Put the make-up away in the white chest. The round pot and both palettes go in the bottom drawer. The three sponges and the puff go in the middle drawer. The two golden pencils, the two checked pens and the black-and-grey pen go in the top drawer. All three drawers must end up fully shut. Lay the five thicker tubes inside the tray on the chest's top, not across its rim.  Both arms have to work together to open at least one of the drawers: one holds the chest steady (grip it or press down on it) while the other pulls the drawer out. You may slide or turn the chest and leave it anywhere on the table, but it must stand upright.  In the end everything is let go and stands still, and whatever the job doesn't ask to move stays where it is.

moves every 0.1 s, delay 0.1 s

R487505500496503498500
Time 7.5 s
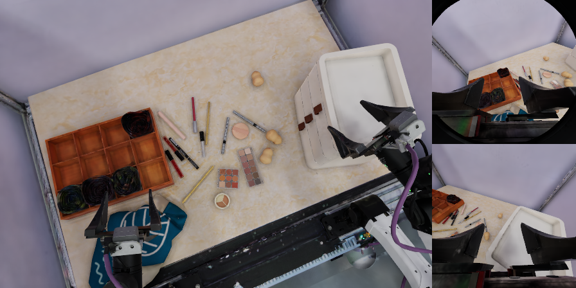C575 R576664312439501579578483560089 L452671270493492599598517509089

R475510499492505496500
R464514499489508494500
R471512505489515493500
R481505512490522494500
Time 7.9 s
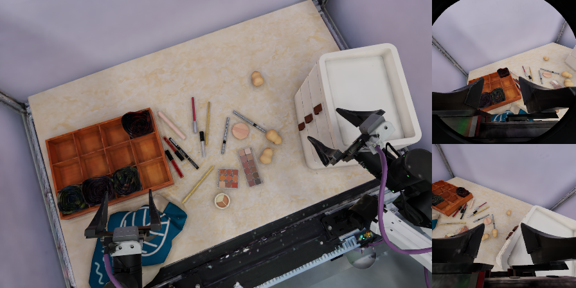C575 R560672308433516573571483569089 L452671270493492599598517509089

R484501513491525497500
R483499511491524499492
R479501507490522500492
R479504506489520501484
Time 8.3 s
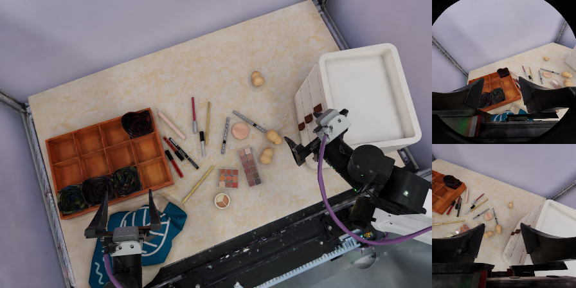C575 R550678310448533579578482560082 L452671270493492599598517509089

R478505505489519502489
R477509504489518503483
R475512502488516502490
R474514501488515502483
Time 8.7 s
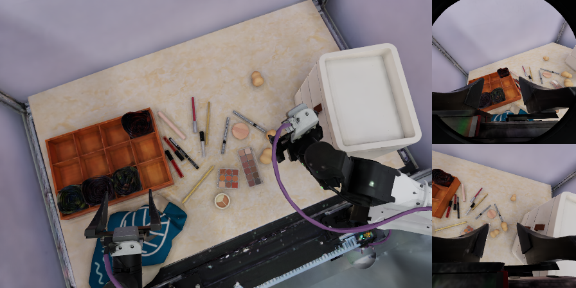C575 R540685310460545579584485552063 L452671270493492599598517509089

R473514500488515503489
R473514499488515503483
R473515498488514503490
R472515499488514502488
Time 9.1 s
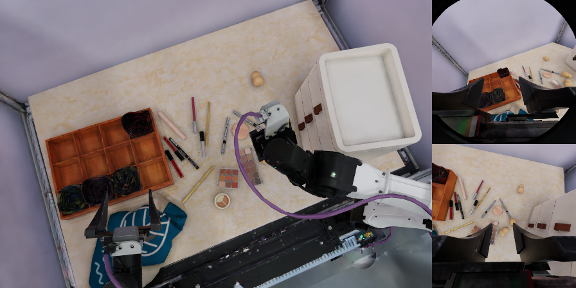C575 R529693310469558575589490545043 L452671270493492599598517509089

R472516498488513502495
R470516497488512502500
R469518495487511502500
R468519494486510502500
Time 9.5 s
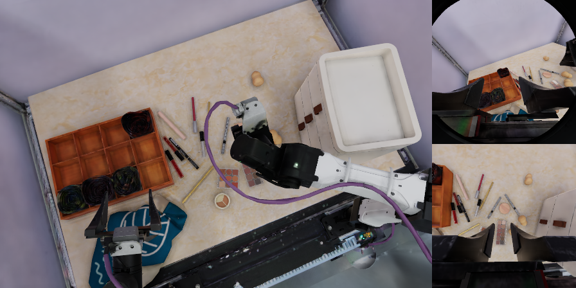C575 R519701310478567571593493536038 L452671270493492599598517509089

R468519493485510502500
R469521492485510502500
R469522491485509502500
R470522491485509502500
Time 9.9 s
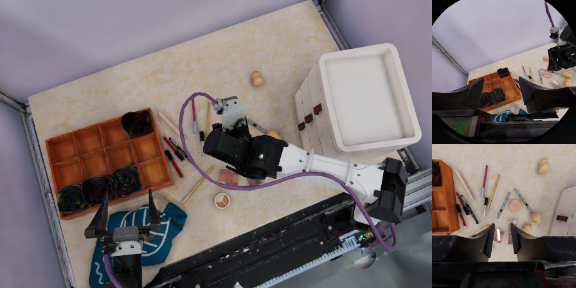C575 R508710310483576562596498529038 L452671270493492599598517509089

R470522492484509502500
R469521493484509501500
R470520494484509501500
R482512495488507500500
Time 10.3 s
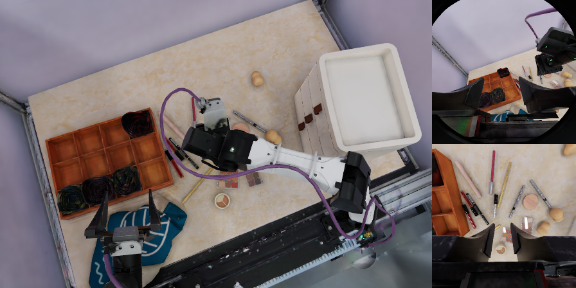C575 R496718308485584552597503523038 L452671270493492599598517509089

R488512495490507499500
R493509497491507498500
R489507500492507499500
R494507501494506498500
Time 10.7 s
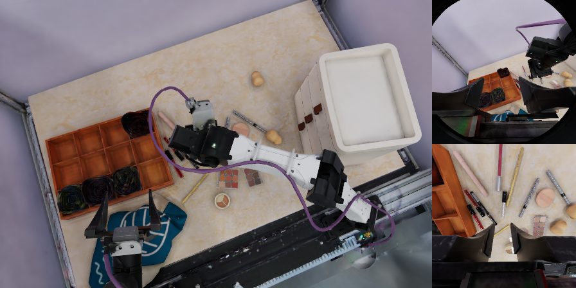C575 R489723307486588545598505519038 L452671270493492599598517509089

R503509501495504497500
R507507503497504497500
R506504505498504499500
R505506506499504499500
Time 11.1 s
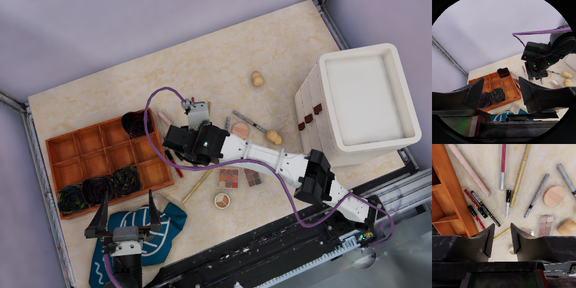C575 R488727307489590542598504518038 L452671270493492599598517509089

R504508506499504499500
R503510506499503499500
R503512506499503499500
R503511506499503499500
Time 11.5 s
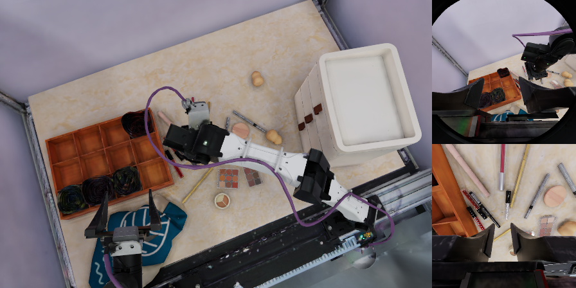C575 R488728307489591541598504517038 L452671270493492599598517509089

R504508505500503499500
R504506505500503499500
R504504504
R504503504
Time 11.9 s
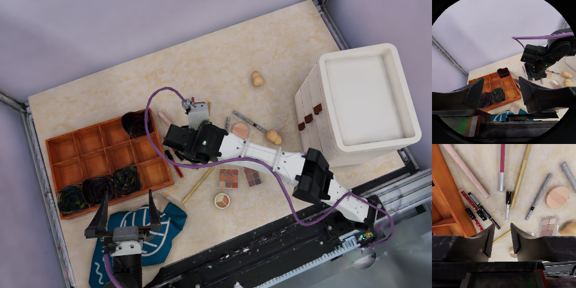C575 R487730307489591541598504517038 L452671270493492599598517509089

R504503505
R504503504
R504503504
R503502502
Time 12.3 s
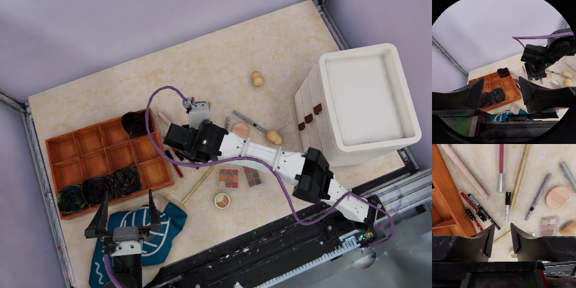C575 R488730308490591541599504515038 L452671270493492599598517509089

R502501501
hold
hold
hold
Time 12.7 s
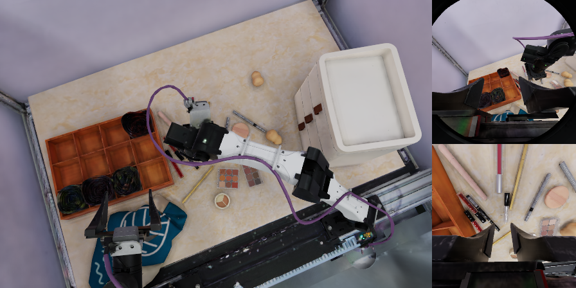C575 R488731308491591541599504514038 L452671270493492599598517509089

hold
R503501502500501499500
R504503503500502498500
R504505504501502497500
R505507505501503497500
R504505507501503498500
R502500508502503499500
R502499509502503499500
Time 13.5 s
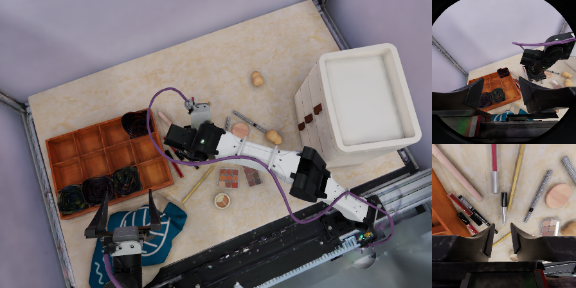C575 R490735309495592540599500512038 L452671270493492599598517509089

R502500509502503499500
R500499509502502500500
R500499509502502501500
R499498509503502501500
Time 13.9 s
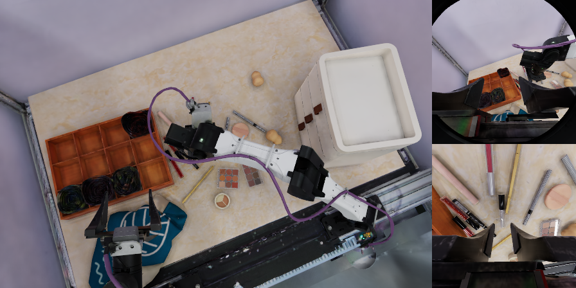C575 R491737310498592539599498511038 L452671270493492599598517509089

R498499508503502501500
R497502507503501501500
R497505506
R497504506
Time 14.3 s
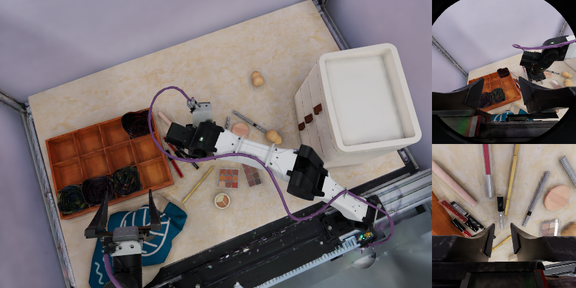C575 R491738310498592540599498510038 L452671270493492599598517509089

R498506506
R498506506
R498506507
R497506507
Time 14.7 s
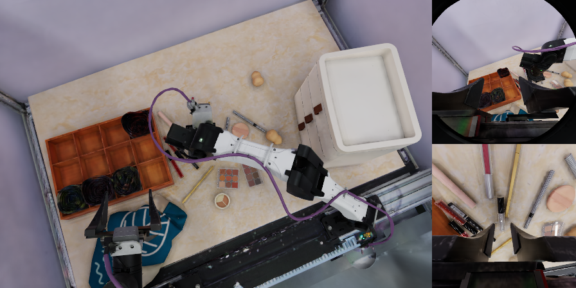C575 R491741310498592540600498510038 L452671270493492599598517509089

R498506507
R498507506
R499508506
R498508506
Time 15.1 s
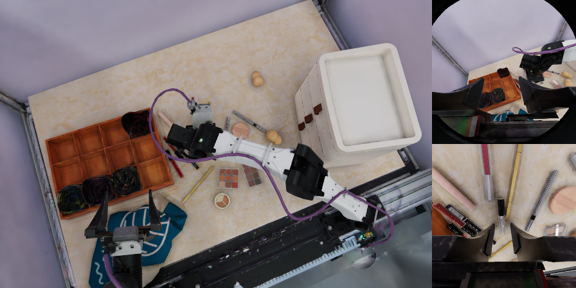C575 R490742311498592540600498509038 L452671270493492599598517509089

R500500500500500500500
hold
R500499500
R500498500
R500497500
R501496499
R501496499
R501496499
R501496499500500500462
R501496499500500500462
R501496499500500500475
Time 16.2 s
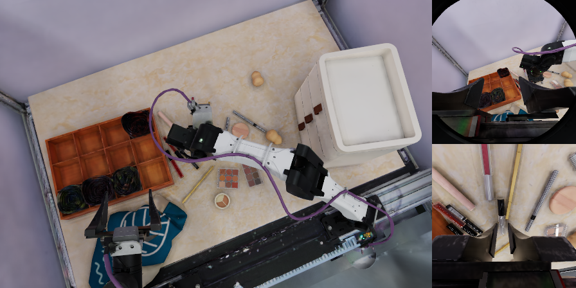C575 R490742311498592540600498509013 L452671270493492599598517509089

R501496499500500500488
R501496499500500500488
R500496499500500500488
R500488499
R500480500
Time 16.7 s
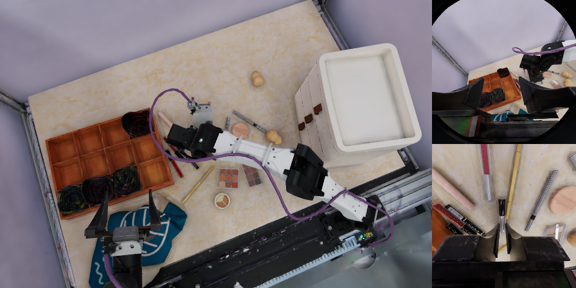C575 R491742311498592540600498509013 L452671270493492599598517509089

R501472500
R500468502501500503490
R509466502502499503490
R517460503502499504490
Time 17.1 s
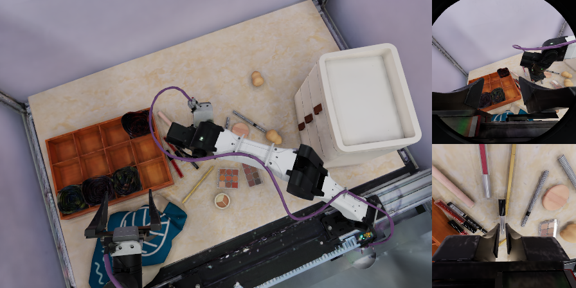C575 R493739310501592539599495509013 L452671270493492599598517509089

R531446506504498506490
R538434512506498509490
R542429516507497510490
R540430518507497510490
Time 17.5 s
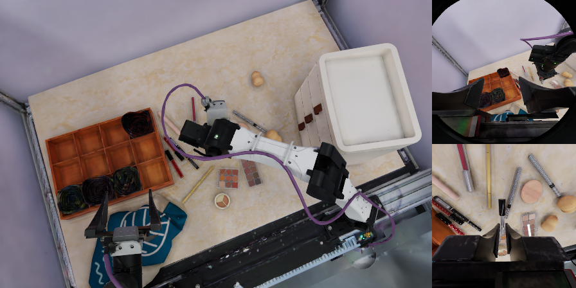C575 R507726310501592539600495509013 L452671270493492599598517509089

R540437518506496508490
R542444515505496505490
R546448512504496503490
R550447510504495502490
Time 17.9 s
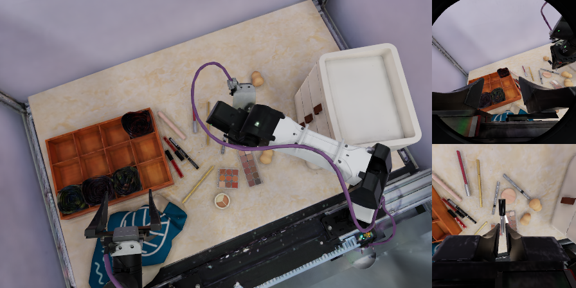C575 R520708315496590544600501508013 L452671270493492599598517509089

R553447508503495501490
R554447507503494501490
R554449506502494501490
R554451504501494500490
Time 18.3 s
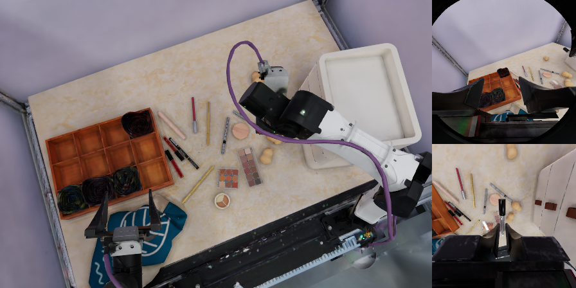C575 R537692319495588548600502507013 L452671270493492599598517509089

R552453503501493500490
R549452503501493501490
R542454503502493503490
R537458502502493504490
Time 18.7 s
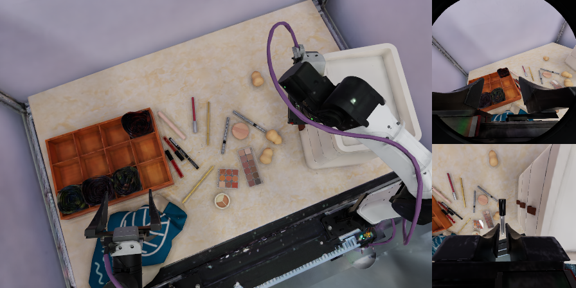C575 R554681321497588548600500507013 L452671270493492599598517509089

R534464501502492503490
R533468502501492503490
R534473503502492503490
R536476504502493503490
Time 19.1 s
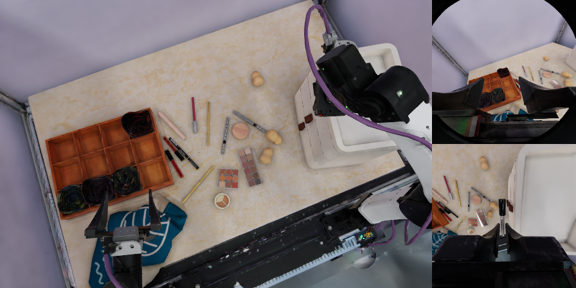C575 R567673323497588547600500507013 L452671270493492599598517509089

R537482503503492503490
R536486504503492503490
R535492504503492503490
R534499505501492502490
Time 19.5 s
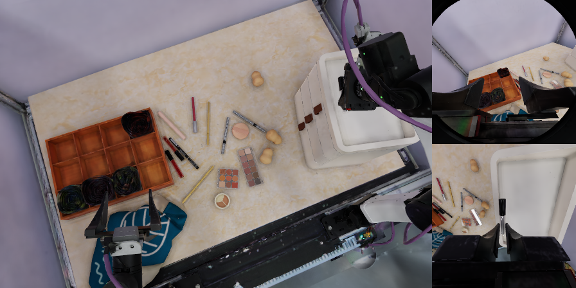C575 R582670324497588547600500506013 L452671270493492599598517509089

R533503508500492501490
R531502511500491501490
R531501512499491501490
R529500511499491502490
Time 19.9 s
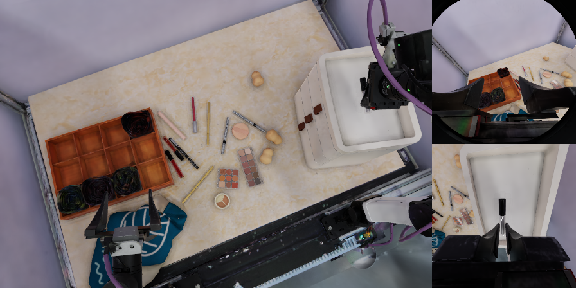C575 R596672325499590543600498505013 L452671270493492599598517509089

R519500509500491502490
R513503509499491502490
R509504510499491502490
R506504511499492502490
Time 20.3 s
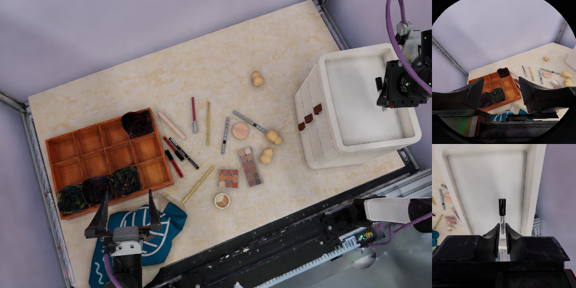C575 R604673325499591540600498507013 L452671270493492599598517509089

R504507510500493502490
R499509510501493502490
R497510509502494503490
R497507510503495503490
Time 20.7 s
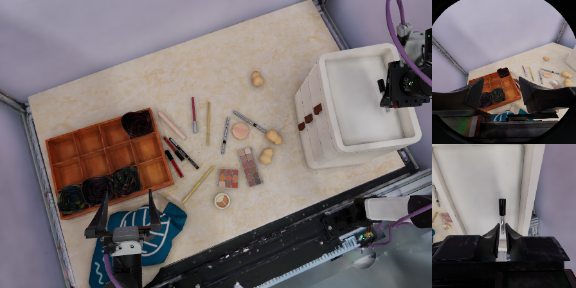C575 R607676325500594535600497509013 L452671270493492599598517509089

R496503512506495503490
R495501513507495503490
R495503512507496503490
R495502512507496504490
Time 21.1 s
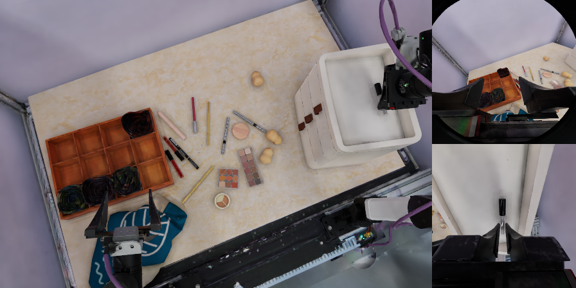C575 R607680325500594533599497510013 L452671270493492599598517509089

R495499512508496504490
R495496512508496504490
R495495512508496503490
R495494511508496503490
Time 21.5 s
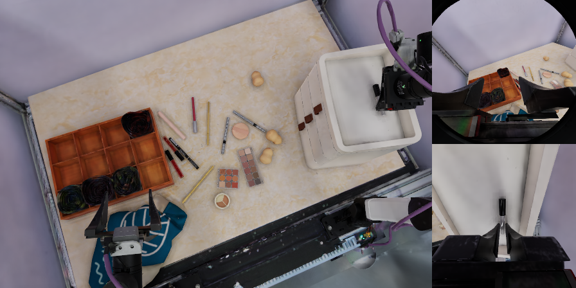C575 R607681325499594534599497510013 L452671270493492599598517509089

R495494511507496503490
R495494510507496503490
R495495509506497503490
R497496507505498502490
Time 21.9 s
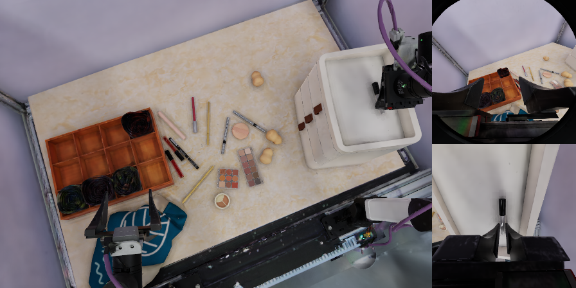C575 R606680327497593537599499512013 L452671270493492599598517509089

R498498504503498501490
hold
hold
hold
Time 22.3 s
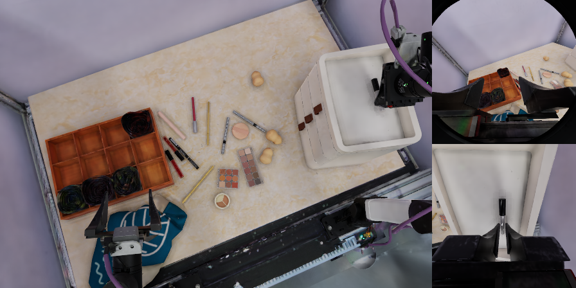C575 R606679328495591540599499514013 L452671270493492599598517509089

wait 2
R500501499499501500514
R500501499499501500513
R500501499499501500512
hold
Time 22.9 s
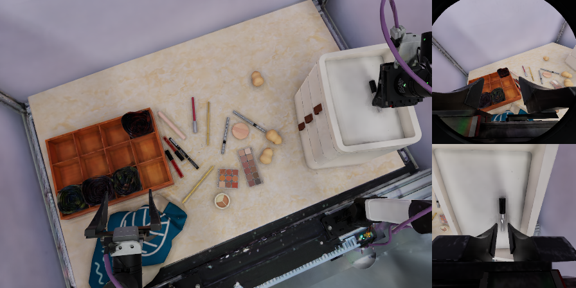C575 R606679328495591540599499514025 L452671270493492599598517509089

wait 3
R500492499
R500484499
R498478499
R495475501501500500500
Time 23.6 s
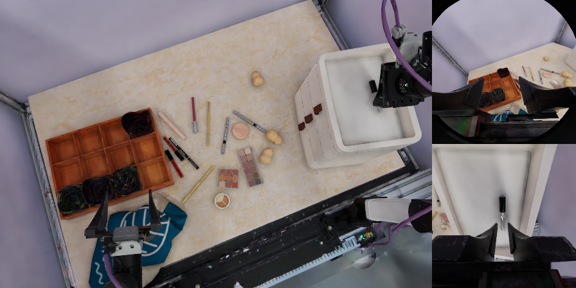C575 R606676328495591541599499514025 L452671270493492599598517509089

R488483499502500500500
R481489497503500500500
R469494498505499500500
R462494499509500500500
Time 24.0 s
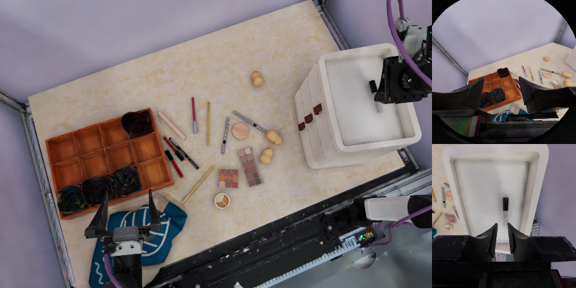C575 R601673328493590543599500516025 L452671270493492599598517509089

R459493500511501500500
R458492503512503500500
R459489507511504500506
R460490509509505500506
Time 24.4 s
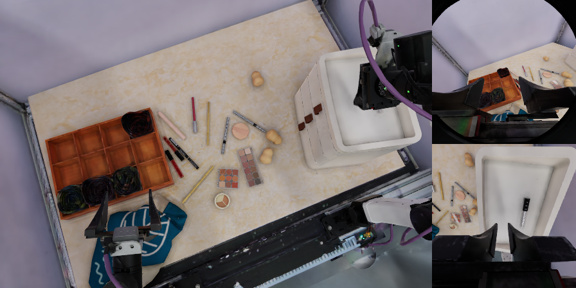C575 R586672326491587548598499520026 L452671270493492599598517509089

R460491509508505500507
R459490511507505500500
R457492512507505500506
R457495512507504500500
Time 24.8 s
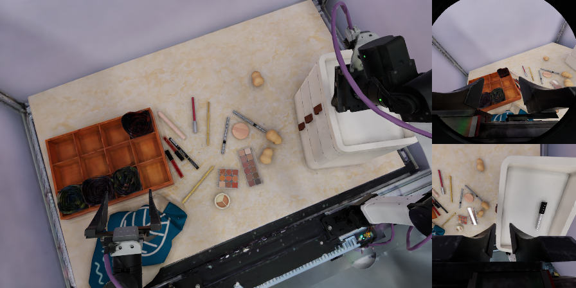C575 R573671326490585551598498522034 L452671270493492599598517509089

R458501510507504500506
R458504510508504500500
R458507511509504501505
R458510512509504502500
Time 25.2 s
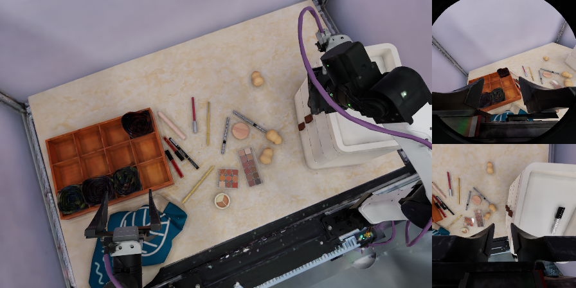C575 R560673325490584553597497523040 L452671270493492599598517509089

R458514512509504502500
R458520512508504501500
R457522511508503500500
R457523511508503500500
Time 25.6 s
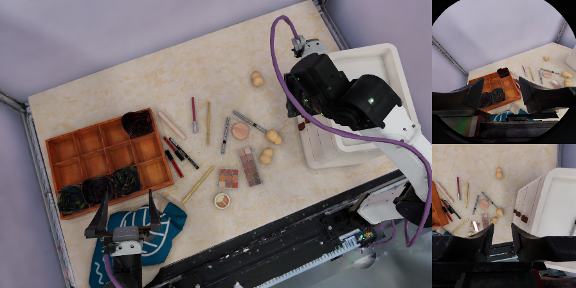C575 R548679326489582556597497523042 L452671270493492599598517509089

R458523511508503501500
R458523511508503501500
R459523511508502501500
R458523511508502501500
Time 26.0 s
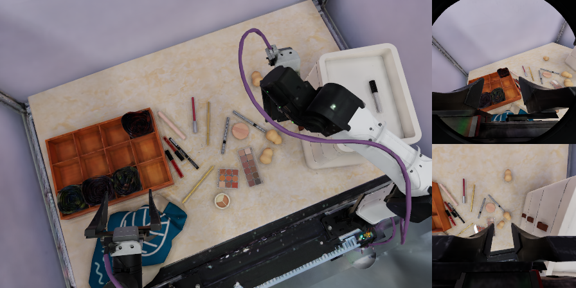C575 R536686326488580559597497524042 L452671270493492599598517509089

R458524510508502501500
R458524509508502501500
R457525509508502501500
R458525508508502501500
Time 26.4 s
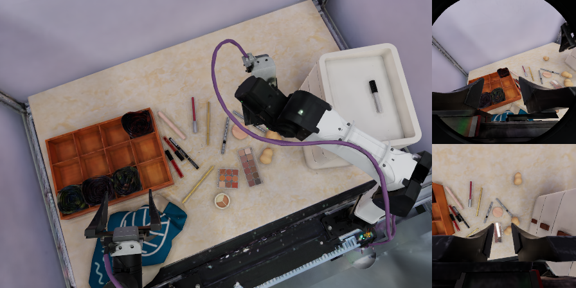C575 R525694327486578561597497526042 L452671270493492599598517509089

R458524508508502501500
R457521508508502502500
R456518508509502503500
R454514509510502504500
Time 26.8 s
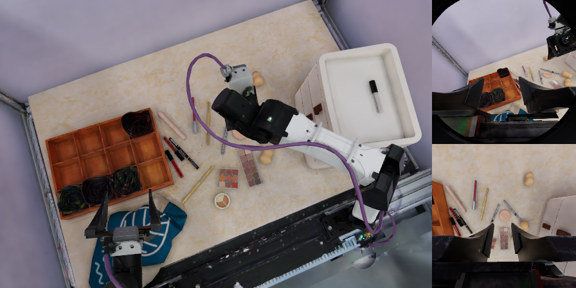C575 R514705327487577562596494527042 L452671270493492599598517509089

R453512510510502505500
R453511510510502505500
R454513512509501504500
R456514513508501504500
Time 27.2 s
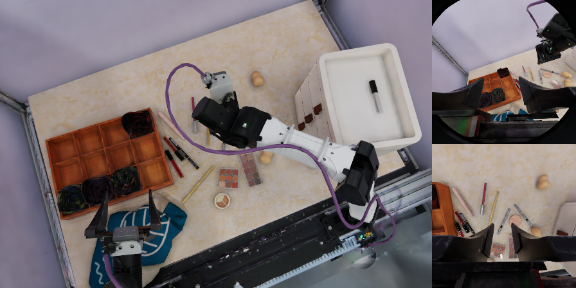C575 R502713328485575565596495528042 L452671270493492599598517509089

R457515515506500504500
R459516517506500504500
R469508513505500504500
R474509512504499503500
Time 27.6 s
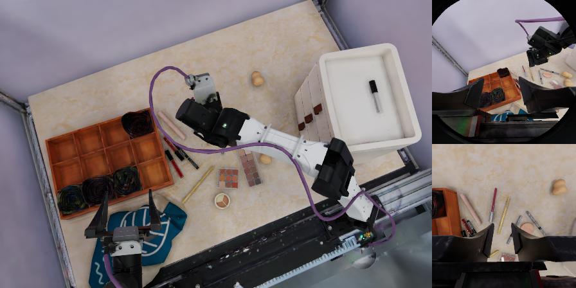C575 R491720332483573566596497529042 L452671270493492599598517509089

R478507512504499502500
R475507513503498503500
R480507511503498502500
R486509508502498501500
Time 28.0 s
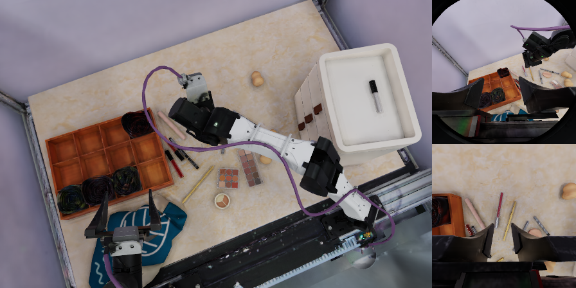C575 R486724335481572566596498529042 L452671270493492599598517509089

R489508507502498501500
R489505508502498502500
R489506509503499502500
R490507510502499502500
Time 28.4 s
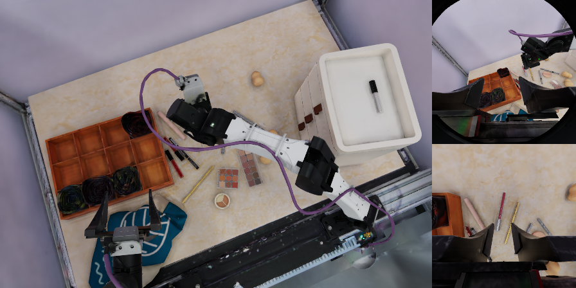C575 R485727335481573566595497531042 L452671270493492599598517509089

R491507510502499502500
R491507511502499502500
R492505510503499502500
R492503509503499502500
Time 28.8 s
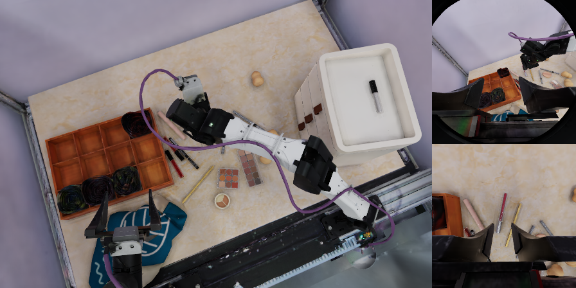C575 R484729336480573566595498531042 L452671270493492599598517509089

R493502507
R495503506
R497503505
R497504505
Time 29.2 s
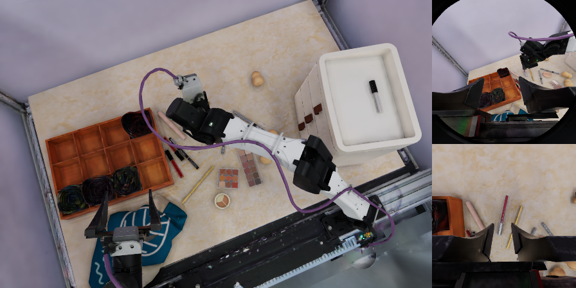C575 R483728337479571567595499531042 L452671270493492599598517509089

R498504504
R499504503
R499500502
R499496502
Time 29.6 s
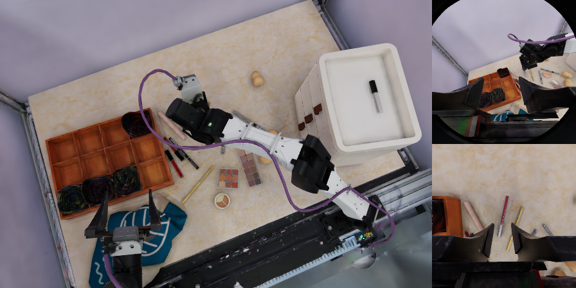C575 R483731337479572567595498532042 L452671270493492599598517509089

R499495501
R499495501
R499495501
R500495501
R500496501
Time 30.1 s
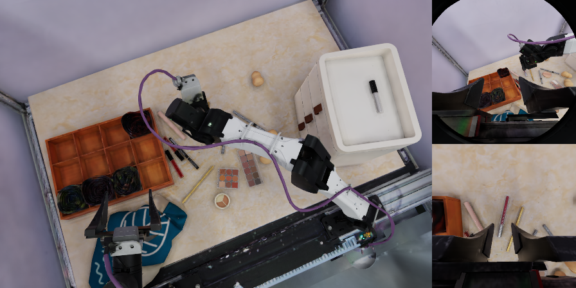C575 R482730338479571567595498532042 L452671270493492599598517509089

R500497501
R500497501
R500497500
R500497500
R501498500
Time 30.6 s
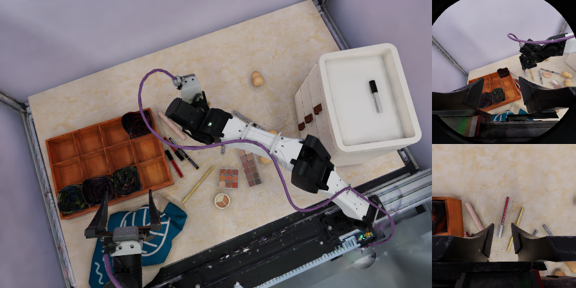C575 R482730338478571567595499532042 L452671270493492599598517509089

R501498500
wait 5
R500508503
R500515506
R500519506
R501524507
R502530505499500497500
R502532504498500496500
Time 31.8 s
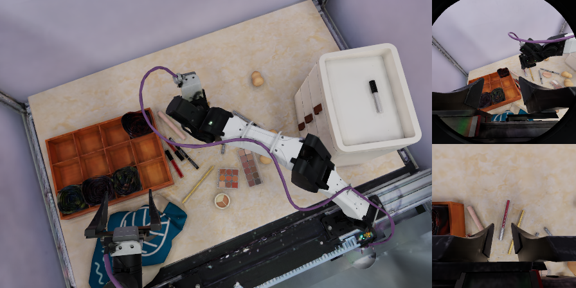C575 R481730340477569569595502531042 L452671270493492599598517509089

R502534502498499495500
R502534502498499495500
R501529502498499496500
R500525503499499497500
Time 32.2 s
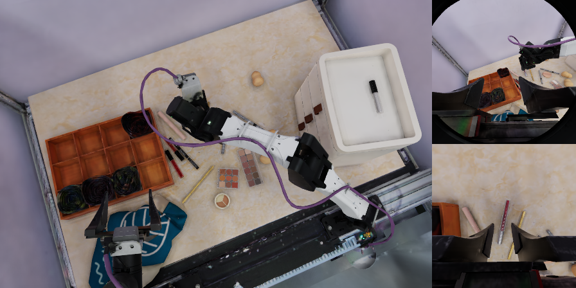C575 R481735341478570568595500531042 L452671270493492599598517509089

R500523503
R499522502
R500520501
R500519500
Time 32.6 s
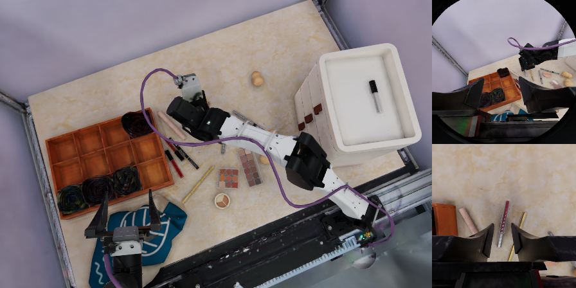C575 R481737342478570568595500530042 L452671270493492599598517509089

R501518500
R501518500498499498500
R502518500498499497500
R502518499498499497500
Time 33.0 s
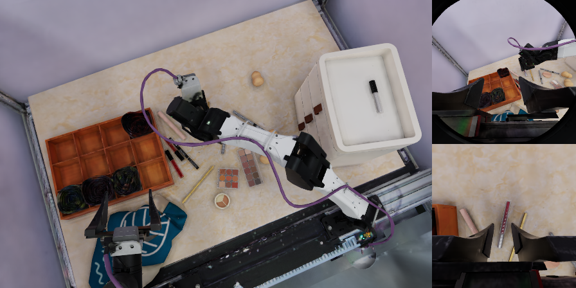C575 R481737342478569569595500530042 L452671270493492599598517509089

R502517499498499497500
R500512498
R499504498
R498499499
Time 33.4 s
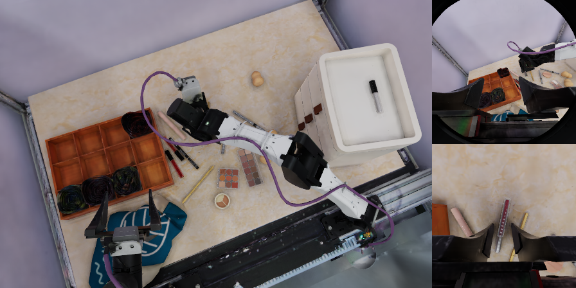C575 R482742342480571568595497531042 L452671270493492599598517509089

R498497499
R498497499
R498497499
R498497499
R498498499
R498497499
R499497499
R499498499
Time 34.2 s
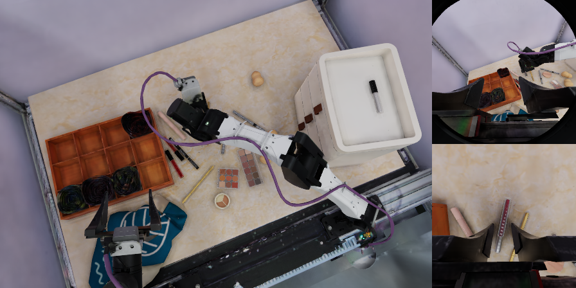C575 R481741342480571567595498531042 L452671270493492599598517509089

hold
hold
hold
R500499500500500500460
R500499500500500500460
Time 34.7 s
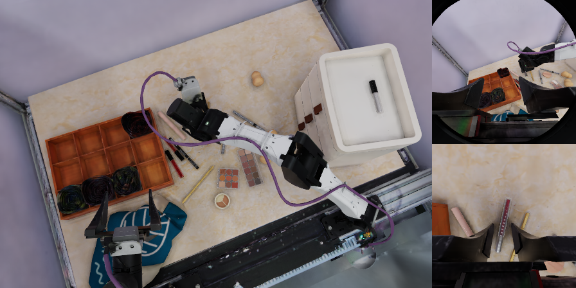C575 R481741342479571567595498531029 L452671270493492599598517509089

R500498500500500500471
R500499500500500500487
R500499500500500500487
R500499500500500500487
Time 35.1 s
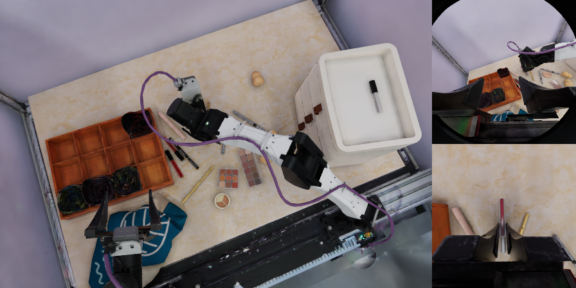C575 R481741342479571567595498531014 L452671270493492599598517509089

R500491500
R500482500
R502475498
R504472496501501499490
R512470488502504497490
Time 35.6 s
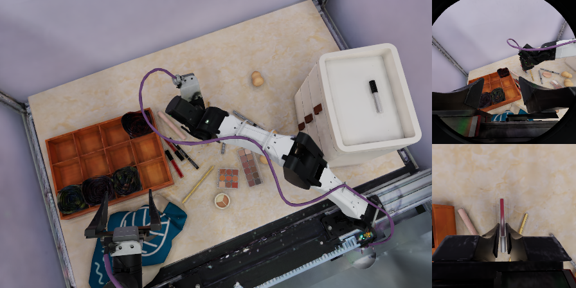C575 R481737342479571567595498531014 L452671270493492599598517509089

R518461482504507496490
R528448478507510496490
R536437473509512497490
R548434475509512498490
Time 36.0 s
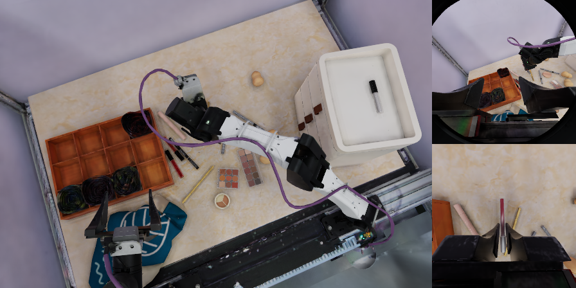C575 R486730337486572568596493528014 L452671270493492599598517509089

R557436482508511499490
R565443491506509499490
R568448496504508500490
R569451500503507500490
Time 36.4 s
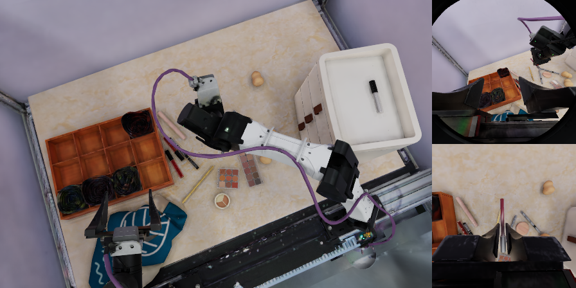C575 R501712330488569571597492523014 L452671270493492599598517509089

R571454504502507500490
R571456503501506499490
R570460499499504498490
R569463496498502497490
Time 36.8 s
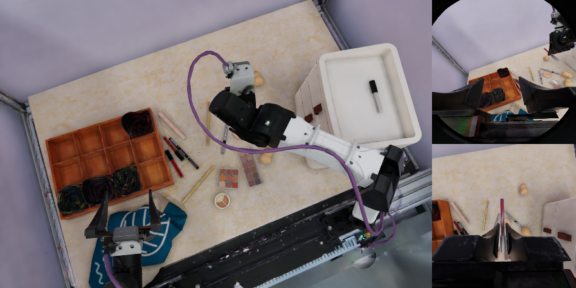C575 R520696333491567574599496516014 L452671270493492599598517509089

R568466494497501497490
R568469493496500496490
R566470492495499496490
R559476492495499496490
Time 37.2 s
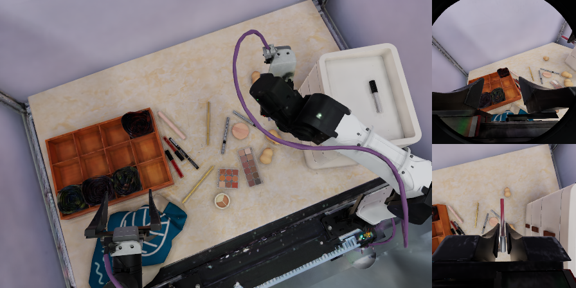C575 R539681333491566574599498513014 L452671270493492599598517509089

R552482491495498495490
R545485491495498496490
R542485492496498497490
R543483494497498498490
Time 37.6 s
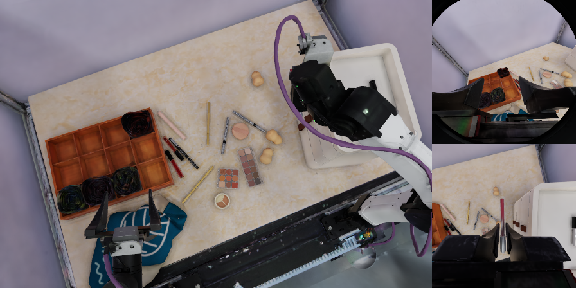C575 R554675332494569572599496513014 L452671270493492599598517509089

R543480495
R544482495499498500490
R544485494
R544492495498497501490
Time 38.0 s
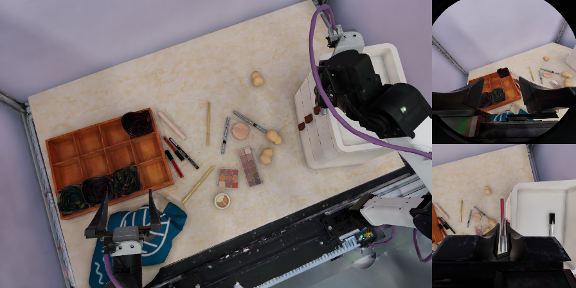C575 R568669333495570571599496511014 L452671270493492599598517509089

R543498495498497500490
R542507495497497500490
R540514495496496499490
R538518497496495500490
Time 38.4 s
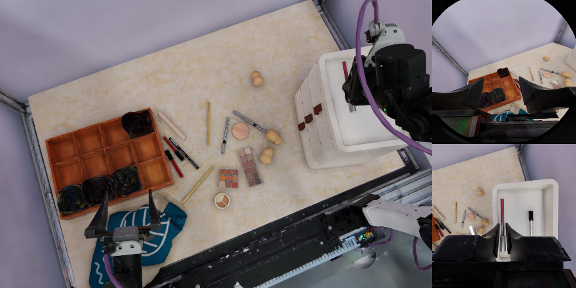C575 R584666332495570571600498509014 L452671270493492599598517509089

R533517499498495500490
R520513501499494501490
R512513502501494501490
R509513504501494502490
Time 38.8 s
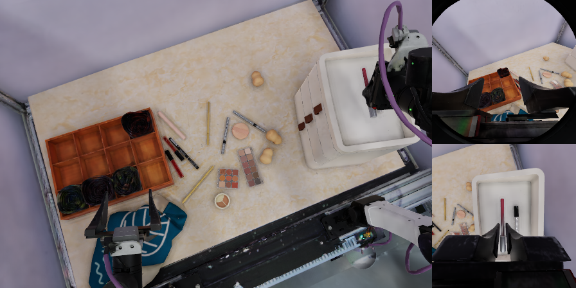C575 R594670330495572569600498509014 L452671270493492599598517509089

R507514504501496501490
R505514505502497501490
R500514506503497501490
R500515505502497501490
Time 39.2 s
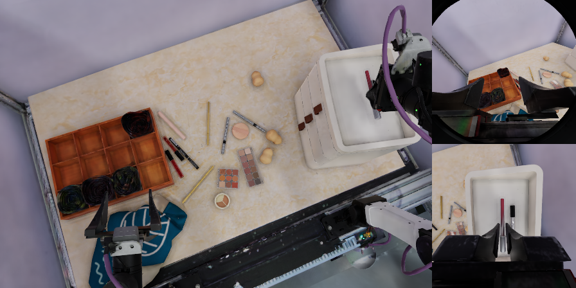C575 R597674330494573568599498511014 L452671270493492599598517509089

R500511505502498501490
R499509506502498501490
R498511506502499501490
R498513505
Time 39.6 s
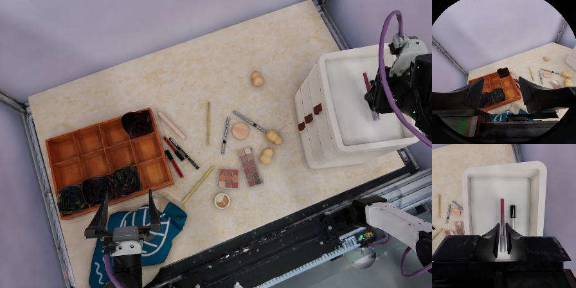C575 R598676330493573568599498512014 L452671270493492599598517509089

R499514504
R499510504502499502490
R499507505503499502490
R499504505503499502490
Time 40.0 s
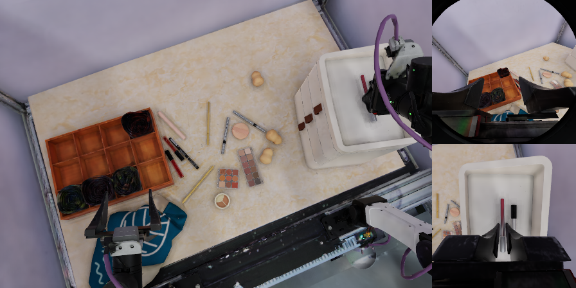C575 R598678330493573568599498512014 L452671270493492599598517509089

R498504504
R498504504
R498505503
R499504503
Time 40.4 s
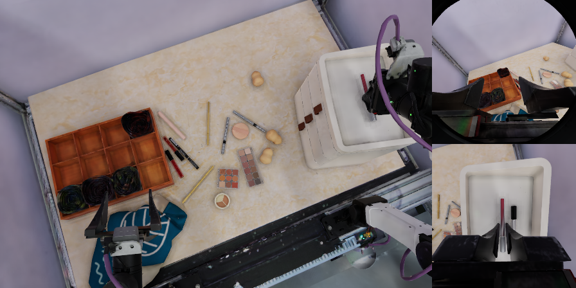C575 R598679331492572569599499513014 L452671270493492599598517509089

R499502502
R500500502
hold
hold
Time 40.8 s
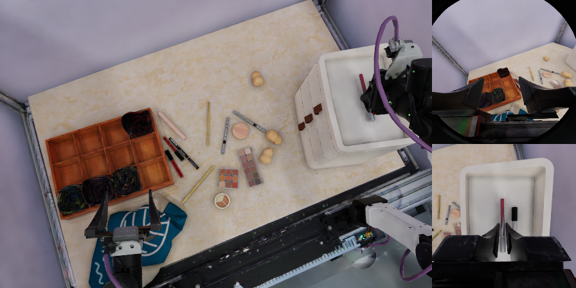C575 R597679332491571570599499513014 L452671270493492599598517509089

hold
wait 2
R500501499499500499514
R500501499499500499513
R500501499499501499512
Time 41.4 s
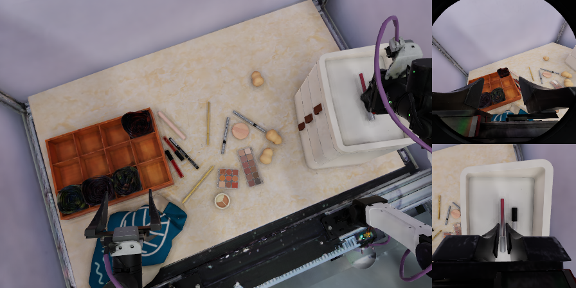C575 R597679332491571570599499513025 L452671270493492599598517509089

hold
hold
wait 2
R501490499
R501480499
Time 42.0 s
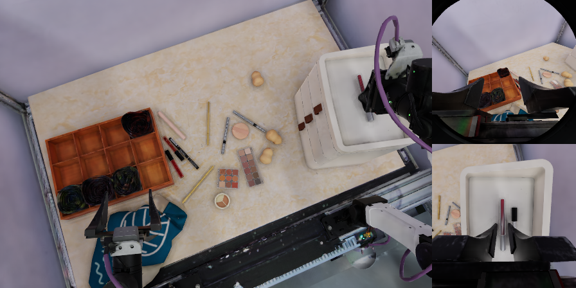C575 R598679332492571570599499513026 L452671270493492599598517509089

R497473499
R494472501501499500500
R485480498
R477486496498497500500
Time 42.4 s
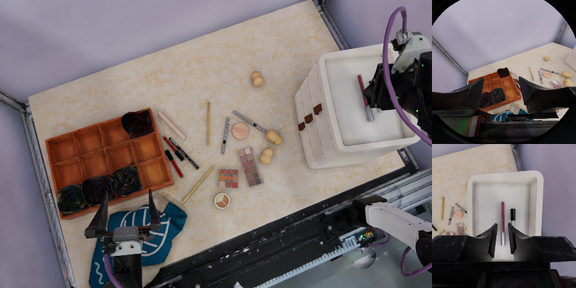C575 R596671332491570571599498514026 L452671270493492599598517509089

R467491496498497500500
R461493497499497500500
R459496498500498500500
R459497499500498500500
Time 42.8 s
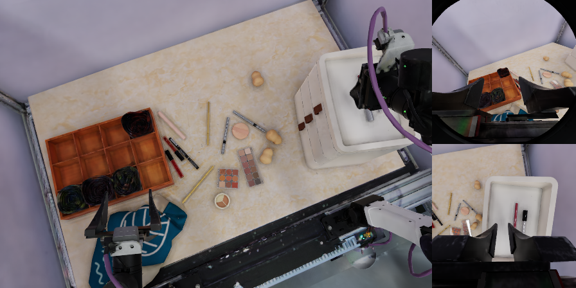C575 R584670330485571569597497523026 L452671270493492599598517509089

R460497501501499501500
R460497501502499501500
R459499502502499501507
R458499503503499502507
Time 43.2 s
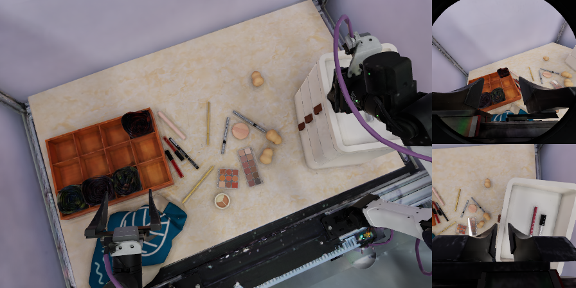C575 R570672328482572567595496530027 L452671270493492599598517509089

R458501505504500502507
R457503507504499503500
R457505507505499504500
R456508508505499504500
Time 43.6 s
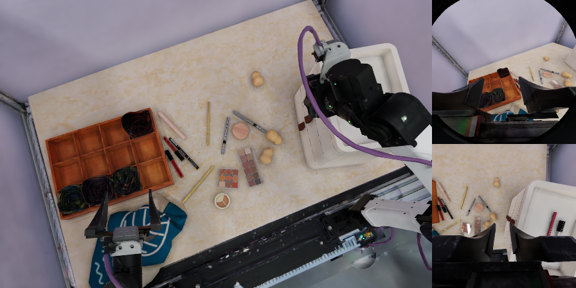C575 R557675327478573565593496536034 L452671270493492599598517509089

R456512508505499504500
R456517507503498503500
R457523506502498502500
R457524505502498502500
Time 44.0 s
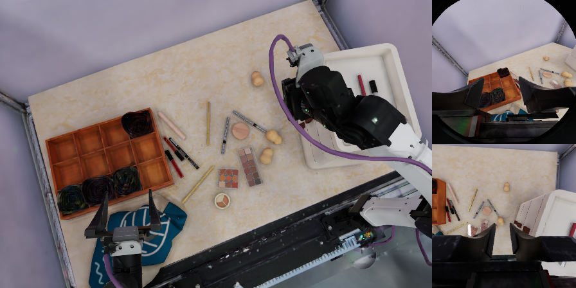C575 R545679328473570566591497541034 L452671270493492599598517509089

R457524504503497502500
R456523504503497503500
R456522505503497503500
R456522505503497503500
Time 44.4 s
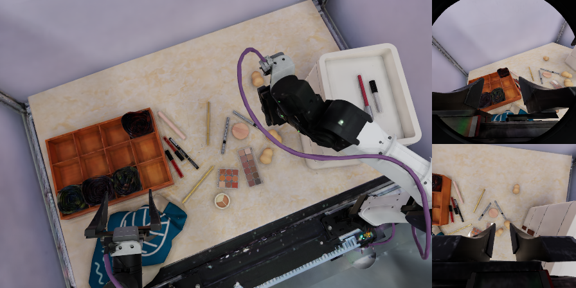C575 R532686327469570564588496547034 L452671270493492599598517509089

R455523504502497503500
R455523503502497503500
R455522503502497503500
R454520503503497504500
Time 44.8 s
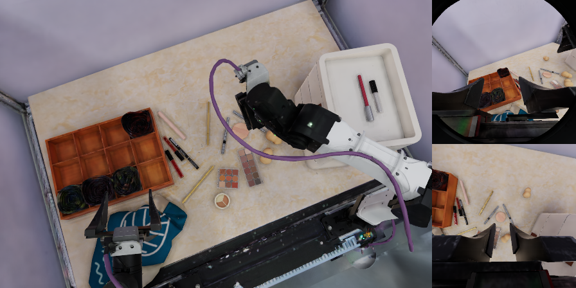C575 R520695327465570562585496552034 L452671270493492599598517509089

R453516504504497504500
R452512505504496506500
R451509505504496506500
R450508506504496506500
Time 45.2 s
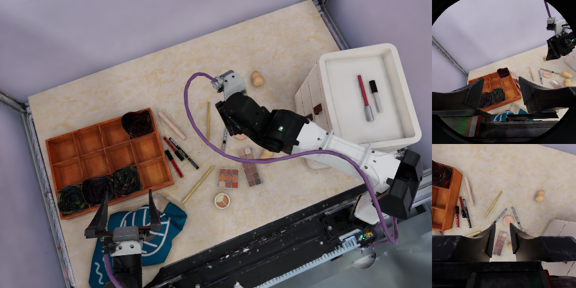C575 R509704326462571560582496557034 L452671270493492599598517509089

R449509505504495506500
R449511503504494506500
R451513502504494505500
R450512502503493505500
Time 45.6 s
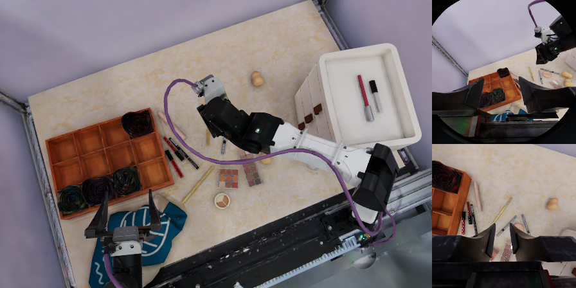C575 R497711327459569559580496560034 L452671270493492599598517509089

R449511501503493505500
R448512501503492505500
R449513499502492505500
R449514498502491505500
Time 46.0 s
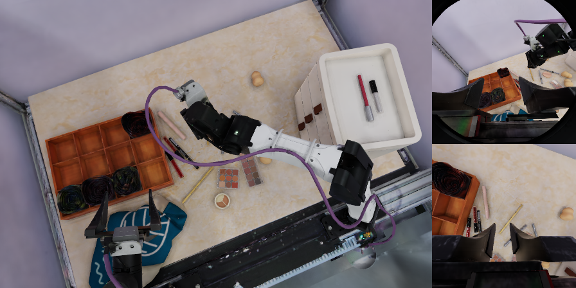C575 R484717327455568558577496564034 L452671270493492599598517509089

R462508498502493504500
R466508498501494504500
R470507499501494504500
R468506501501494505500
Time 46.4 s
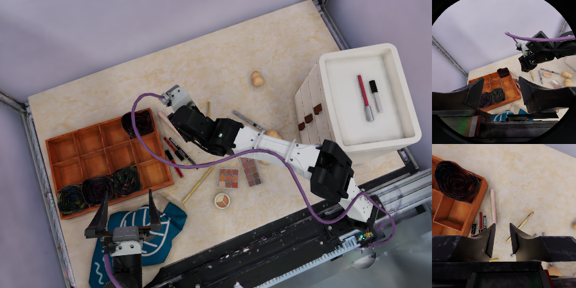C575 R475722327452567557574497567034 L452671270493492599598517509089

R475506499501495503500
R479508499501496503500
R482506499501496503500
R482504500501496503500
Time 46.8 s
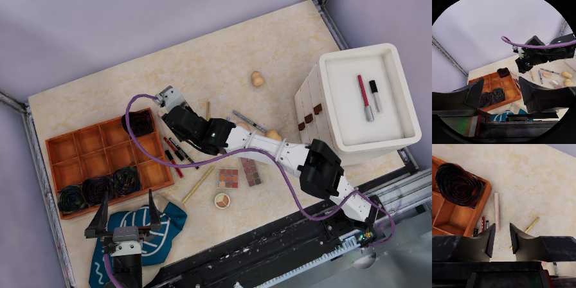C575 R472726328451567556573497568034 L452671270493492599598517509089

R482504500501497504500
R483503501501497504500
R484504500501497503500
R484504501501497503500
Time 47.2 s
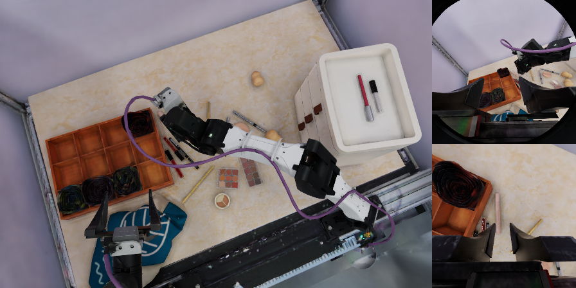C575 R470729329450567555572497569034 L452671270493492599598517509089

R484502501501497504500
R486500500501497504500
R488497500501497504500
R489496500501497503500
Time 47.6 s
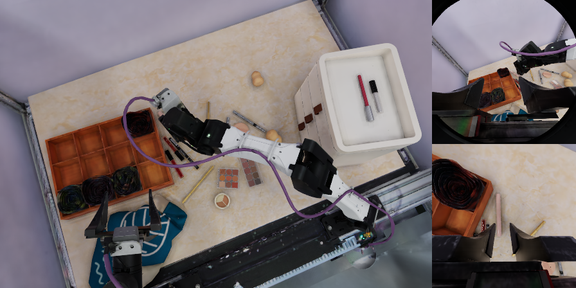C575 R469730329450566555572497569034 L452671270493492599598517509089

R490497499501498503500
R490497499500498503500
R491498499500498503500
R493498499
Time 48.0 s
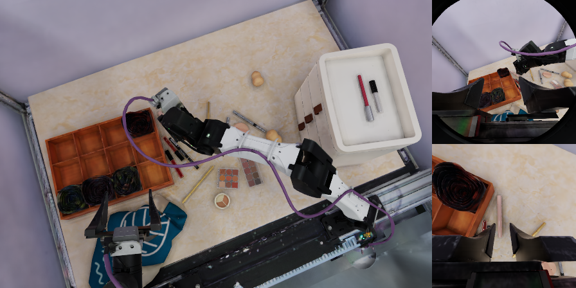C575 R467730329448565555571498570034 L452671270493492599598517509089

R496499499
R498499499
hold
hold
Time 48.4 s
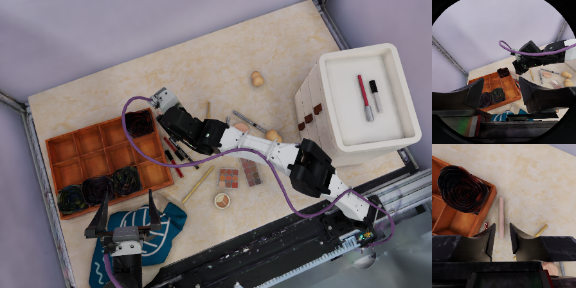C575 R466730329446565554571499571034 L452671270493492599598517509089

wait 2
R496509501
R493516502
R493519503
R495521503
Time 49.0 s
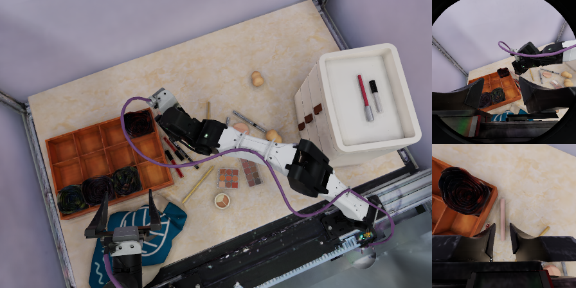C575 R464733330446564554570499571034 L452671270493492599598517509089

R496516503
R495509505
R495505505
R496505505
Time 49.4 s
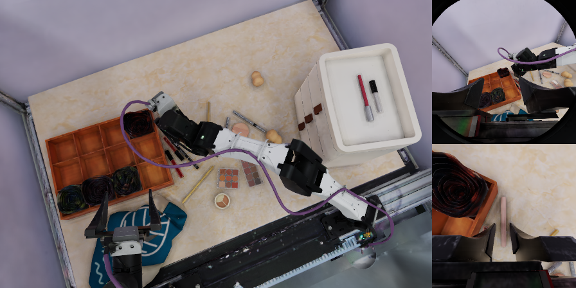C575 R463738330447565554570499571034 L452671270493492599598517509089

R497506506
R499507506
R500507505
R500506505
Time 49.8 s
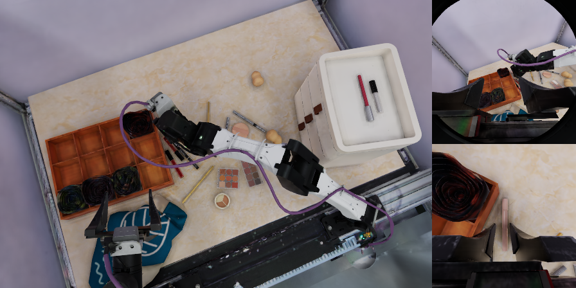C575 R462740330446565554570499571034 L452671270493492599598517509089

R501503505
R501501505
R502500505
R502500505
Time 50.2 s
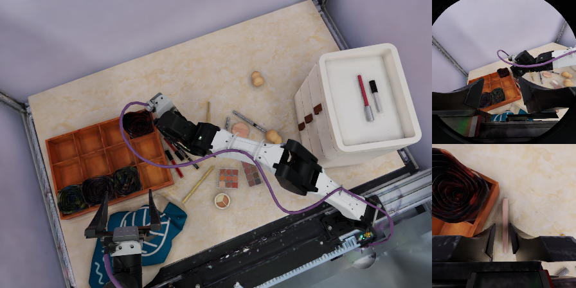C575 R461741330446565554570499571034 L452671270493492599598517509089

R502500505
R502500505
R502500505
R502501504
R502501502
R502501501
R502501501
R502501501
R502501501
R502501501
R502501501
R502501501
R502501501
R501501500
R501501500
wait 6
R501501499500500499466
R501501500500500499466
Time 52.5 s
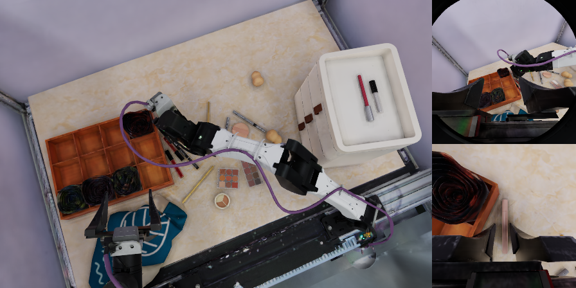C575 R461741331446564554570499571022 L452671270493492599598517509089

R501501500500500499478
R501501499500500499488
R501501499500500499488
R501501500500500499488
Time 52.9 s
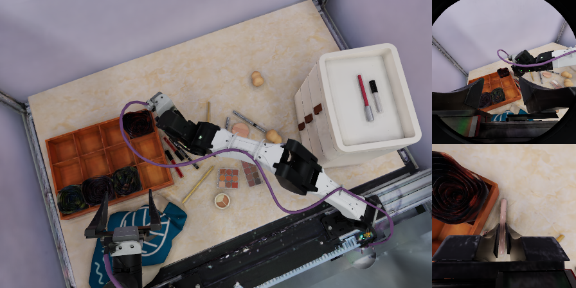C575 R461741331446565554570499571012 L452671270493492599598517509089

R501494499
R501487499
R502480499
R503474499
R508467499501502501490
R512460498502503501490
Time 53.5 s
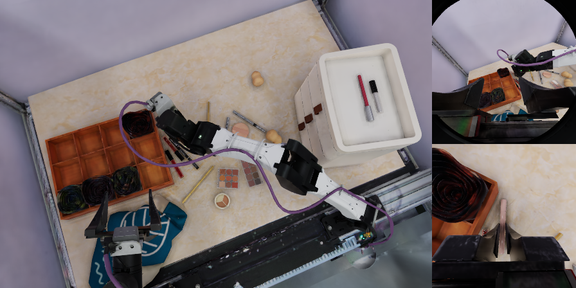C575 R462740331448566553570498571012 L452671270493492599598517509089

R523452497502506502490
R533443496503508502490
R538438498504510504490
R537436501505512506490
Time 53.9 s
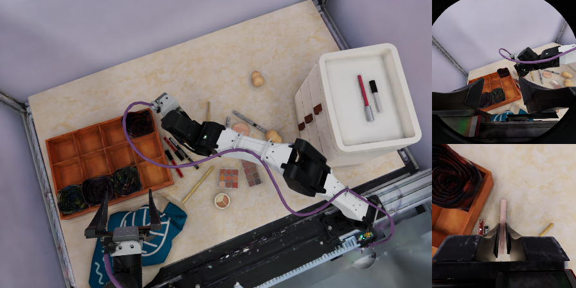C575 R471735328452569554571495570012 L452671270493492599598517509089

R537440503505512507490
R538446505504512507490
R539451506504512506490
R539452508503512506490
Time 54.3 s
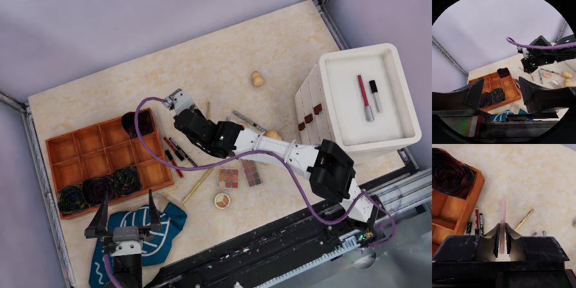C575 R482724327455568558576494565012 L452671270493492599598517509089

R540452508503512506490
R542453506503511505490
R545455505502511504490
R545457504502511504490
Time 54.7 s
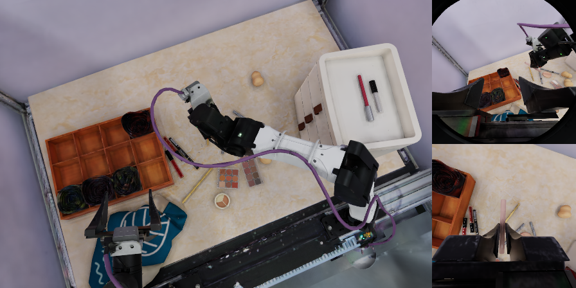C575 R493714328458567562580495560012 L452671270493492599598517509089

R546459504502511503490
R547462503502511503490
R548464502501511502490
R548465502501511502490
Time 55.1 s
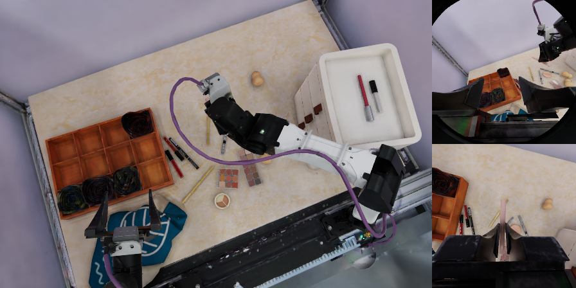C575 R505705329461566565584496555012 L452671270493492599598517509089

R548465501501511502490
R549466501501511502490
R550468500501511501490
R550469500501510501490
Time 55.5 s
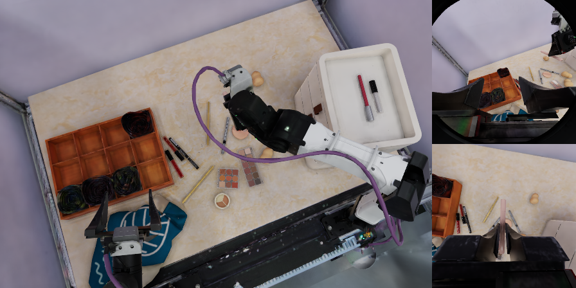C575 R516696329465565567587497549012 L452671270493492599598517509089

R550470500501510501490
R550471499500510500490
R549472499500510500490
R549472498500510500490
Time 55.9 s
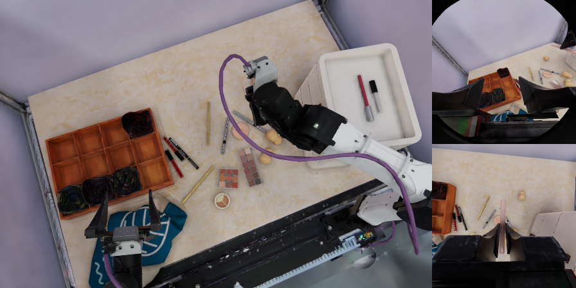C575 R529688330469565569590497543012 L452671270493492599598517509089

R548472498500510501490
R548470497501510501490
R547469497501509502490
R546468497501509502490
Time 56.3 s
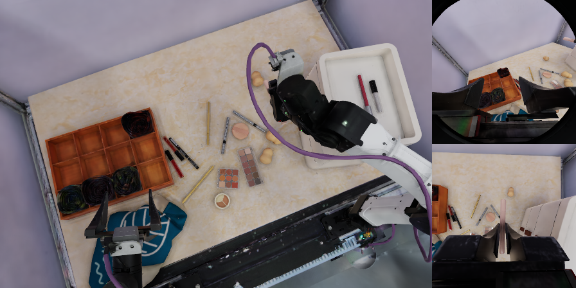C575 R542682330475566571593496536012 L452671270493492599598517509089

R546467498501508502490
R545466497501507502490
R545467496501506503490
R545469495501506503490
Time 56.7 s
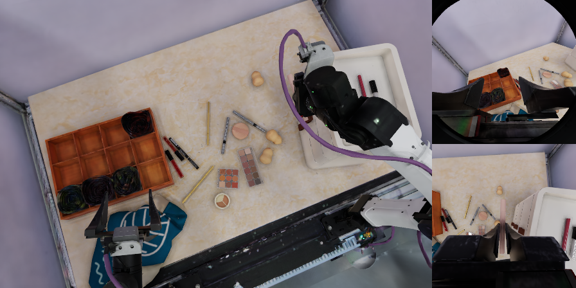C575 R556676331482566573596496527012 L452671270493492599598517509089

R546474495502505502490
R545477495502504502490
R545482495502504502490
R545488495502503502490
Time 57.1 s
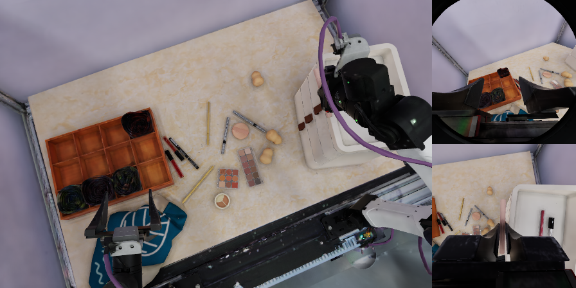C575 R570670332487566574598498519012 L452671270493492599598517509089

R544497495501503501490
R540505494500502500490
R525507495
R517509497
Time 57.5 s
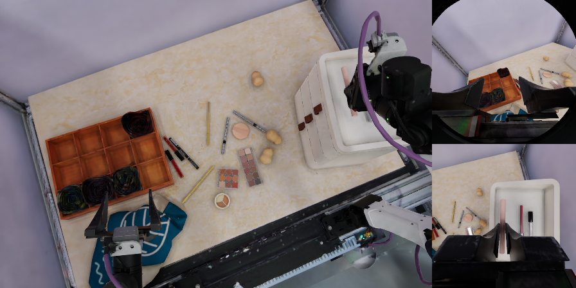C575 R585670331492565575599498512012 L452671270493492599598517509089

R512509498501498501490
R510508499502499502490
R506505501504499502490
R501503503505498503490
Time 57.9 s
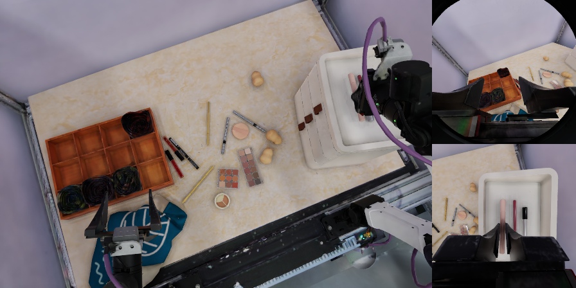C575 R589675330493568573599497512012 L452671270493492599598517509089

R500504503505498502490
R500501504505499502490
R499500504505499502490
R498500504505500503490
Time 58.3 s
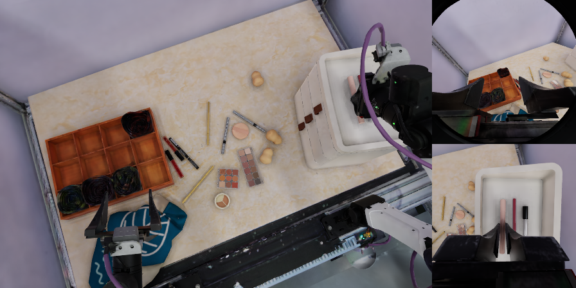C575 R590678330492568573599497513012 L452671270493492599598517509089

R498502503505500503490
R498502503504500502490
R498500503504500503490
R498497503504500502490
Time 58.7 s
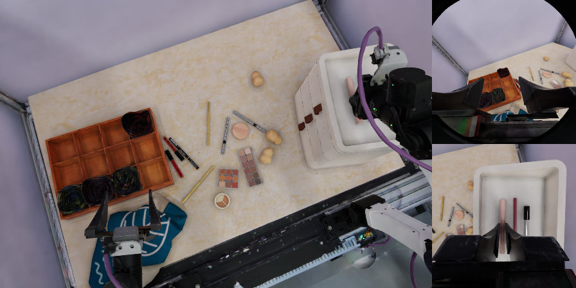C575 R590680330492567574599497513012 L452671270493492599598517509089

R498497503504500502490
R498497502503500502490
R499497502503500502490
R499497501503500502490
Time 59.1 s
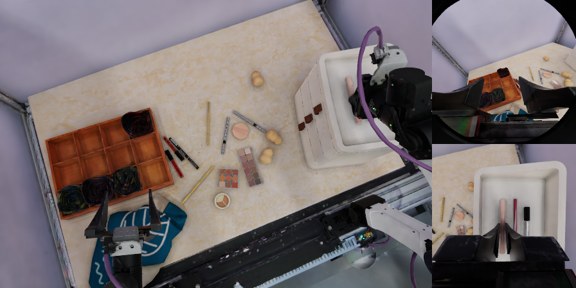C575 R590680330492567574599497513012 L452671270493492599598517509089

R499497501503500502490
R499497501
R499497501
R499498502
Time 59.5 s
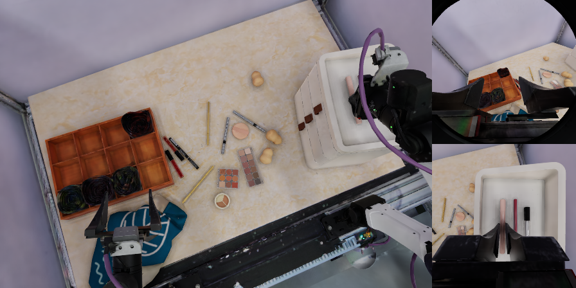C575 R589679330491565576599498514012 L452671270493492599598517509089

hold
hold
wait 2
R500501500500500500514 L489506496494500497500
R500501500500500500513 L479512491487500493500
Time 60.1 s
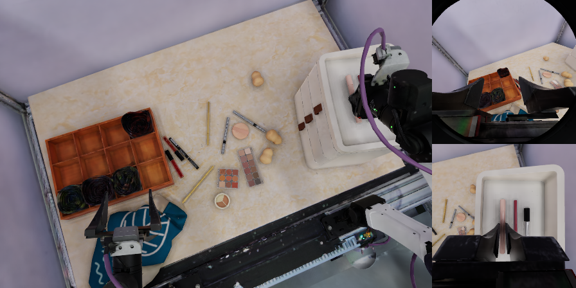C575 R589679331491564576599498514012 L452671270493492599598517508089

R500490500500500500512 L471516488481501490469
R500480499 L473518487478504488469
R498473498 L481523488477509486470
R495470497499499500500 L485527487476511486490
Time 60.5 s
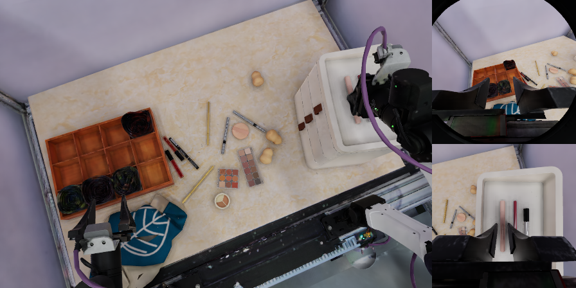C575 R589675331490563577599499514024 L437674266485511598599510514056

R486479492496498499500 L497522490483511489494
R478488487494498499500 L508514494490510493500
R467496483493497499500 L515508496496509497500
R465499481493498498500 L514500497499507500500
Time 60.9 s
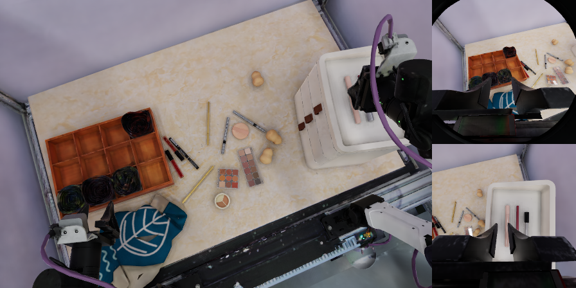C575 R582669330485563576598500519024 L433681264491527596600501509051

R465502482494500498500 L510497498500506500500
R466502483494501498500 L509497499500505500500
R467505484495502498500 L507496500501504500500
R468506484495502498500 L504496500
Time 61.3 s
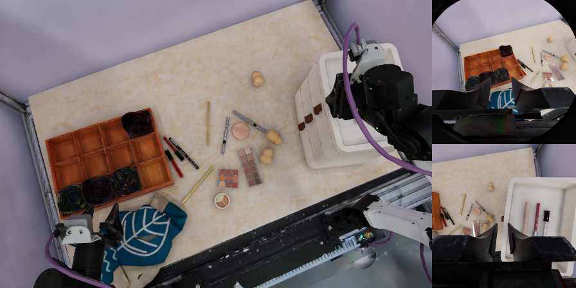C575 R568670325481568571597502525024 L435681264496528596600501504051

R469508485496502498500 L502497500
R469509485496502498500
R469511486497501498500
R469512487497501498500
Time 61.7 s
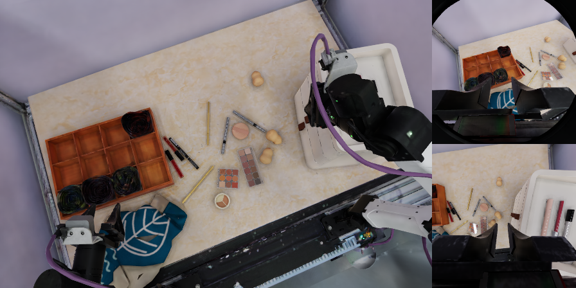C575 R556674320478571567596503528024 L436680264497527596600501502051

R469513487498501499500
R468514488498501499500
R467515489499500499500
R465517490499500499500
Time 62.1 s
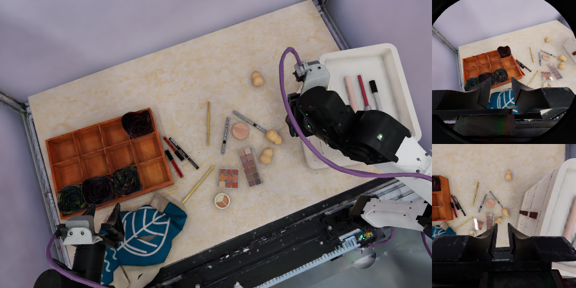C575 R546680315476575562595504532024 L436680264497527596600501502051

R464517491499500500500
R464518490499500500500
R464518490499499500500
R463518489499499500500
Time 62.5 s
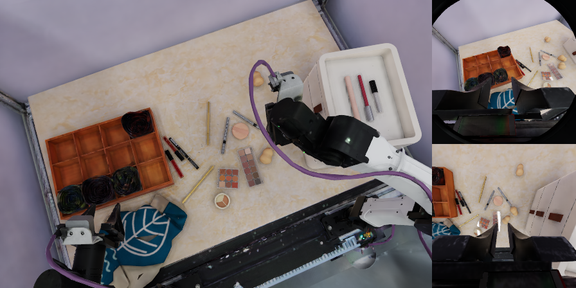C575 R535687312473577558593505536024 L436680264497527596600501502051

R463518489499499499500
R462517489499499500500
R461515489499498500500
R460512489500498501500
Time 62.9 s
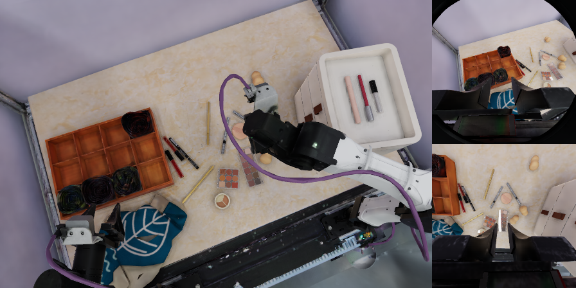C575 R524695308473580554592505539024 L436680264497527596600501502051

R459511488500498502500
R458512487499497502500
R459514486498497501500
R458514486498497501500
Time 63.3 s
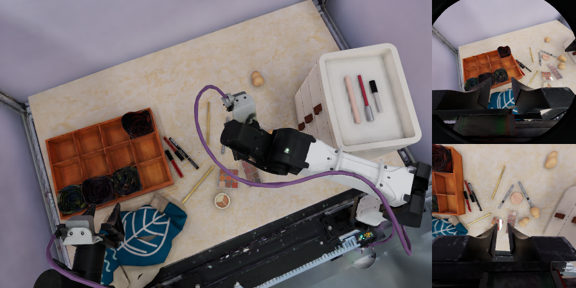C575 R512701305471581551591506542024 L436680264497527596600501502051

R458516484497496501500
R459517482497496501500
R459517482497496501500
R459517482497496501500
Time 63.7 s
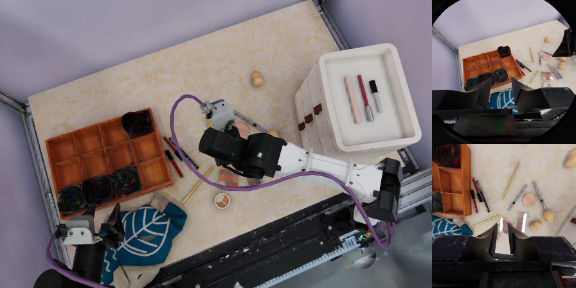C575 R501707301469582548589507545024 L436680264497527596600501502051

R459517482497495502500
R459518481496495501500
R460518480496495500500
R458517480496495500500
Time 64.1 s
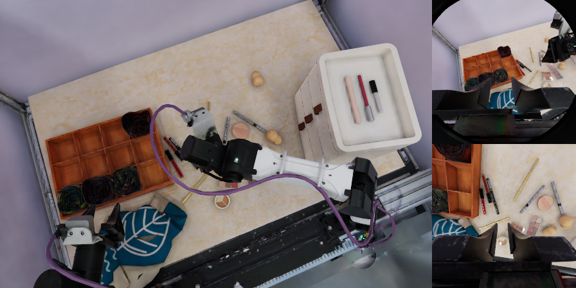C575 R489714298466583544587510549024 L436680264497527596600501503051

R461520479496495498500
R468520479496496497500
R480516482496497496500
R488517484496497495500
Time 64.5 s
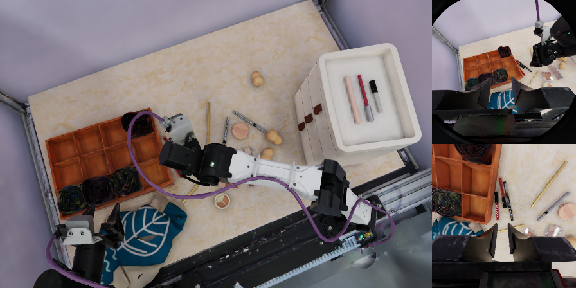C575 R475720295462583540584513552024 L436680264497527596600502503051

R492515486497498495500
R491514488498498496500
R494514487498498495500
R498514488498498495500
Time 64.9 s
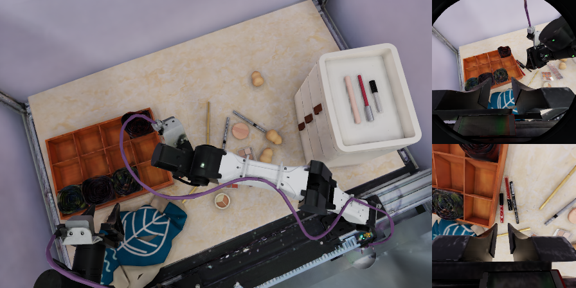C575 R472723295462584538584514553024 L436680264497527596600502503051

R500513488498498495500
R502512490499499496500
R501512490499499496500
R501513491500499497500
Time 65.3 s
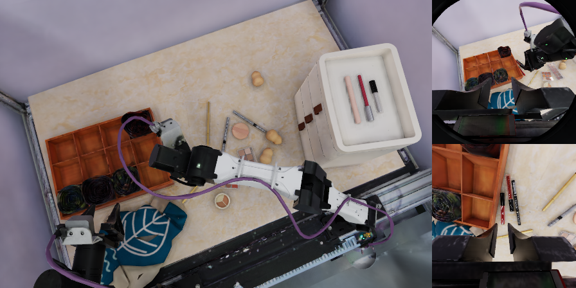C575 R471726295463585537584513553024 L436680264497527596600502503051

R500515492500499497500
R500514492499499497500
R501513492499499496500
R502512491499499496500
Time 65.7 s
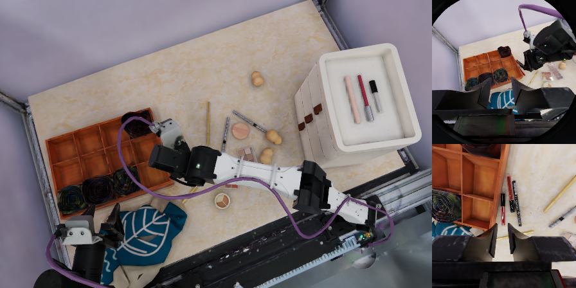C575 R470727295463585537584514553024 L436680264497527596600502503051

R502511492500499496500
R502508492500499497500
R502506492500499497500
R502506492500499497500
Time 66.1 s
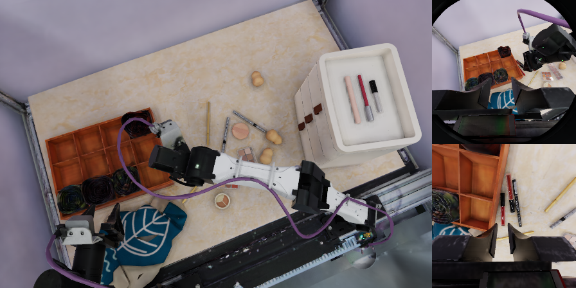C575 R470728294463585537584513553024 L436680264497527596600502503051

R502506493500499497500
R503504496
R503500500
R502497503
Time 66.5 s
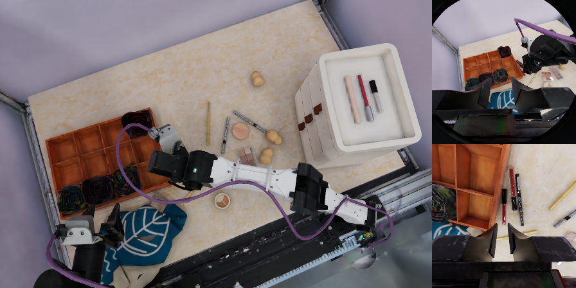C575 R471731292465587536583511555024 L436680264497527596600502503051

R501496503
R501496503
R500496503
R500496503
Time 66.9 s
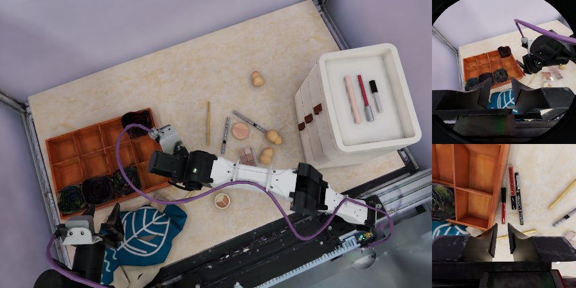C575 R471730292466587536583510554024 L436680264497527596600502503051

R500496503
R500497503
R500497503
R500497503
R500497502
R499497501
R499497501
R499497501
R499497501
R499497500
R499498500
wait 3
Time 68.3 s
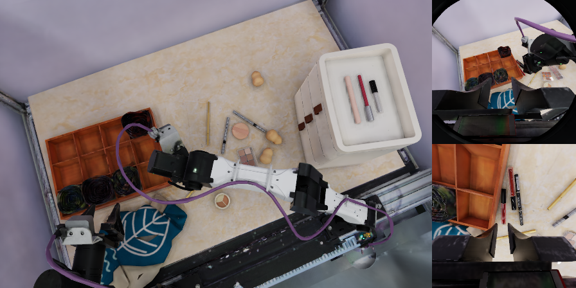C575 R471730292465586536583511554024 L436680264497527596600502503051

hold
R500506501500502507513
R499513502501503514513
R497518503501503514510
R487507506501502515500
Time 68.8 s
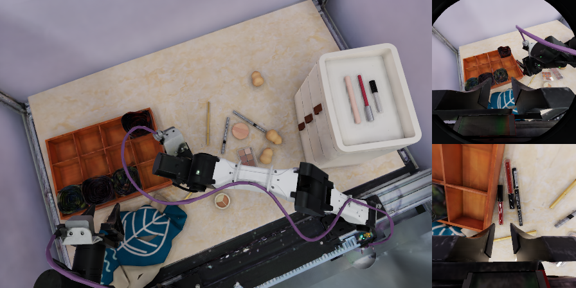C575 R476738291466587536584511553037 L436680264497527596600502503051

R476497510502502516500
R482499508501502513500
R492503506500501508500
R496505505500501505500
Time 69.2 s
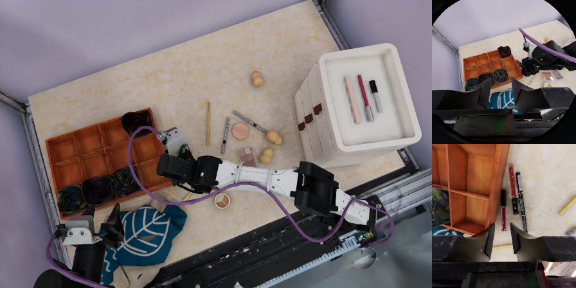C575 R470738292457581539583520552037 L436680264497527596600502503051

R496505504500500504500
R497506504499500503500
R498509503
R498510503
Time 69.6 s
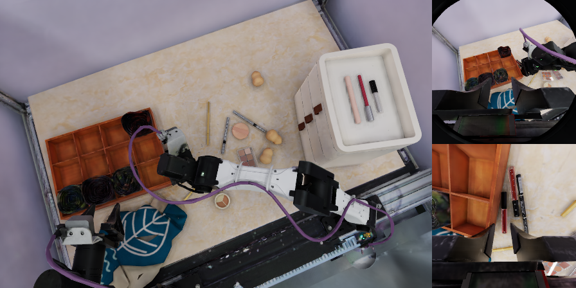C575 R469738293455580539583521552037 L436680264497527596600502503051

R498511502
R499511501
R499511501
R499511500
R499511500
R499511500
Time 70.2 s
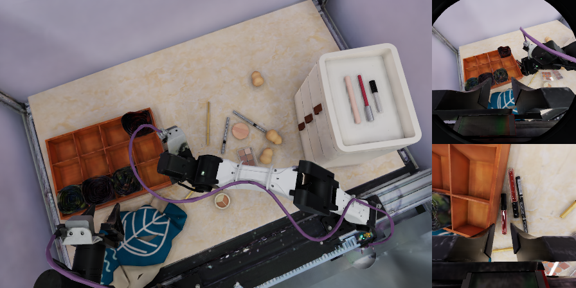C575 R469738294455580540583522551037 L436680264497527596600502503051

R499511500
R500509498
R500507497
R500506497
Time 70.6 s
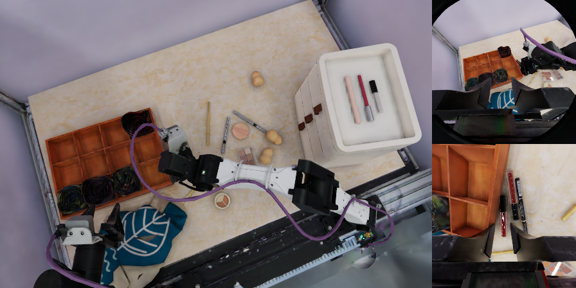C575 R468739295454579540583523551037 L436680264497527596600502503051

R501505497
R501505497
R501504497
R501504497
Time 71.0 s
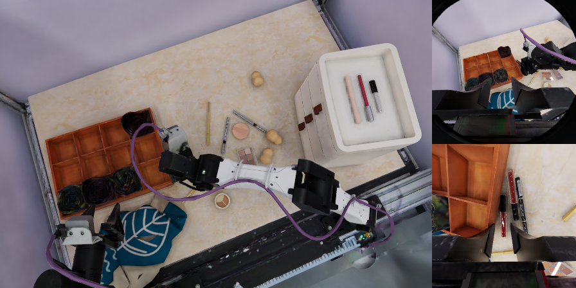C575 R468740295453580539583523551037 L436680264497527596600502503051

R500503498
R500503498
hold
hold
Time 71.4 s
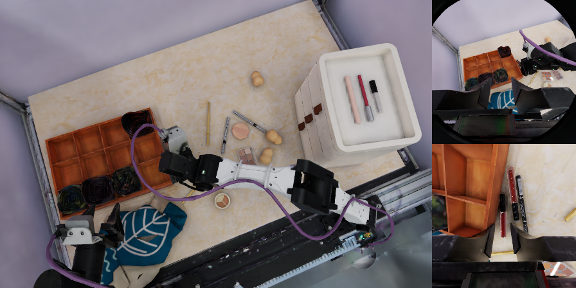C575 R468741294454580538583523551037 L436680264497527596600502503051

hold
R501500500501500500462
R501500500501500500462
R501500501501500500476
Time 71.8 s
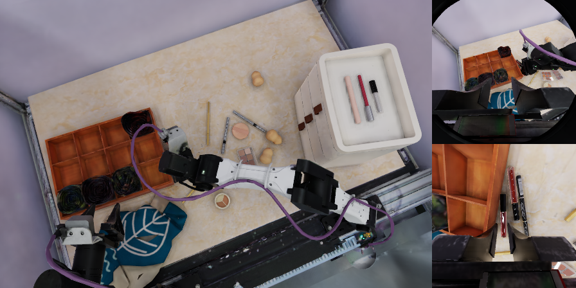C575 R468741294453580538582524551012 L436680264497527596600502503051

R502499502501501499488
R502499502501501499488
R502499501501501499488
R502492502
R502484502
R504478502
R505472502
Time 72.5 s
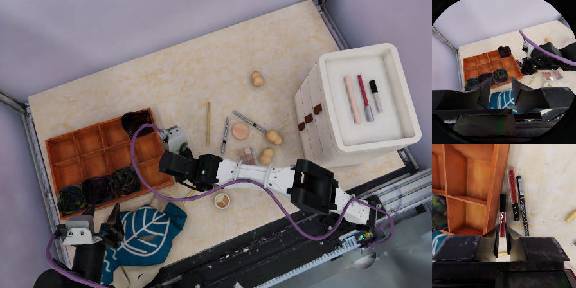C575 R468741294454580538582523551012 L436680264497527596600502503051

R509467503
R512463504501502500490
R520456507502503500490
R527449508502504501490
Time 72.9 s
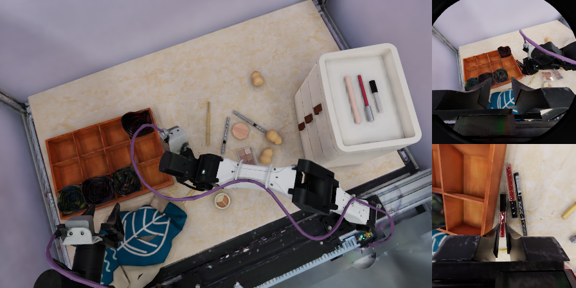C575 R471740294457582537583521551012 L436680264497527596600502503051

R534445511503505502490
R539444514504507502490
R540447517504507502490
R541451517504508501490
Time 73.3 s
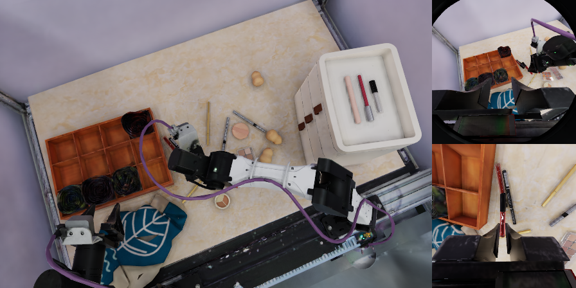C575 R481730295458582539585520549012 L436680264497527596600502503051

R543454515504508500490
R545454514504508499490
R551450513504508499490
R556446514504509499490
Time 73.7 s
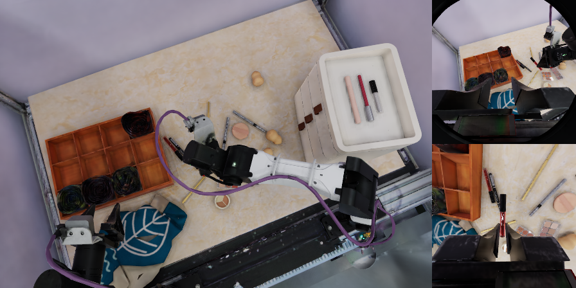C575 R492721297461582541587518546012 L436680264497527596600502503051

R556448514504509499490
R553452514504508499490
R549459512504508498490
R549466510503507496490
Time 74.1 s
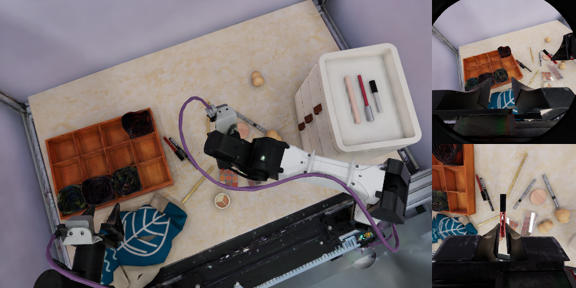C575 R505708300464581545590517541012 L436680264497527596600502503051

R549468509503507495490
R550467509503507496490
R551465510504507496490
R552464509504506496490
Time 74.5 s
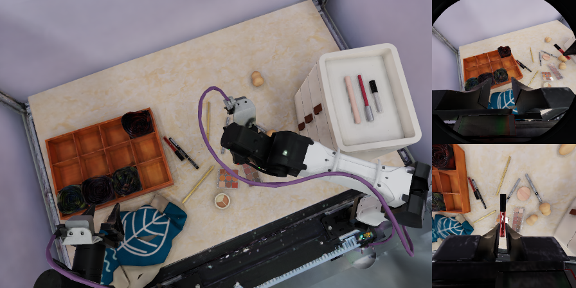C575 R516701302468582547592515536012 L436680264497527596600502503051

R552465509504506496490
R552466508503505495490
R551467508503505495490
R551466508503505495490
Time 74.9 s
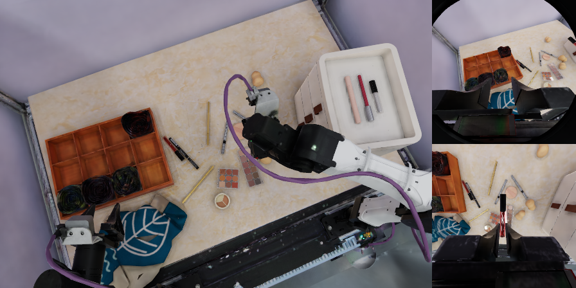C575 R528694305473583549594512532012 L436680264497527596600502503051

R550463507504505496490
R549459508504504497490
R548456507505504498490
R549457507505504498490
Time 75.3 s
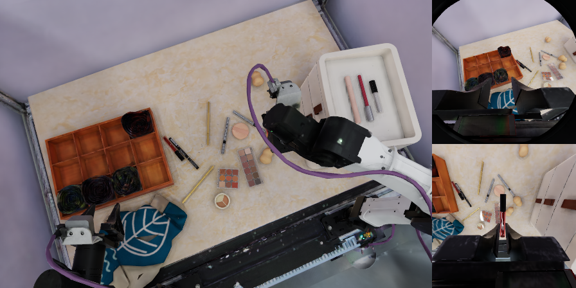C575 R540687307478584550596509527012 L436680264497527596600502503051

R549459506504504497490
R550462505504504497490
R550464504504504497490
R551466502503503497490
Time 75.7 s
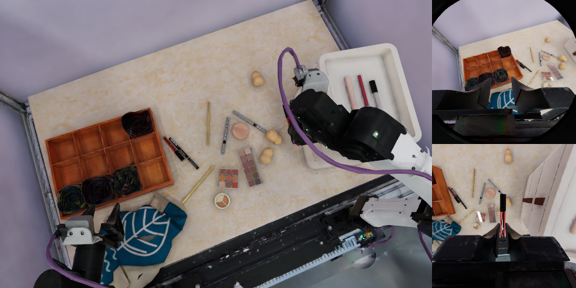C575 R552679310483583553597506522012 L436680264497527596600502503051

R551468501503503497490
R551470501503502497490
R551477500502501497490
R551481499501501497490
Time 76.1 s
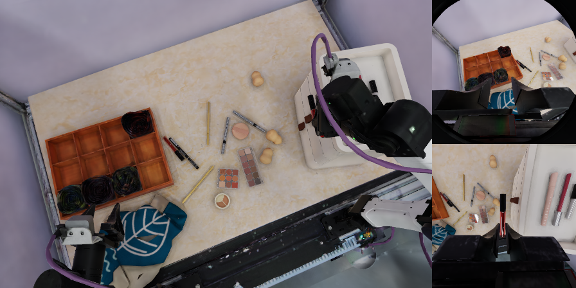C575 R566673313490583555599502516012 L436680264497527596600502503051

R549487498
R544492497501499498490
R531495495
R523502495500497499490
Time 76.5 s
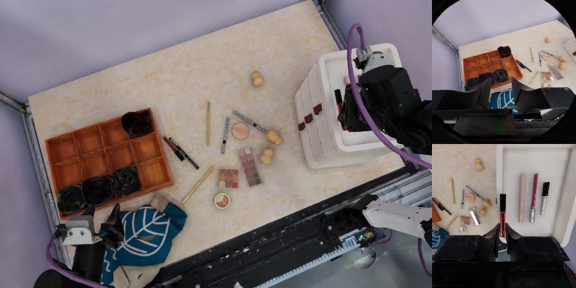C575 R580671315494582556599500511012 L436680264497527596600502503051

R517506496500497499490
R513505497
R508503499502498501490
R504501500504497502490
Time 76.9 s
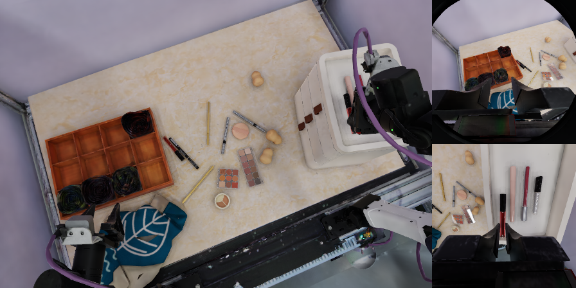C575 R585675314496584553599497512012 L436680264497527596600502503051

R503504500504498502490
R502501500504498502490
R500499501504499503490
R500499502504499503490
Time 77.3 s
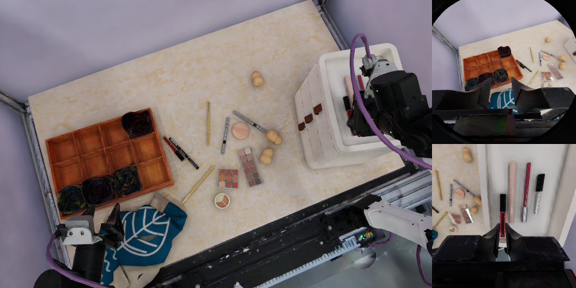C575 R586678314496584553599497513012 L436680264497527596600502503051

R500501501504499503490
R500501500503499503490
R500498500504499503490
R500496501503499502490
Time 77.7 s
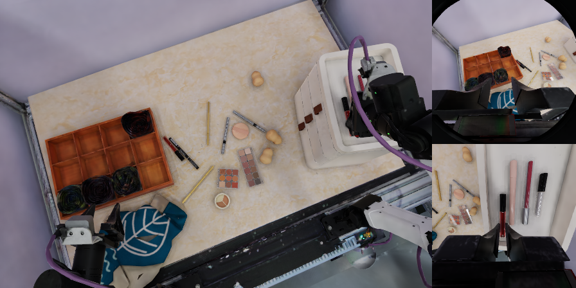C575 R586680314495584554599498513012 L436680264497527596600502503051

R500496501503499502490
R500496501502499502490
R500496500
R500495500
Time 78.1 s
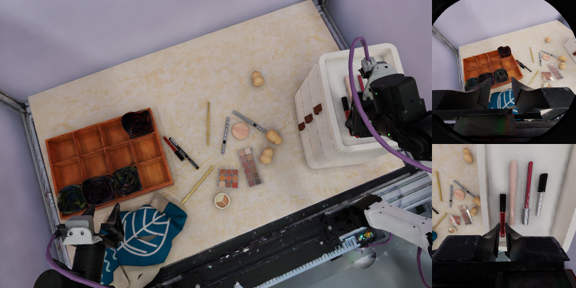C575 R586680314495584554599498513012 L436680264497527596600502503051

R500496500
R500496500
R500496500
R500498500
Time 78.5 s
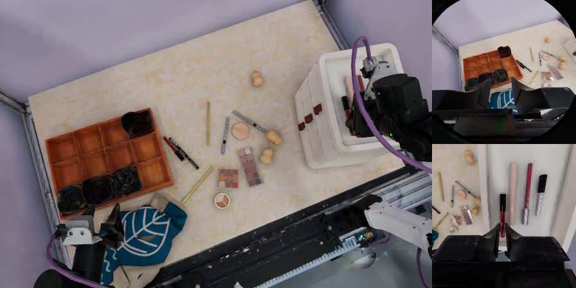C575 R586679314493583556599499514012 L436680264497527596600502503051

hold
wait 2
R500499500501500500514
R500499500500500500513
R500500500500500500512
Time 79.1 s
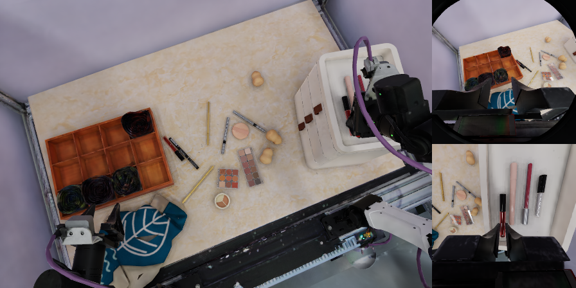C575 R586679314493583556599499514024 L436680264497527596600502503051

hold
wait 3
R500487500
R500474500
R503467502
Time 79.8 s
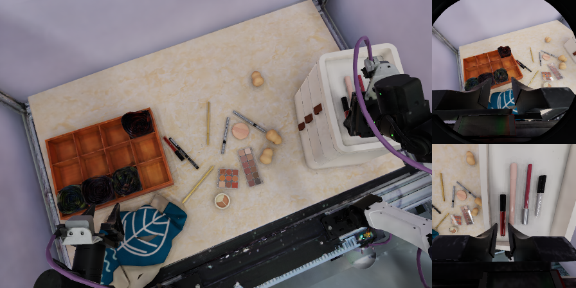C575 R585676314492582557599500514025 L436680264497527596600502503051

R505470502500500499500
R515483505498500498500
R521490509497500497500
R527492517498499498500
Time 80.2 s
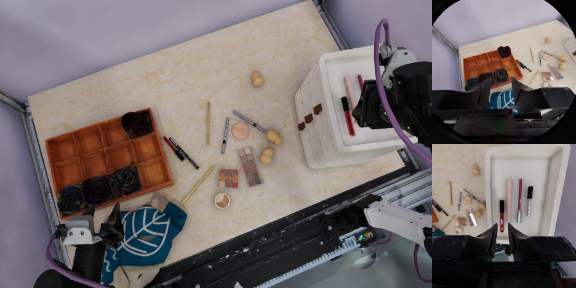C575 R589667318493580560599500511025 L436680264497527596600502503051

R528491523500497498500
R528491526501495499510
R527491528502494500510
R525490531504494501514
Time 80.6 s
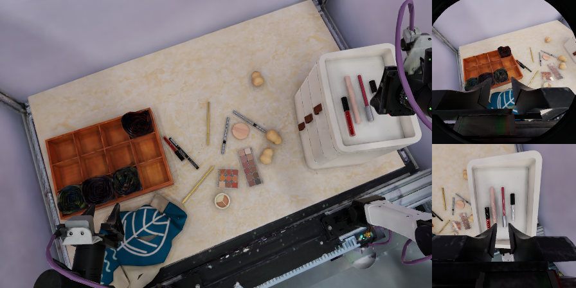C575 R600665325496580560600498508034 L436680264497527596600502503051

R524488534505494501508
R524488536506493501512
R524488537506493501507
R523492535506494501500
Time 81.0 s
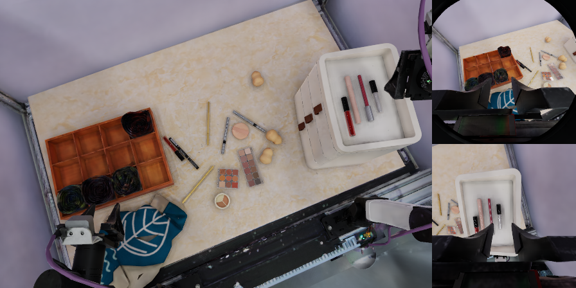C575 R611663334496578562600498508048 L436680264497527596600502503051

R521493532506494501500
R513499526505494501500
R508503521505495501500
R502511515504495501500
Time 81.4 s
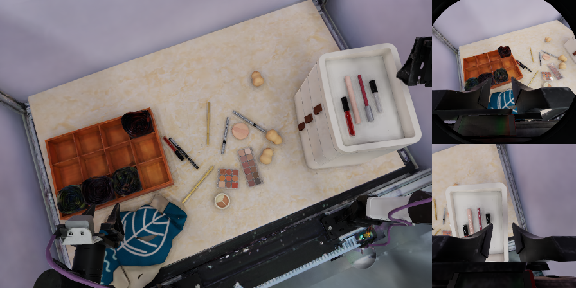C575 R618664341495576564599498510048 L436680264497527596600502503051

R499521511503496501500
R498518506501497502500
R497512504503498501500
R497504505506498501500
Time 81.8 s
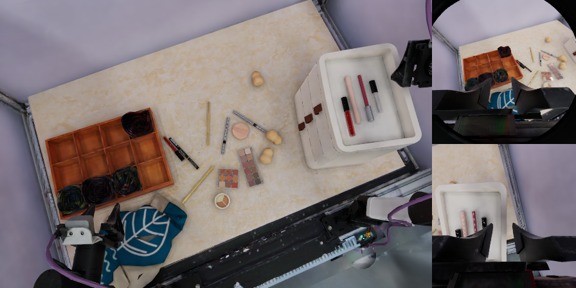C575 R618671343493578563599499512048 L436680264497527596600502503051

R497508503505498501500
R497509502504498501500
R497506504503498501500
R498505504503499501500
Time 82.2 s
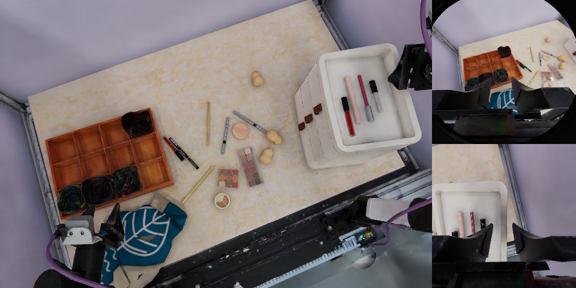C575 R618675343493577564599499513048 L436680264497527596600502503051

R498505503503499501500
R497507502503499501500
R497506501
R497501502503499501500
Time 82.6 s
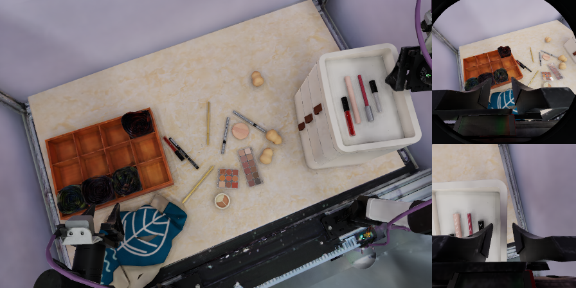C575 R618678343493576564599498513048 L436680264497527596600502503051

R497498502503499501500
R497497502
R497498500
R497498500
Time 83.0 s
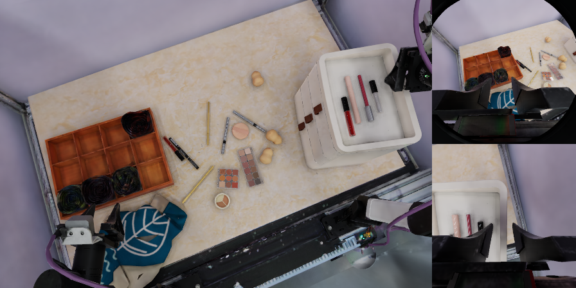C575 R618678344493576565599498513048 L436680264497527596600502503051

R497499499
R497498500
R497499500
hold
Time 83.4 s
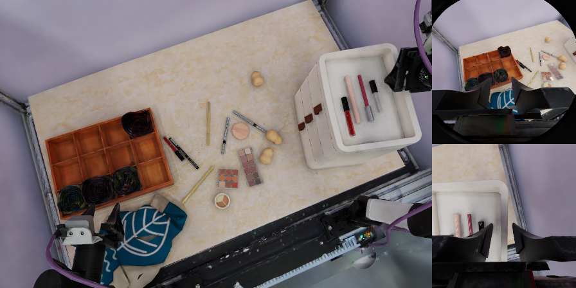C575 R618677343492575566599499513048 L436680264497527596600502503051

hold
hold
hold
R500501500499500500460
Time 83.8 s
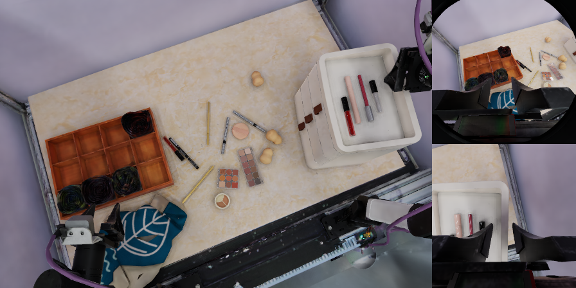C575 R617677344492575566599499514048 L436680264497527596600502503051

R500501500499500500460
R500500500499500500464
R498501499499499501486
R498501499499499501486
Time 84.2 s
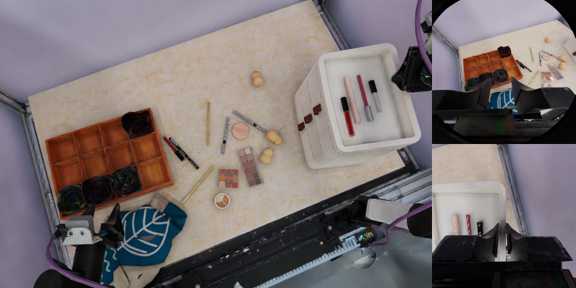C575 R618677344493574567599498513015 L436680264497527596600502503051

R498501499499499501486
R497500499
R498501499
R497501504499497501490
R497500509499494501490
R494500519499490501490
R493500528500486500490
R491500535501482500490
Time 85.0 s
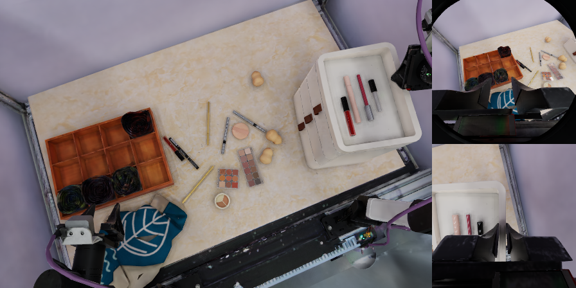C575 R618677346489576564599499517015 L436680264497527596600502503051

R490499539502480500490
R488499541502479500490
R488499541503479500490
R489499531503484501490
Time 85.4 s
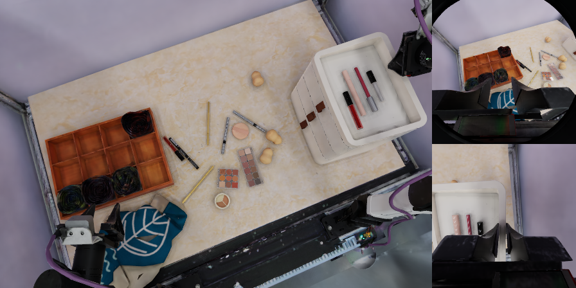C575 R617677356479577561594500533015 L436680264497527596600502503051

R488499527503485501490
R488499524503486501490
R487499525503486501490
R487499522503487501490
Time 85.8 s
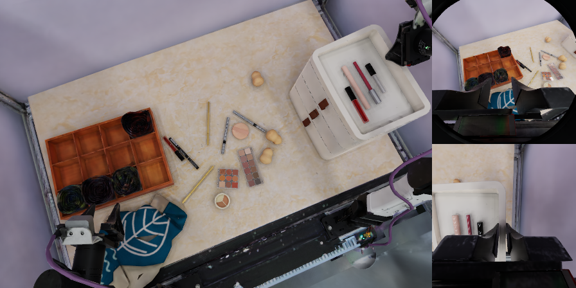C575 R616678362473577558591499542015 L436680264497527596600502503051

R487499520503488501490
R487499519503489502490
R487498519503490502490
R487498518503490502490
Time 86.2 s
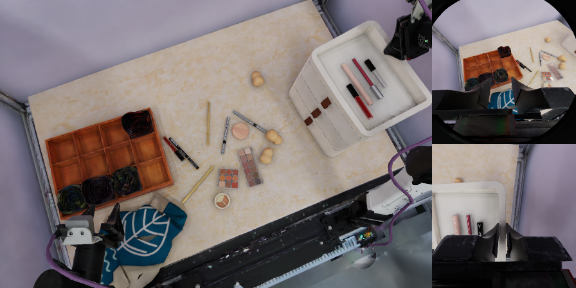C575 R615678365470577556588499548015 L436680264497527596600502503051

R486499518503490502490
R486498517504490502490
R487499514504492502490
R487499512504493502490
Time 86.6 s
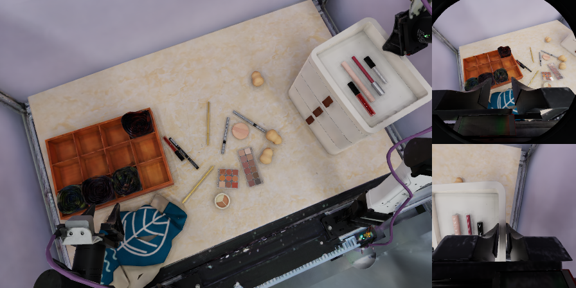C575 R615678368467577555586499552015 L436680264497527596600502503051

R487499511504494502490
R488499511503494502490
R488499511503494502490
R488498511504494502490
R489499509503495502490
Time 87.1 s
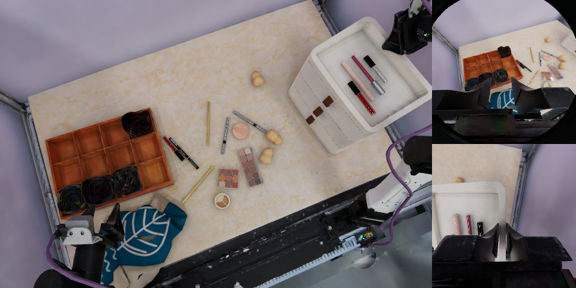C575 R615678368467577554585499553015 L436680264497527596600502503051

R489499508503495502490
R489499508503495502490
R490499508503496502531
R491499507503496502531
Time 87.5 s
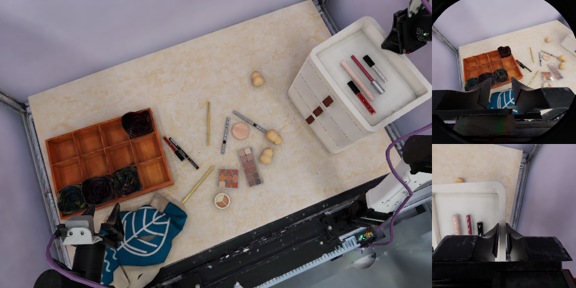C575 R614677369465576554584500554017 L436680264497527596600502503051

R493499505502497501528
R504500501
R511501499499504497500
R511501499499504497500
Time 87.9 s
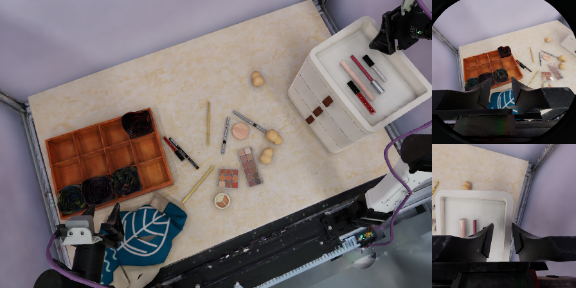C575 R609677371459573554580501560045 L436680264497527596600502503051

R509501499499504497500
R509489499502504497500
R508477499505503497500
R506472497505503497500
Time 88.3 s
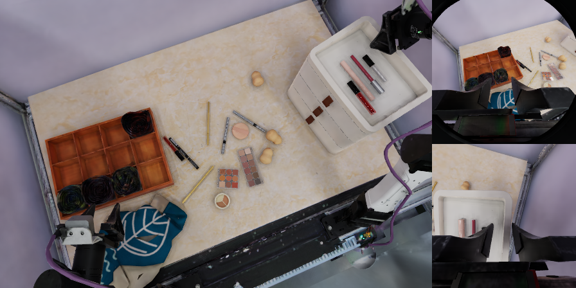C575 R610674372461572557581498559045 L436680264497527596600502503051

R504475494503502498500
R501486488501502499500
R497495483499501499500
R491500475501499499500
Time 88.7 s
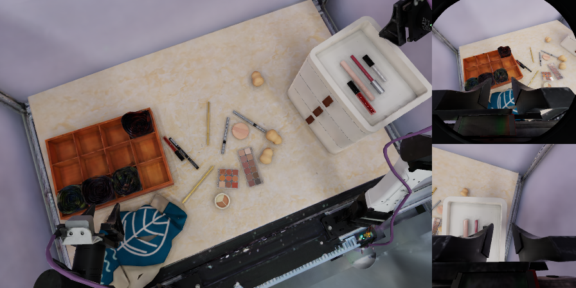C575 R610667372462569561581493558045 L436680264497527596600502503051

R485491470506498497500
R479482464513496496500
R472475465518493495500
R468480467517489495510
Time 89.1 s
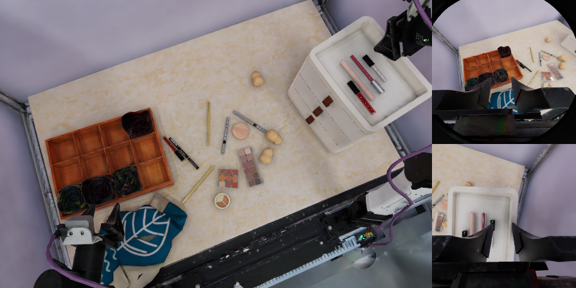C575 R605668361461568562579491561045 L436680264497527596600502503051

R469487471514487494510
R469494477508483493514
R469502478501480492507
R469505479496477491511
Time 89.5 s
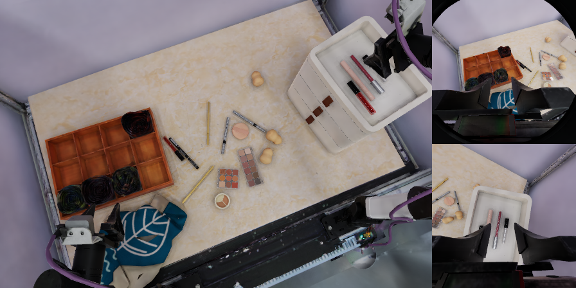C575 R595664353455563563568479570061 L436680264497527596600502503051

R469506475492476491506
R467508473492474491511
R465513468491473491507
R464517463491473490512
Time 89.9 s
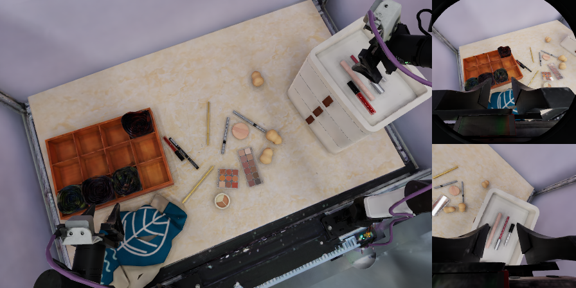C575 R586664349449570550548475584073 L436680264497527596600502503051

R464515461493473490508
R465515462494473490509
R468516464495473489500
R472518467496474488500
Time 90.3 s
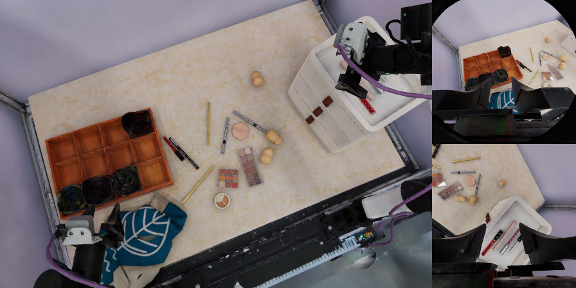C575 R574667340444576532521475595084 L436680264497527596600502503051

R475520470496475487500
R478525472497476486500
R481530474497476486500
R484537476497476485500
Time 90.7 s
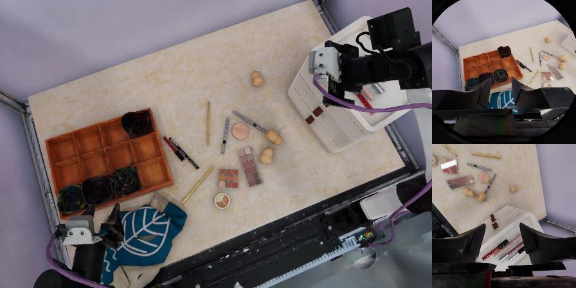C575 R565671334445581519494474596084 L436680264497527596600502503051

R488545476497476484500
R491550477497477484500
R491551480499477484500
R492547484501478486500
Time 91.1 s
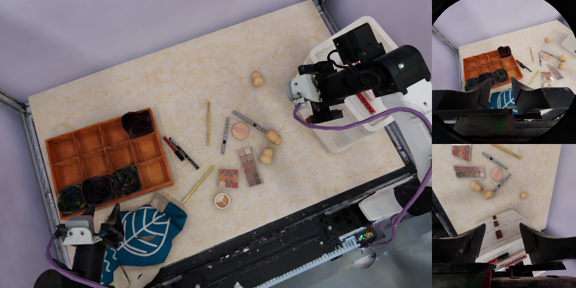C575 R560684328454589504469479593084 L436680264497527596600502503051

R491545486503478487500
R492545487504478488500
R493546487505478488500
R493545487505478488500
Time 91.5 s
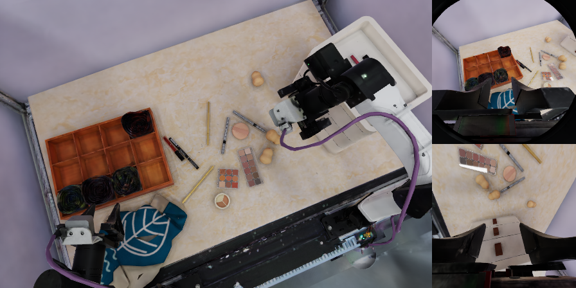C575 R555697324463593497447482583084 L436680264497527596600502503051

R493544488506478489500
R497531491505484492500
R499531492504486492500
R500529493504488493500
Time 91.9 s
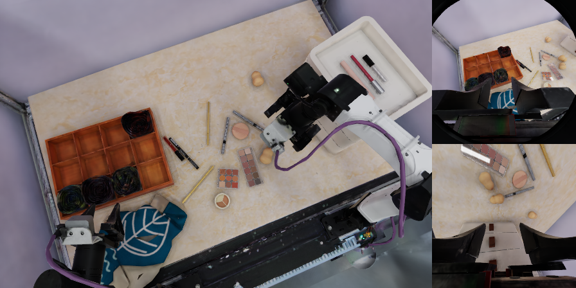C575 R552707322470595496432481571084 L436680264497527596600502503051

R500531491503489492500
R502525490501492493500
R503522492500495494500
R505522493499497495500
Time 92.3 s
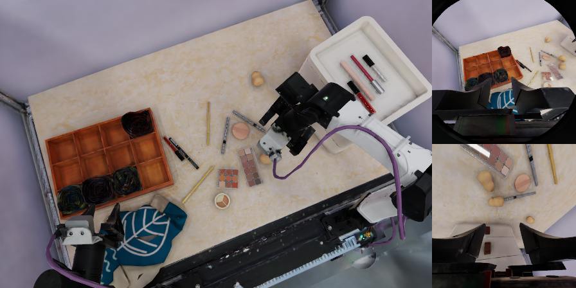C575 R550712322472596498426480564084 L436680264497527596600502503051

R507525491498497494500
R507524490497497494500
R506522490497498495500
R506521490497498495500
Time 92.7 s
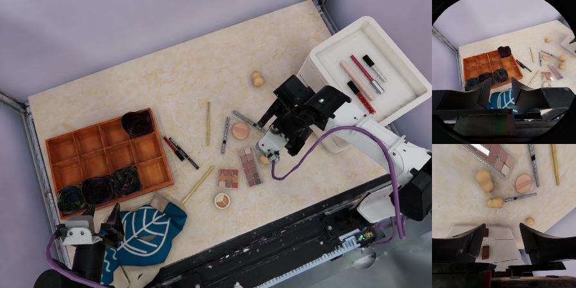C575 R549716322473596499425480563084 L436680264497527596600502503051

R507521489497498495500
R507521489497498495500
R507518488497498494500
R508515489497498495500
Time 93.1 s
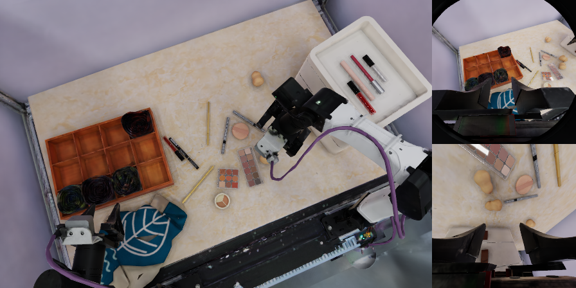C575 R549719323473596499425480563084 L436680264497527596600502503051

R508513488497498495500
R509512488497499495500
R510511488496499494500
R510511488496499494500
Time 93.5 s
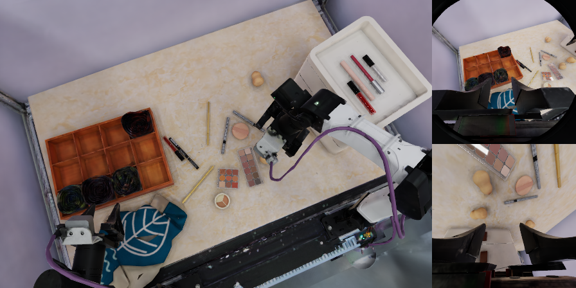C575 R549720322473596499424479562084 L436680264497527596600502503051

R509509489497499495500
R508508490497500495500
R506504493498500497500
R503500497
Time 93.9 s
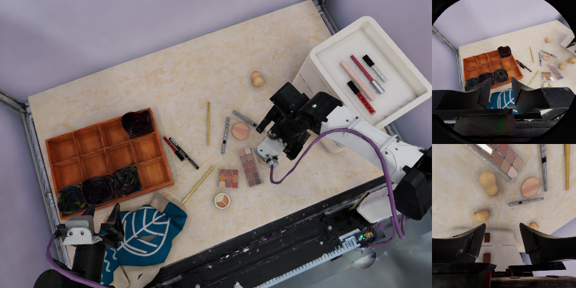C575 R550722320477597497423484561084 L436680264497527596600502503051

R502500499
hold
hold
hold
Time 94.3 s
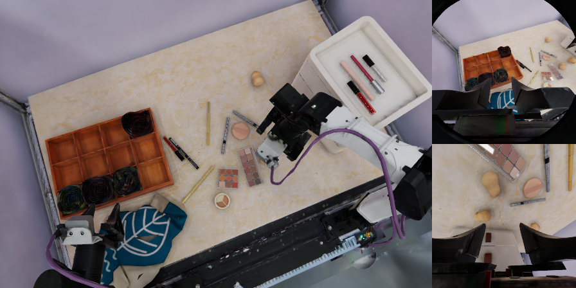C575 R551722319478597496423485562084 L436680264497527596600502503051

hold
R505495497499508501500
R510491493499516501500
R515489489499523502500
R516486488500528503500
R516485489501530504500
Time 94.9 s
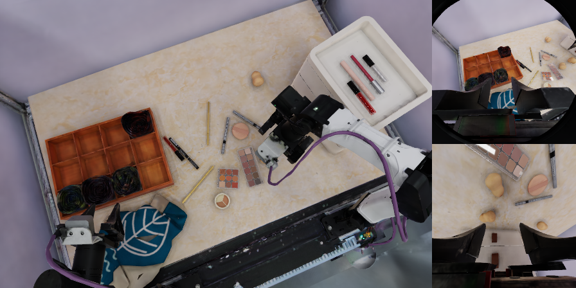C575 R555722316478598497432487572084 L436680264497527596600502503051

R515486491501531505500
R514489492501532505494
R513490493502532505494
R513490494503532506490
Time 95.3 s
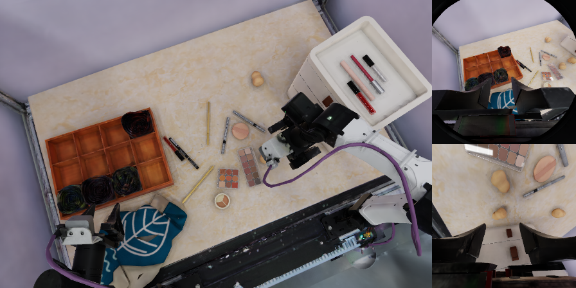C575 R561720311478597501454488588079 L436680264497527596600502503051

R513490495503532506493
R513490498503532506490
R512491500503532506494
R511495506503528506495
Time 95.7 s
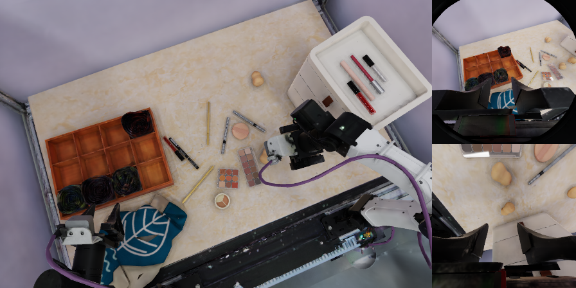C575 R566718307477597508478487597068 L436680264497527596600502503051

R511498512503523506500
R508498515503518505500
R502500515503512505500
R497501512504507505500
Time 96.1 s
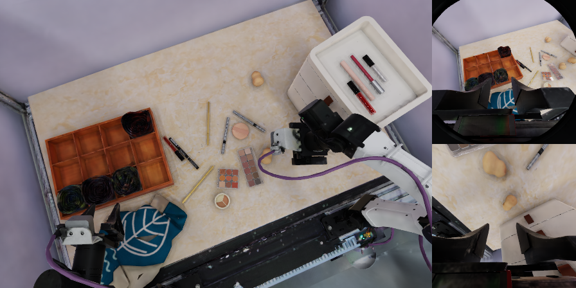C575 R570719307478597511496488599066 L436680264497527596600502503051

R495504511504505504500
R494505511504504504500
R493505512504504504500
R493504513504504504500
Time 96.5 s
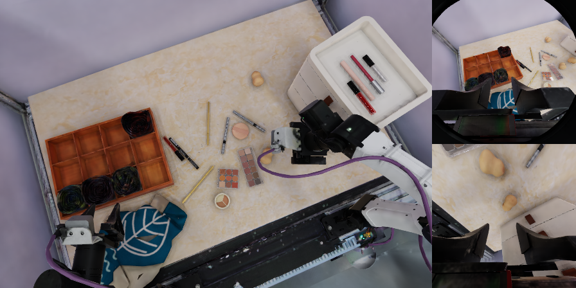C575 R570721308478597512497487599066 L436680264497527596600502503051

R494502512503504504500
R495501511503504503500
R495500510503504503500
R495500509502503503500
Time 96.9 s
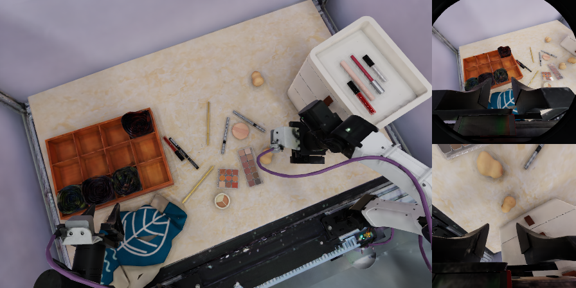C575 R570722308477596513498487599066 L436680264497527596600502503051

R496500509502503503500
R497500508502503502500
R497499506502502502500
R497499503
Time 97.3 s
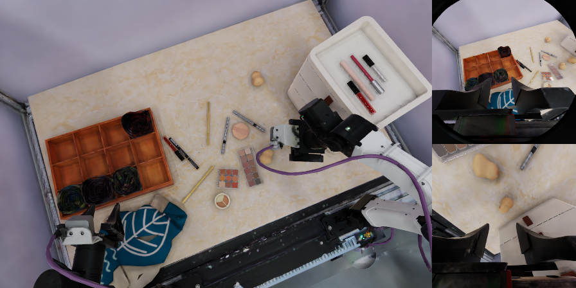C575 R569722310475596515500485599066 L436680264497527596600502503051

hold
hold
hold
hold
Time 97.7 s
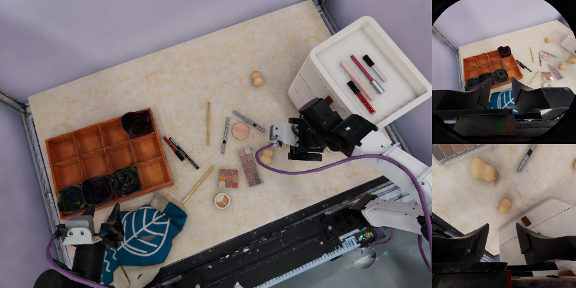C575 R568722311475595516501484599066 L436680264497527596600502503051

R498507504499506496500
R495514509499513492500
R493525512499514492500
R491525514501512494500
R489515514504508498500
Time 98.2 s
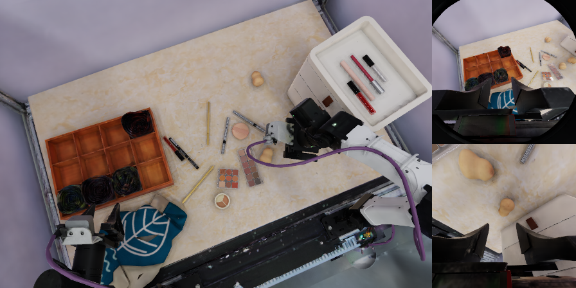C575 R569731312485598512511489599066 L436680264497527596600502503051

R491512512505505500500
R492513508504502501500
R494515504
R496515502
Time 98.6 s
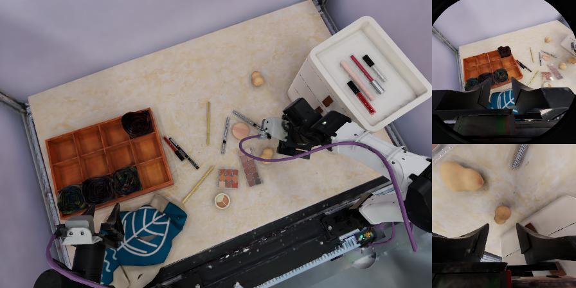C575 R567735315485598516516486598066 L436680264497527596600502503051

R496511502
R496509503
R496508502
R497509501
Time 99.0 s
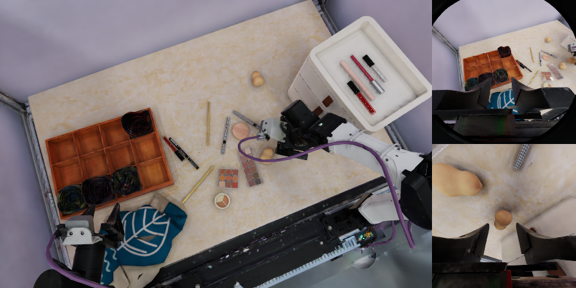C575 R566738315485597517516486598066 L436680264497527596600502503051

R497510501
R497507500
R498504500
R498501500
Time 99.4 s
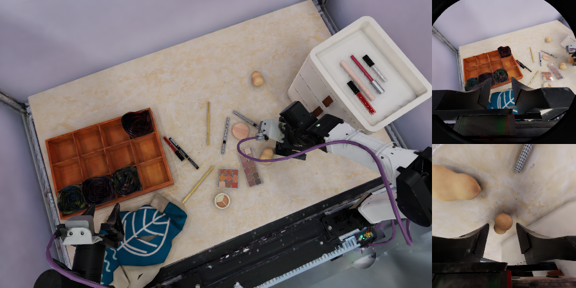C575 R566741315485597517516486598066 L436680264497527596600502503051

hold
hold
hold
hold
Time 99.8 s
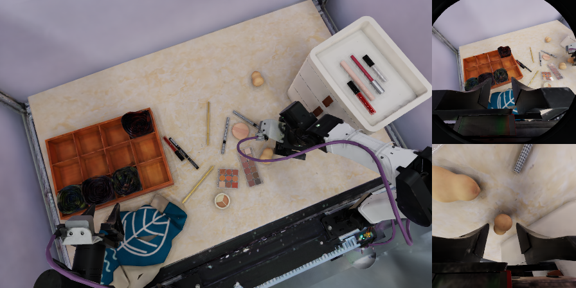C575 R566741316485597517516485598066 L436680264497527596600502503051

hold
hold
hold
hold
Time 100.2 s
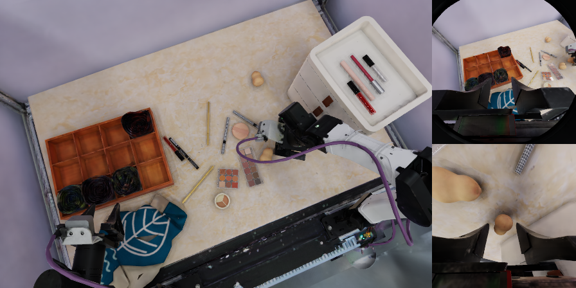C575 R566741315485597517515485598066 L436680264497527596600502503051

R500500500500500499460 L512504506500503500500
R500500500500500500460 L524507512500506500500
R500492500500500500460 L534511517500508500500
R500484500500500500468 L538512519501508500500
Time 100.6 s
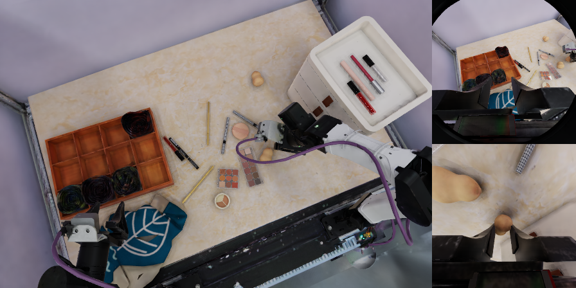C575 R566741315486597517515485598032 L443682266504527596600501496051

R499473499500501500469 L534512519501506500500
R498462498501503501469 L531511520502505501500
R496450496503508504490 L527508519502504501500
R496442493504512507490 L524506519503503501500
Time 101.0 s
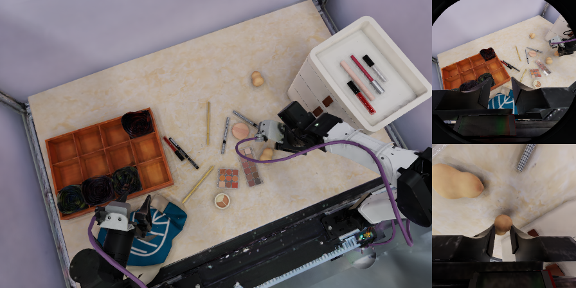C575 R566736314487598516516486598032 L457686271516527595599501483051

R498446492503513507490 L517504516503501501500
R500447492503516507490 L517505517503501501500
R503448492502518507490 L519507517502502500500
R504452493501517506490 L519506516502502500500
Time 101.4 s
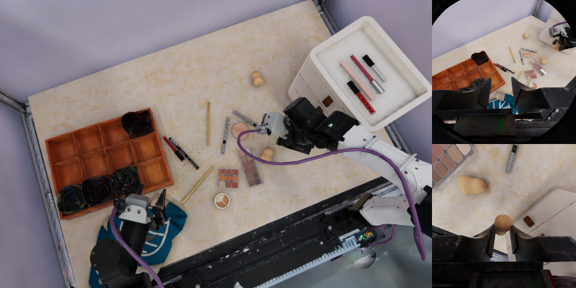C575 R564722312483596521530484594032 L465688275522526594597502477051

R505448495502518508490 L520507517502503500500
R506445496503519508490 L521506518503503500500
R507451496503518508490 L519504517503503500500
R509448497503519508490 L522505517503503500500
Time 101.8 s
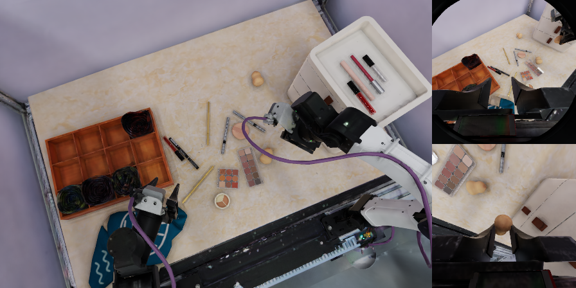C575 R564710311480594526545485588032 L473691279529527592595501470051

R512447497504520509490 L524504518504504500500
R511453498503518507490 L521503516504503500500
R514451500504519508490 L523502517504504500500
R518450501505520509490 L523501518504503500500
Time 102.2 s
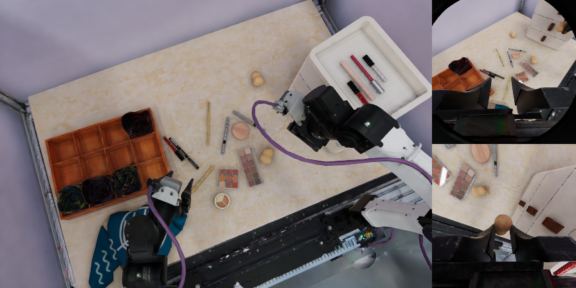C575 R565698311478592531558487580032 L481694283534527590593501464051

R518454502505519508490 L522501517504503500500
R521451503506519509490 L524502517504504500500
R523450504506520509490 L525500518505504499500
R522456504506518508490 L522498517506504499500
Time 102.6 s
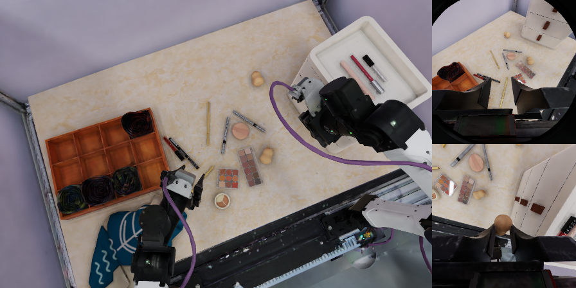C575 R568687312477590538572489569032 L489698287540528587591501458051

R527456505507519508490 L526499518505505499500
R530456505507519508490 L529497520506505499500
R527462505507516507490 L524494517506504499500
R530464508508517508490 L528492519507505499500
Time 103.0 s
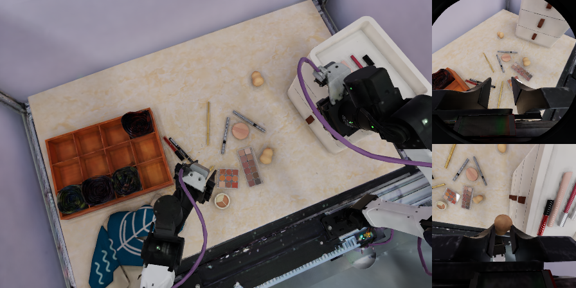C575 R574676315479586546583491555032 L498703291547530583587500451051

R532468508508517508490 L529487523508505498500
R538469513509519508490 L537487527509507497500
R539468515511518509490 L541489528508509497500
R539471515512517510490 L541489528509509497500
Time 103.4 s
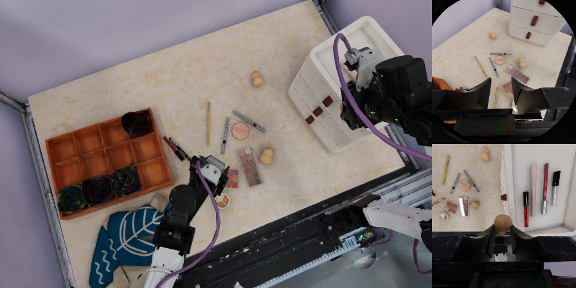C575 R585671319485583553592492538031 L507707295553530579583500444051

R537472516514516510490 L542487528509509497500
R535472519516515509490 L544486527509510496500
R533473521517514508490 L545487525509511496500
R521479517513508506490 L546489524508511496500
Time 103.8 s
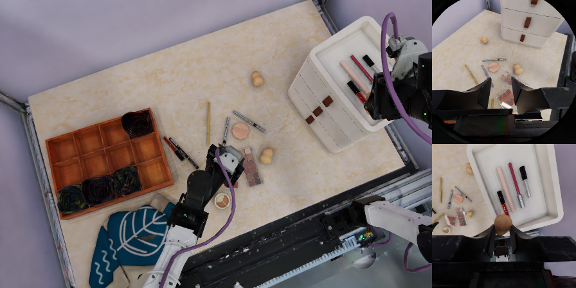C575 R598667323492577563598496518032 L519710302560528575578500437051

R510485512510503505490 L547490523508512496500
R500489507507499503490 L547491523507512496500
R498490504506498503490 L547491523507512496500
R499491503506498502490 L547492522507512496500
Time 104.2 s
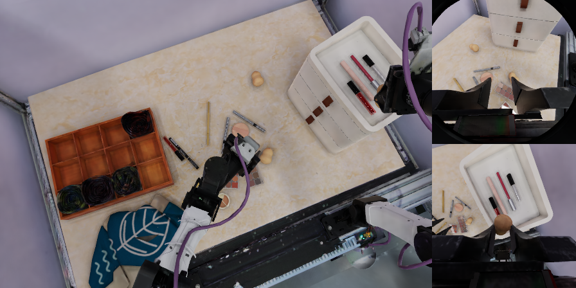C575 R600665325493575566599498513031 L531712309568526569571500430051

R499491503506498502490 L547493521507512497500
R500491503505499501490 L548494520506512497500
R501492502504499500490 L547495520506512497500
R501495501 L547495520506512497500
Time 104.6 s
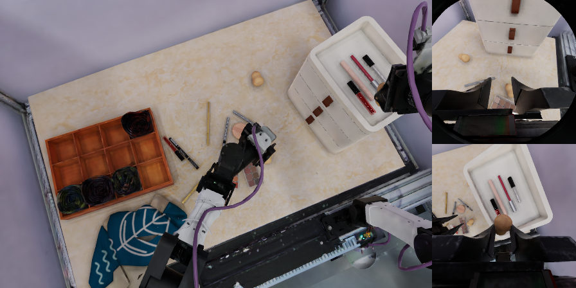C575 R600664326491572569599499514031 L544714316575524562564499423051

R501497501 L546497518505512498500
R500498500 L544497517505511498500
L540497514504510499500
L534499510503508500500
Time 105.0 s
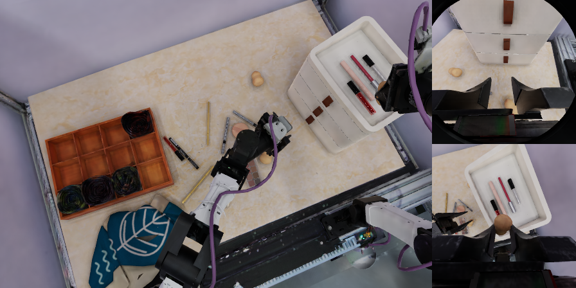C575 R600663326491572569599499515031 L556715322581520556557500418051

L523499505502506500500
L519499504502504501500
L517498504502503501500
L518496506502503500500
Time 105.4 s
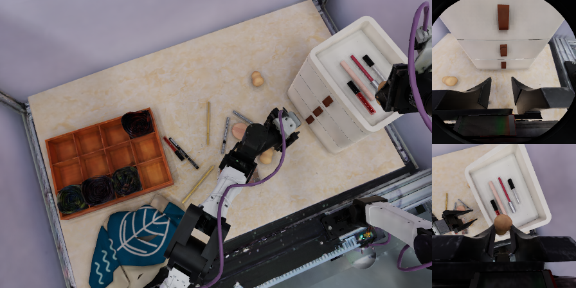C575 R600663326491571569599499515031 L561716325582519553554500416051

L518497505502503500500
L516498504
L515499504
L515499504
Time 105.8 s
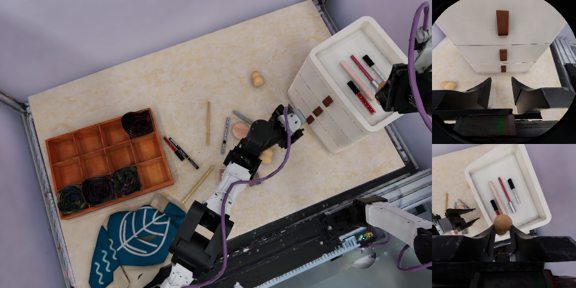C575 R600663326491571569599499515031 L564716326583519552553501415051

L515498504
L512498502
L509498501
L507498501
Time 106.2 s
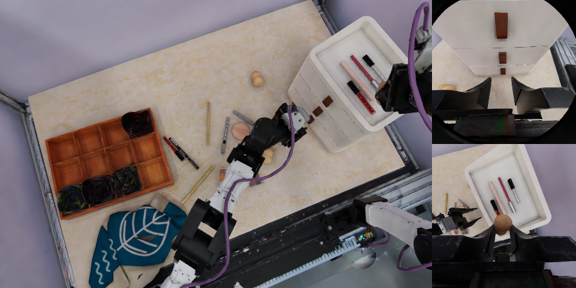C575 R600663326491571569599499515031 L567716327584519551552501415051

L506497501
L506497501
L506497501
L506498501
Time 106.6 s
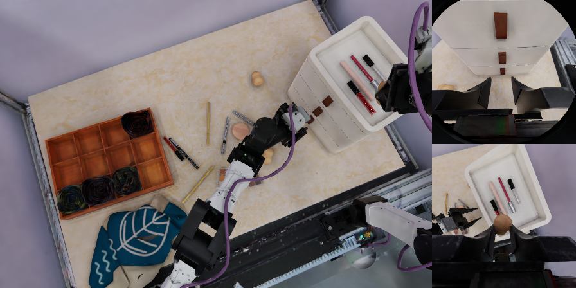C575 R600663326491571569599499515031 L567715327584519551552501415051

L504499500
hold
hold
L498501502
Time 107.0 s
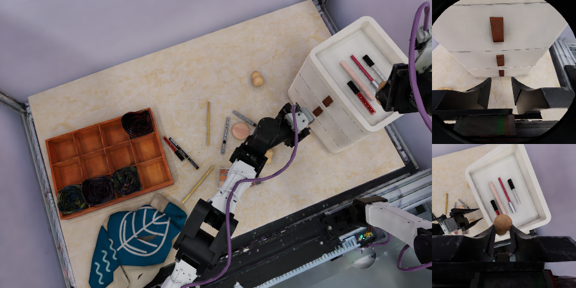C575 R600663326491571570599499515031 L569715327584518551551502414051

L498500501
hold
hold
L509503508500499500494
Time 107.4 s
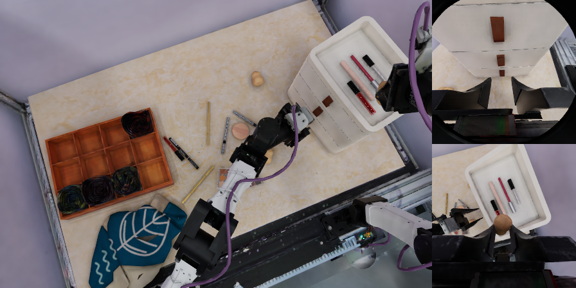C575 R600663326491571570599499515029 L568715327584519551552502414051

R501500500500500500472 L517505513500499500494
R501500500500500500472 L519506514500499500495
R500500500500500500472 L519508509
L517506506
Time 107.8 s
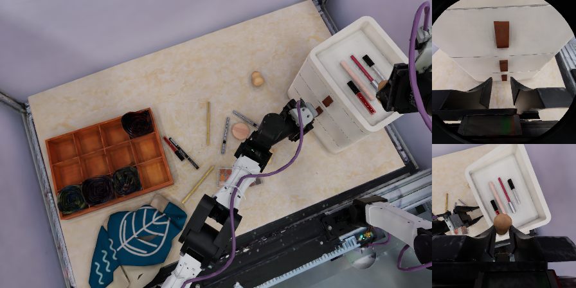C575 R600663326491571570599499515028 L573717331583518552553503415045

L516501508
L514499507
R500500500500500500474 L511500505
R500500500500500500474 L510501503
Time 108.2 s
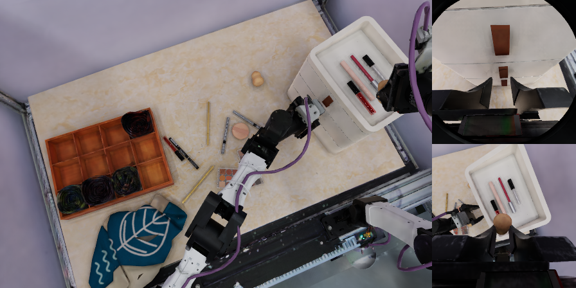C575 R600663326491571570599499515027 L577717334583518552553503415045

R500500500500500500474 L510501503
L507501501
L507501500
L506501500
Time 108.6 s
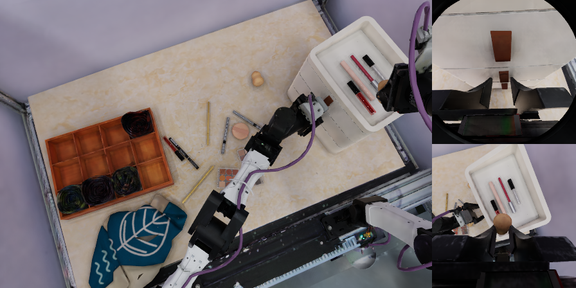C575 R600663326491571570599499515026 L579717336583519552553503415045

L507500501
L508500500
L507500499
L506500499
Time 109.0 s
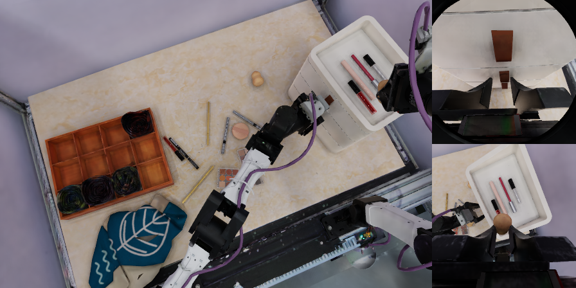C575 R600663326491571570599499515026 L579717336583519552553503415045

L506500498
L506500498
L506500498
L506500498
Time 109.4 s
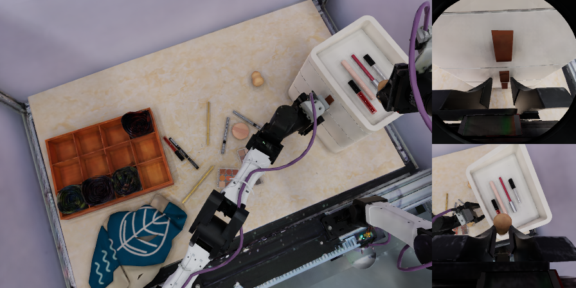C575 R600663326491571570599499515026 L580717336583519552553503415045

L505499498
L504499497
L504499497
L504499497
L504499497
L503499498
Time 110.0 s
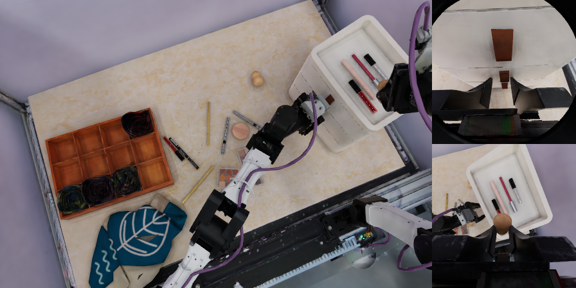C575 R600663326491571570599499515026 L580717336583519552553503415045

L503499498
L502499499500500499460
L502499499500500499460
L500498500500499499469
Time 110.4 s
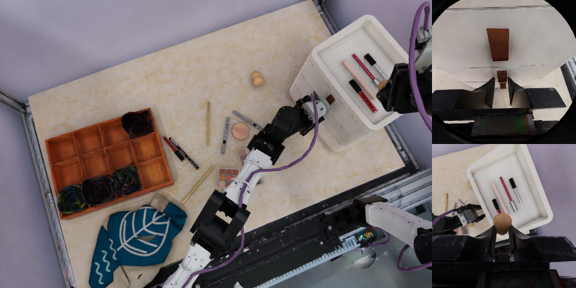C575 R600663326491571570599499515026 L582718335583519552553501415020

L496498503501499500481
L496498503501499500481
L496498503501499500481
L491498499
L486499496
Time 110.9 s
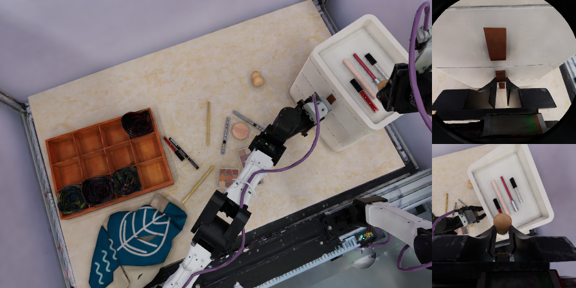C575 R600663326491571570599499515026 L582718335583519552553501415020

L476499489
L467500483
L460500479498500503490
L459500478498501503490
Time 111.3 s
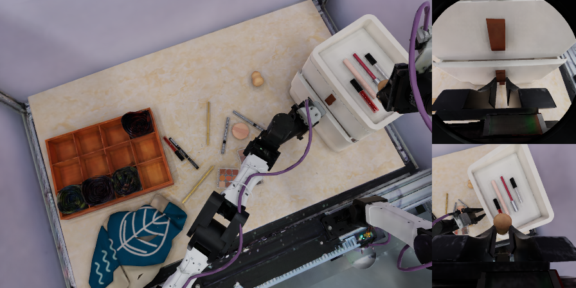C575 R600663326491571570599499515026 L576718332583516553554502416020

L459500477498501503490
L459500476498501503490
L460501475498502503490
L460501475498502503490
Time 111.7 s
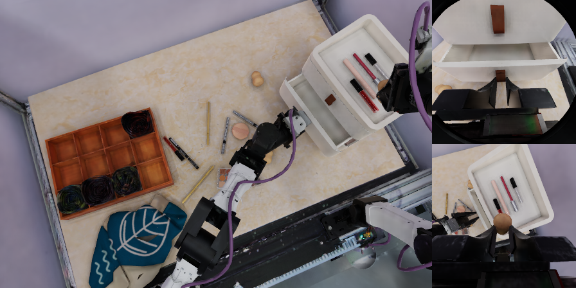C575 R600663326491571570599499515026 L566718325583516554554502416020

L470501481498502503490
L472500482498502503490
L474500484498502503490
L472501482498502503490
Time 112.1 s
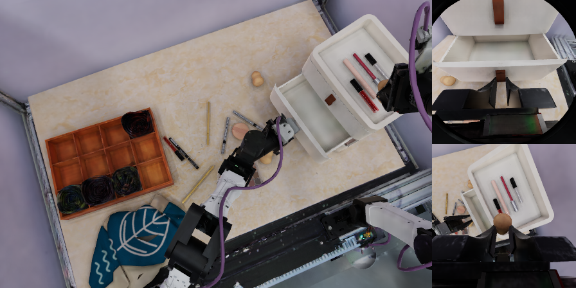C575 R600663326491571570599499515026 L559718321583516554554502416020

L476501485498502503490
L479501486498502503490
L481500488498502503490
L481501488498502503490
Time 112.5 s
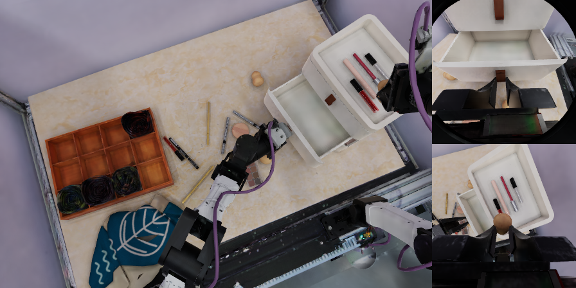C575 R600663326491571570599499515026 L555718318583516554554502416020

L481501488498502503490
L481501488498502503490
L481501488498502503490
L483501489498502503490
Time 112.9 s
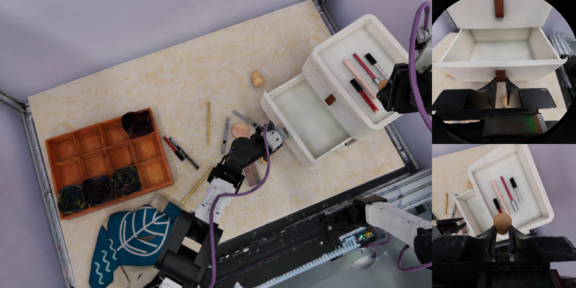C575 R600663326491571570599499515026 L552718316583516554554502416020

L485501491498502503490
L487500492498502503490
L489500493498502503490
L489500493498502503490
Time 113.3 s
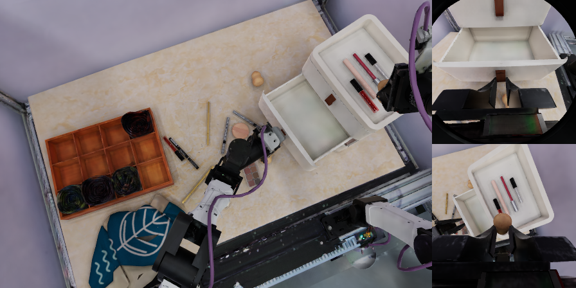C575 R600663326491571570599499515026 L551718316583516554554502416020

L489501493498502503490
L489501493498502503490
L491501494498502502490
L494500496
L498500497
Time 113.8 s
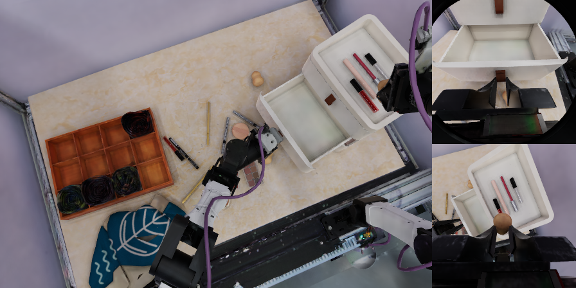C575 R600663326491571570599499515026 L548718315583519553553502415020

L500500498
hold
hold
hold
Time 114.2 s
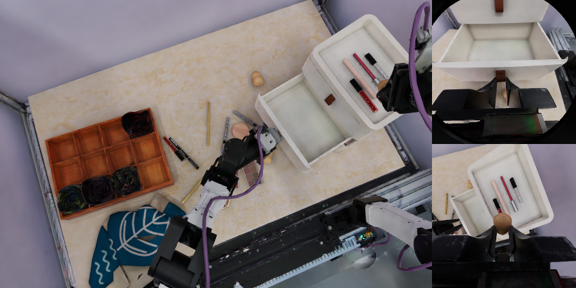C575 R600663326491571570599499515026 L548718314583519552553502415020

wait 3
R487503500497498499490 L501500499500500500521
R474506500495495498490 L501500499500500500521
R463509500492494497490 L494500495500500500519
R460516501490495496490 L486499493
R463520501488497495490 L479496491
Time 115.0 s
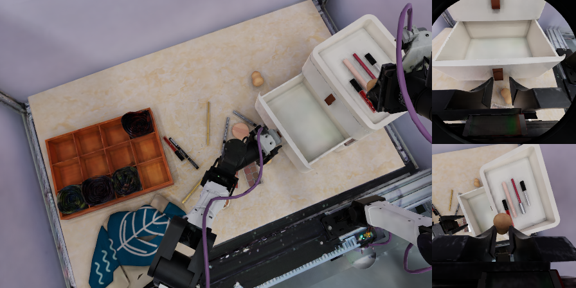C575 R589663326485573567597498525025 L547720311584521550551500414040

R465521501488498494490 L475492492503497499500
R467521501489498494490 L474485494504497499500
R467522501490498494490 L475482494505496499500
R469526502490498493490 L474476492505495499500
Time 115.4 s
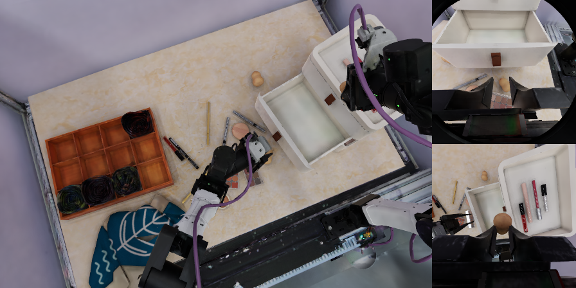C575 R577667327483579559594496533025 L539719306584522550552499414040

R470528503490497493490 L472472489504494500500
R475530505491497493490 L469470487503493500500
R480530506492497493490 L467471487501492501500
R484527506493498494490 L468477488499492502500
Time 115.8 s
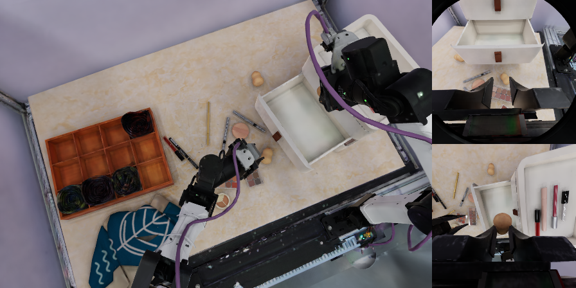C575 R567674328484585551592494539025 L531709301582519554555502417040

R485527507494498494490 L468482487497492503507
R484528509494497495490 L468485485496492503507
R484529510495496495490 L467487484495492503505
R482530510495496495490 L467486484495492503500
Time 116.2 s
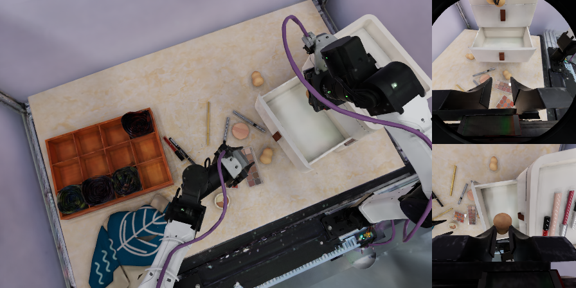C575 R563680330486588546591493542025 L521699295578519559560503420046

R480531508495495494490 L466485484495492503500
R479532506494494494490 L467488484494492503500
R481533506494493494490 L467489483493492503500
R484532507495494494490 L467490482493492503500
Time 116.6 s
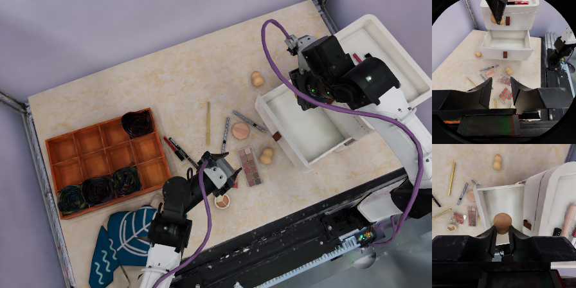C575 R557687332487590541588492546025 L511689290574520564565504424046

R485530506496494495490 L468489483493492503500
R488531508495495497490 L468485484493492503500
R491534509494495498490 L468480485494492503500
R495536510493495499490 L469477487495493502500
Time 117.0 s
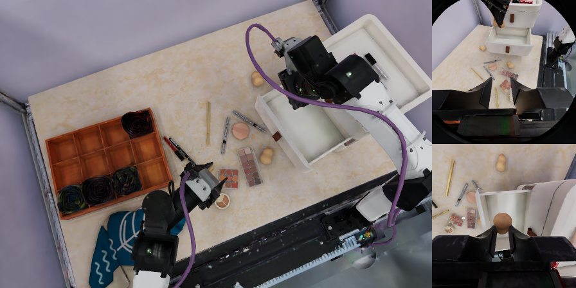C575 R554692335487591540586491549025 L501684283569524568570503428046

R498543513492495500490 L478484493496495502500
R503547516491496501490 L489494498496497501500
R504541513492497500490 L497502503496499501500
R503540511493497501490 L498503506497498501500
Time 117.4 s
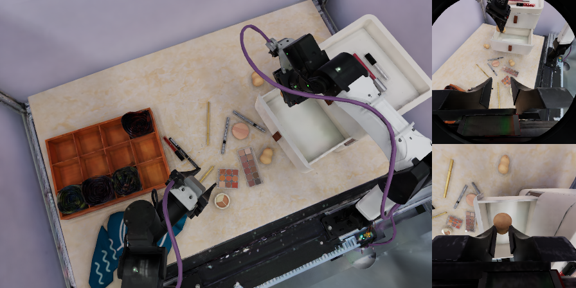C575 R554701340484592535585495552025 L497680279567526570572502430046

R501537507494497501490 L497500508
R501535505494497501490 L497498509
R503534504494498500490 L497497509
R503533502494498500490 L497497507
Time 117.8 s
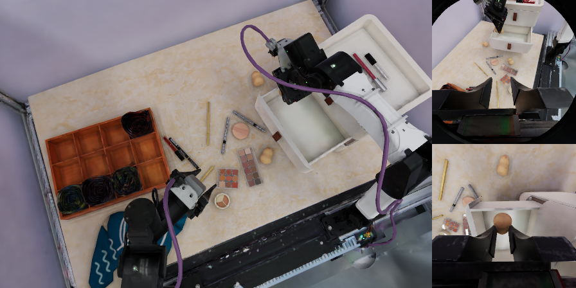C575 R554706343482592534585497553025 L497681280567527569572501430046

R503531499494498499490 L497498505
R503528498494499499490 L498499503
R502527498495499499490 L499500502
R503528497495499499490
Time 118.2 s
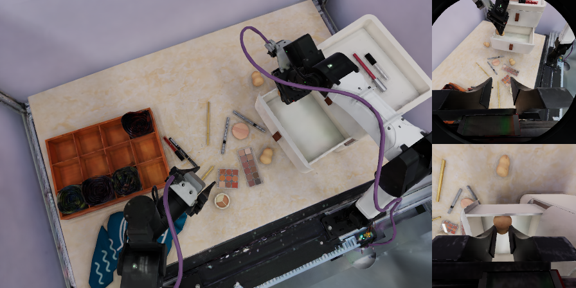C575 R553709344481592533584498554025 L496680281565528571573502432046

R504529496495499498490
R504528496495499498490
R504524496495499498490
R504522496495499498490
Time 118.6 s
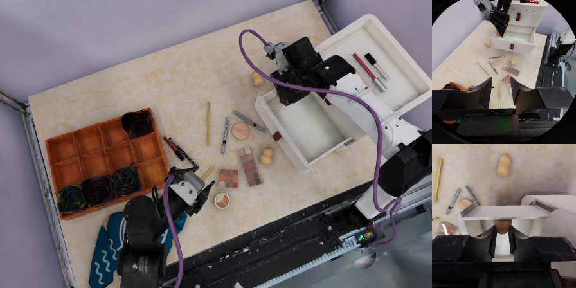C575 R553712344481592533584498554025 L496680281565528571574502432046

R504520496495499498490
R505520495495500498490
R505520495495500498490
R505520495495500498490
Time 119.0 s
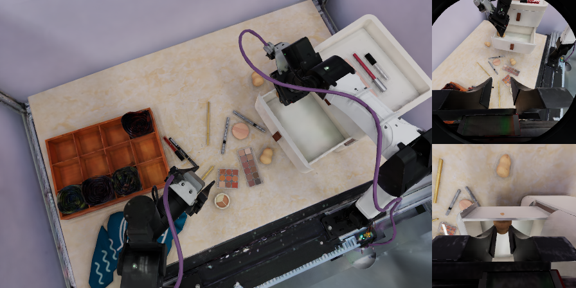C575 R553713344481592533584498554025 L496680281565528571574502432046

R504517495495500498490
R503510497497499499490
R501504498
hold
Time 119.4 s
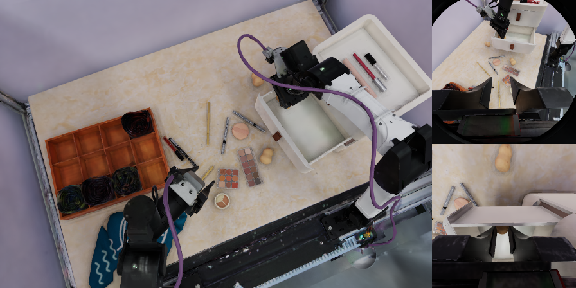C575 R554718343482594529584499554025 L496680281565528571574502432046

R500498500
R500498500
R500498500
R500498500
R500498500
R501498500
R500498500
R500498500
R500498500
R500498500
R500498500
R500498500
R500498500
hold
R500498500
hold
R500498500500501500528
R500498500500501500528
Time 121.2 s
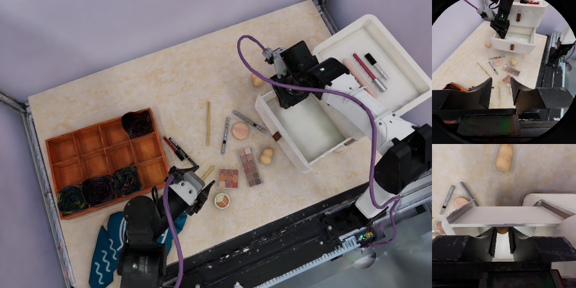C575 R554718343482594529584499555026 L496680281565527571574502432046

R500498500500501500526
hold
hold
hold
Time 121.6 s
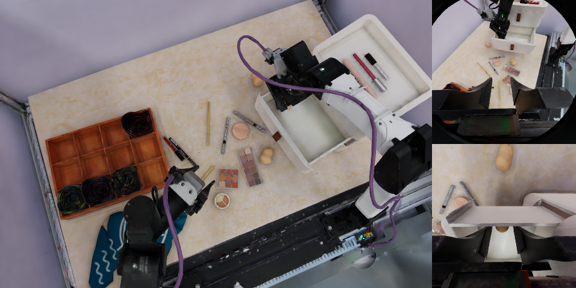C575 R554718343482594529584499555052 L496680281565527571574502432046

R500498501
R499485501
R499473501
R497467499501499500500
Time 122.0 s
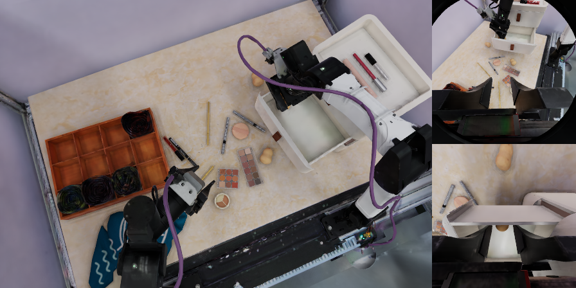C575 R554715343482594529584499555052 L496680281565527571574502432046

R497470495500498499500
R493472487498495496500
R488470483498492494500
R480467480499487492500
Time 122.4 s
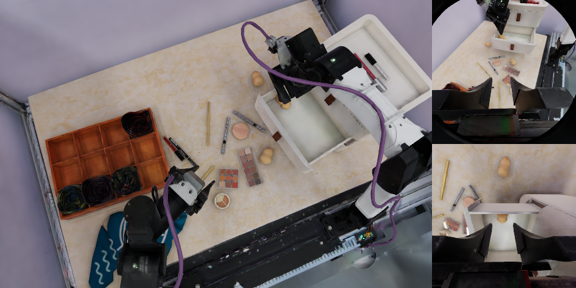C575 R552701344479592532583499556052 L496680281565527571574502432046

R475474476498484490500
R478489475496481488508
R483500476495480487508
R485510478496478488510
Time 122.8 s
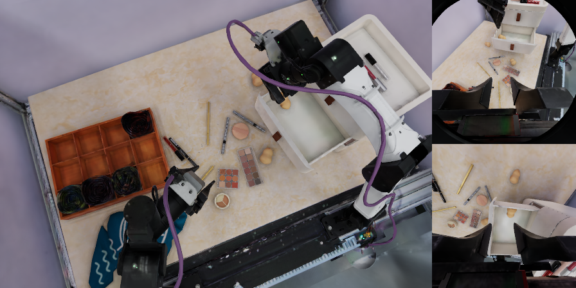C575 R543690338476592531573496568059 L496680281565527571574502432046

R484516480496475489500
R479518481497473491508
R473517482498471492505
R469517481498470493509
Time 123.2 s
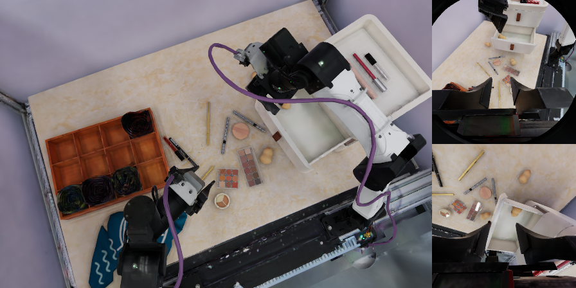C575 R538691333478594525556492582068 L496680281565527571573502432046

R467517479498469494506
R467519479497469494509
R469521480497470494505
R472526483496470494508
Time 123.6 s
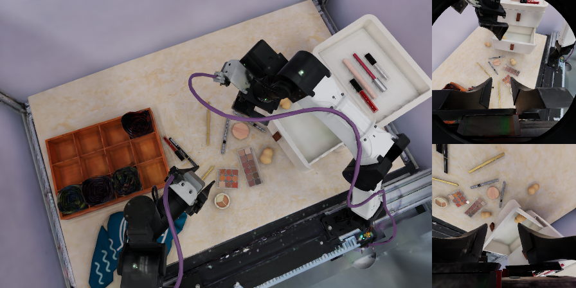C575 R529693328475595519532490594078 L496680281565527571573502432046

R475531484496470494505
R479537487495470493505
R481540490495470494500
R482546492494469493500
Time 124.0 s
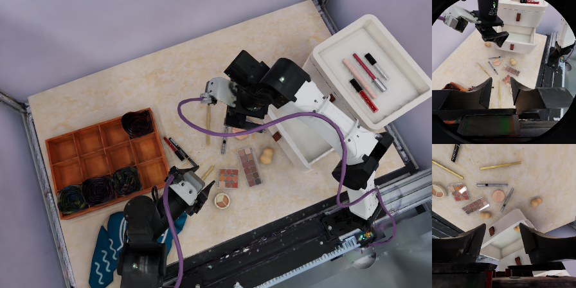C575 R524699326476596511507491599084 L496680281565527571573502432046

R482551493494469492500
R487556495494469492500
R491559497494470493500
R494546496495477495500
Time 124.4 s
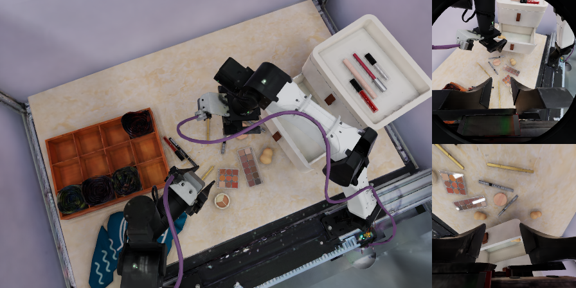C575 R522710326481598502481495598084 L496680281565527571573502432046

R496541498496481497500
R497539500496485499500
R501541500495487498500
R500533499496490499500
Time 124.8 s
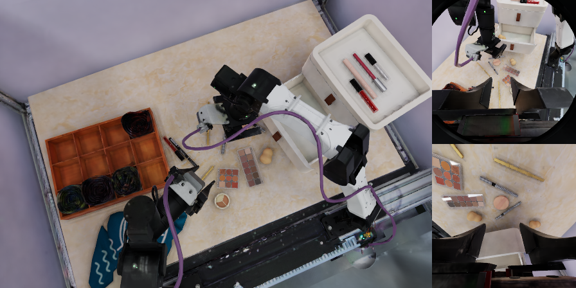C575 R522718326484599497467497594084 L496680281565527571573502432046

R499529500497493500500
R499528499497495500500
R499528497496496499500
R499525496496496499500
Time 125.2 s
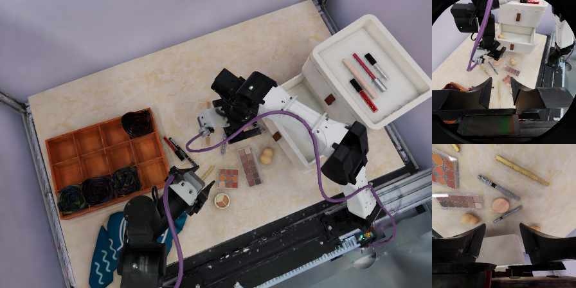C575 R522723327484599497463497593084 L496680281565527571573502432046

R499524496496497499500
R501527495496497499500
R502528494495498498500
R502526494495498498500
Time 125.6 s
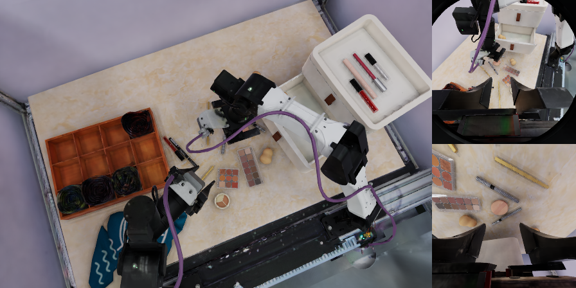C575 R521726327483599497462497592084 L496680281565527571573502432046

R501520495496498499500
R502519495496498498500
R503519494495498498500
R503518494495498498500
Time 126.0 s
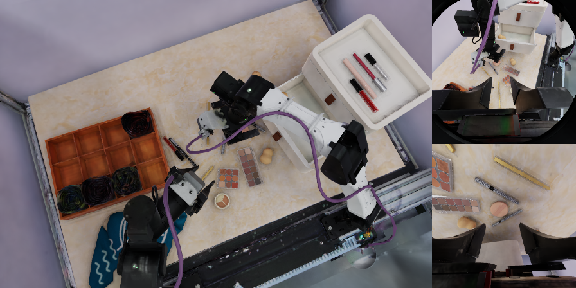C575 R520726328482598497462496592084 L496680281565527571573502432046

R503518494495498498500
R503517494496498498500
R502514495497499498500
R501508497
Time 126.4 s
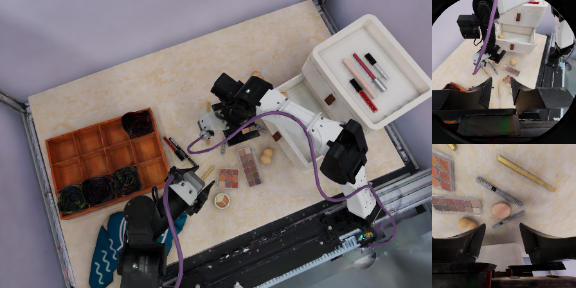C575 R522730326484599493460500592084 L496680281565527571573502432046

hold
hold
R500498500
hold
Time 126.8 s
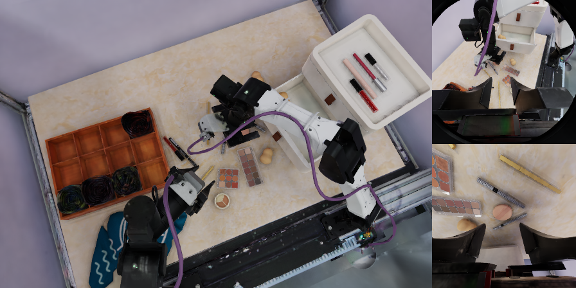C575 R521731326484599493460500592084 L496680281565527571573502432046

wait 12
R500509500
R500516500
R500518500
R497517502
R494514504
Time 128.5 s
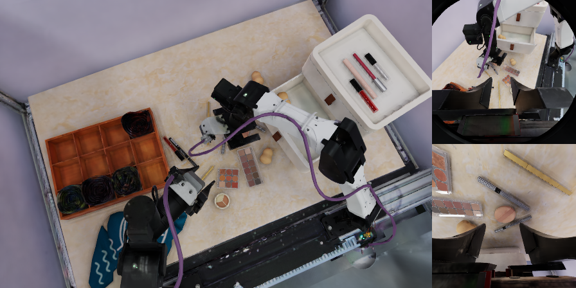C575 R523736325486599491460502592084 L496680281565527571573502432046

R494514504
R495512503
R496513502
R496513502
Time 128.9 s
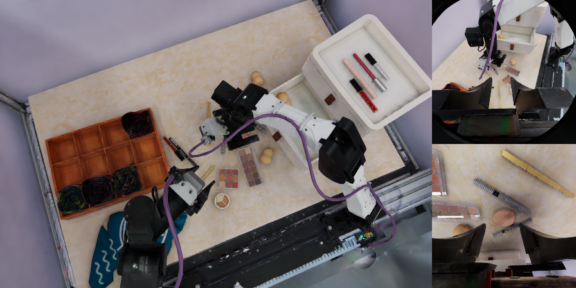C575 R522739325485599493460501592084 L496680281565527571573502432046

R496513502
R496512502
R497512501
R497512500
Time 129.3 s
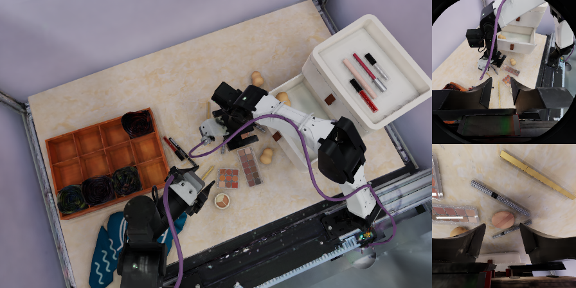C575 R521740326484598493460500592084 L496680281565527571573502432046

R498513500
R498512500
R498511500
R499511499
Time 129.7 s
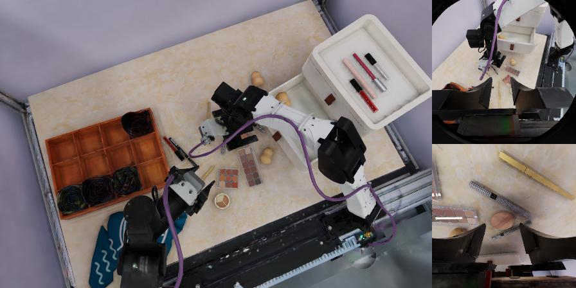C575 R521740326483598494460499592084 L496680281565527571573502432046

R499511499
R499511499
R499509499
R499506499
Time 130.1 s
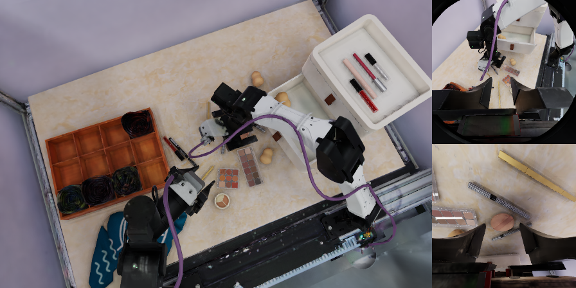C575 R521743326484598493460500592084 L496680281565527571573502432046

hold
hold
hold
R500500501500500500460
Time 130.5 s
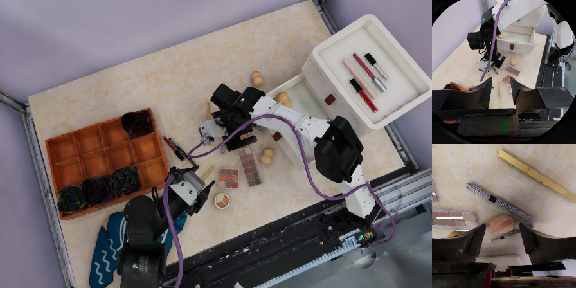C575 R521743326484599493460500592084 L496680281565527571573502432046

R500500501500500500460
R500500500500500500460
R501500499499500499460
R501500499499500499460
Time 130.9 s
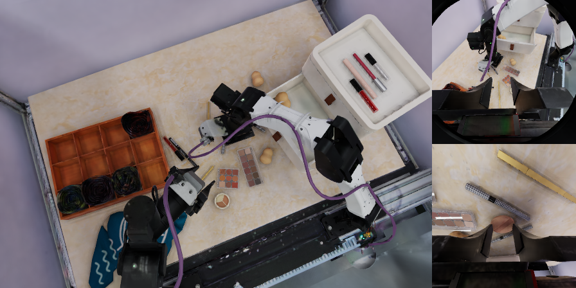C575 R521743326484598493460500592046 L496680281565527571573502432046

R501500499500500499460
R501491499
R501482499
R501466498
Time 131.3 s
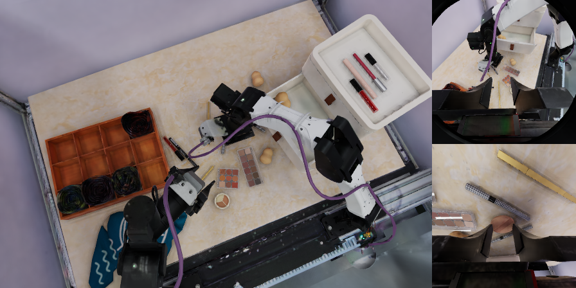C575 R521743326484599493460500592046 L496680281565527571573502432046

R498449497501500501490
R496433493503500503490
R498422487504501504490
R504412483505501505490
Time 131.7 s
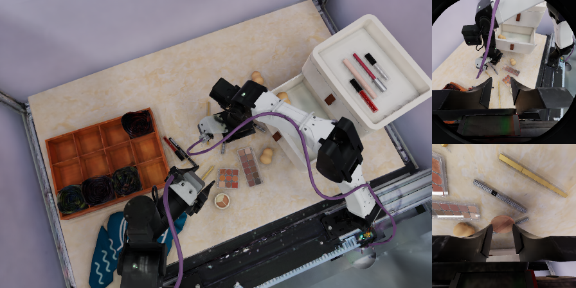C575 R520733326485599492460501592046 L496680281565527571573502432046

R505424486505501506490
R510418487506502507490
R516424489507502506490
R520425489507502506490
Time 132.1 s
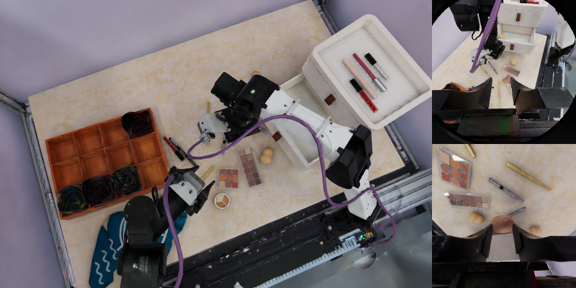C575 R522715322482598494460498592046 L496680281565527571573502432046

R526433491507500505490
R530441493507499505490
R537451499507498504490
R543461504507497503490
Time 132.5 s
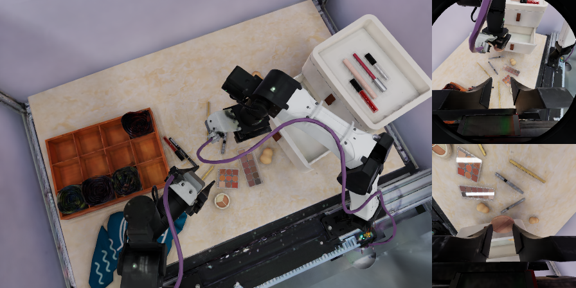C575 R527701319478598497459494591046 L496680281565527571573502432046

R552472509505496502490
R554479511504495501490
R552485511503494501490
R548489509502492501490
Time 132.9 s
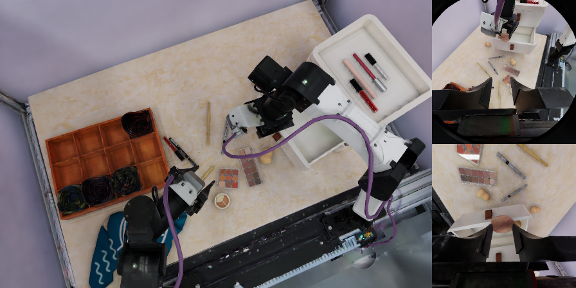C575 R543698323480598499459493591046 L496680281565527571573502432046

R544496506501491501490
R541501504500491501490
R536509502499491500490
R530514502499490501490
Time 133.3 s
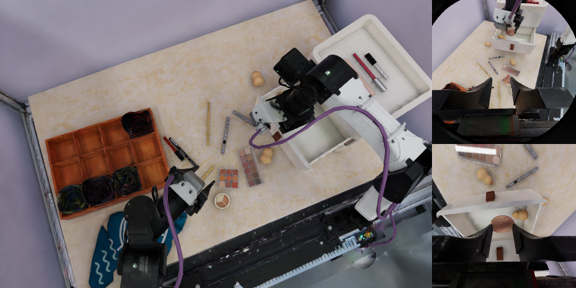C575 R557701325484598494454498589046 L496680281565527571573502432046

R522521501500491501490
R516522501501491502490
R509514502503493503490
R503509504505495504490
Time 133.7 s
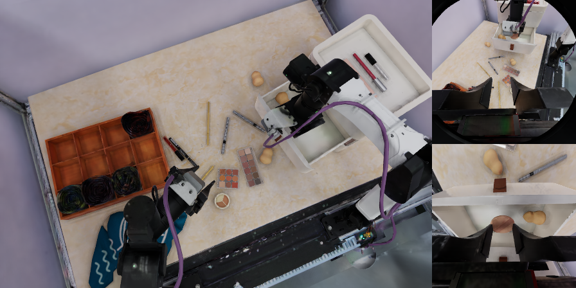C575 R564712324489598486448506585046 L496680281565527571573502432046

R501506505505496505490
R501506503505497504490
R501505504505498504490
R501500503505499504490
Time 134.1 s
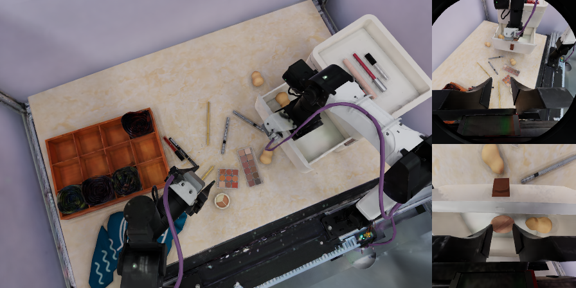C575 R564718324489598486446505584046 L496680281565527571573502432046

R500498504505499504490
R501497504505499504490
R501497503504499504490
R501498503504500503490
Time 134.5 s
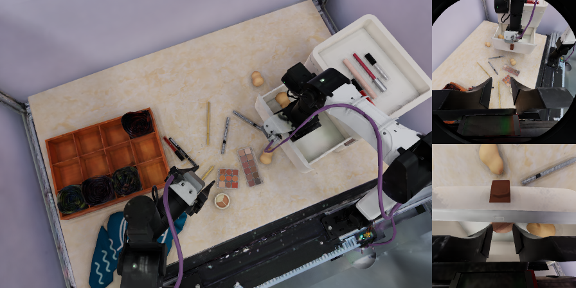C575 R564721324488598487445505584046 L496680281565527571573502432046

R501498503504500503490
R501496502504500503490
R501496501503500503490
R501496502503500503490
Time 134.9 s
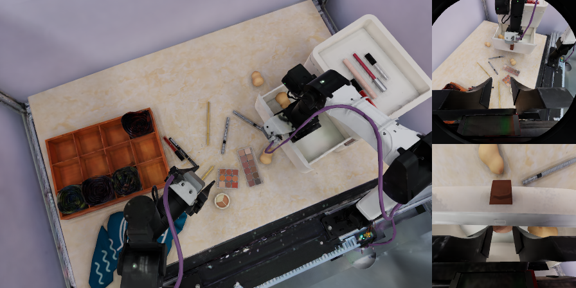C575 R565721324488598488445504584046 L496680281565527571573502432046

R501496501503500502490
R501496501503500502490
R501496501503500502490
R501496501
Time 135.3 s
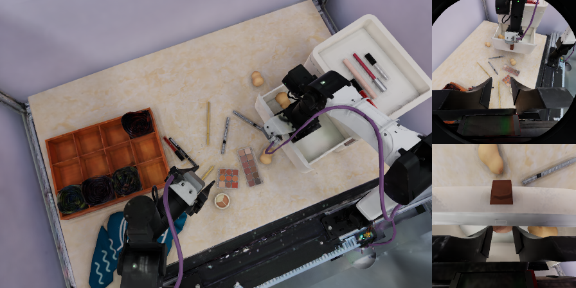C575 R565721324487599489445502584046 L496680281565527571573502432046

R501496501
R501496501
R501496501
R500496500
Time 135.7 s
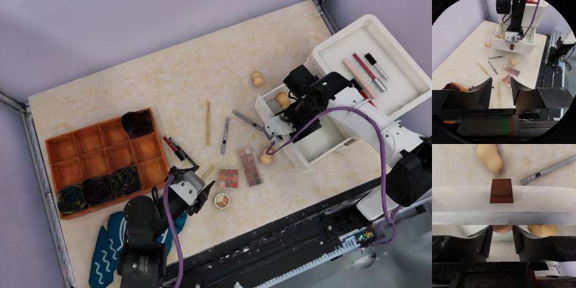C575 R565721325486599490446501584046 L496680281565527571573502432046

R500497500
R500498500
hold
hold
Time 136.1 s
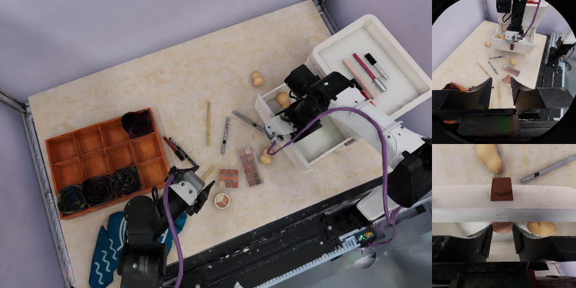C575 R565721325486599490445500584046 L496680281565527571573502432046

R500499500500500500524
R499499500500500500524
R499499501500500501523
hold
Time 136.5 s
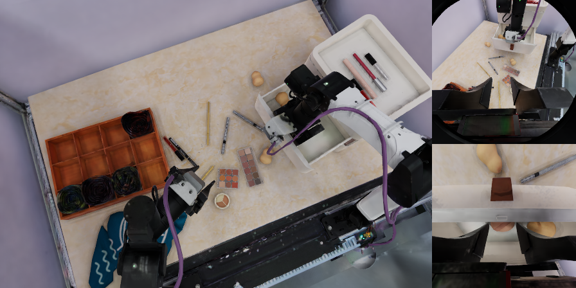C575 R565721325486599490445500584069 L496680281565527571573502432046

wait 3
R499488500
R499476500
R497467502500502501500
R496464502499505501500
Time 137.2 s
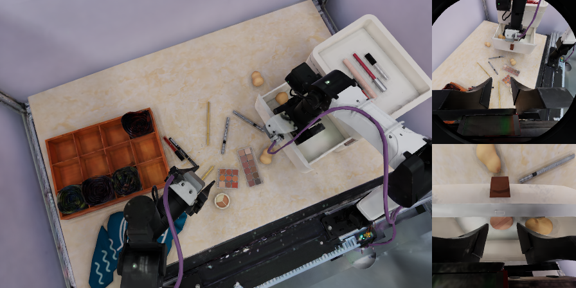C575 R564716326484598492445498584069 L496680281565527571573502432046

R492468503496512502500
R488473504494518502500
R484480507492524503500
R482488509490528503500
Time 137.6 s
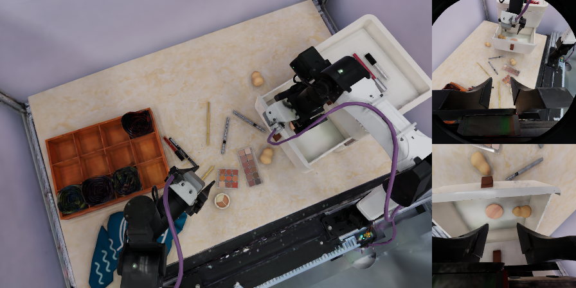C575 R560702330477597497454492589069 L496680281565527571573502432046

R481492509489530503500
R480492511490531504500
R480492511491531505500
R479494512492532505500
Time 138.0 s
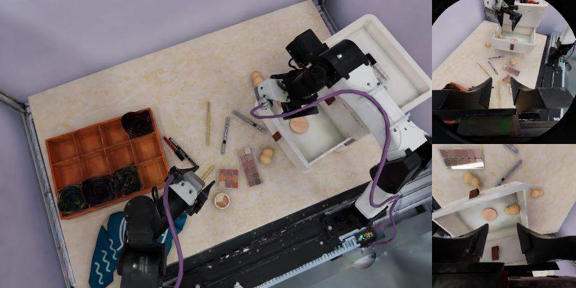C575 R554697335471596500479493597069 L496680281565527571573502432046

R479497513492532505500
R478500514493532506500
R477503515494532506500
R476504516495532506500
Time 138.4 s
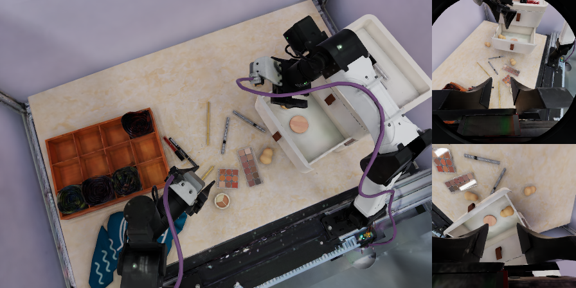C575 R549693338466594505506497600069 L496680281565527571573502432046

R474503522498531507500
R473504526500531507500
R476505528501532507500
R477506530503532506500
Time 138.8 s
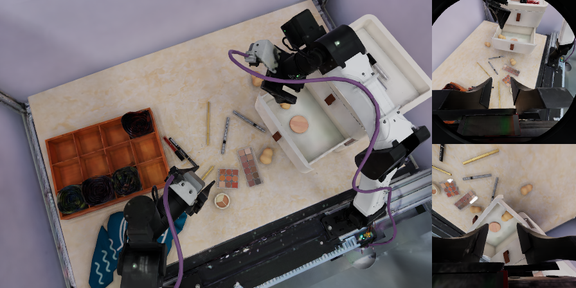C575 R544692343462591513533500594069 L496680281565527571573502432046

R477507533504532505500
R477508536505532505500
R477512537506532504500
R479515537506532504500
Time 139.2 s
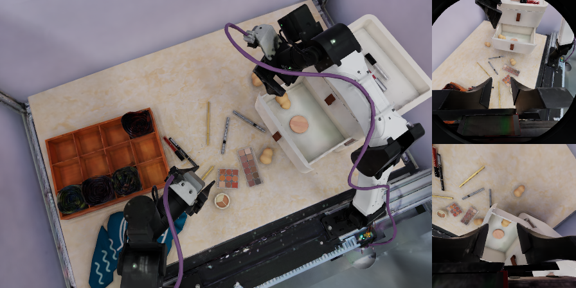C575 R540693349463589525558501582069 L496680281565527571573502432046

R480520537507533504500
R480525538508533504500
R483534540508533502500
R485543539506533501500
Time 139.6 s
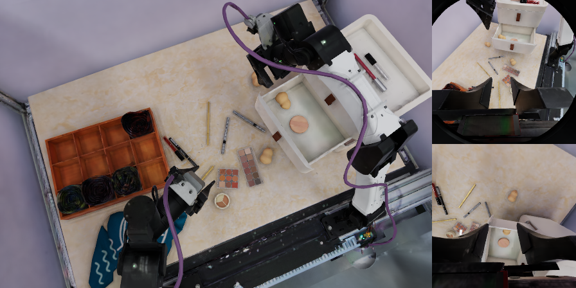C575 R537696356468587538577500563069 L496680281565527571573502432046

R491548541504532500500
R495549541502531499500
R497539533502524499500
R499533529502521499500
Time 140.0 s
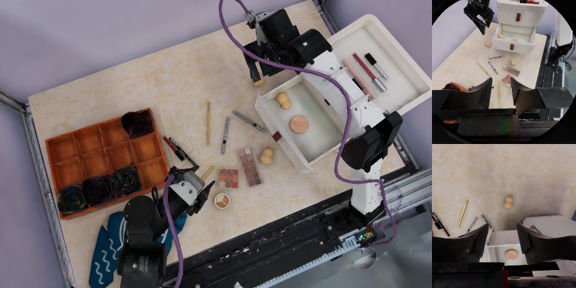C575 R535709364479588543590500543069 L496680281565527571573502432046

R501523528503517500500
R501517529505516501500
R502515527505513500500
R503519522503511499500
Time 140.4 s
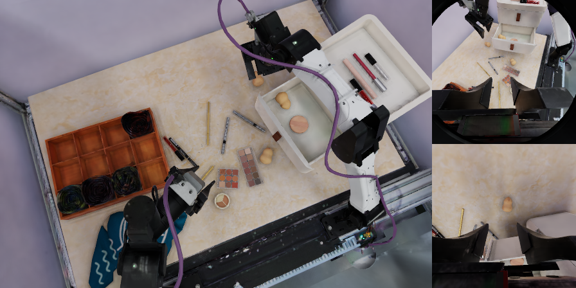C575 R535713367483588544594501534069 L496680281565527571573502432046

R501519519502509498500
R499518517502507498500
R500518515502506498500
R502519512501506497500
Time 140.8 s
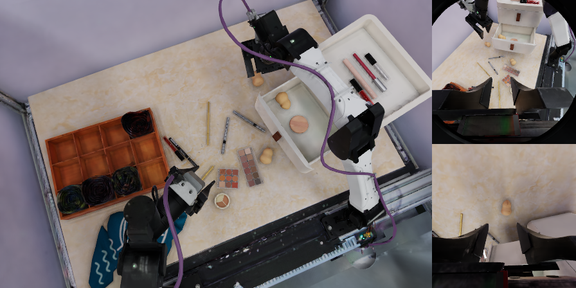C575 R535716369484589543595502531069 L496680281565527571573502432046

R503519512501506497500
R503521512500506497500
R502519512500506497500
R502515511501506498500
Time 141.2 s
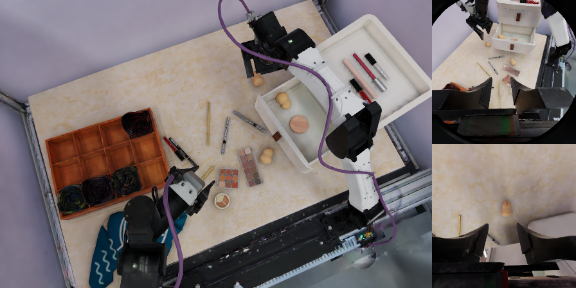C575 R535719370485589542595501531069 L496680281565527571573502432046

R502512509502505498500
R502510508502505498500
R502510508502505498500
R502510508502505498500
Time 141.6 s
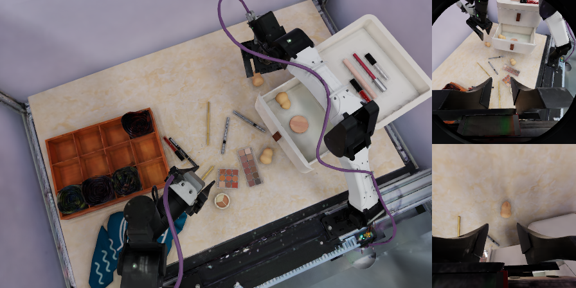C575 R535719371485589542595502530069 L496680281565527571573502432046

R502510508502504498500
R502509507502503498500
R501508505
R501505503
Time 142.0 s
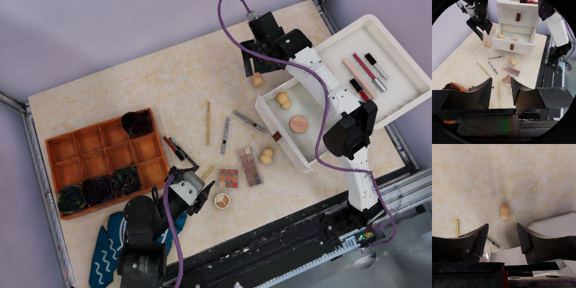C575 R535721372488589544596500527069 L496680281565527571573502432046

R501503501
R501503499
R501503498
R500502498
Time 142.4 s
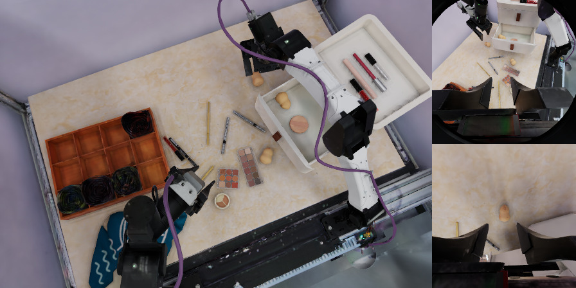C575 R536722373489589545597499526069 L496680281565527571573502432046

hold
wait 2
R501509504502499501500
R503519508504498501500
R503527508504498501500
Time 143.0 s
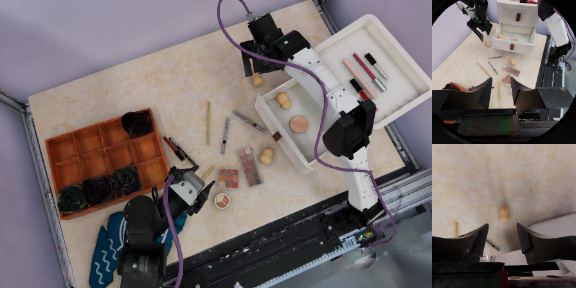C575 R536728372490590543597498526069 L496680281565527571573502432046

R501516510506498503500
R495497515509498505500
R492491514509497505500
R492488511508497505500
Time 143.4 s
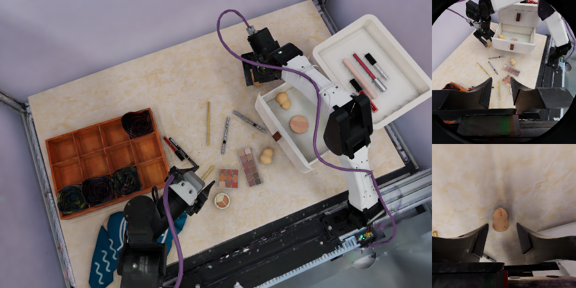C575 R538739373491590543597498525069 L496680281565527571573502432046

R494491508507497504500
R495491506505497503500
R496487506505497503500
R495485507505498503500
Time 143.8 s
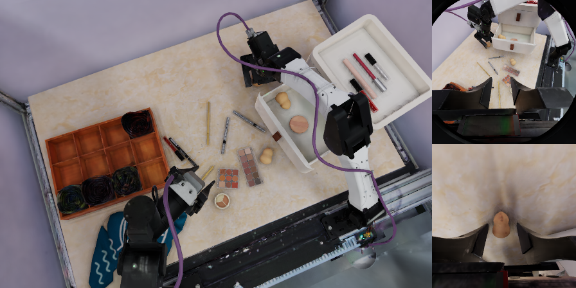C575 R538742374490589544597498525069 L496680281565527571573502432046

R496488505505498503500
R497492504504498502500
R497493503503498502500
R497490503503498502500
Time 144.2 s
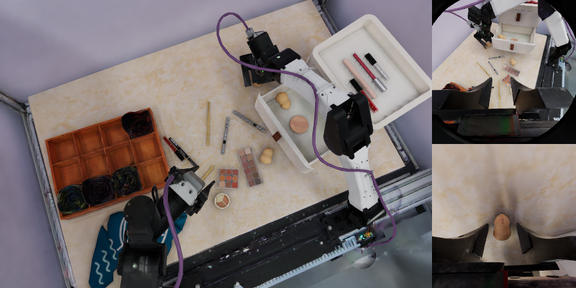C575 R537742375489588546597499525069 L496680281565527571573502432046

R498490502503498501500
R498490501502498501500
R499490501502498501500
R499490500502498501500
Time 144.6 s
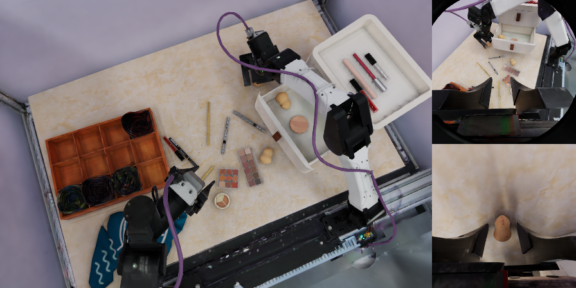C575 R537742375489588546597499525069 L496680281565527571573502432046

R499490500502498501500
R499491500
R499491500
R499491500
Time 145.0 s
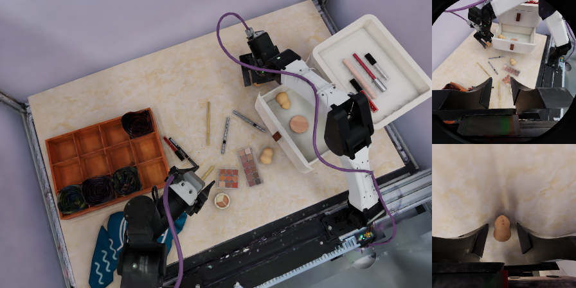C575 R537742375488587547596499527069 L496680281565527571573502432046

R499491500
R498492500
R498493500
R499496500
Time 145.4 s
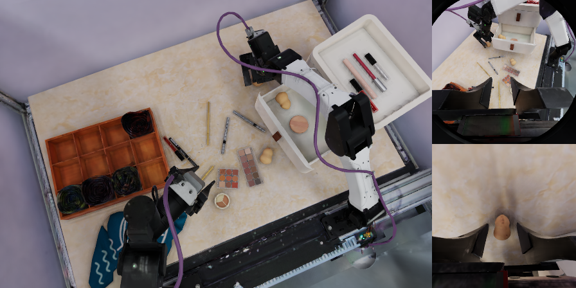C575 R537740375488587548596499527069 L496680281565527571573502432046

hold
hold
hold
R499501499499500500460
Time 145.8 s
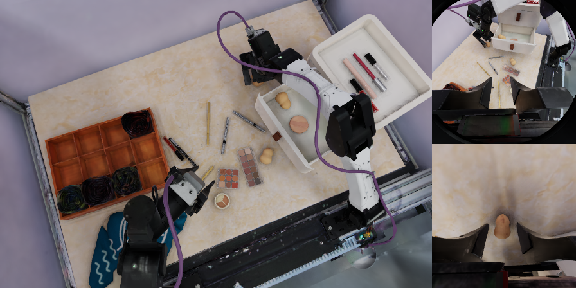C575 R537740375487587548596499527069 L496680281565527571573502432046

R500501500499500500460
R499500500500500500460
R499500501500500500468
R499500502501500500470
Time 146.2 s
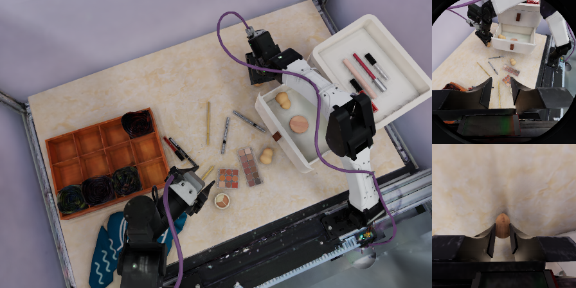C575 R537740374487587547596499528030 L496680281565527571573502432046

R499500502501500500471
R499500502501500500471
R499493502
R499486502
R498477501
R498471500501498500490
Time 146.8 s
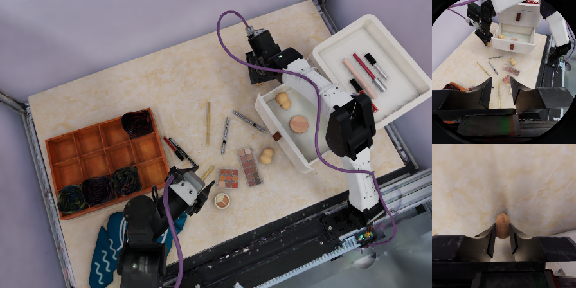C575 R536738375487587547596499527030 L496680281565527571573502432046

R496465495502495498490
R494460491503491497490
R490452486505486496490
R486443484507481496490
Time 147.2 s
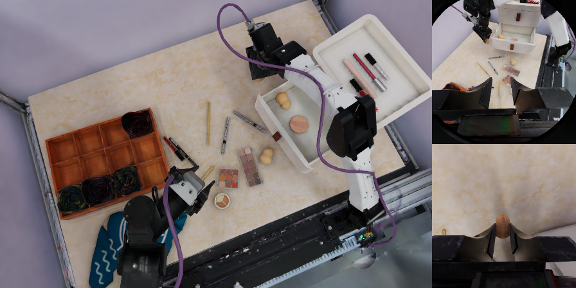C575 R537730375487587548595497531030 L496680281565527571573502432046

R484439480507476496490
R484439478506473497490
R491446477504471497490
R497452476501470497490
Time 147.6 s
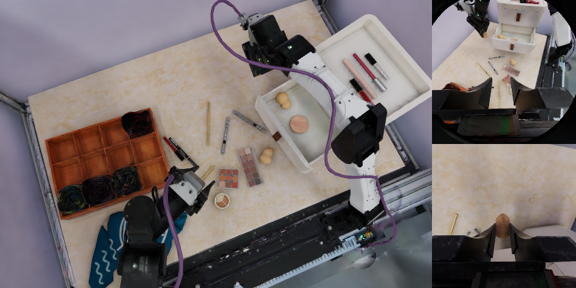C575 R533712371477583550586493551030 L496680281565527571573502432046

R502459473499470497490
R504463471498469497490
R507468467498469497490
R509470466498469498490
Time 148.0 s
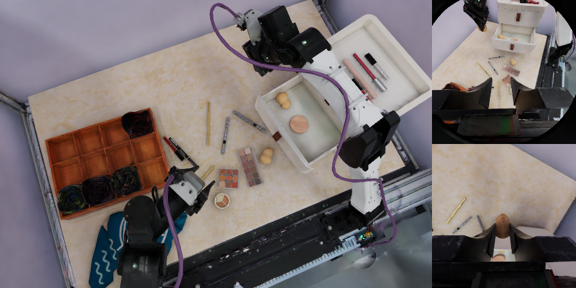C575 R533700364466584542569491572030 L496680281565527571573502432046

R513475465498470498490
R516480463498470498490
R519490460497470498490
R521501456495469497490
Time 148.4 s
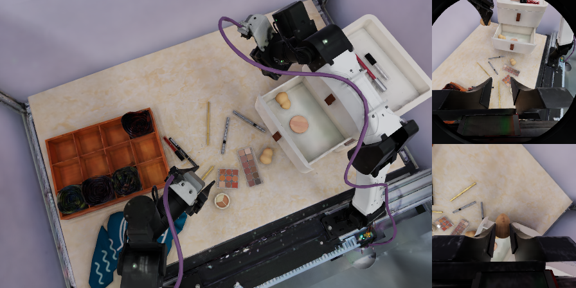C575 R538691355457584533547489587030 L496680281565527571573502432046

R521509455494469497490
R521512456495469497490
R521514456495469497490
R521513456496468498490
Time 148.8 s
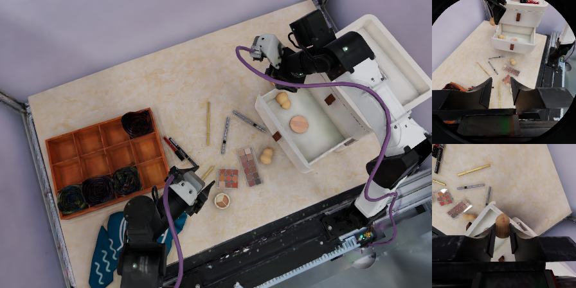C575 R546691344454587519522491597030 L496680281565527571573502432046

R521513457496468499490
R523515457495469499490
R524518458494469499490
R524521457494469499490
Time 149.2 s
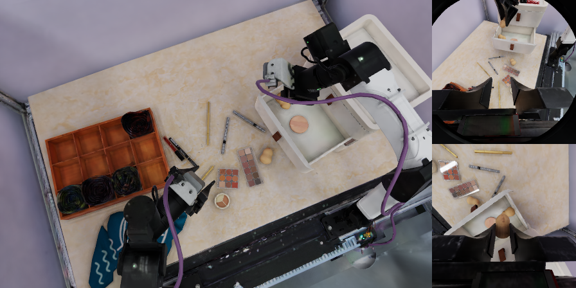C575 R554692333453588506495491599030 L496680281565527571573502432046

R523526457493469499490
R521529455493470500490
R516530457492472501490
R512531458492474502490
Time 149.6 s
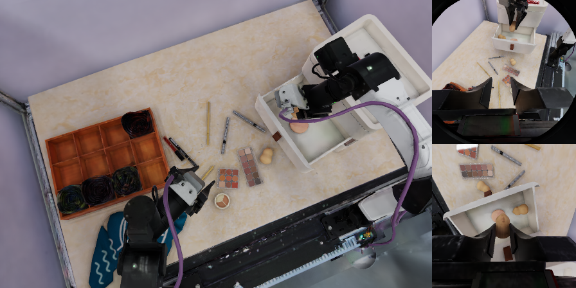C575 R561698323455589492469493595030 L496680281565527571573502432046

R507530462492478502490
R505531465492481503490
R502528470492486503490
R500526476493489503490
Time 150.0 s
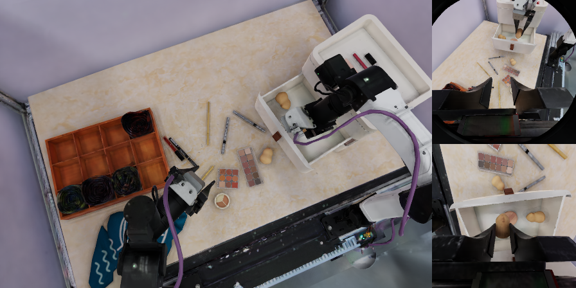C575 R565706315458589481452497588030 L496680281565527571573502432046

R497519483494492503490
R496519486494494503490
R495519487494496503490
R496520486493497502490
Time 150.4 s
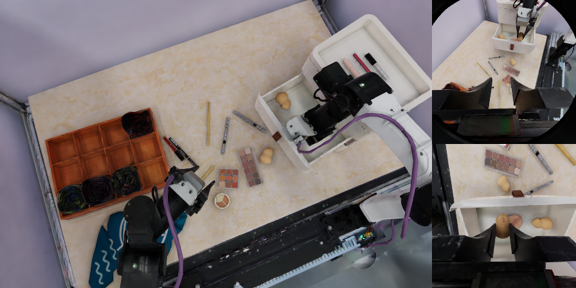C575 R565710314459588478448496585030 L496680281565527571573502432046

R496517487494497502490
R496515488494498502490
R496516488494498502490
R497517487493498502490
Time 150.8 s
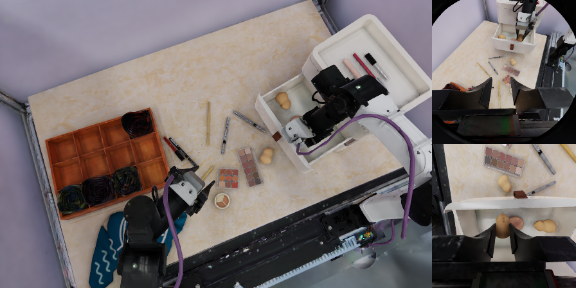C575 R565713314459588478447496585030 L496680281565527571573502432046

R497517487493498502490
R497515487493498502490
R497513487493499502490
R497511487493499502490
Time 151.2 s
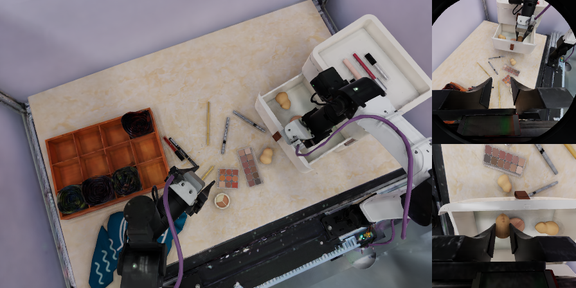C575 R565715314458588478447496585030 L496680281565527571573502432046

R497510486493499502490
R497509486493499501490
R498509486493499501490
R498507488493499501490
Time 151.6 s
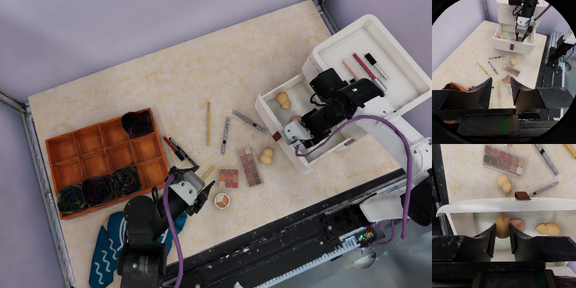C575 R565716313458588477447496585030 L496680281565527571573502432046

R499505491495499501490
R499503495497499500490
R500504497
R501503498
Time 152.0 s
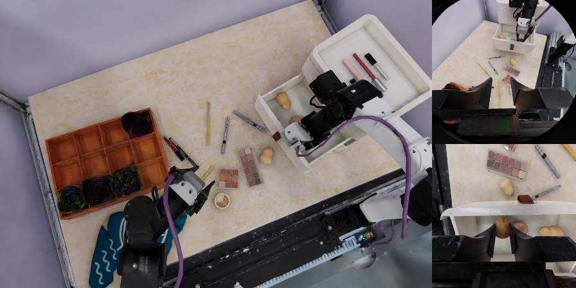C575 R564716311456586475447497584030 L496680281565527571573502432046

R501503498
R501503499
R501502499
R500502499
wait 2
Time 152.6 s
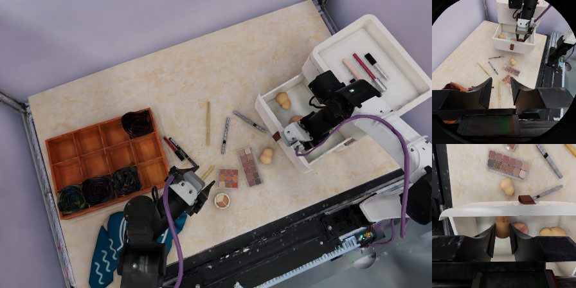C575 R564717311457586474446499584030 L496680281565527571573502432046

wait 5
R501500501500501500523 L497500491
R501500501500501500523 L494500481
R501485501500500500521 L491501472
R502471501 L490503466
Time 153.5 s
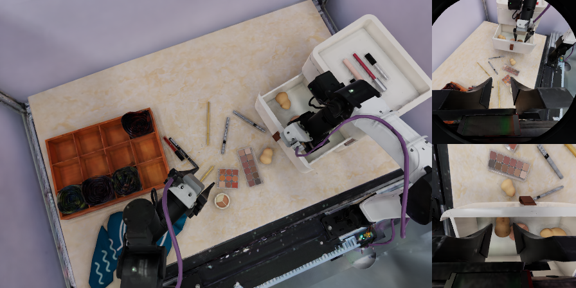C575 R564717311457586473446500584052 L494679278564526572574503433046

R503459504503500498500 L491506466
R504454507507500496500 L493509466496503500500
R503460503508499493500 L496512475496503500500
R501466499509499490500 L499512485496503500500
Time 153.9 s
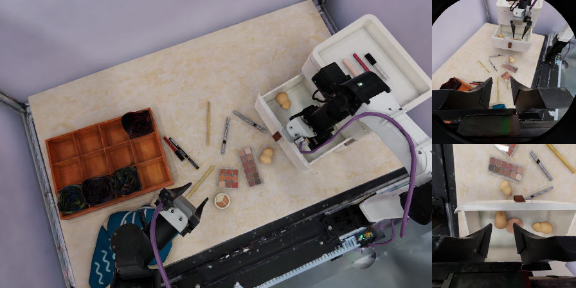C575 R563706312458588476445497583052 L491677269564524573575504434046

R493470493510500489500 L502513492496503500500
R487471491512501488500 L502510496496502500500
R480475489513502488500 L501510497496502500500
R476477490515503487500 L501509498497502500500
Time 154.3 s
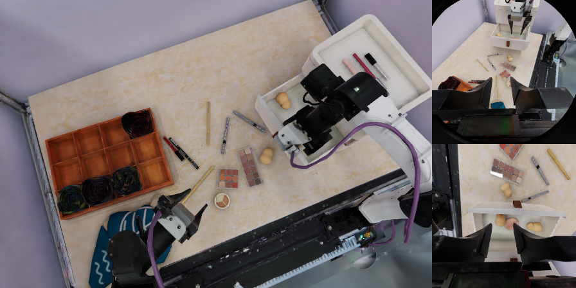C575 R557699307469593480439497579052 L491678267565525572574504433046

R473485491515504487508 L500508498
R471493493515504486508 L500506499
R473504497514505485509 L499503500
R475510500513504485500
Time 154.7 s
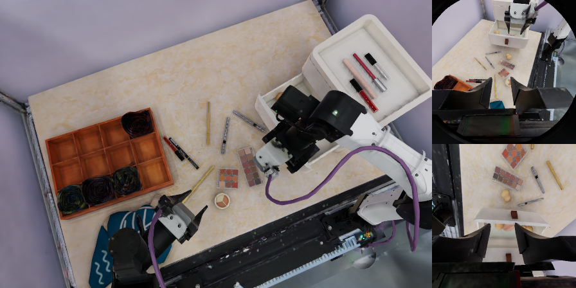C575 R547697300483598488434498575060 L491680266566527571573502431046

R477517504514503486505
R478521506515501487500
R481524508515500488500
R481525511516498491500
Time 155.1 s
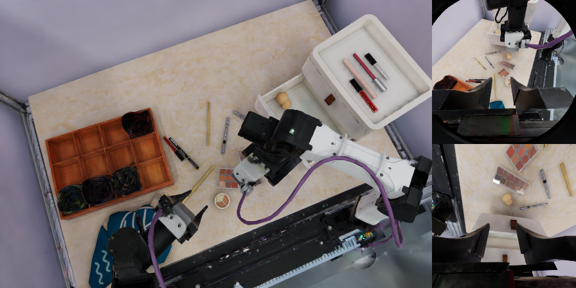C575 R541705297501600495431504572064 L491680266566527570573502431046

R489524516515498493500
R497524520514497494500
R505523522512498494500
R507521522511498496500
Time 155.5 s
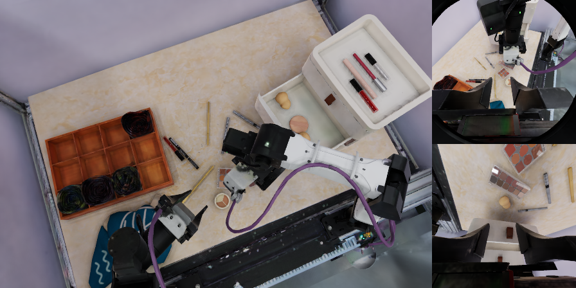C575 R539713298509600503429504570064 L491680266566527570573502431046

R506518521510497497500
R503512519509497499500
R500508517508498501500
R499506516507499501500
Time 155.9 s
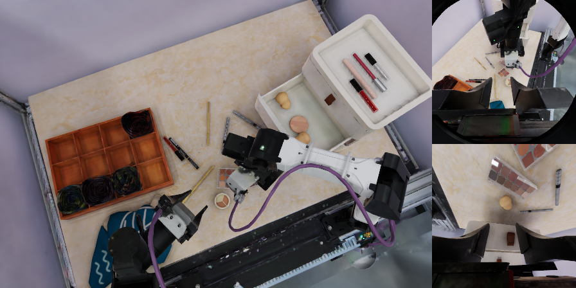C575 R541719299513599507427505568064 L491680266566527570573502431046

R499507515506499501500
R500507515506499501500
R500508514505500501500
R501509514505500501500
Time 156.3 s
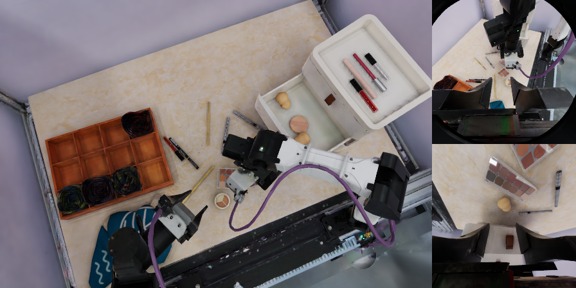C575 R541721300513599508426504567064 L491680266566527570573502431046

R501506515505500501500
R501504514505500501500
R501501514505501501500
R500500513505501501500
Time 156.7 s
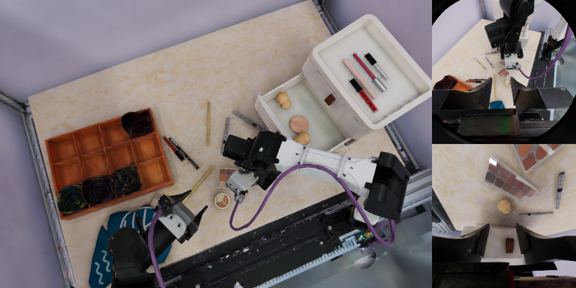C575 R541723300512599508426504567064 L491680266566527570573502431046

R501500513505501500500
R502500513505501500500
R502500511504501500500
R501500508
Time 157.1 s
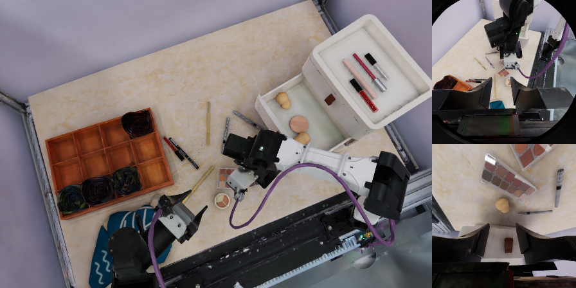C575 R541723302512599511426502568064 L491680266566527570573502431046

R500499504
hold
hold
hold
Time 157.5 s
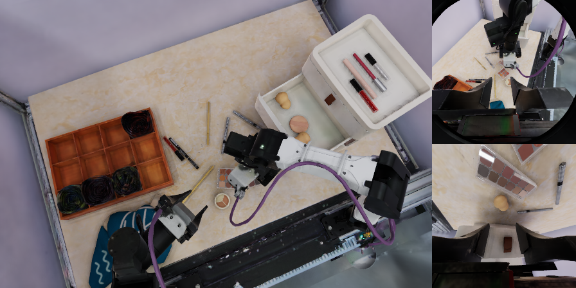C575 R542723304512598512426501568064 L491680266566527570573502431046

hold
R500510497500495500500
R501521495500490500500
R502530495500491500500
R499528498501493502500
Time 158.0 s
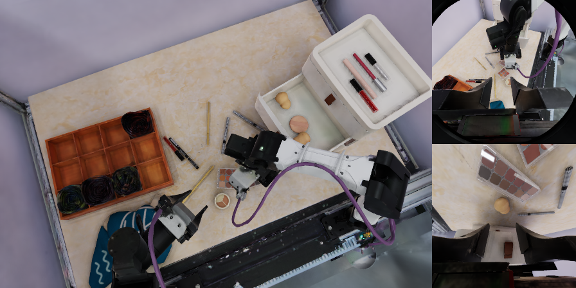C575 R544729303515598511423504564064 L491680266566527570573502431046

R493519502502496504500
R491516503502497505500
R492514503501498504500
R495515501
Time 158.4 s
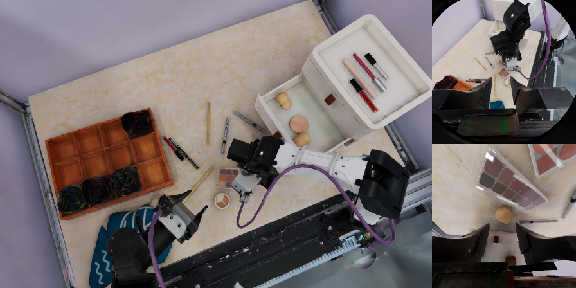C575 R543735303512598513421501562064 L491680266566526570573502431046

R496514500
R497511500
R498510500
R498509500
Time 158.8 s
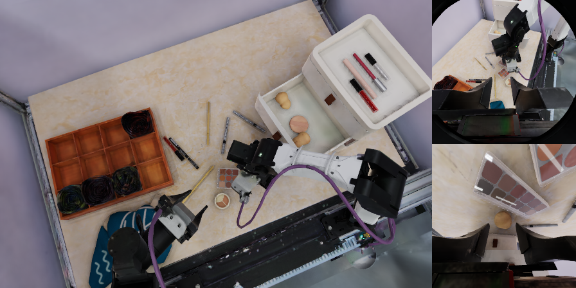C575 R543738303511598513421501561064 L491680266566526570573502431046

R500511499
R500512499
R501510499
R500506500
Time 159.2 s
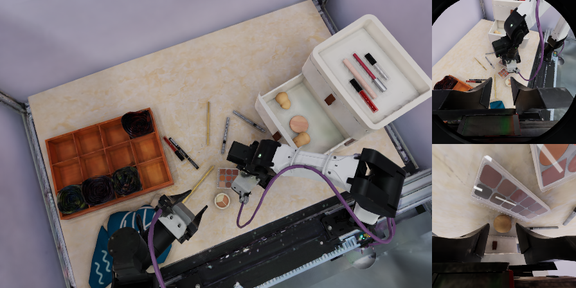C575 R543740303511598513420501561064 L491680266566526570573502431046

R499503500
R500502500
R500502499
R500502499
R501502499
R501502499
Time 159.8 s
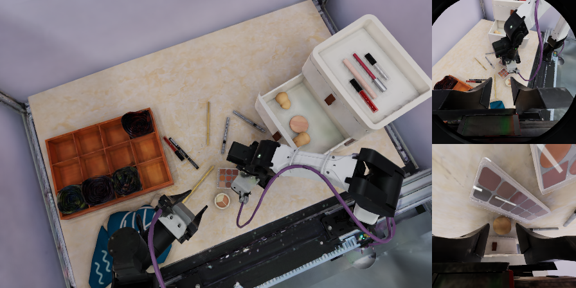C575 R543741303511599513420501560064 L491680266566526570573502431046

hold
hold
R500501499500501500460
R500501499500501500460
R500501499500501500460
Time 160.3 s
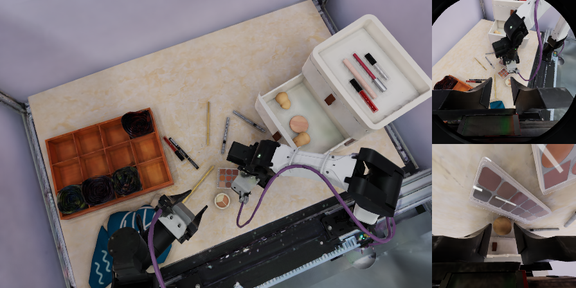C575 R543741303511599513420501561032 L491680266566526570573502431046

R500500499500500500469
R500500499500500500469
R500500499500500500469
R500492500
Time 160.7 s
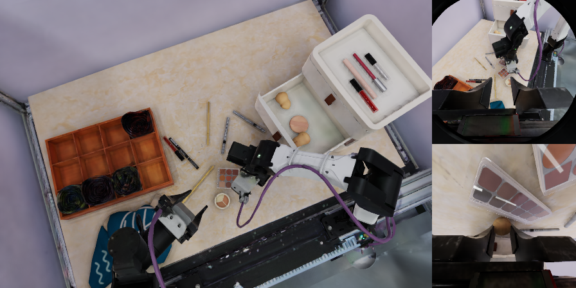C575 R543741303512598513420501561032 L491680266566526570573502431046

R500485500
R498479499
R497473499
R492466496501501503490
R488461493501501504490
R484454486501503506490
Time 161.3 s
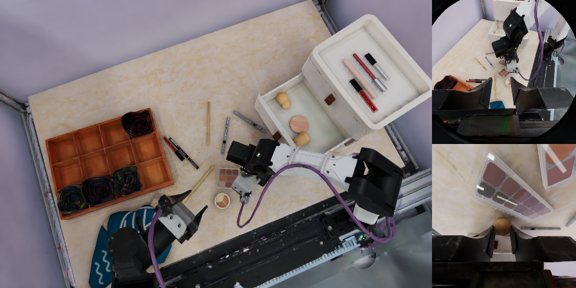C575 R544738303514598512421504561031 L491680266566526570573502431046

R479448478502503508490
R482444477502504508490
R488444479501505508490
R499437486500507508490
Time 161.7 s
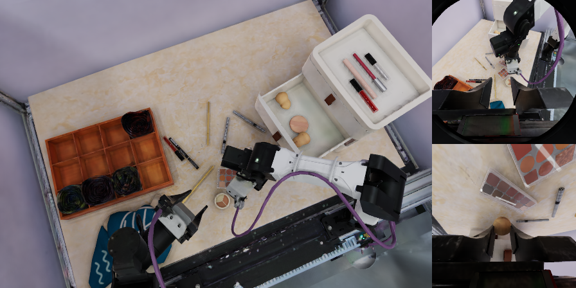C575 R538727298509599514421499562031 L491680266566526570573502431046

R506430491500507509490
R512425495500507509490
R516424498500507510490
R523434503500507508490
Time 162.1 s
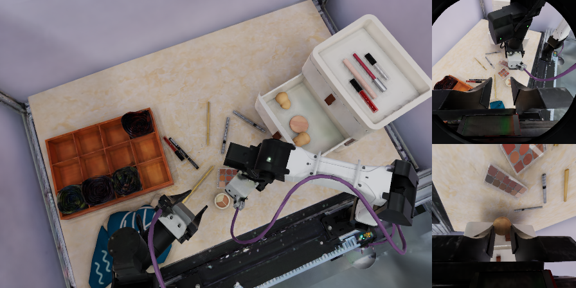C575 R538710297502599515425492566031 L491680266566526570573502431046

R529446507500507507490
R535458512499507506490
R537465515499506506490
R537471518499505506490
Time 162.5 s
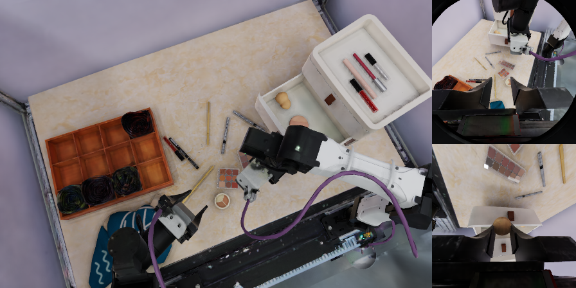C575 R547699301500599514432490572031 L491680266566526570573502431046

R537477519499503506490
R537487518497502505490
R538497516496501503490
R536507515494501501490
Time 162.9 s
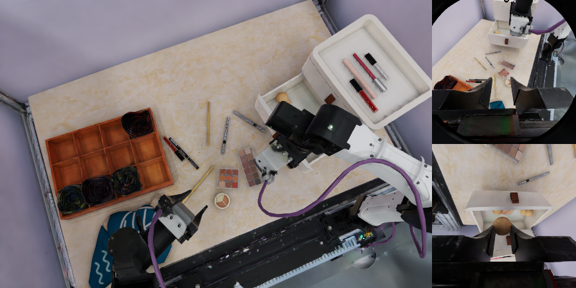C575 R560695309498599512438489578031 L491680266566526570573502431046

R532513514494501501490
R527517514494501502490
R524520515495501503490
R520520515496501503490
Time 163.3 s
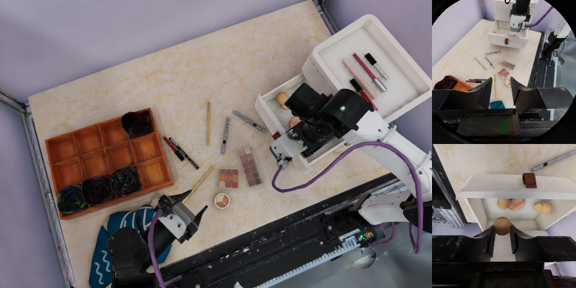C575 R572703314503600503443499582031 L491680266566526570573502431046

R516520515497501504490
R508513511499499504490
R503514509499498504490
R500514507499498503490
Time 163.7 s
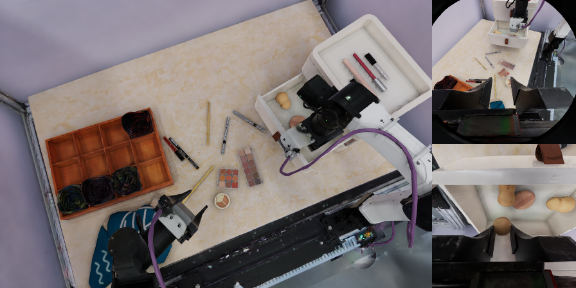C575 R578708317503600501446501584031 L491680266566526570573502431046

R499512505499498503490
R499512504499499503490
R497512503500499503490
R497512503500499503490
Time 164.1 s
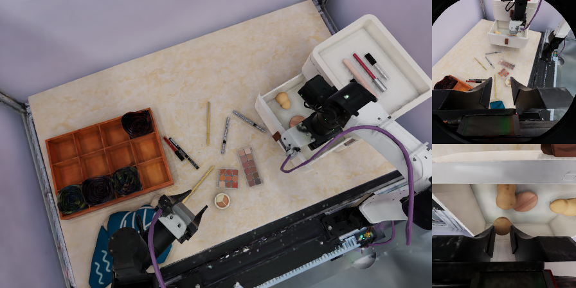C575 R579713318503600500446502584031 L491680266566526570573502431046

R497508502500499503490
R496507503500499503490
R496507502500499503490
R496509501
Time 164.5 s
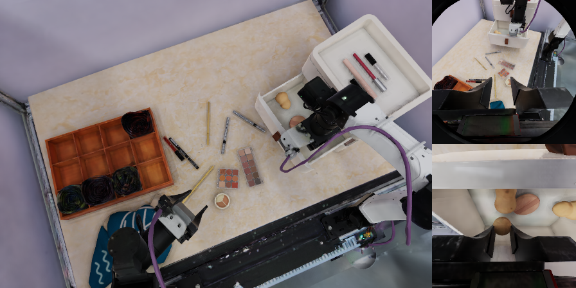C575 R579715319502600500446501584031 L491680266566526570573502431046

R497510501
R496507501
R496504501
R496502501
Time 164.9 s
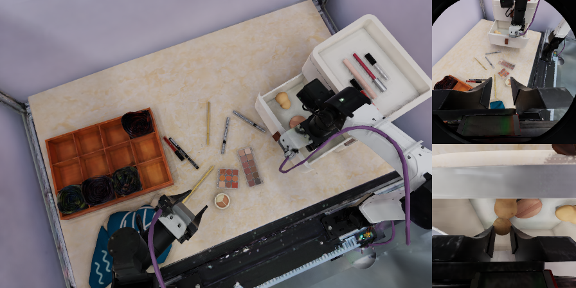C575 R579718319502600500446501584031 L491680266566526570573502431046

R497501500
R497501500
R497500500
R497500500
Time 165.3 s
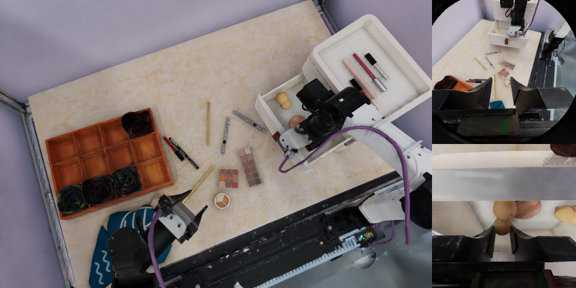C575 R579718319501600500446501584031 L491680266566526570573502431046

hold
hold
hold
hold
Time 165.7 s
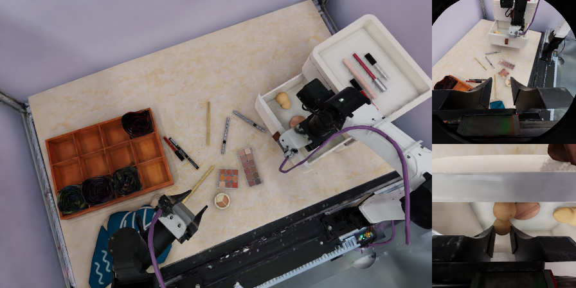C575 R578718319500600499446501584031 L491680266566526570573502431046

hold
R500499501500500500522
R500499500500500500522
R500499500500500500521
hold
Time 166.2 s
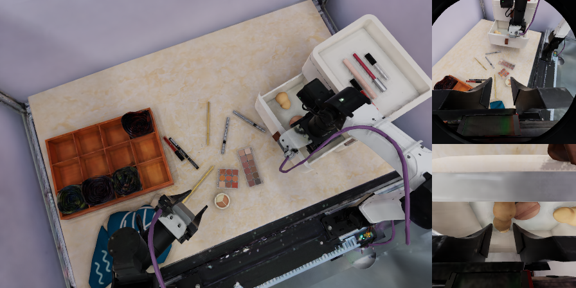C575 R578718319500600499446501584052 L491680266566526570573502431046

hold
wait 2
R500488501 L509507508500501500500
R500477501 L517515515501503500500
R497471500 L523523523501504499500
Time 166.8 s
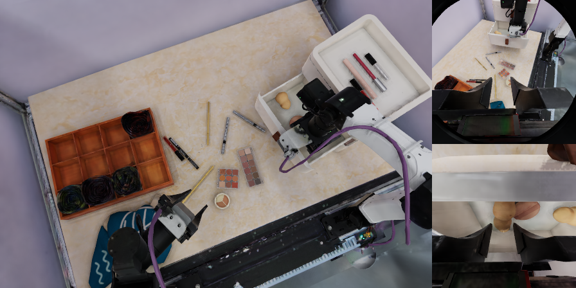C575 R578717319500600500446500584052 L493680268566525570572504431046

R496471497 L527530527500504499500
R492476489499502500500 L525528530501503499500
R488478484498504500500 L526523530503502499500
R478476479498508502500 L526520530505502498500
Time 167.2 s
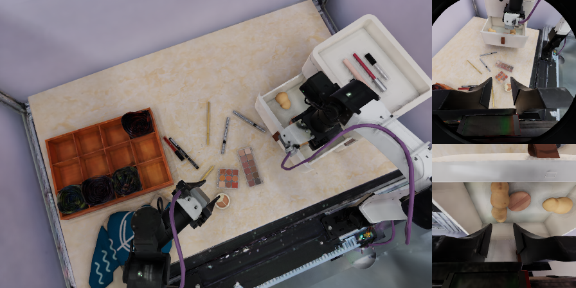C575 R576709319499600501446498584052 L501691275571528564567499426046

R472475474498511503500 L526518529506503498500
R474476475497516505500 L527518529506503498500
R480479476496519505500 L527519529506503498500
R492479483496524507500 L529519527506504498500
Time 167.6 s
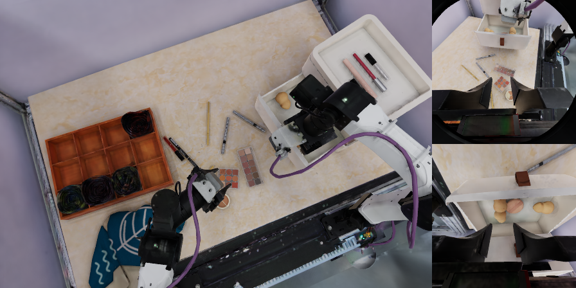C575 R568702314494600501453496588052 L509699284574527561564499423046

R500478487496526509500 L529519526506504497500
R506477490496527511500 L529518526505504497500
R509474493497528513500 L529516527506504497500
R510470493499529514500 L530512528507504497500
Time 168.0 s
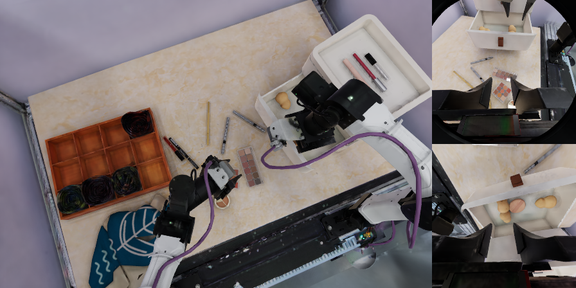C575 R569699312487599498475499597052 L517710291578526557560498420046

R507467491501529515500 L532506530508504497500
R504466489502528515500 L533502532509504496500
R503467489502528515500 L533503531508504496500
R504467491502528515500 L534503530507504497500
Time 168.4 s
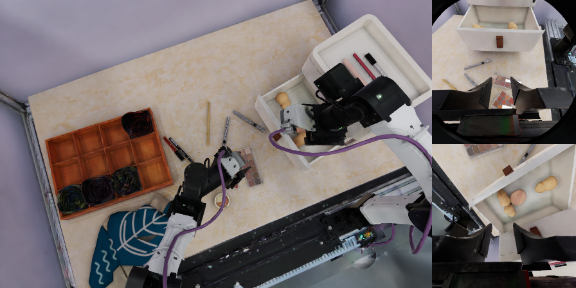C575 R572692310476597503500497600052 L525717299581524554556499417046

R505468493502528515500 L536503529506503497500
R506467494503529515500 L540496528506502497500
R507467495503529515500 L541492527505501498500
R507467495504528515500 L539491524504500498500
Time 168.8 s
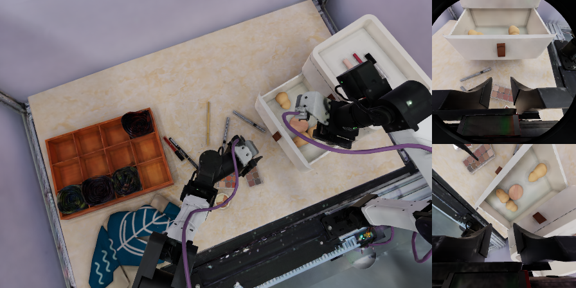C575 R575685308468594512526496596052 L536720307583521551552500415046

R507467496505528515500 L535491522503499499500
R507468497506528514500 L534495521
R507469499508528514500 L535499521
R509469502509528514500 L538502521
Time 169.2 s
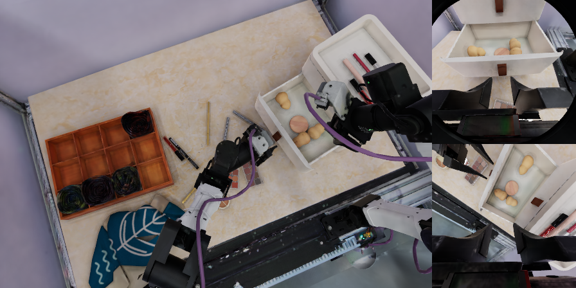C575 R578679306463590523549498587052 L546716315584517552552504415046

R510469505511529514500 L538504520497498501500
R512470507512530513500 L539505520497498501500
R513471509513530512500 L539504520497498501500
R515472510514530511500 L539504520497498501500
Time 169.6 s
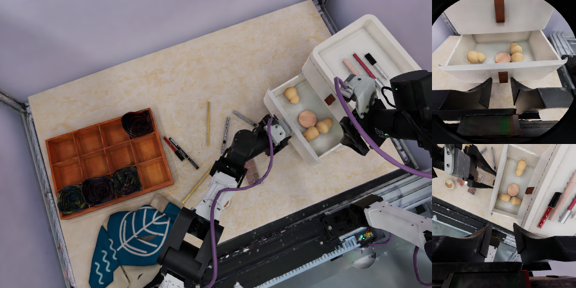C575 R581672304461584538569500572052 L557716322584517552552504415046

R517473512514530510500 L539504520497498501500
R518474512514531509500 L539504519497499501500
R517476513514530508500 L537504518
R514481513512524506500 L528504512
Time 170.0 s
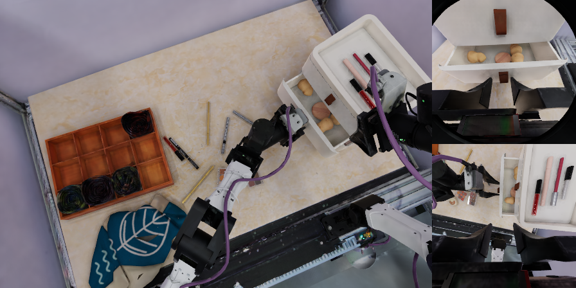C575 R586667304467578553585500553052 L568716329584517551552503414046

R509485513510517504500 L524504509498498501500
R505490512508511503500 L521504507498498501500
R502492512507508502500 L522503507
R501492511507506502500 L522503506
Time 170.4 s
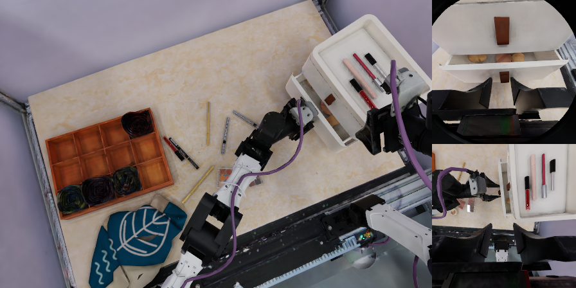C575 R588665305471575559590500544052 L574716333584517552552503415046

R500492510506505502500 L517503503
R501493510506505502500 L515503502
R500494508506504502500 L514503501
R500495506504502501500 L515503502
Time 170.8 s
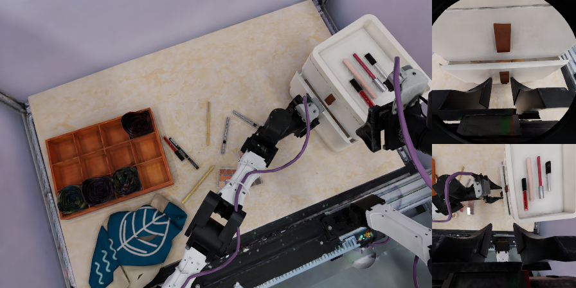C575 R588664307473573563591499540052 L577716335584517552552503415046

R500496503503501501500 L516503502
R499497502 L516503502
L513503500
L510503499
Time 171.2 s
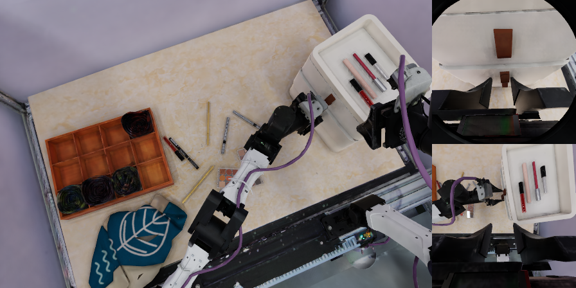C575 R588663308473571565592499539052 L579716337584517552552503415046

L508503497
L508503497
L508502497
L509502496
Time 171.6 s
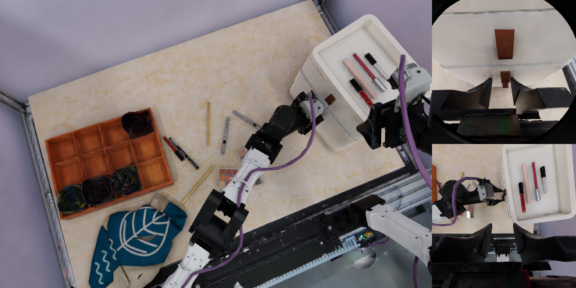C575 R588663308473571565592499539052 L579717337583518553553503415046

L508502496
L506502496
L504501498
hold
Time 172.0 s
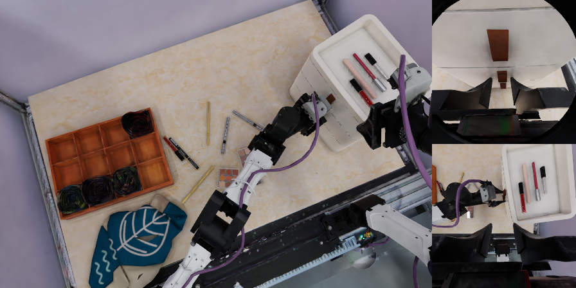C575 R588663308473571565592499539052 L582718336583519553553502415046

L499499502
L499499501
L499498502
L499498501
L499498501
L499499501
L499499501
L499498501
L499499501
L499499501
hold
L499499501
hold
L499499501
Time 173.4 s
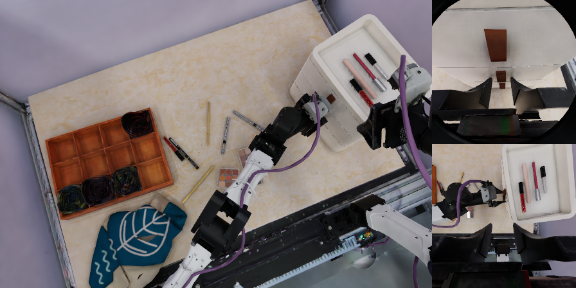C575 R588663308473571565592499539052 L582718336583519553553502415046

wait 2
L493499497
L488499493
L480500487
L474494482
L466474481
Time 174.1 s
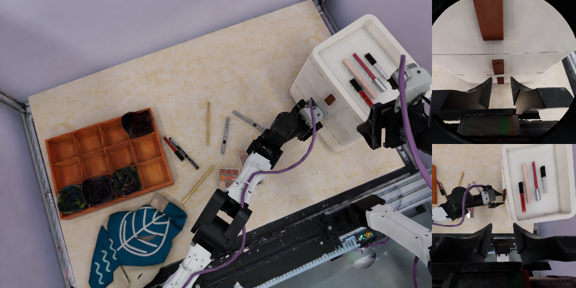C575 R588663308473571565592499539052 L578728331582524552553499415046

L462455483505499497500
L460446483506499497500
L461449481506498497500
R490509503498497499500 L462458478505499498500
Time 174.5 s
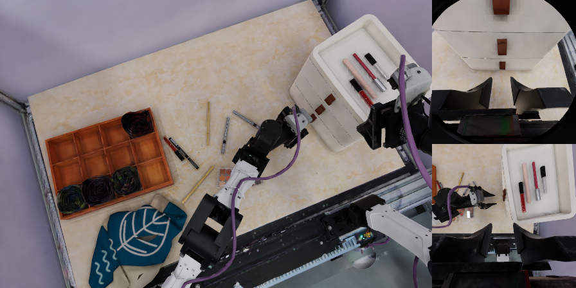C575 R588663308473571565592499539052 L566721327580523555557500418046

R480517507496495498500 L461468476503499500500
R472525510494493497500 L460473476501499501500
R470532515493494496500 L459474477501498501500
R472535518493496496500 L459472477502498501500
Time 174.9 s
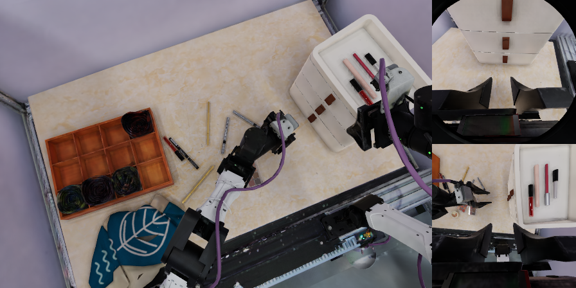C575 R581668308468575557587499549052 L554716321578523558560500420046

R472533519494497496500 L460473476502498501500
R472532520495497497500 L460474476502499501500
R472532520495496497500 L460477475501499502500
R472534520495496497494 L459479474501499502500
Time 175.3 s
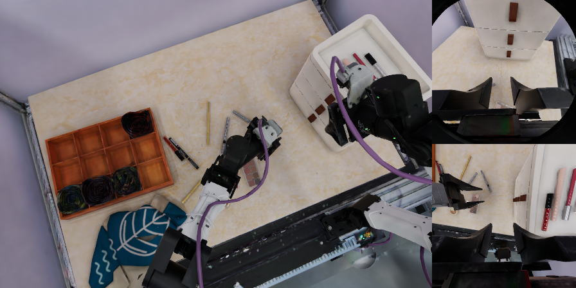C575 R572677313468581549583499556052 L542710316575522562564500423046

R472535519495495496494 L459483473500499503500
R471536517495493496492 L460487471498499503500
R471536516495492496500 L460490471497499504500
R471536516495492496494 L460493470496499504500
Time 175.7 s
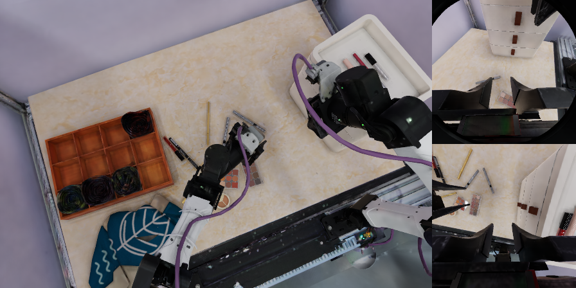C575 R563686318469585542580499560043 L529703312572520567568502426046

R471536515495491496500 L460494469496499504500
R471535515495491496494 L460496468495499504500
R470534514495490496500 L461498468494500504500
R470531515496490497494 L462499468494500504500
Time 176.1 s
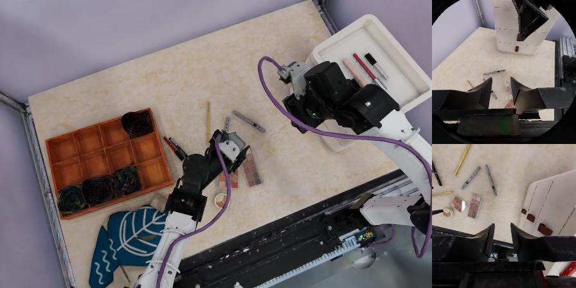C575 R555697322472590533574499567037 L516697306568520570572503430046

R468527516497490497500 L462501467493500504500
R468524517498490498500 L463503466493500504500
R468524517498490498500 L464504465493500504500
R470526516497490497500 L477508471493502503500
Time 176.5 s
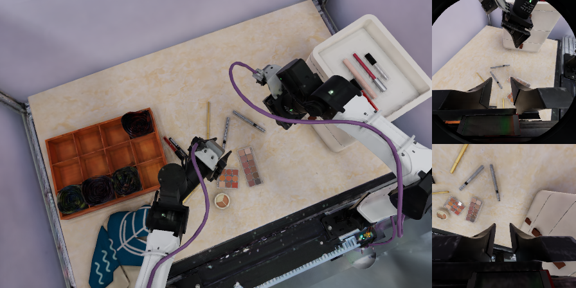C575 R546707326474593525568499573033 L503692301564521574575504434046

R471527515497490497500 L490513477492504503500
R471528514496490496500 L500518482492505502500
R472529513496490496500 L503519484492505502500
R481519508497492498500 L502516486494504502500
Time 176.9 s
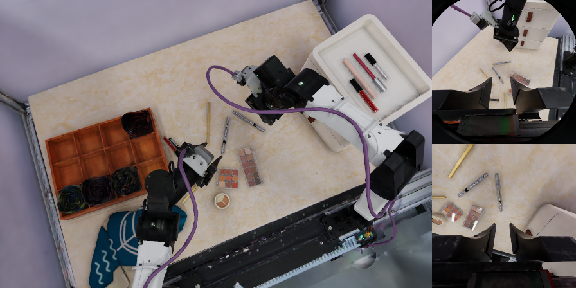C575 R536716332476595520561499579033 L500691298564523574575504434046

R486519505497493497500 L501515487494503502500
R489517503497494497500 L501513489495502501500
R487517505498495498500 L500508492496501501500
R492516501497496497500 L500502495
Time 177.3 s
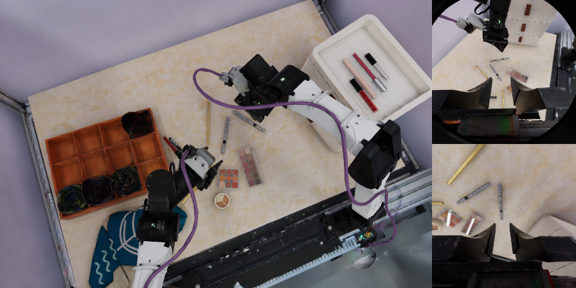C575 R531721335477596517557499582033 L501696296565527571573501432046

R497516498497497498500 L500499498
R499512499 L500498500
R499511499 L500498501
R498513499 L500498501
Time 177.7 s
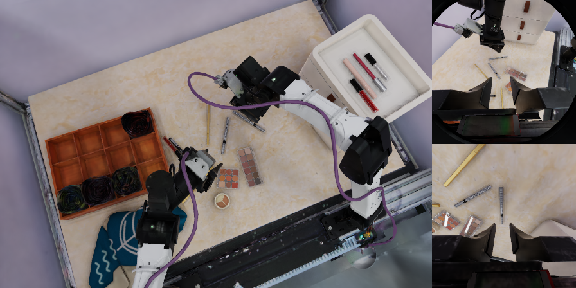C575 R530725335478596516555499583033 L501696295565528570573501432046

R499516498 L500498501
R501519497497498498500 L500499501
R502522496497498498500
R503522494496498497500 L500498501
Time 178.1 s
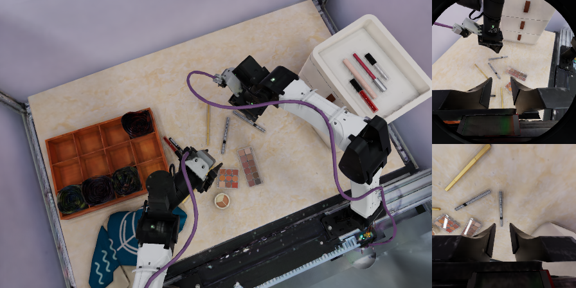C575 R529726336477596517555498583033 L501696295565528570573501432046

R503518494497499498500 L500498501
R503514494497499498500
R504512494497499498500
R504511493497499498500 L500498501
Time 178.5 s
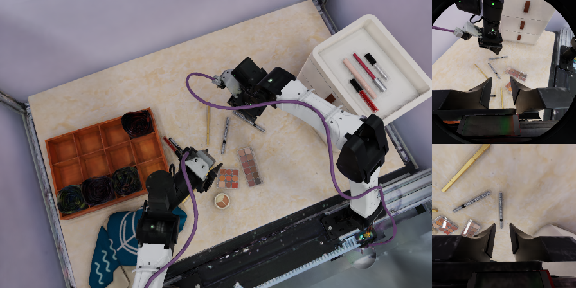C575 R528728337477596517555498584033 L501696295565528570573501432046

R505511493497499498500
R505512493497499498500
R504510494497499498500
R502506496
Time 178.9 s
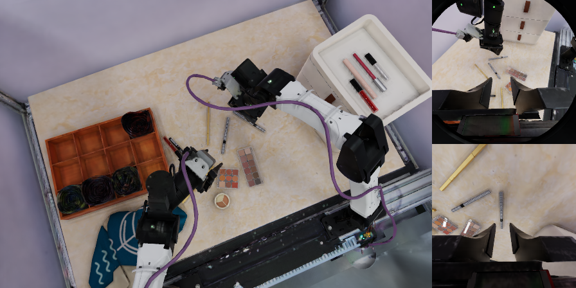C575 R529730335479597515554499584033 L501696295565528570573501432046

R501503498
hold
hold
hold
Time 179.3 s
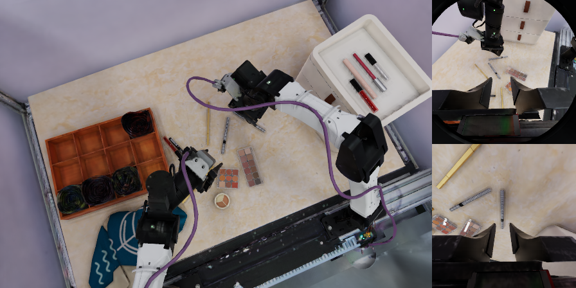C575 R529731335479597514554500584033 L501696295565528570573501432046

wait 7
R499509500
R499516500
R499518500
R497517501
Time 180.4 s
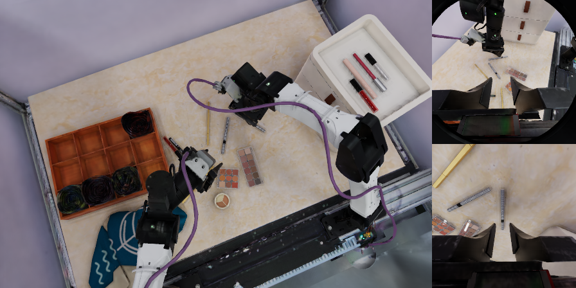C575 R530734334480597513554500584033 L501695295565528570573501432046

R495516503
R495517503
R496516502
R497515502
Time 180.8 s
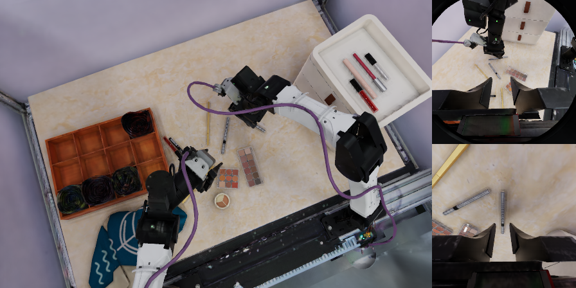C575 R530738334479597514554500584033 L501695295565528571573502432046

R497513502
R497512502
R497511501
R498511501
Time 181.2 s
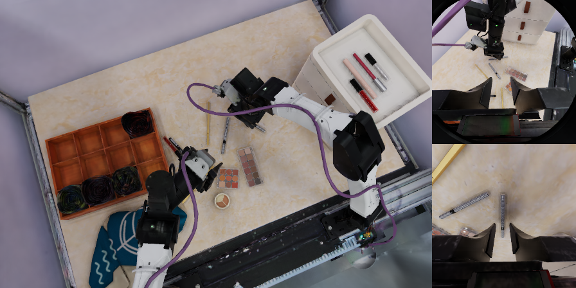C575 R529740335479597514554499584033 L501695295565528571573502432046

R498510501
R499509500
R499508500
R499506500
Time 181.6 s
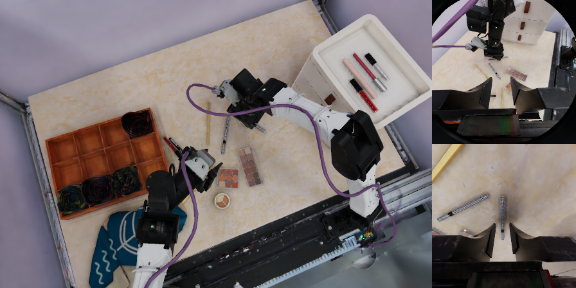C575 R529742335479597514554499584033 L501695295565528571573502432046

R499505500
R499505500
R499505500
R499505500
R499503500
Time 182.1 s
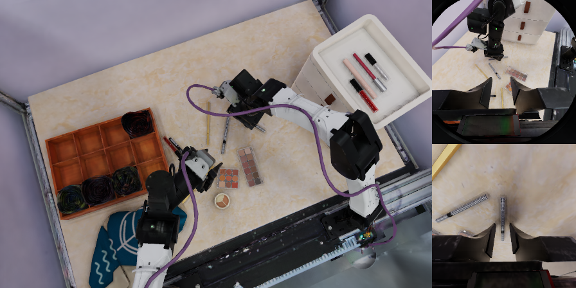C575 R529743335479597514554500584033 L501695295565528571573502432046

hold
hold
R499500501500499500467
R499500501500499500467
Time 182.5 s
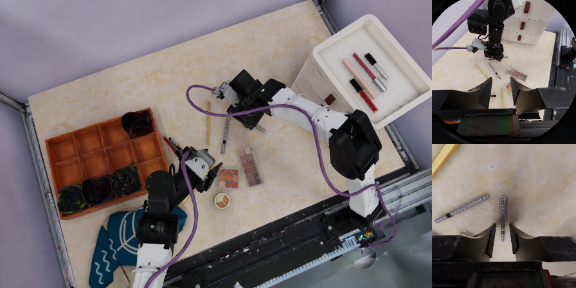C575 R529743335479597514554499584021 L501695295565528571573502432046

R499500500500499500479
R499500499499500500493
R500500499499500500493
R499500499499500500493
R500492499
R500484499
R501474499500501501493
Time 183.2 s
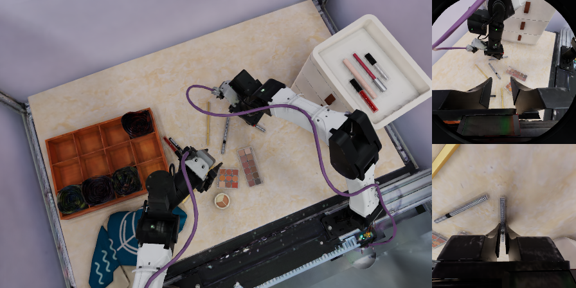C575 R529743335479597513553500585008 L501695295565528571573502432046

R503466500
R510456501502505503493 L510500505501502500500
R516445502504508504493 L520500510501503499500
R517442503505509505493 L522501512501503499500
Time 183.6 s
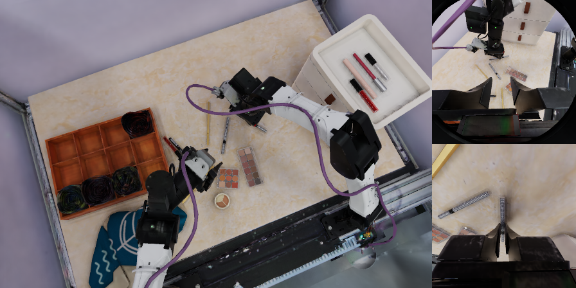C575 R530739333481598511554501584008 L501694296565526571573503432046

R521435504507511507493 L526505513499504499500
R528436505507514507493 L525508513498503499500
R535440505506516506493 L526506514499503499500
R531455503504514504493 L520506510
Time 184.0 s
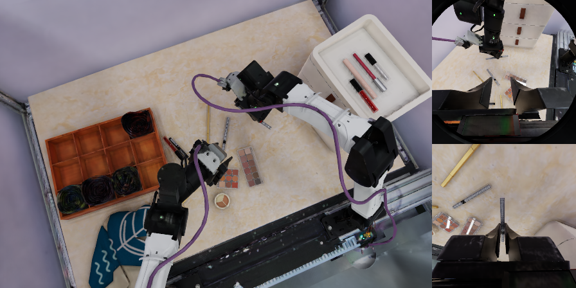C575 R533724334475595518560500580008 L509694300569525568570503428046

R532458501504514503493 L520506510499502499500
R533459499504514503493 L521506511499502499500
R538454498504516503493 L527505513499503499500
R532458500505514503493 L522507509
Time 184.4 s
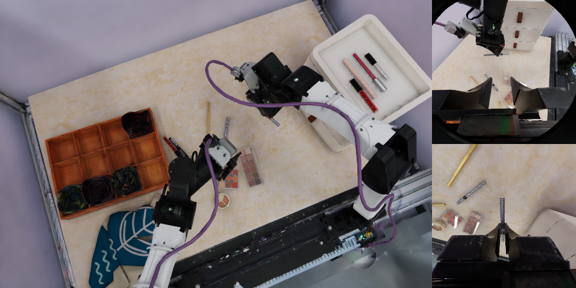C575 R539715334474594522567502574008 L516693303571524566568503426046

R533454501506515503493 L521508509498502499500
R534455500506515503493 L521507510499502499500
R539452500506517503493 L526506513499503499500
R534457502507514502493 L521508510
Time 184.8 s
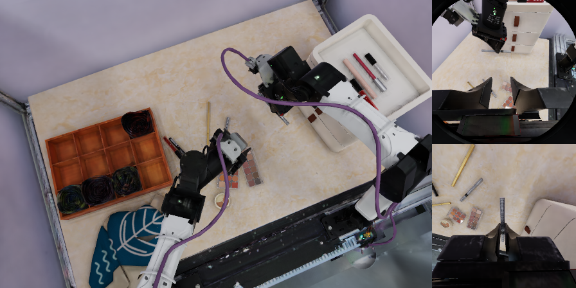C575 R545706333473593526574503567008 L522694306573523564565503424046

R535453503508515502493 L521508509498502500500
R534450503509515503493 L522508510499502499500
R537445504509517503493 L527507512499503499500
R533451505509515503493 L522509509498503499500
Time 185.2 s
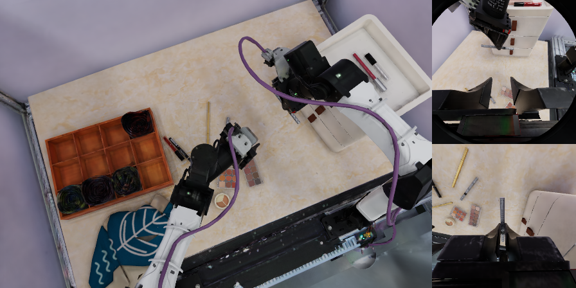C575 R552698333474592530580502560008 L528693309575522562563504423046

R534448504510515503493 L521510508498503500500
R536449502510515503493 L522508509498503500500
R540446502510517503493 L527507511499503499500
R535453502510515503493 L523509508498503500500
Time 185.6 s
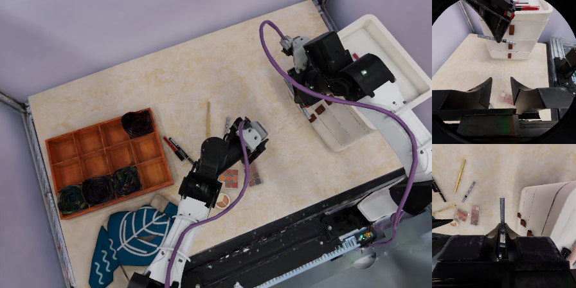C575 R558688334475589537585502552008 L534693312577521560561504421046

R537452501510515502493 L523512508498503500500
R539453500510515502493 L524511510498503500500
R542452501510516502493 L527510511498503500500
R548452503512517502493 L534512513498504500500
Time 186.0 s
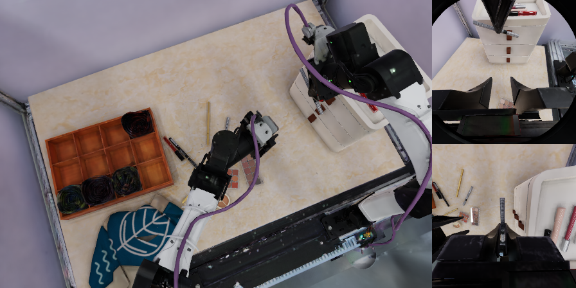C575 R565679336477587544590502543008 L541693316579519558558504419046

R551453502512517502493 L539512514497505499500
R553457502513517502493 L542512517497505499500
R555461504514516502493 L542514517497505500500
R553468504514514501493 L539516515496504500500
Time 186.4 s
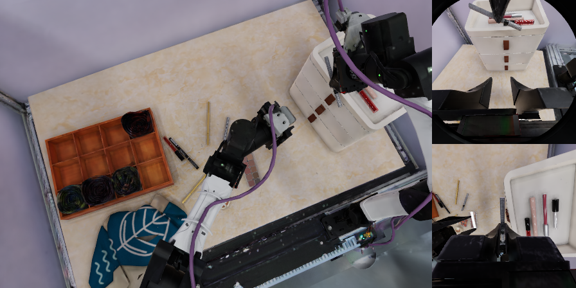C575 R577670338481583552595502531008 L553691322583516554554505416046

R548473504514512501493 L534518512495503501500
R539479504513509500493 L528519509494502502500
R526485504511505500493 L518520504494502502500
R521486505510504500493 L515521503494501503500
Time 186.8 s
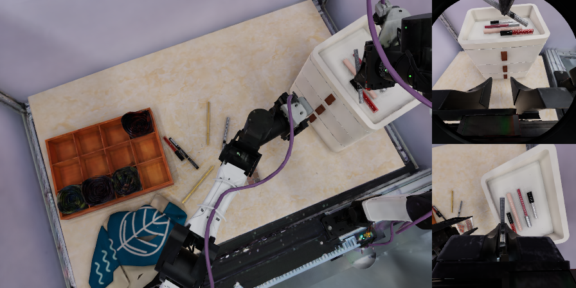C575 R589666339487579559598501520008 L562690326584514552552505414046

R519487506510503500493 L513521503494500503500
R520486505510504500493 L515521504494500503500
R520485504511504500493 L515522502494500503500
R518483503511504500493 L514523501493501503500
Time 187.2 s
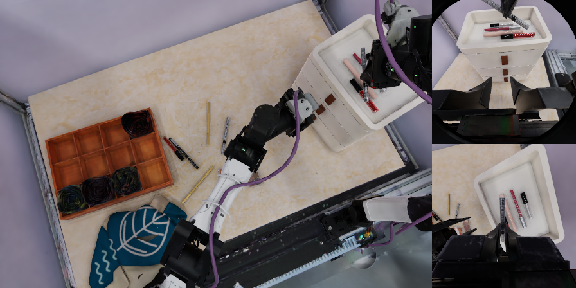C575 R592667340488578561598500518008 L565690328584514552552506415046

R517484503511503500493 L512523502493500503500
R517484503511503500493 L512522502494500503500
R516485503510503500493 L511522501494500503500
R513485502509503500493 L509522499494501503500
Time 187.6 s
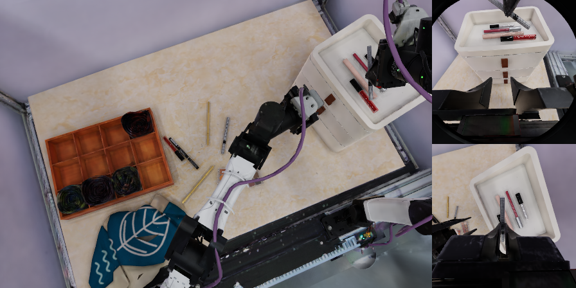C575 R595667341489576564599500516008 L568690330584514552552505415046

R510484502509502500493 L507522498494501503500
R509485501508502500493 L505522497494500503500
R508486500508502499493 L505522497494500503500
R509486500507502499493 L505522497494500502500
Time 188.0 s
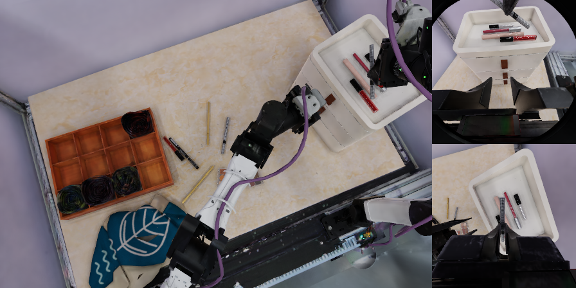C575 R596666341489576564599500516008 L568690330584515552552505415046

R509486499507502499493 L505521497494501502500
R508487499507502499493 L505519497495501502500
R506490500505502500493 L503514498496501502500
R503496501 L501506498
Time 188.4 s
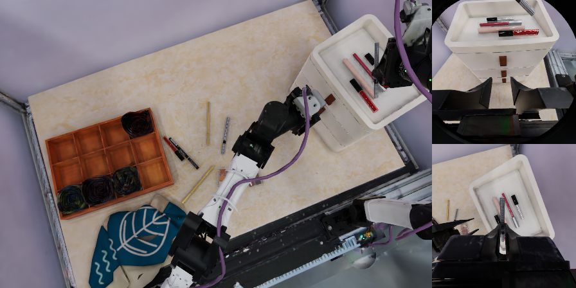C575 R597663340490571569599500515008 L569696329584519551551502414046

R501501503
R500504503 L500495500
R500504502 L500495501
R500504502 L500495501
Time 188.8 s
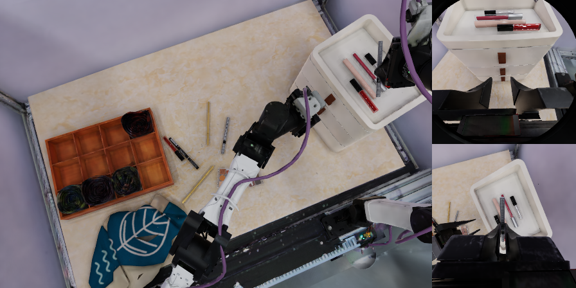C575 R598662340490570570599500515008 L569697329584520550551501414046

R500504502 L500495500
R500504502 L499497500
R500503501
hold
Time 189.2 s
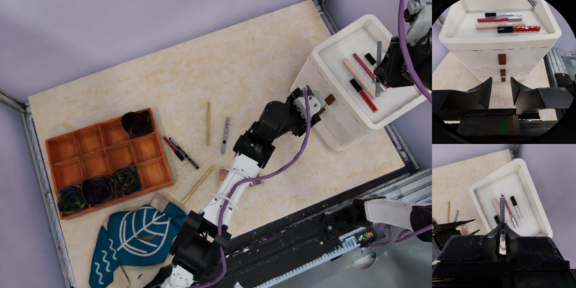C575 R598663341490571569599500515008 L570696329584520550551501414046

hold
hold
L511501505501498500500
L519503510501496500500
L522505512501496500500
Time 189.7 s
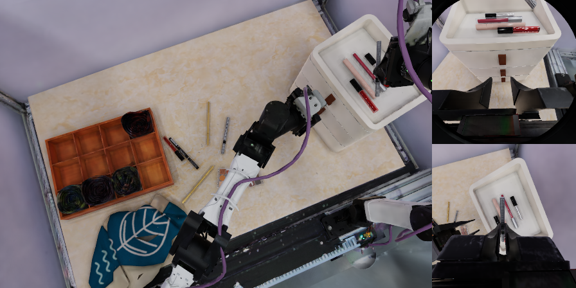C575 R598663341490571569599499515008 L571694331584517551552503414046

L522513511498496501500
L518519510496496502500
L514517512496495502500
L511515511497496502500
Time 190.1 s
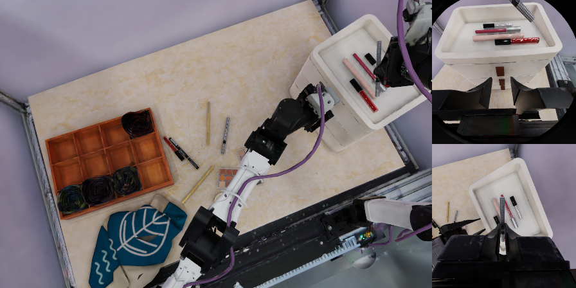C575 R598663341490571569599499515008 L578695333584516552553503415046

L507513507497496502500
L506512506497497502500
L506512505497498502500
L508511507498498501500
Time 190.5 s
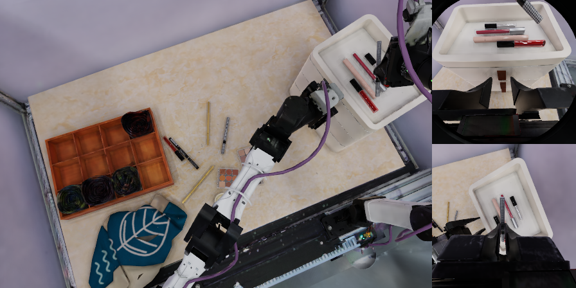C575 R598663341490571569599499515008 L580694335583517554554503416046

L508513506498498502500
L508514505497498502500
L506514503497498502500
L507514503498499502500
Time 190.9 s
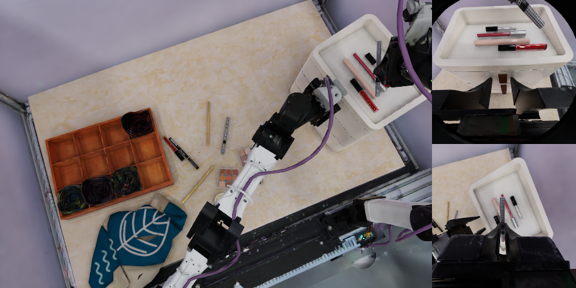C575 R598663341490571569599499515008 L582694337583517554554503416046

L506514502
L506514502
L505514501
L505514501
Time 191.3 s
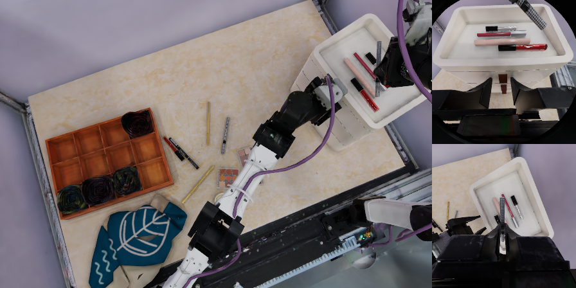C575 R598663341490572569599499515008 L582694337583517554554502416046

L505514501
L505514501
L505514501
L504513500
L504510499
L504506499
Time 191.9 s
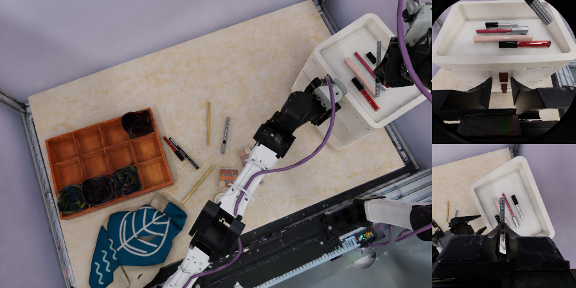C575 R598663341490572569599499515008 L582697338582519554555502416046

L503503498
L503503498500500500460
L503503498500500500460
L502503500500499500467
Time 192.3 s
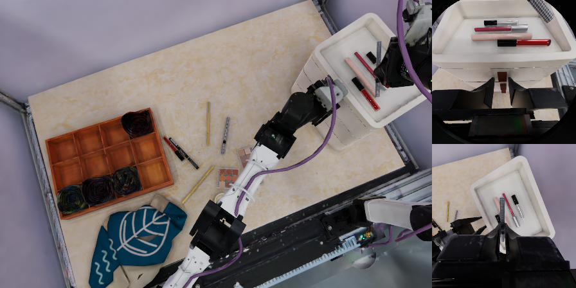C575 R598663341490572569599499515008 L584697337582519554554502416020

L498502503500499500481
L498502502500499500481
L498502502500499500481
L493502499
L488502495
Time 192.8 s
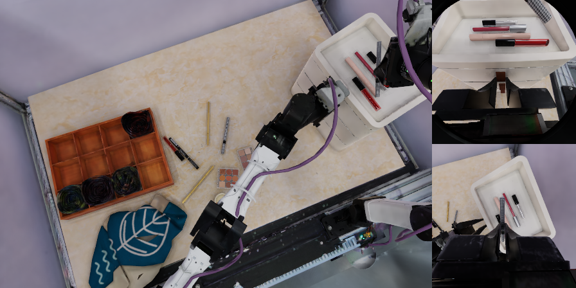C575 R598663341490572569599499515008 L584697337582519554554502416020

L478503489
L468503482
L460504477497500503490
L458504476496500504490
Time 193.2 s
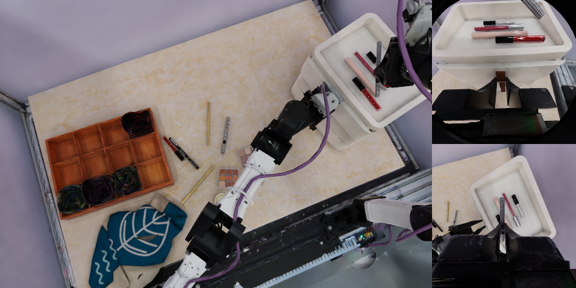C575 R598663341490572569599499515008 L579697333582514555556503417020

L456504476496500504490
L457504475496501504490
L456504474497501504490
L458504473497502504490
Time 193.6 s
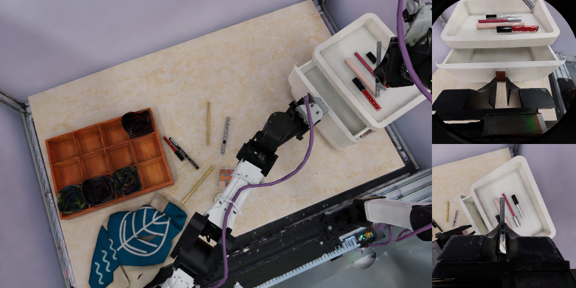C575 R598663341490572569599499515008 L569697326582515556556503417020

L467504480497502504490
L469504481497502504490
L471504482497502503490
L469504481497502504490
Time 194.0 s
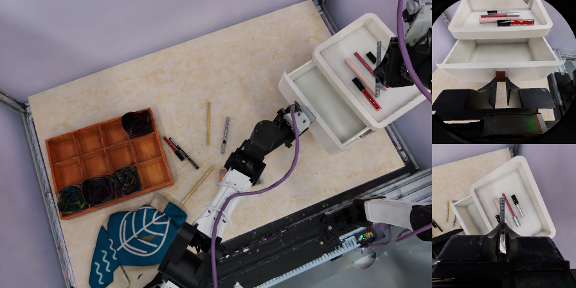C575 R598663341490572569599499515008 L562697322582515556556502417020

L474504484497502504490
L477504486497502504490
L478504487497502504490
L478504486497502504490
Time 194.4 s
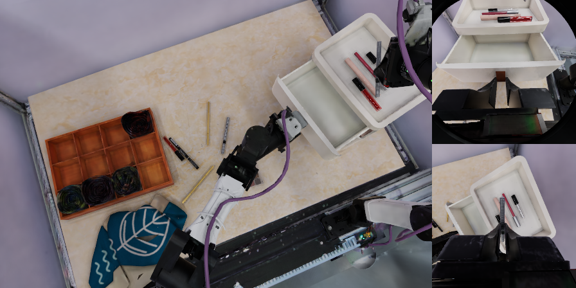C575 R598663341490572569599499515008 L558697319582515556556502417020

L478504487497502503490
L478504487497502503490
L479504487497502504490
L480504488497502504490
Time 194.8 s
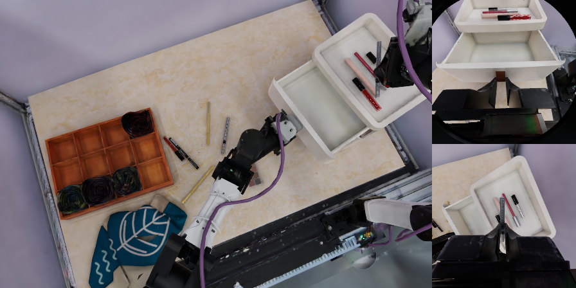C575 R598663341490572569599499515008 L555697317582515556556502417020

L482504490497502504490
L484504491497502504490
L485504492497502504490
L486504492497502504490
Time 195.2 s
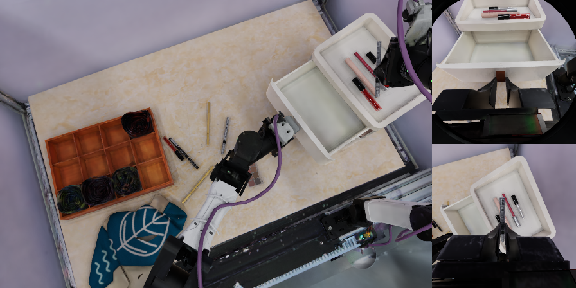C575 R598663341490572569599499515008 L555697317582515556556502417020

L486504492497502504490
L486504492497502504490
L487504493497502503490
L491504495497501503490
L495504498
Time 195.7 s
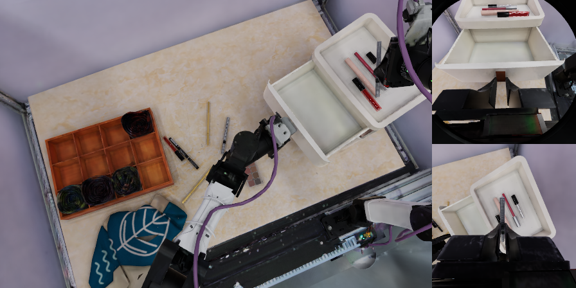C575 R598663341490572569599499515008 L551697315582517554555502416020

L498504499
L499504500
L500504501
L500503501
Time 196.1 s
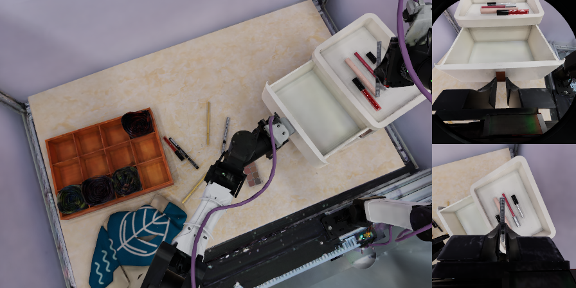C575 R598663341490572569599499515008 L551697314582518554555502416020

L500503501
L500503501
L500503501
L500503501
L500503501
L500503501
L500503501
L500503501
L500503501
L500503501
L500503501
L500502500
R488501494495496499493 L500503500500500500521
R476502488490492498493 L500502500500500500521
R466506483485489497493 L493502495500500500519
R460518481481488496493 L487495492
R463532479477490494493 L482487488504500496500
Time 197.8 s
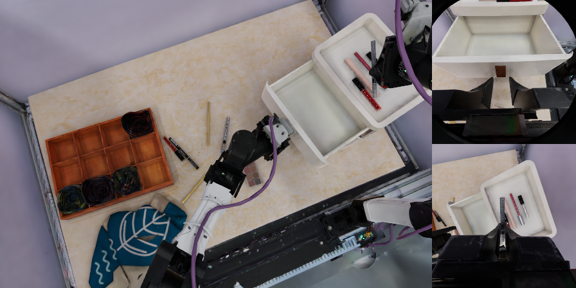C575 R589659338484574565597499525008 L548705313580526553555499417040

R467537478477491493493 L480475486507501495500
R470537479480492493493 L481457482510502493500
R473537481482492493493 L482446478512502492500
R475540484483491493493 L482443473512502493500
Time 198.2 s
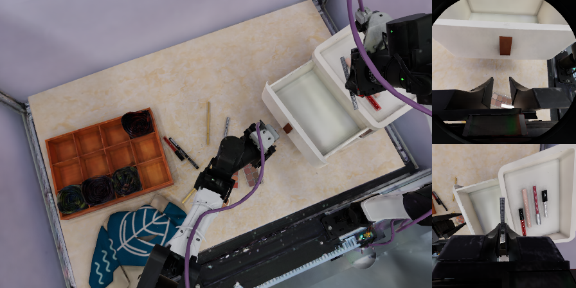C575 R578666332481585550593500537008 L539708308578530555558497419040

R477547486482490492493 L481446471510501494500
R481556489481490490493 L480449470509501495500
R482560490481489490493 L479454470508501495500
R484559492483488491493 L478458469507500495500
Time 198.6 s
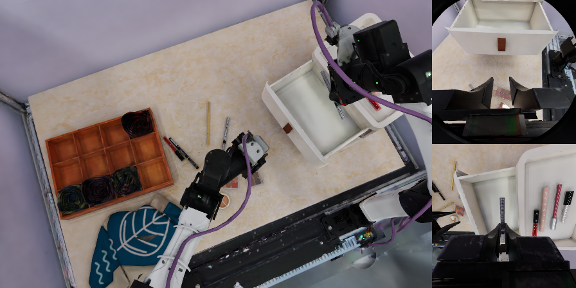C575 R572677328482591536589499545008 L531699300577527558560500420040

R485557495485487492493 L479460468506500496500
R487555498489488494493 L480460468506500496505
R489555499491490496493 L480460468506501496505
R491550499493493498493 L479462468505500496506
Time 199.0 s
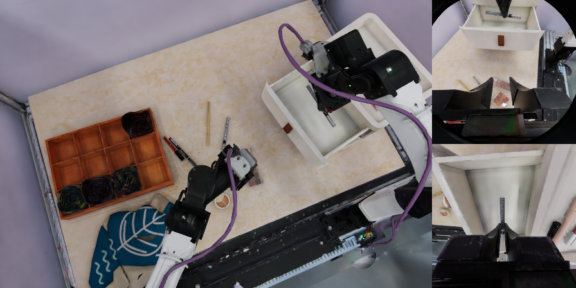C575 R570690327487596526585498553008 L522691291574527561563501423044

R492543500495495499493 L479466468504500497500
R492529501497496500493 L479468467504500497500
R493520499497496500493 L480469467503501497500
R494513497497496500493 L480470466503501497500
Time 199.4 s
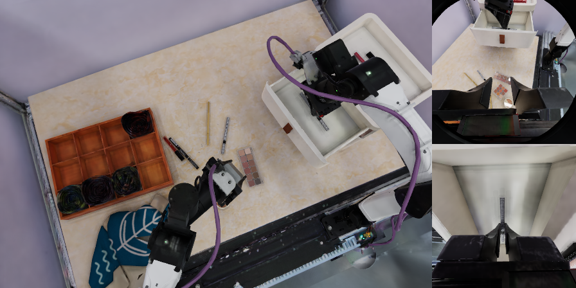C575 R569698328487596525584498554008 L513684283571527565567501426046

R496513495496496500493 L480471467503501498500
R497513494495496499493 L481471466503501498500
R498513493495497499493 L481470467503501498500
R498512493495497499493 L481467467504502498500
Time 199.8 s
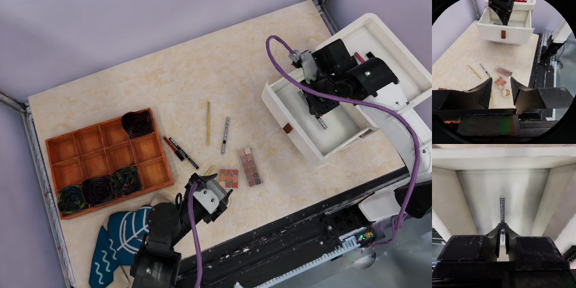C575 R568698328486596524583498555008 L504681274568530567570500429046

R498510495496498499493 L482463468505502498500
R499507497 L482460468506502497500
R500504499 L483460467506503497500
R500503500 L492467475506504497500
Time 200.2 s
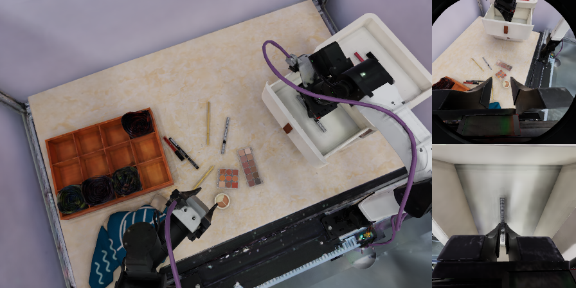C575 R568701327486597521582500557008 L495675265564531570574500433046

L495469476505505498500
L498471477505506498500
L496471478506505498500
L498473484507505499500
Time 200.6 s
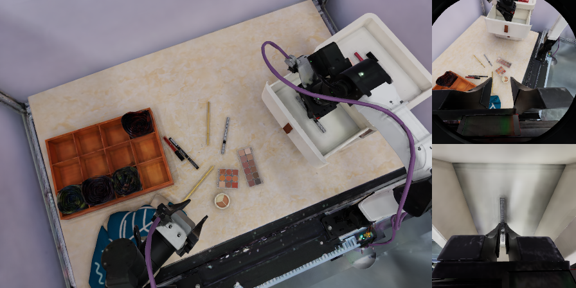C575 R568701327486597521582500557008 L490671259563532571575499434046

L502475484507506499500
L503475486508506499500
L501475488508505499500
L502475489508505499500
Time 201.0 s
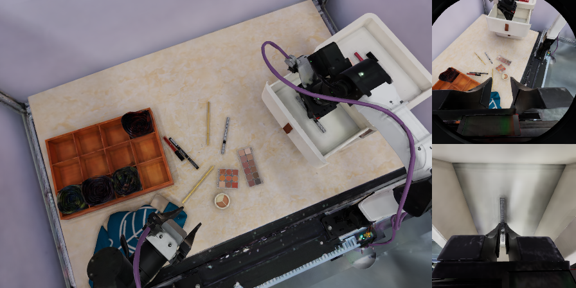C575 R568701327486597521582500557008 L487670256562532571576498435046

L503474490508506499500
L504475490508506499500
L503477491508505499500
L504479493508505499500
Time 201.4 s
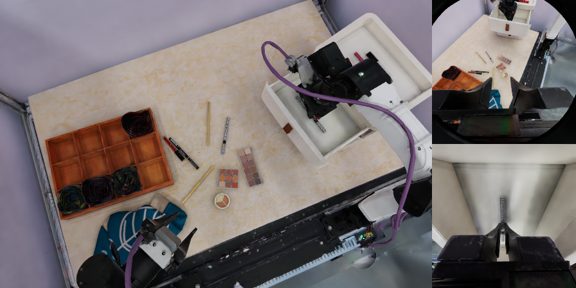C575 R568701327486597521582500557008 L485667253562532572576499435046

L505481495507506499500
L507481497508506499500
L507481499508506499500
L507482500508505499500
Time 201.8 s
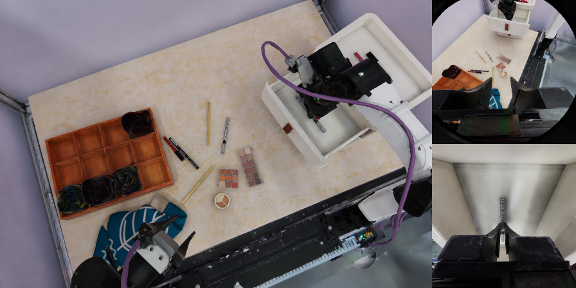C575 R568701327486597521582500557008 L485667252562532572576499435046

L507482501508505499500
L506482501508505499500
L505483501507504499500
L504485502506503500500
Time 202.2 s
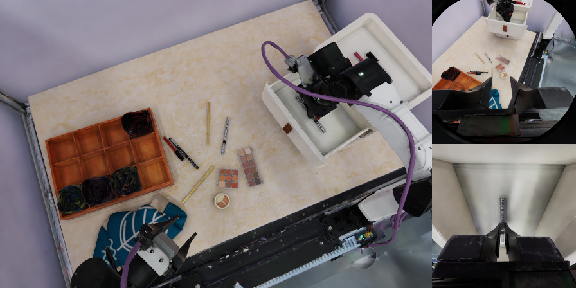C575 R568701327486597521582500557008 L486665251565529570574500433046

L501491502504501500500
L500496502
hold
hold
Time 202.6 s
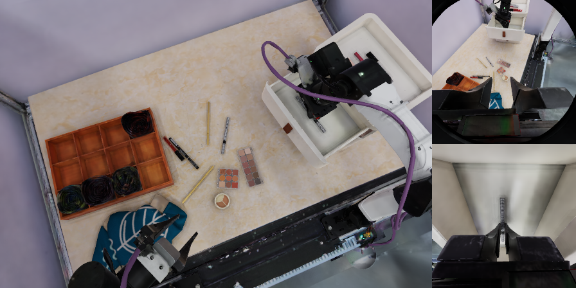C575 R568701327486597521582500557008 L487662252566526571573503431046

L500502500
L500503500
L499503500
L499502500
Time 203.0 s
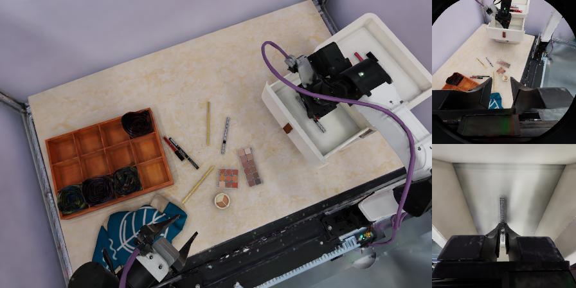C575 R568701327486597521582500557008 L487662252565526571573503432046

L499502500
L499502500
L499503500
L499502500
L499502500
L499502500
L499502500
L500502500
L499502500
hold
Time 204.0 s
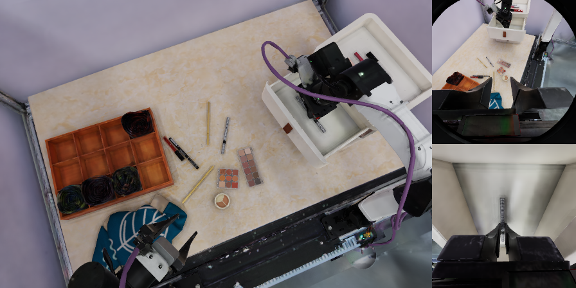C575 R568701327486597521582500557008 L486662252565527571573503432046

hold
R500499500500500500514
R500499500500500500514
R500499500500500500513
hold
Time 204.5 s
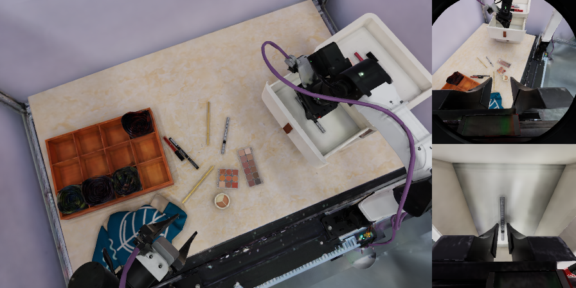C575 R568701327486597521582500557021 L486662252565527571573503432046

hold
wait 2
R501488500
R501477499
R499466497501497500500
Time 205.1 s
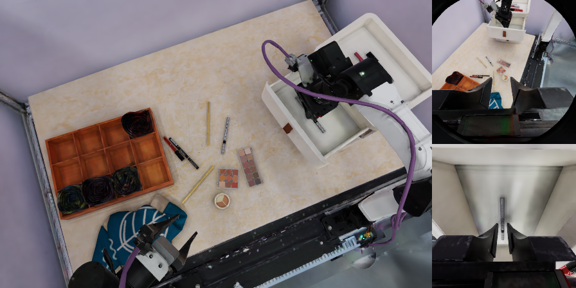C575 R567698328485596523582499557021 L486662252565527571573502432046

R499463492501494500500
R495464484501488499500
R490466480502482499500
R483471476503477500500
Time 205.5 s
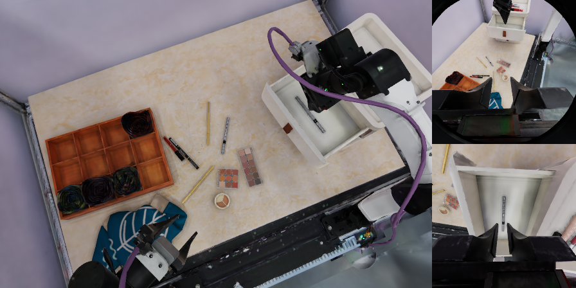C575 R564684328480594528578498563021 L486662252565527571573502432046

R479476474503475500500
R474483473502474500500
R471485473502474501500
R468492473502474501500
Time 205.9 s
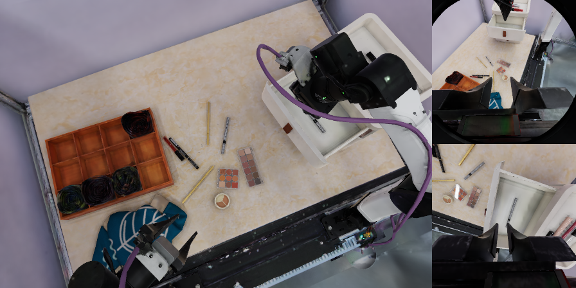C575 R555676321471592528560494580021 L486662252565527571573502432046

R466500474500475500500
R465509475499475499506
R464513477499476499506
R464517479499477499506
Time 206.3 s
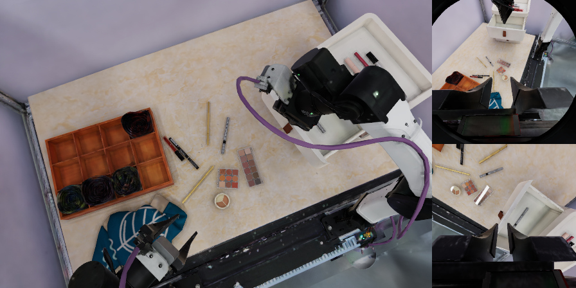C575 R545676313465591521538494592026 L486662252565527571573502432046

R463520481499477500500
R463526482498477500500
R464531483498477499500
R465534483498477499500
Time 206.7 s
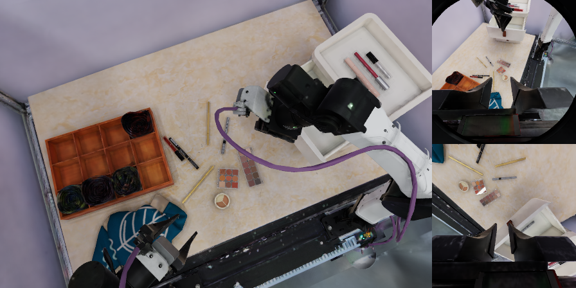C575 R535681307462592513517494598028 L486662252565527571573502432046

R465535483498477499500
R465535482499477500500
R465535482499476500500
R466536482498476500500
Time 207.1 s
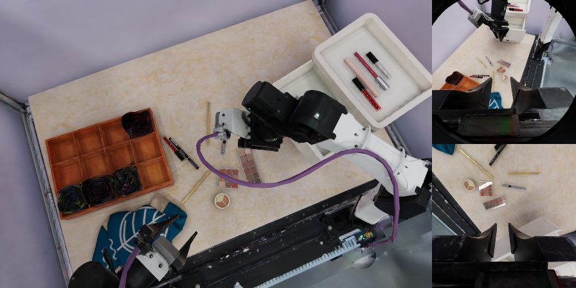C575 R525689302462592504495494600028 L486662252565527571573502432046

R466535482498476500500
R467536481498477499500
R468537480498477499500
R469537479498476499500
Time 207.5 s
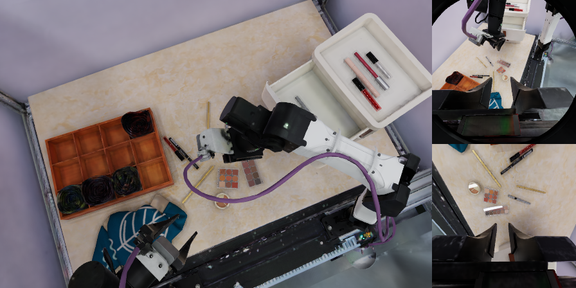C575 R515698297463593496474494596028 L486662252565527571573502432046

R469536479498476499500
R470535479499477500500
R469533479499477501500
R467529480499477502500
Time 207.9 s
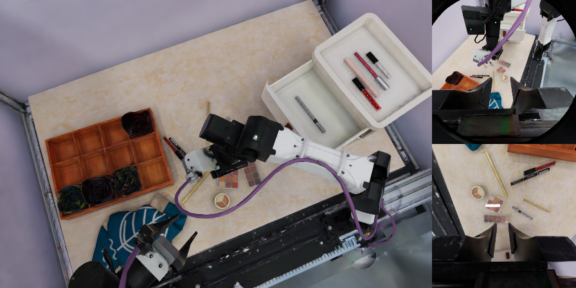C575 R507709292468594487454496589028 L486662252565527571573502432046

R466526481499477502500
R464525482498477501500
R465525481498477499500
R478518485497482499500
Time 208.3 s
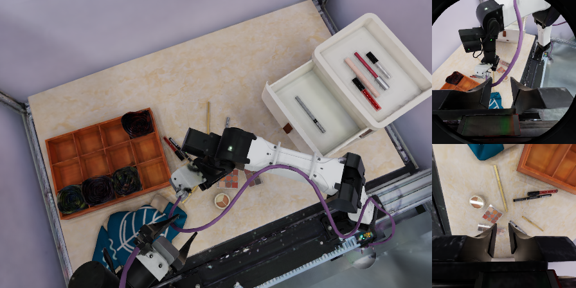C575 R494717288470594482437494577028 L486662252565527571573502432046

R487519484496485496500
R495517485496487495500
R492515487496488496500
R496515487496490496500
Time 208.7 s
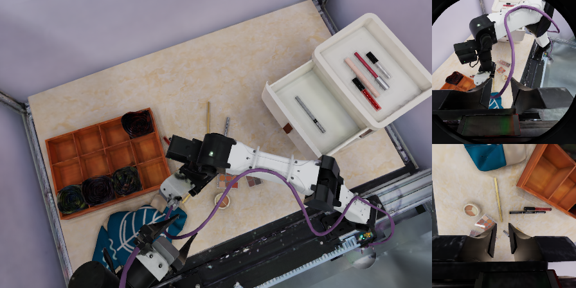C575 R487722286472594479428494569028 L486662252565527571573502432046

R502517487496492494500
R505515489497495494500
R505514491498496495500
R505514491498497495500
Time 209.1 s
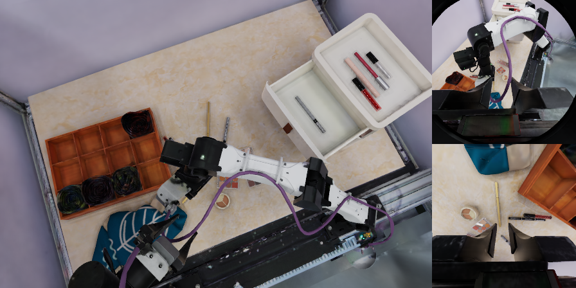C575 R486726284476594478424496565028 L486662252565527571573502432046

R505514492499497495500
R505515494499498495500
R504516495500498495500
R504513497500498496500
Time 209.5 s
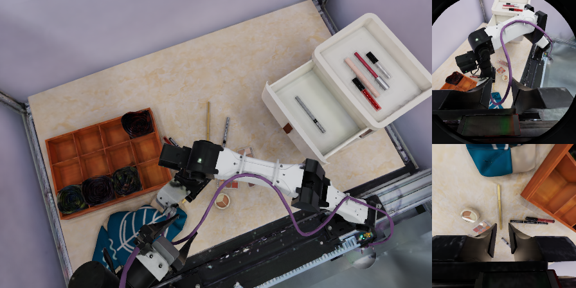C575 R486728283478595477423498564028 L486662252565527571573502432046

R504510498500499497500
R504507499
R504506499
R505506499
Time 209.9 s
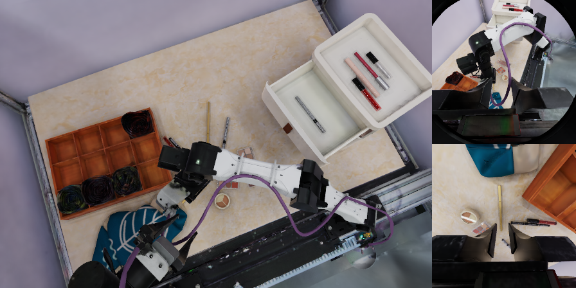C575 R486729282479595477423498564028 L486662252565527571573502432046

R505506499
R505506499500499497500
R505505499
R504504499
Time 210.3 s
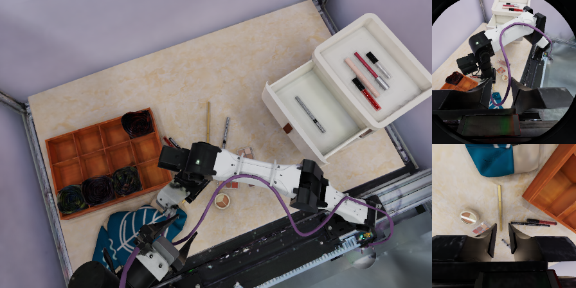C575 R486730283479595477423498563028 L486662252565527571573502432046

R504504498
R504503498
R504503498
R503502499
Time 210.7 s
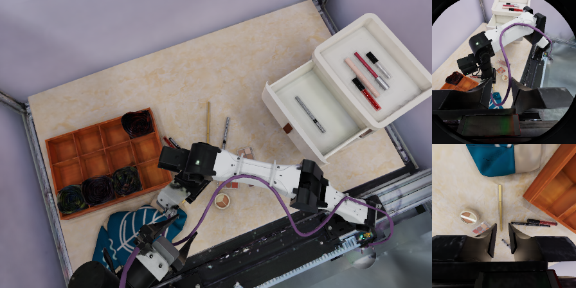C575 R486730282480595477422499563028 L486662252565527571573502432046

R502502500
R502502500
hold
hold
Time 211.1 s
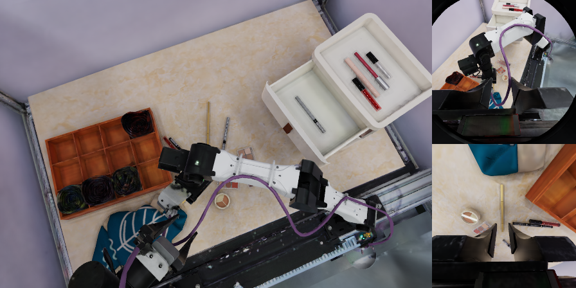C575 R487731282482596477422501563028 L486662252565527571573502432046

R499498501
R499498501
R499498501
R499498501
R499498501
R499498501
R499498501
R499498501
R499498501
R498508499502500499500
R498516498503499498500
R498518497503499498500
R497523496503499498500
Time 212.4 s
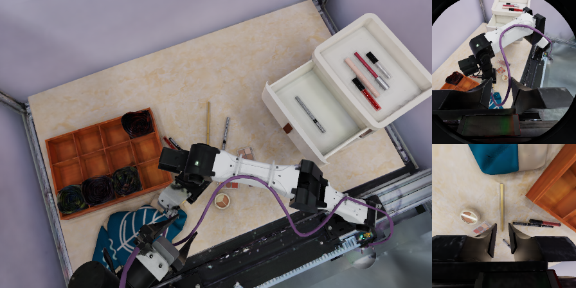C575 R487732282483596478422500563028 L486662252565527571573502432046

R497524496
R496523497
R495520498
R494516498
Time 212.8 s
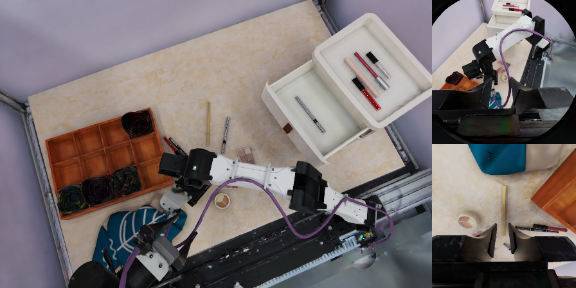C575 R488738281485597479421501562028 L486662252565527571573502432046

R494515498
R496515497
R497515497
R497513497
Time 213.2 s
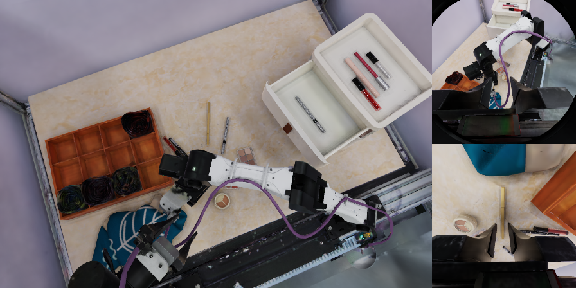C575 R487740281484597480421500562028 L486662252565527571573502432046

R497513497
R498512497
R498511496
R499510496
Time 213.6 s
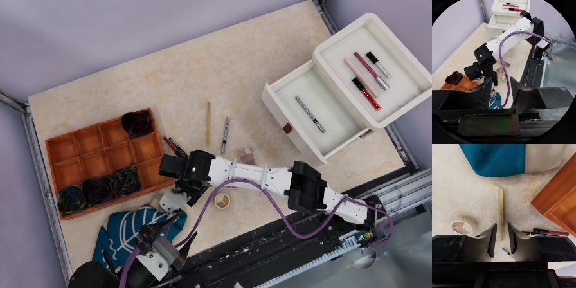C575 R486741281483596480421499562028 L486662252565527571573502432046

R499509497
R499509497
R499508497
R499507498
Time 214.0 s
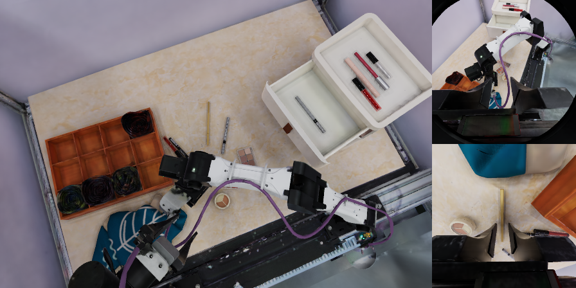C575 R486742281483597480421499561028 L486662252565527571573502432046

R500505498
R500502499
hold
hold
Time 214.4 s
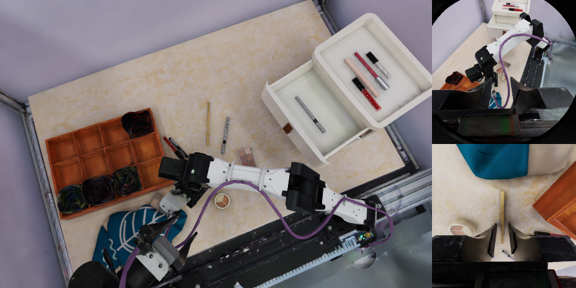C575 R486743281484597480421500561028 L486662252565527571573502432046

R500502499499501500472
R500502499499501500472
R502502499499500499482
R503502498499500498495
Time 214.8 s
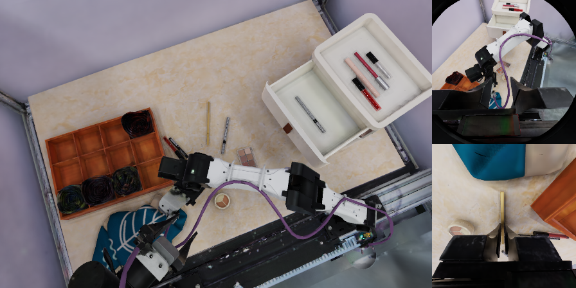C575 R485743281483597481421498562005 L486662252565527571573502432046

R503502498499500499495
R503501499499500499495
R503495498
R503488498
R504481499
R504475499
R504469501499502500495
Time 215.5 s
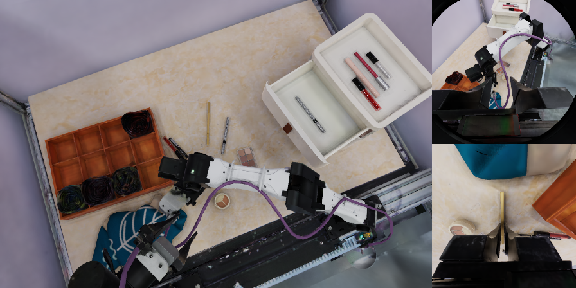C575 R487742281485597480421501562005 L486662252565527571573502432046

R504465503499504502495
R511461506498508502495
R517454510498512503495
R525441516498518504495
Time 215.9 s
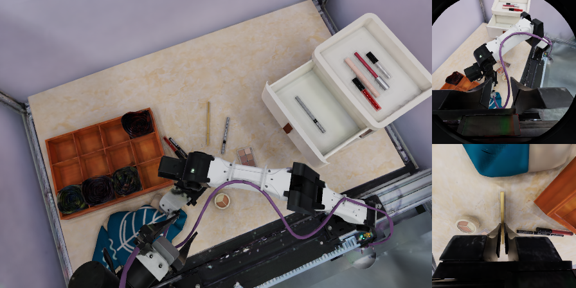C575 R489740280487597480424504565005 L486662252565527571573502432046

R531428520497523507495
R522434520498520508495
R523435521498522509495
R523441519498523508495
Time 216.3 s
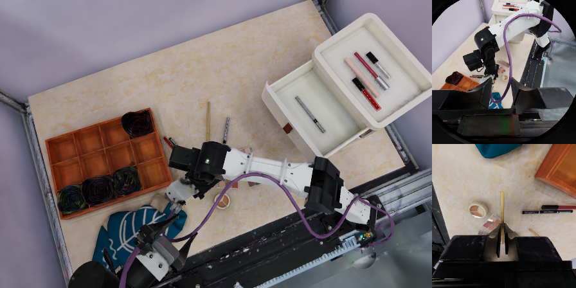C575 R497726285481596482438502578005 L486662252565527571573502432046

R530444517497526506495
R531438519497528507495
R532434521498529508495
R535434521498529508495
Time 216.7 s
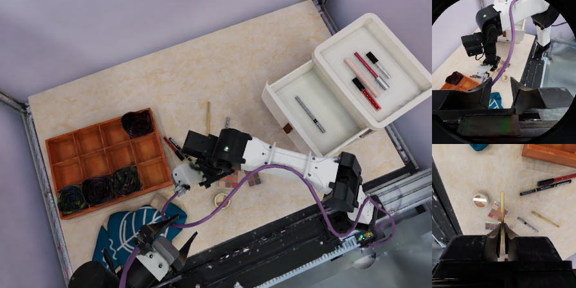C575 R504715289475596485458503591005 L486662252565527571573502432046

R537438519498529508495
R539441519498529507495
R540443519499530506495
R540444519500530506495
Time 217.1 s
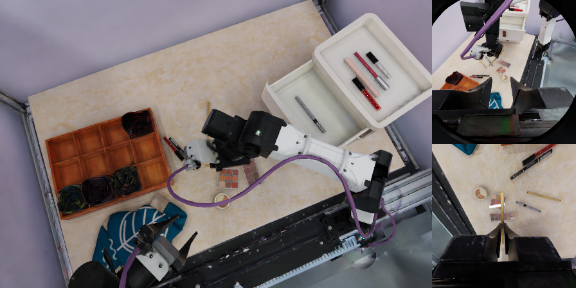C575 R513702294467594491484504599005 L486662252565527571573502432046

R541445519500530506495
R542444519501530506495
R543445521502530506495
R544444522503529507495
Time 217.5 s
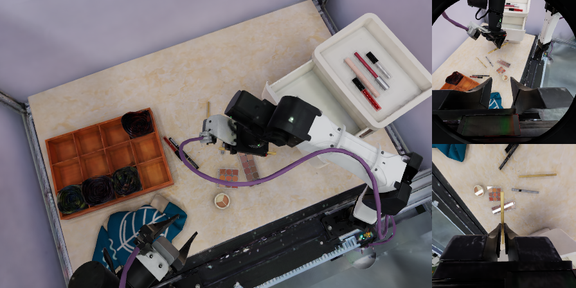C575 R524692299464593498511506599005 L486662252565527571573502432046

R543445522504528508495
R543447522505527509495
R544451522506525508495
R544456523506524508495
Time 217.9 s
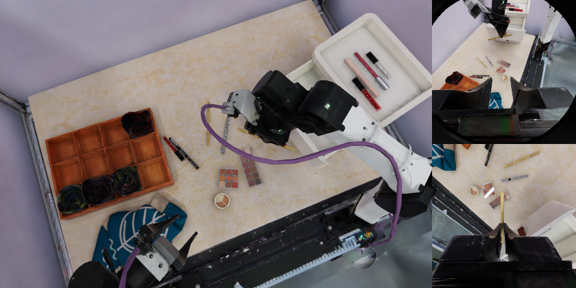C575 R534683305462592507535507593005 L486662252565527571573502432046

R545463524505523507495
R546468525505522506495
R546477525504521504495
R546485523502520502495
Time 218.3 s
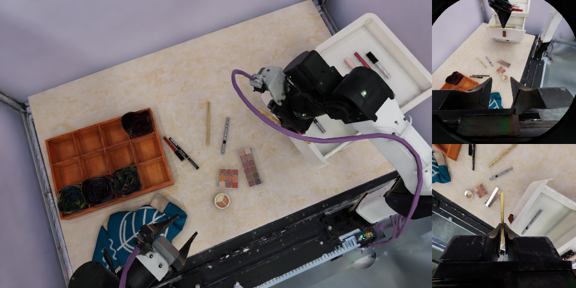C575 R546678313462591516555508583005 L486662252565527571573502432046

R542496521500518500495
R539504519498516498495
R532511516496515498495
R527514514496514498495
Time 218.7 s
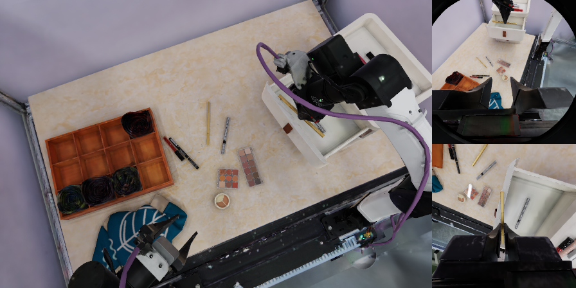C575 R556681319468593518569510572005 L486662252565527571573502432046

R521521513495514498495
R515524513495513499495
R509517513498510500495
R505515513500508501495
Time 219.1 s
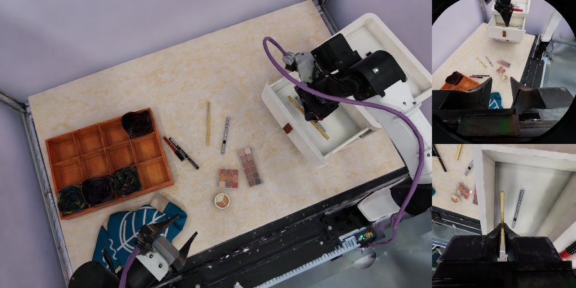C575 R562690321475596512577512562005 L486662252565527571573502432046

R502513512501506502495
R502512511502506502495
R503510510502505502495
R502504510503505503495
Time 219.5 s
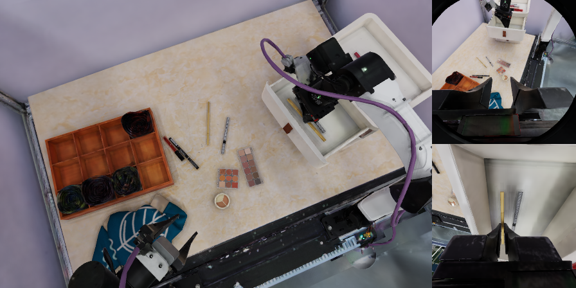C575 R562697321477597509580513559005 L486662252565527571573502432046

R502502510504504503495
R502500509504503503495
R502501508504502503495
R502500508504502503495
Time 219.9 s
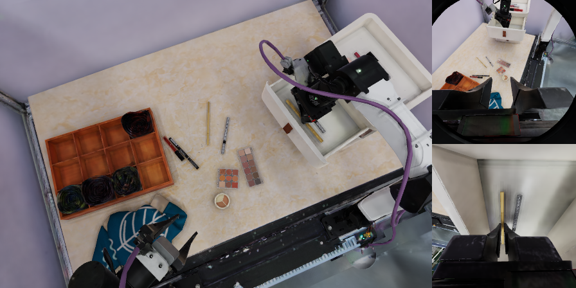C575 R562700322477597509581514558006 L486662252565527571573502432046

R502500508504502503495
R502496507505502503495
R503495506504502503495
R504494505504502502495
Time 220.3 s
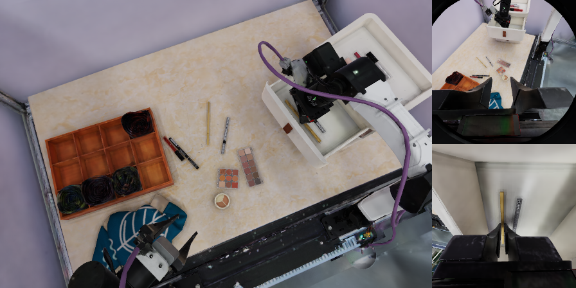C575 R562702323476597510581514558006 L486662252565527571573502432046

R504494505503502502495
R504494504503502502495
R504494504503502502495
R504494504503502501495
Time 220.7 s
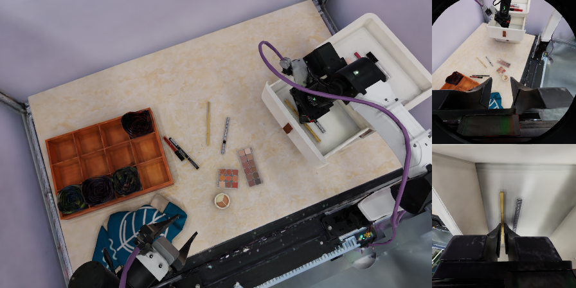C575 R562702323475596511581514557005 L486662252565527571573502432046

R504494504503501501495
R502494503
R501494502
R500495500
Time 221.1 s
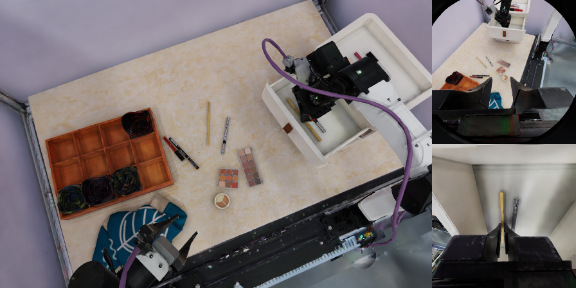C575 R563702324475596512582514556006 L486662252565527571573502432046

R500496500
R500497500
hold
hold
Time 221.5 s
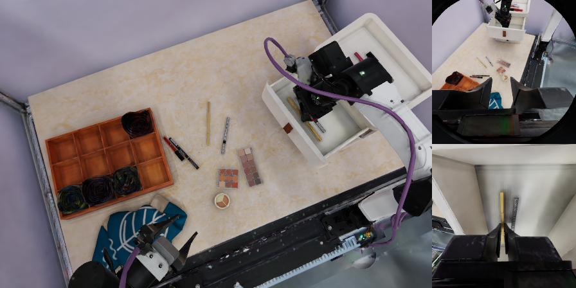C575 R563700324474596513582514556006 L486662252565527571573502432046

hold
R499500500500499499514
R499500500500499499513
R499500500500499500512
hold
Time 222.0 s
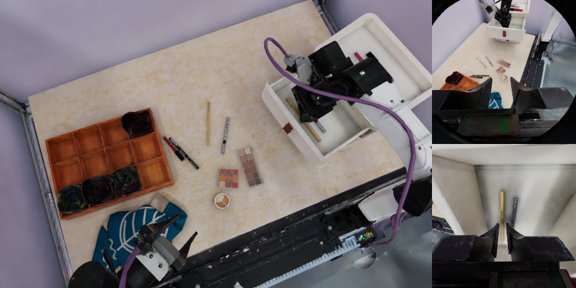C575 R563700324474596513582514556018 L486662252565527571573502432046

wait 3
R499489500
R500478500
R498463502501502501500
R498455501501505501500
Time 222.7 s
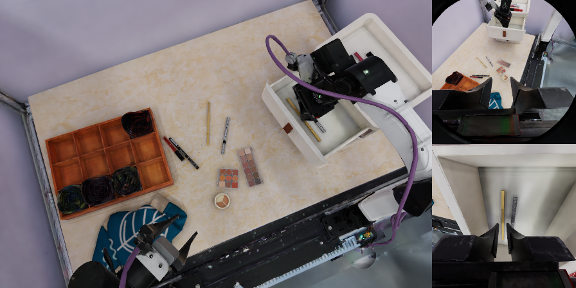C575 R562694325472595517581513557018 L486662252565527571573502432046

R496460498501508501500
R494468495500511502500
R488477492499513501500
R482481491500513502500
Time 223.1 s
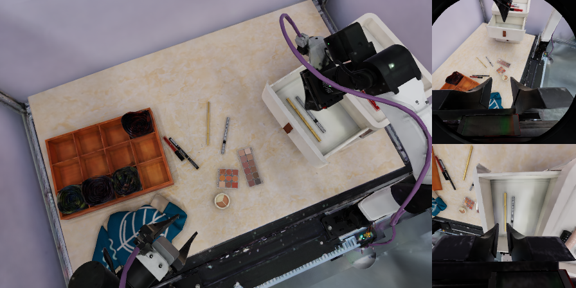C575 R560680326469592525584514553018 L486662252565527571573502432046

R473486491501515501500
R468490490501516501500
R463496490501518500506
R460501492501519499506
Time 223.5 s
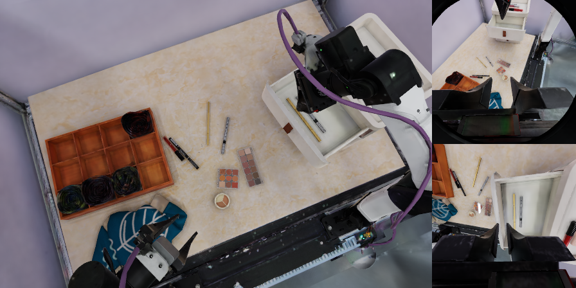C575 R551674322469590531587514547019 L486662252565527571573502432046

R462508494501520498507
R463514497502520497500
R467521499502520497505
R468525502504520498500
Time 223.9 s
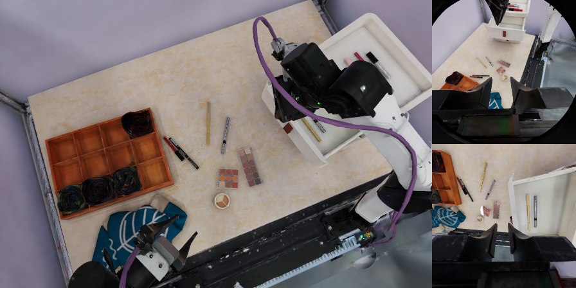C575 R539677317476591535593511536027 L486662252565527571573502432046

R469530506505520499506
R470537508505519499500
R471544509505519498500
R470546510505518497500
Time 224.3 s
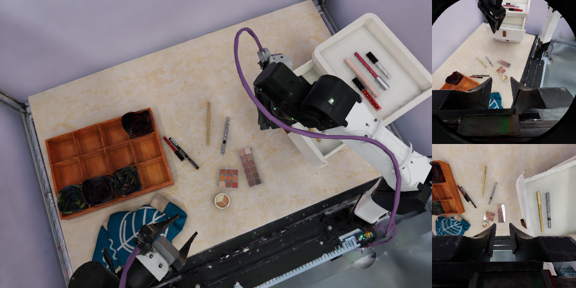C575 R531685316482590540597509524032 L486662252565527571573502432046

R470546510505517497500
R471545510505517498500
R474546509505517498500
R476546508505517497500
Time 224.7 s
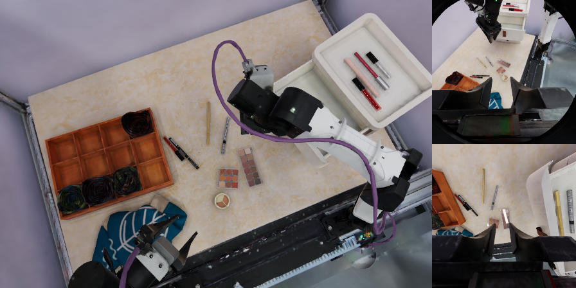C575 R522697317489589544599506513032 L486662252565527571573502432046

R476546508505517497500
R477547507505516496500
R478547508505516496500
R478545508505516496500
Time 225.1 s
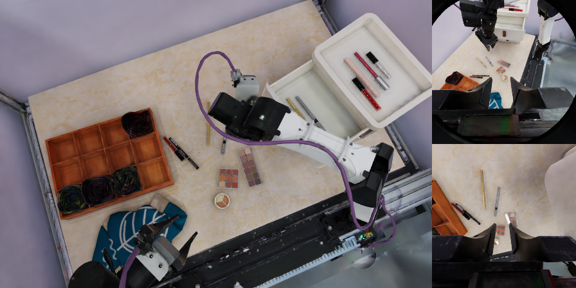C575 R515710317498589545600502502032 L486662252565527571573502432046

R484530508505513498500
R485525509505512500500
R489520509505510500500
R489520510505510500500
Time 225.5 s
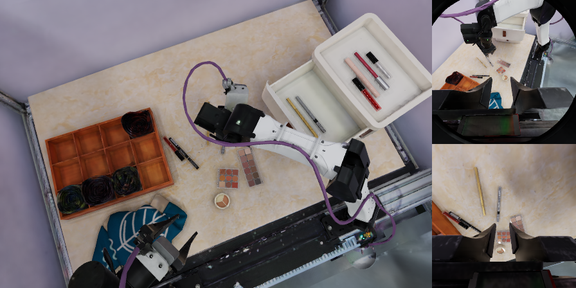C575 R511719318504589545600499493032 L486662252565527571573502432046

R491518508505508499500
R494519507504506498500
R496516507504505499500
R497514507505504499500
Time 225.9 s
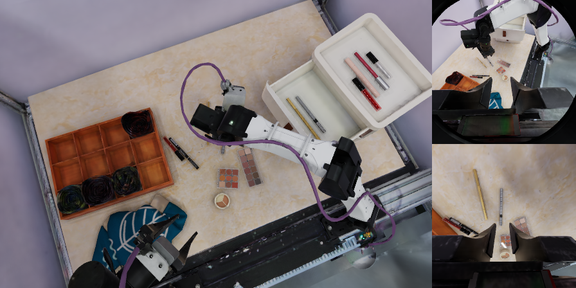C575 R509724319506589546599499489032 L486662252565527571573502432046

R498515508504504499500
R501518507504504497500
R503522506503504496500
R505524505503504495500
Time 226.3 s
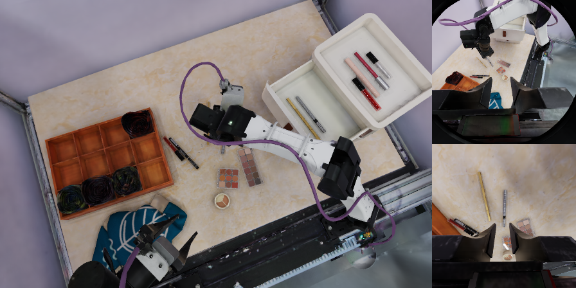C575 R507724320503588547599502488032 L486662252565527571573502432046

R506524505502503495500
R507520504502503495500
R507517504502503496500
R507515504502503496500
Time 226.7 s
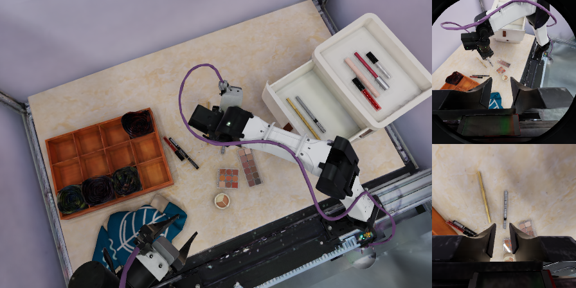C575 R507726320503588547599502488032 L486662252565527571573502432046

R508515504502503495500
R508513504502503495500
R508513503502503495500
R507512503502503496500
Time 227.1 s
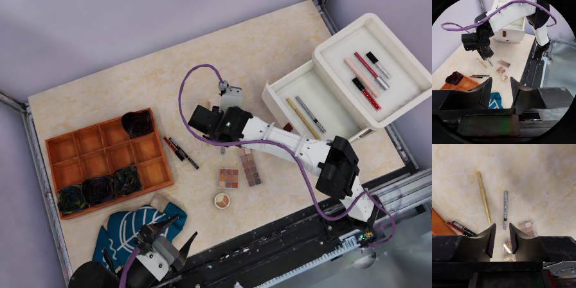C575 R507728321505588548599501488032 L486662252565527571573502432046

R506510502501503497500
R503505502
hold
hold
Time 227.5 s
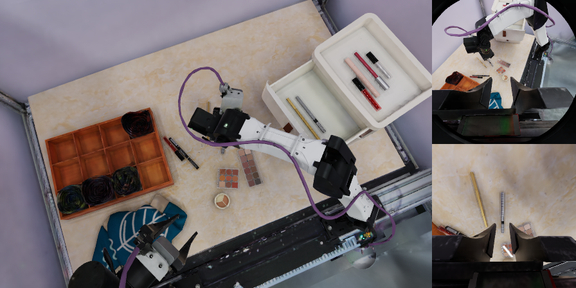C575 R508731321509587549599498485032 L486662252565527571573502432046

hold
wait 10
R500508501500499500500
R500516503
R500519503
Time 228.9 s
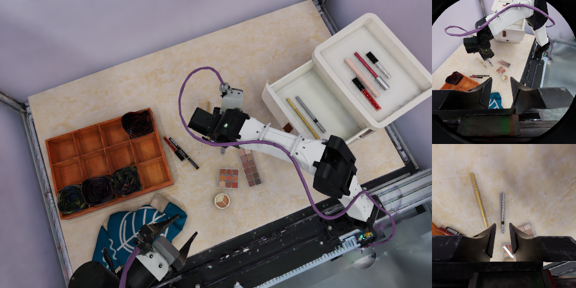C575 R508731321508587549599499485032 L486662252565527571573502432046

R501522503
R500521504
R501521505499498499500
R502519505
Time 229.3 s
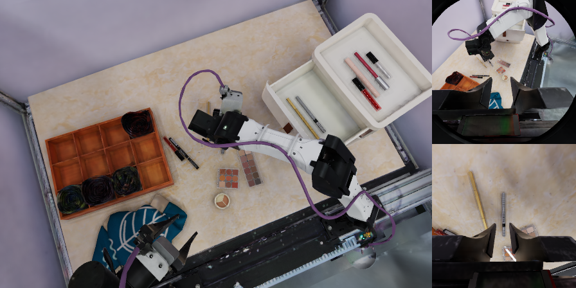C575 R508735322507587550599500485032 L486662252565527571573502432046

R503518505
R503517504
R503516503
R503516502
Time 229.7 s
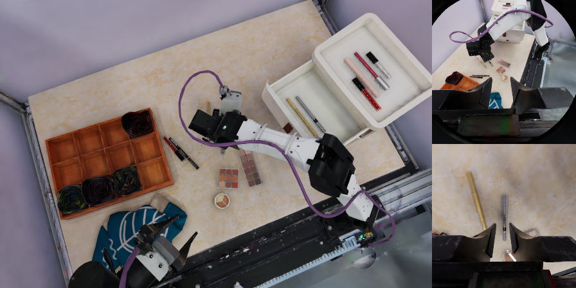C575 R508738323507586550599500485032 L486662252565527571573502432046

R504515502
R504514502
R504513502
R504511501
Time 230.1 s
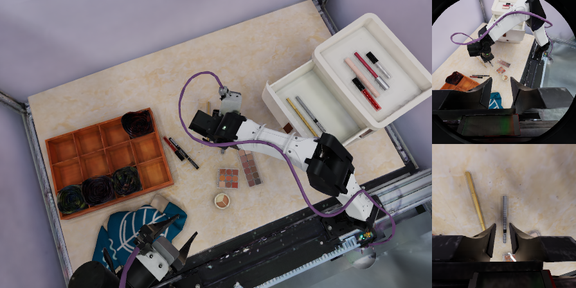C575 R507740323507586550599500486032 L486662252565527571573502432046

R504510500
R504510500
R504509500
R504508500
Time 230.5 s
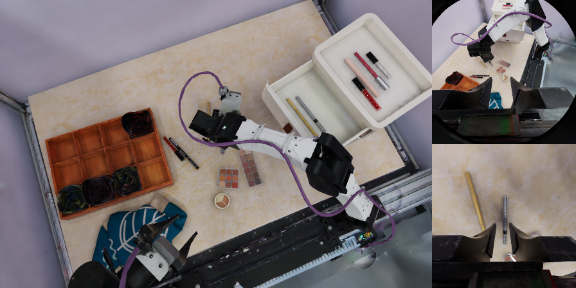C575 R508741324507586550599500486032 L486662252565527571573502432046

R503506500
R501503499
R499501498
R498500498
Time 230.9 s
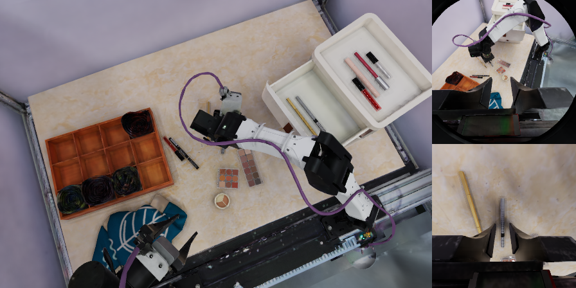C575 R509742324509587549599498487032 L486662252565527571573502432046

R498500498
R498500498500500501467
R498500498500500501467
R499500498499500501479
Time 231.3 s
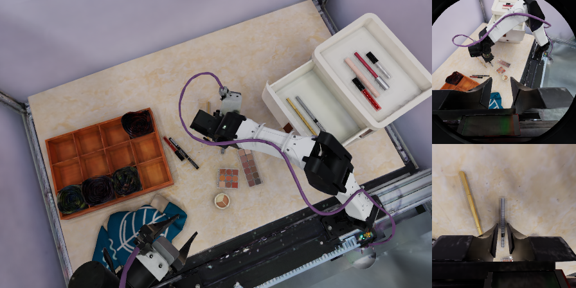C575 R508742324508586550599499487007 L486662252565527571573502432046

R500500497499500500493
R500500497499500500493
R500500498499500500493
R500492498
R500484497
R502470497499499500493
R503457496500497500493
R509437495502492500493
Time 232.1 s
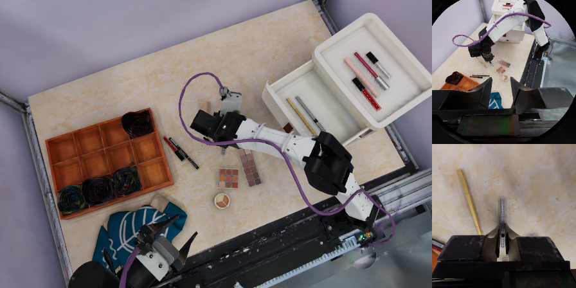C575 R510742323510588547599495487007 L486662252565527571573502432046

R513420495504488500493
R510424498505490502493
R515418497506488502493
R519420496505486500493
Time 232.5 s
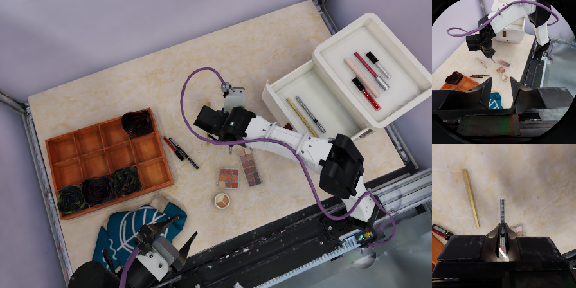C575 R514726321507587548600494496007 L486662252565527571573502432046

R526417494505483497493
R520431496505487499493
R522427495505486500493
R527426494505486499493
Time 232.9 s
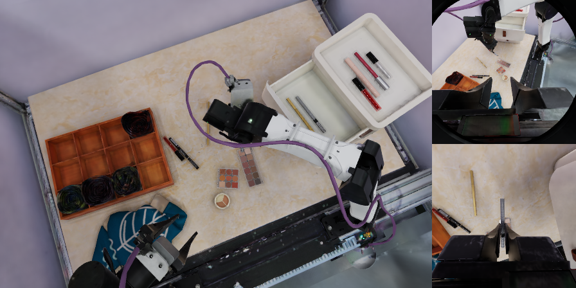C575 R520711319503586550599491509007 L486662252565527571573502432046

R533419492505484498493
R525431495505487500493
R531431496506487500493
R536434497505487499493
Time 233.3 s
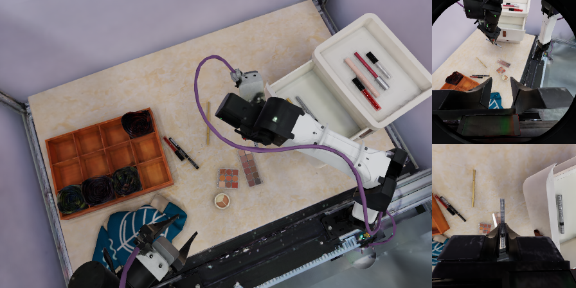C575 R527695317498585552597488523007 L486662252565527571573502432046

R542440499504488498493
R544441501504489499493
R548450503504491499493
R548458504504492498493
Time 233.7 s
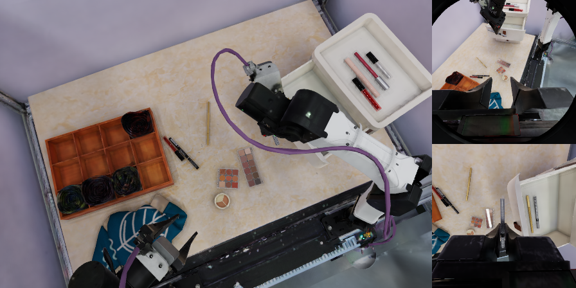C575 R538683317497585552593484532007 L486662252565527571573502432046

R549469506503493498493
R549478506502493497493
R549490505502494496493
R546497506502494496493
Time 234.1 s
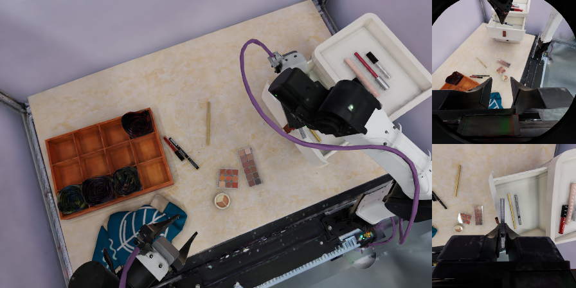C575 R553678319499586552591480536007 L486662252565527571573502432046

R541504506503494498493
R536506509505495500493
R532509509507495501493
R528510509508496501493
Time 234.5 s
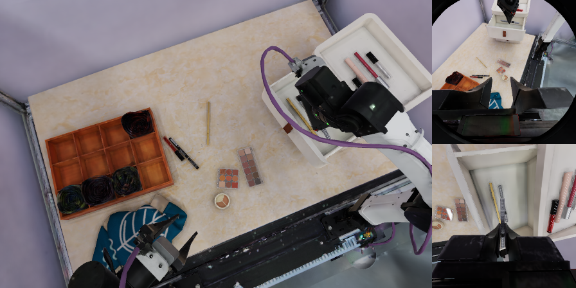C575 R568685319504587548588474539007 L486662252565527571573502432046

R523511508508496502493
R519511509509497503493
R510503509509497504493
R506501510509498504493
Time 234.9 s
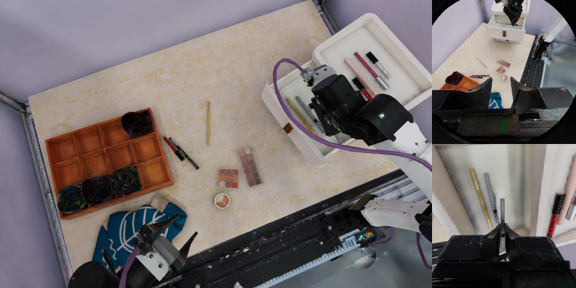C575 R577693318505587549587472541007 L486662252565527571573502432046

R503500509508498504493
R502500508507499503493
R502500507506499503493
R501500506506499503493
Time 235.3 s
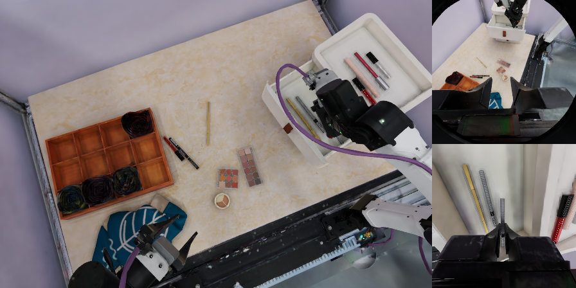C575 R578696319504586551586471542007 L486662252565527571573502432046

R501501506506500504493
R501497506506500504493
R500496505505500503493
R499496505505500503493
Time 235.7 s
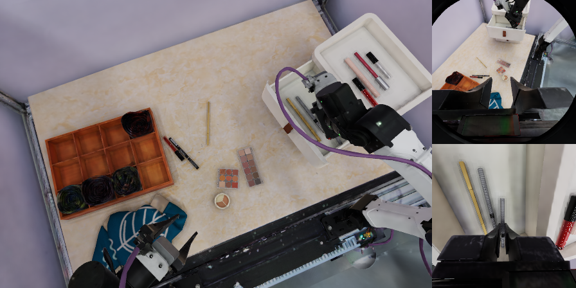C575 R579699319503586551586471542007 L486662252565527571573502432046

R499498504505500503493
R499499504505500503493
R499497505505500503493
R499494504505500503493
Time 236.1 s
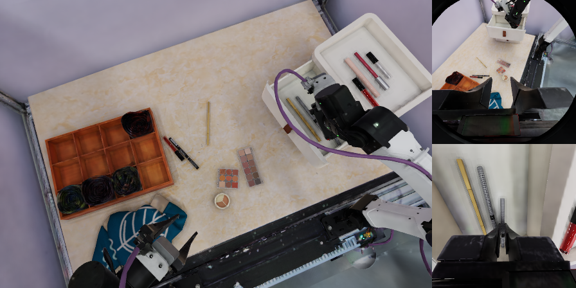C575 R579701319503585552586471542007 L486662252565527571573502432046

R499494504504500502493
R499494504504500502493
R499494504504500502493
R499493504504501502493
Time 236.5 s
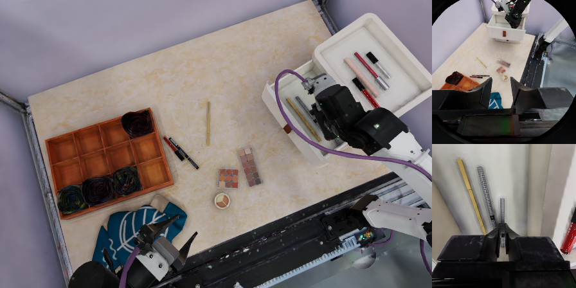C575 R579701319503585552586471542007 L486662252565527571573502432046

R499493504504501502493
R499493504503501502493
R500494504503501502493
R500495503
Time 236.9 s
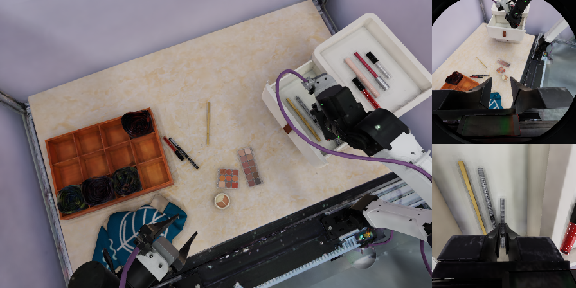C575 R579701320502584554587472541007 L486662252565527571573502432046

R500496503
R500498502
hold
hold
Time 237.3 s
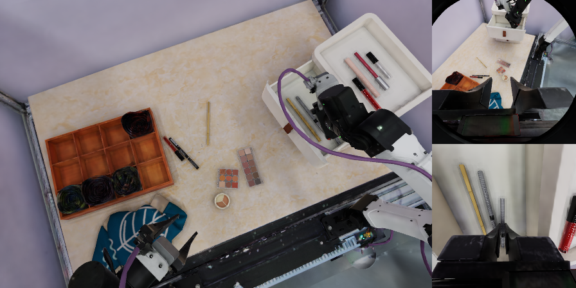C575 R579700320501584555587472541007 L486662252565527571573502432046

R500499501500500500514
R500499501500500500514
R500499501500500500513
hold
hold
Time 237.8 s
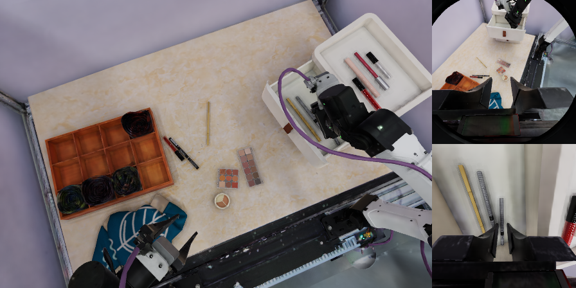C575 R579700320501584555587472540020 L486662252565527571573502432046

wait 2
R499488500
R499478500
R497470500
R496471497
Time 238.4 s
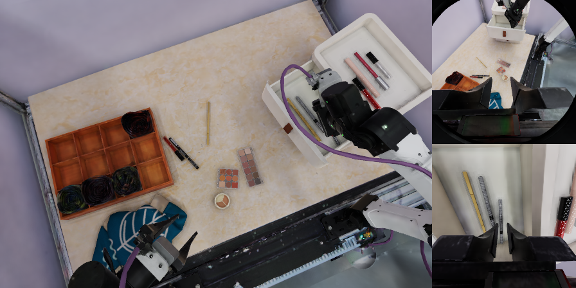C575 R578693322499581558588473539020 L486662252565527571573502432046

R489475491495498497500
R483476487493497497500
R474477484493496498500
R471479482493497499500
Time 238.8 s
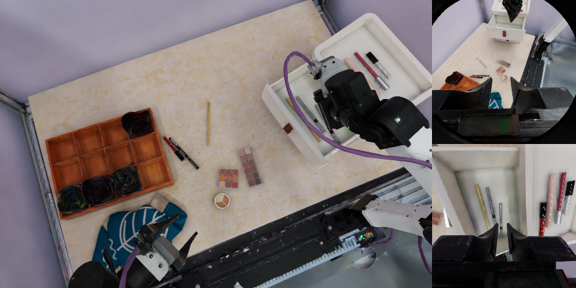C575 R572682322495582558587475543020 L486662252565527571573502432046

R470485481492498499500
R469488480492499498500
R467493480493499498506
R466497479493499498505
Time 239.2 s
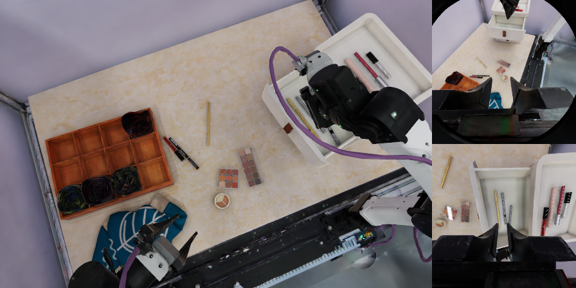C575 R560675319490583555585479548022 L486662252565527571573502432046

R466504479494499498506
R466508481494500498500
R466513482495500498500
R465516483495500499500
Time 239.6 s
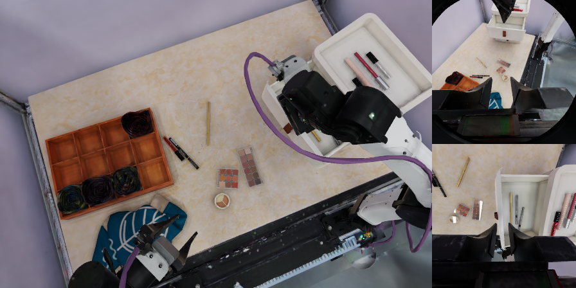C575 R547675315487585551583482553028 L486662252565527571573502432046

R465520484496500499505
R465522485496500500505
R463523486497499501500
R461524488498499502500
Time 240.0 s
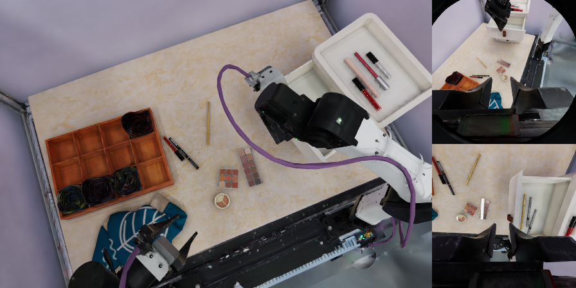C575 R538680311486587547582483555032 L486662252565527571573502432046

R459526489498498503500
R459530489497498503500
R459533489497498502500
R460537487496498502500
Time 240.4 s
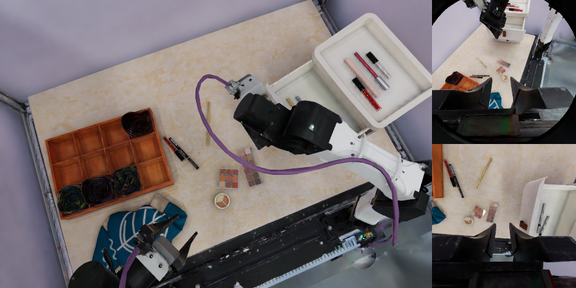C575 R527685309482587546581486558032 L486662252565527571573502432046

R460539485495497501500
R460540483494497501500
R459539483494497501500
R459539483494497501500
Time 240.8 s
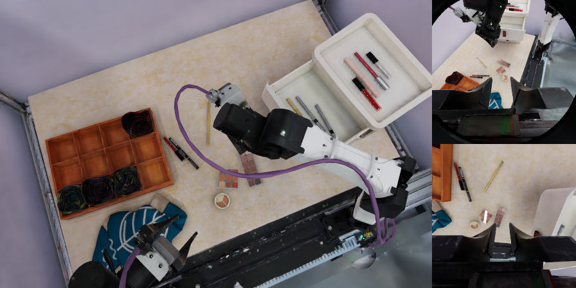C575 R516695308480587544579488560032 L486662252565527571573502432046

R459537483494496502500
R459534483494496504500
R458530483495496505500
R457528483495497505500
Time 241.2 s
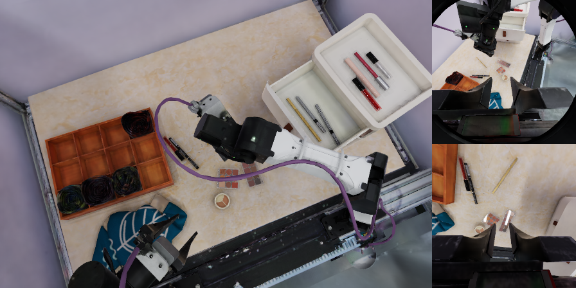C575 R506706305479589540577490563032 L486662252565527571573502432046

R456528483495497505500
R456530483495497504500
R458531482494496503500
R459530482494496502500
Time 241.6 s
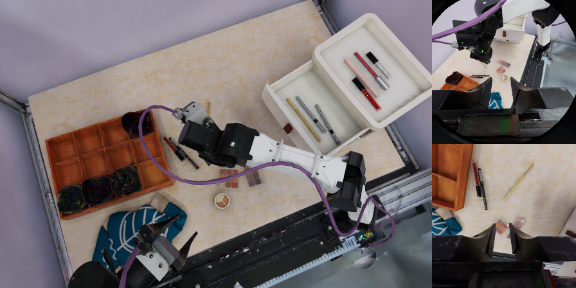C575 R495714304475589537575494566032 L486662252565527571573502432046

R470522483495497502500
R475522484495498501500
R481521484495498500500
R479520486496499501500
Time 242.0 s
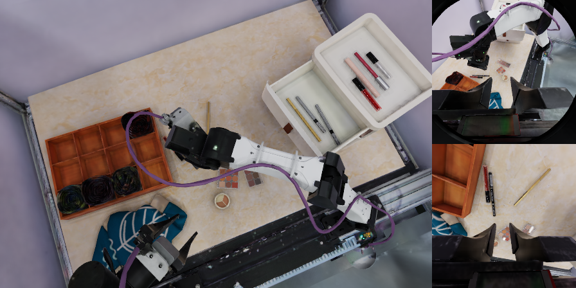C575 R487719303472589535574497568032 L486662252565527571573502432046

R485520486496499500500
R489521486496499499500
R490518487496499500500
R490516488497499501500
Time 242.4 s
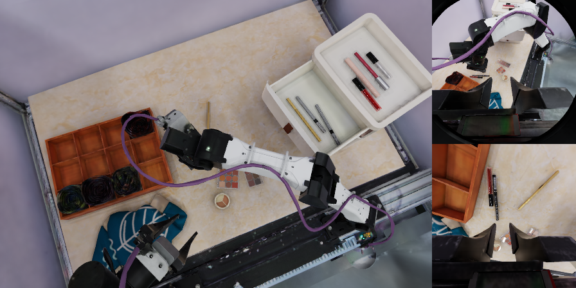C575 R484724302473590534573497568032 L486662252565527571573502432046

R491516489497499501500
R492517489497499500500
R494521488496499499500
R495524488496499498500
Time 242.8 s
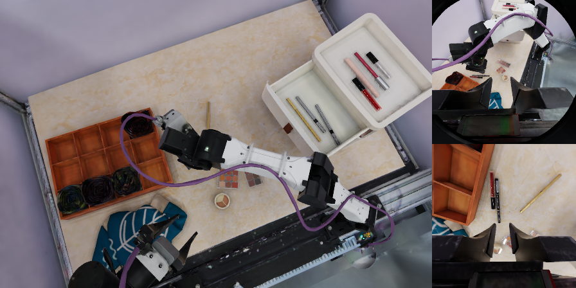C575 R482724303470589534573498568032 L486662252565527571573502432046

R496523488496499498500
R498519488496499498500
R499516488496499498500
R500516487496499497500
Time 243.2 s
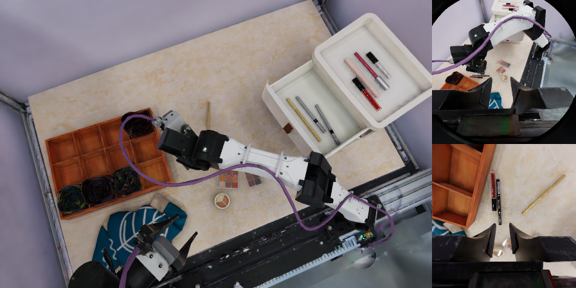C575 R481726303470589534573499568032 L486662252565527571573502432046

R501516487497499497500
R501516488497499497500
R501514488497499497500
R501511490497499498500
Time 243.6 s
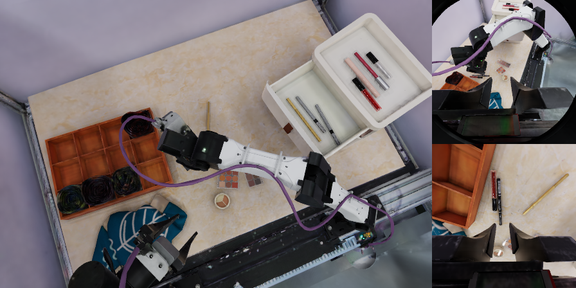C575 R481728302471590532573499569032 L486662252565527571573502432046

R501508493
R502503497
hold
R500498502
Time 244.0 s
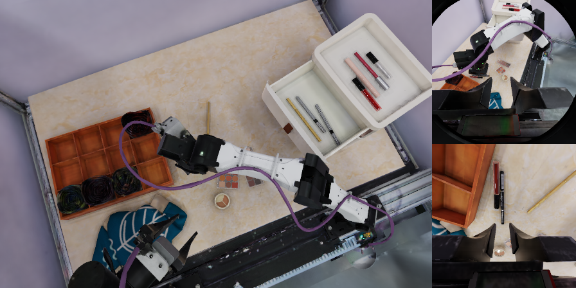C575 R481731299472591530572499569032 L486662252565527571573502432046

R500498502
R500498502
R500498502
R500498502
R501498502
R501498502
R500498501
R500497501
R500497501
R500497501
R500498501
R500497501
R500498501
R500498501
R499508501
R499516502
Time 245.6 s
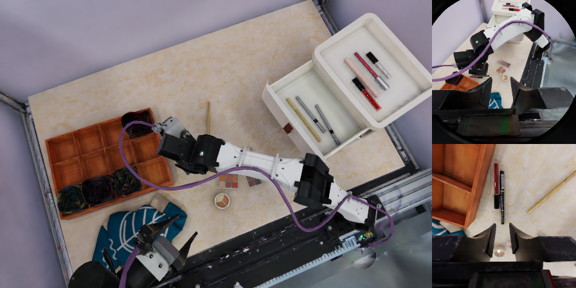C575 R481731299472591530572500569032 L486662252565527571573502432046

R499518501
R498517502
R494513503
R494513503
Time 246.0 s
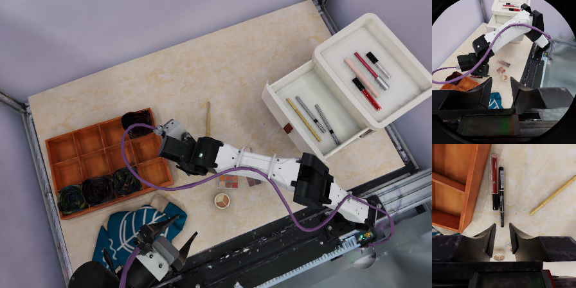C575 R481736299472591530572499569032 L486662252565527571573502432046

R496515503
R499518502
R499519502
R500520502
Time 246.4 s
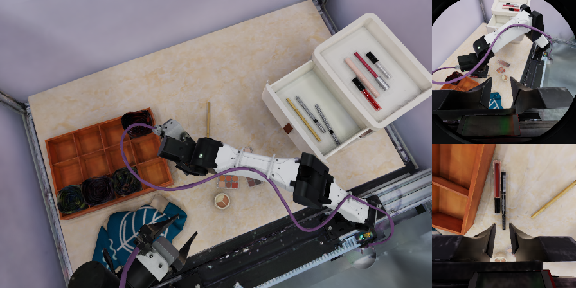C575 R480736300470590531572501569032 L486662252565527571573502432046

R501520503
R502521502500499497500
R502520502500499497500
R502519502500499497500
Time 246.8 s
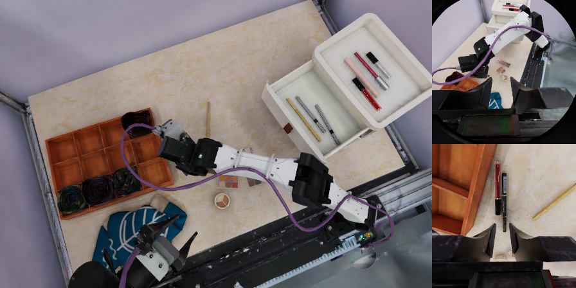C575 R479738300469590531572501569032 L486662252565527571573502432046

R502518502500499497500
R503517502500499497500
R503516502499499497500
R504516502499499497500
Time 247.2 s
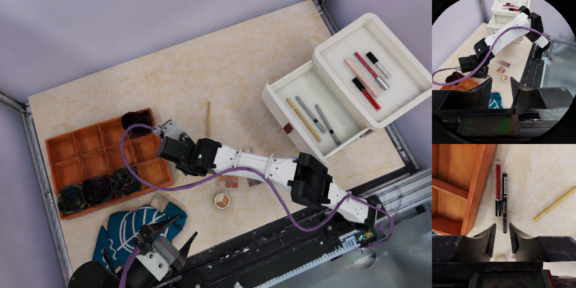C575 R479739300469590531572501569032 L486662252565527571573502432046

R504515502499499497500
R504515502499499497500
R504514502499499497500
R503510501
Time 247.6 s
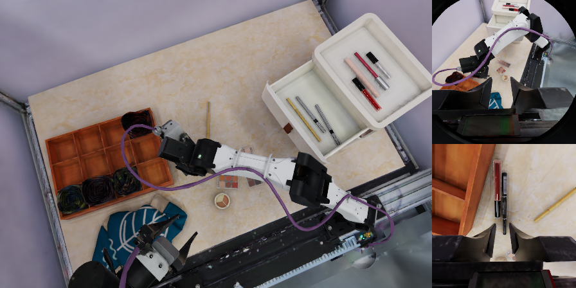C575 R479741300471591531572500569032 L486662252565527571573502432046

R501504500
hold
hold
R500500500500500500467
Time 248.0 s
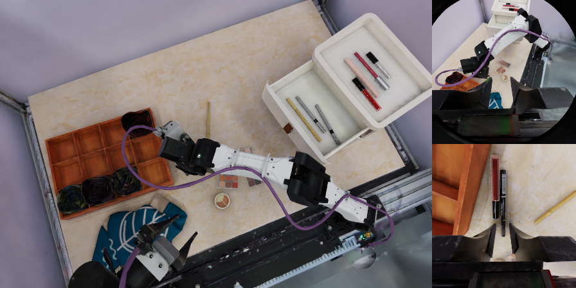C575 R480742300471591530572500570032 L486662252565527571573502432046

R500500500500500500467
R500500500500500500479
R500500499500500500491
R500500499500500500491
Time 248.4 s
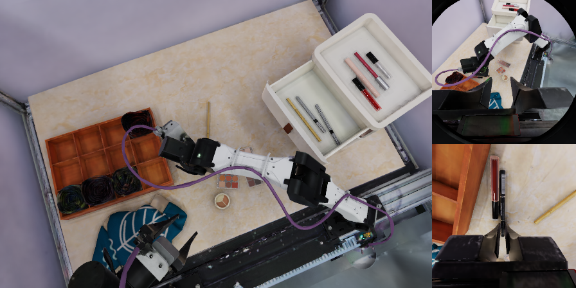C575 R480742301471591530572499570009 L486662252565527571573502432046

R500500499500500500491
R500492499
R500485499
R502477499
R503469499
R509461500
R514453501500501503491
R529442502500501505491
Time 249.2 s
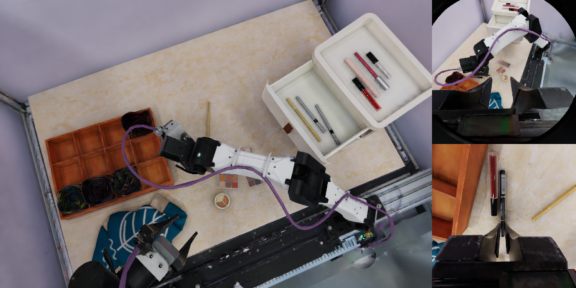C575 R482741300474592529571498570009 L486662252565527571573502432046

R541427504500502507491
R532431506501502509491
R528427509502502511491
R533434507501501510491
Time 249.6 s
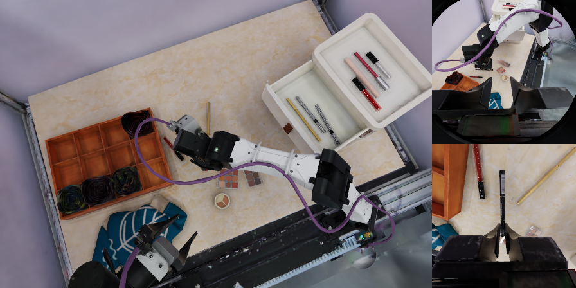C575 R493726301472591529573501568009 L486662252565527571573502432046

R546440504499500506491
R552435505498501507491
R553430506499501508491
R556430504499501507491
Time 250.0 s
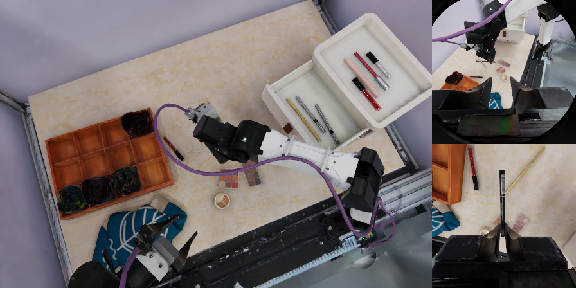C575 R506713304468591527575506566009 L486662252565527571573502432046

R558435501498500506491
R559440499497500505491
R561445498497499504491
R562446497497499503491
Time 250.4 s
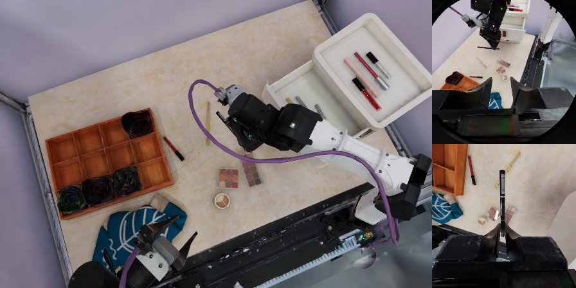C575 R522695307463589527576512564009 L486662252565527571573502432046

R558452495497498503491
R552456494497498503491
R546458495498498504491
R542458495499497505491
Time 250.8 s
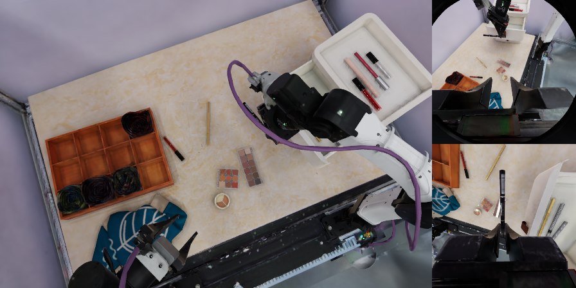C575 R538686309464590524578515561009 L486662252565527571573502432046

R543461496500497506491
R544463496500497506491
R546469497501497506491
R545474497501497506491
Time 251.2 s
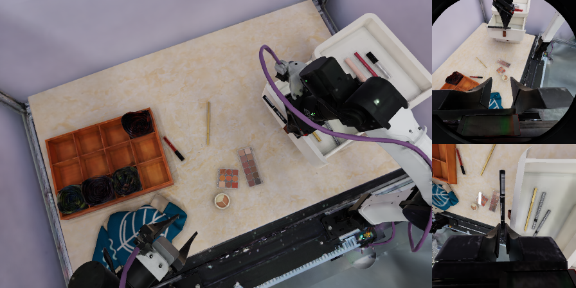C575 R551680312462590523578518559009 L486662252565527571573502432046

R542483496501496506491
R540493493500495506491
R532504489499493505491
R526510487498492504491
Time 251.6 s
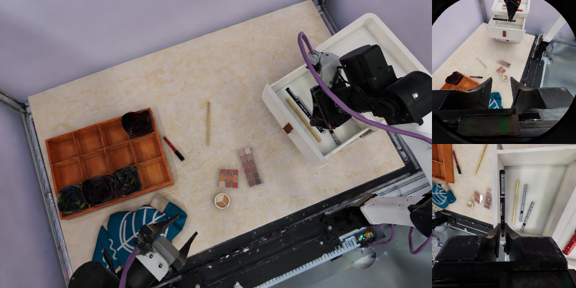C575 R565680314459588523579521558010 L486662252565527571573502432046

R516514485499490504491
R511515485500490505491
R507518486501490505491
R504516489502490506491
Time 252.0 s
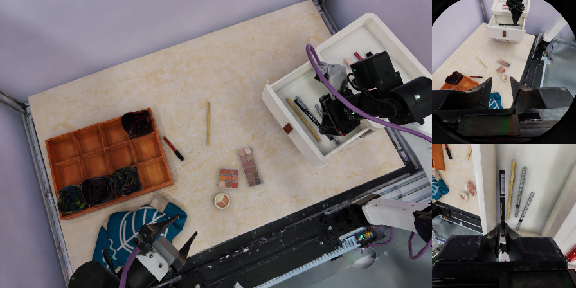C575 R571688310459590514575525561010 L486662252565527571573502432046

R500509493503492506491
R497507496504493506491
R496505497505495506491
R496505497504496505491
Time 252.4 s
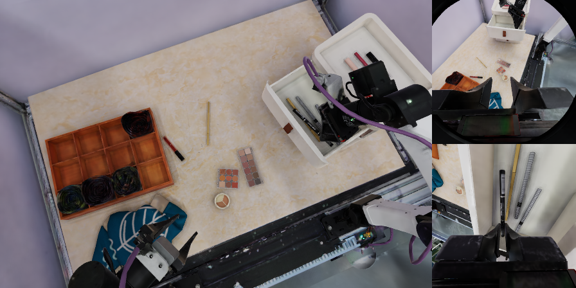C575 R572695308457590511571526565010 L486662252565527571573502432046

R497502497504497505491
R496499499504498505491
R496499499504498505491
R496498499504498505491
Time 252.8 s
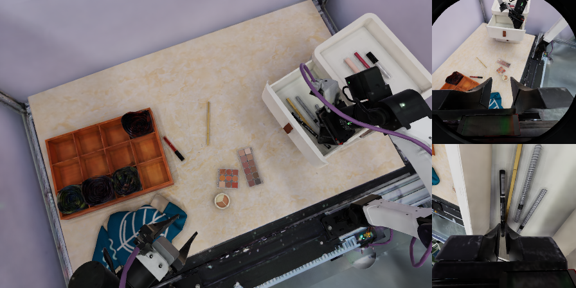C575 R572699308457590510571527566010 L486662252565527571573502432046

R496498499504499505491
R497499498504499505491
R497498499503499504491
R497498499502499503491
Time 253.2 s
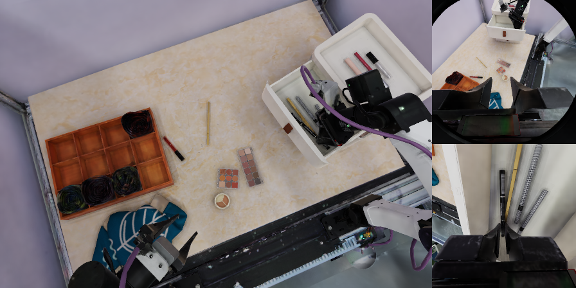C575 R572700307455588512570526567010 L486662252565527571573502432046

R497498499501499503491
R497498499501499503491
R497498499
R497498499
R498498499
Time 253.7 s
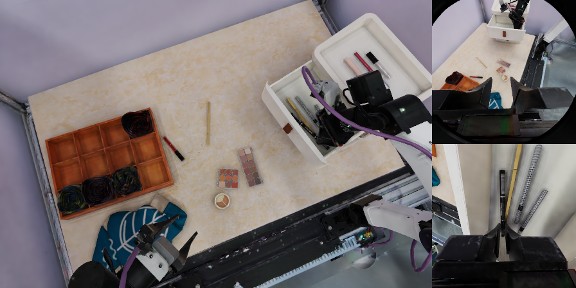C575 R572700307454588512570527567010 L486662252565527571573502432046

R498498499
R499498500
hold
hold
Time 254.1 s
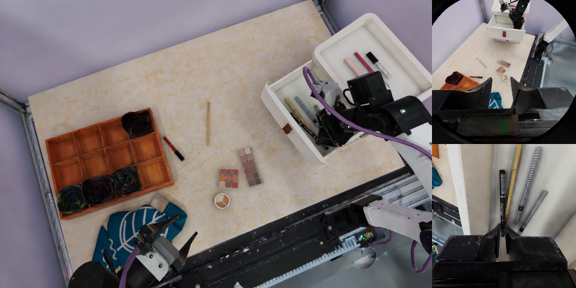C575 R571700307453587513569527567010 L486662252565527571573502432046

hold
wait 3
R500499499500500500514
R500499499500500500512
R500499499500500500511
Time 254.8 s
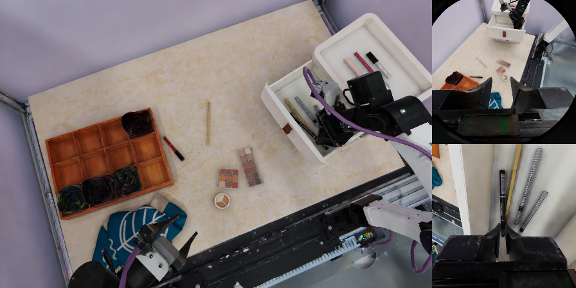C575 R571699307452587512568528568020 L486662252565527571573502432046

hold
R502501501
hold
R502489500
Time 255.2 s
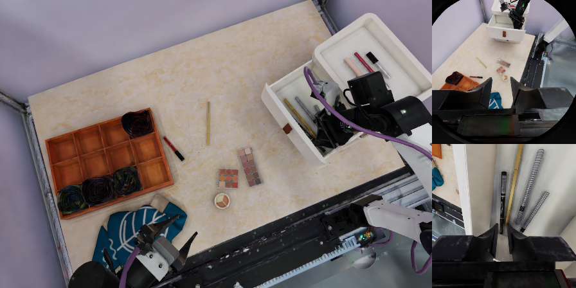C575 R571699307452587513568528568021 L486662252565527571573502432046

R502478500
R500466502
R498459506501502499500
R495461507500503498500
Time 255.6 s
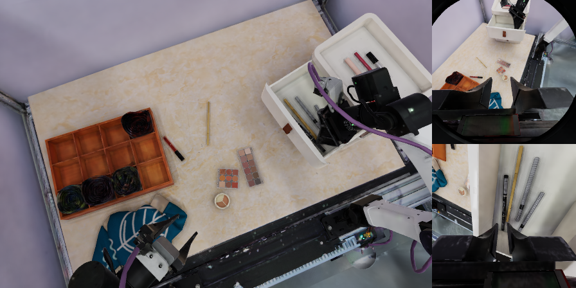C575 R570691309451586515568527568021 L486662252565527571573502432046

R493465506499505497500
R488469505499506497500
R483472504499507497500
R475476502500509498500
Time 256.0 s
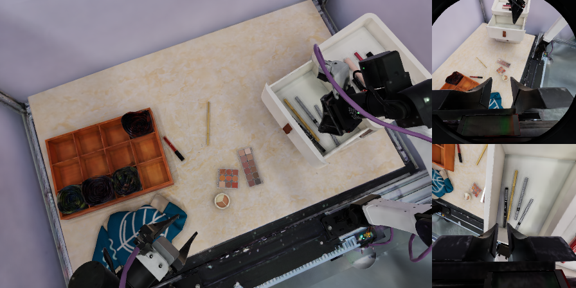C575 R568681312452585519569524568021 L486662252565527571573502432046

R470479503500511498500
R464485502502513498505
R460489504503514498505
R458495506504515498507
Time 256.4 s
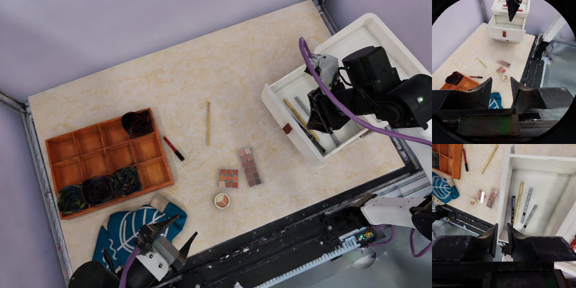C575 R557676311455586523573521565025 L486662252565527571573502432046

R455497511506516500500
R454501516508517501505
R454503518509518502500
R455508520510518502505
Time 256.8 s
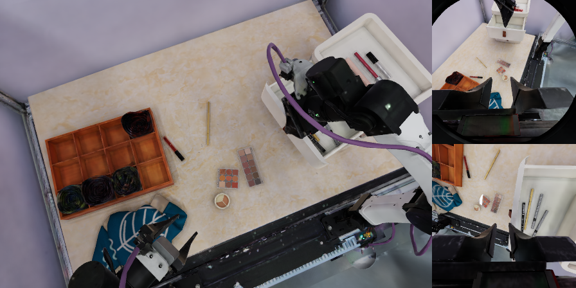C575 R544678311460587529579517559031 L486662252565527571573502432046

R456511521511517503500
R458516521511516503500
R460523521511516502500
R462529520510515501500
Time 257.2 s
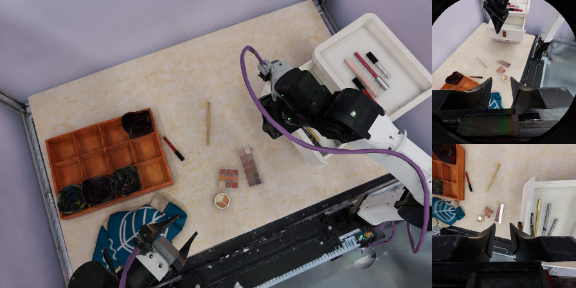C575 R532683313463584539584513552034 L486662252565527571573502432046

R463532520510515501500
R463532520510515501500
R463530520510514502500
R463529519510514502500
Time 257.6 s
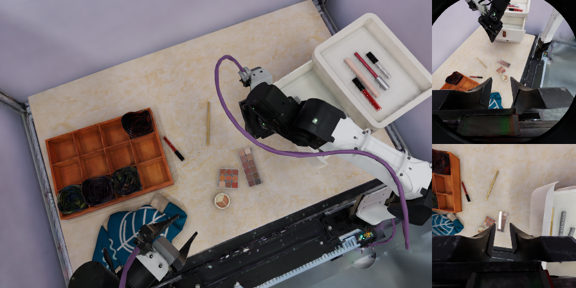C575 R522694317468582547589508545034 L486662252565527571573502432046

R464530518510514501500
R466531518510514501500
R466532517510513501500
R466530518511513501500
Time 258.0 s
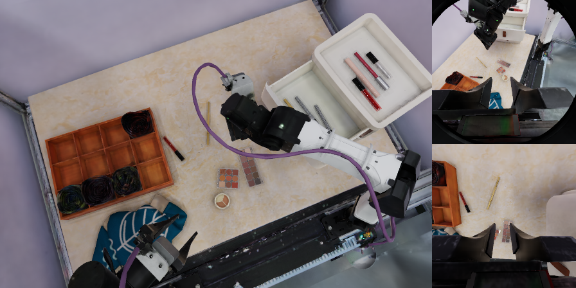C575 R513705320474580553592504539034 L486662252565527571573502432046

R466528518511513501500
R465526518511513502500
R463522519512513503500
R471508516511511505500
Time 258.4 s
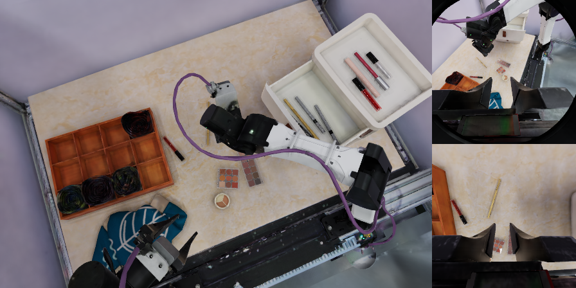C575 R505719322482579559595498532034 L486662252565527571573502432046

R474506516511510505500
R478505515510509504500
R477506516510509504500
R481505512508507503500
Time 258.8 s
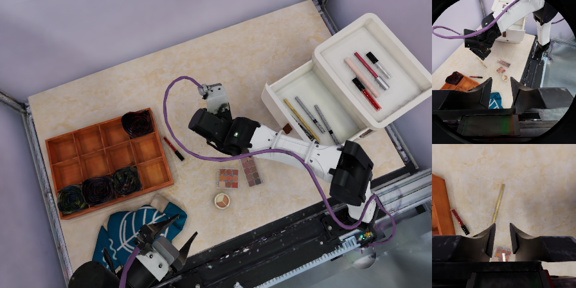C575 R499724326484576563596498527034 L486662252565527571573502432046

R486506509507506502500
R489502509506505503500
R488500511507505504500
R488501511506505504500
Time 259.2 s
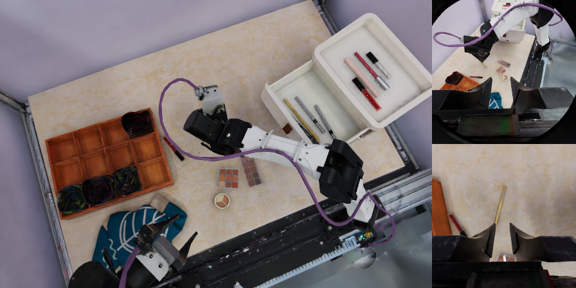C575 R498728326485575564597497525034 L486662252565527571573502432046

R490502511506505503500
R491503511506505502500
R492502511506505503500
R492501512506505503500
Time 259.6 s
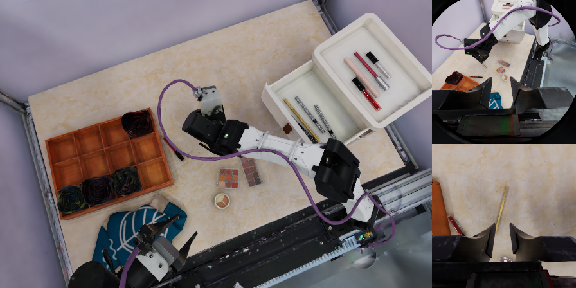C575 R497731327486575565597497525034 L486662252565527571573502432046

R493498511506505503500
R494498510505504502500
R496498508505504502500
R496497508505504502500
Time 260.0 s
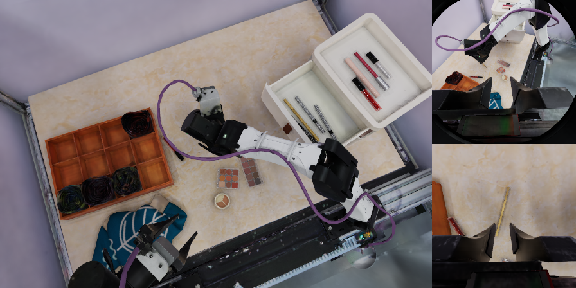C575 R496731328485574565597498525034 L486662252565527571573502432046

R496496507505504502500
R497497507505504501500
R498498507504504501500
R498498506503503501500
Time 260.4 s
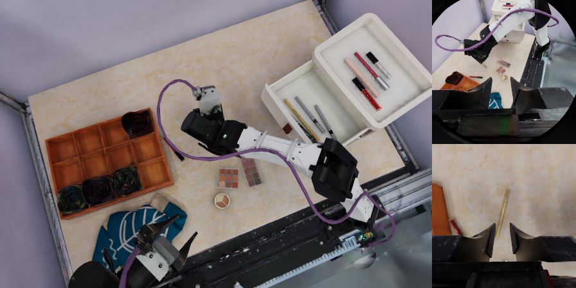C575 R496731329486573567597498523034 L486662252565527571573502432046

R498497504502502501500
R498495502
R498496501
R499498499
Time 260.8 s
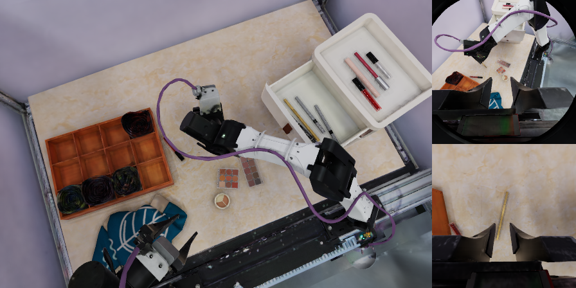C575 R495730330486571569598498521034 L486662252565527571573502432046

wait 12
R499510503
R498518506
R498520507
R498523509
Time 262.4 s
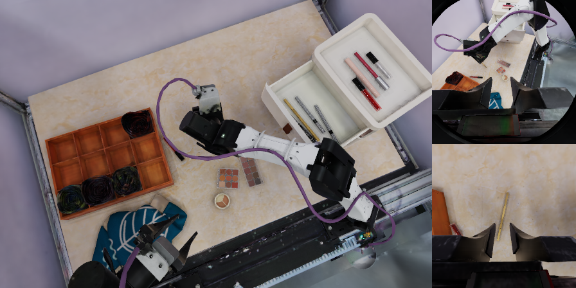C575 R494732331486571569598498521034 L486662252565527571573502432046

R498522509
R498519509
R499518509
R501517509
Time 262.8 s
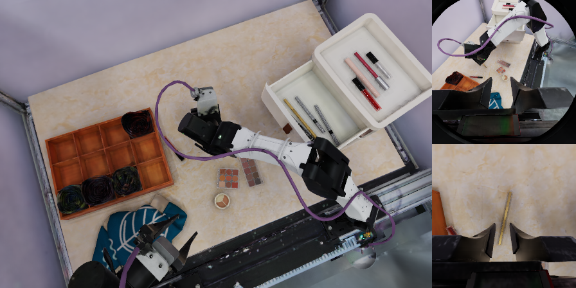C575 R493736331486571570598499521034 L486662252565527571573502432046

R502517509
R503516509
R503516509
R504515508
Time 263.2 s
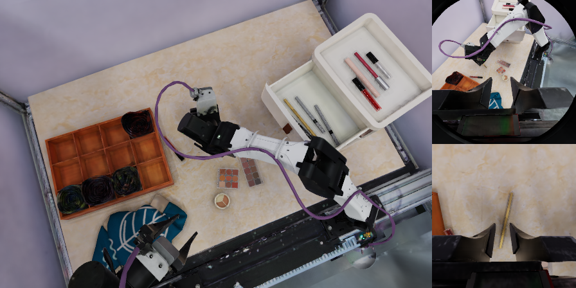C575 R492738332486570570598499521034 L486662252565527571573502432046

R504515507
R504514506
R504513505
R504513505
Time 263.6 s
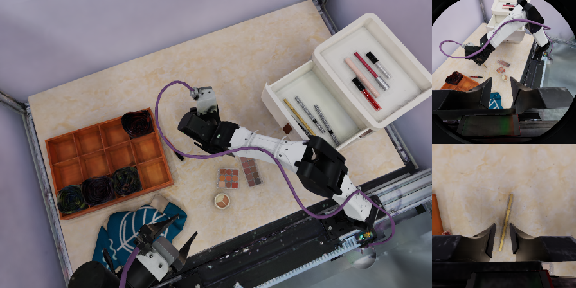C575 R492739333486570570598499521034 L486662252565527571573502432046

R505513504498498499500
R505512504498498499500
R505511503
R503508502
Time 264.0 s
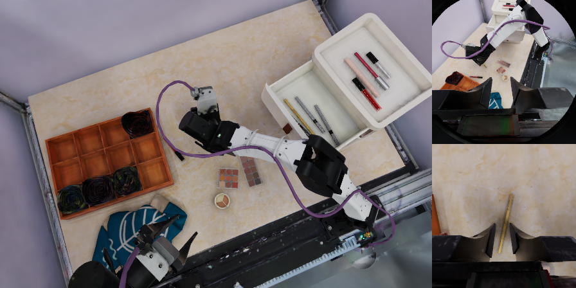C575 R493741334486571569598499521034 L486662252565527571573502432046

R500504500
R499502498
R500501498
R501501498
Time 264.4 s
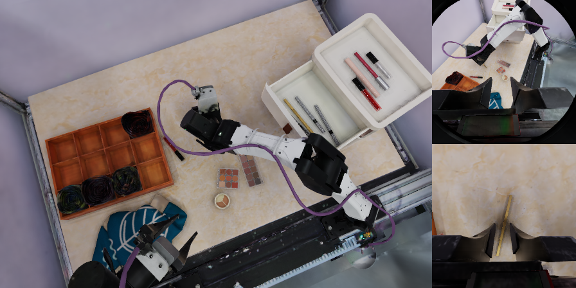C575 R493742335485571569597499522034 L486662252565527571573502432046

R501501498
R501501497
R501501498
R501501498
R502501498
R501501498
R502501498500500499466
R502501499500500499466
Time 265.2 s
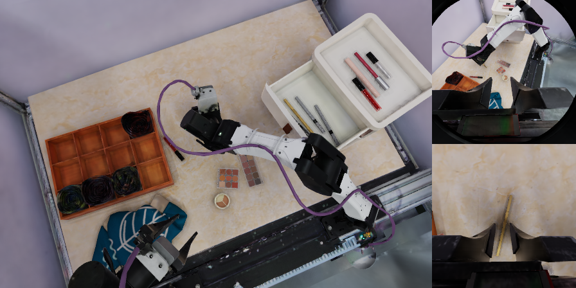C575 R493742335485571569597499522022 L486662252565527571573502432046

R502502498499500499478
R502499498499500500495
R502499499499500500495
R502500498499500499495
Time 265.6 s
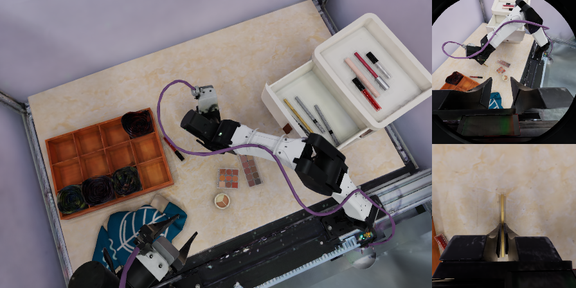C575 R493742335485570570597498522005 L486662252565527571573502432046

R502493498
R502486497
R503477497
R504468497
R510455496499498500495
R515443495500497502495
R523426493501495504495
R517432496503495505495
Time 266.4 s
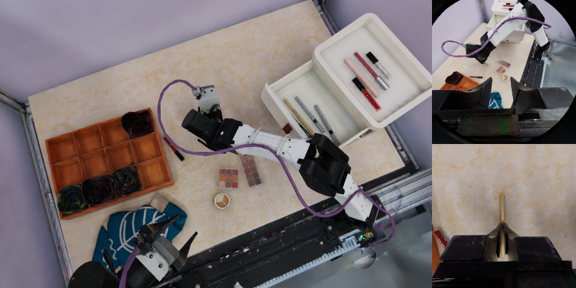C575 R497737332486573567597496525005 L486662252565527571573502432046

R521426497504494506495
R526427499503494506495
R535427495502493504495
R538420495502492505495
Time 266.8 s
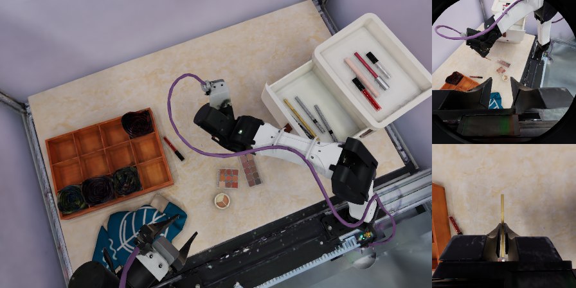C575 R505721330480572566595499531006 L486662252565527571573502432046

R527434497503494505495
R528437495502493504495
R532441493501492502495
R540439490500490501495
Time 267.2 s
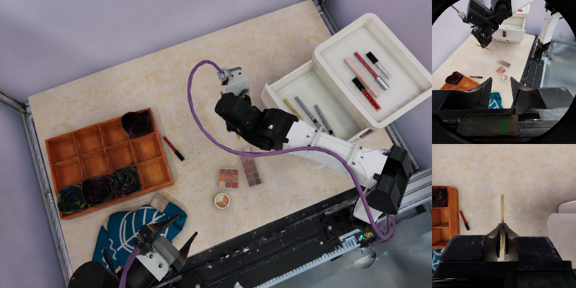C575 R512704329472571565593503536006 L486662252565527571573502432046

R547431491501490503495
R549426491502490504495
R547435492502490504495
R543447493501490503495
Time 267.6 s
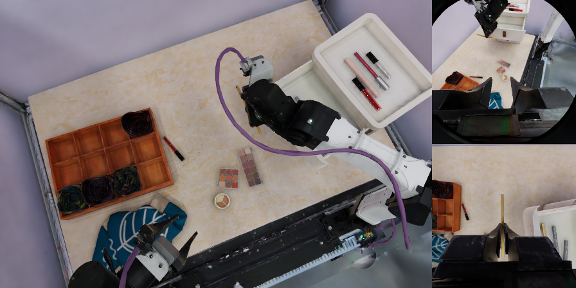C575 R526687327466570563590505543006 L486662252565527571573502432046

R540456495501490503495
R539460497501491503495
R541464497502492504495
R542468497503492505495
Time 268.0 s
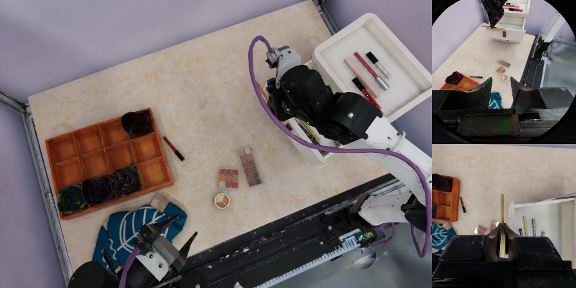C575 R539680328463572559588507548006 L486662252565527571573502432046

R542478497503492506495
R541490496503492505495
R537501495503492505495
R531506497505492506495
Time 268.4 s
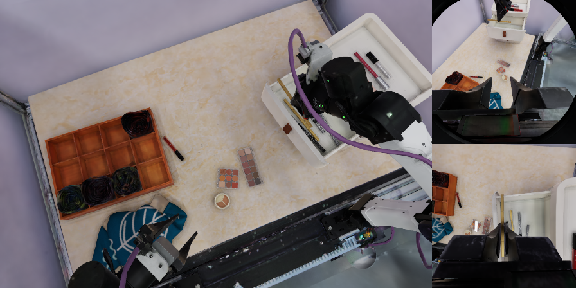C575 R554680327460572556586509550006 L486662252565527571573502432046

R524508498507493507495
R519507500509494508495
R508496503510494508495
R504495505511495508495
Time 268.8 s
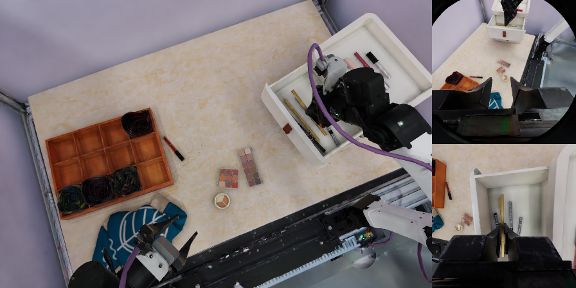C575 R564691324458573553585512551006 L486662252565527571573502432046

R501494507511495508495
R502497506510496507495
R501496506509497507495
R497492508510498506495
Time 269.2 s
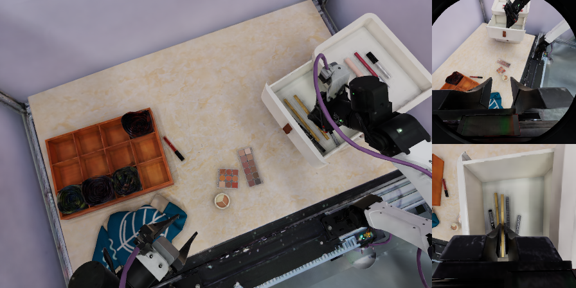C575 R566696324455571554584513553006 L486662252565527571573502432046

R496491508510498506495
R496489508509498505495
R496487508509498505495
R496487508509498505495
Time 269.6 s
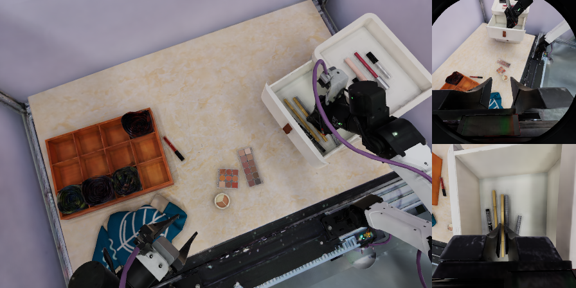C575 R566700324454570554583513554006 L486662252565527571573502432046

R496488508508499505495
R496489507508499505495
R496487507508499504495
R497487506507499504495
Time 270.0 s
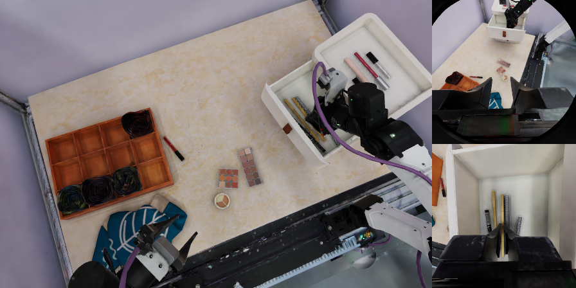C575 R566701325452568556583513555006 L486662252565527571573502432046

R498488505505499503495
R498488505505499503495
R498488505505499503495
R498488505505499503495
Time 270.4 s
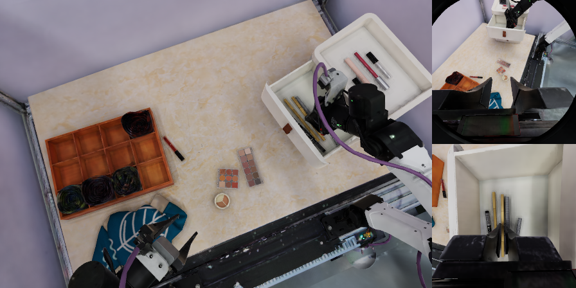C575 R566701325452567556583513555006 L486662252565527571573502432046

R498488504505499502495
R498489504504499502495
R498491503503499501495
R499493502
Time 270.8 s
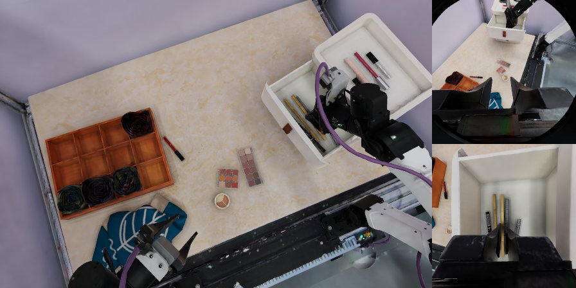C575 R565699326450565558582513556006 L486662252565527571573502432046

R499495502
R499495502
R499495502
R499495502
R499495502
R499495501
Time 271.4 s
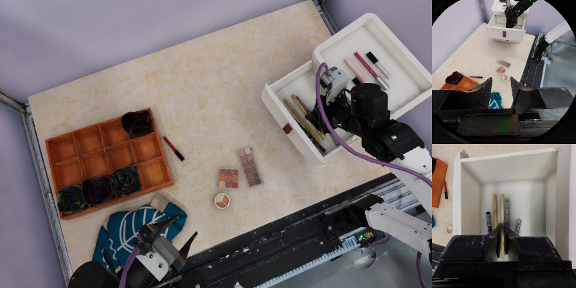C575 R565699326450565558582513556006 L486662252565527571573502432046

R500497501
hold
hold
hold
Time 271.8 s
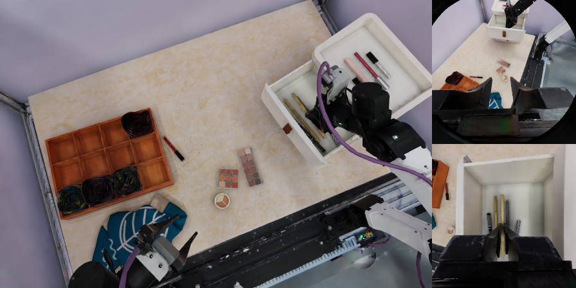C575 R565698326450564558582513556006 L486662252565527571573502432046

R500501500500501500514 L509506509501501500500
R500501499500501500513 L517512517501503500500
R500488499500501500511 L523518526501503499500
R500475499 L521517533502500499500
R501466497500502499500 L517514539504497499500
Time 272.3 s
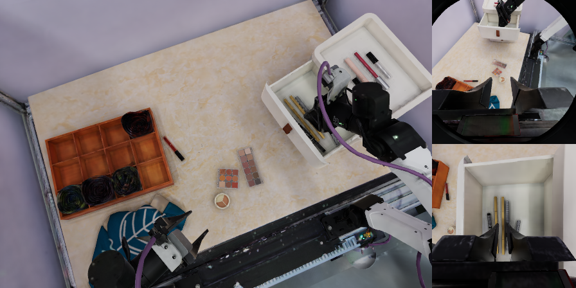C575 R565695327449563559582512557018 L494668255572527564567500425046

R502467493498504498500 L518512542505496499500
R506480485495507495500 L518512544505496499500
R509488479493509493500 L519512543505497499500
R517492478492511493500 L520511542506497499500
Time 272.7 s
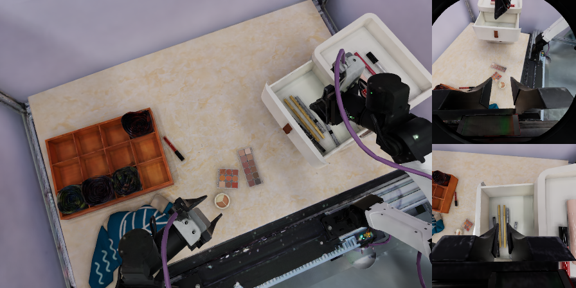C575 R564681326450560563583510555018 L502675265574527562565499424046

R527491480493513493500 L521510540506498498500
R537489481494515493500 L523510539507499498500
R542487480494516493500 L523509539507499498500
R546488481494517493500 L523508537508499498500
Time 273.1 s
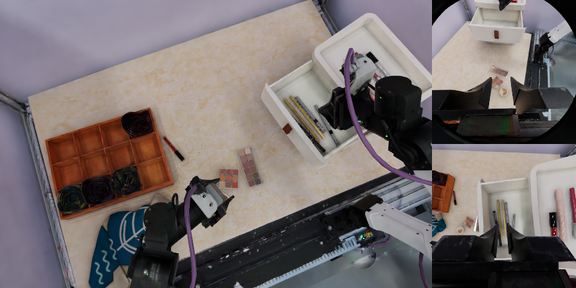C575 R571674321458563566587508548018 L510682275575528560563498422046

R549489482494517493500 L524507537508500497500
R549492481493517492500 L525508536507500497500
R549494481492516492500 L525509536507500497500
R548495481492515492500 L526508535507500497500
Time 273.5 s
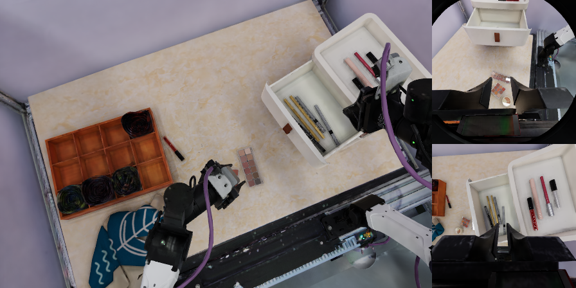C575 R583667318471564571594505534018 L518689285577527557560498420046

R548496481492515492500 L527505535508501497500
R548496480492514492500 L527501536508501496500
R547495480492513492500 L528496538509501496500
R533500484493508494500 L529491539510501495500
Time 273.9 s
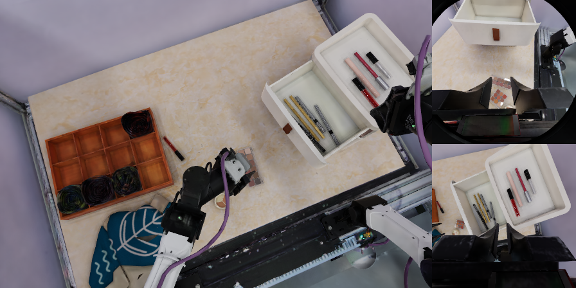C575 R598661314486566574599502517018 L525699293579528554557497418046

R516506487493503496500 L530490539511501495500
R503513491492498497500 L532490538510501495500
R499512493493497498500 L533490537509500496500
R499510495494498499500 L535485535508499496500
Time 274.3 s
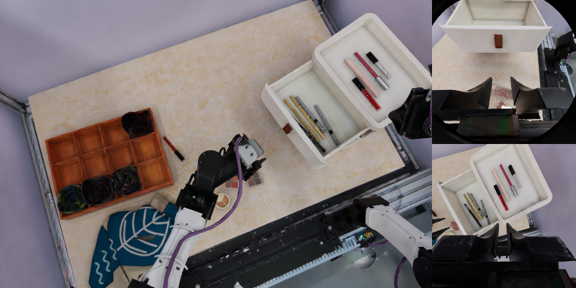C575 R603660312491568573599499513018 L534703302582525552554498416046

R498509496495498499500 L536482533508498496500
R499508498495499499500 L535480530507498497500
R499507499496499499500 L532481528506497497500
R499505500 L531484528505497497500
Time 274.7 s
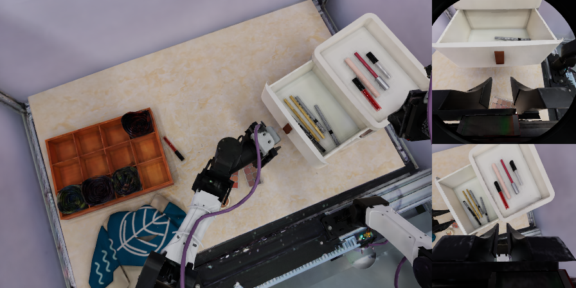C575 R603662311491571570599499514018 L545701310583522551553500415046

R499502500 L532487527504496498500
L533490528502496498500
L535491527502497499500
L535491527501497499500
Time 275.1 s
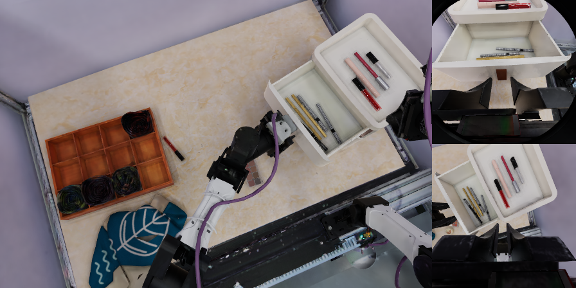C575 R602663311491572569599499514018 L555700318583520552553501415046

L535491527501497499500
L534491526501497499500
L534492526501497499500
L535492526501497499500
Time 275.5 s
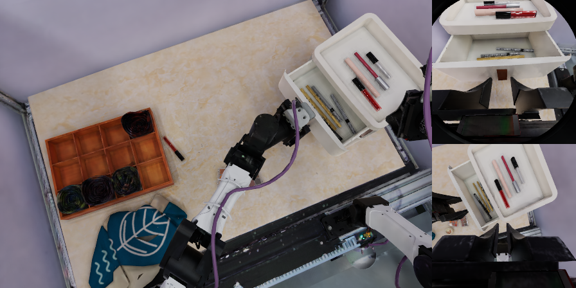C575 R602663311491572569599499514018 L566700325583520552553502415046

L533492524501497499500
L524493517501496499500
L520493514501497499500
L518493513501497499500
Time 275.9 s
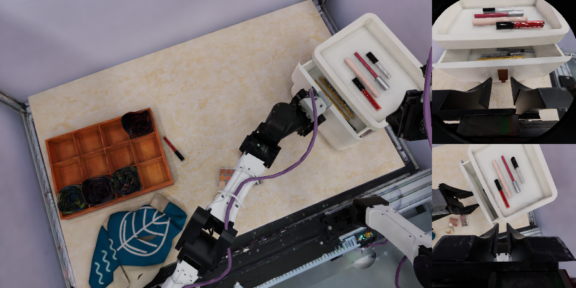C575 R602663311491572569599499514018 L574700331583520553553502415046

L519492514501497499500
L518494511501497499500
L513494507
L511494506
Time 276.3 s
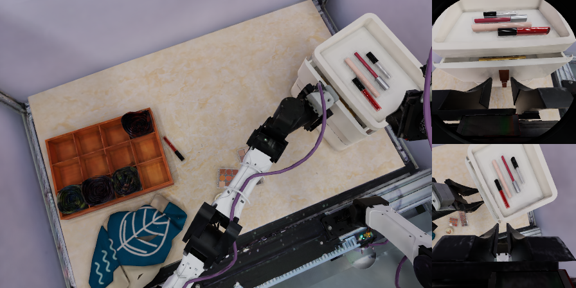C575 R602663311491572569599499514018 L579699335582520553554502416046

L511494505
L512494506
L512494506
L512494506
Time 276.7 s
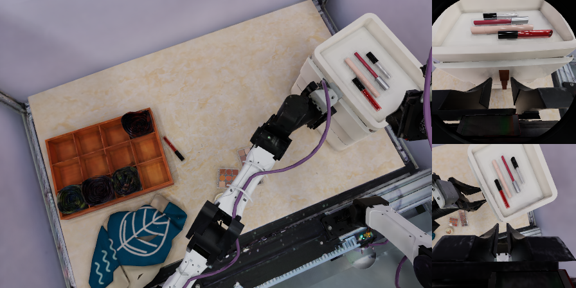C575 R602663311491572569599499514018 L581699336582520553554502416046

L510494505
L508494503
L506494502
L505494501
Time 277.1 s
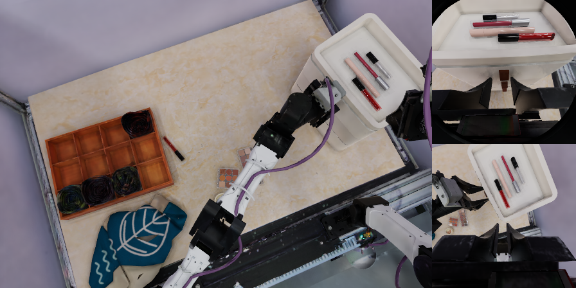C575 R602663311491572569599499514018 L582699337582520553554502416046

L505494501
L504494501
L504494501
L503494501
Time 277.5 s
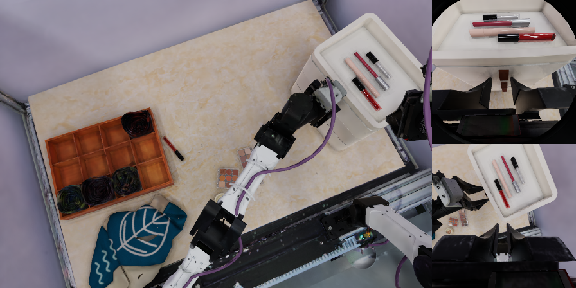C575 R602663311491572569599499514018 L583699337581521554555502417046

L502494501
L501496501
L501495501
L501496501
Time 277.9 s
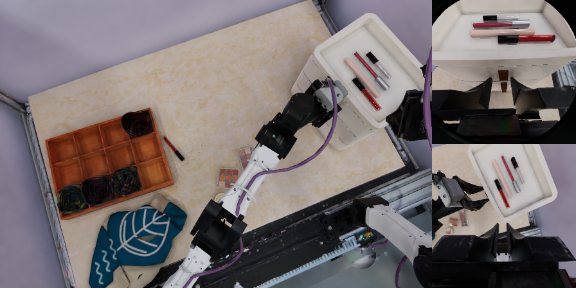C575 R602663311491572569599499514018 L583699337581520555556501417046

L501496501
L501496501
L501496501
L501496501
L495496497
L489496493
L482497488
L475496483
L467483478
L461470476504499498500
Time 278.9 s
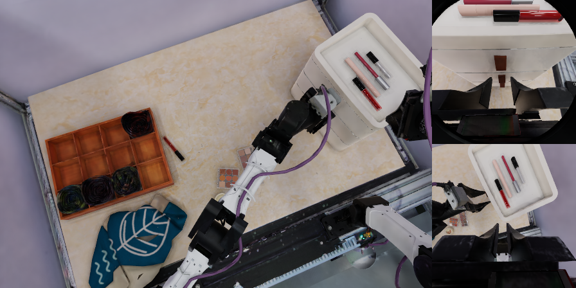C575 R602663311491572569599499514018 L580708333581524554555500417046

L457465473504499498500
L455467472504499498500
L453475472503498499500
L453484471
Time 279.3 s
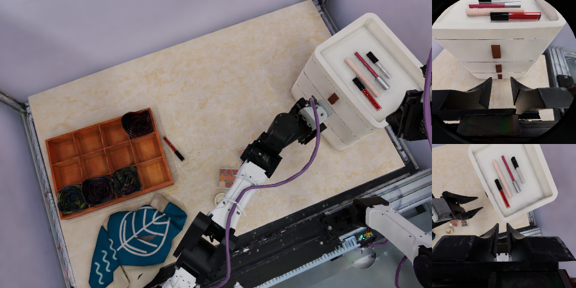C575 R602663311491572569599499514018 L570701324580521556557501418046

R488506500500499500500 L455490469501498500500
R475511499500497500500 L455492468501498501500
R464517498499496500500 L455492467500498501500
R464520498499500500500 L455491467
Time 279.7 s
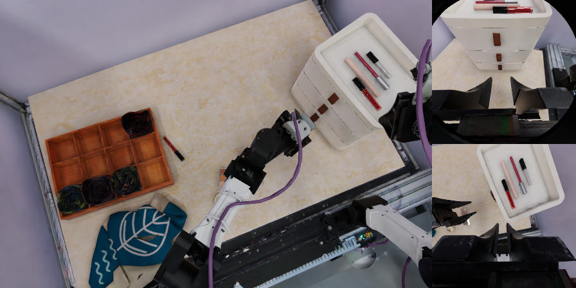C575 R594665310484571568597499525018 L560700315579522558559501419046

R468521501499503500500 L455491468501498501500
R470521503500505499500 L455494467500498501500
R470520504500505499500 L455498465499498502500
R469520505500505499500 L456500465499498502500
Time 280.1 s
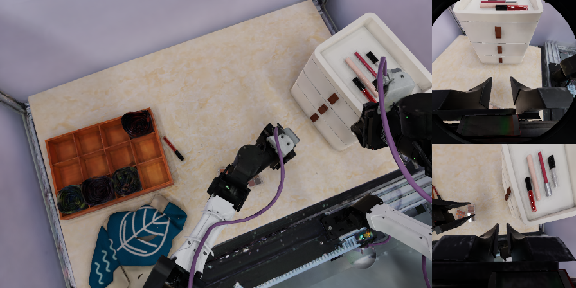C575 R581670308479572566595499532018 L549697306577521560562501421046

R467522506500505499507 L456502464499498502500
R467524506500505499507 L456503464499498502500
R466523506500504499509 L457505464498498503500
R466522506500503499505 L457507464498499503500
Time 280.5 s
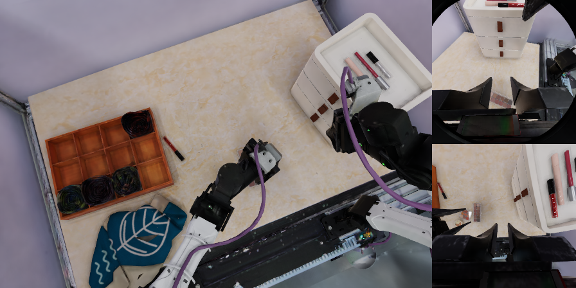C575 R569676307476573564594500535025 L538695297575520564565502424046

R465522506501503498507 L457510462497499504500
R464524505501502498500 L457516460495499505500
R464524504501502498507 L458520459494499506500
R464524504501501498500 L459522459493500506500
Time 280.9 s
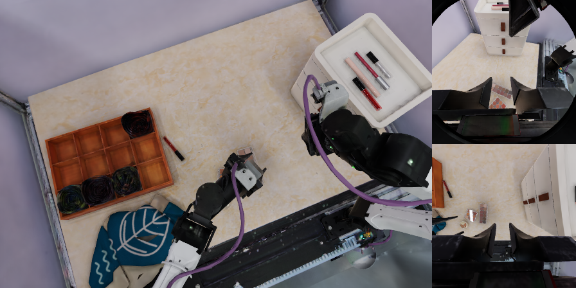C575 R556682306473574562592500540033 L526690289573517567567503426046

R465523505501501498505 L459525459492500506500
R464524504501501498500 L459527459491500506500
R464524504501501498500 L460529458491500506500
R464524503501500498500 L462530457490500506500
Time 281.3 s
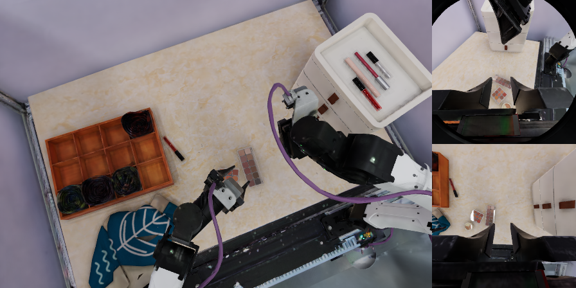C575 R543688305470574560590500544038 L515688280570516570570505429046

R464523504501500498500 L463532456489500505500
R463522504501500499500 L464533456489501505500
R462520504502500499500 L465535456488501505500
R460516504502499500500 L467537455487502505500
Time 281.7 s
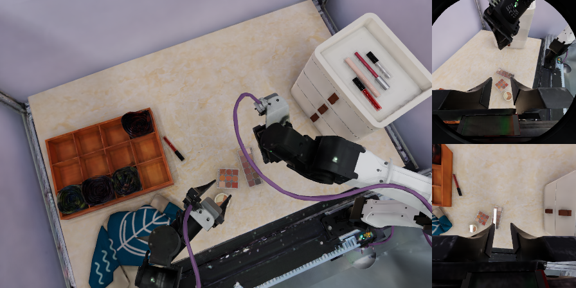C575 R531696304469577557587499549038 L502686271566516573573507432046

R458512505503499501500 L469538454486502504500
R457510506503499502500 L470539454486503503500
R457511505503499501500 L472538453485504502500
R458513504502499501500 L475537453485505501500
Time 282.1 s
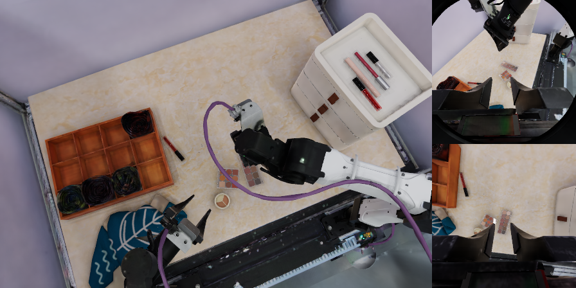C575 R518702304466577555585499553038 L489687262561518577577511437046

R458514503502498500500 L489533461486507499500
R459514503502498500500 L504523469490509497500
R459515503502498500500 L515517476493511496500
R458515502501497500500 L514514481494509496500
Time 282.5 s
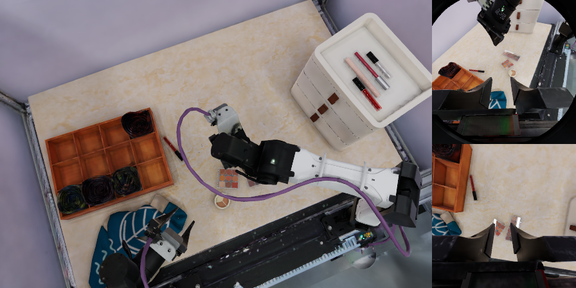C575 R505707303464577553582499557038 L484692256560525576577508437046

R459516502501496500500 L511512485494506497500
R459517501501496500500 L509511487495505497500
R459518500501495499500 L507510489495503497500
R458519499500494499500 L505509492495502497500
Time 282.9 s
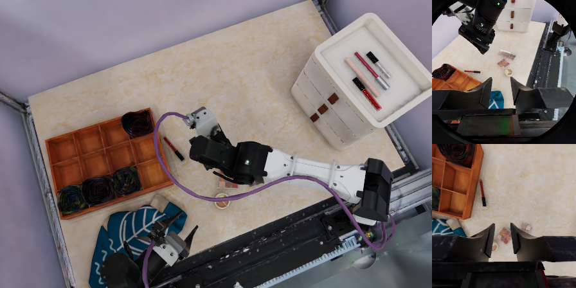C575 R493713303462576552581500559038 L486693254564525573574506433046

R458519498500494499500 L503509495496501498500
R461520498500494498500 L501508497496500498500
R473514499500496498500 L500506499
R479515499500496497500 L499505500
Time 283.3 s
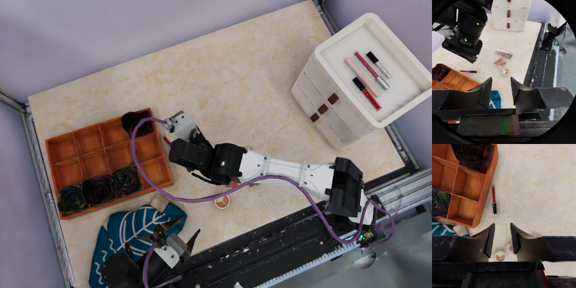C575 R479718303458576550577501563038 L487694252565526571573503432046

R485516500500496497500 L500504500
R485517501500497497500 L499503501
R489517500500497496500 L500502501
R492517501500498496500
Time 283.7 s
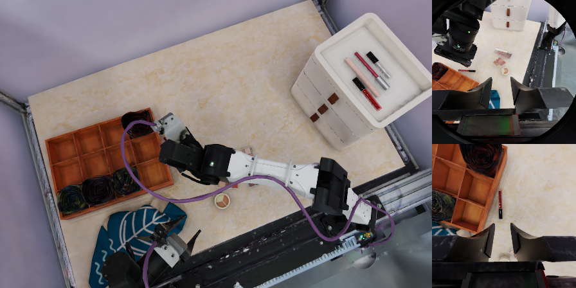C575 R474722303457576549576501565038 L487695252566527571573502432046

R495516501500498497500
R497514502500499497500 L498499502
R497513502 L498499502
R497514503 L499499501
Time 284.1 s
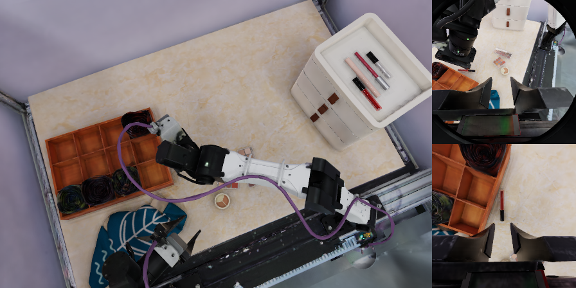C575 R473725303458576549575500566038 L487695252566527571573502432046

R496514504
R496513504
R497510504 L498499502
R498507504 L498499501
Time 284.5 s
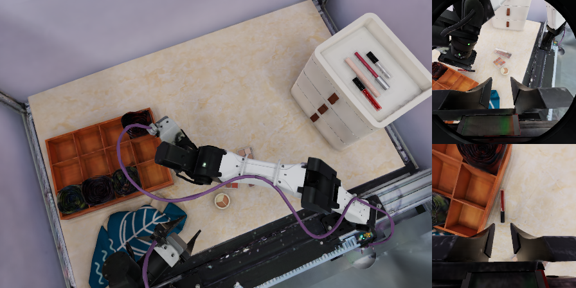C575 R472728303458577548575500566038 L487695252566527571573502432046

R499505504
R499504504
R500504504
R500504503
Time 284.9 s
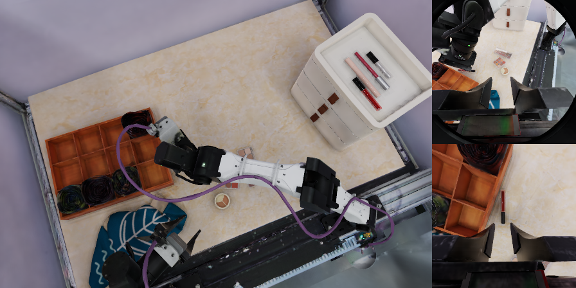C575 R471728304457576548575500566038 L487695252566527571573502432046

R502504503
R502502502
R502501502
hold
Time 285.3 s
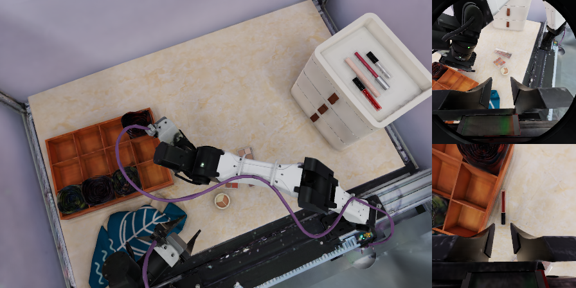C575 R471729304458577548575499567038 L487695252566527571573502432046

hold
R502501500
R502501500
R502501500
R502501500
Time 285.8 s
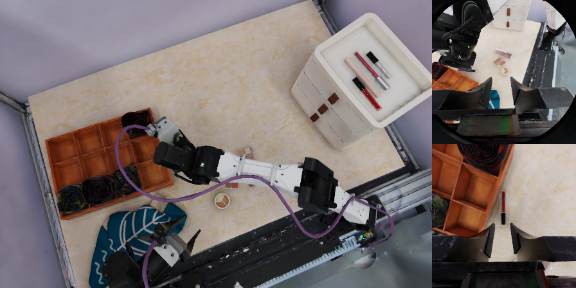C575 R471729304458577548574499567038 L487695252565527571573502432046

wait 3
R499510503
R497517506
R496521507
R495522509
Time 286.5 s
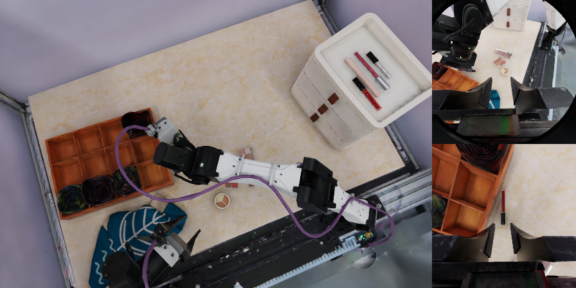C575 R471732304459578548574498567038 L487695252565527571573502432046

R495519509
R494514509
R494511508
R494511506
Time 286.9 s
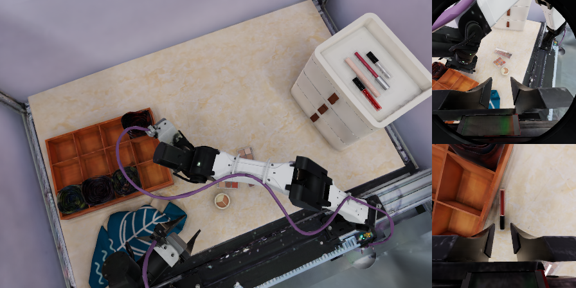C575 R470737305460578548575497567038 L487695252565527571573502432046

R495512506
R495511505
R496510506
R496509505
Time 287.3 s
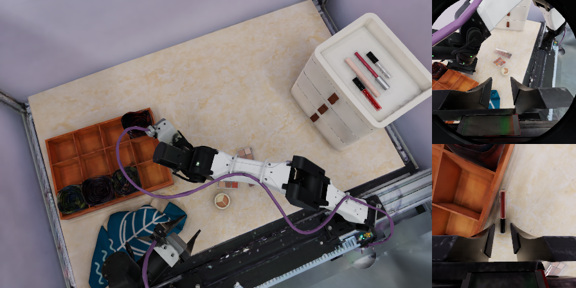C575 R469739306460578548574497567038 L487695252565527571573502432046

R497507505
R497505505
R497503504
R497502504
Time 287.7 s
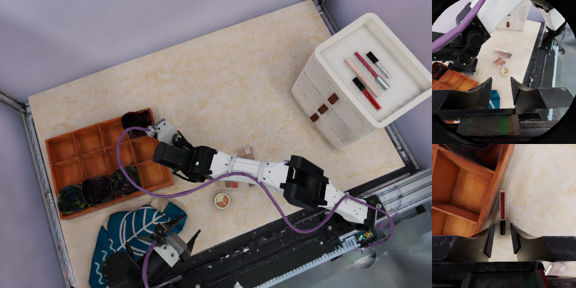C575 R469741306460578548574497567038 L487695252565527571573502432046

R498503503
R498503503
R498503503
R500504502
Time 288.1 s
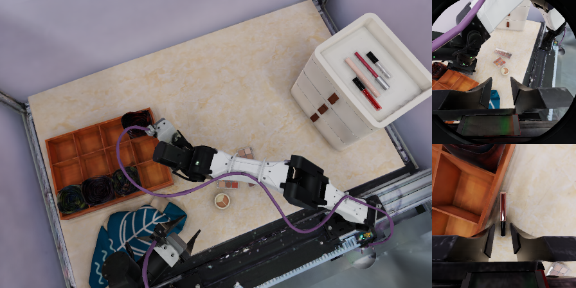C575 R468740307458577549575499567038 L487695252565527571573502432046

R502504500
R503505499
R503504498
R502502499
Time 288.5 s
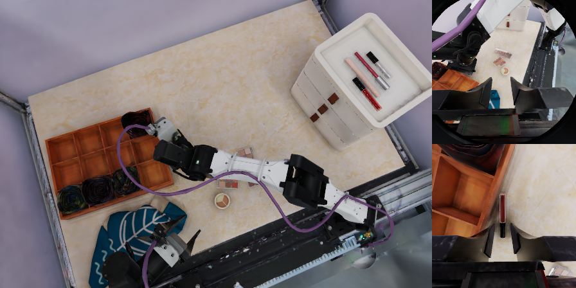C575 R468741307458577548575499567038 L487695252565527571573502432046

hold
hold
hold
R500499499500499500462
R500499499500500500462
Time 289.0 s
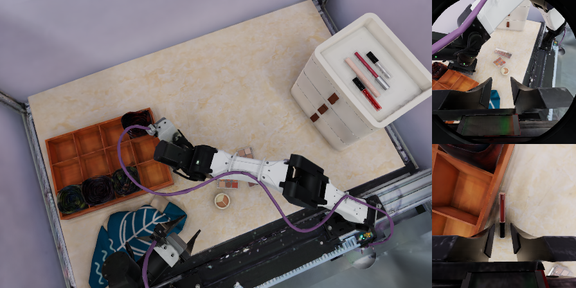C575 R468742307458577548574499567025 L487695252565527571573502432046

R500499500500500500475
R500498500500500500488
R500498500500500500488
R500499500500500500488
R500491500
R500484500
R501477500
R503471500
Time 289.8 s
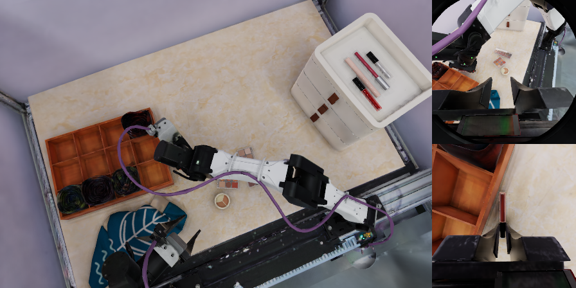C575 R469742307459578548574498567013 L487695252565527571573502432046

R506466502
R509461503
R519453506501502503490
R529446508502502503490
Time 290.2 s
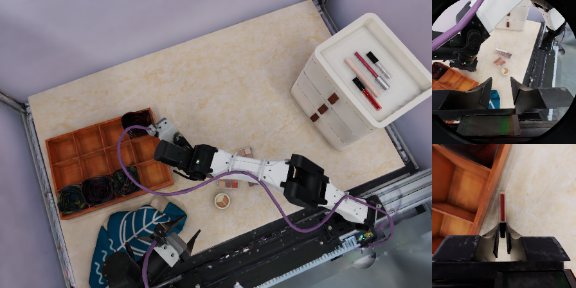C575 R472740307461579547574496567013 L487695252565527571573502432046

R536442511503503503490
R537443513503503504490
R537448513503503504490
R538454511503503503490
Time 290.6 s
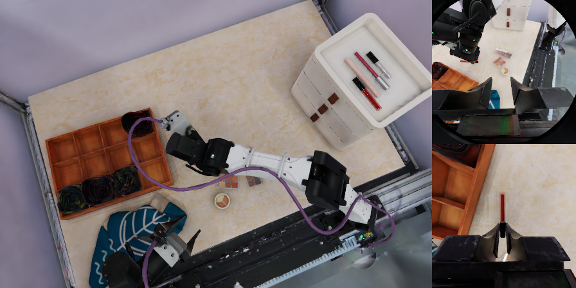C575 R483729310463579549576496565013 L487695252565527571573502432046

R538457510503503502490
R537457510503502502490
R538457510503502502490
R541457510503502502490
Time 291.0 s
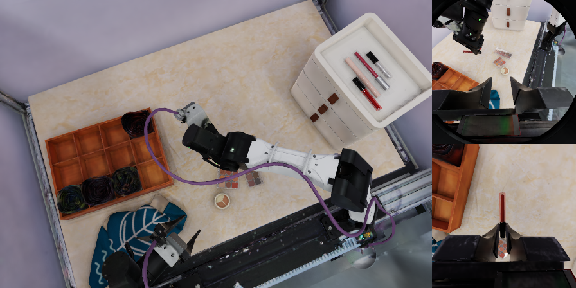C575 R494721313464578551578495563013 L487695252565527571573502432046

R542458509503502502490
R542460508503502501490
R542461507
R542463506502501500490
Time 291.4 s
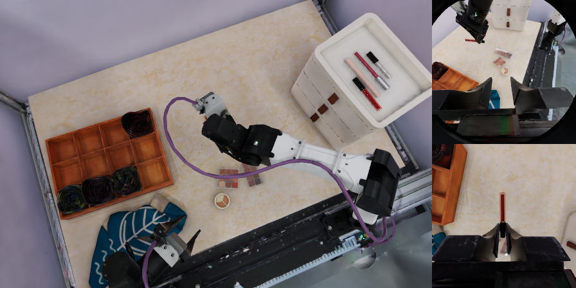C575 R506712316465577553579494560013 L487695252565527571573502432046

R544466506501502500490
R544467505501502499490
R545468505
R545468504501501499490
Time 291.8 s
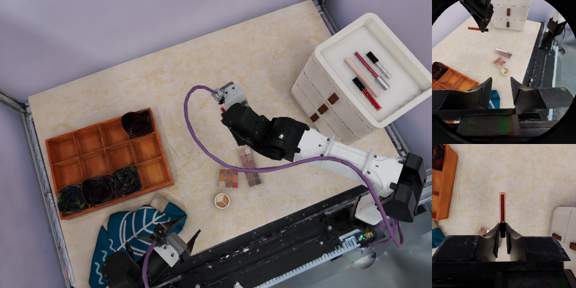C575 R518704319467577555581493558013 L487695252565527571573502432046

R545469503501501499490
R545470503
R545471503501501499490
R545472503501501498490
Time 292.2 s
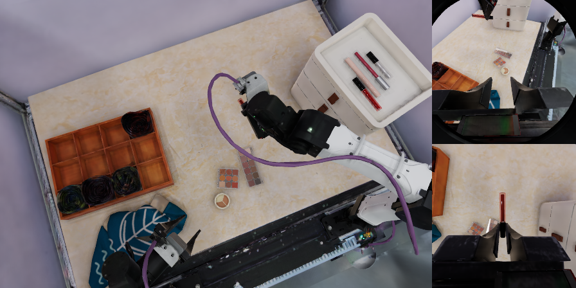C575 R530696322469576557583492556013 L487695252565527571573502432046

R545473502
R544473501501500498490
R544473501
R544472501501500498490
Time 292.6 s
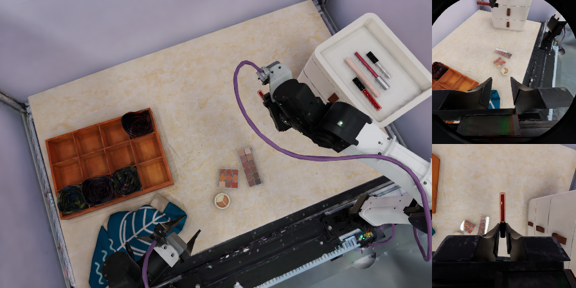C575 R543689325471576559584490553013 L487695252565527571573502432046

R544471502
R542470502501500499490
R541466503
R539462503503500501490
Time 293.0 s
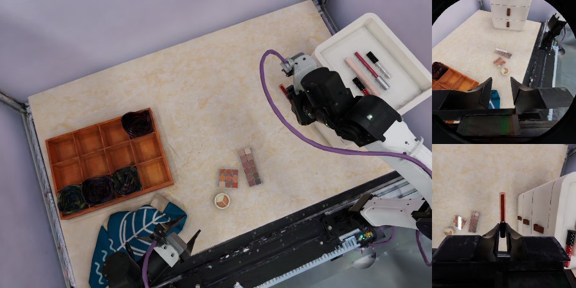C575 R556685327476578558585488551013 L487695252565527571573502432046

R539461502504499501490
R539463502504499501490
R540466502503499501490
R541468502503499500490
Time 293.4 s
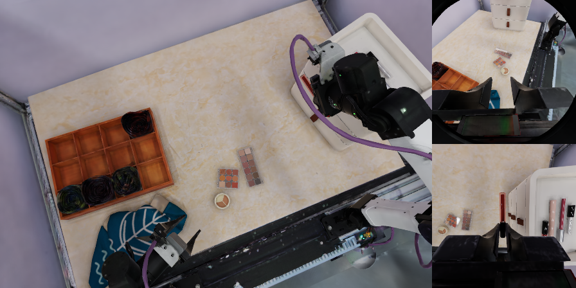C575 R569678330478577560587487548013 L487695252565527571573502432046

R541470502503499500490
R540472501503498500490
R541476501503498501490
R540478502504497501490
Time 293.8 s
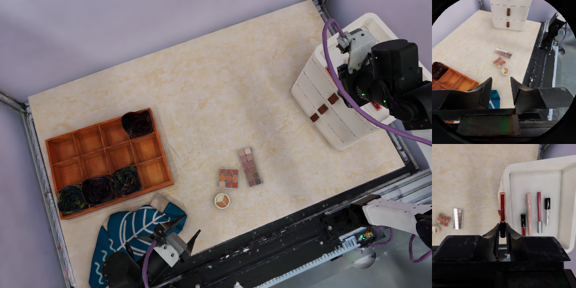C575 R583673334482577561588486545013 L487695252565527571573502432046

R539481503504497500490
R537482504504497500490
R536483505504497500490
R537486506504497500490
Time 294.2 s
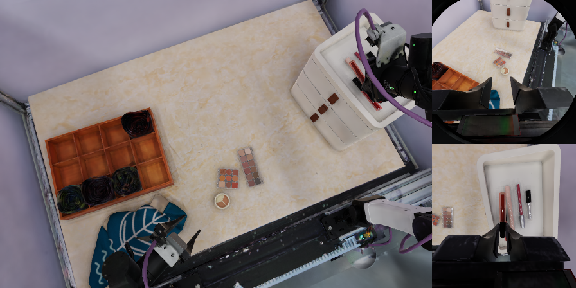C575 R598672336485577561590484541013 L487695252565527571573502432046

R536490508503497500490
R535494509503496500490
R534497511502496500490
R531497511503496500490
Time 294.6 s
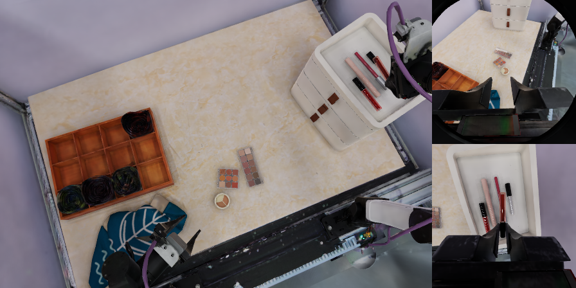C575 R613672338488578562591483539013 L487695252565527571573502432046

R519495509503495500490
R514495509504495500490
R510495509505495501490
R507494508505497501490
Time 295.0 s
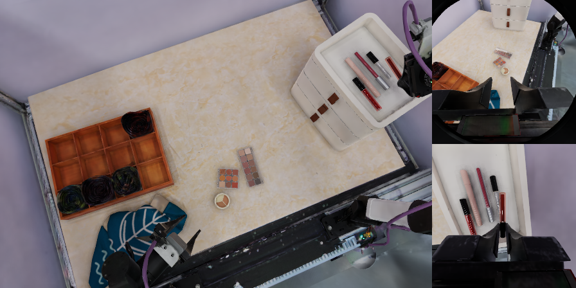C575 R620675340488579561590483540013 L487695252565527571573502432046

R505498508505497501490
R501502508504497501490
R500506507503497501490
R500504506503498502490
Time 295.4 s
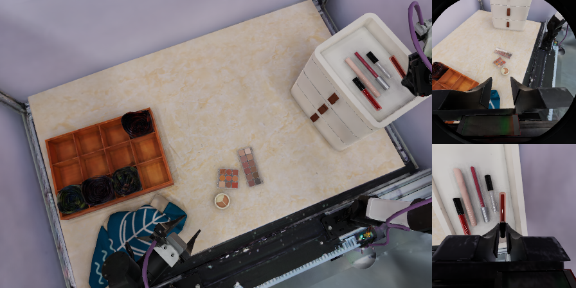C575 R622676341488578561590482540013 L487695252565527571573502432046

R499502505504498502490
R498501505504498502490
R497503504504498501490
R496502503504498501490
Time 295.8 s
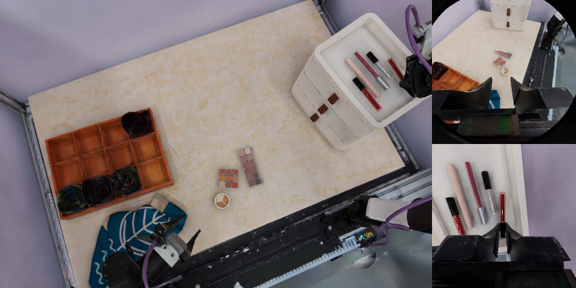C575 R623680341488579560590483540013 L487695252565527571573502432046

R496499503505498501490
R496494502505498501490
R496493501504498501490
R496493500504498501490
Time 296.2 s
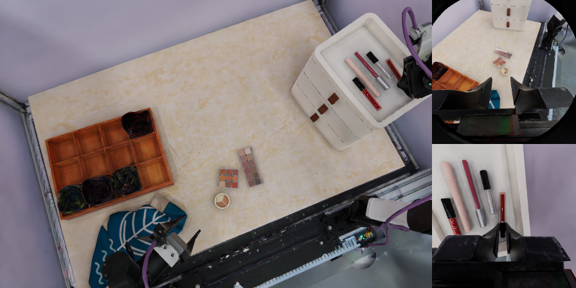C575 R623681342488578561590482540013 L487695252565527571573502432046

R496493500504499501490
R496493500504499501490
R496493500503499501490
R497493500503499501490
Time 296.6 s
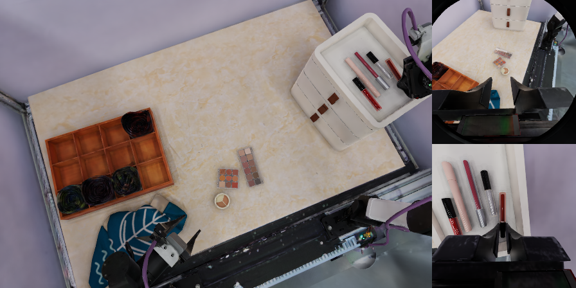C575 R623681342487577562590482541013 L487695252565527571573502432046

R498495501
R499497501
R500498501
hold
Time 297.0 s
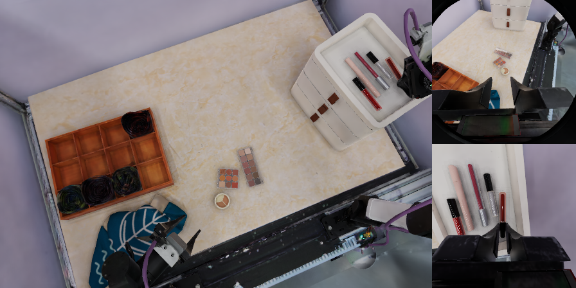C575 R622679342486576564589482541013 L487695252565527571573502432046

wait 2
R500500500500500500514
R500500500500500500513
R500500500500500500511
hold
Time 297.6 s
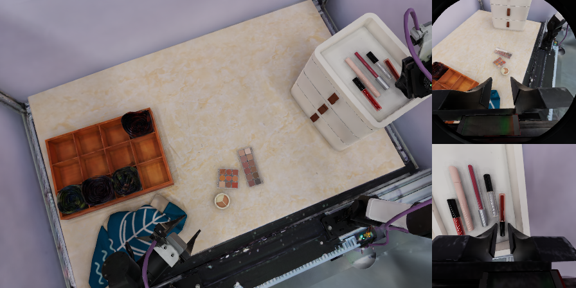C575 R622679342486576564589482541025 L487695252565527571573502432046

hold
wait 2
R500492500
R500483499
R499478499499502500500
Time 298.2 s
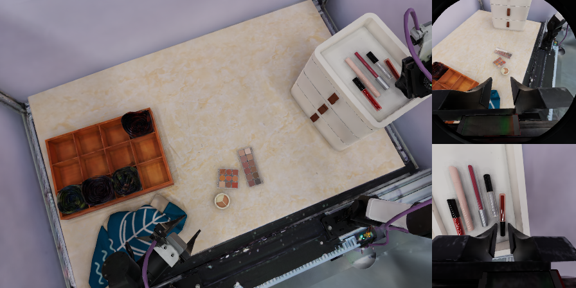C575 R622678342486575564589481541025 L487695252565527571573502432046

R498477498497503501500
R494491493491510503500
R490504489485517504500
R487510485482522505491
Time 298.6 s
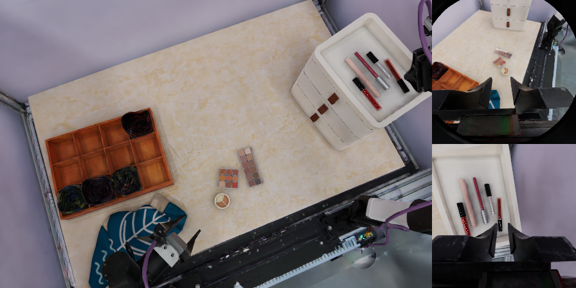C575 R621670342489574566591482536025 L487695252565527571573502432046

R486511484482525505491
R489509483483527505488
R491508483483529505493
R492509482483529505492
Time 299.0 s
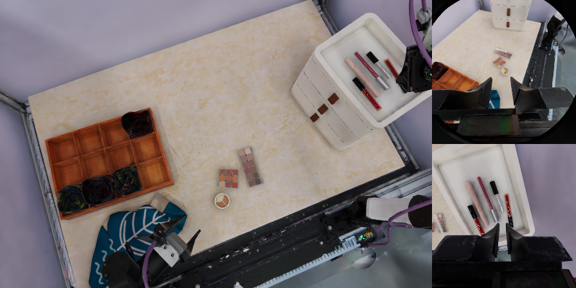C575 R615670338495581558597491521011 L487695252565527571573502432046

R492510481483529506500
R495515479484526505500
R498516478485523504500
R501519483489517502500
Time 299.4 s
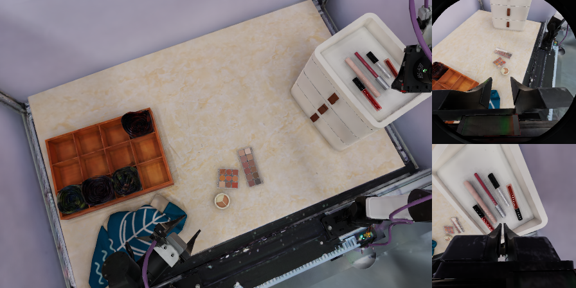C575 R612672334500587549600500500004 L487695252565527571573502432046

R502522488491511500500
R502521491492507498500
R503516495496505497500
R503510498499504497500
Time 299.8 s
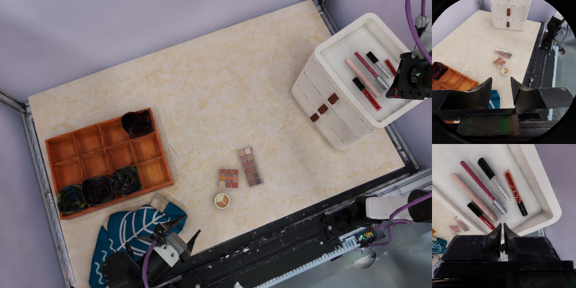C575 R612677332501591542600502493004 L487695252565527571573502432046

R503509499500503497500
R503508499500503497500
R503509500500503497500
R503509499499503497500
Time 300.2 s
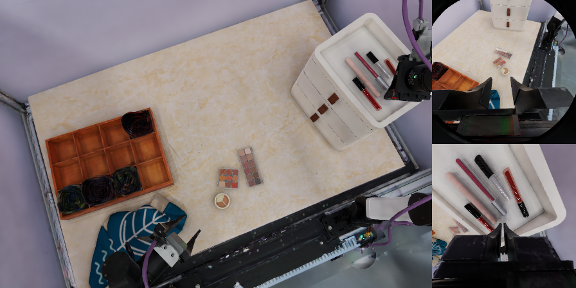C575 R612680332501591542600503492004 L487695252565527571573502432046

R503508499499503497500
R503506499499502497500
R503506499499502497500
R503504498499502496500
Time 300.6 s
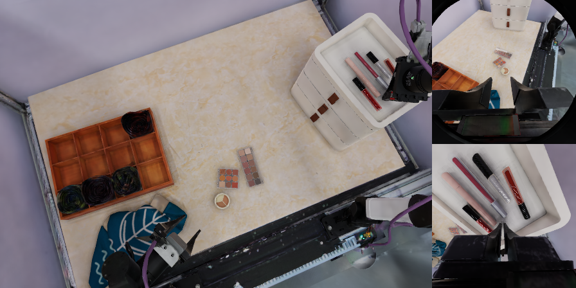C575 R612681332501591542600503492004 L487695252565527571573502432046

R503503498499502497500
R503503497499502497500
R503503497499502497500
R503503497498502497500
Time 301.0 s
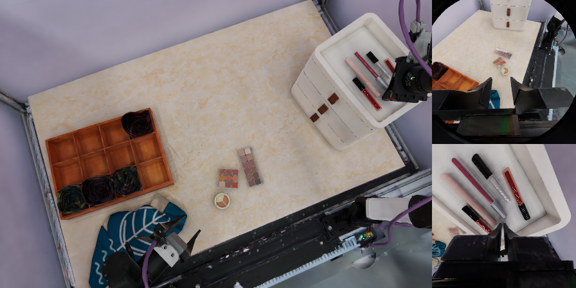C575 R612682332502591542600502492004 L487695252565527571573502432046

R502502498499502497500
R501502499
R500502499
R500502499
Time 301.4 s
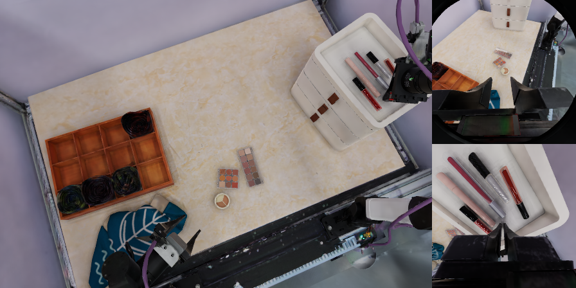C575 R612682332505590542600499490004 L487695252565527571573502432046

R500502499
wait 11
R500503499
R500505499
R500507499
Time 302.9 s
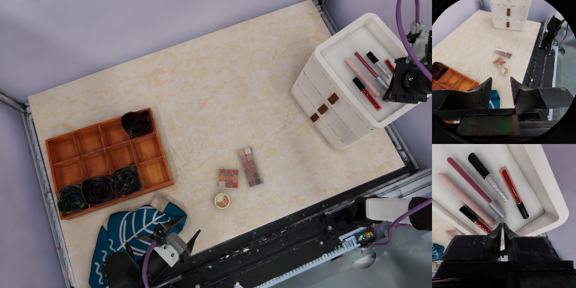C575 R612682332505590543599499490004 L487695252565527571573502432046

R500509499
R500511499
R500513499496500500500
R500515499495500501500
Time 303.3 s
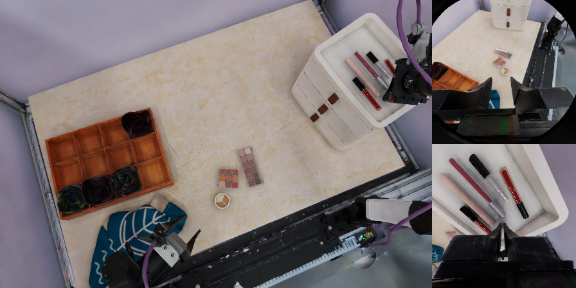C575 R612682332505589546599500490004 L487695252565527571573502432046

R500517499495500501500
R500500500500500500500
hold
hold
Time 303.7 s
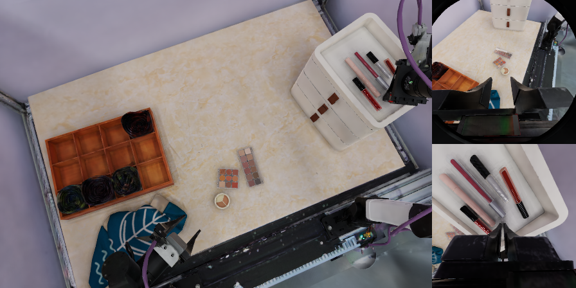C575 R612682332505588547599500490004 L487695252565527571573502432046

hold
R500502500 L510505509501501500500
R500504500 L520509518
R500504500 L528514527501502500500
R500504500 L528517533501500499500
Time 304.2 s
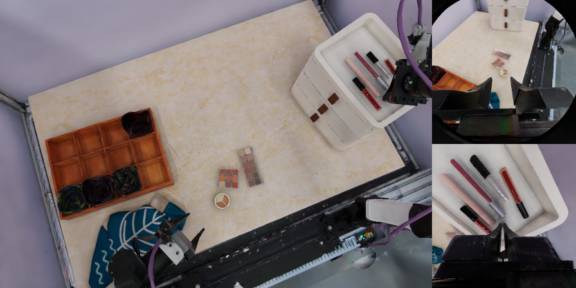C575 R612682332505588547599500490004 L493697253570527566568502426046

R500504500 L522515541502496499500
R500504500 L521513542503494499500
R500504500 L523509542506495499500
R500504500 L525506540508495498500
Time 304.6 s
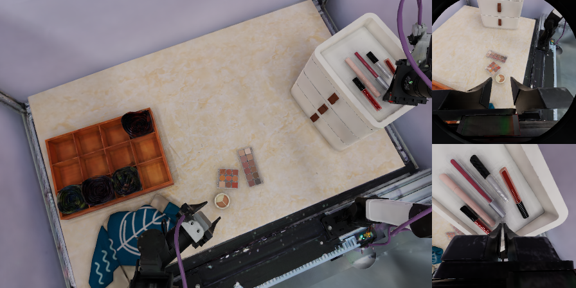C575 R612682332505588547599500490004 L502704263572530562566498425046

R500504500 L526505540508496498500
R500504500 L527503539509497498500
R500504500 L528501538509497497500
R500504500 L529497538510498497500
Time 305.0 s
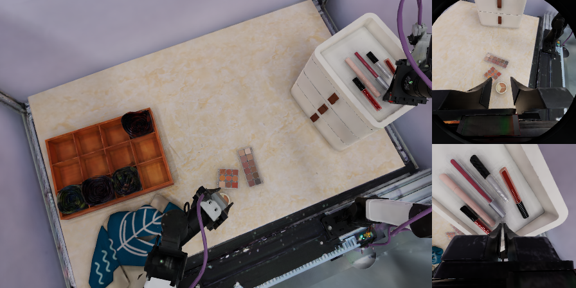C575 R612682332505588547599500490004 L511713272572533561565497424046

R500504500 L531491539512499496500
R500504500 L532487541512499495500
R500504500 L533485542513499495500
R500504500 L534486540512500495500
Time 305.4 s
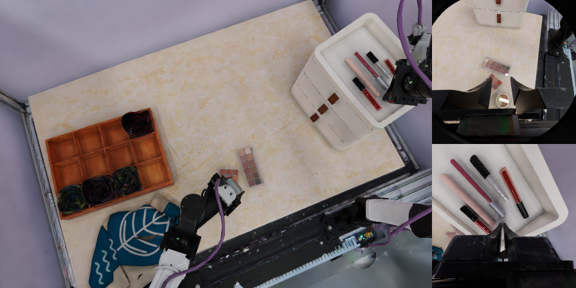C575 R612682332505588547599500490004 L520718281574532559564497423046

R500504500 L534487539511500495500
R500504500 L535489538510500495500
R500504500 L535491537510500495500
R500504500 L535493535509501495500
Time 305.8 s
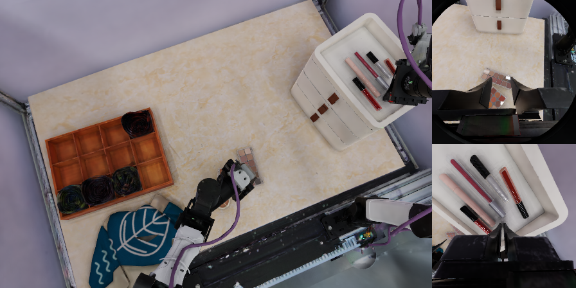C575 R612682332505588547599500490004 L530722292576529558561499421046

R500504500 L535494535509501495500
R500504500 L535494534508501495500
R500504500 L536493534508501495500
R500504500 L537494533507501496500
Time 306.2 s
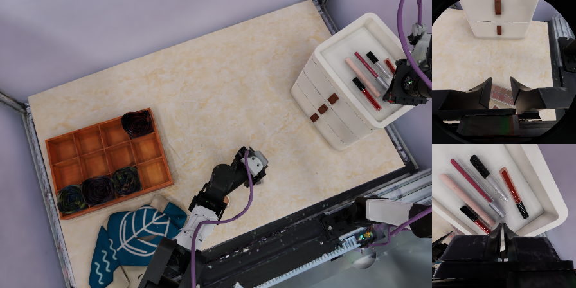C575 R612682332505588547599500490004 L539726302578527557559499419046

R500504500 L537495532507501496500
R500504500 L537496531506501496500
R500504500 L536499530505501496500
R500504500 L536501530505501496500
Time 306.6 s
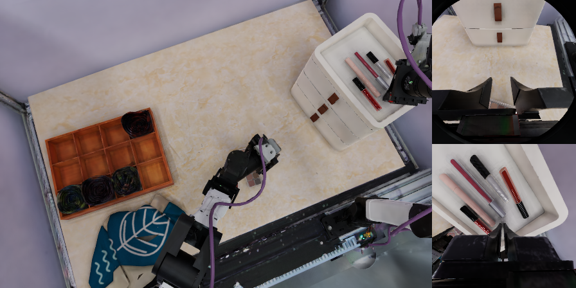C575 R612682332505588547599500490004 L550729311580524555557501418046

R500504500 L535503529504501496500
R500504500 L535506528504501497500
R500504500 L526502518503500498500
R500504500 L525501515502500498500
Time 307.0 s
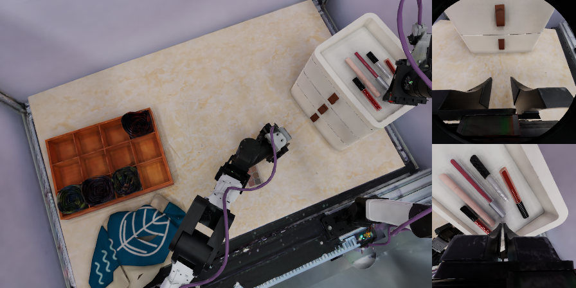C575 R612682332505588547599500490004 L559733321582521554555502416046

R500504500 L523500512
R500504500 L525499515
R500504500 L519500510
R500504500 L517500507
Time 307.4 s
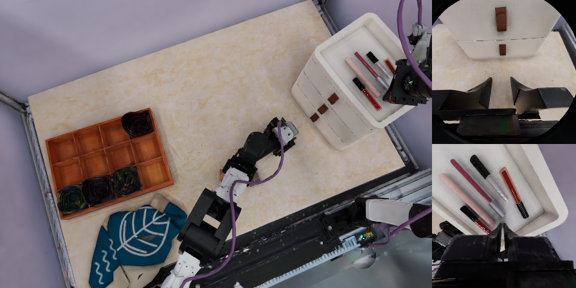C575 R612682332505588547599500490004 L564735325582520553554502416046

R500504500 L516497506
R500504500 L517494507501499499500
R500504500 L517495506
R500504500 L516496504
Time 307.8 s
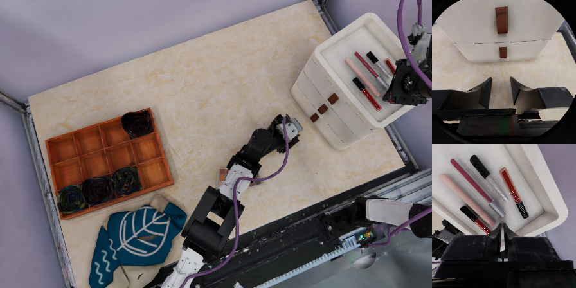C575 R612682332505588547599500490004 L567735327582520553554502416046

R500504500 L515497504
R500504500 L514497503
R500504500 L513496504
R500504500 L511495502
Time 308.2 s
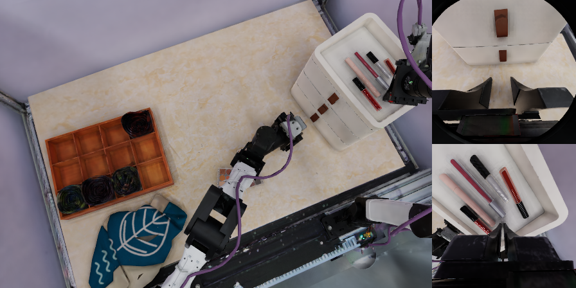C575 R612682332505588547599500490004 L570735329582520553554502416046

R500504500 L509495501
R500504500 L508495499
R500504500 L508495499
R500504500 L508494499
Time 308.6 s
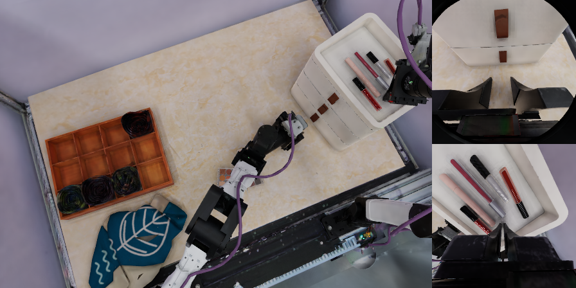C575 R612682332505588547599500490004 L570736329582521553554502416046

R500504500 L508494499
R500504500 L507494499
R500504500 L504496500
R500504500 L501497502
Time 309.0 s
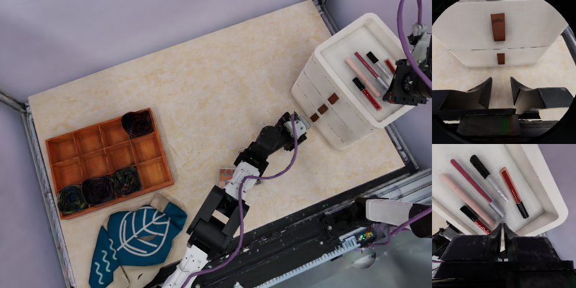C575 R612682332505588547599500490004 L573735328582520553554502416046

R500504500 L499498503
R500504500 L498498502
R500504500 L498499501
R500504500
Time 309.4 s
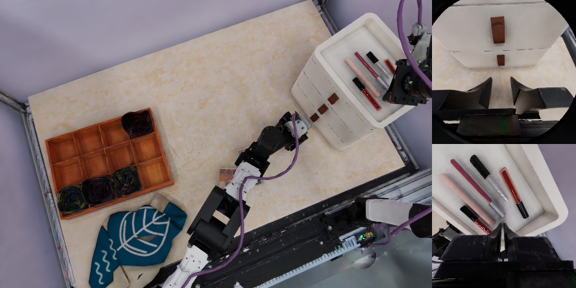C575 R612682332505588547599500490004 L573734329582520554555502416046

R500504500
R500504500
R500504500
R500504500
R500504500 L509502507
R500504500 L517505512500499499500
R500504500 L519505514
R500504500 L519508511
R500504500 L519508506497499502500
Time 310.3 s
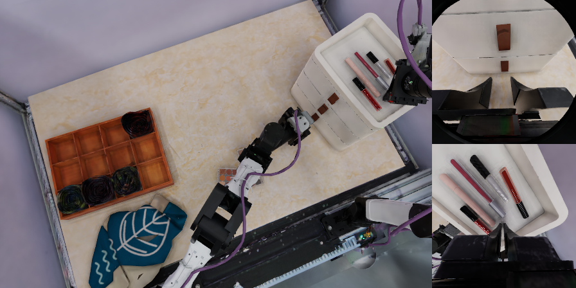C575 R612682332505588547599500490004 L576734334581516556556503417046

R500504500 L519505505498499502500
R500504500 L517505503497500502500
R500504500 L512506500497500502500
R500504500 L510507500497500502500
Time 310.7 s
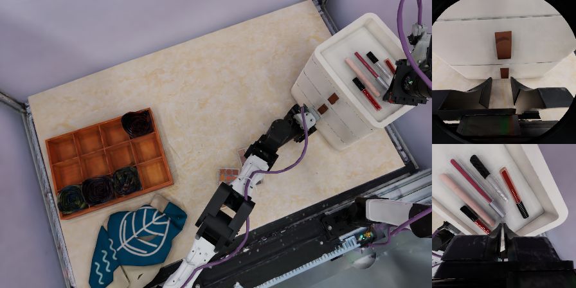C575 R612682332505588547599500490004 L581734337581516556556503417046

R500504500 L509508500497500502500
R500504500 L511506501497500502500
R500504500 L511505500497500502500
R500504500 L511505498497500502500
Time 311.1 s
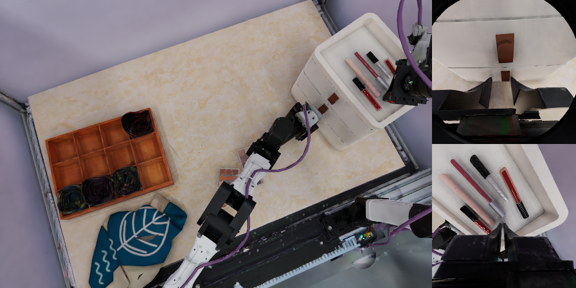C575 R612682332505588547599500490004 L582735338581516557557503418046

R500504500 L509505497497501502500
R500504500 L509505497498501501500
R500504500 L509505497
R499504500 L508505496
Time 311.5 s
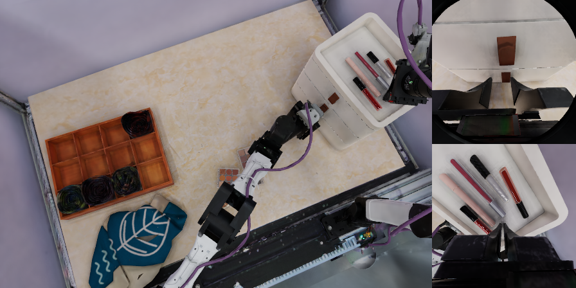C575 R613682332506588547599499489004 L583735339581517556557503418046

R499504499 L508505496
R499504499 L508505495
R499504499 L508505495
R498504499 L507505495
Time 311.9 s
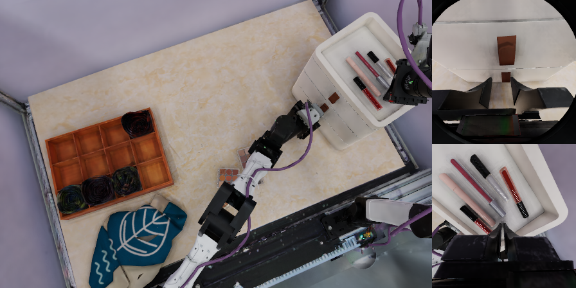C575 R613682332506588547599499489004 L583735339581517556557503418046

R498504499 L507504495
R498503499 L507504495
R498503499 L507504495498501501460
R498503499 L507505495498501501460
R498504499 L506504496499500502466
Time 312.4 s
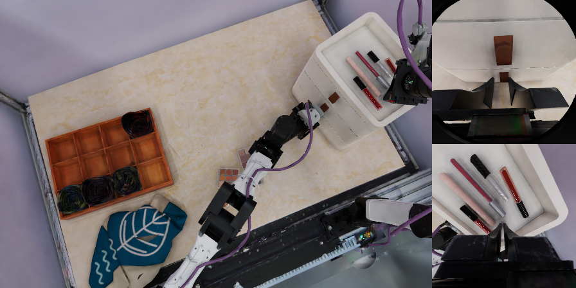C575 R613682332507588547599498489004 L585735337582517554555501417020

R498503499 L499504502499498502481
R498503499 L499504501499499502481
R498503499 L499504501499499502481
R498503499 L494504498
R498503499 L488504494
R498503499 L479505487
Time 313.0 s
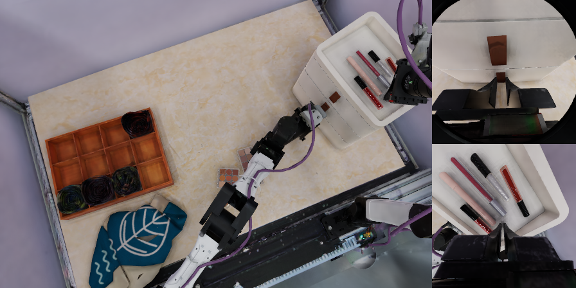C575 R613682332507588548599499489004 L585735337582517555555502417020

R499503499 L470505481
R499503499 L463506476498499503490
R499503499 L462506475497499503490
R499503499 L461506474497499503490
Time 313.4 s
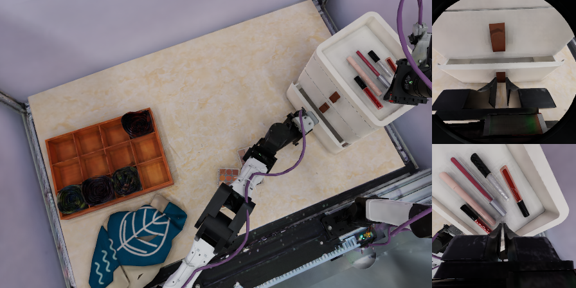C575 R613682332506588548599499489004 L577735332582515555556502417020

R499503499 L461506474497500503490
R499503499 L460506473497500503490
R499503499 L461506473497500503490
R499503499 L471506480497500503490
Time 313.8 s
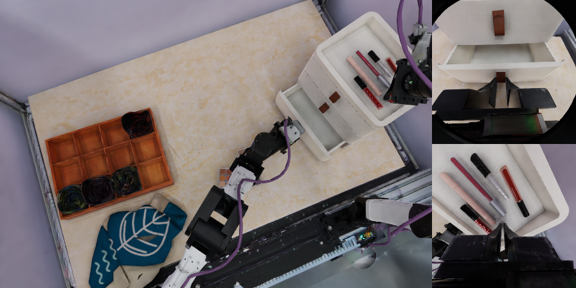C575 R613682332506588548599499489004 L567735325582515556556502417020

R499503499 L473506481497500503490
R499503499 L475506482497500503490
R499503499 L473506481497500503490
R499503499 L478506483497500504490
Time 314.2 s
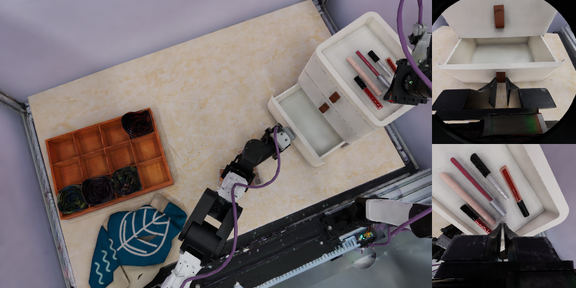C575 R613682332506588548599499489004 L561735321581515556556503417020

R499503499 L480506486497500503490
R499503499 L481506487497500503490
R499503499 L481506487497500504490
R499503499 L482506486496500504490
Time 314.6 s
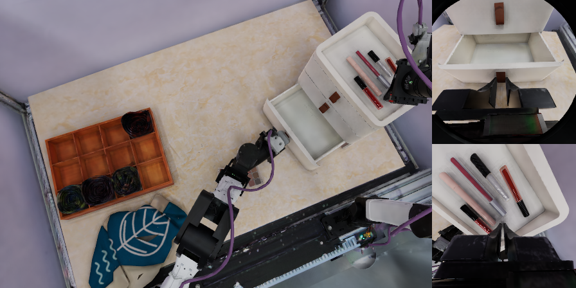C575 R613682332506588548599499489004 L558735319581515556556503417020

R499503499 L483506487496500504490
R499503499 L482506487496500504490
R499503499 L484506487496500504490
R499503499 L486506488497500504490
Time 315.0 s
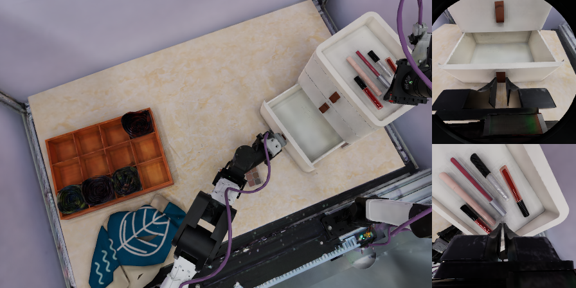C575 R613682332506588547599499489004 L555735317581515556557503418020

R499503499 L488506490497500503490
R499503499 L489506492497500503490
R499503499 L489506493496500503490
R499503499 L490506492496500503490
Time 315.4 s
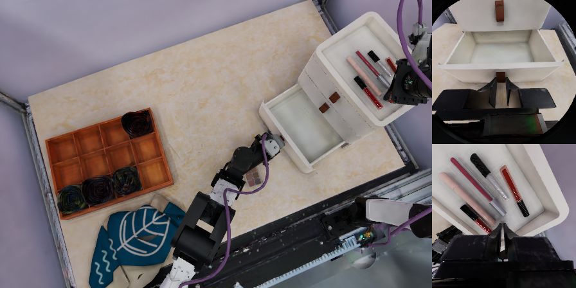C575 R613682332506588547599499489004 L555735317581515556557503418020

R499503499 L491506492496500503490
R499503499 L493506492497501503490
R499503499 L496506495497501503490
R499503499 L497506497497501503490
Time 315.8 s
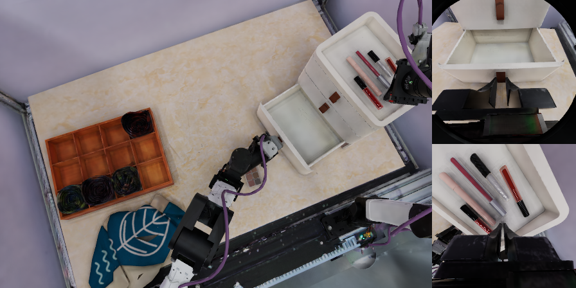C575 R613682332506588547599499489004 L553735316581516556557502418020

R499503499 L499505497498501502490
R499503499 L499505497
R499503499 L500505498
R499503499 L500505498
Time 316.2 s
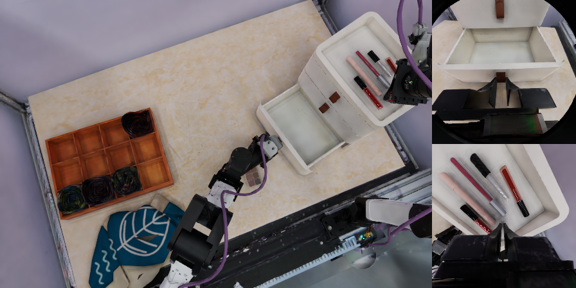C575 R613682332506588547599499489004 L552735315581517556556502417020

R499503499 L500505498
R499503499 L500505498
R499503499 L500505498
R499503499 L501504498
R499503499 L501504498
R499503499 L500504498
R499503499 L500504499
R499503499 L500504498
R499503499 L500504498
R499503499 L500504498
R499503499 L500504499
R499503499 L500504499
R499503499 L500504499499500501521
R499503499 L500504499499500501521
R499503499 L500504499499500501519
R499503499 L502488508504498497500
R499503499 L503479512507498495500
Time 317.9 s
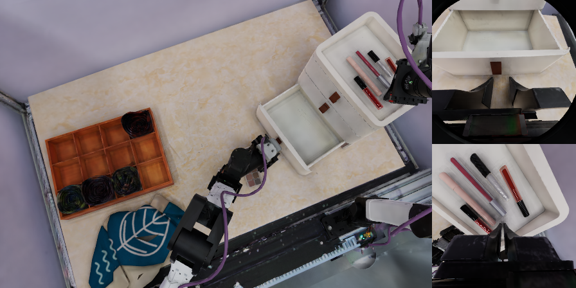C575 R613682332506588547599499489004 L551741312581525553555499416039

R499503499 L503479512506498495500
R499503499 L503479512506498495500
R499496499 L496480505506498495500
R499489499 L488482499506498496500
R499480499 L481487492504498497500
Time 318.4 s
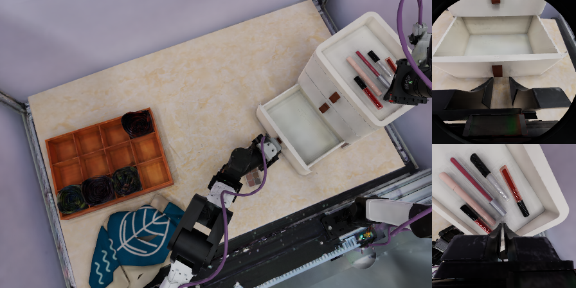C575 R613682332506588546599498489004 L552739313582521554555501416039

R499471498 L477491488502498498500
R495465497503498501500 L474480489503498498500
R492462497506497501500 L472475489502497498500
R482468493507493501500 L467469489502496499500
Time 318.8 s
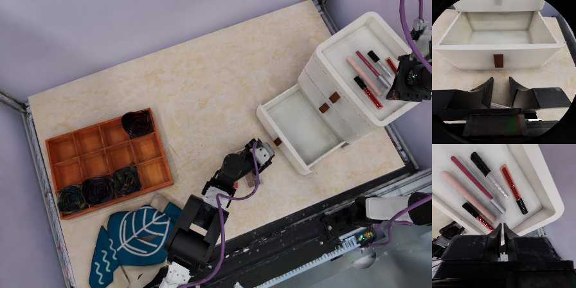C575 R612677331506591542599498490004 L544740309580522556557501418039

R475473490506490501500 L463463491503495499500
R466479487506486501505 L460461493503493499500
R462478484507485501505 L459464492502492499500
R460478483509484501518 L458472491500492500500
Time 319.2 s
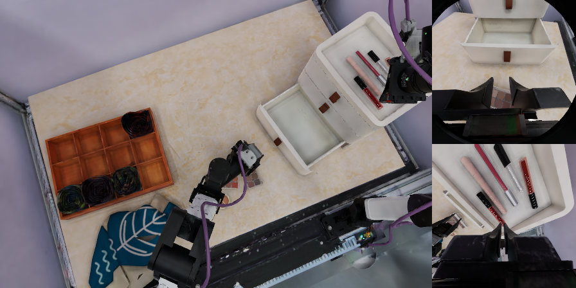C575 R603676327500592539600498503007 L533730308576519562563502423039

R460479480509484502516 L457479489498492501500
R462485480509484502526 L455483489497491501506
R463492480507485502516 L455483489497491501506
R464498483506485502526 L456483489497491501506
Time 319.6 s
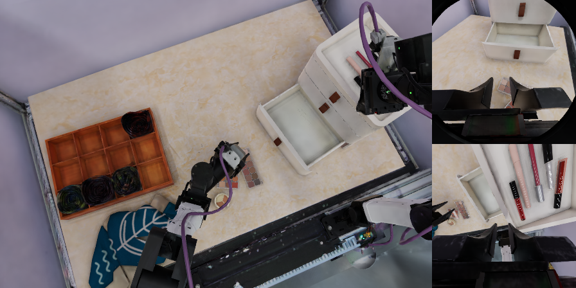C575 R589674319491592539597499524037 L519724307569520570571502429045

R464500487507485502516 L457483488497491501500
R465503491508485503526 L457484487497491502500
R464505493509485504516 L457486486497491502500
R465505495510485505523 L457487486496492502500
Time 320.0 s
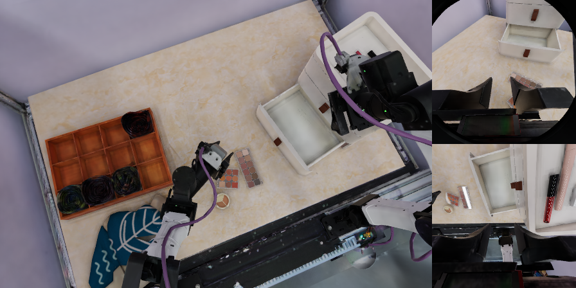C575 R578681312485593533591499542068 L506717307561520577578502438046

R463506497511484506513 L457490486496492502500
R462506498511484506509 L458491485496492502500
R461506498510483507500 L459492484495492502500
R459506499510483507500 L460492484495492502500
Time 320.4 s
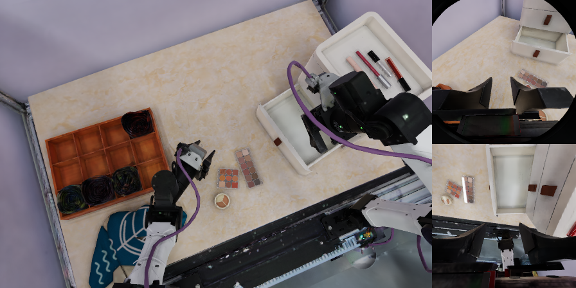C575 R568688306480594528582500557080 L492711306552520583585503447046

R458506499510482507500 L460492484495493501500
R457507498509481508500 L460492485495493501500
R456508498508481508500 L461491485495493501500
R455510498507481508500 L462489486496493501500
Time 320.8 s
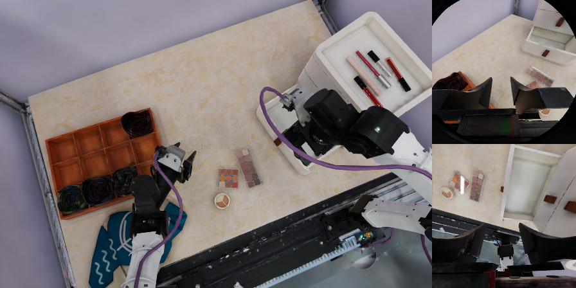C575 R559695301475593526570499571080 L478707304542523588590501457046

R453511497506480507500 L462484488497493501500
R451513496506480507500 L462480490499493502500
R450513496505480508500 L461478491499493502500
R451513495505480508500 L462479490499493502500
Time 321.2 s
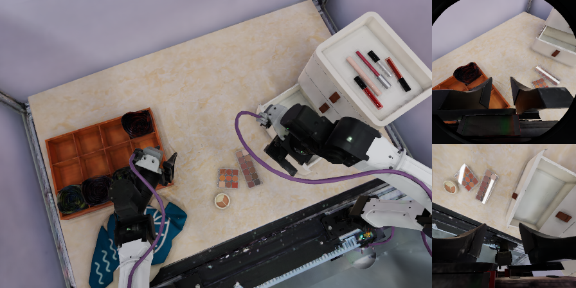C575 R549703297472594520556499583080 L464703302532525591594501467046

R450512495505480509500 L462480490498493501500
R450513494505479508500 L463480490498493501500
R449513493504479509500 L464480490498494501500
R449513493504480509500 L477485491499497501500
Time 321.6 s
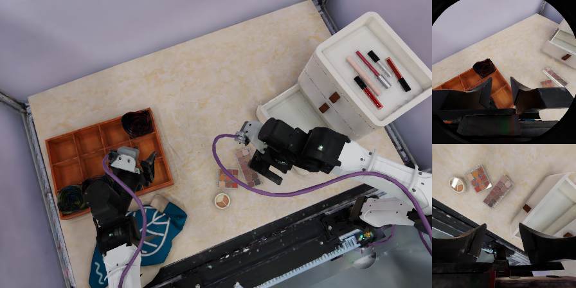C575 R538711293469594514540499592080 L450698301522527594597501477046

R449514493503480509500 L491490492
R449513492503480509500 L502495493
R448513492503479509500 L505495494
R458503496503484509500 L504494495
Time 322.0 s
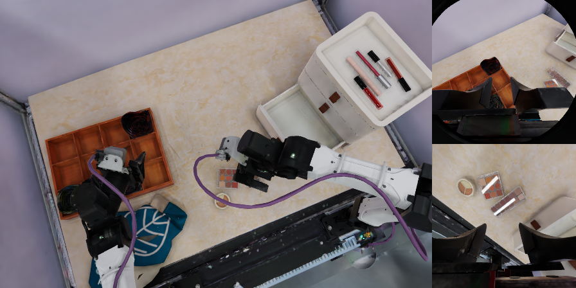C575 R529721288468595507523501597080 L447697300520528594598500479046

R459500498503486510500 L504493496
R459496501504488511500 L503493497
R457496501504488512500 L502495498
R461492502503490512500 L500498499
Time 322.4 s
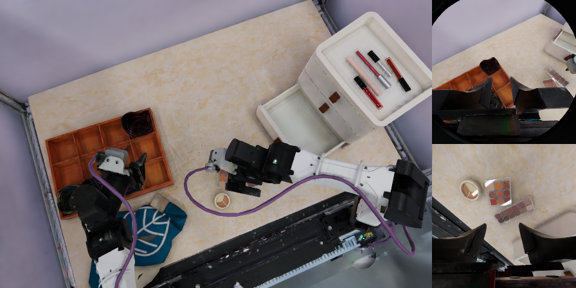C575 R524727285470595503512501599080 L448695299522527594597502477046

R464490504503492513500
R467488507503495513500
R468490507503496513500
R470493506503496511500
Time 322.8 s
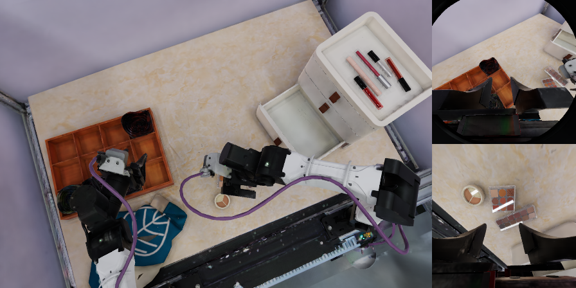C575 R521730285468595502508501600080 L448695299522527594597502477046

R472494505503496510500
R474494504503496510500
R475494504502496509500
R477494504502496509500
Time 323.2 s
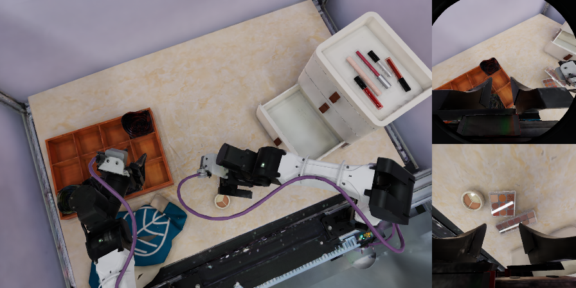C575 R518732285466594502507501600080 L448695299522527594597502477046

R479494504502496509500
R480491504502496509500
R481489503502496509500
R483489503502497508500
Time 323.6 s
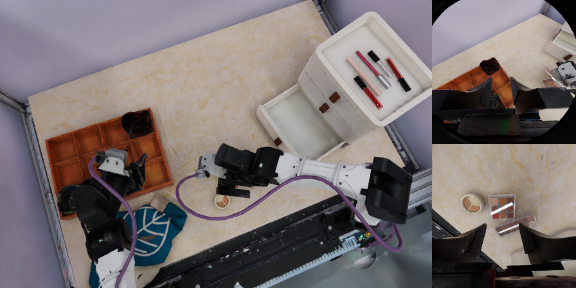C575 R517733285466594502507500600080 L448695299522527594597502477046

R483490503502497508500
R484490503502497507500
R485490502501497507500
R488491502501498505500
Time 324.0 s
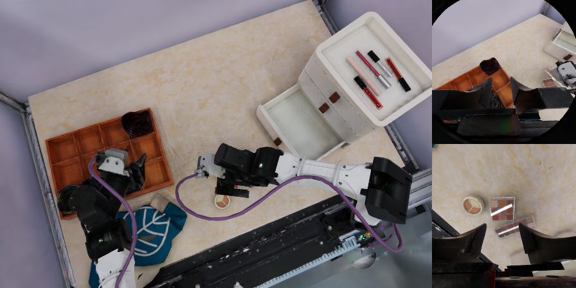C575 R515733286463593502505500600080 L448695299522527594597502477046

R491492502501499504500
R493492502501500503500
R495493502
R496493502
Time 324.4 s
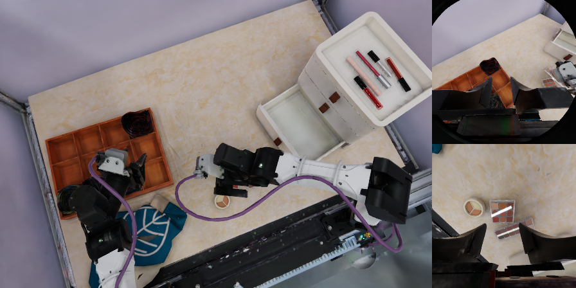C575 R514732286461592502504500600080 L448695299522527594597502477046

R497495501
R499496501
R500498500
hold
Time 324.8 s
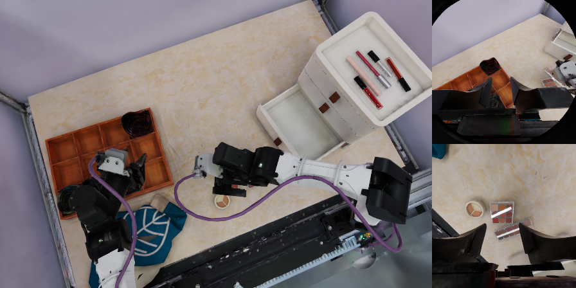C575 R513731286459591502504499600080 L448695299522527594597502477046

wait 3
R498508500500501496500
R495516500500501492500
R495519500499501491500
R501528499499502490500
R509531499499503490500
R510528500499503491500
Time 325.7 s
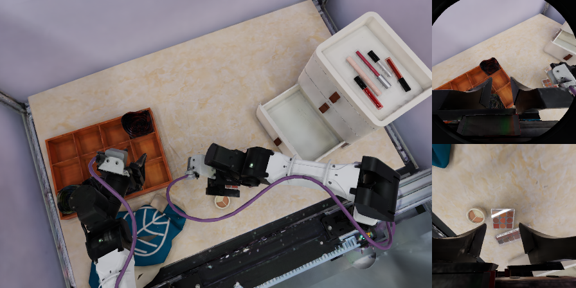C575 R508734286461592501502500600080 L448695299522527594597502477046

R508525501500503493500
R507525501500503493500
R506524501500503494500
R506523502501503495500
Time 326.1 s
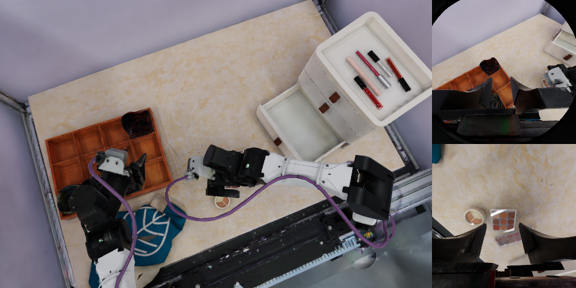C575 R509737285464593500502501600080 L448695299522527594597502477046

R506522502501503495500
R506521502501503496500
R507522501500503495500
R509523501500503494500
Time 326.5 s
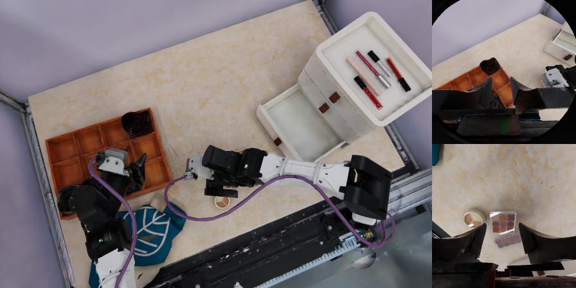C575 R507737286462593501503500600080 L448695299522527594597502477046

R510523500500503494500
R511522500500503494500
R511520500500503494500
R512520500500502494500
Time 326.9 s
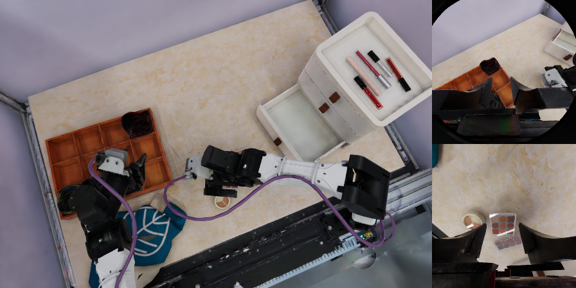C575 R507738286462593501503500600080 L448695299522527594597502477046

R512520500500502494500
R512520500500502494500
R512519500500502494500
R509513500500502495500
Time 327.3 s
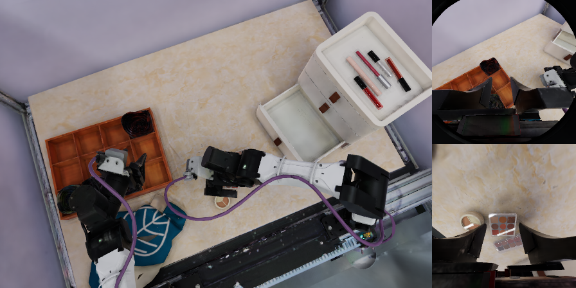C575 R509742286465594501504500600080 L448695299522527594597502477046

R504505501
R502502501
R502502500
R502502500
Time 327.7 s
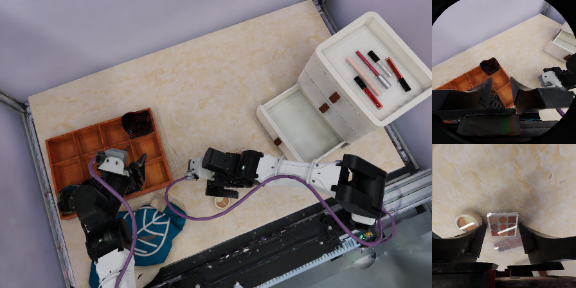C575 R509742286466594502505500600080 L448695299522527594597502477046

R502502500
R502502500
R502501500
R502501500
R502501500
R502501500500500499460
R502501500500500499460
R502501500500500499460
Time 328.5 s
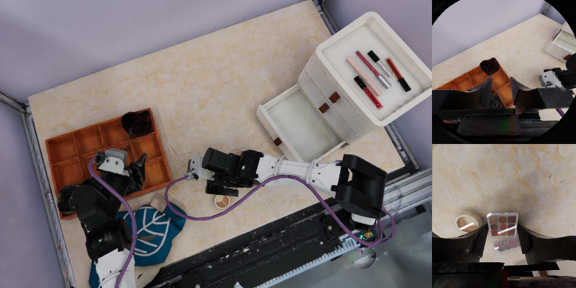C575 R509742286466594502505500600065 L448695299522527594597502477046

R502501500500500499460
R502501500500500499460
R502501500500500499460
R502494500
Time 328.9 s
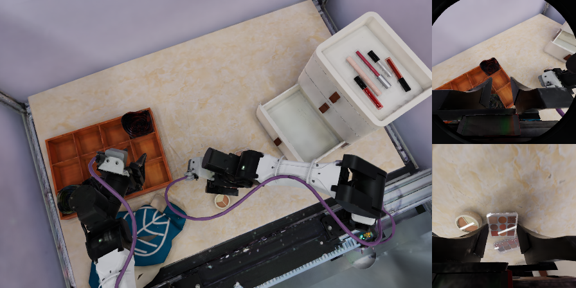C575 R509742286467594502505500600065 L448695299522527594597502477046

R502487500
R503480500
R504474501
R505468504500498500490
R505461508500496502490
R509455516501494504490
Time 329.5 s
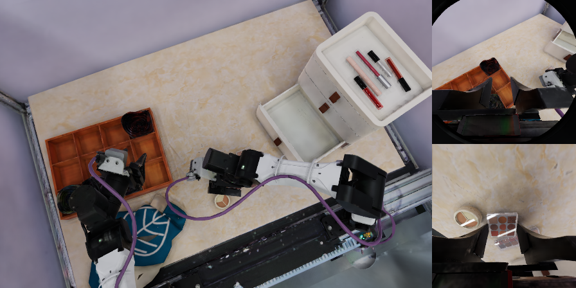C575 R513742285473596501505501600066 L448695299522527594597502477046

R513450523501491506490
R519445530501489507490
R521444531501487508490
R521446527501486508490
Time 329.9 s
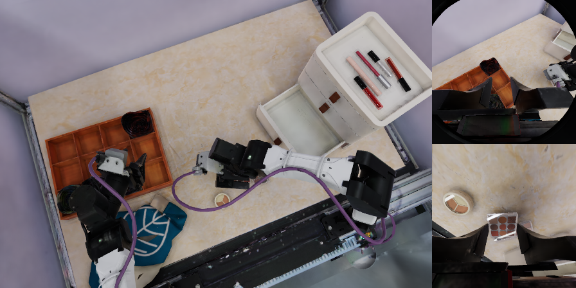C575 R521735293476597500501500600066 L448695299522527594597502477046

R520448524500484507490
R521450523500483507490
R521451524500483507490
R524452524500483507490
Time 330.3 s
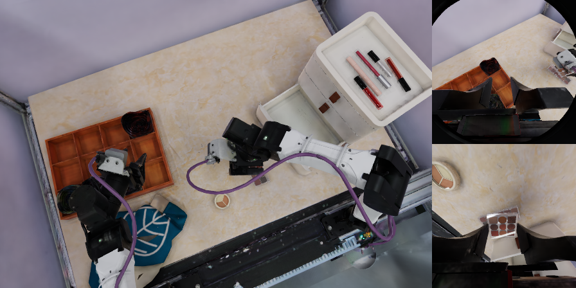C575 R529728301477597497491501600066 L448695299522527594597502477046

R525453524500483507490
R526456524500483508490
R527458523500483508490
R528461523500483508490
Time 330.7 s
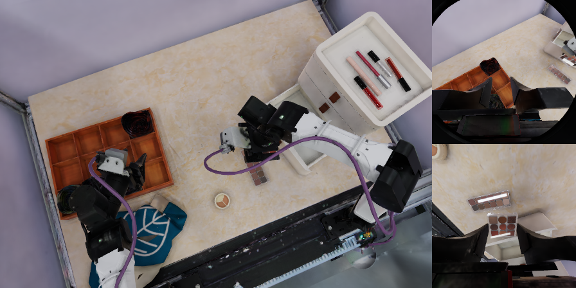C575 R539723310479598494480502598066 L448695299522527594597502477046

R527463523500483509490
R527465523501482509490
R528467523501482509490
R527470523501482509490
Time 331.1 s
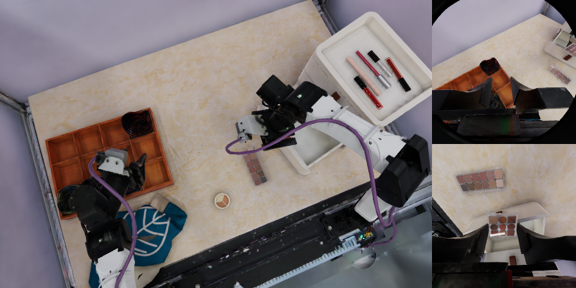C575 R550720319480597490470504595066 L448695299522527594597502477046

R527474523501482509490
R524480522500483509490
R522487520500483508490
R514495514499485507490
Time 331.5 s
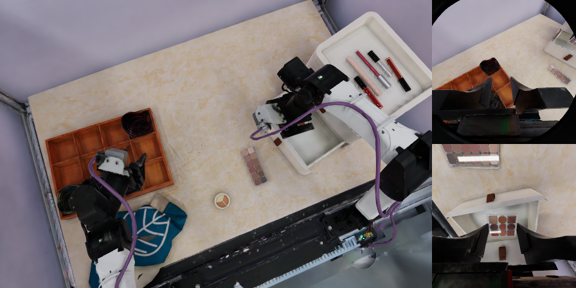C575 R560717328479597489460501591066 L448695299522527594597502477046

R508502510499486507490
R501508505499487508490
R497512502499489508490
R494522499498490509490
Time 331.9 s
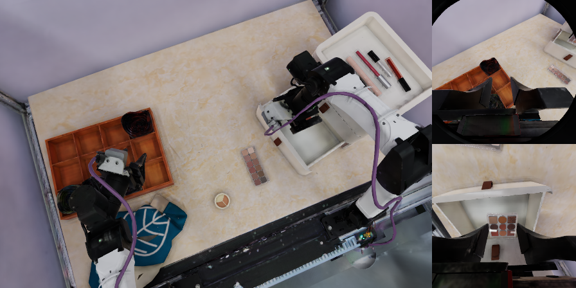C575 R564721331480597486451502587066 L448695299522527594597502477046

R490527499498491509490
R489521500499493509490
R489517501500495509490
R489512502500496509490
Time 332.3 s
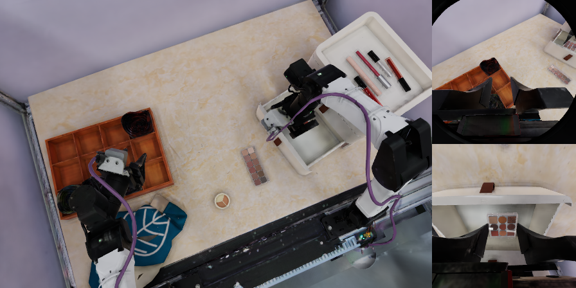C575 R563731330480596483445503584066 L448695299522527594597502477046

R489511500500497509490
R490510499499497508490
R491506499499497508490
R491503499499498508490
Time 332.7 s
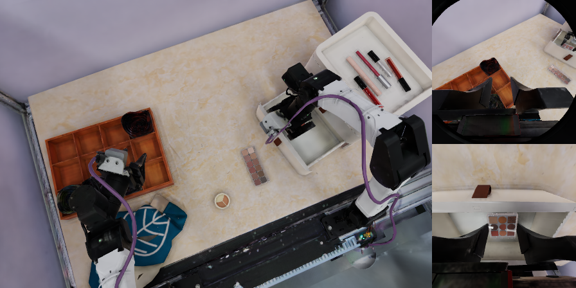C575 R563736331479596483444502583066 L448695299522527594597502477046

R491502499499498508490
R492503498499498507490
R493504498498498507490
R493504498498498506490
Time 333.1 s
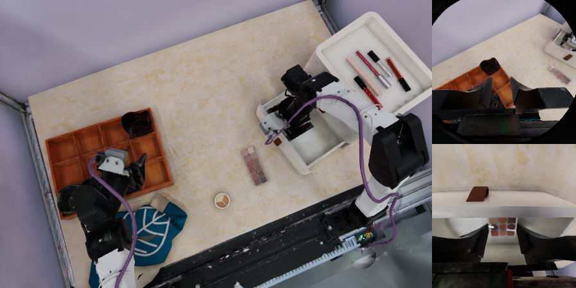C575 R562739331478596484444501583066 L448695299522527594597502477046

R493501498498498507490
R493497497499499507490
R494496496498499506490
R495497496498499506490
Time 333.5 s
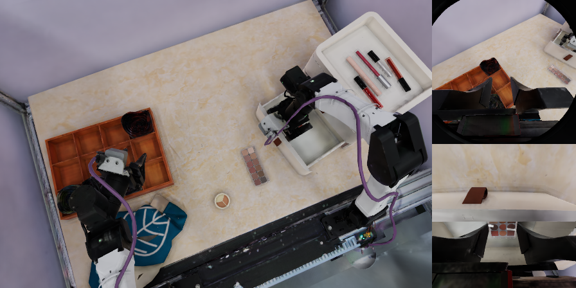C575 R562740331477596483444501583066 L448695299522527594597502477046

R496496496498499505490
R496496496498499505490
R496496497499499505490
R497496497499499504490
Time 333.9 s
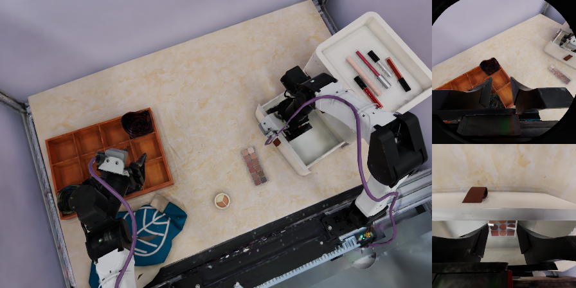C575 R561740331475595482444501583066 L448695299522527594597502477046

R498496498500499503490
R498496498
R498495499
R498496500
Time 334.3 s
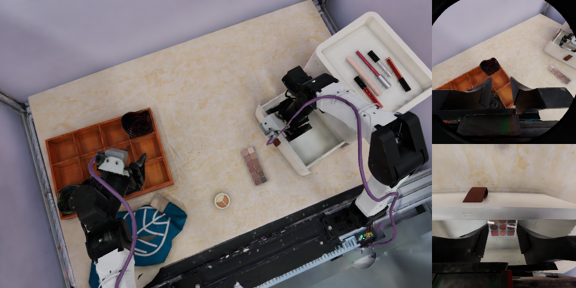C575 R561740330473595482443500582066 L448695299522527594597502477046

R498495500
R499496500
R500496501
R500496501
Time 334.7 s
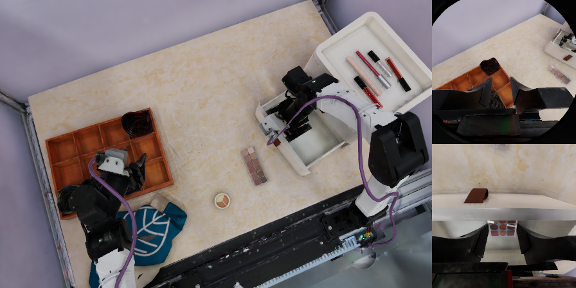C575 R561740330472594481443500582066 L448695299522527594597502477046

R500497501
R500498501
R501499501500500499518
R501499501500500499518
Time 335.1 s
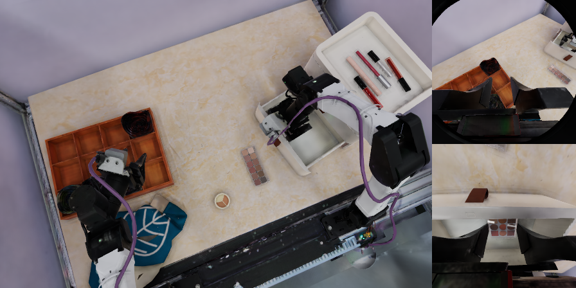C575 R560739330472594482443499582066 L448695299522527594597502477046

R501499501500500499517
hold
hold
R500499502
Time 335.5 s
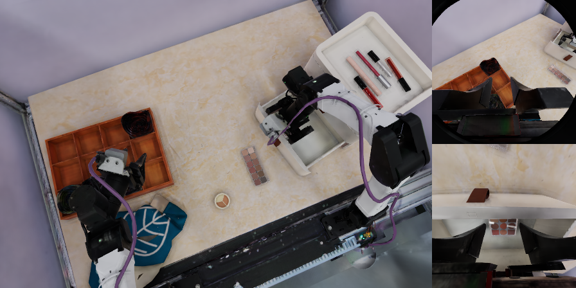C575 R561739330472594481443500582083 L448695299522527594597502477046

R500499502
R500487503
R500475503
R500460501501505499500
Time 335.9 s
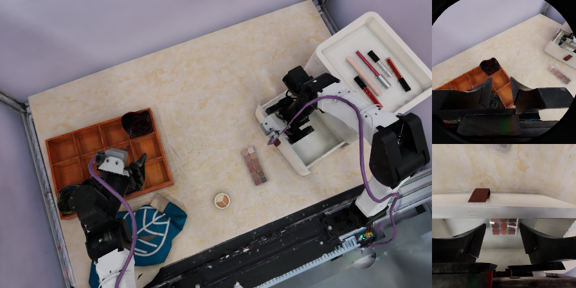C575 R561737330472594481443500582083 L448695299522527594597502477046

R502450498501509497500
R502451491500517495500
R502456487499523493500
R498469481497527493500
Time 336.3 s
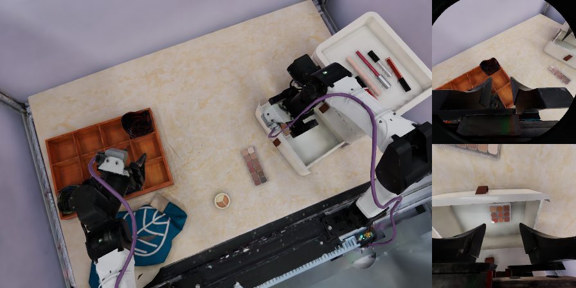C575 R560722331471595488452496587083 L448695299522527594597502477046

R496477480497530493500
R493485481497532494500
R490488482499533494500
R487492483500533495500
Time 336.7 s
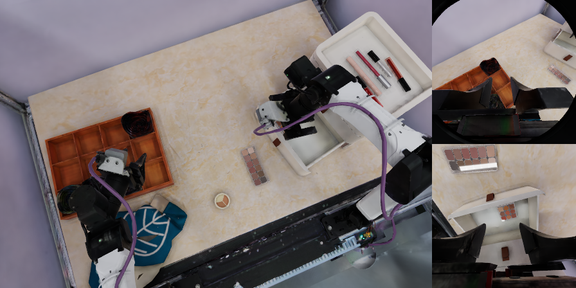C575 R557715324473596491474502597083 L448695299522527594597502477046

R485496483501534496500
R484500484501534496500
R483504486502535497500
R483506486501535497500
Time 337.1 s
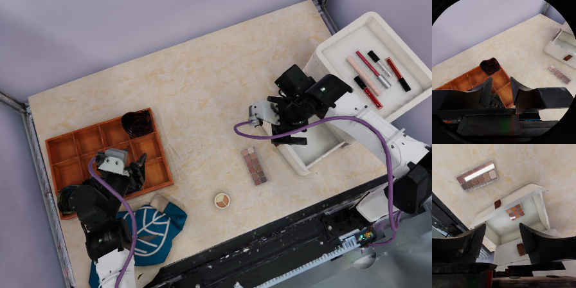C575 R552712317475597498501503600083 L448695299522527594597502477046

R483508486502535497500
R482507486502535497500
R482507486503535497500
R481507487503535497500
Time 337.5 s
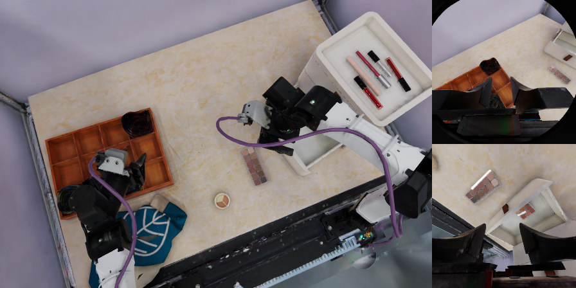C575 R547713310479598503529503596083 L448695299522527594597502477046

R481509487503535498500
R481511488502536498500
R481514489502536498500
R481518490502535498500
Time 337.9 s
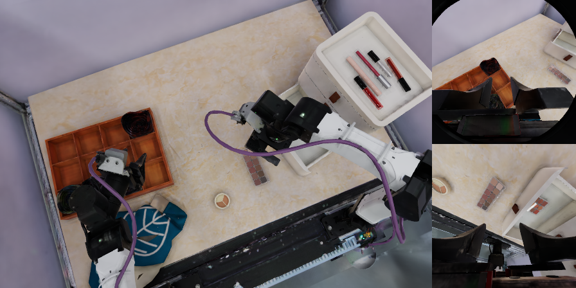C575 R542713304483598508555503584083 L448695299522527594597502477046

R480522490502535497500
R480527490501535497500
R480531490500535497500
R481533491501534497500
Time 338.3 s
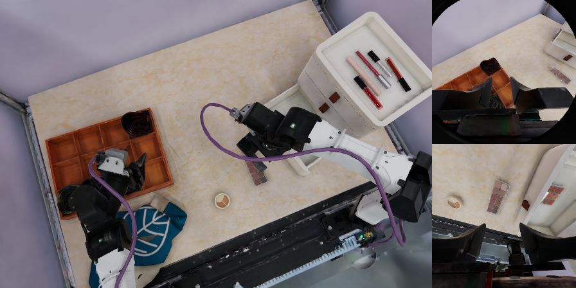C575 R537715298487599511576503565083 L448695299522527594597502477046

R484535493501531497500
R487532496502525497500
R491532501502518497500
R494530505503513497500
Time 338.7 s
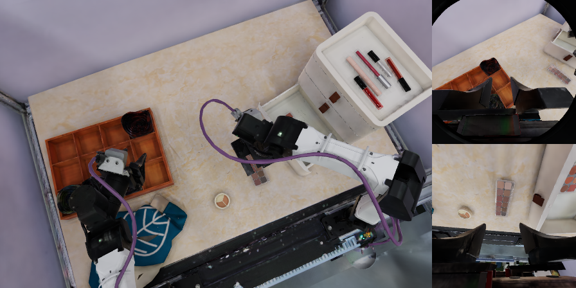C575 R533720294491599511589503546083 L448695299522527594597502477046

R495530506503509497500
R496530506503506497500
R497529506503505497500
R498528506504504497500
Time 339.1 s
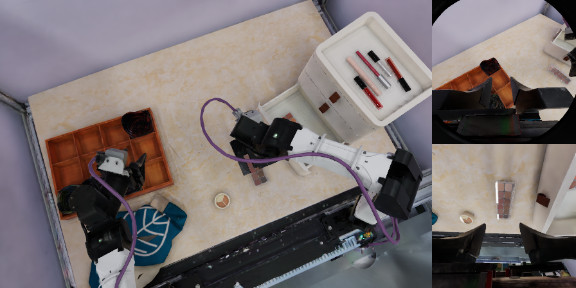C575 R532724294492599511591503541083 L448695299522527594597502477046

R498527506504504497500
R498526506504503497500
R498523506503503497500
R499521505503503497500
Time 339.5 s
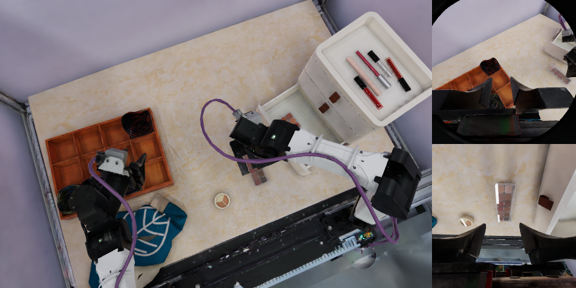C575 R532726295491599512592503540083 L448695299522527594597502477046

R499520505503503497500
R500519504503502497500
R500519504503502496500
R501518504503502496500
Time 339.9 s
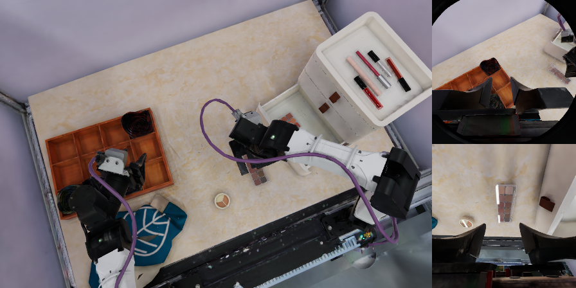C575 R532727295491599512592503539083 L448695299522527594597502477046

R501516503503502497500
R501510503502501498500
R499503503
R498499503
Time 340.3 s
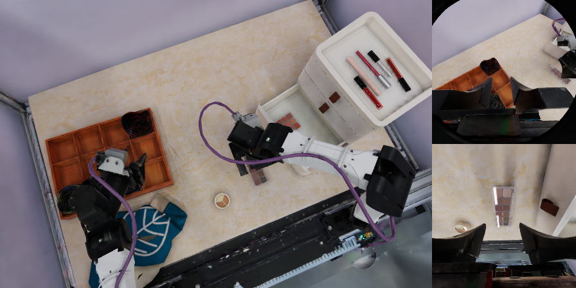C575 R532731295495599514592499538083 L448695299522527594597502477046

R498498501
R499498500
R499498500
R499498500
R499498500
R499498500
R499498500
R499498500
R499498500
R499498500
R499498500
hold
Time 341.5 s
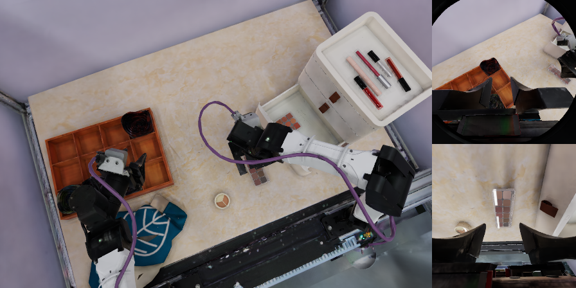C575 R532731296495599515592499538083 L448695299522527594597502477046

hold
hold
hold
hold
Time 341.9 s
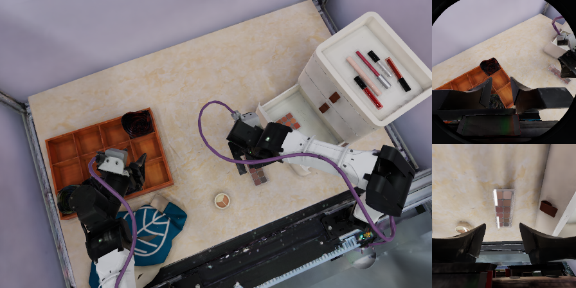C575 R532731296495599515592499538083 L448695299522527594597502477046

hold
hold
R501509501500493500500
R502517502500487500500
R501517501500487500500
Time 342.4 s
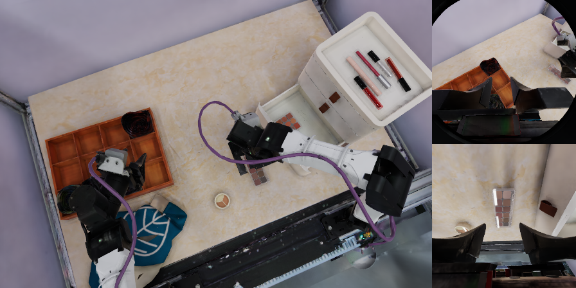C575 R532731296494599515591499541083 L448695299522527594597502477046

R502522501499490500500
R503524500499493500500
R503524500499494500500
R503523500499495500500
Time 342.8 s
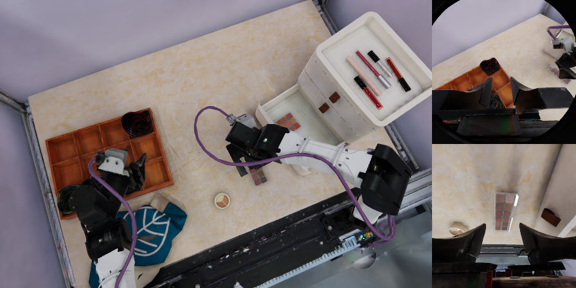C575 R532736297494599515587498548083 L448695299522527594597502477046

R502517500499497501500
R502515500
R502515500
R503516500
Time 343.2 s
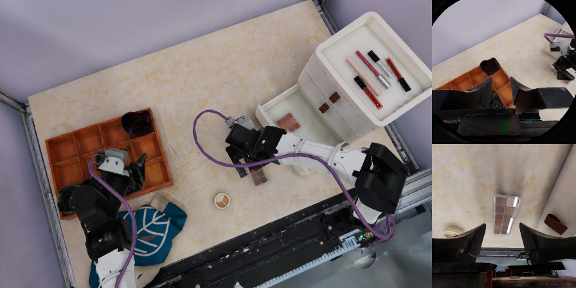C575 R531738297493599515586499550083 L448695299522527594597502477046

R503516499
R504515498
R504513499
R504512499
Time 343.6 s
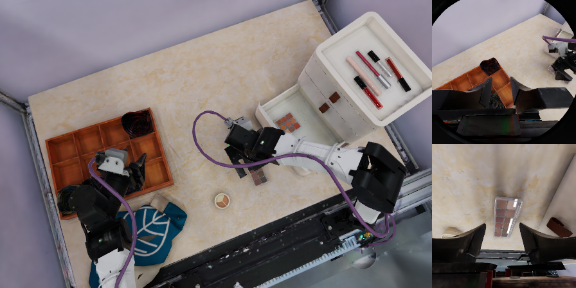C575 R531740297492599515586499551083 L448695299522527594597502477046

R504511498
R505511498
R506510498
R506510498
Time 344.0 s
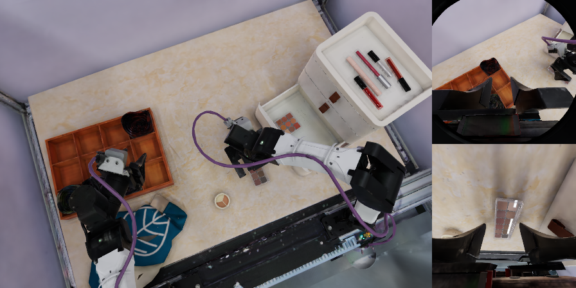C575 R531741297492599515586499551083 L448695299522527594597502477046

R506509498
R505507498
R502504500
R500502502
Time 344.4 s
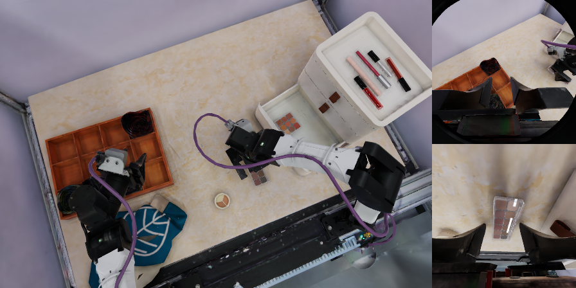C575 R532743296493599513586499551083 L448695299522527594597502477046

R500501502
R500501502
R500501502
R500501502501500500460
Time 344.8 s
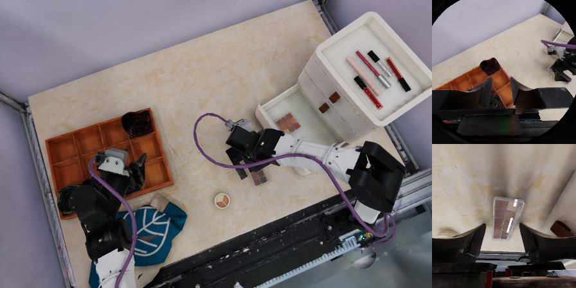C575 R532743296492599513586500552083 L448695299522527594597502477046

R500501502501500500460
R500501501500500500460
R500500501501500500460
R500500501501500500460
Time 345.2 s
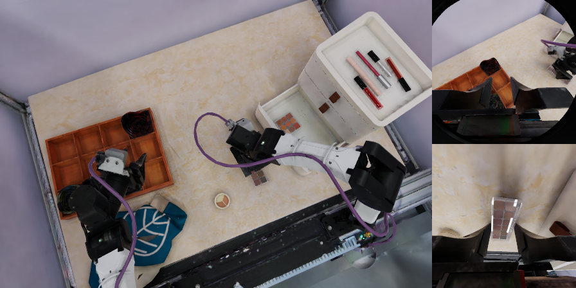C575 R532743296492599513586500552055 L448695299522527594597502477046

R500500501501500500460
R500493500
R500486500
R501477501
R501467502
R504455507501499499490
R504444513503498499490
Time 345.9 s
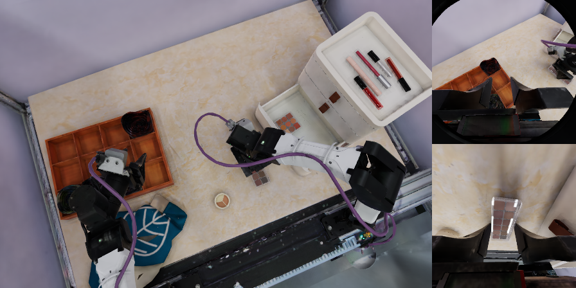C575 R533741296495599512586499552055 L448695299522527594597502477046

R509434522504496499490
R516429527505495498490
R523433529506494497490
R528440528506493496490
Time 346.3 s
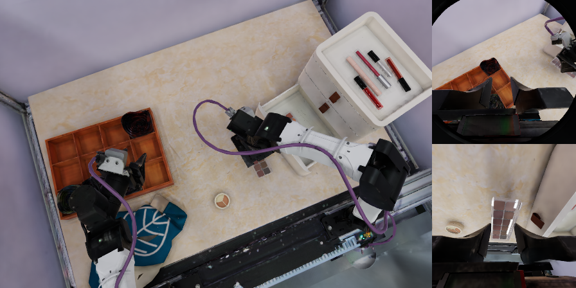C575 R534728305494599513585498553055 L448695299522527594597502477046

R532451527506492496490
R533457527506491496490
R533462530507491497490
R532463532508490499490
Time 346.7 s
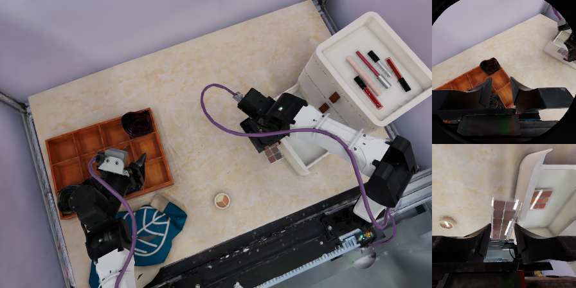C575 R542721313498599514581494558055 L448695299522527594597502477046

R531465534509490500490
R530466535510489501490
R526470533510490501490
R522473532511490501490
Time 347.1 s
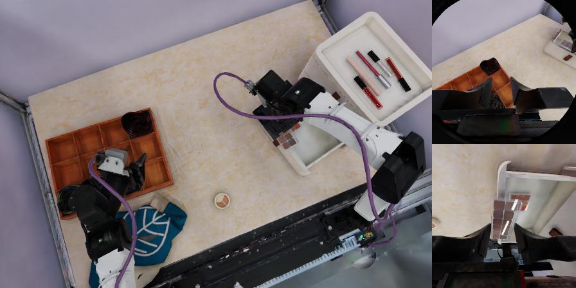C575 R553719323498599517577491563055 L448695299522527594597502477046

R518482528511491502490
R516490525510491503490
R516501521509493504490
R516508518508494504490
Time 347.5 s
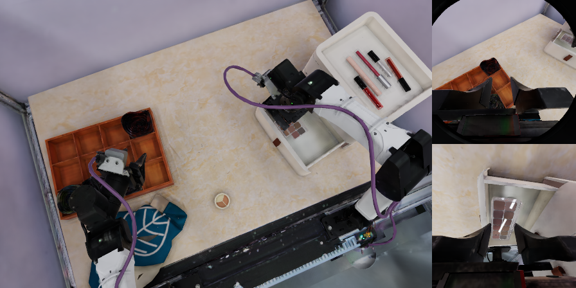C575 R559721330497598521573488567055 L448695299522527594597502477046

R508502513507495505490
R501500512507495506490
R497497512508495507490
R496495509507496507490
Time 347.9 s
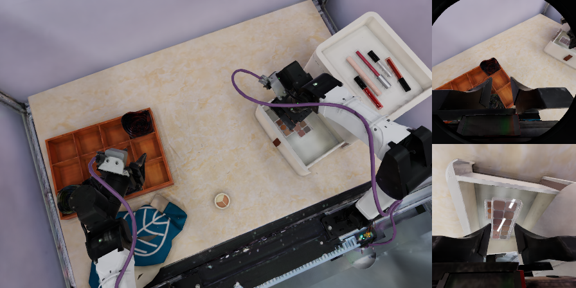C575 R563728333496598522571488569055 L448695299522527594597502477046

R498496507506497506490
R496494507506498506490
R495494507506498505490
R494490506506499505490
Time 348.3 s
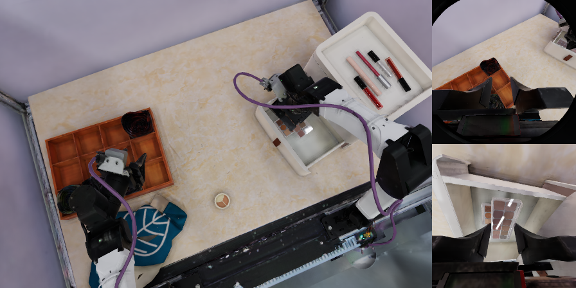C575 R565733334494597522570488570055 L448695299522527594597502477046

R494489506506499504490
R494491505505499504490
R495493503504499504490
R495494503504499503490
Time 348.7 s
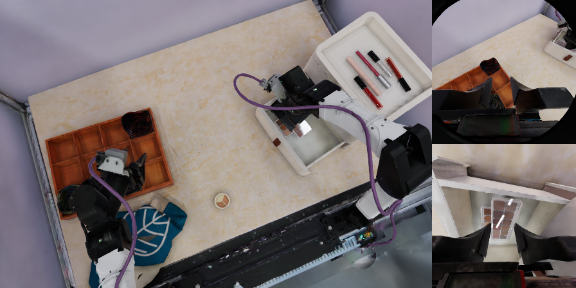C575 R564735334493597524570488570055 L448695299522527594597502477046

R496495503504500503490
R495493503503500503490
R495491503503500503490
R495489503503500503490
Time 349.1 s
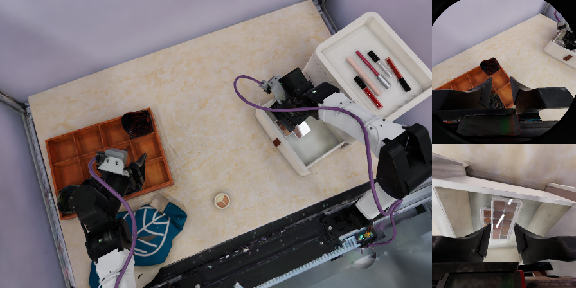C575 R564736334493597525570487570055 L448695299522527594597502477046

R496489503503500503490
R496489503503500503490
R496489503503500503490
R496489503503500503490
R496490503503500502490
R497490502502500502490
R498493501
R498496500
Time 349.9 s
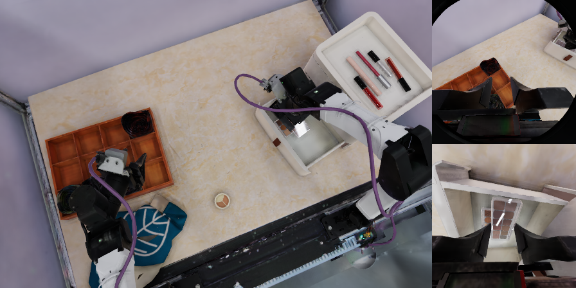C575 R564734335490596527570487570055 L448695299522527594597502477046

R499498500
hold
hold
R499499500500500500514
R499499500500500500511
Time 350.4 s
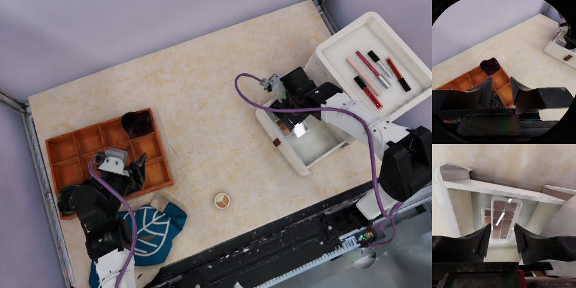C575 R563734335490596527570487570055 L448695299522527594597502477046

R499499500500500500510
hold
hold
hold
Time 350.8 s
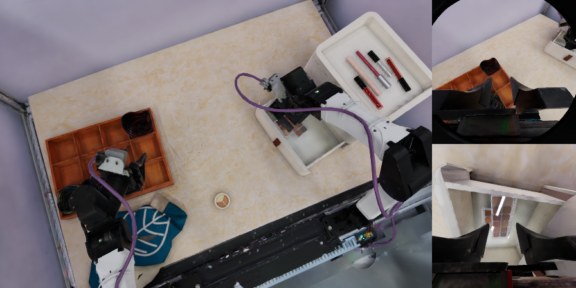C575 R563733335490596527570487570066 L448695299522527594597502477046

R500489499
R500479499
R499473499
R498473498
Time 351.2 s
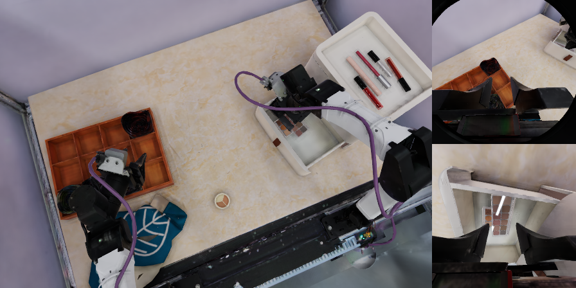C575 R563729336490595528570487570066 L448695299522527594597502477046

R497477493
R495481490497500498500
R487479485496500497500
R481474482496500497500
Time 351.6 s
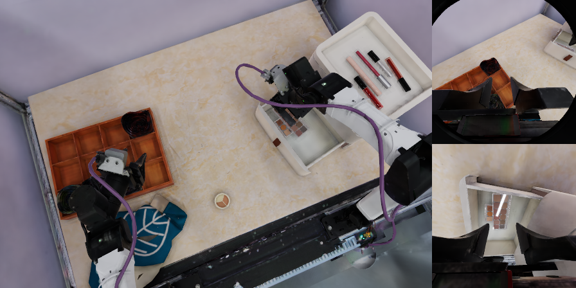C575 R561720336489595528570487570066 L448695299522527594597502477046

R476475477496501497500
R477481474495502496500
R480492469494504495500
R482500466494505494500
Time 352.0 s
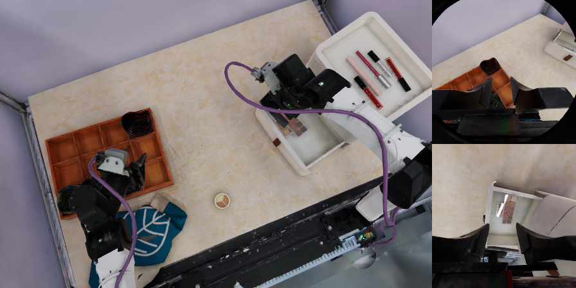C575 R551709330485595528568490572066 L448695299522527594597502477046

R483511463494506495505
R482516462495506495505
R481518463496506496506
R482519462497507496500
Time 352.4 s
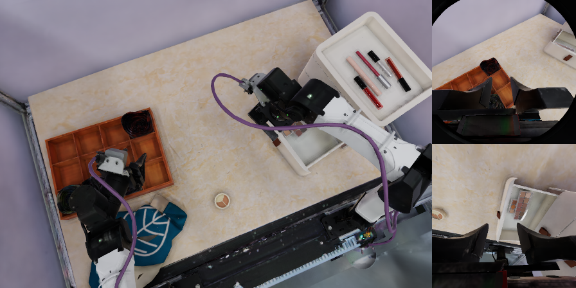C575 R542708319485596524569493572071 L448695299522527594597502477046

R483520461497507496500
R483519462497507496500
R482518463498507496500
R483519464498507496500
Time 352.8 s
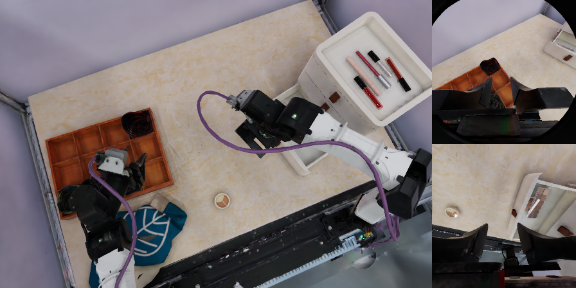C575 R534709307484596522570496571072 L448695299522527594597502477046

R483521464498507496500
R483523465498507495500
R483525465498508495500
R481527466499507494500
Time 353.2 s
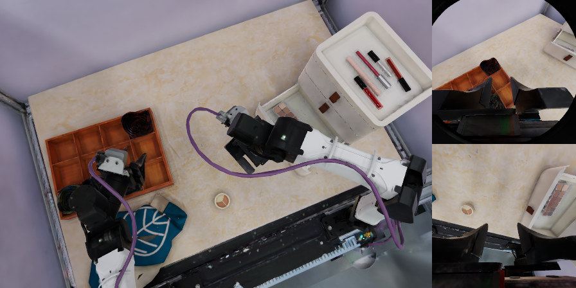C575 R527710295482596520572499570072 L448695299522527594597502477046

R480526466499507495500
R478525467500507496500
R476522469500507497500
R474520470501507498500
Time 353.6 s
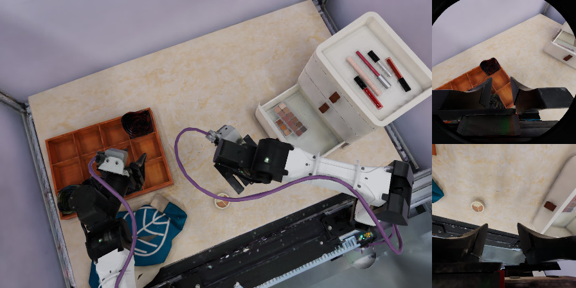C575 R520714282484597518573500568072 L448695299522527594597502477046

R473520470501507498500
R475521471502507498500
R483519481502506497500
R486521485502506497500
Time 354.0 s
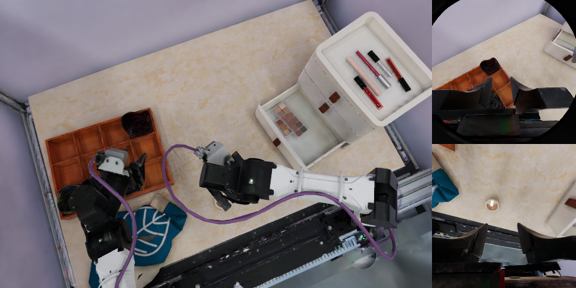C575 R512716272482597516575502566072 L448695299522527594597502477046

R487522489503506497500
R487523489503505497500
R489522490503504497500
R492523496503503497500
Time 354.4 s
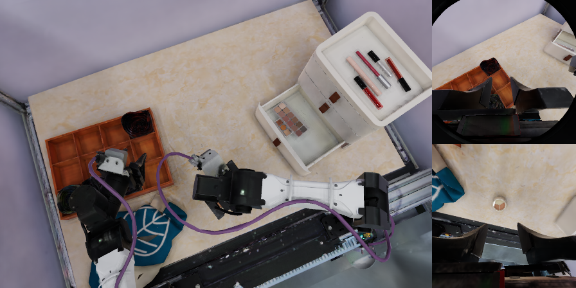C575 R509719267483597516576502564072 L448695299522527594597502477046

R493524502503503498500
R493525505504503498500
R495527504504503498500
R497529504504502496500
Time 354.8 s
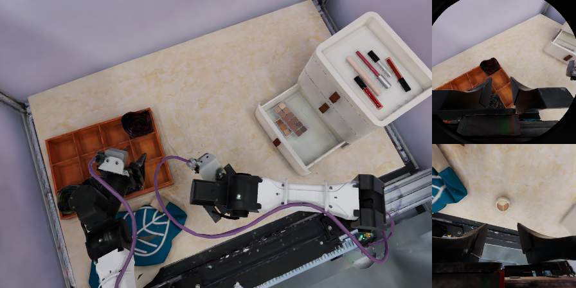C575 R507720266482597516577504563072 L448695299522527594597502477046

R500531504503502495500
R502534503503502494500
R504533503503502494500
R505530503503502494500
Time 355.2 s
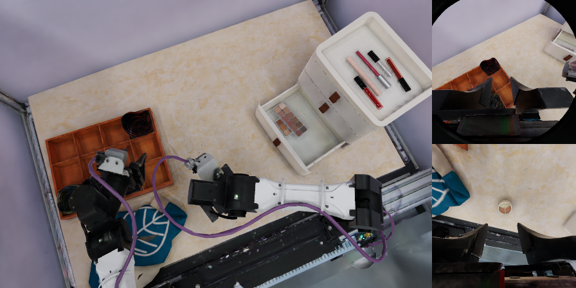C575 R505722267481597516577505563072 L448695299522527594597502477046

R505526503503501494500
R505525503503501494500
R506525503503501494500
R506525503503501494500
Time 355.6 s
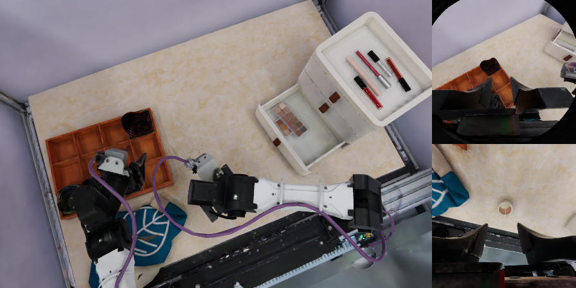C575 R505723267481597517578505563072 L448695299522527594597502477046

R506522503503501494500
R504514502502501496500
R501504501
hold
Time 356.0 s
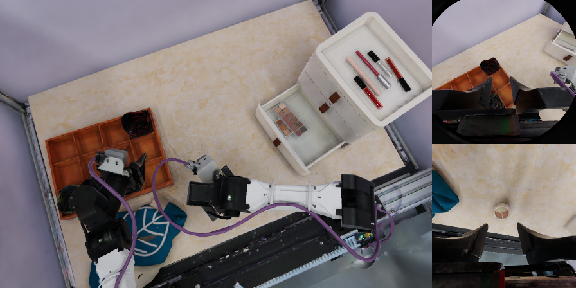C575 R507729268486597519578499562072 L448695299522527594597502477046

R500497500
R501497499
R501497499
R501497499
R501497499
R501497500
R501497500
R500497500
R500497500
R500497500
R500497500
R500497500
R500497500
R500497500
R500497500
R500497500
R499508499
R498518498
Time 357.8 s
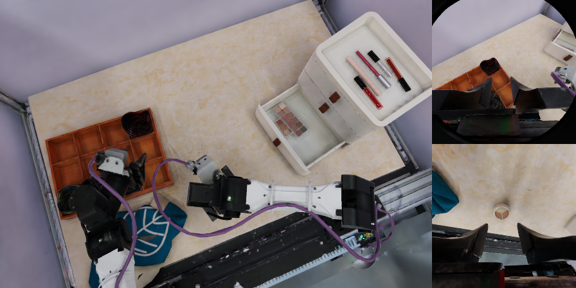C575 R507729267486597519578499562072 L448695299522527594597502477046

R498522498
R496524499
R493523500
R493524500
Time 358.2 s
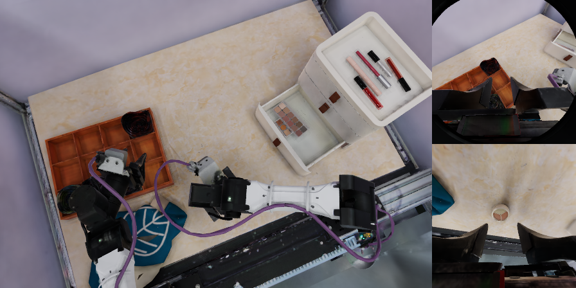C575 R507733267486597519578499562072 L448695299522527594597502477046

R494525501
R495523501
R496523501
R497525501
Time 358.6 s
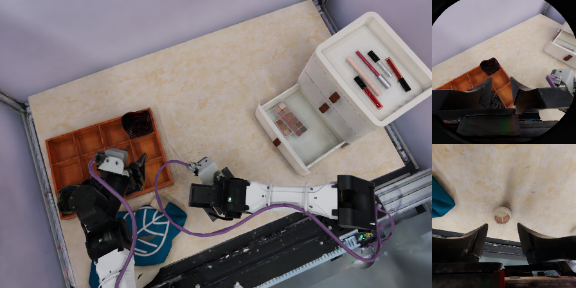C575 R506734267484597520578501562072 L448695299522527594597502477046

R498526501
R498527501
R499527501
R499526501
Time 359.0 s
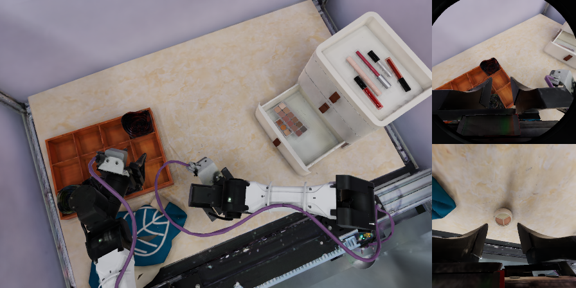C575 R505736267483597520578501562072 L448695299522527594597502477046

R500524501500500497500
R500522501
R500521501500500497500
R501520502500500497500
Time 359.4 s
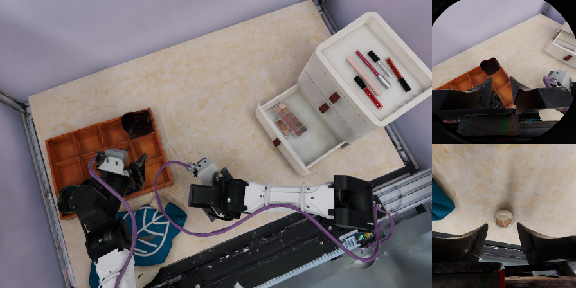C575 R505737267483597520578501562072 L448695299522527594597502477046

R501520501500500497500
R501518501500500497500
R501512501
R500504502
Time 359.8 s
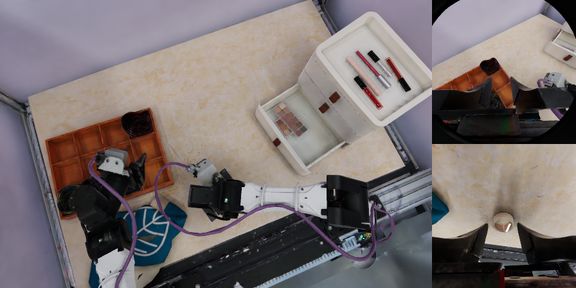C575 R506742267486597519578499562072 L448695299522527594597502477046

R499499502
R499498502
R499498501
R499498501500500501460
R499498501500500501460
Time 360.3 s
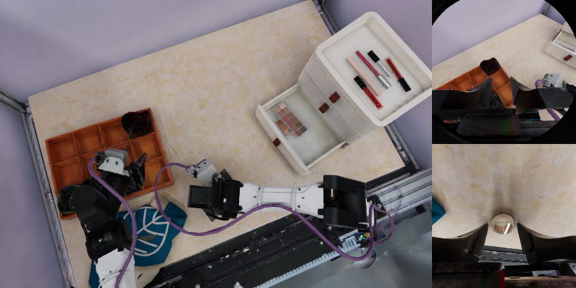C575 R506742267486597519578499562061 L448695299522527594597502477046

R500498501500500500460
R500498500500499500460
R500498500500499500460
R500498500500500500460
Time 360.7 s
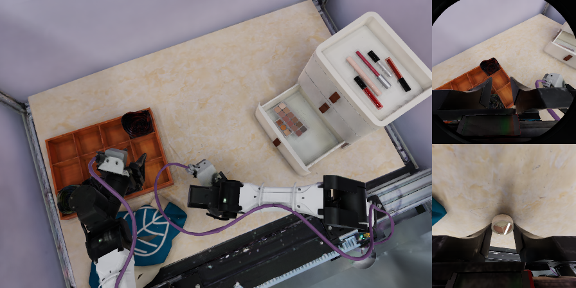C575 R505743267486597519578499562049 L448695299522527594597502477046

R500490500
R500482500
R501475500500499500490
R502469501
R504464505500496502490
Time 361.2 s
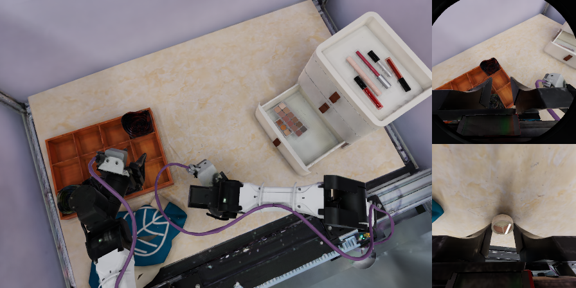C575 R507742267488597519578497562049 L448695299522527594597502477046

R508461509500492503490
R517458515499487504490
R525459521499483505490
R534465522498479503490
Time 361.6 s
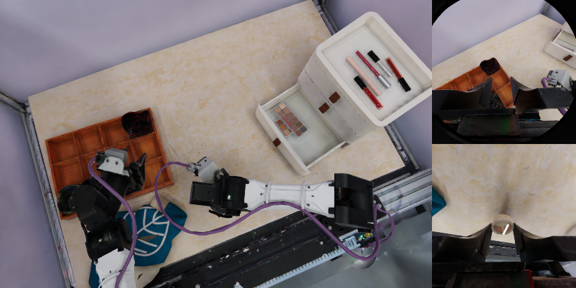C575 R511734271485597519573498568049 L448695299522527594597502477046

R536470521498476503490
R533473520497474503490
R532475519497473503490
R531475519497473504490
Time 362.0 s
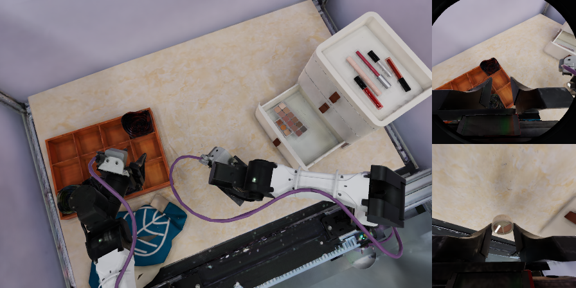C575 R523727279482597514558499581049 L448695299522527594597502477046

R533476518497473504490
R534477517496472503490
R535478517496472502490
R536479516496471502490
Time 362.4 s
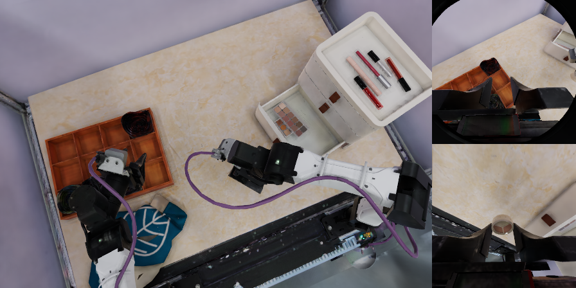C575 R533722287478597509540501592049 L448695299522527594597502477046

R538481515496471501490
R539481513495471501490
R538480513495470502490
R539482512495470502490
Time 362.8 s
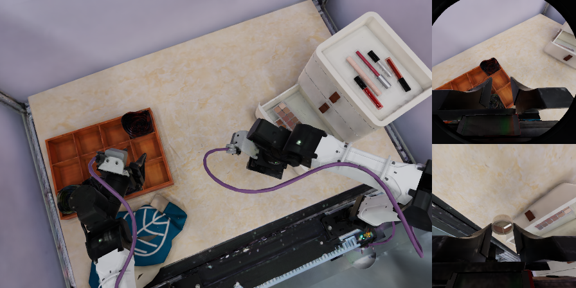C575 R544718296478598502519502598049 L448695299522527594597502477046

R539483512495470502490
R538484512495470503490
R537486512494469503490
R535489513495469503490
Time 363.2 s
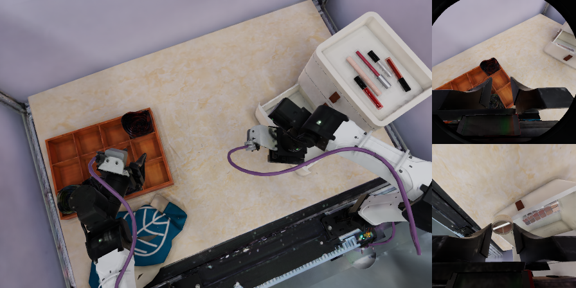C575 R557716303481598494496505600049 L448695299522527594597502477046

R533490513495469504490
R527495512495470505490
R523501511495472505490
R516510508495474505490
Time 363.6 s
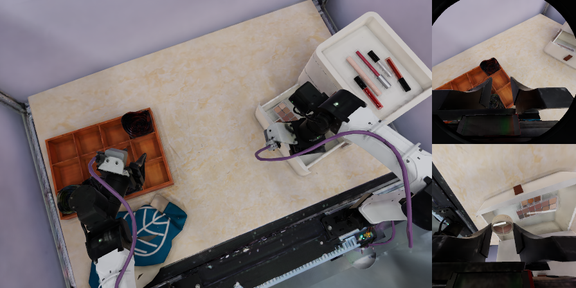C575 R569716310483598488473507596049 L448695299522527594597502477046

R512518505495476504490
R509529501494477503490
R507535498494479502490
R502529498495484503490
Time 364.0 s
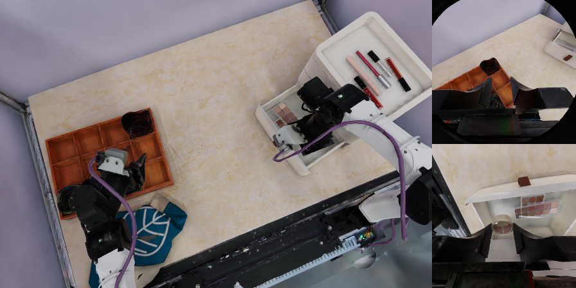C575 R574723312487597482454511588049 L448695299522527594597502477046

R498525500497489503490
R497520501498492504490
R498520499498494503490
R499519498497496502490
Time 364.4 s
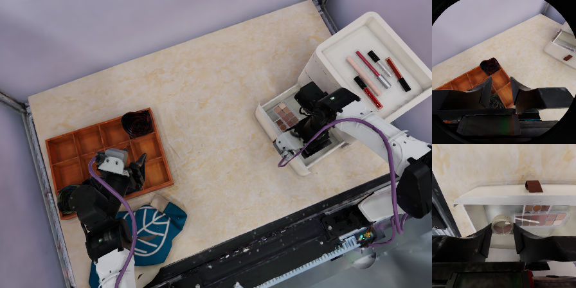C575 R574731313488597480445510583049 L448695299522527594597502477046

R499515497497497502490
R499512498497498502490
R500511497497499502490
R500511496497500502490
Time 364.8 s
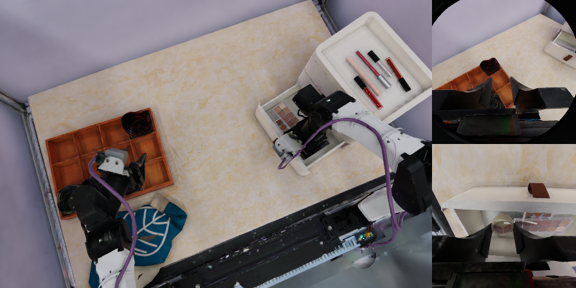C575 R574734314488597480443509582049 L448695299522527594597502477046

R500512496497500501490
R499511496497500501490
R499509496497500501490
R499506496497500501490
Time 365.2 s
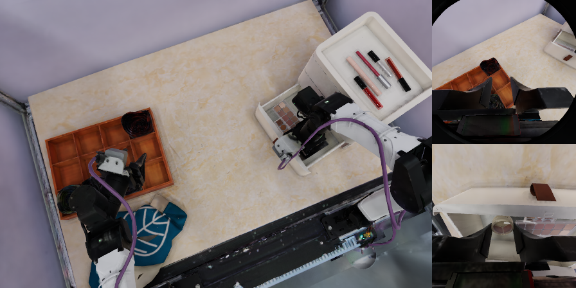C575 R574737314488597480443509582049 L448695299522527594597502477046

R499503495497500501490
R499502495496500501490
R500502495496500501490
R500502494496500501490
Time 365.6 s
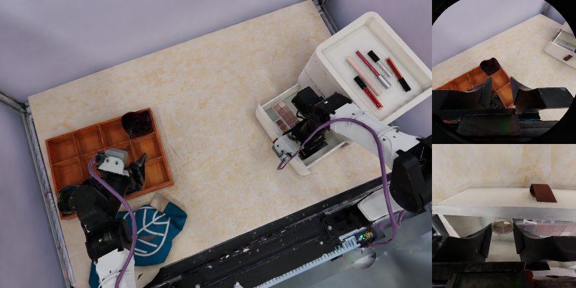C575 R574738314488597480443509582049 L448695299522527594597502477046

R500501495497500501490
R499500495497500502490
R499500495497500502490
R499500495
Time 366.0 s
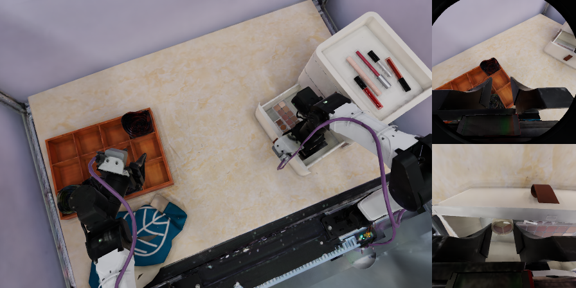C575 R574738314487597480443510582049 L448695299522527594597502477046

R500500495
R500500496
R501500497
R501500498
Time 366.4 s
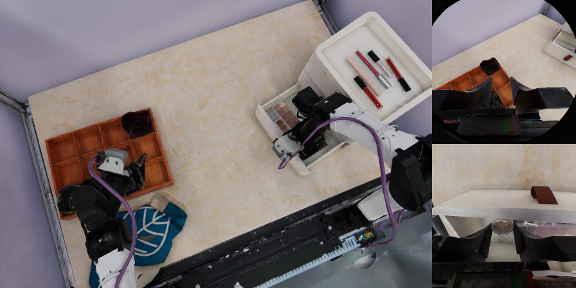C575 R574738313486597478443510581049 L448695299522527594597502477046

hold
hold
hold
hold
R500500500500500499514 L513505501500503500500
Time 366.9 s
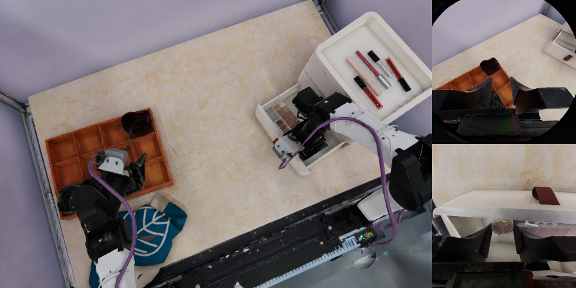C575 R574738313486596477443511581049 L448695299522527594597502477046

R500500500500500499514 L526510502500506500500
R500490500500500499513 L537515503501509500500
R500479501 L545519503501510499500
R498469503501501500500 L544518503502510499500
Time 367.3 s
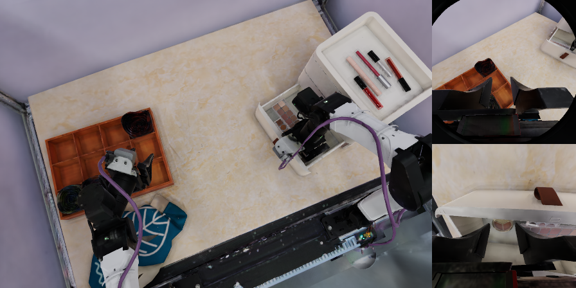C575 R575738311488596475443514581062 L456699299529527592595502470046

R494461507503502502500 L542516504502509500500
R487454510504506504500 L541516505503509500500
R482449509503510505500 L541516504502509500500
R480447504502515506500 L541517504502509499500
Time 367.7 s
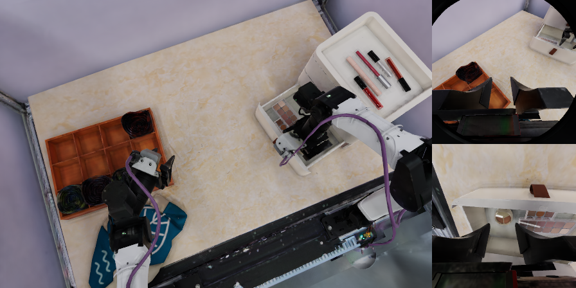C575 R573729313486596475445514583062 L470704300539526588591502459046

R480448498502519507500 L541516504502509499500
R486450488500522509500 L541516504503509499500
R488448482500524510500 L541516504503509499500
R489446481501525512500 L541515503503509499500
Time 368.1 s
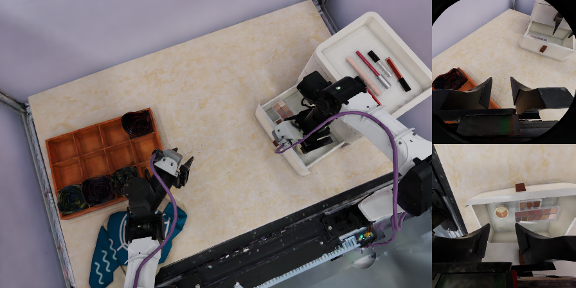C575 R570718312477595478460512591062 L483710301549526583586501449046

R489445483502526513500 L542514504503509499500
R489447484502527514500 L542513503504509499500
R488448486502527514500 L542513503504509499500
R488449486503527514500 L541514502503509499500
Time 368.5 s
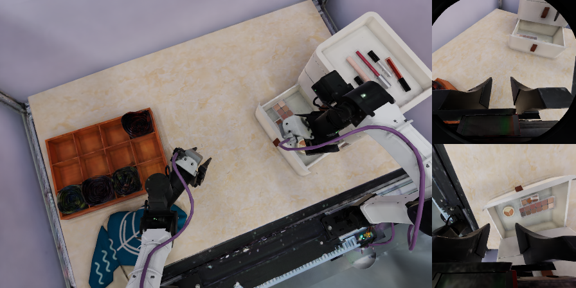C575 R569705306464592485481509598062 L496715301558525578580501440046

R489449487504527514500 L541514503503509499500
R490448487505527514500 L542513503503509499500
R490447488505528514500 L542511505504509498500
R489447489506527515500 L543505507505509498500
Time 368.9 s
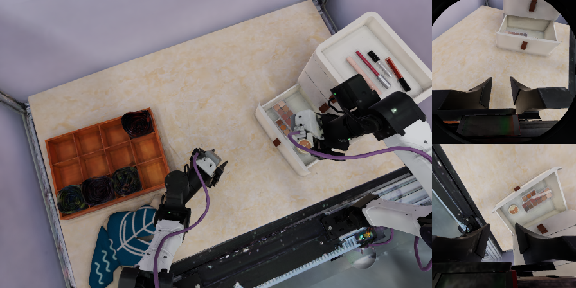C575 R569694300454589497506506600062 L508723300566526570573499432046

R488448488506527515500 L544500510507509497500
R490448489508527514500 L544498511507509497500
R491447492509528513500 L544501511507509497500
R493446495511529513500 L541507509506509497500
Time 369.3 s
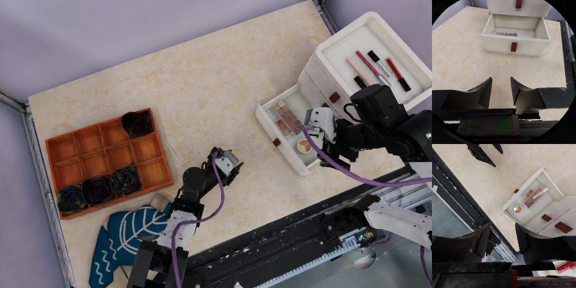C575 R567682293446584510526506596062 L521727302573524564565500424046

R494447497512530513500 L539512508505508497500
R495447498513531512500 L538515508505508497500
R496445500514531513500 L538515509505507497500
R497456506512526511500 L535508511505506497500
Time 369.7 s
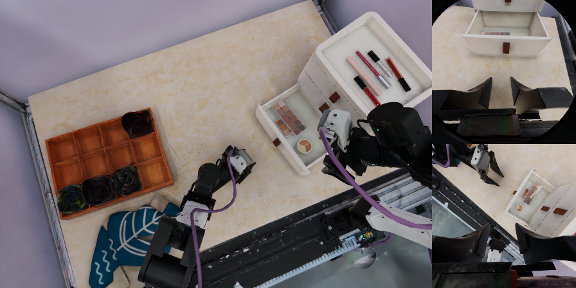C575 R566671288445579526544502590062 L531736303578523558559500420046

R500469511509521509500 L532502512505504497500
R502479514507516507500 L531494516505502498500
R500482513507511507500 L532491520504501498500
R498481512507508507500 L533492521503500498500
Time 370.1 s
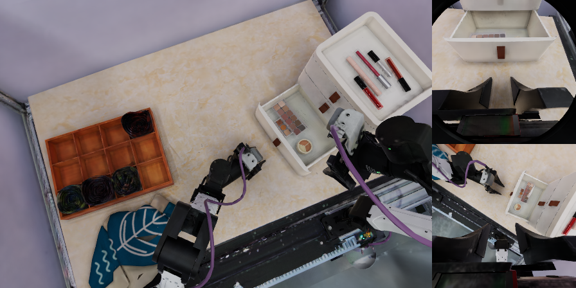C575 R566668287448578534555501583062 L540737308581520555556502417046

R497481511508506507500 L532497520
R496481510508505507500 L532503519
R496484508506503507500 L534506520497499501500
R495489505504501505500 L536505521497499501500
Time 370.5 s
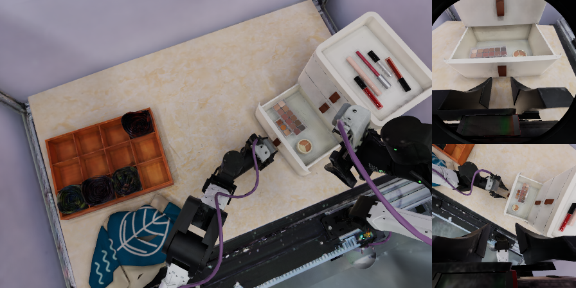C575 R567664290447574541560499580062 L550735315581516556556504417046

R496494502502500503500 L537505521497499501500
R497499501 L538505521497499501500
R498501500 L539505521497499501500
R499502499 L539505521497499501500
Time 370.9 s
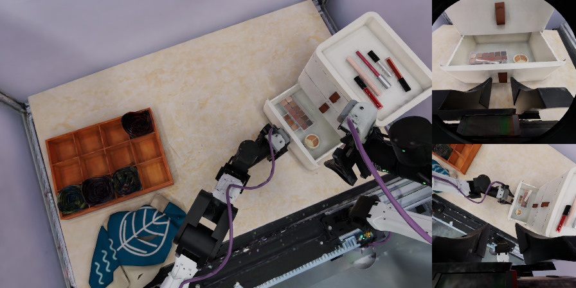C575 R566663291445572543561499579062 L561734322582516555555504417046

R500502499 L538505521497499501500
R500502499 L537505521497499502500
R500502499 L535505520497499502500
R500502499 L526505514497498502500
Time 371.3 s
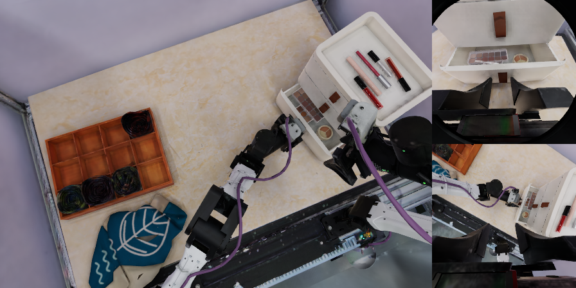C575 R566662291445572543561499579062 L572734330582516554555503416046

R500502499 L522505511497498501500
R500502499 L520505509497498501500
R500502499 L520505510
R500502499 L519504508
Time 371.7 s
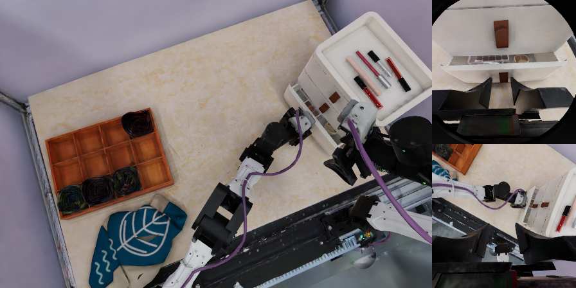C575 R566662291445572543561499579062 L578735334582517555556503417046

R500502499 L515504504
R500502499 L513504502
R500502499 L513504502
R500502499 L514503502
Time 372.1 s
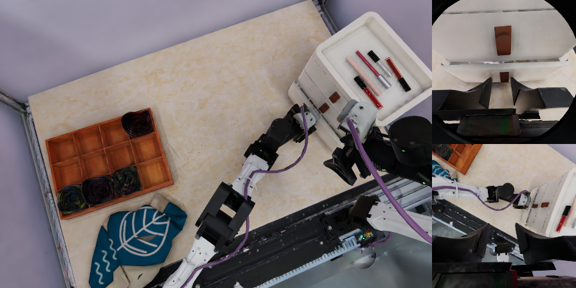C575 R566663291445572543561499579062 L580735336581518555556503417046

L515503502
L514503502
L513503501
L510503499
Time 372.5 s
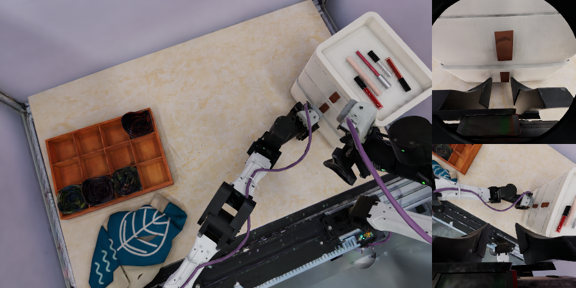C575 R566663291445572543561499579062 L583735338581518556556503417046

L508503497
L507503497
L508502496
L508502496
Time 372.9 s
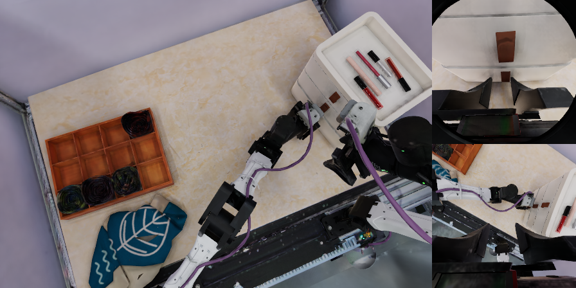C575 R565663290445572543561499580062 L583735339581518556557503418046

L507501496
L506501497
L503500498
hold
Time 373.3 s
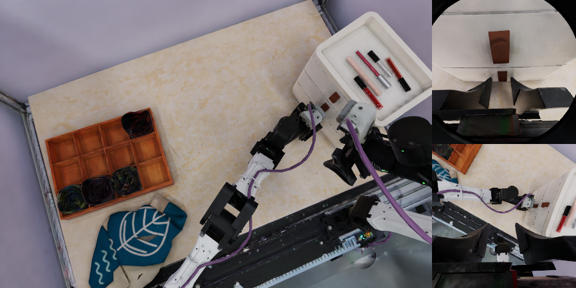C575 R566663290445572543560499580062 L585736338581519556557502418046

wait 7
L501498502
L502498502
L503498503
L504498503
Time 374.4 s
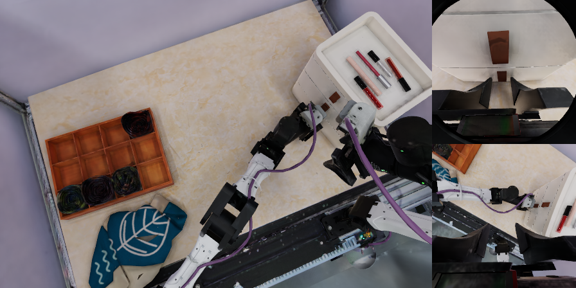C575 R566663290445572542560499580062 L585736338581520556557502418046

L503498503
L502498502
L502498502
L502498502
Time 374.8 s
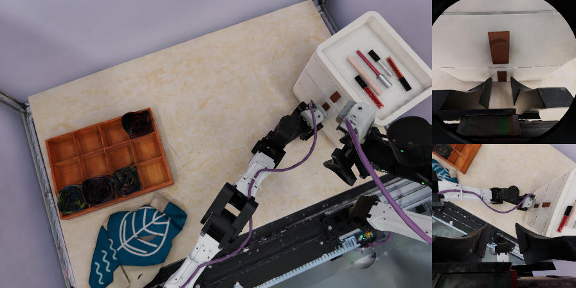C575 R566663290445572542560499580062 L585736338581520556556501417046

L502498502
L501499501
hold
hold
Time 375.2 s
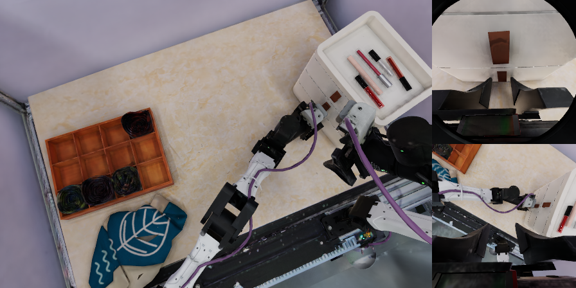C575 R566663290445572542560499580062 L585736338581520555556501417046

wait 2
L501498500
L496499496
L490499492
L484500489
L480497486
L479479488
L476477488
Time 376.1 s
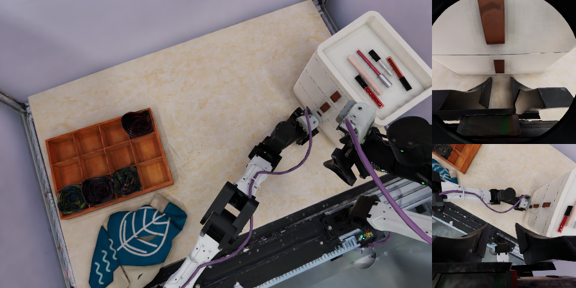C575 R566663290445572542560499580062 L582741334581520556557502418046

L475471489
L475466488
L467454484
L459442481503501498500
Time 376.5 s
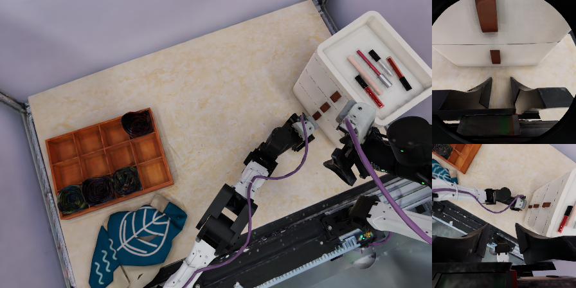C575 R566663290445572542560499580062 L577741328580524555557500418046

L452429478504501497500
L464435486506501496500
L463436483506502496500
L475459487504502498500
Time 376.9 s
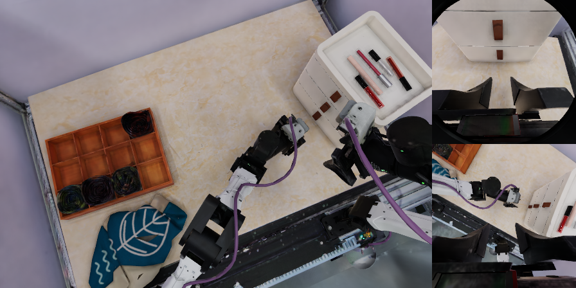C575 R566663290445572542560499580062 L567724324580519557558501418046

L480481485
L487488493
L489494494
L489494494
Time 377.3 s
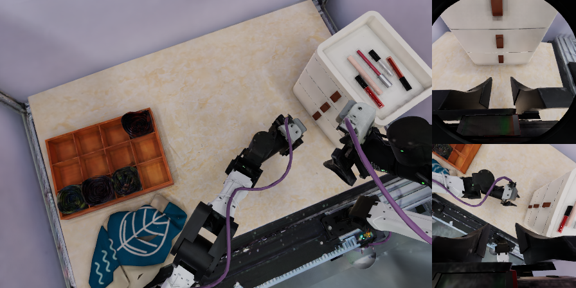C575 R566663290445572542560499580062 L564721322580519556557501418046

L489493494
L490492496
L494490498
L497492499
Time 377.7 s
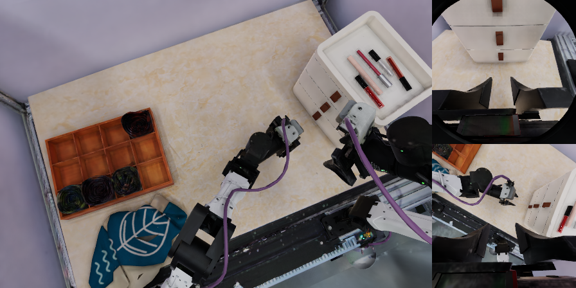C575 R566663290445572542560499580062 L562719321581519556557502418046

hold
L501505498
L500507499
L500506500
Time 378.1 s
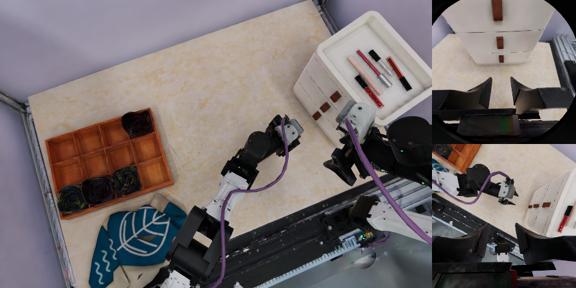C575 R566663290445572542560499580062 L562718321581519555556502417046

L501504500
L501504500
L501504500
L500503500
L501503500
L501503500
L501503500
L500503501
L499503501
L499503501
L500503501
L500503500
L500503500
L500503501
L500503501
L500503501
L500502501
L500502501
hold
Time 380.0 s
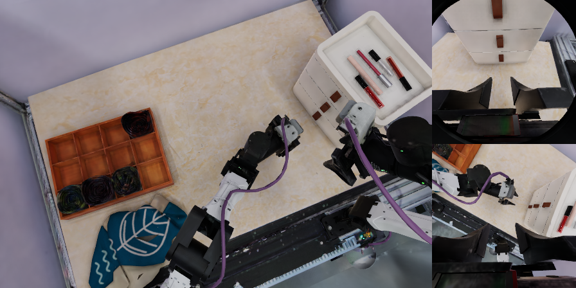C575 R566663290445572542560499580062 L562718321581519555556502417046

hold
hold
hold
hold
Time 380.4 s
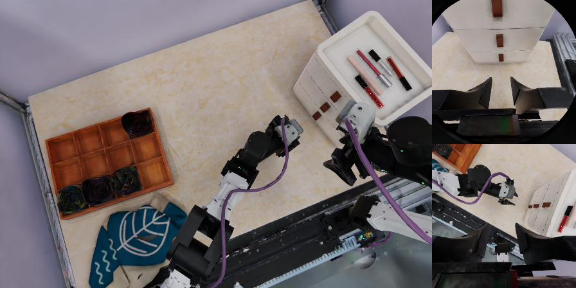C575 R566663290445572542560499580062 L562719321581519555556502417046

done
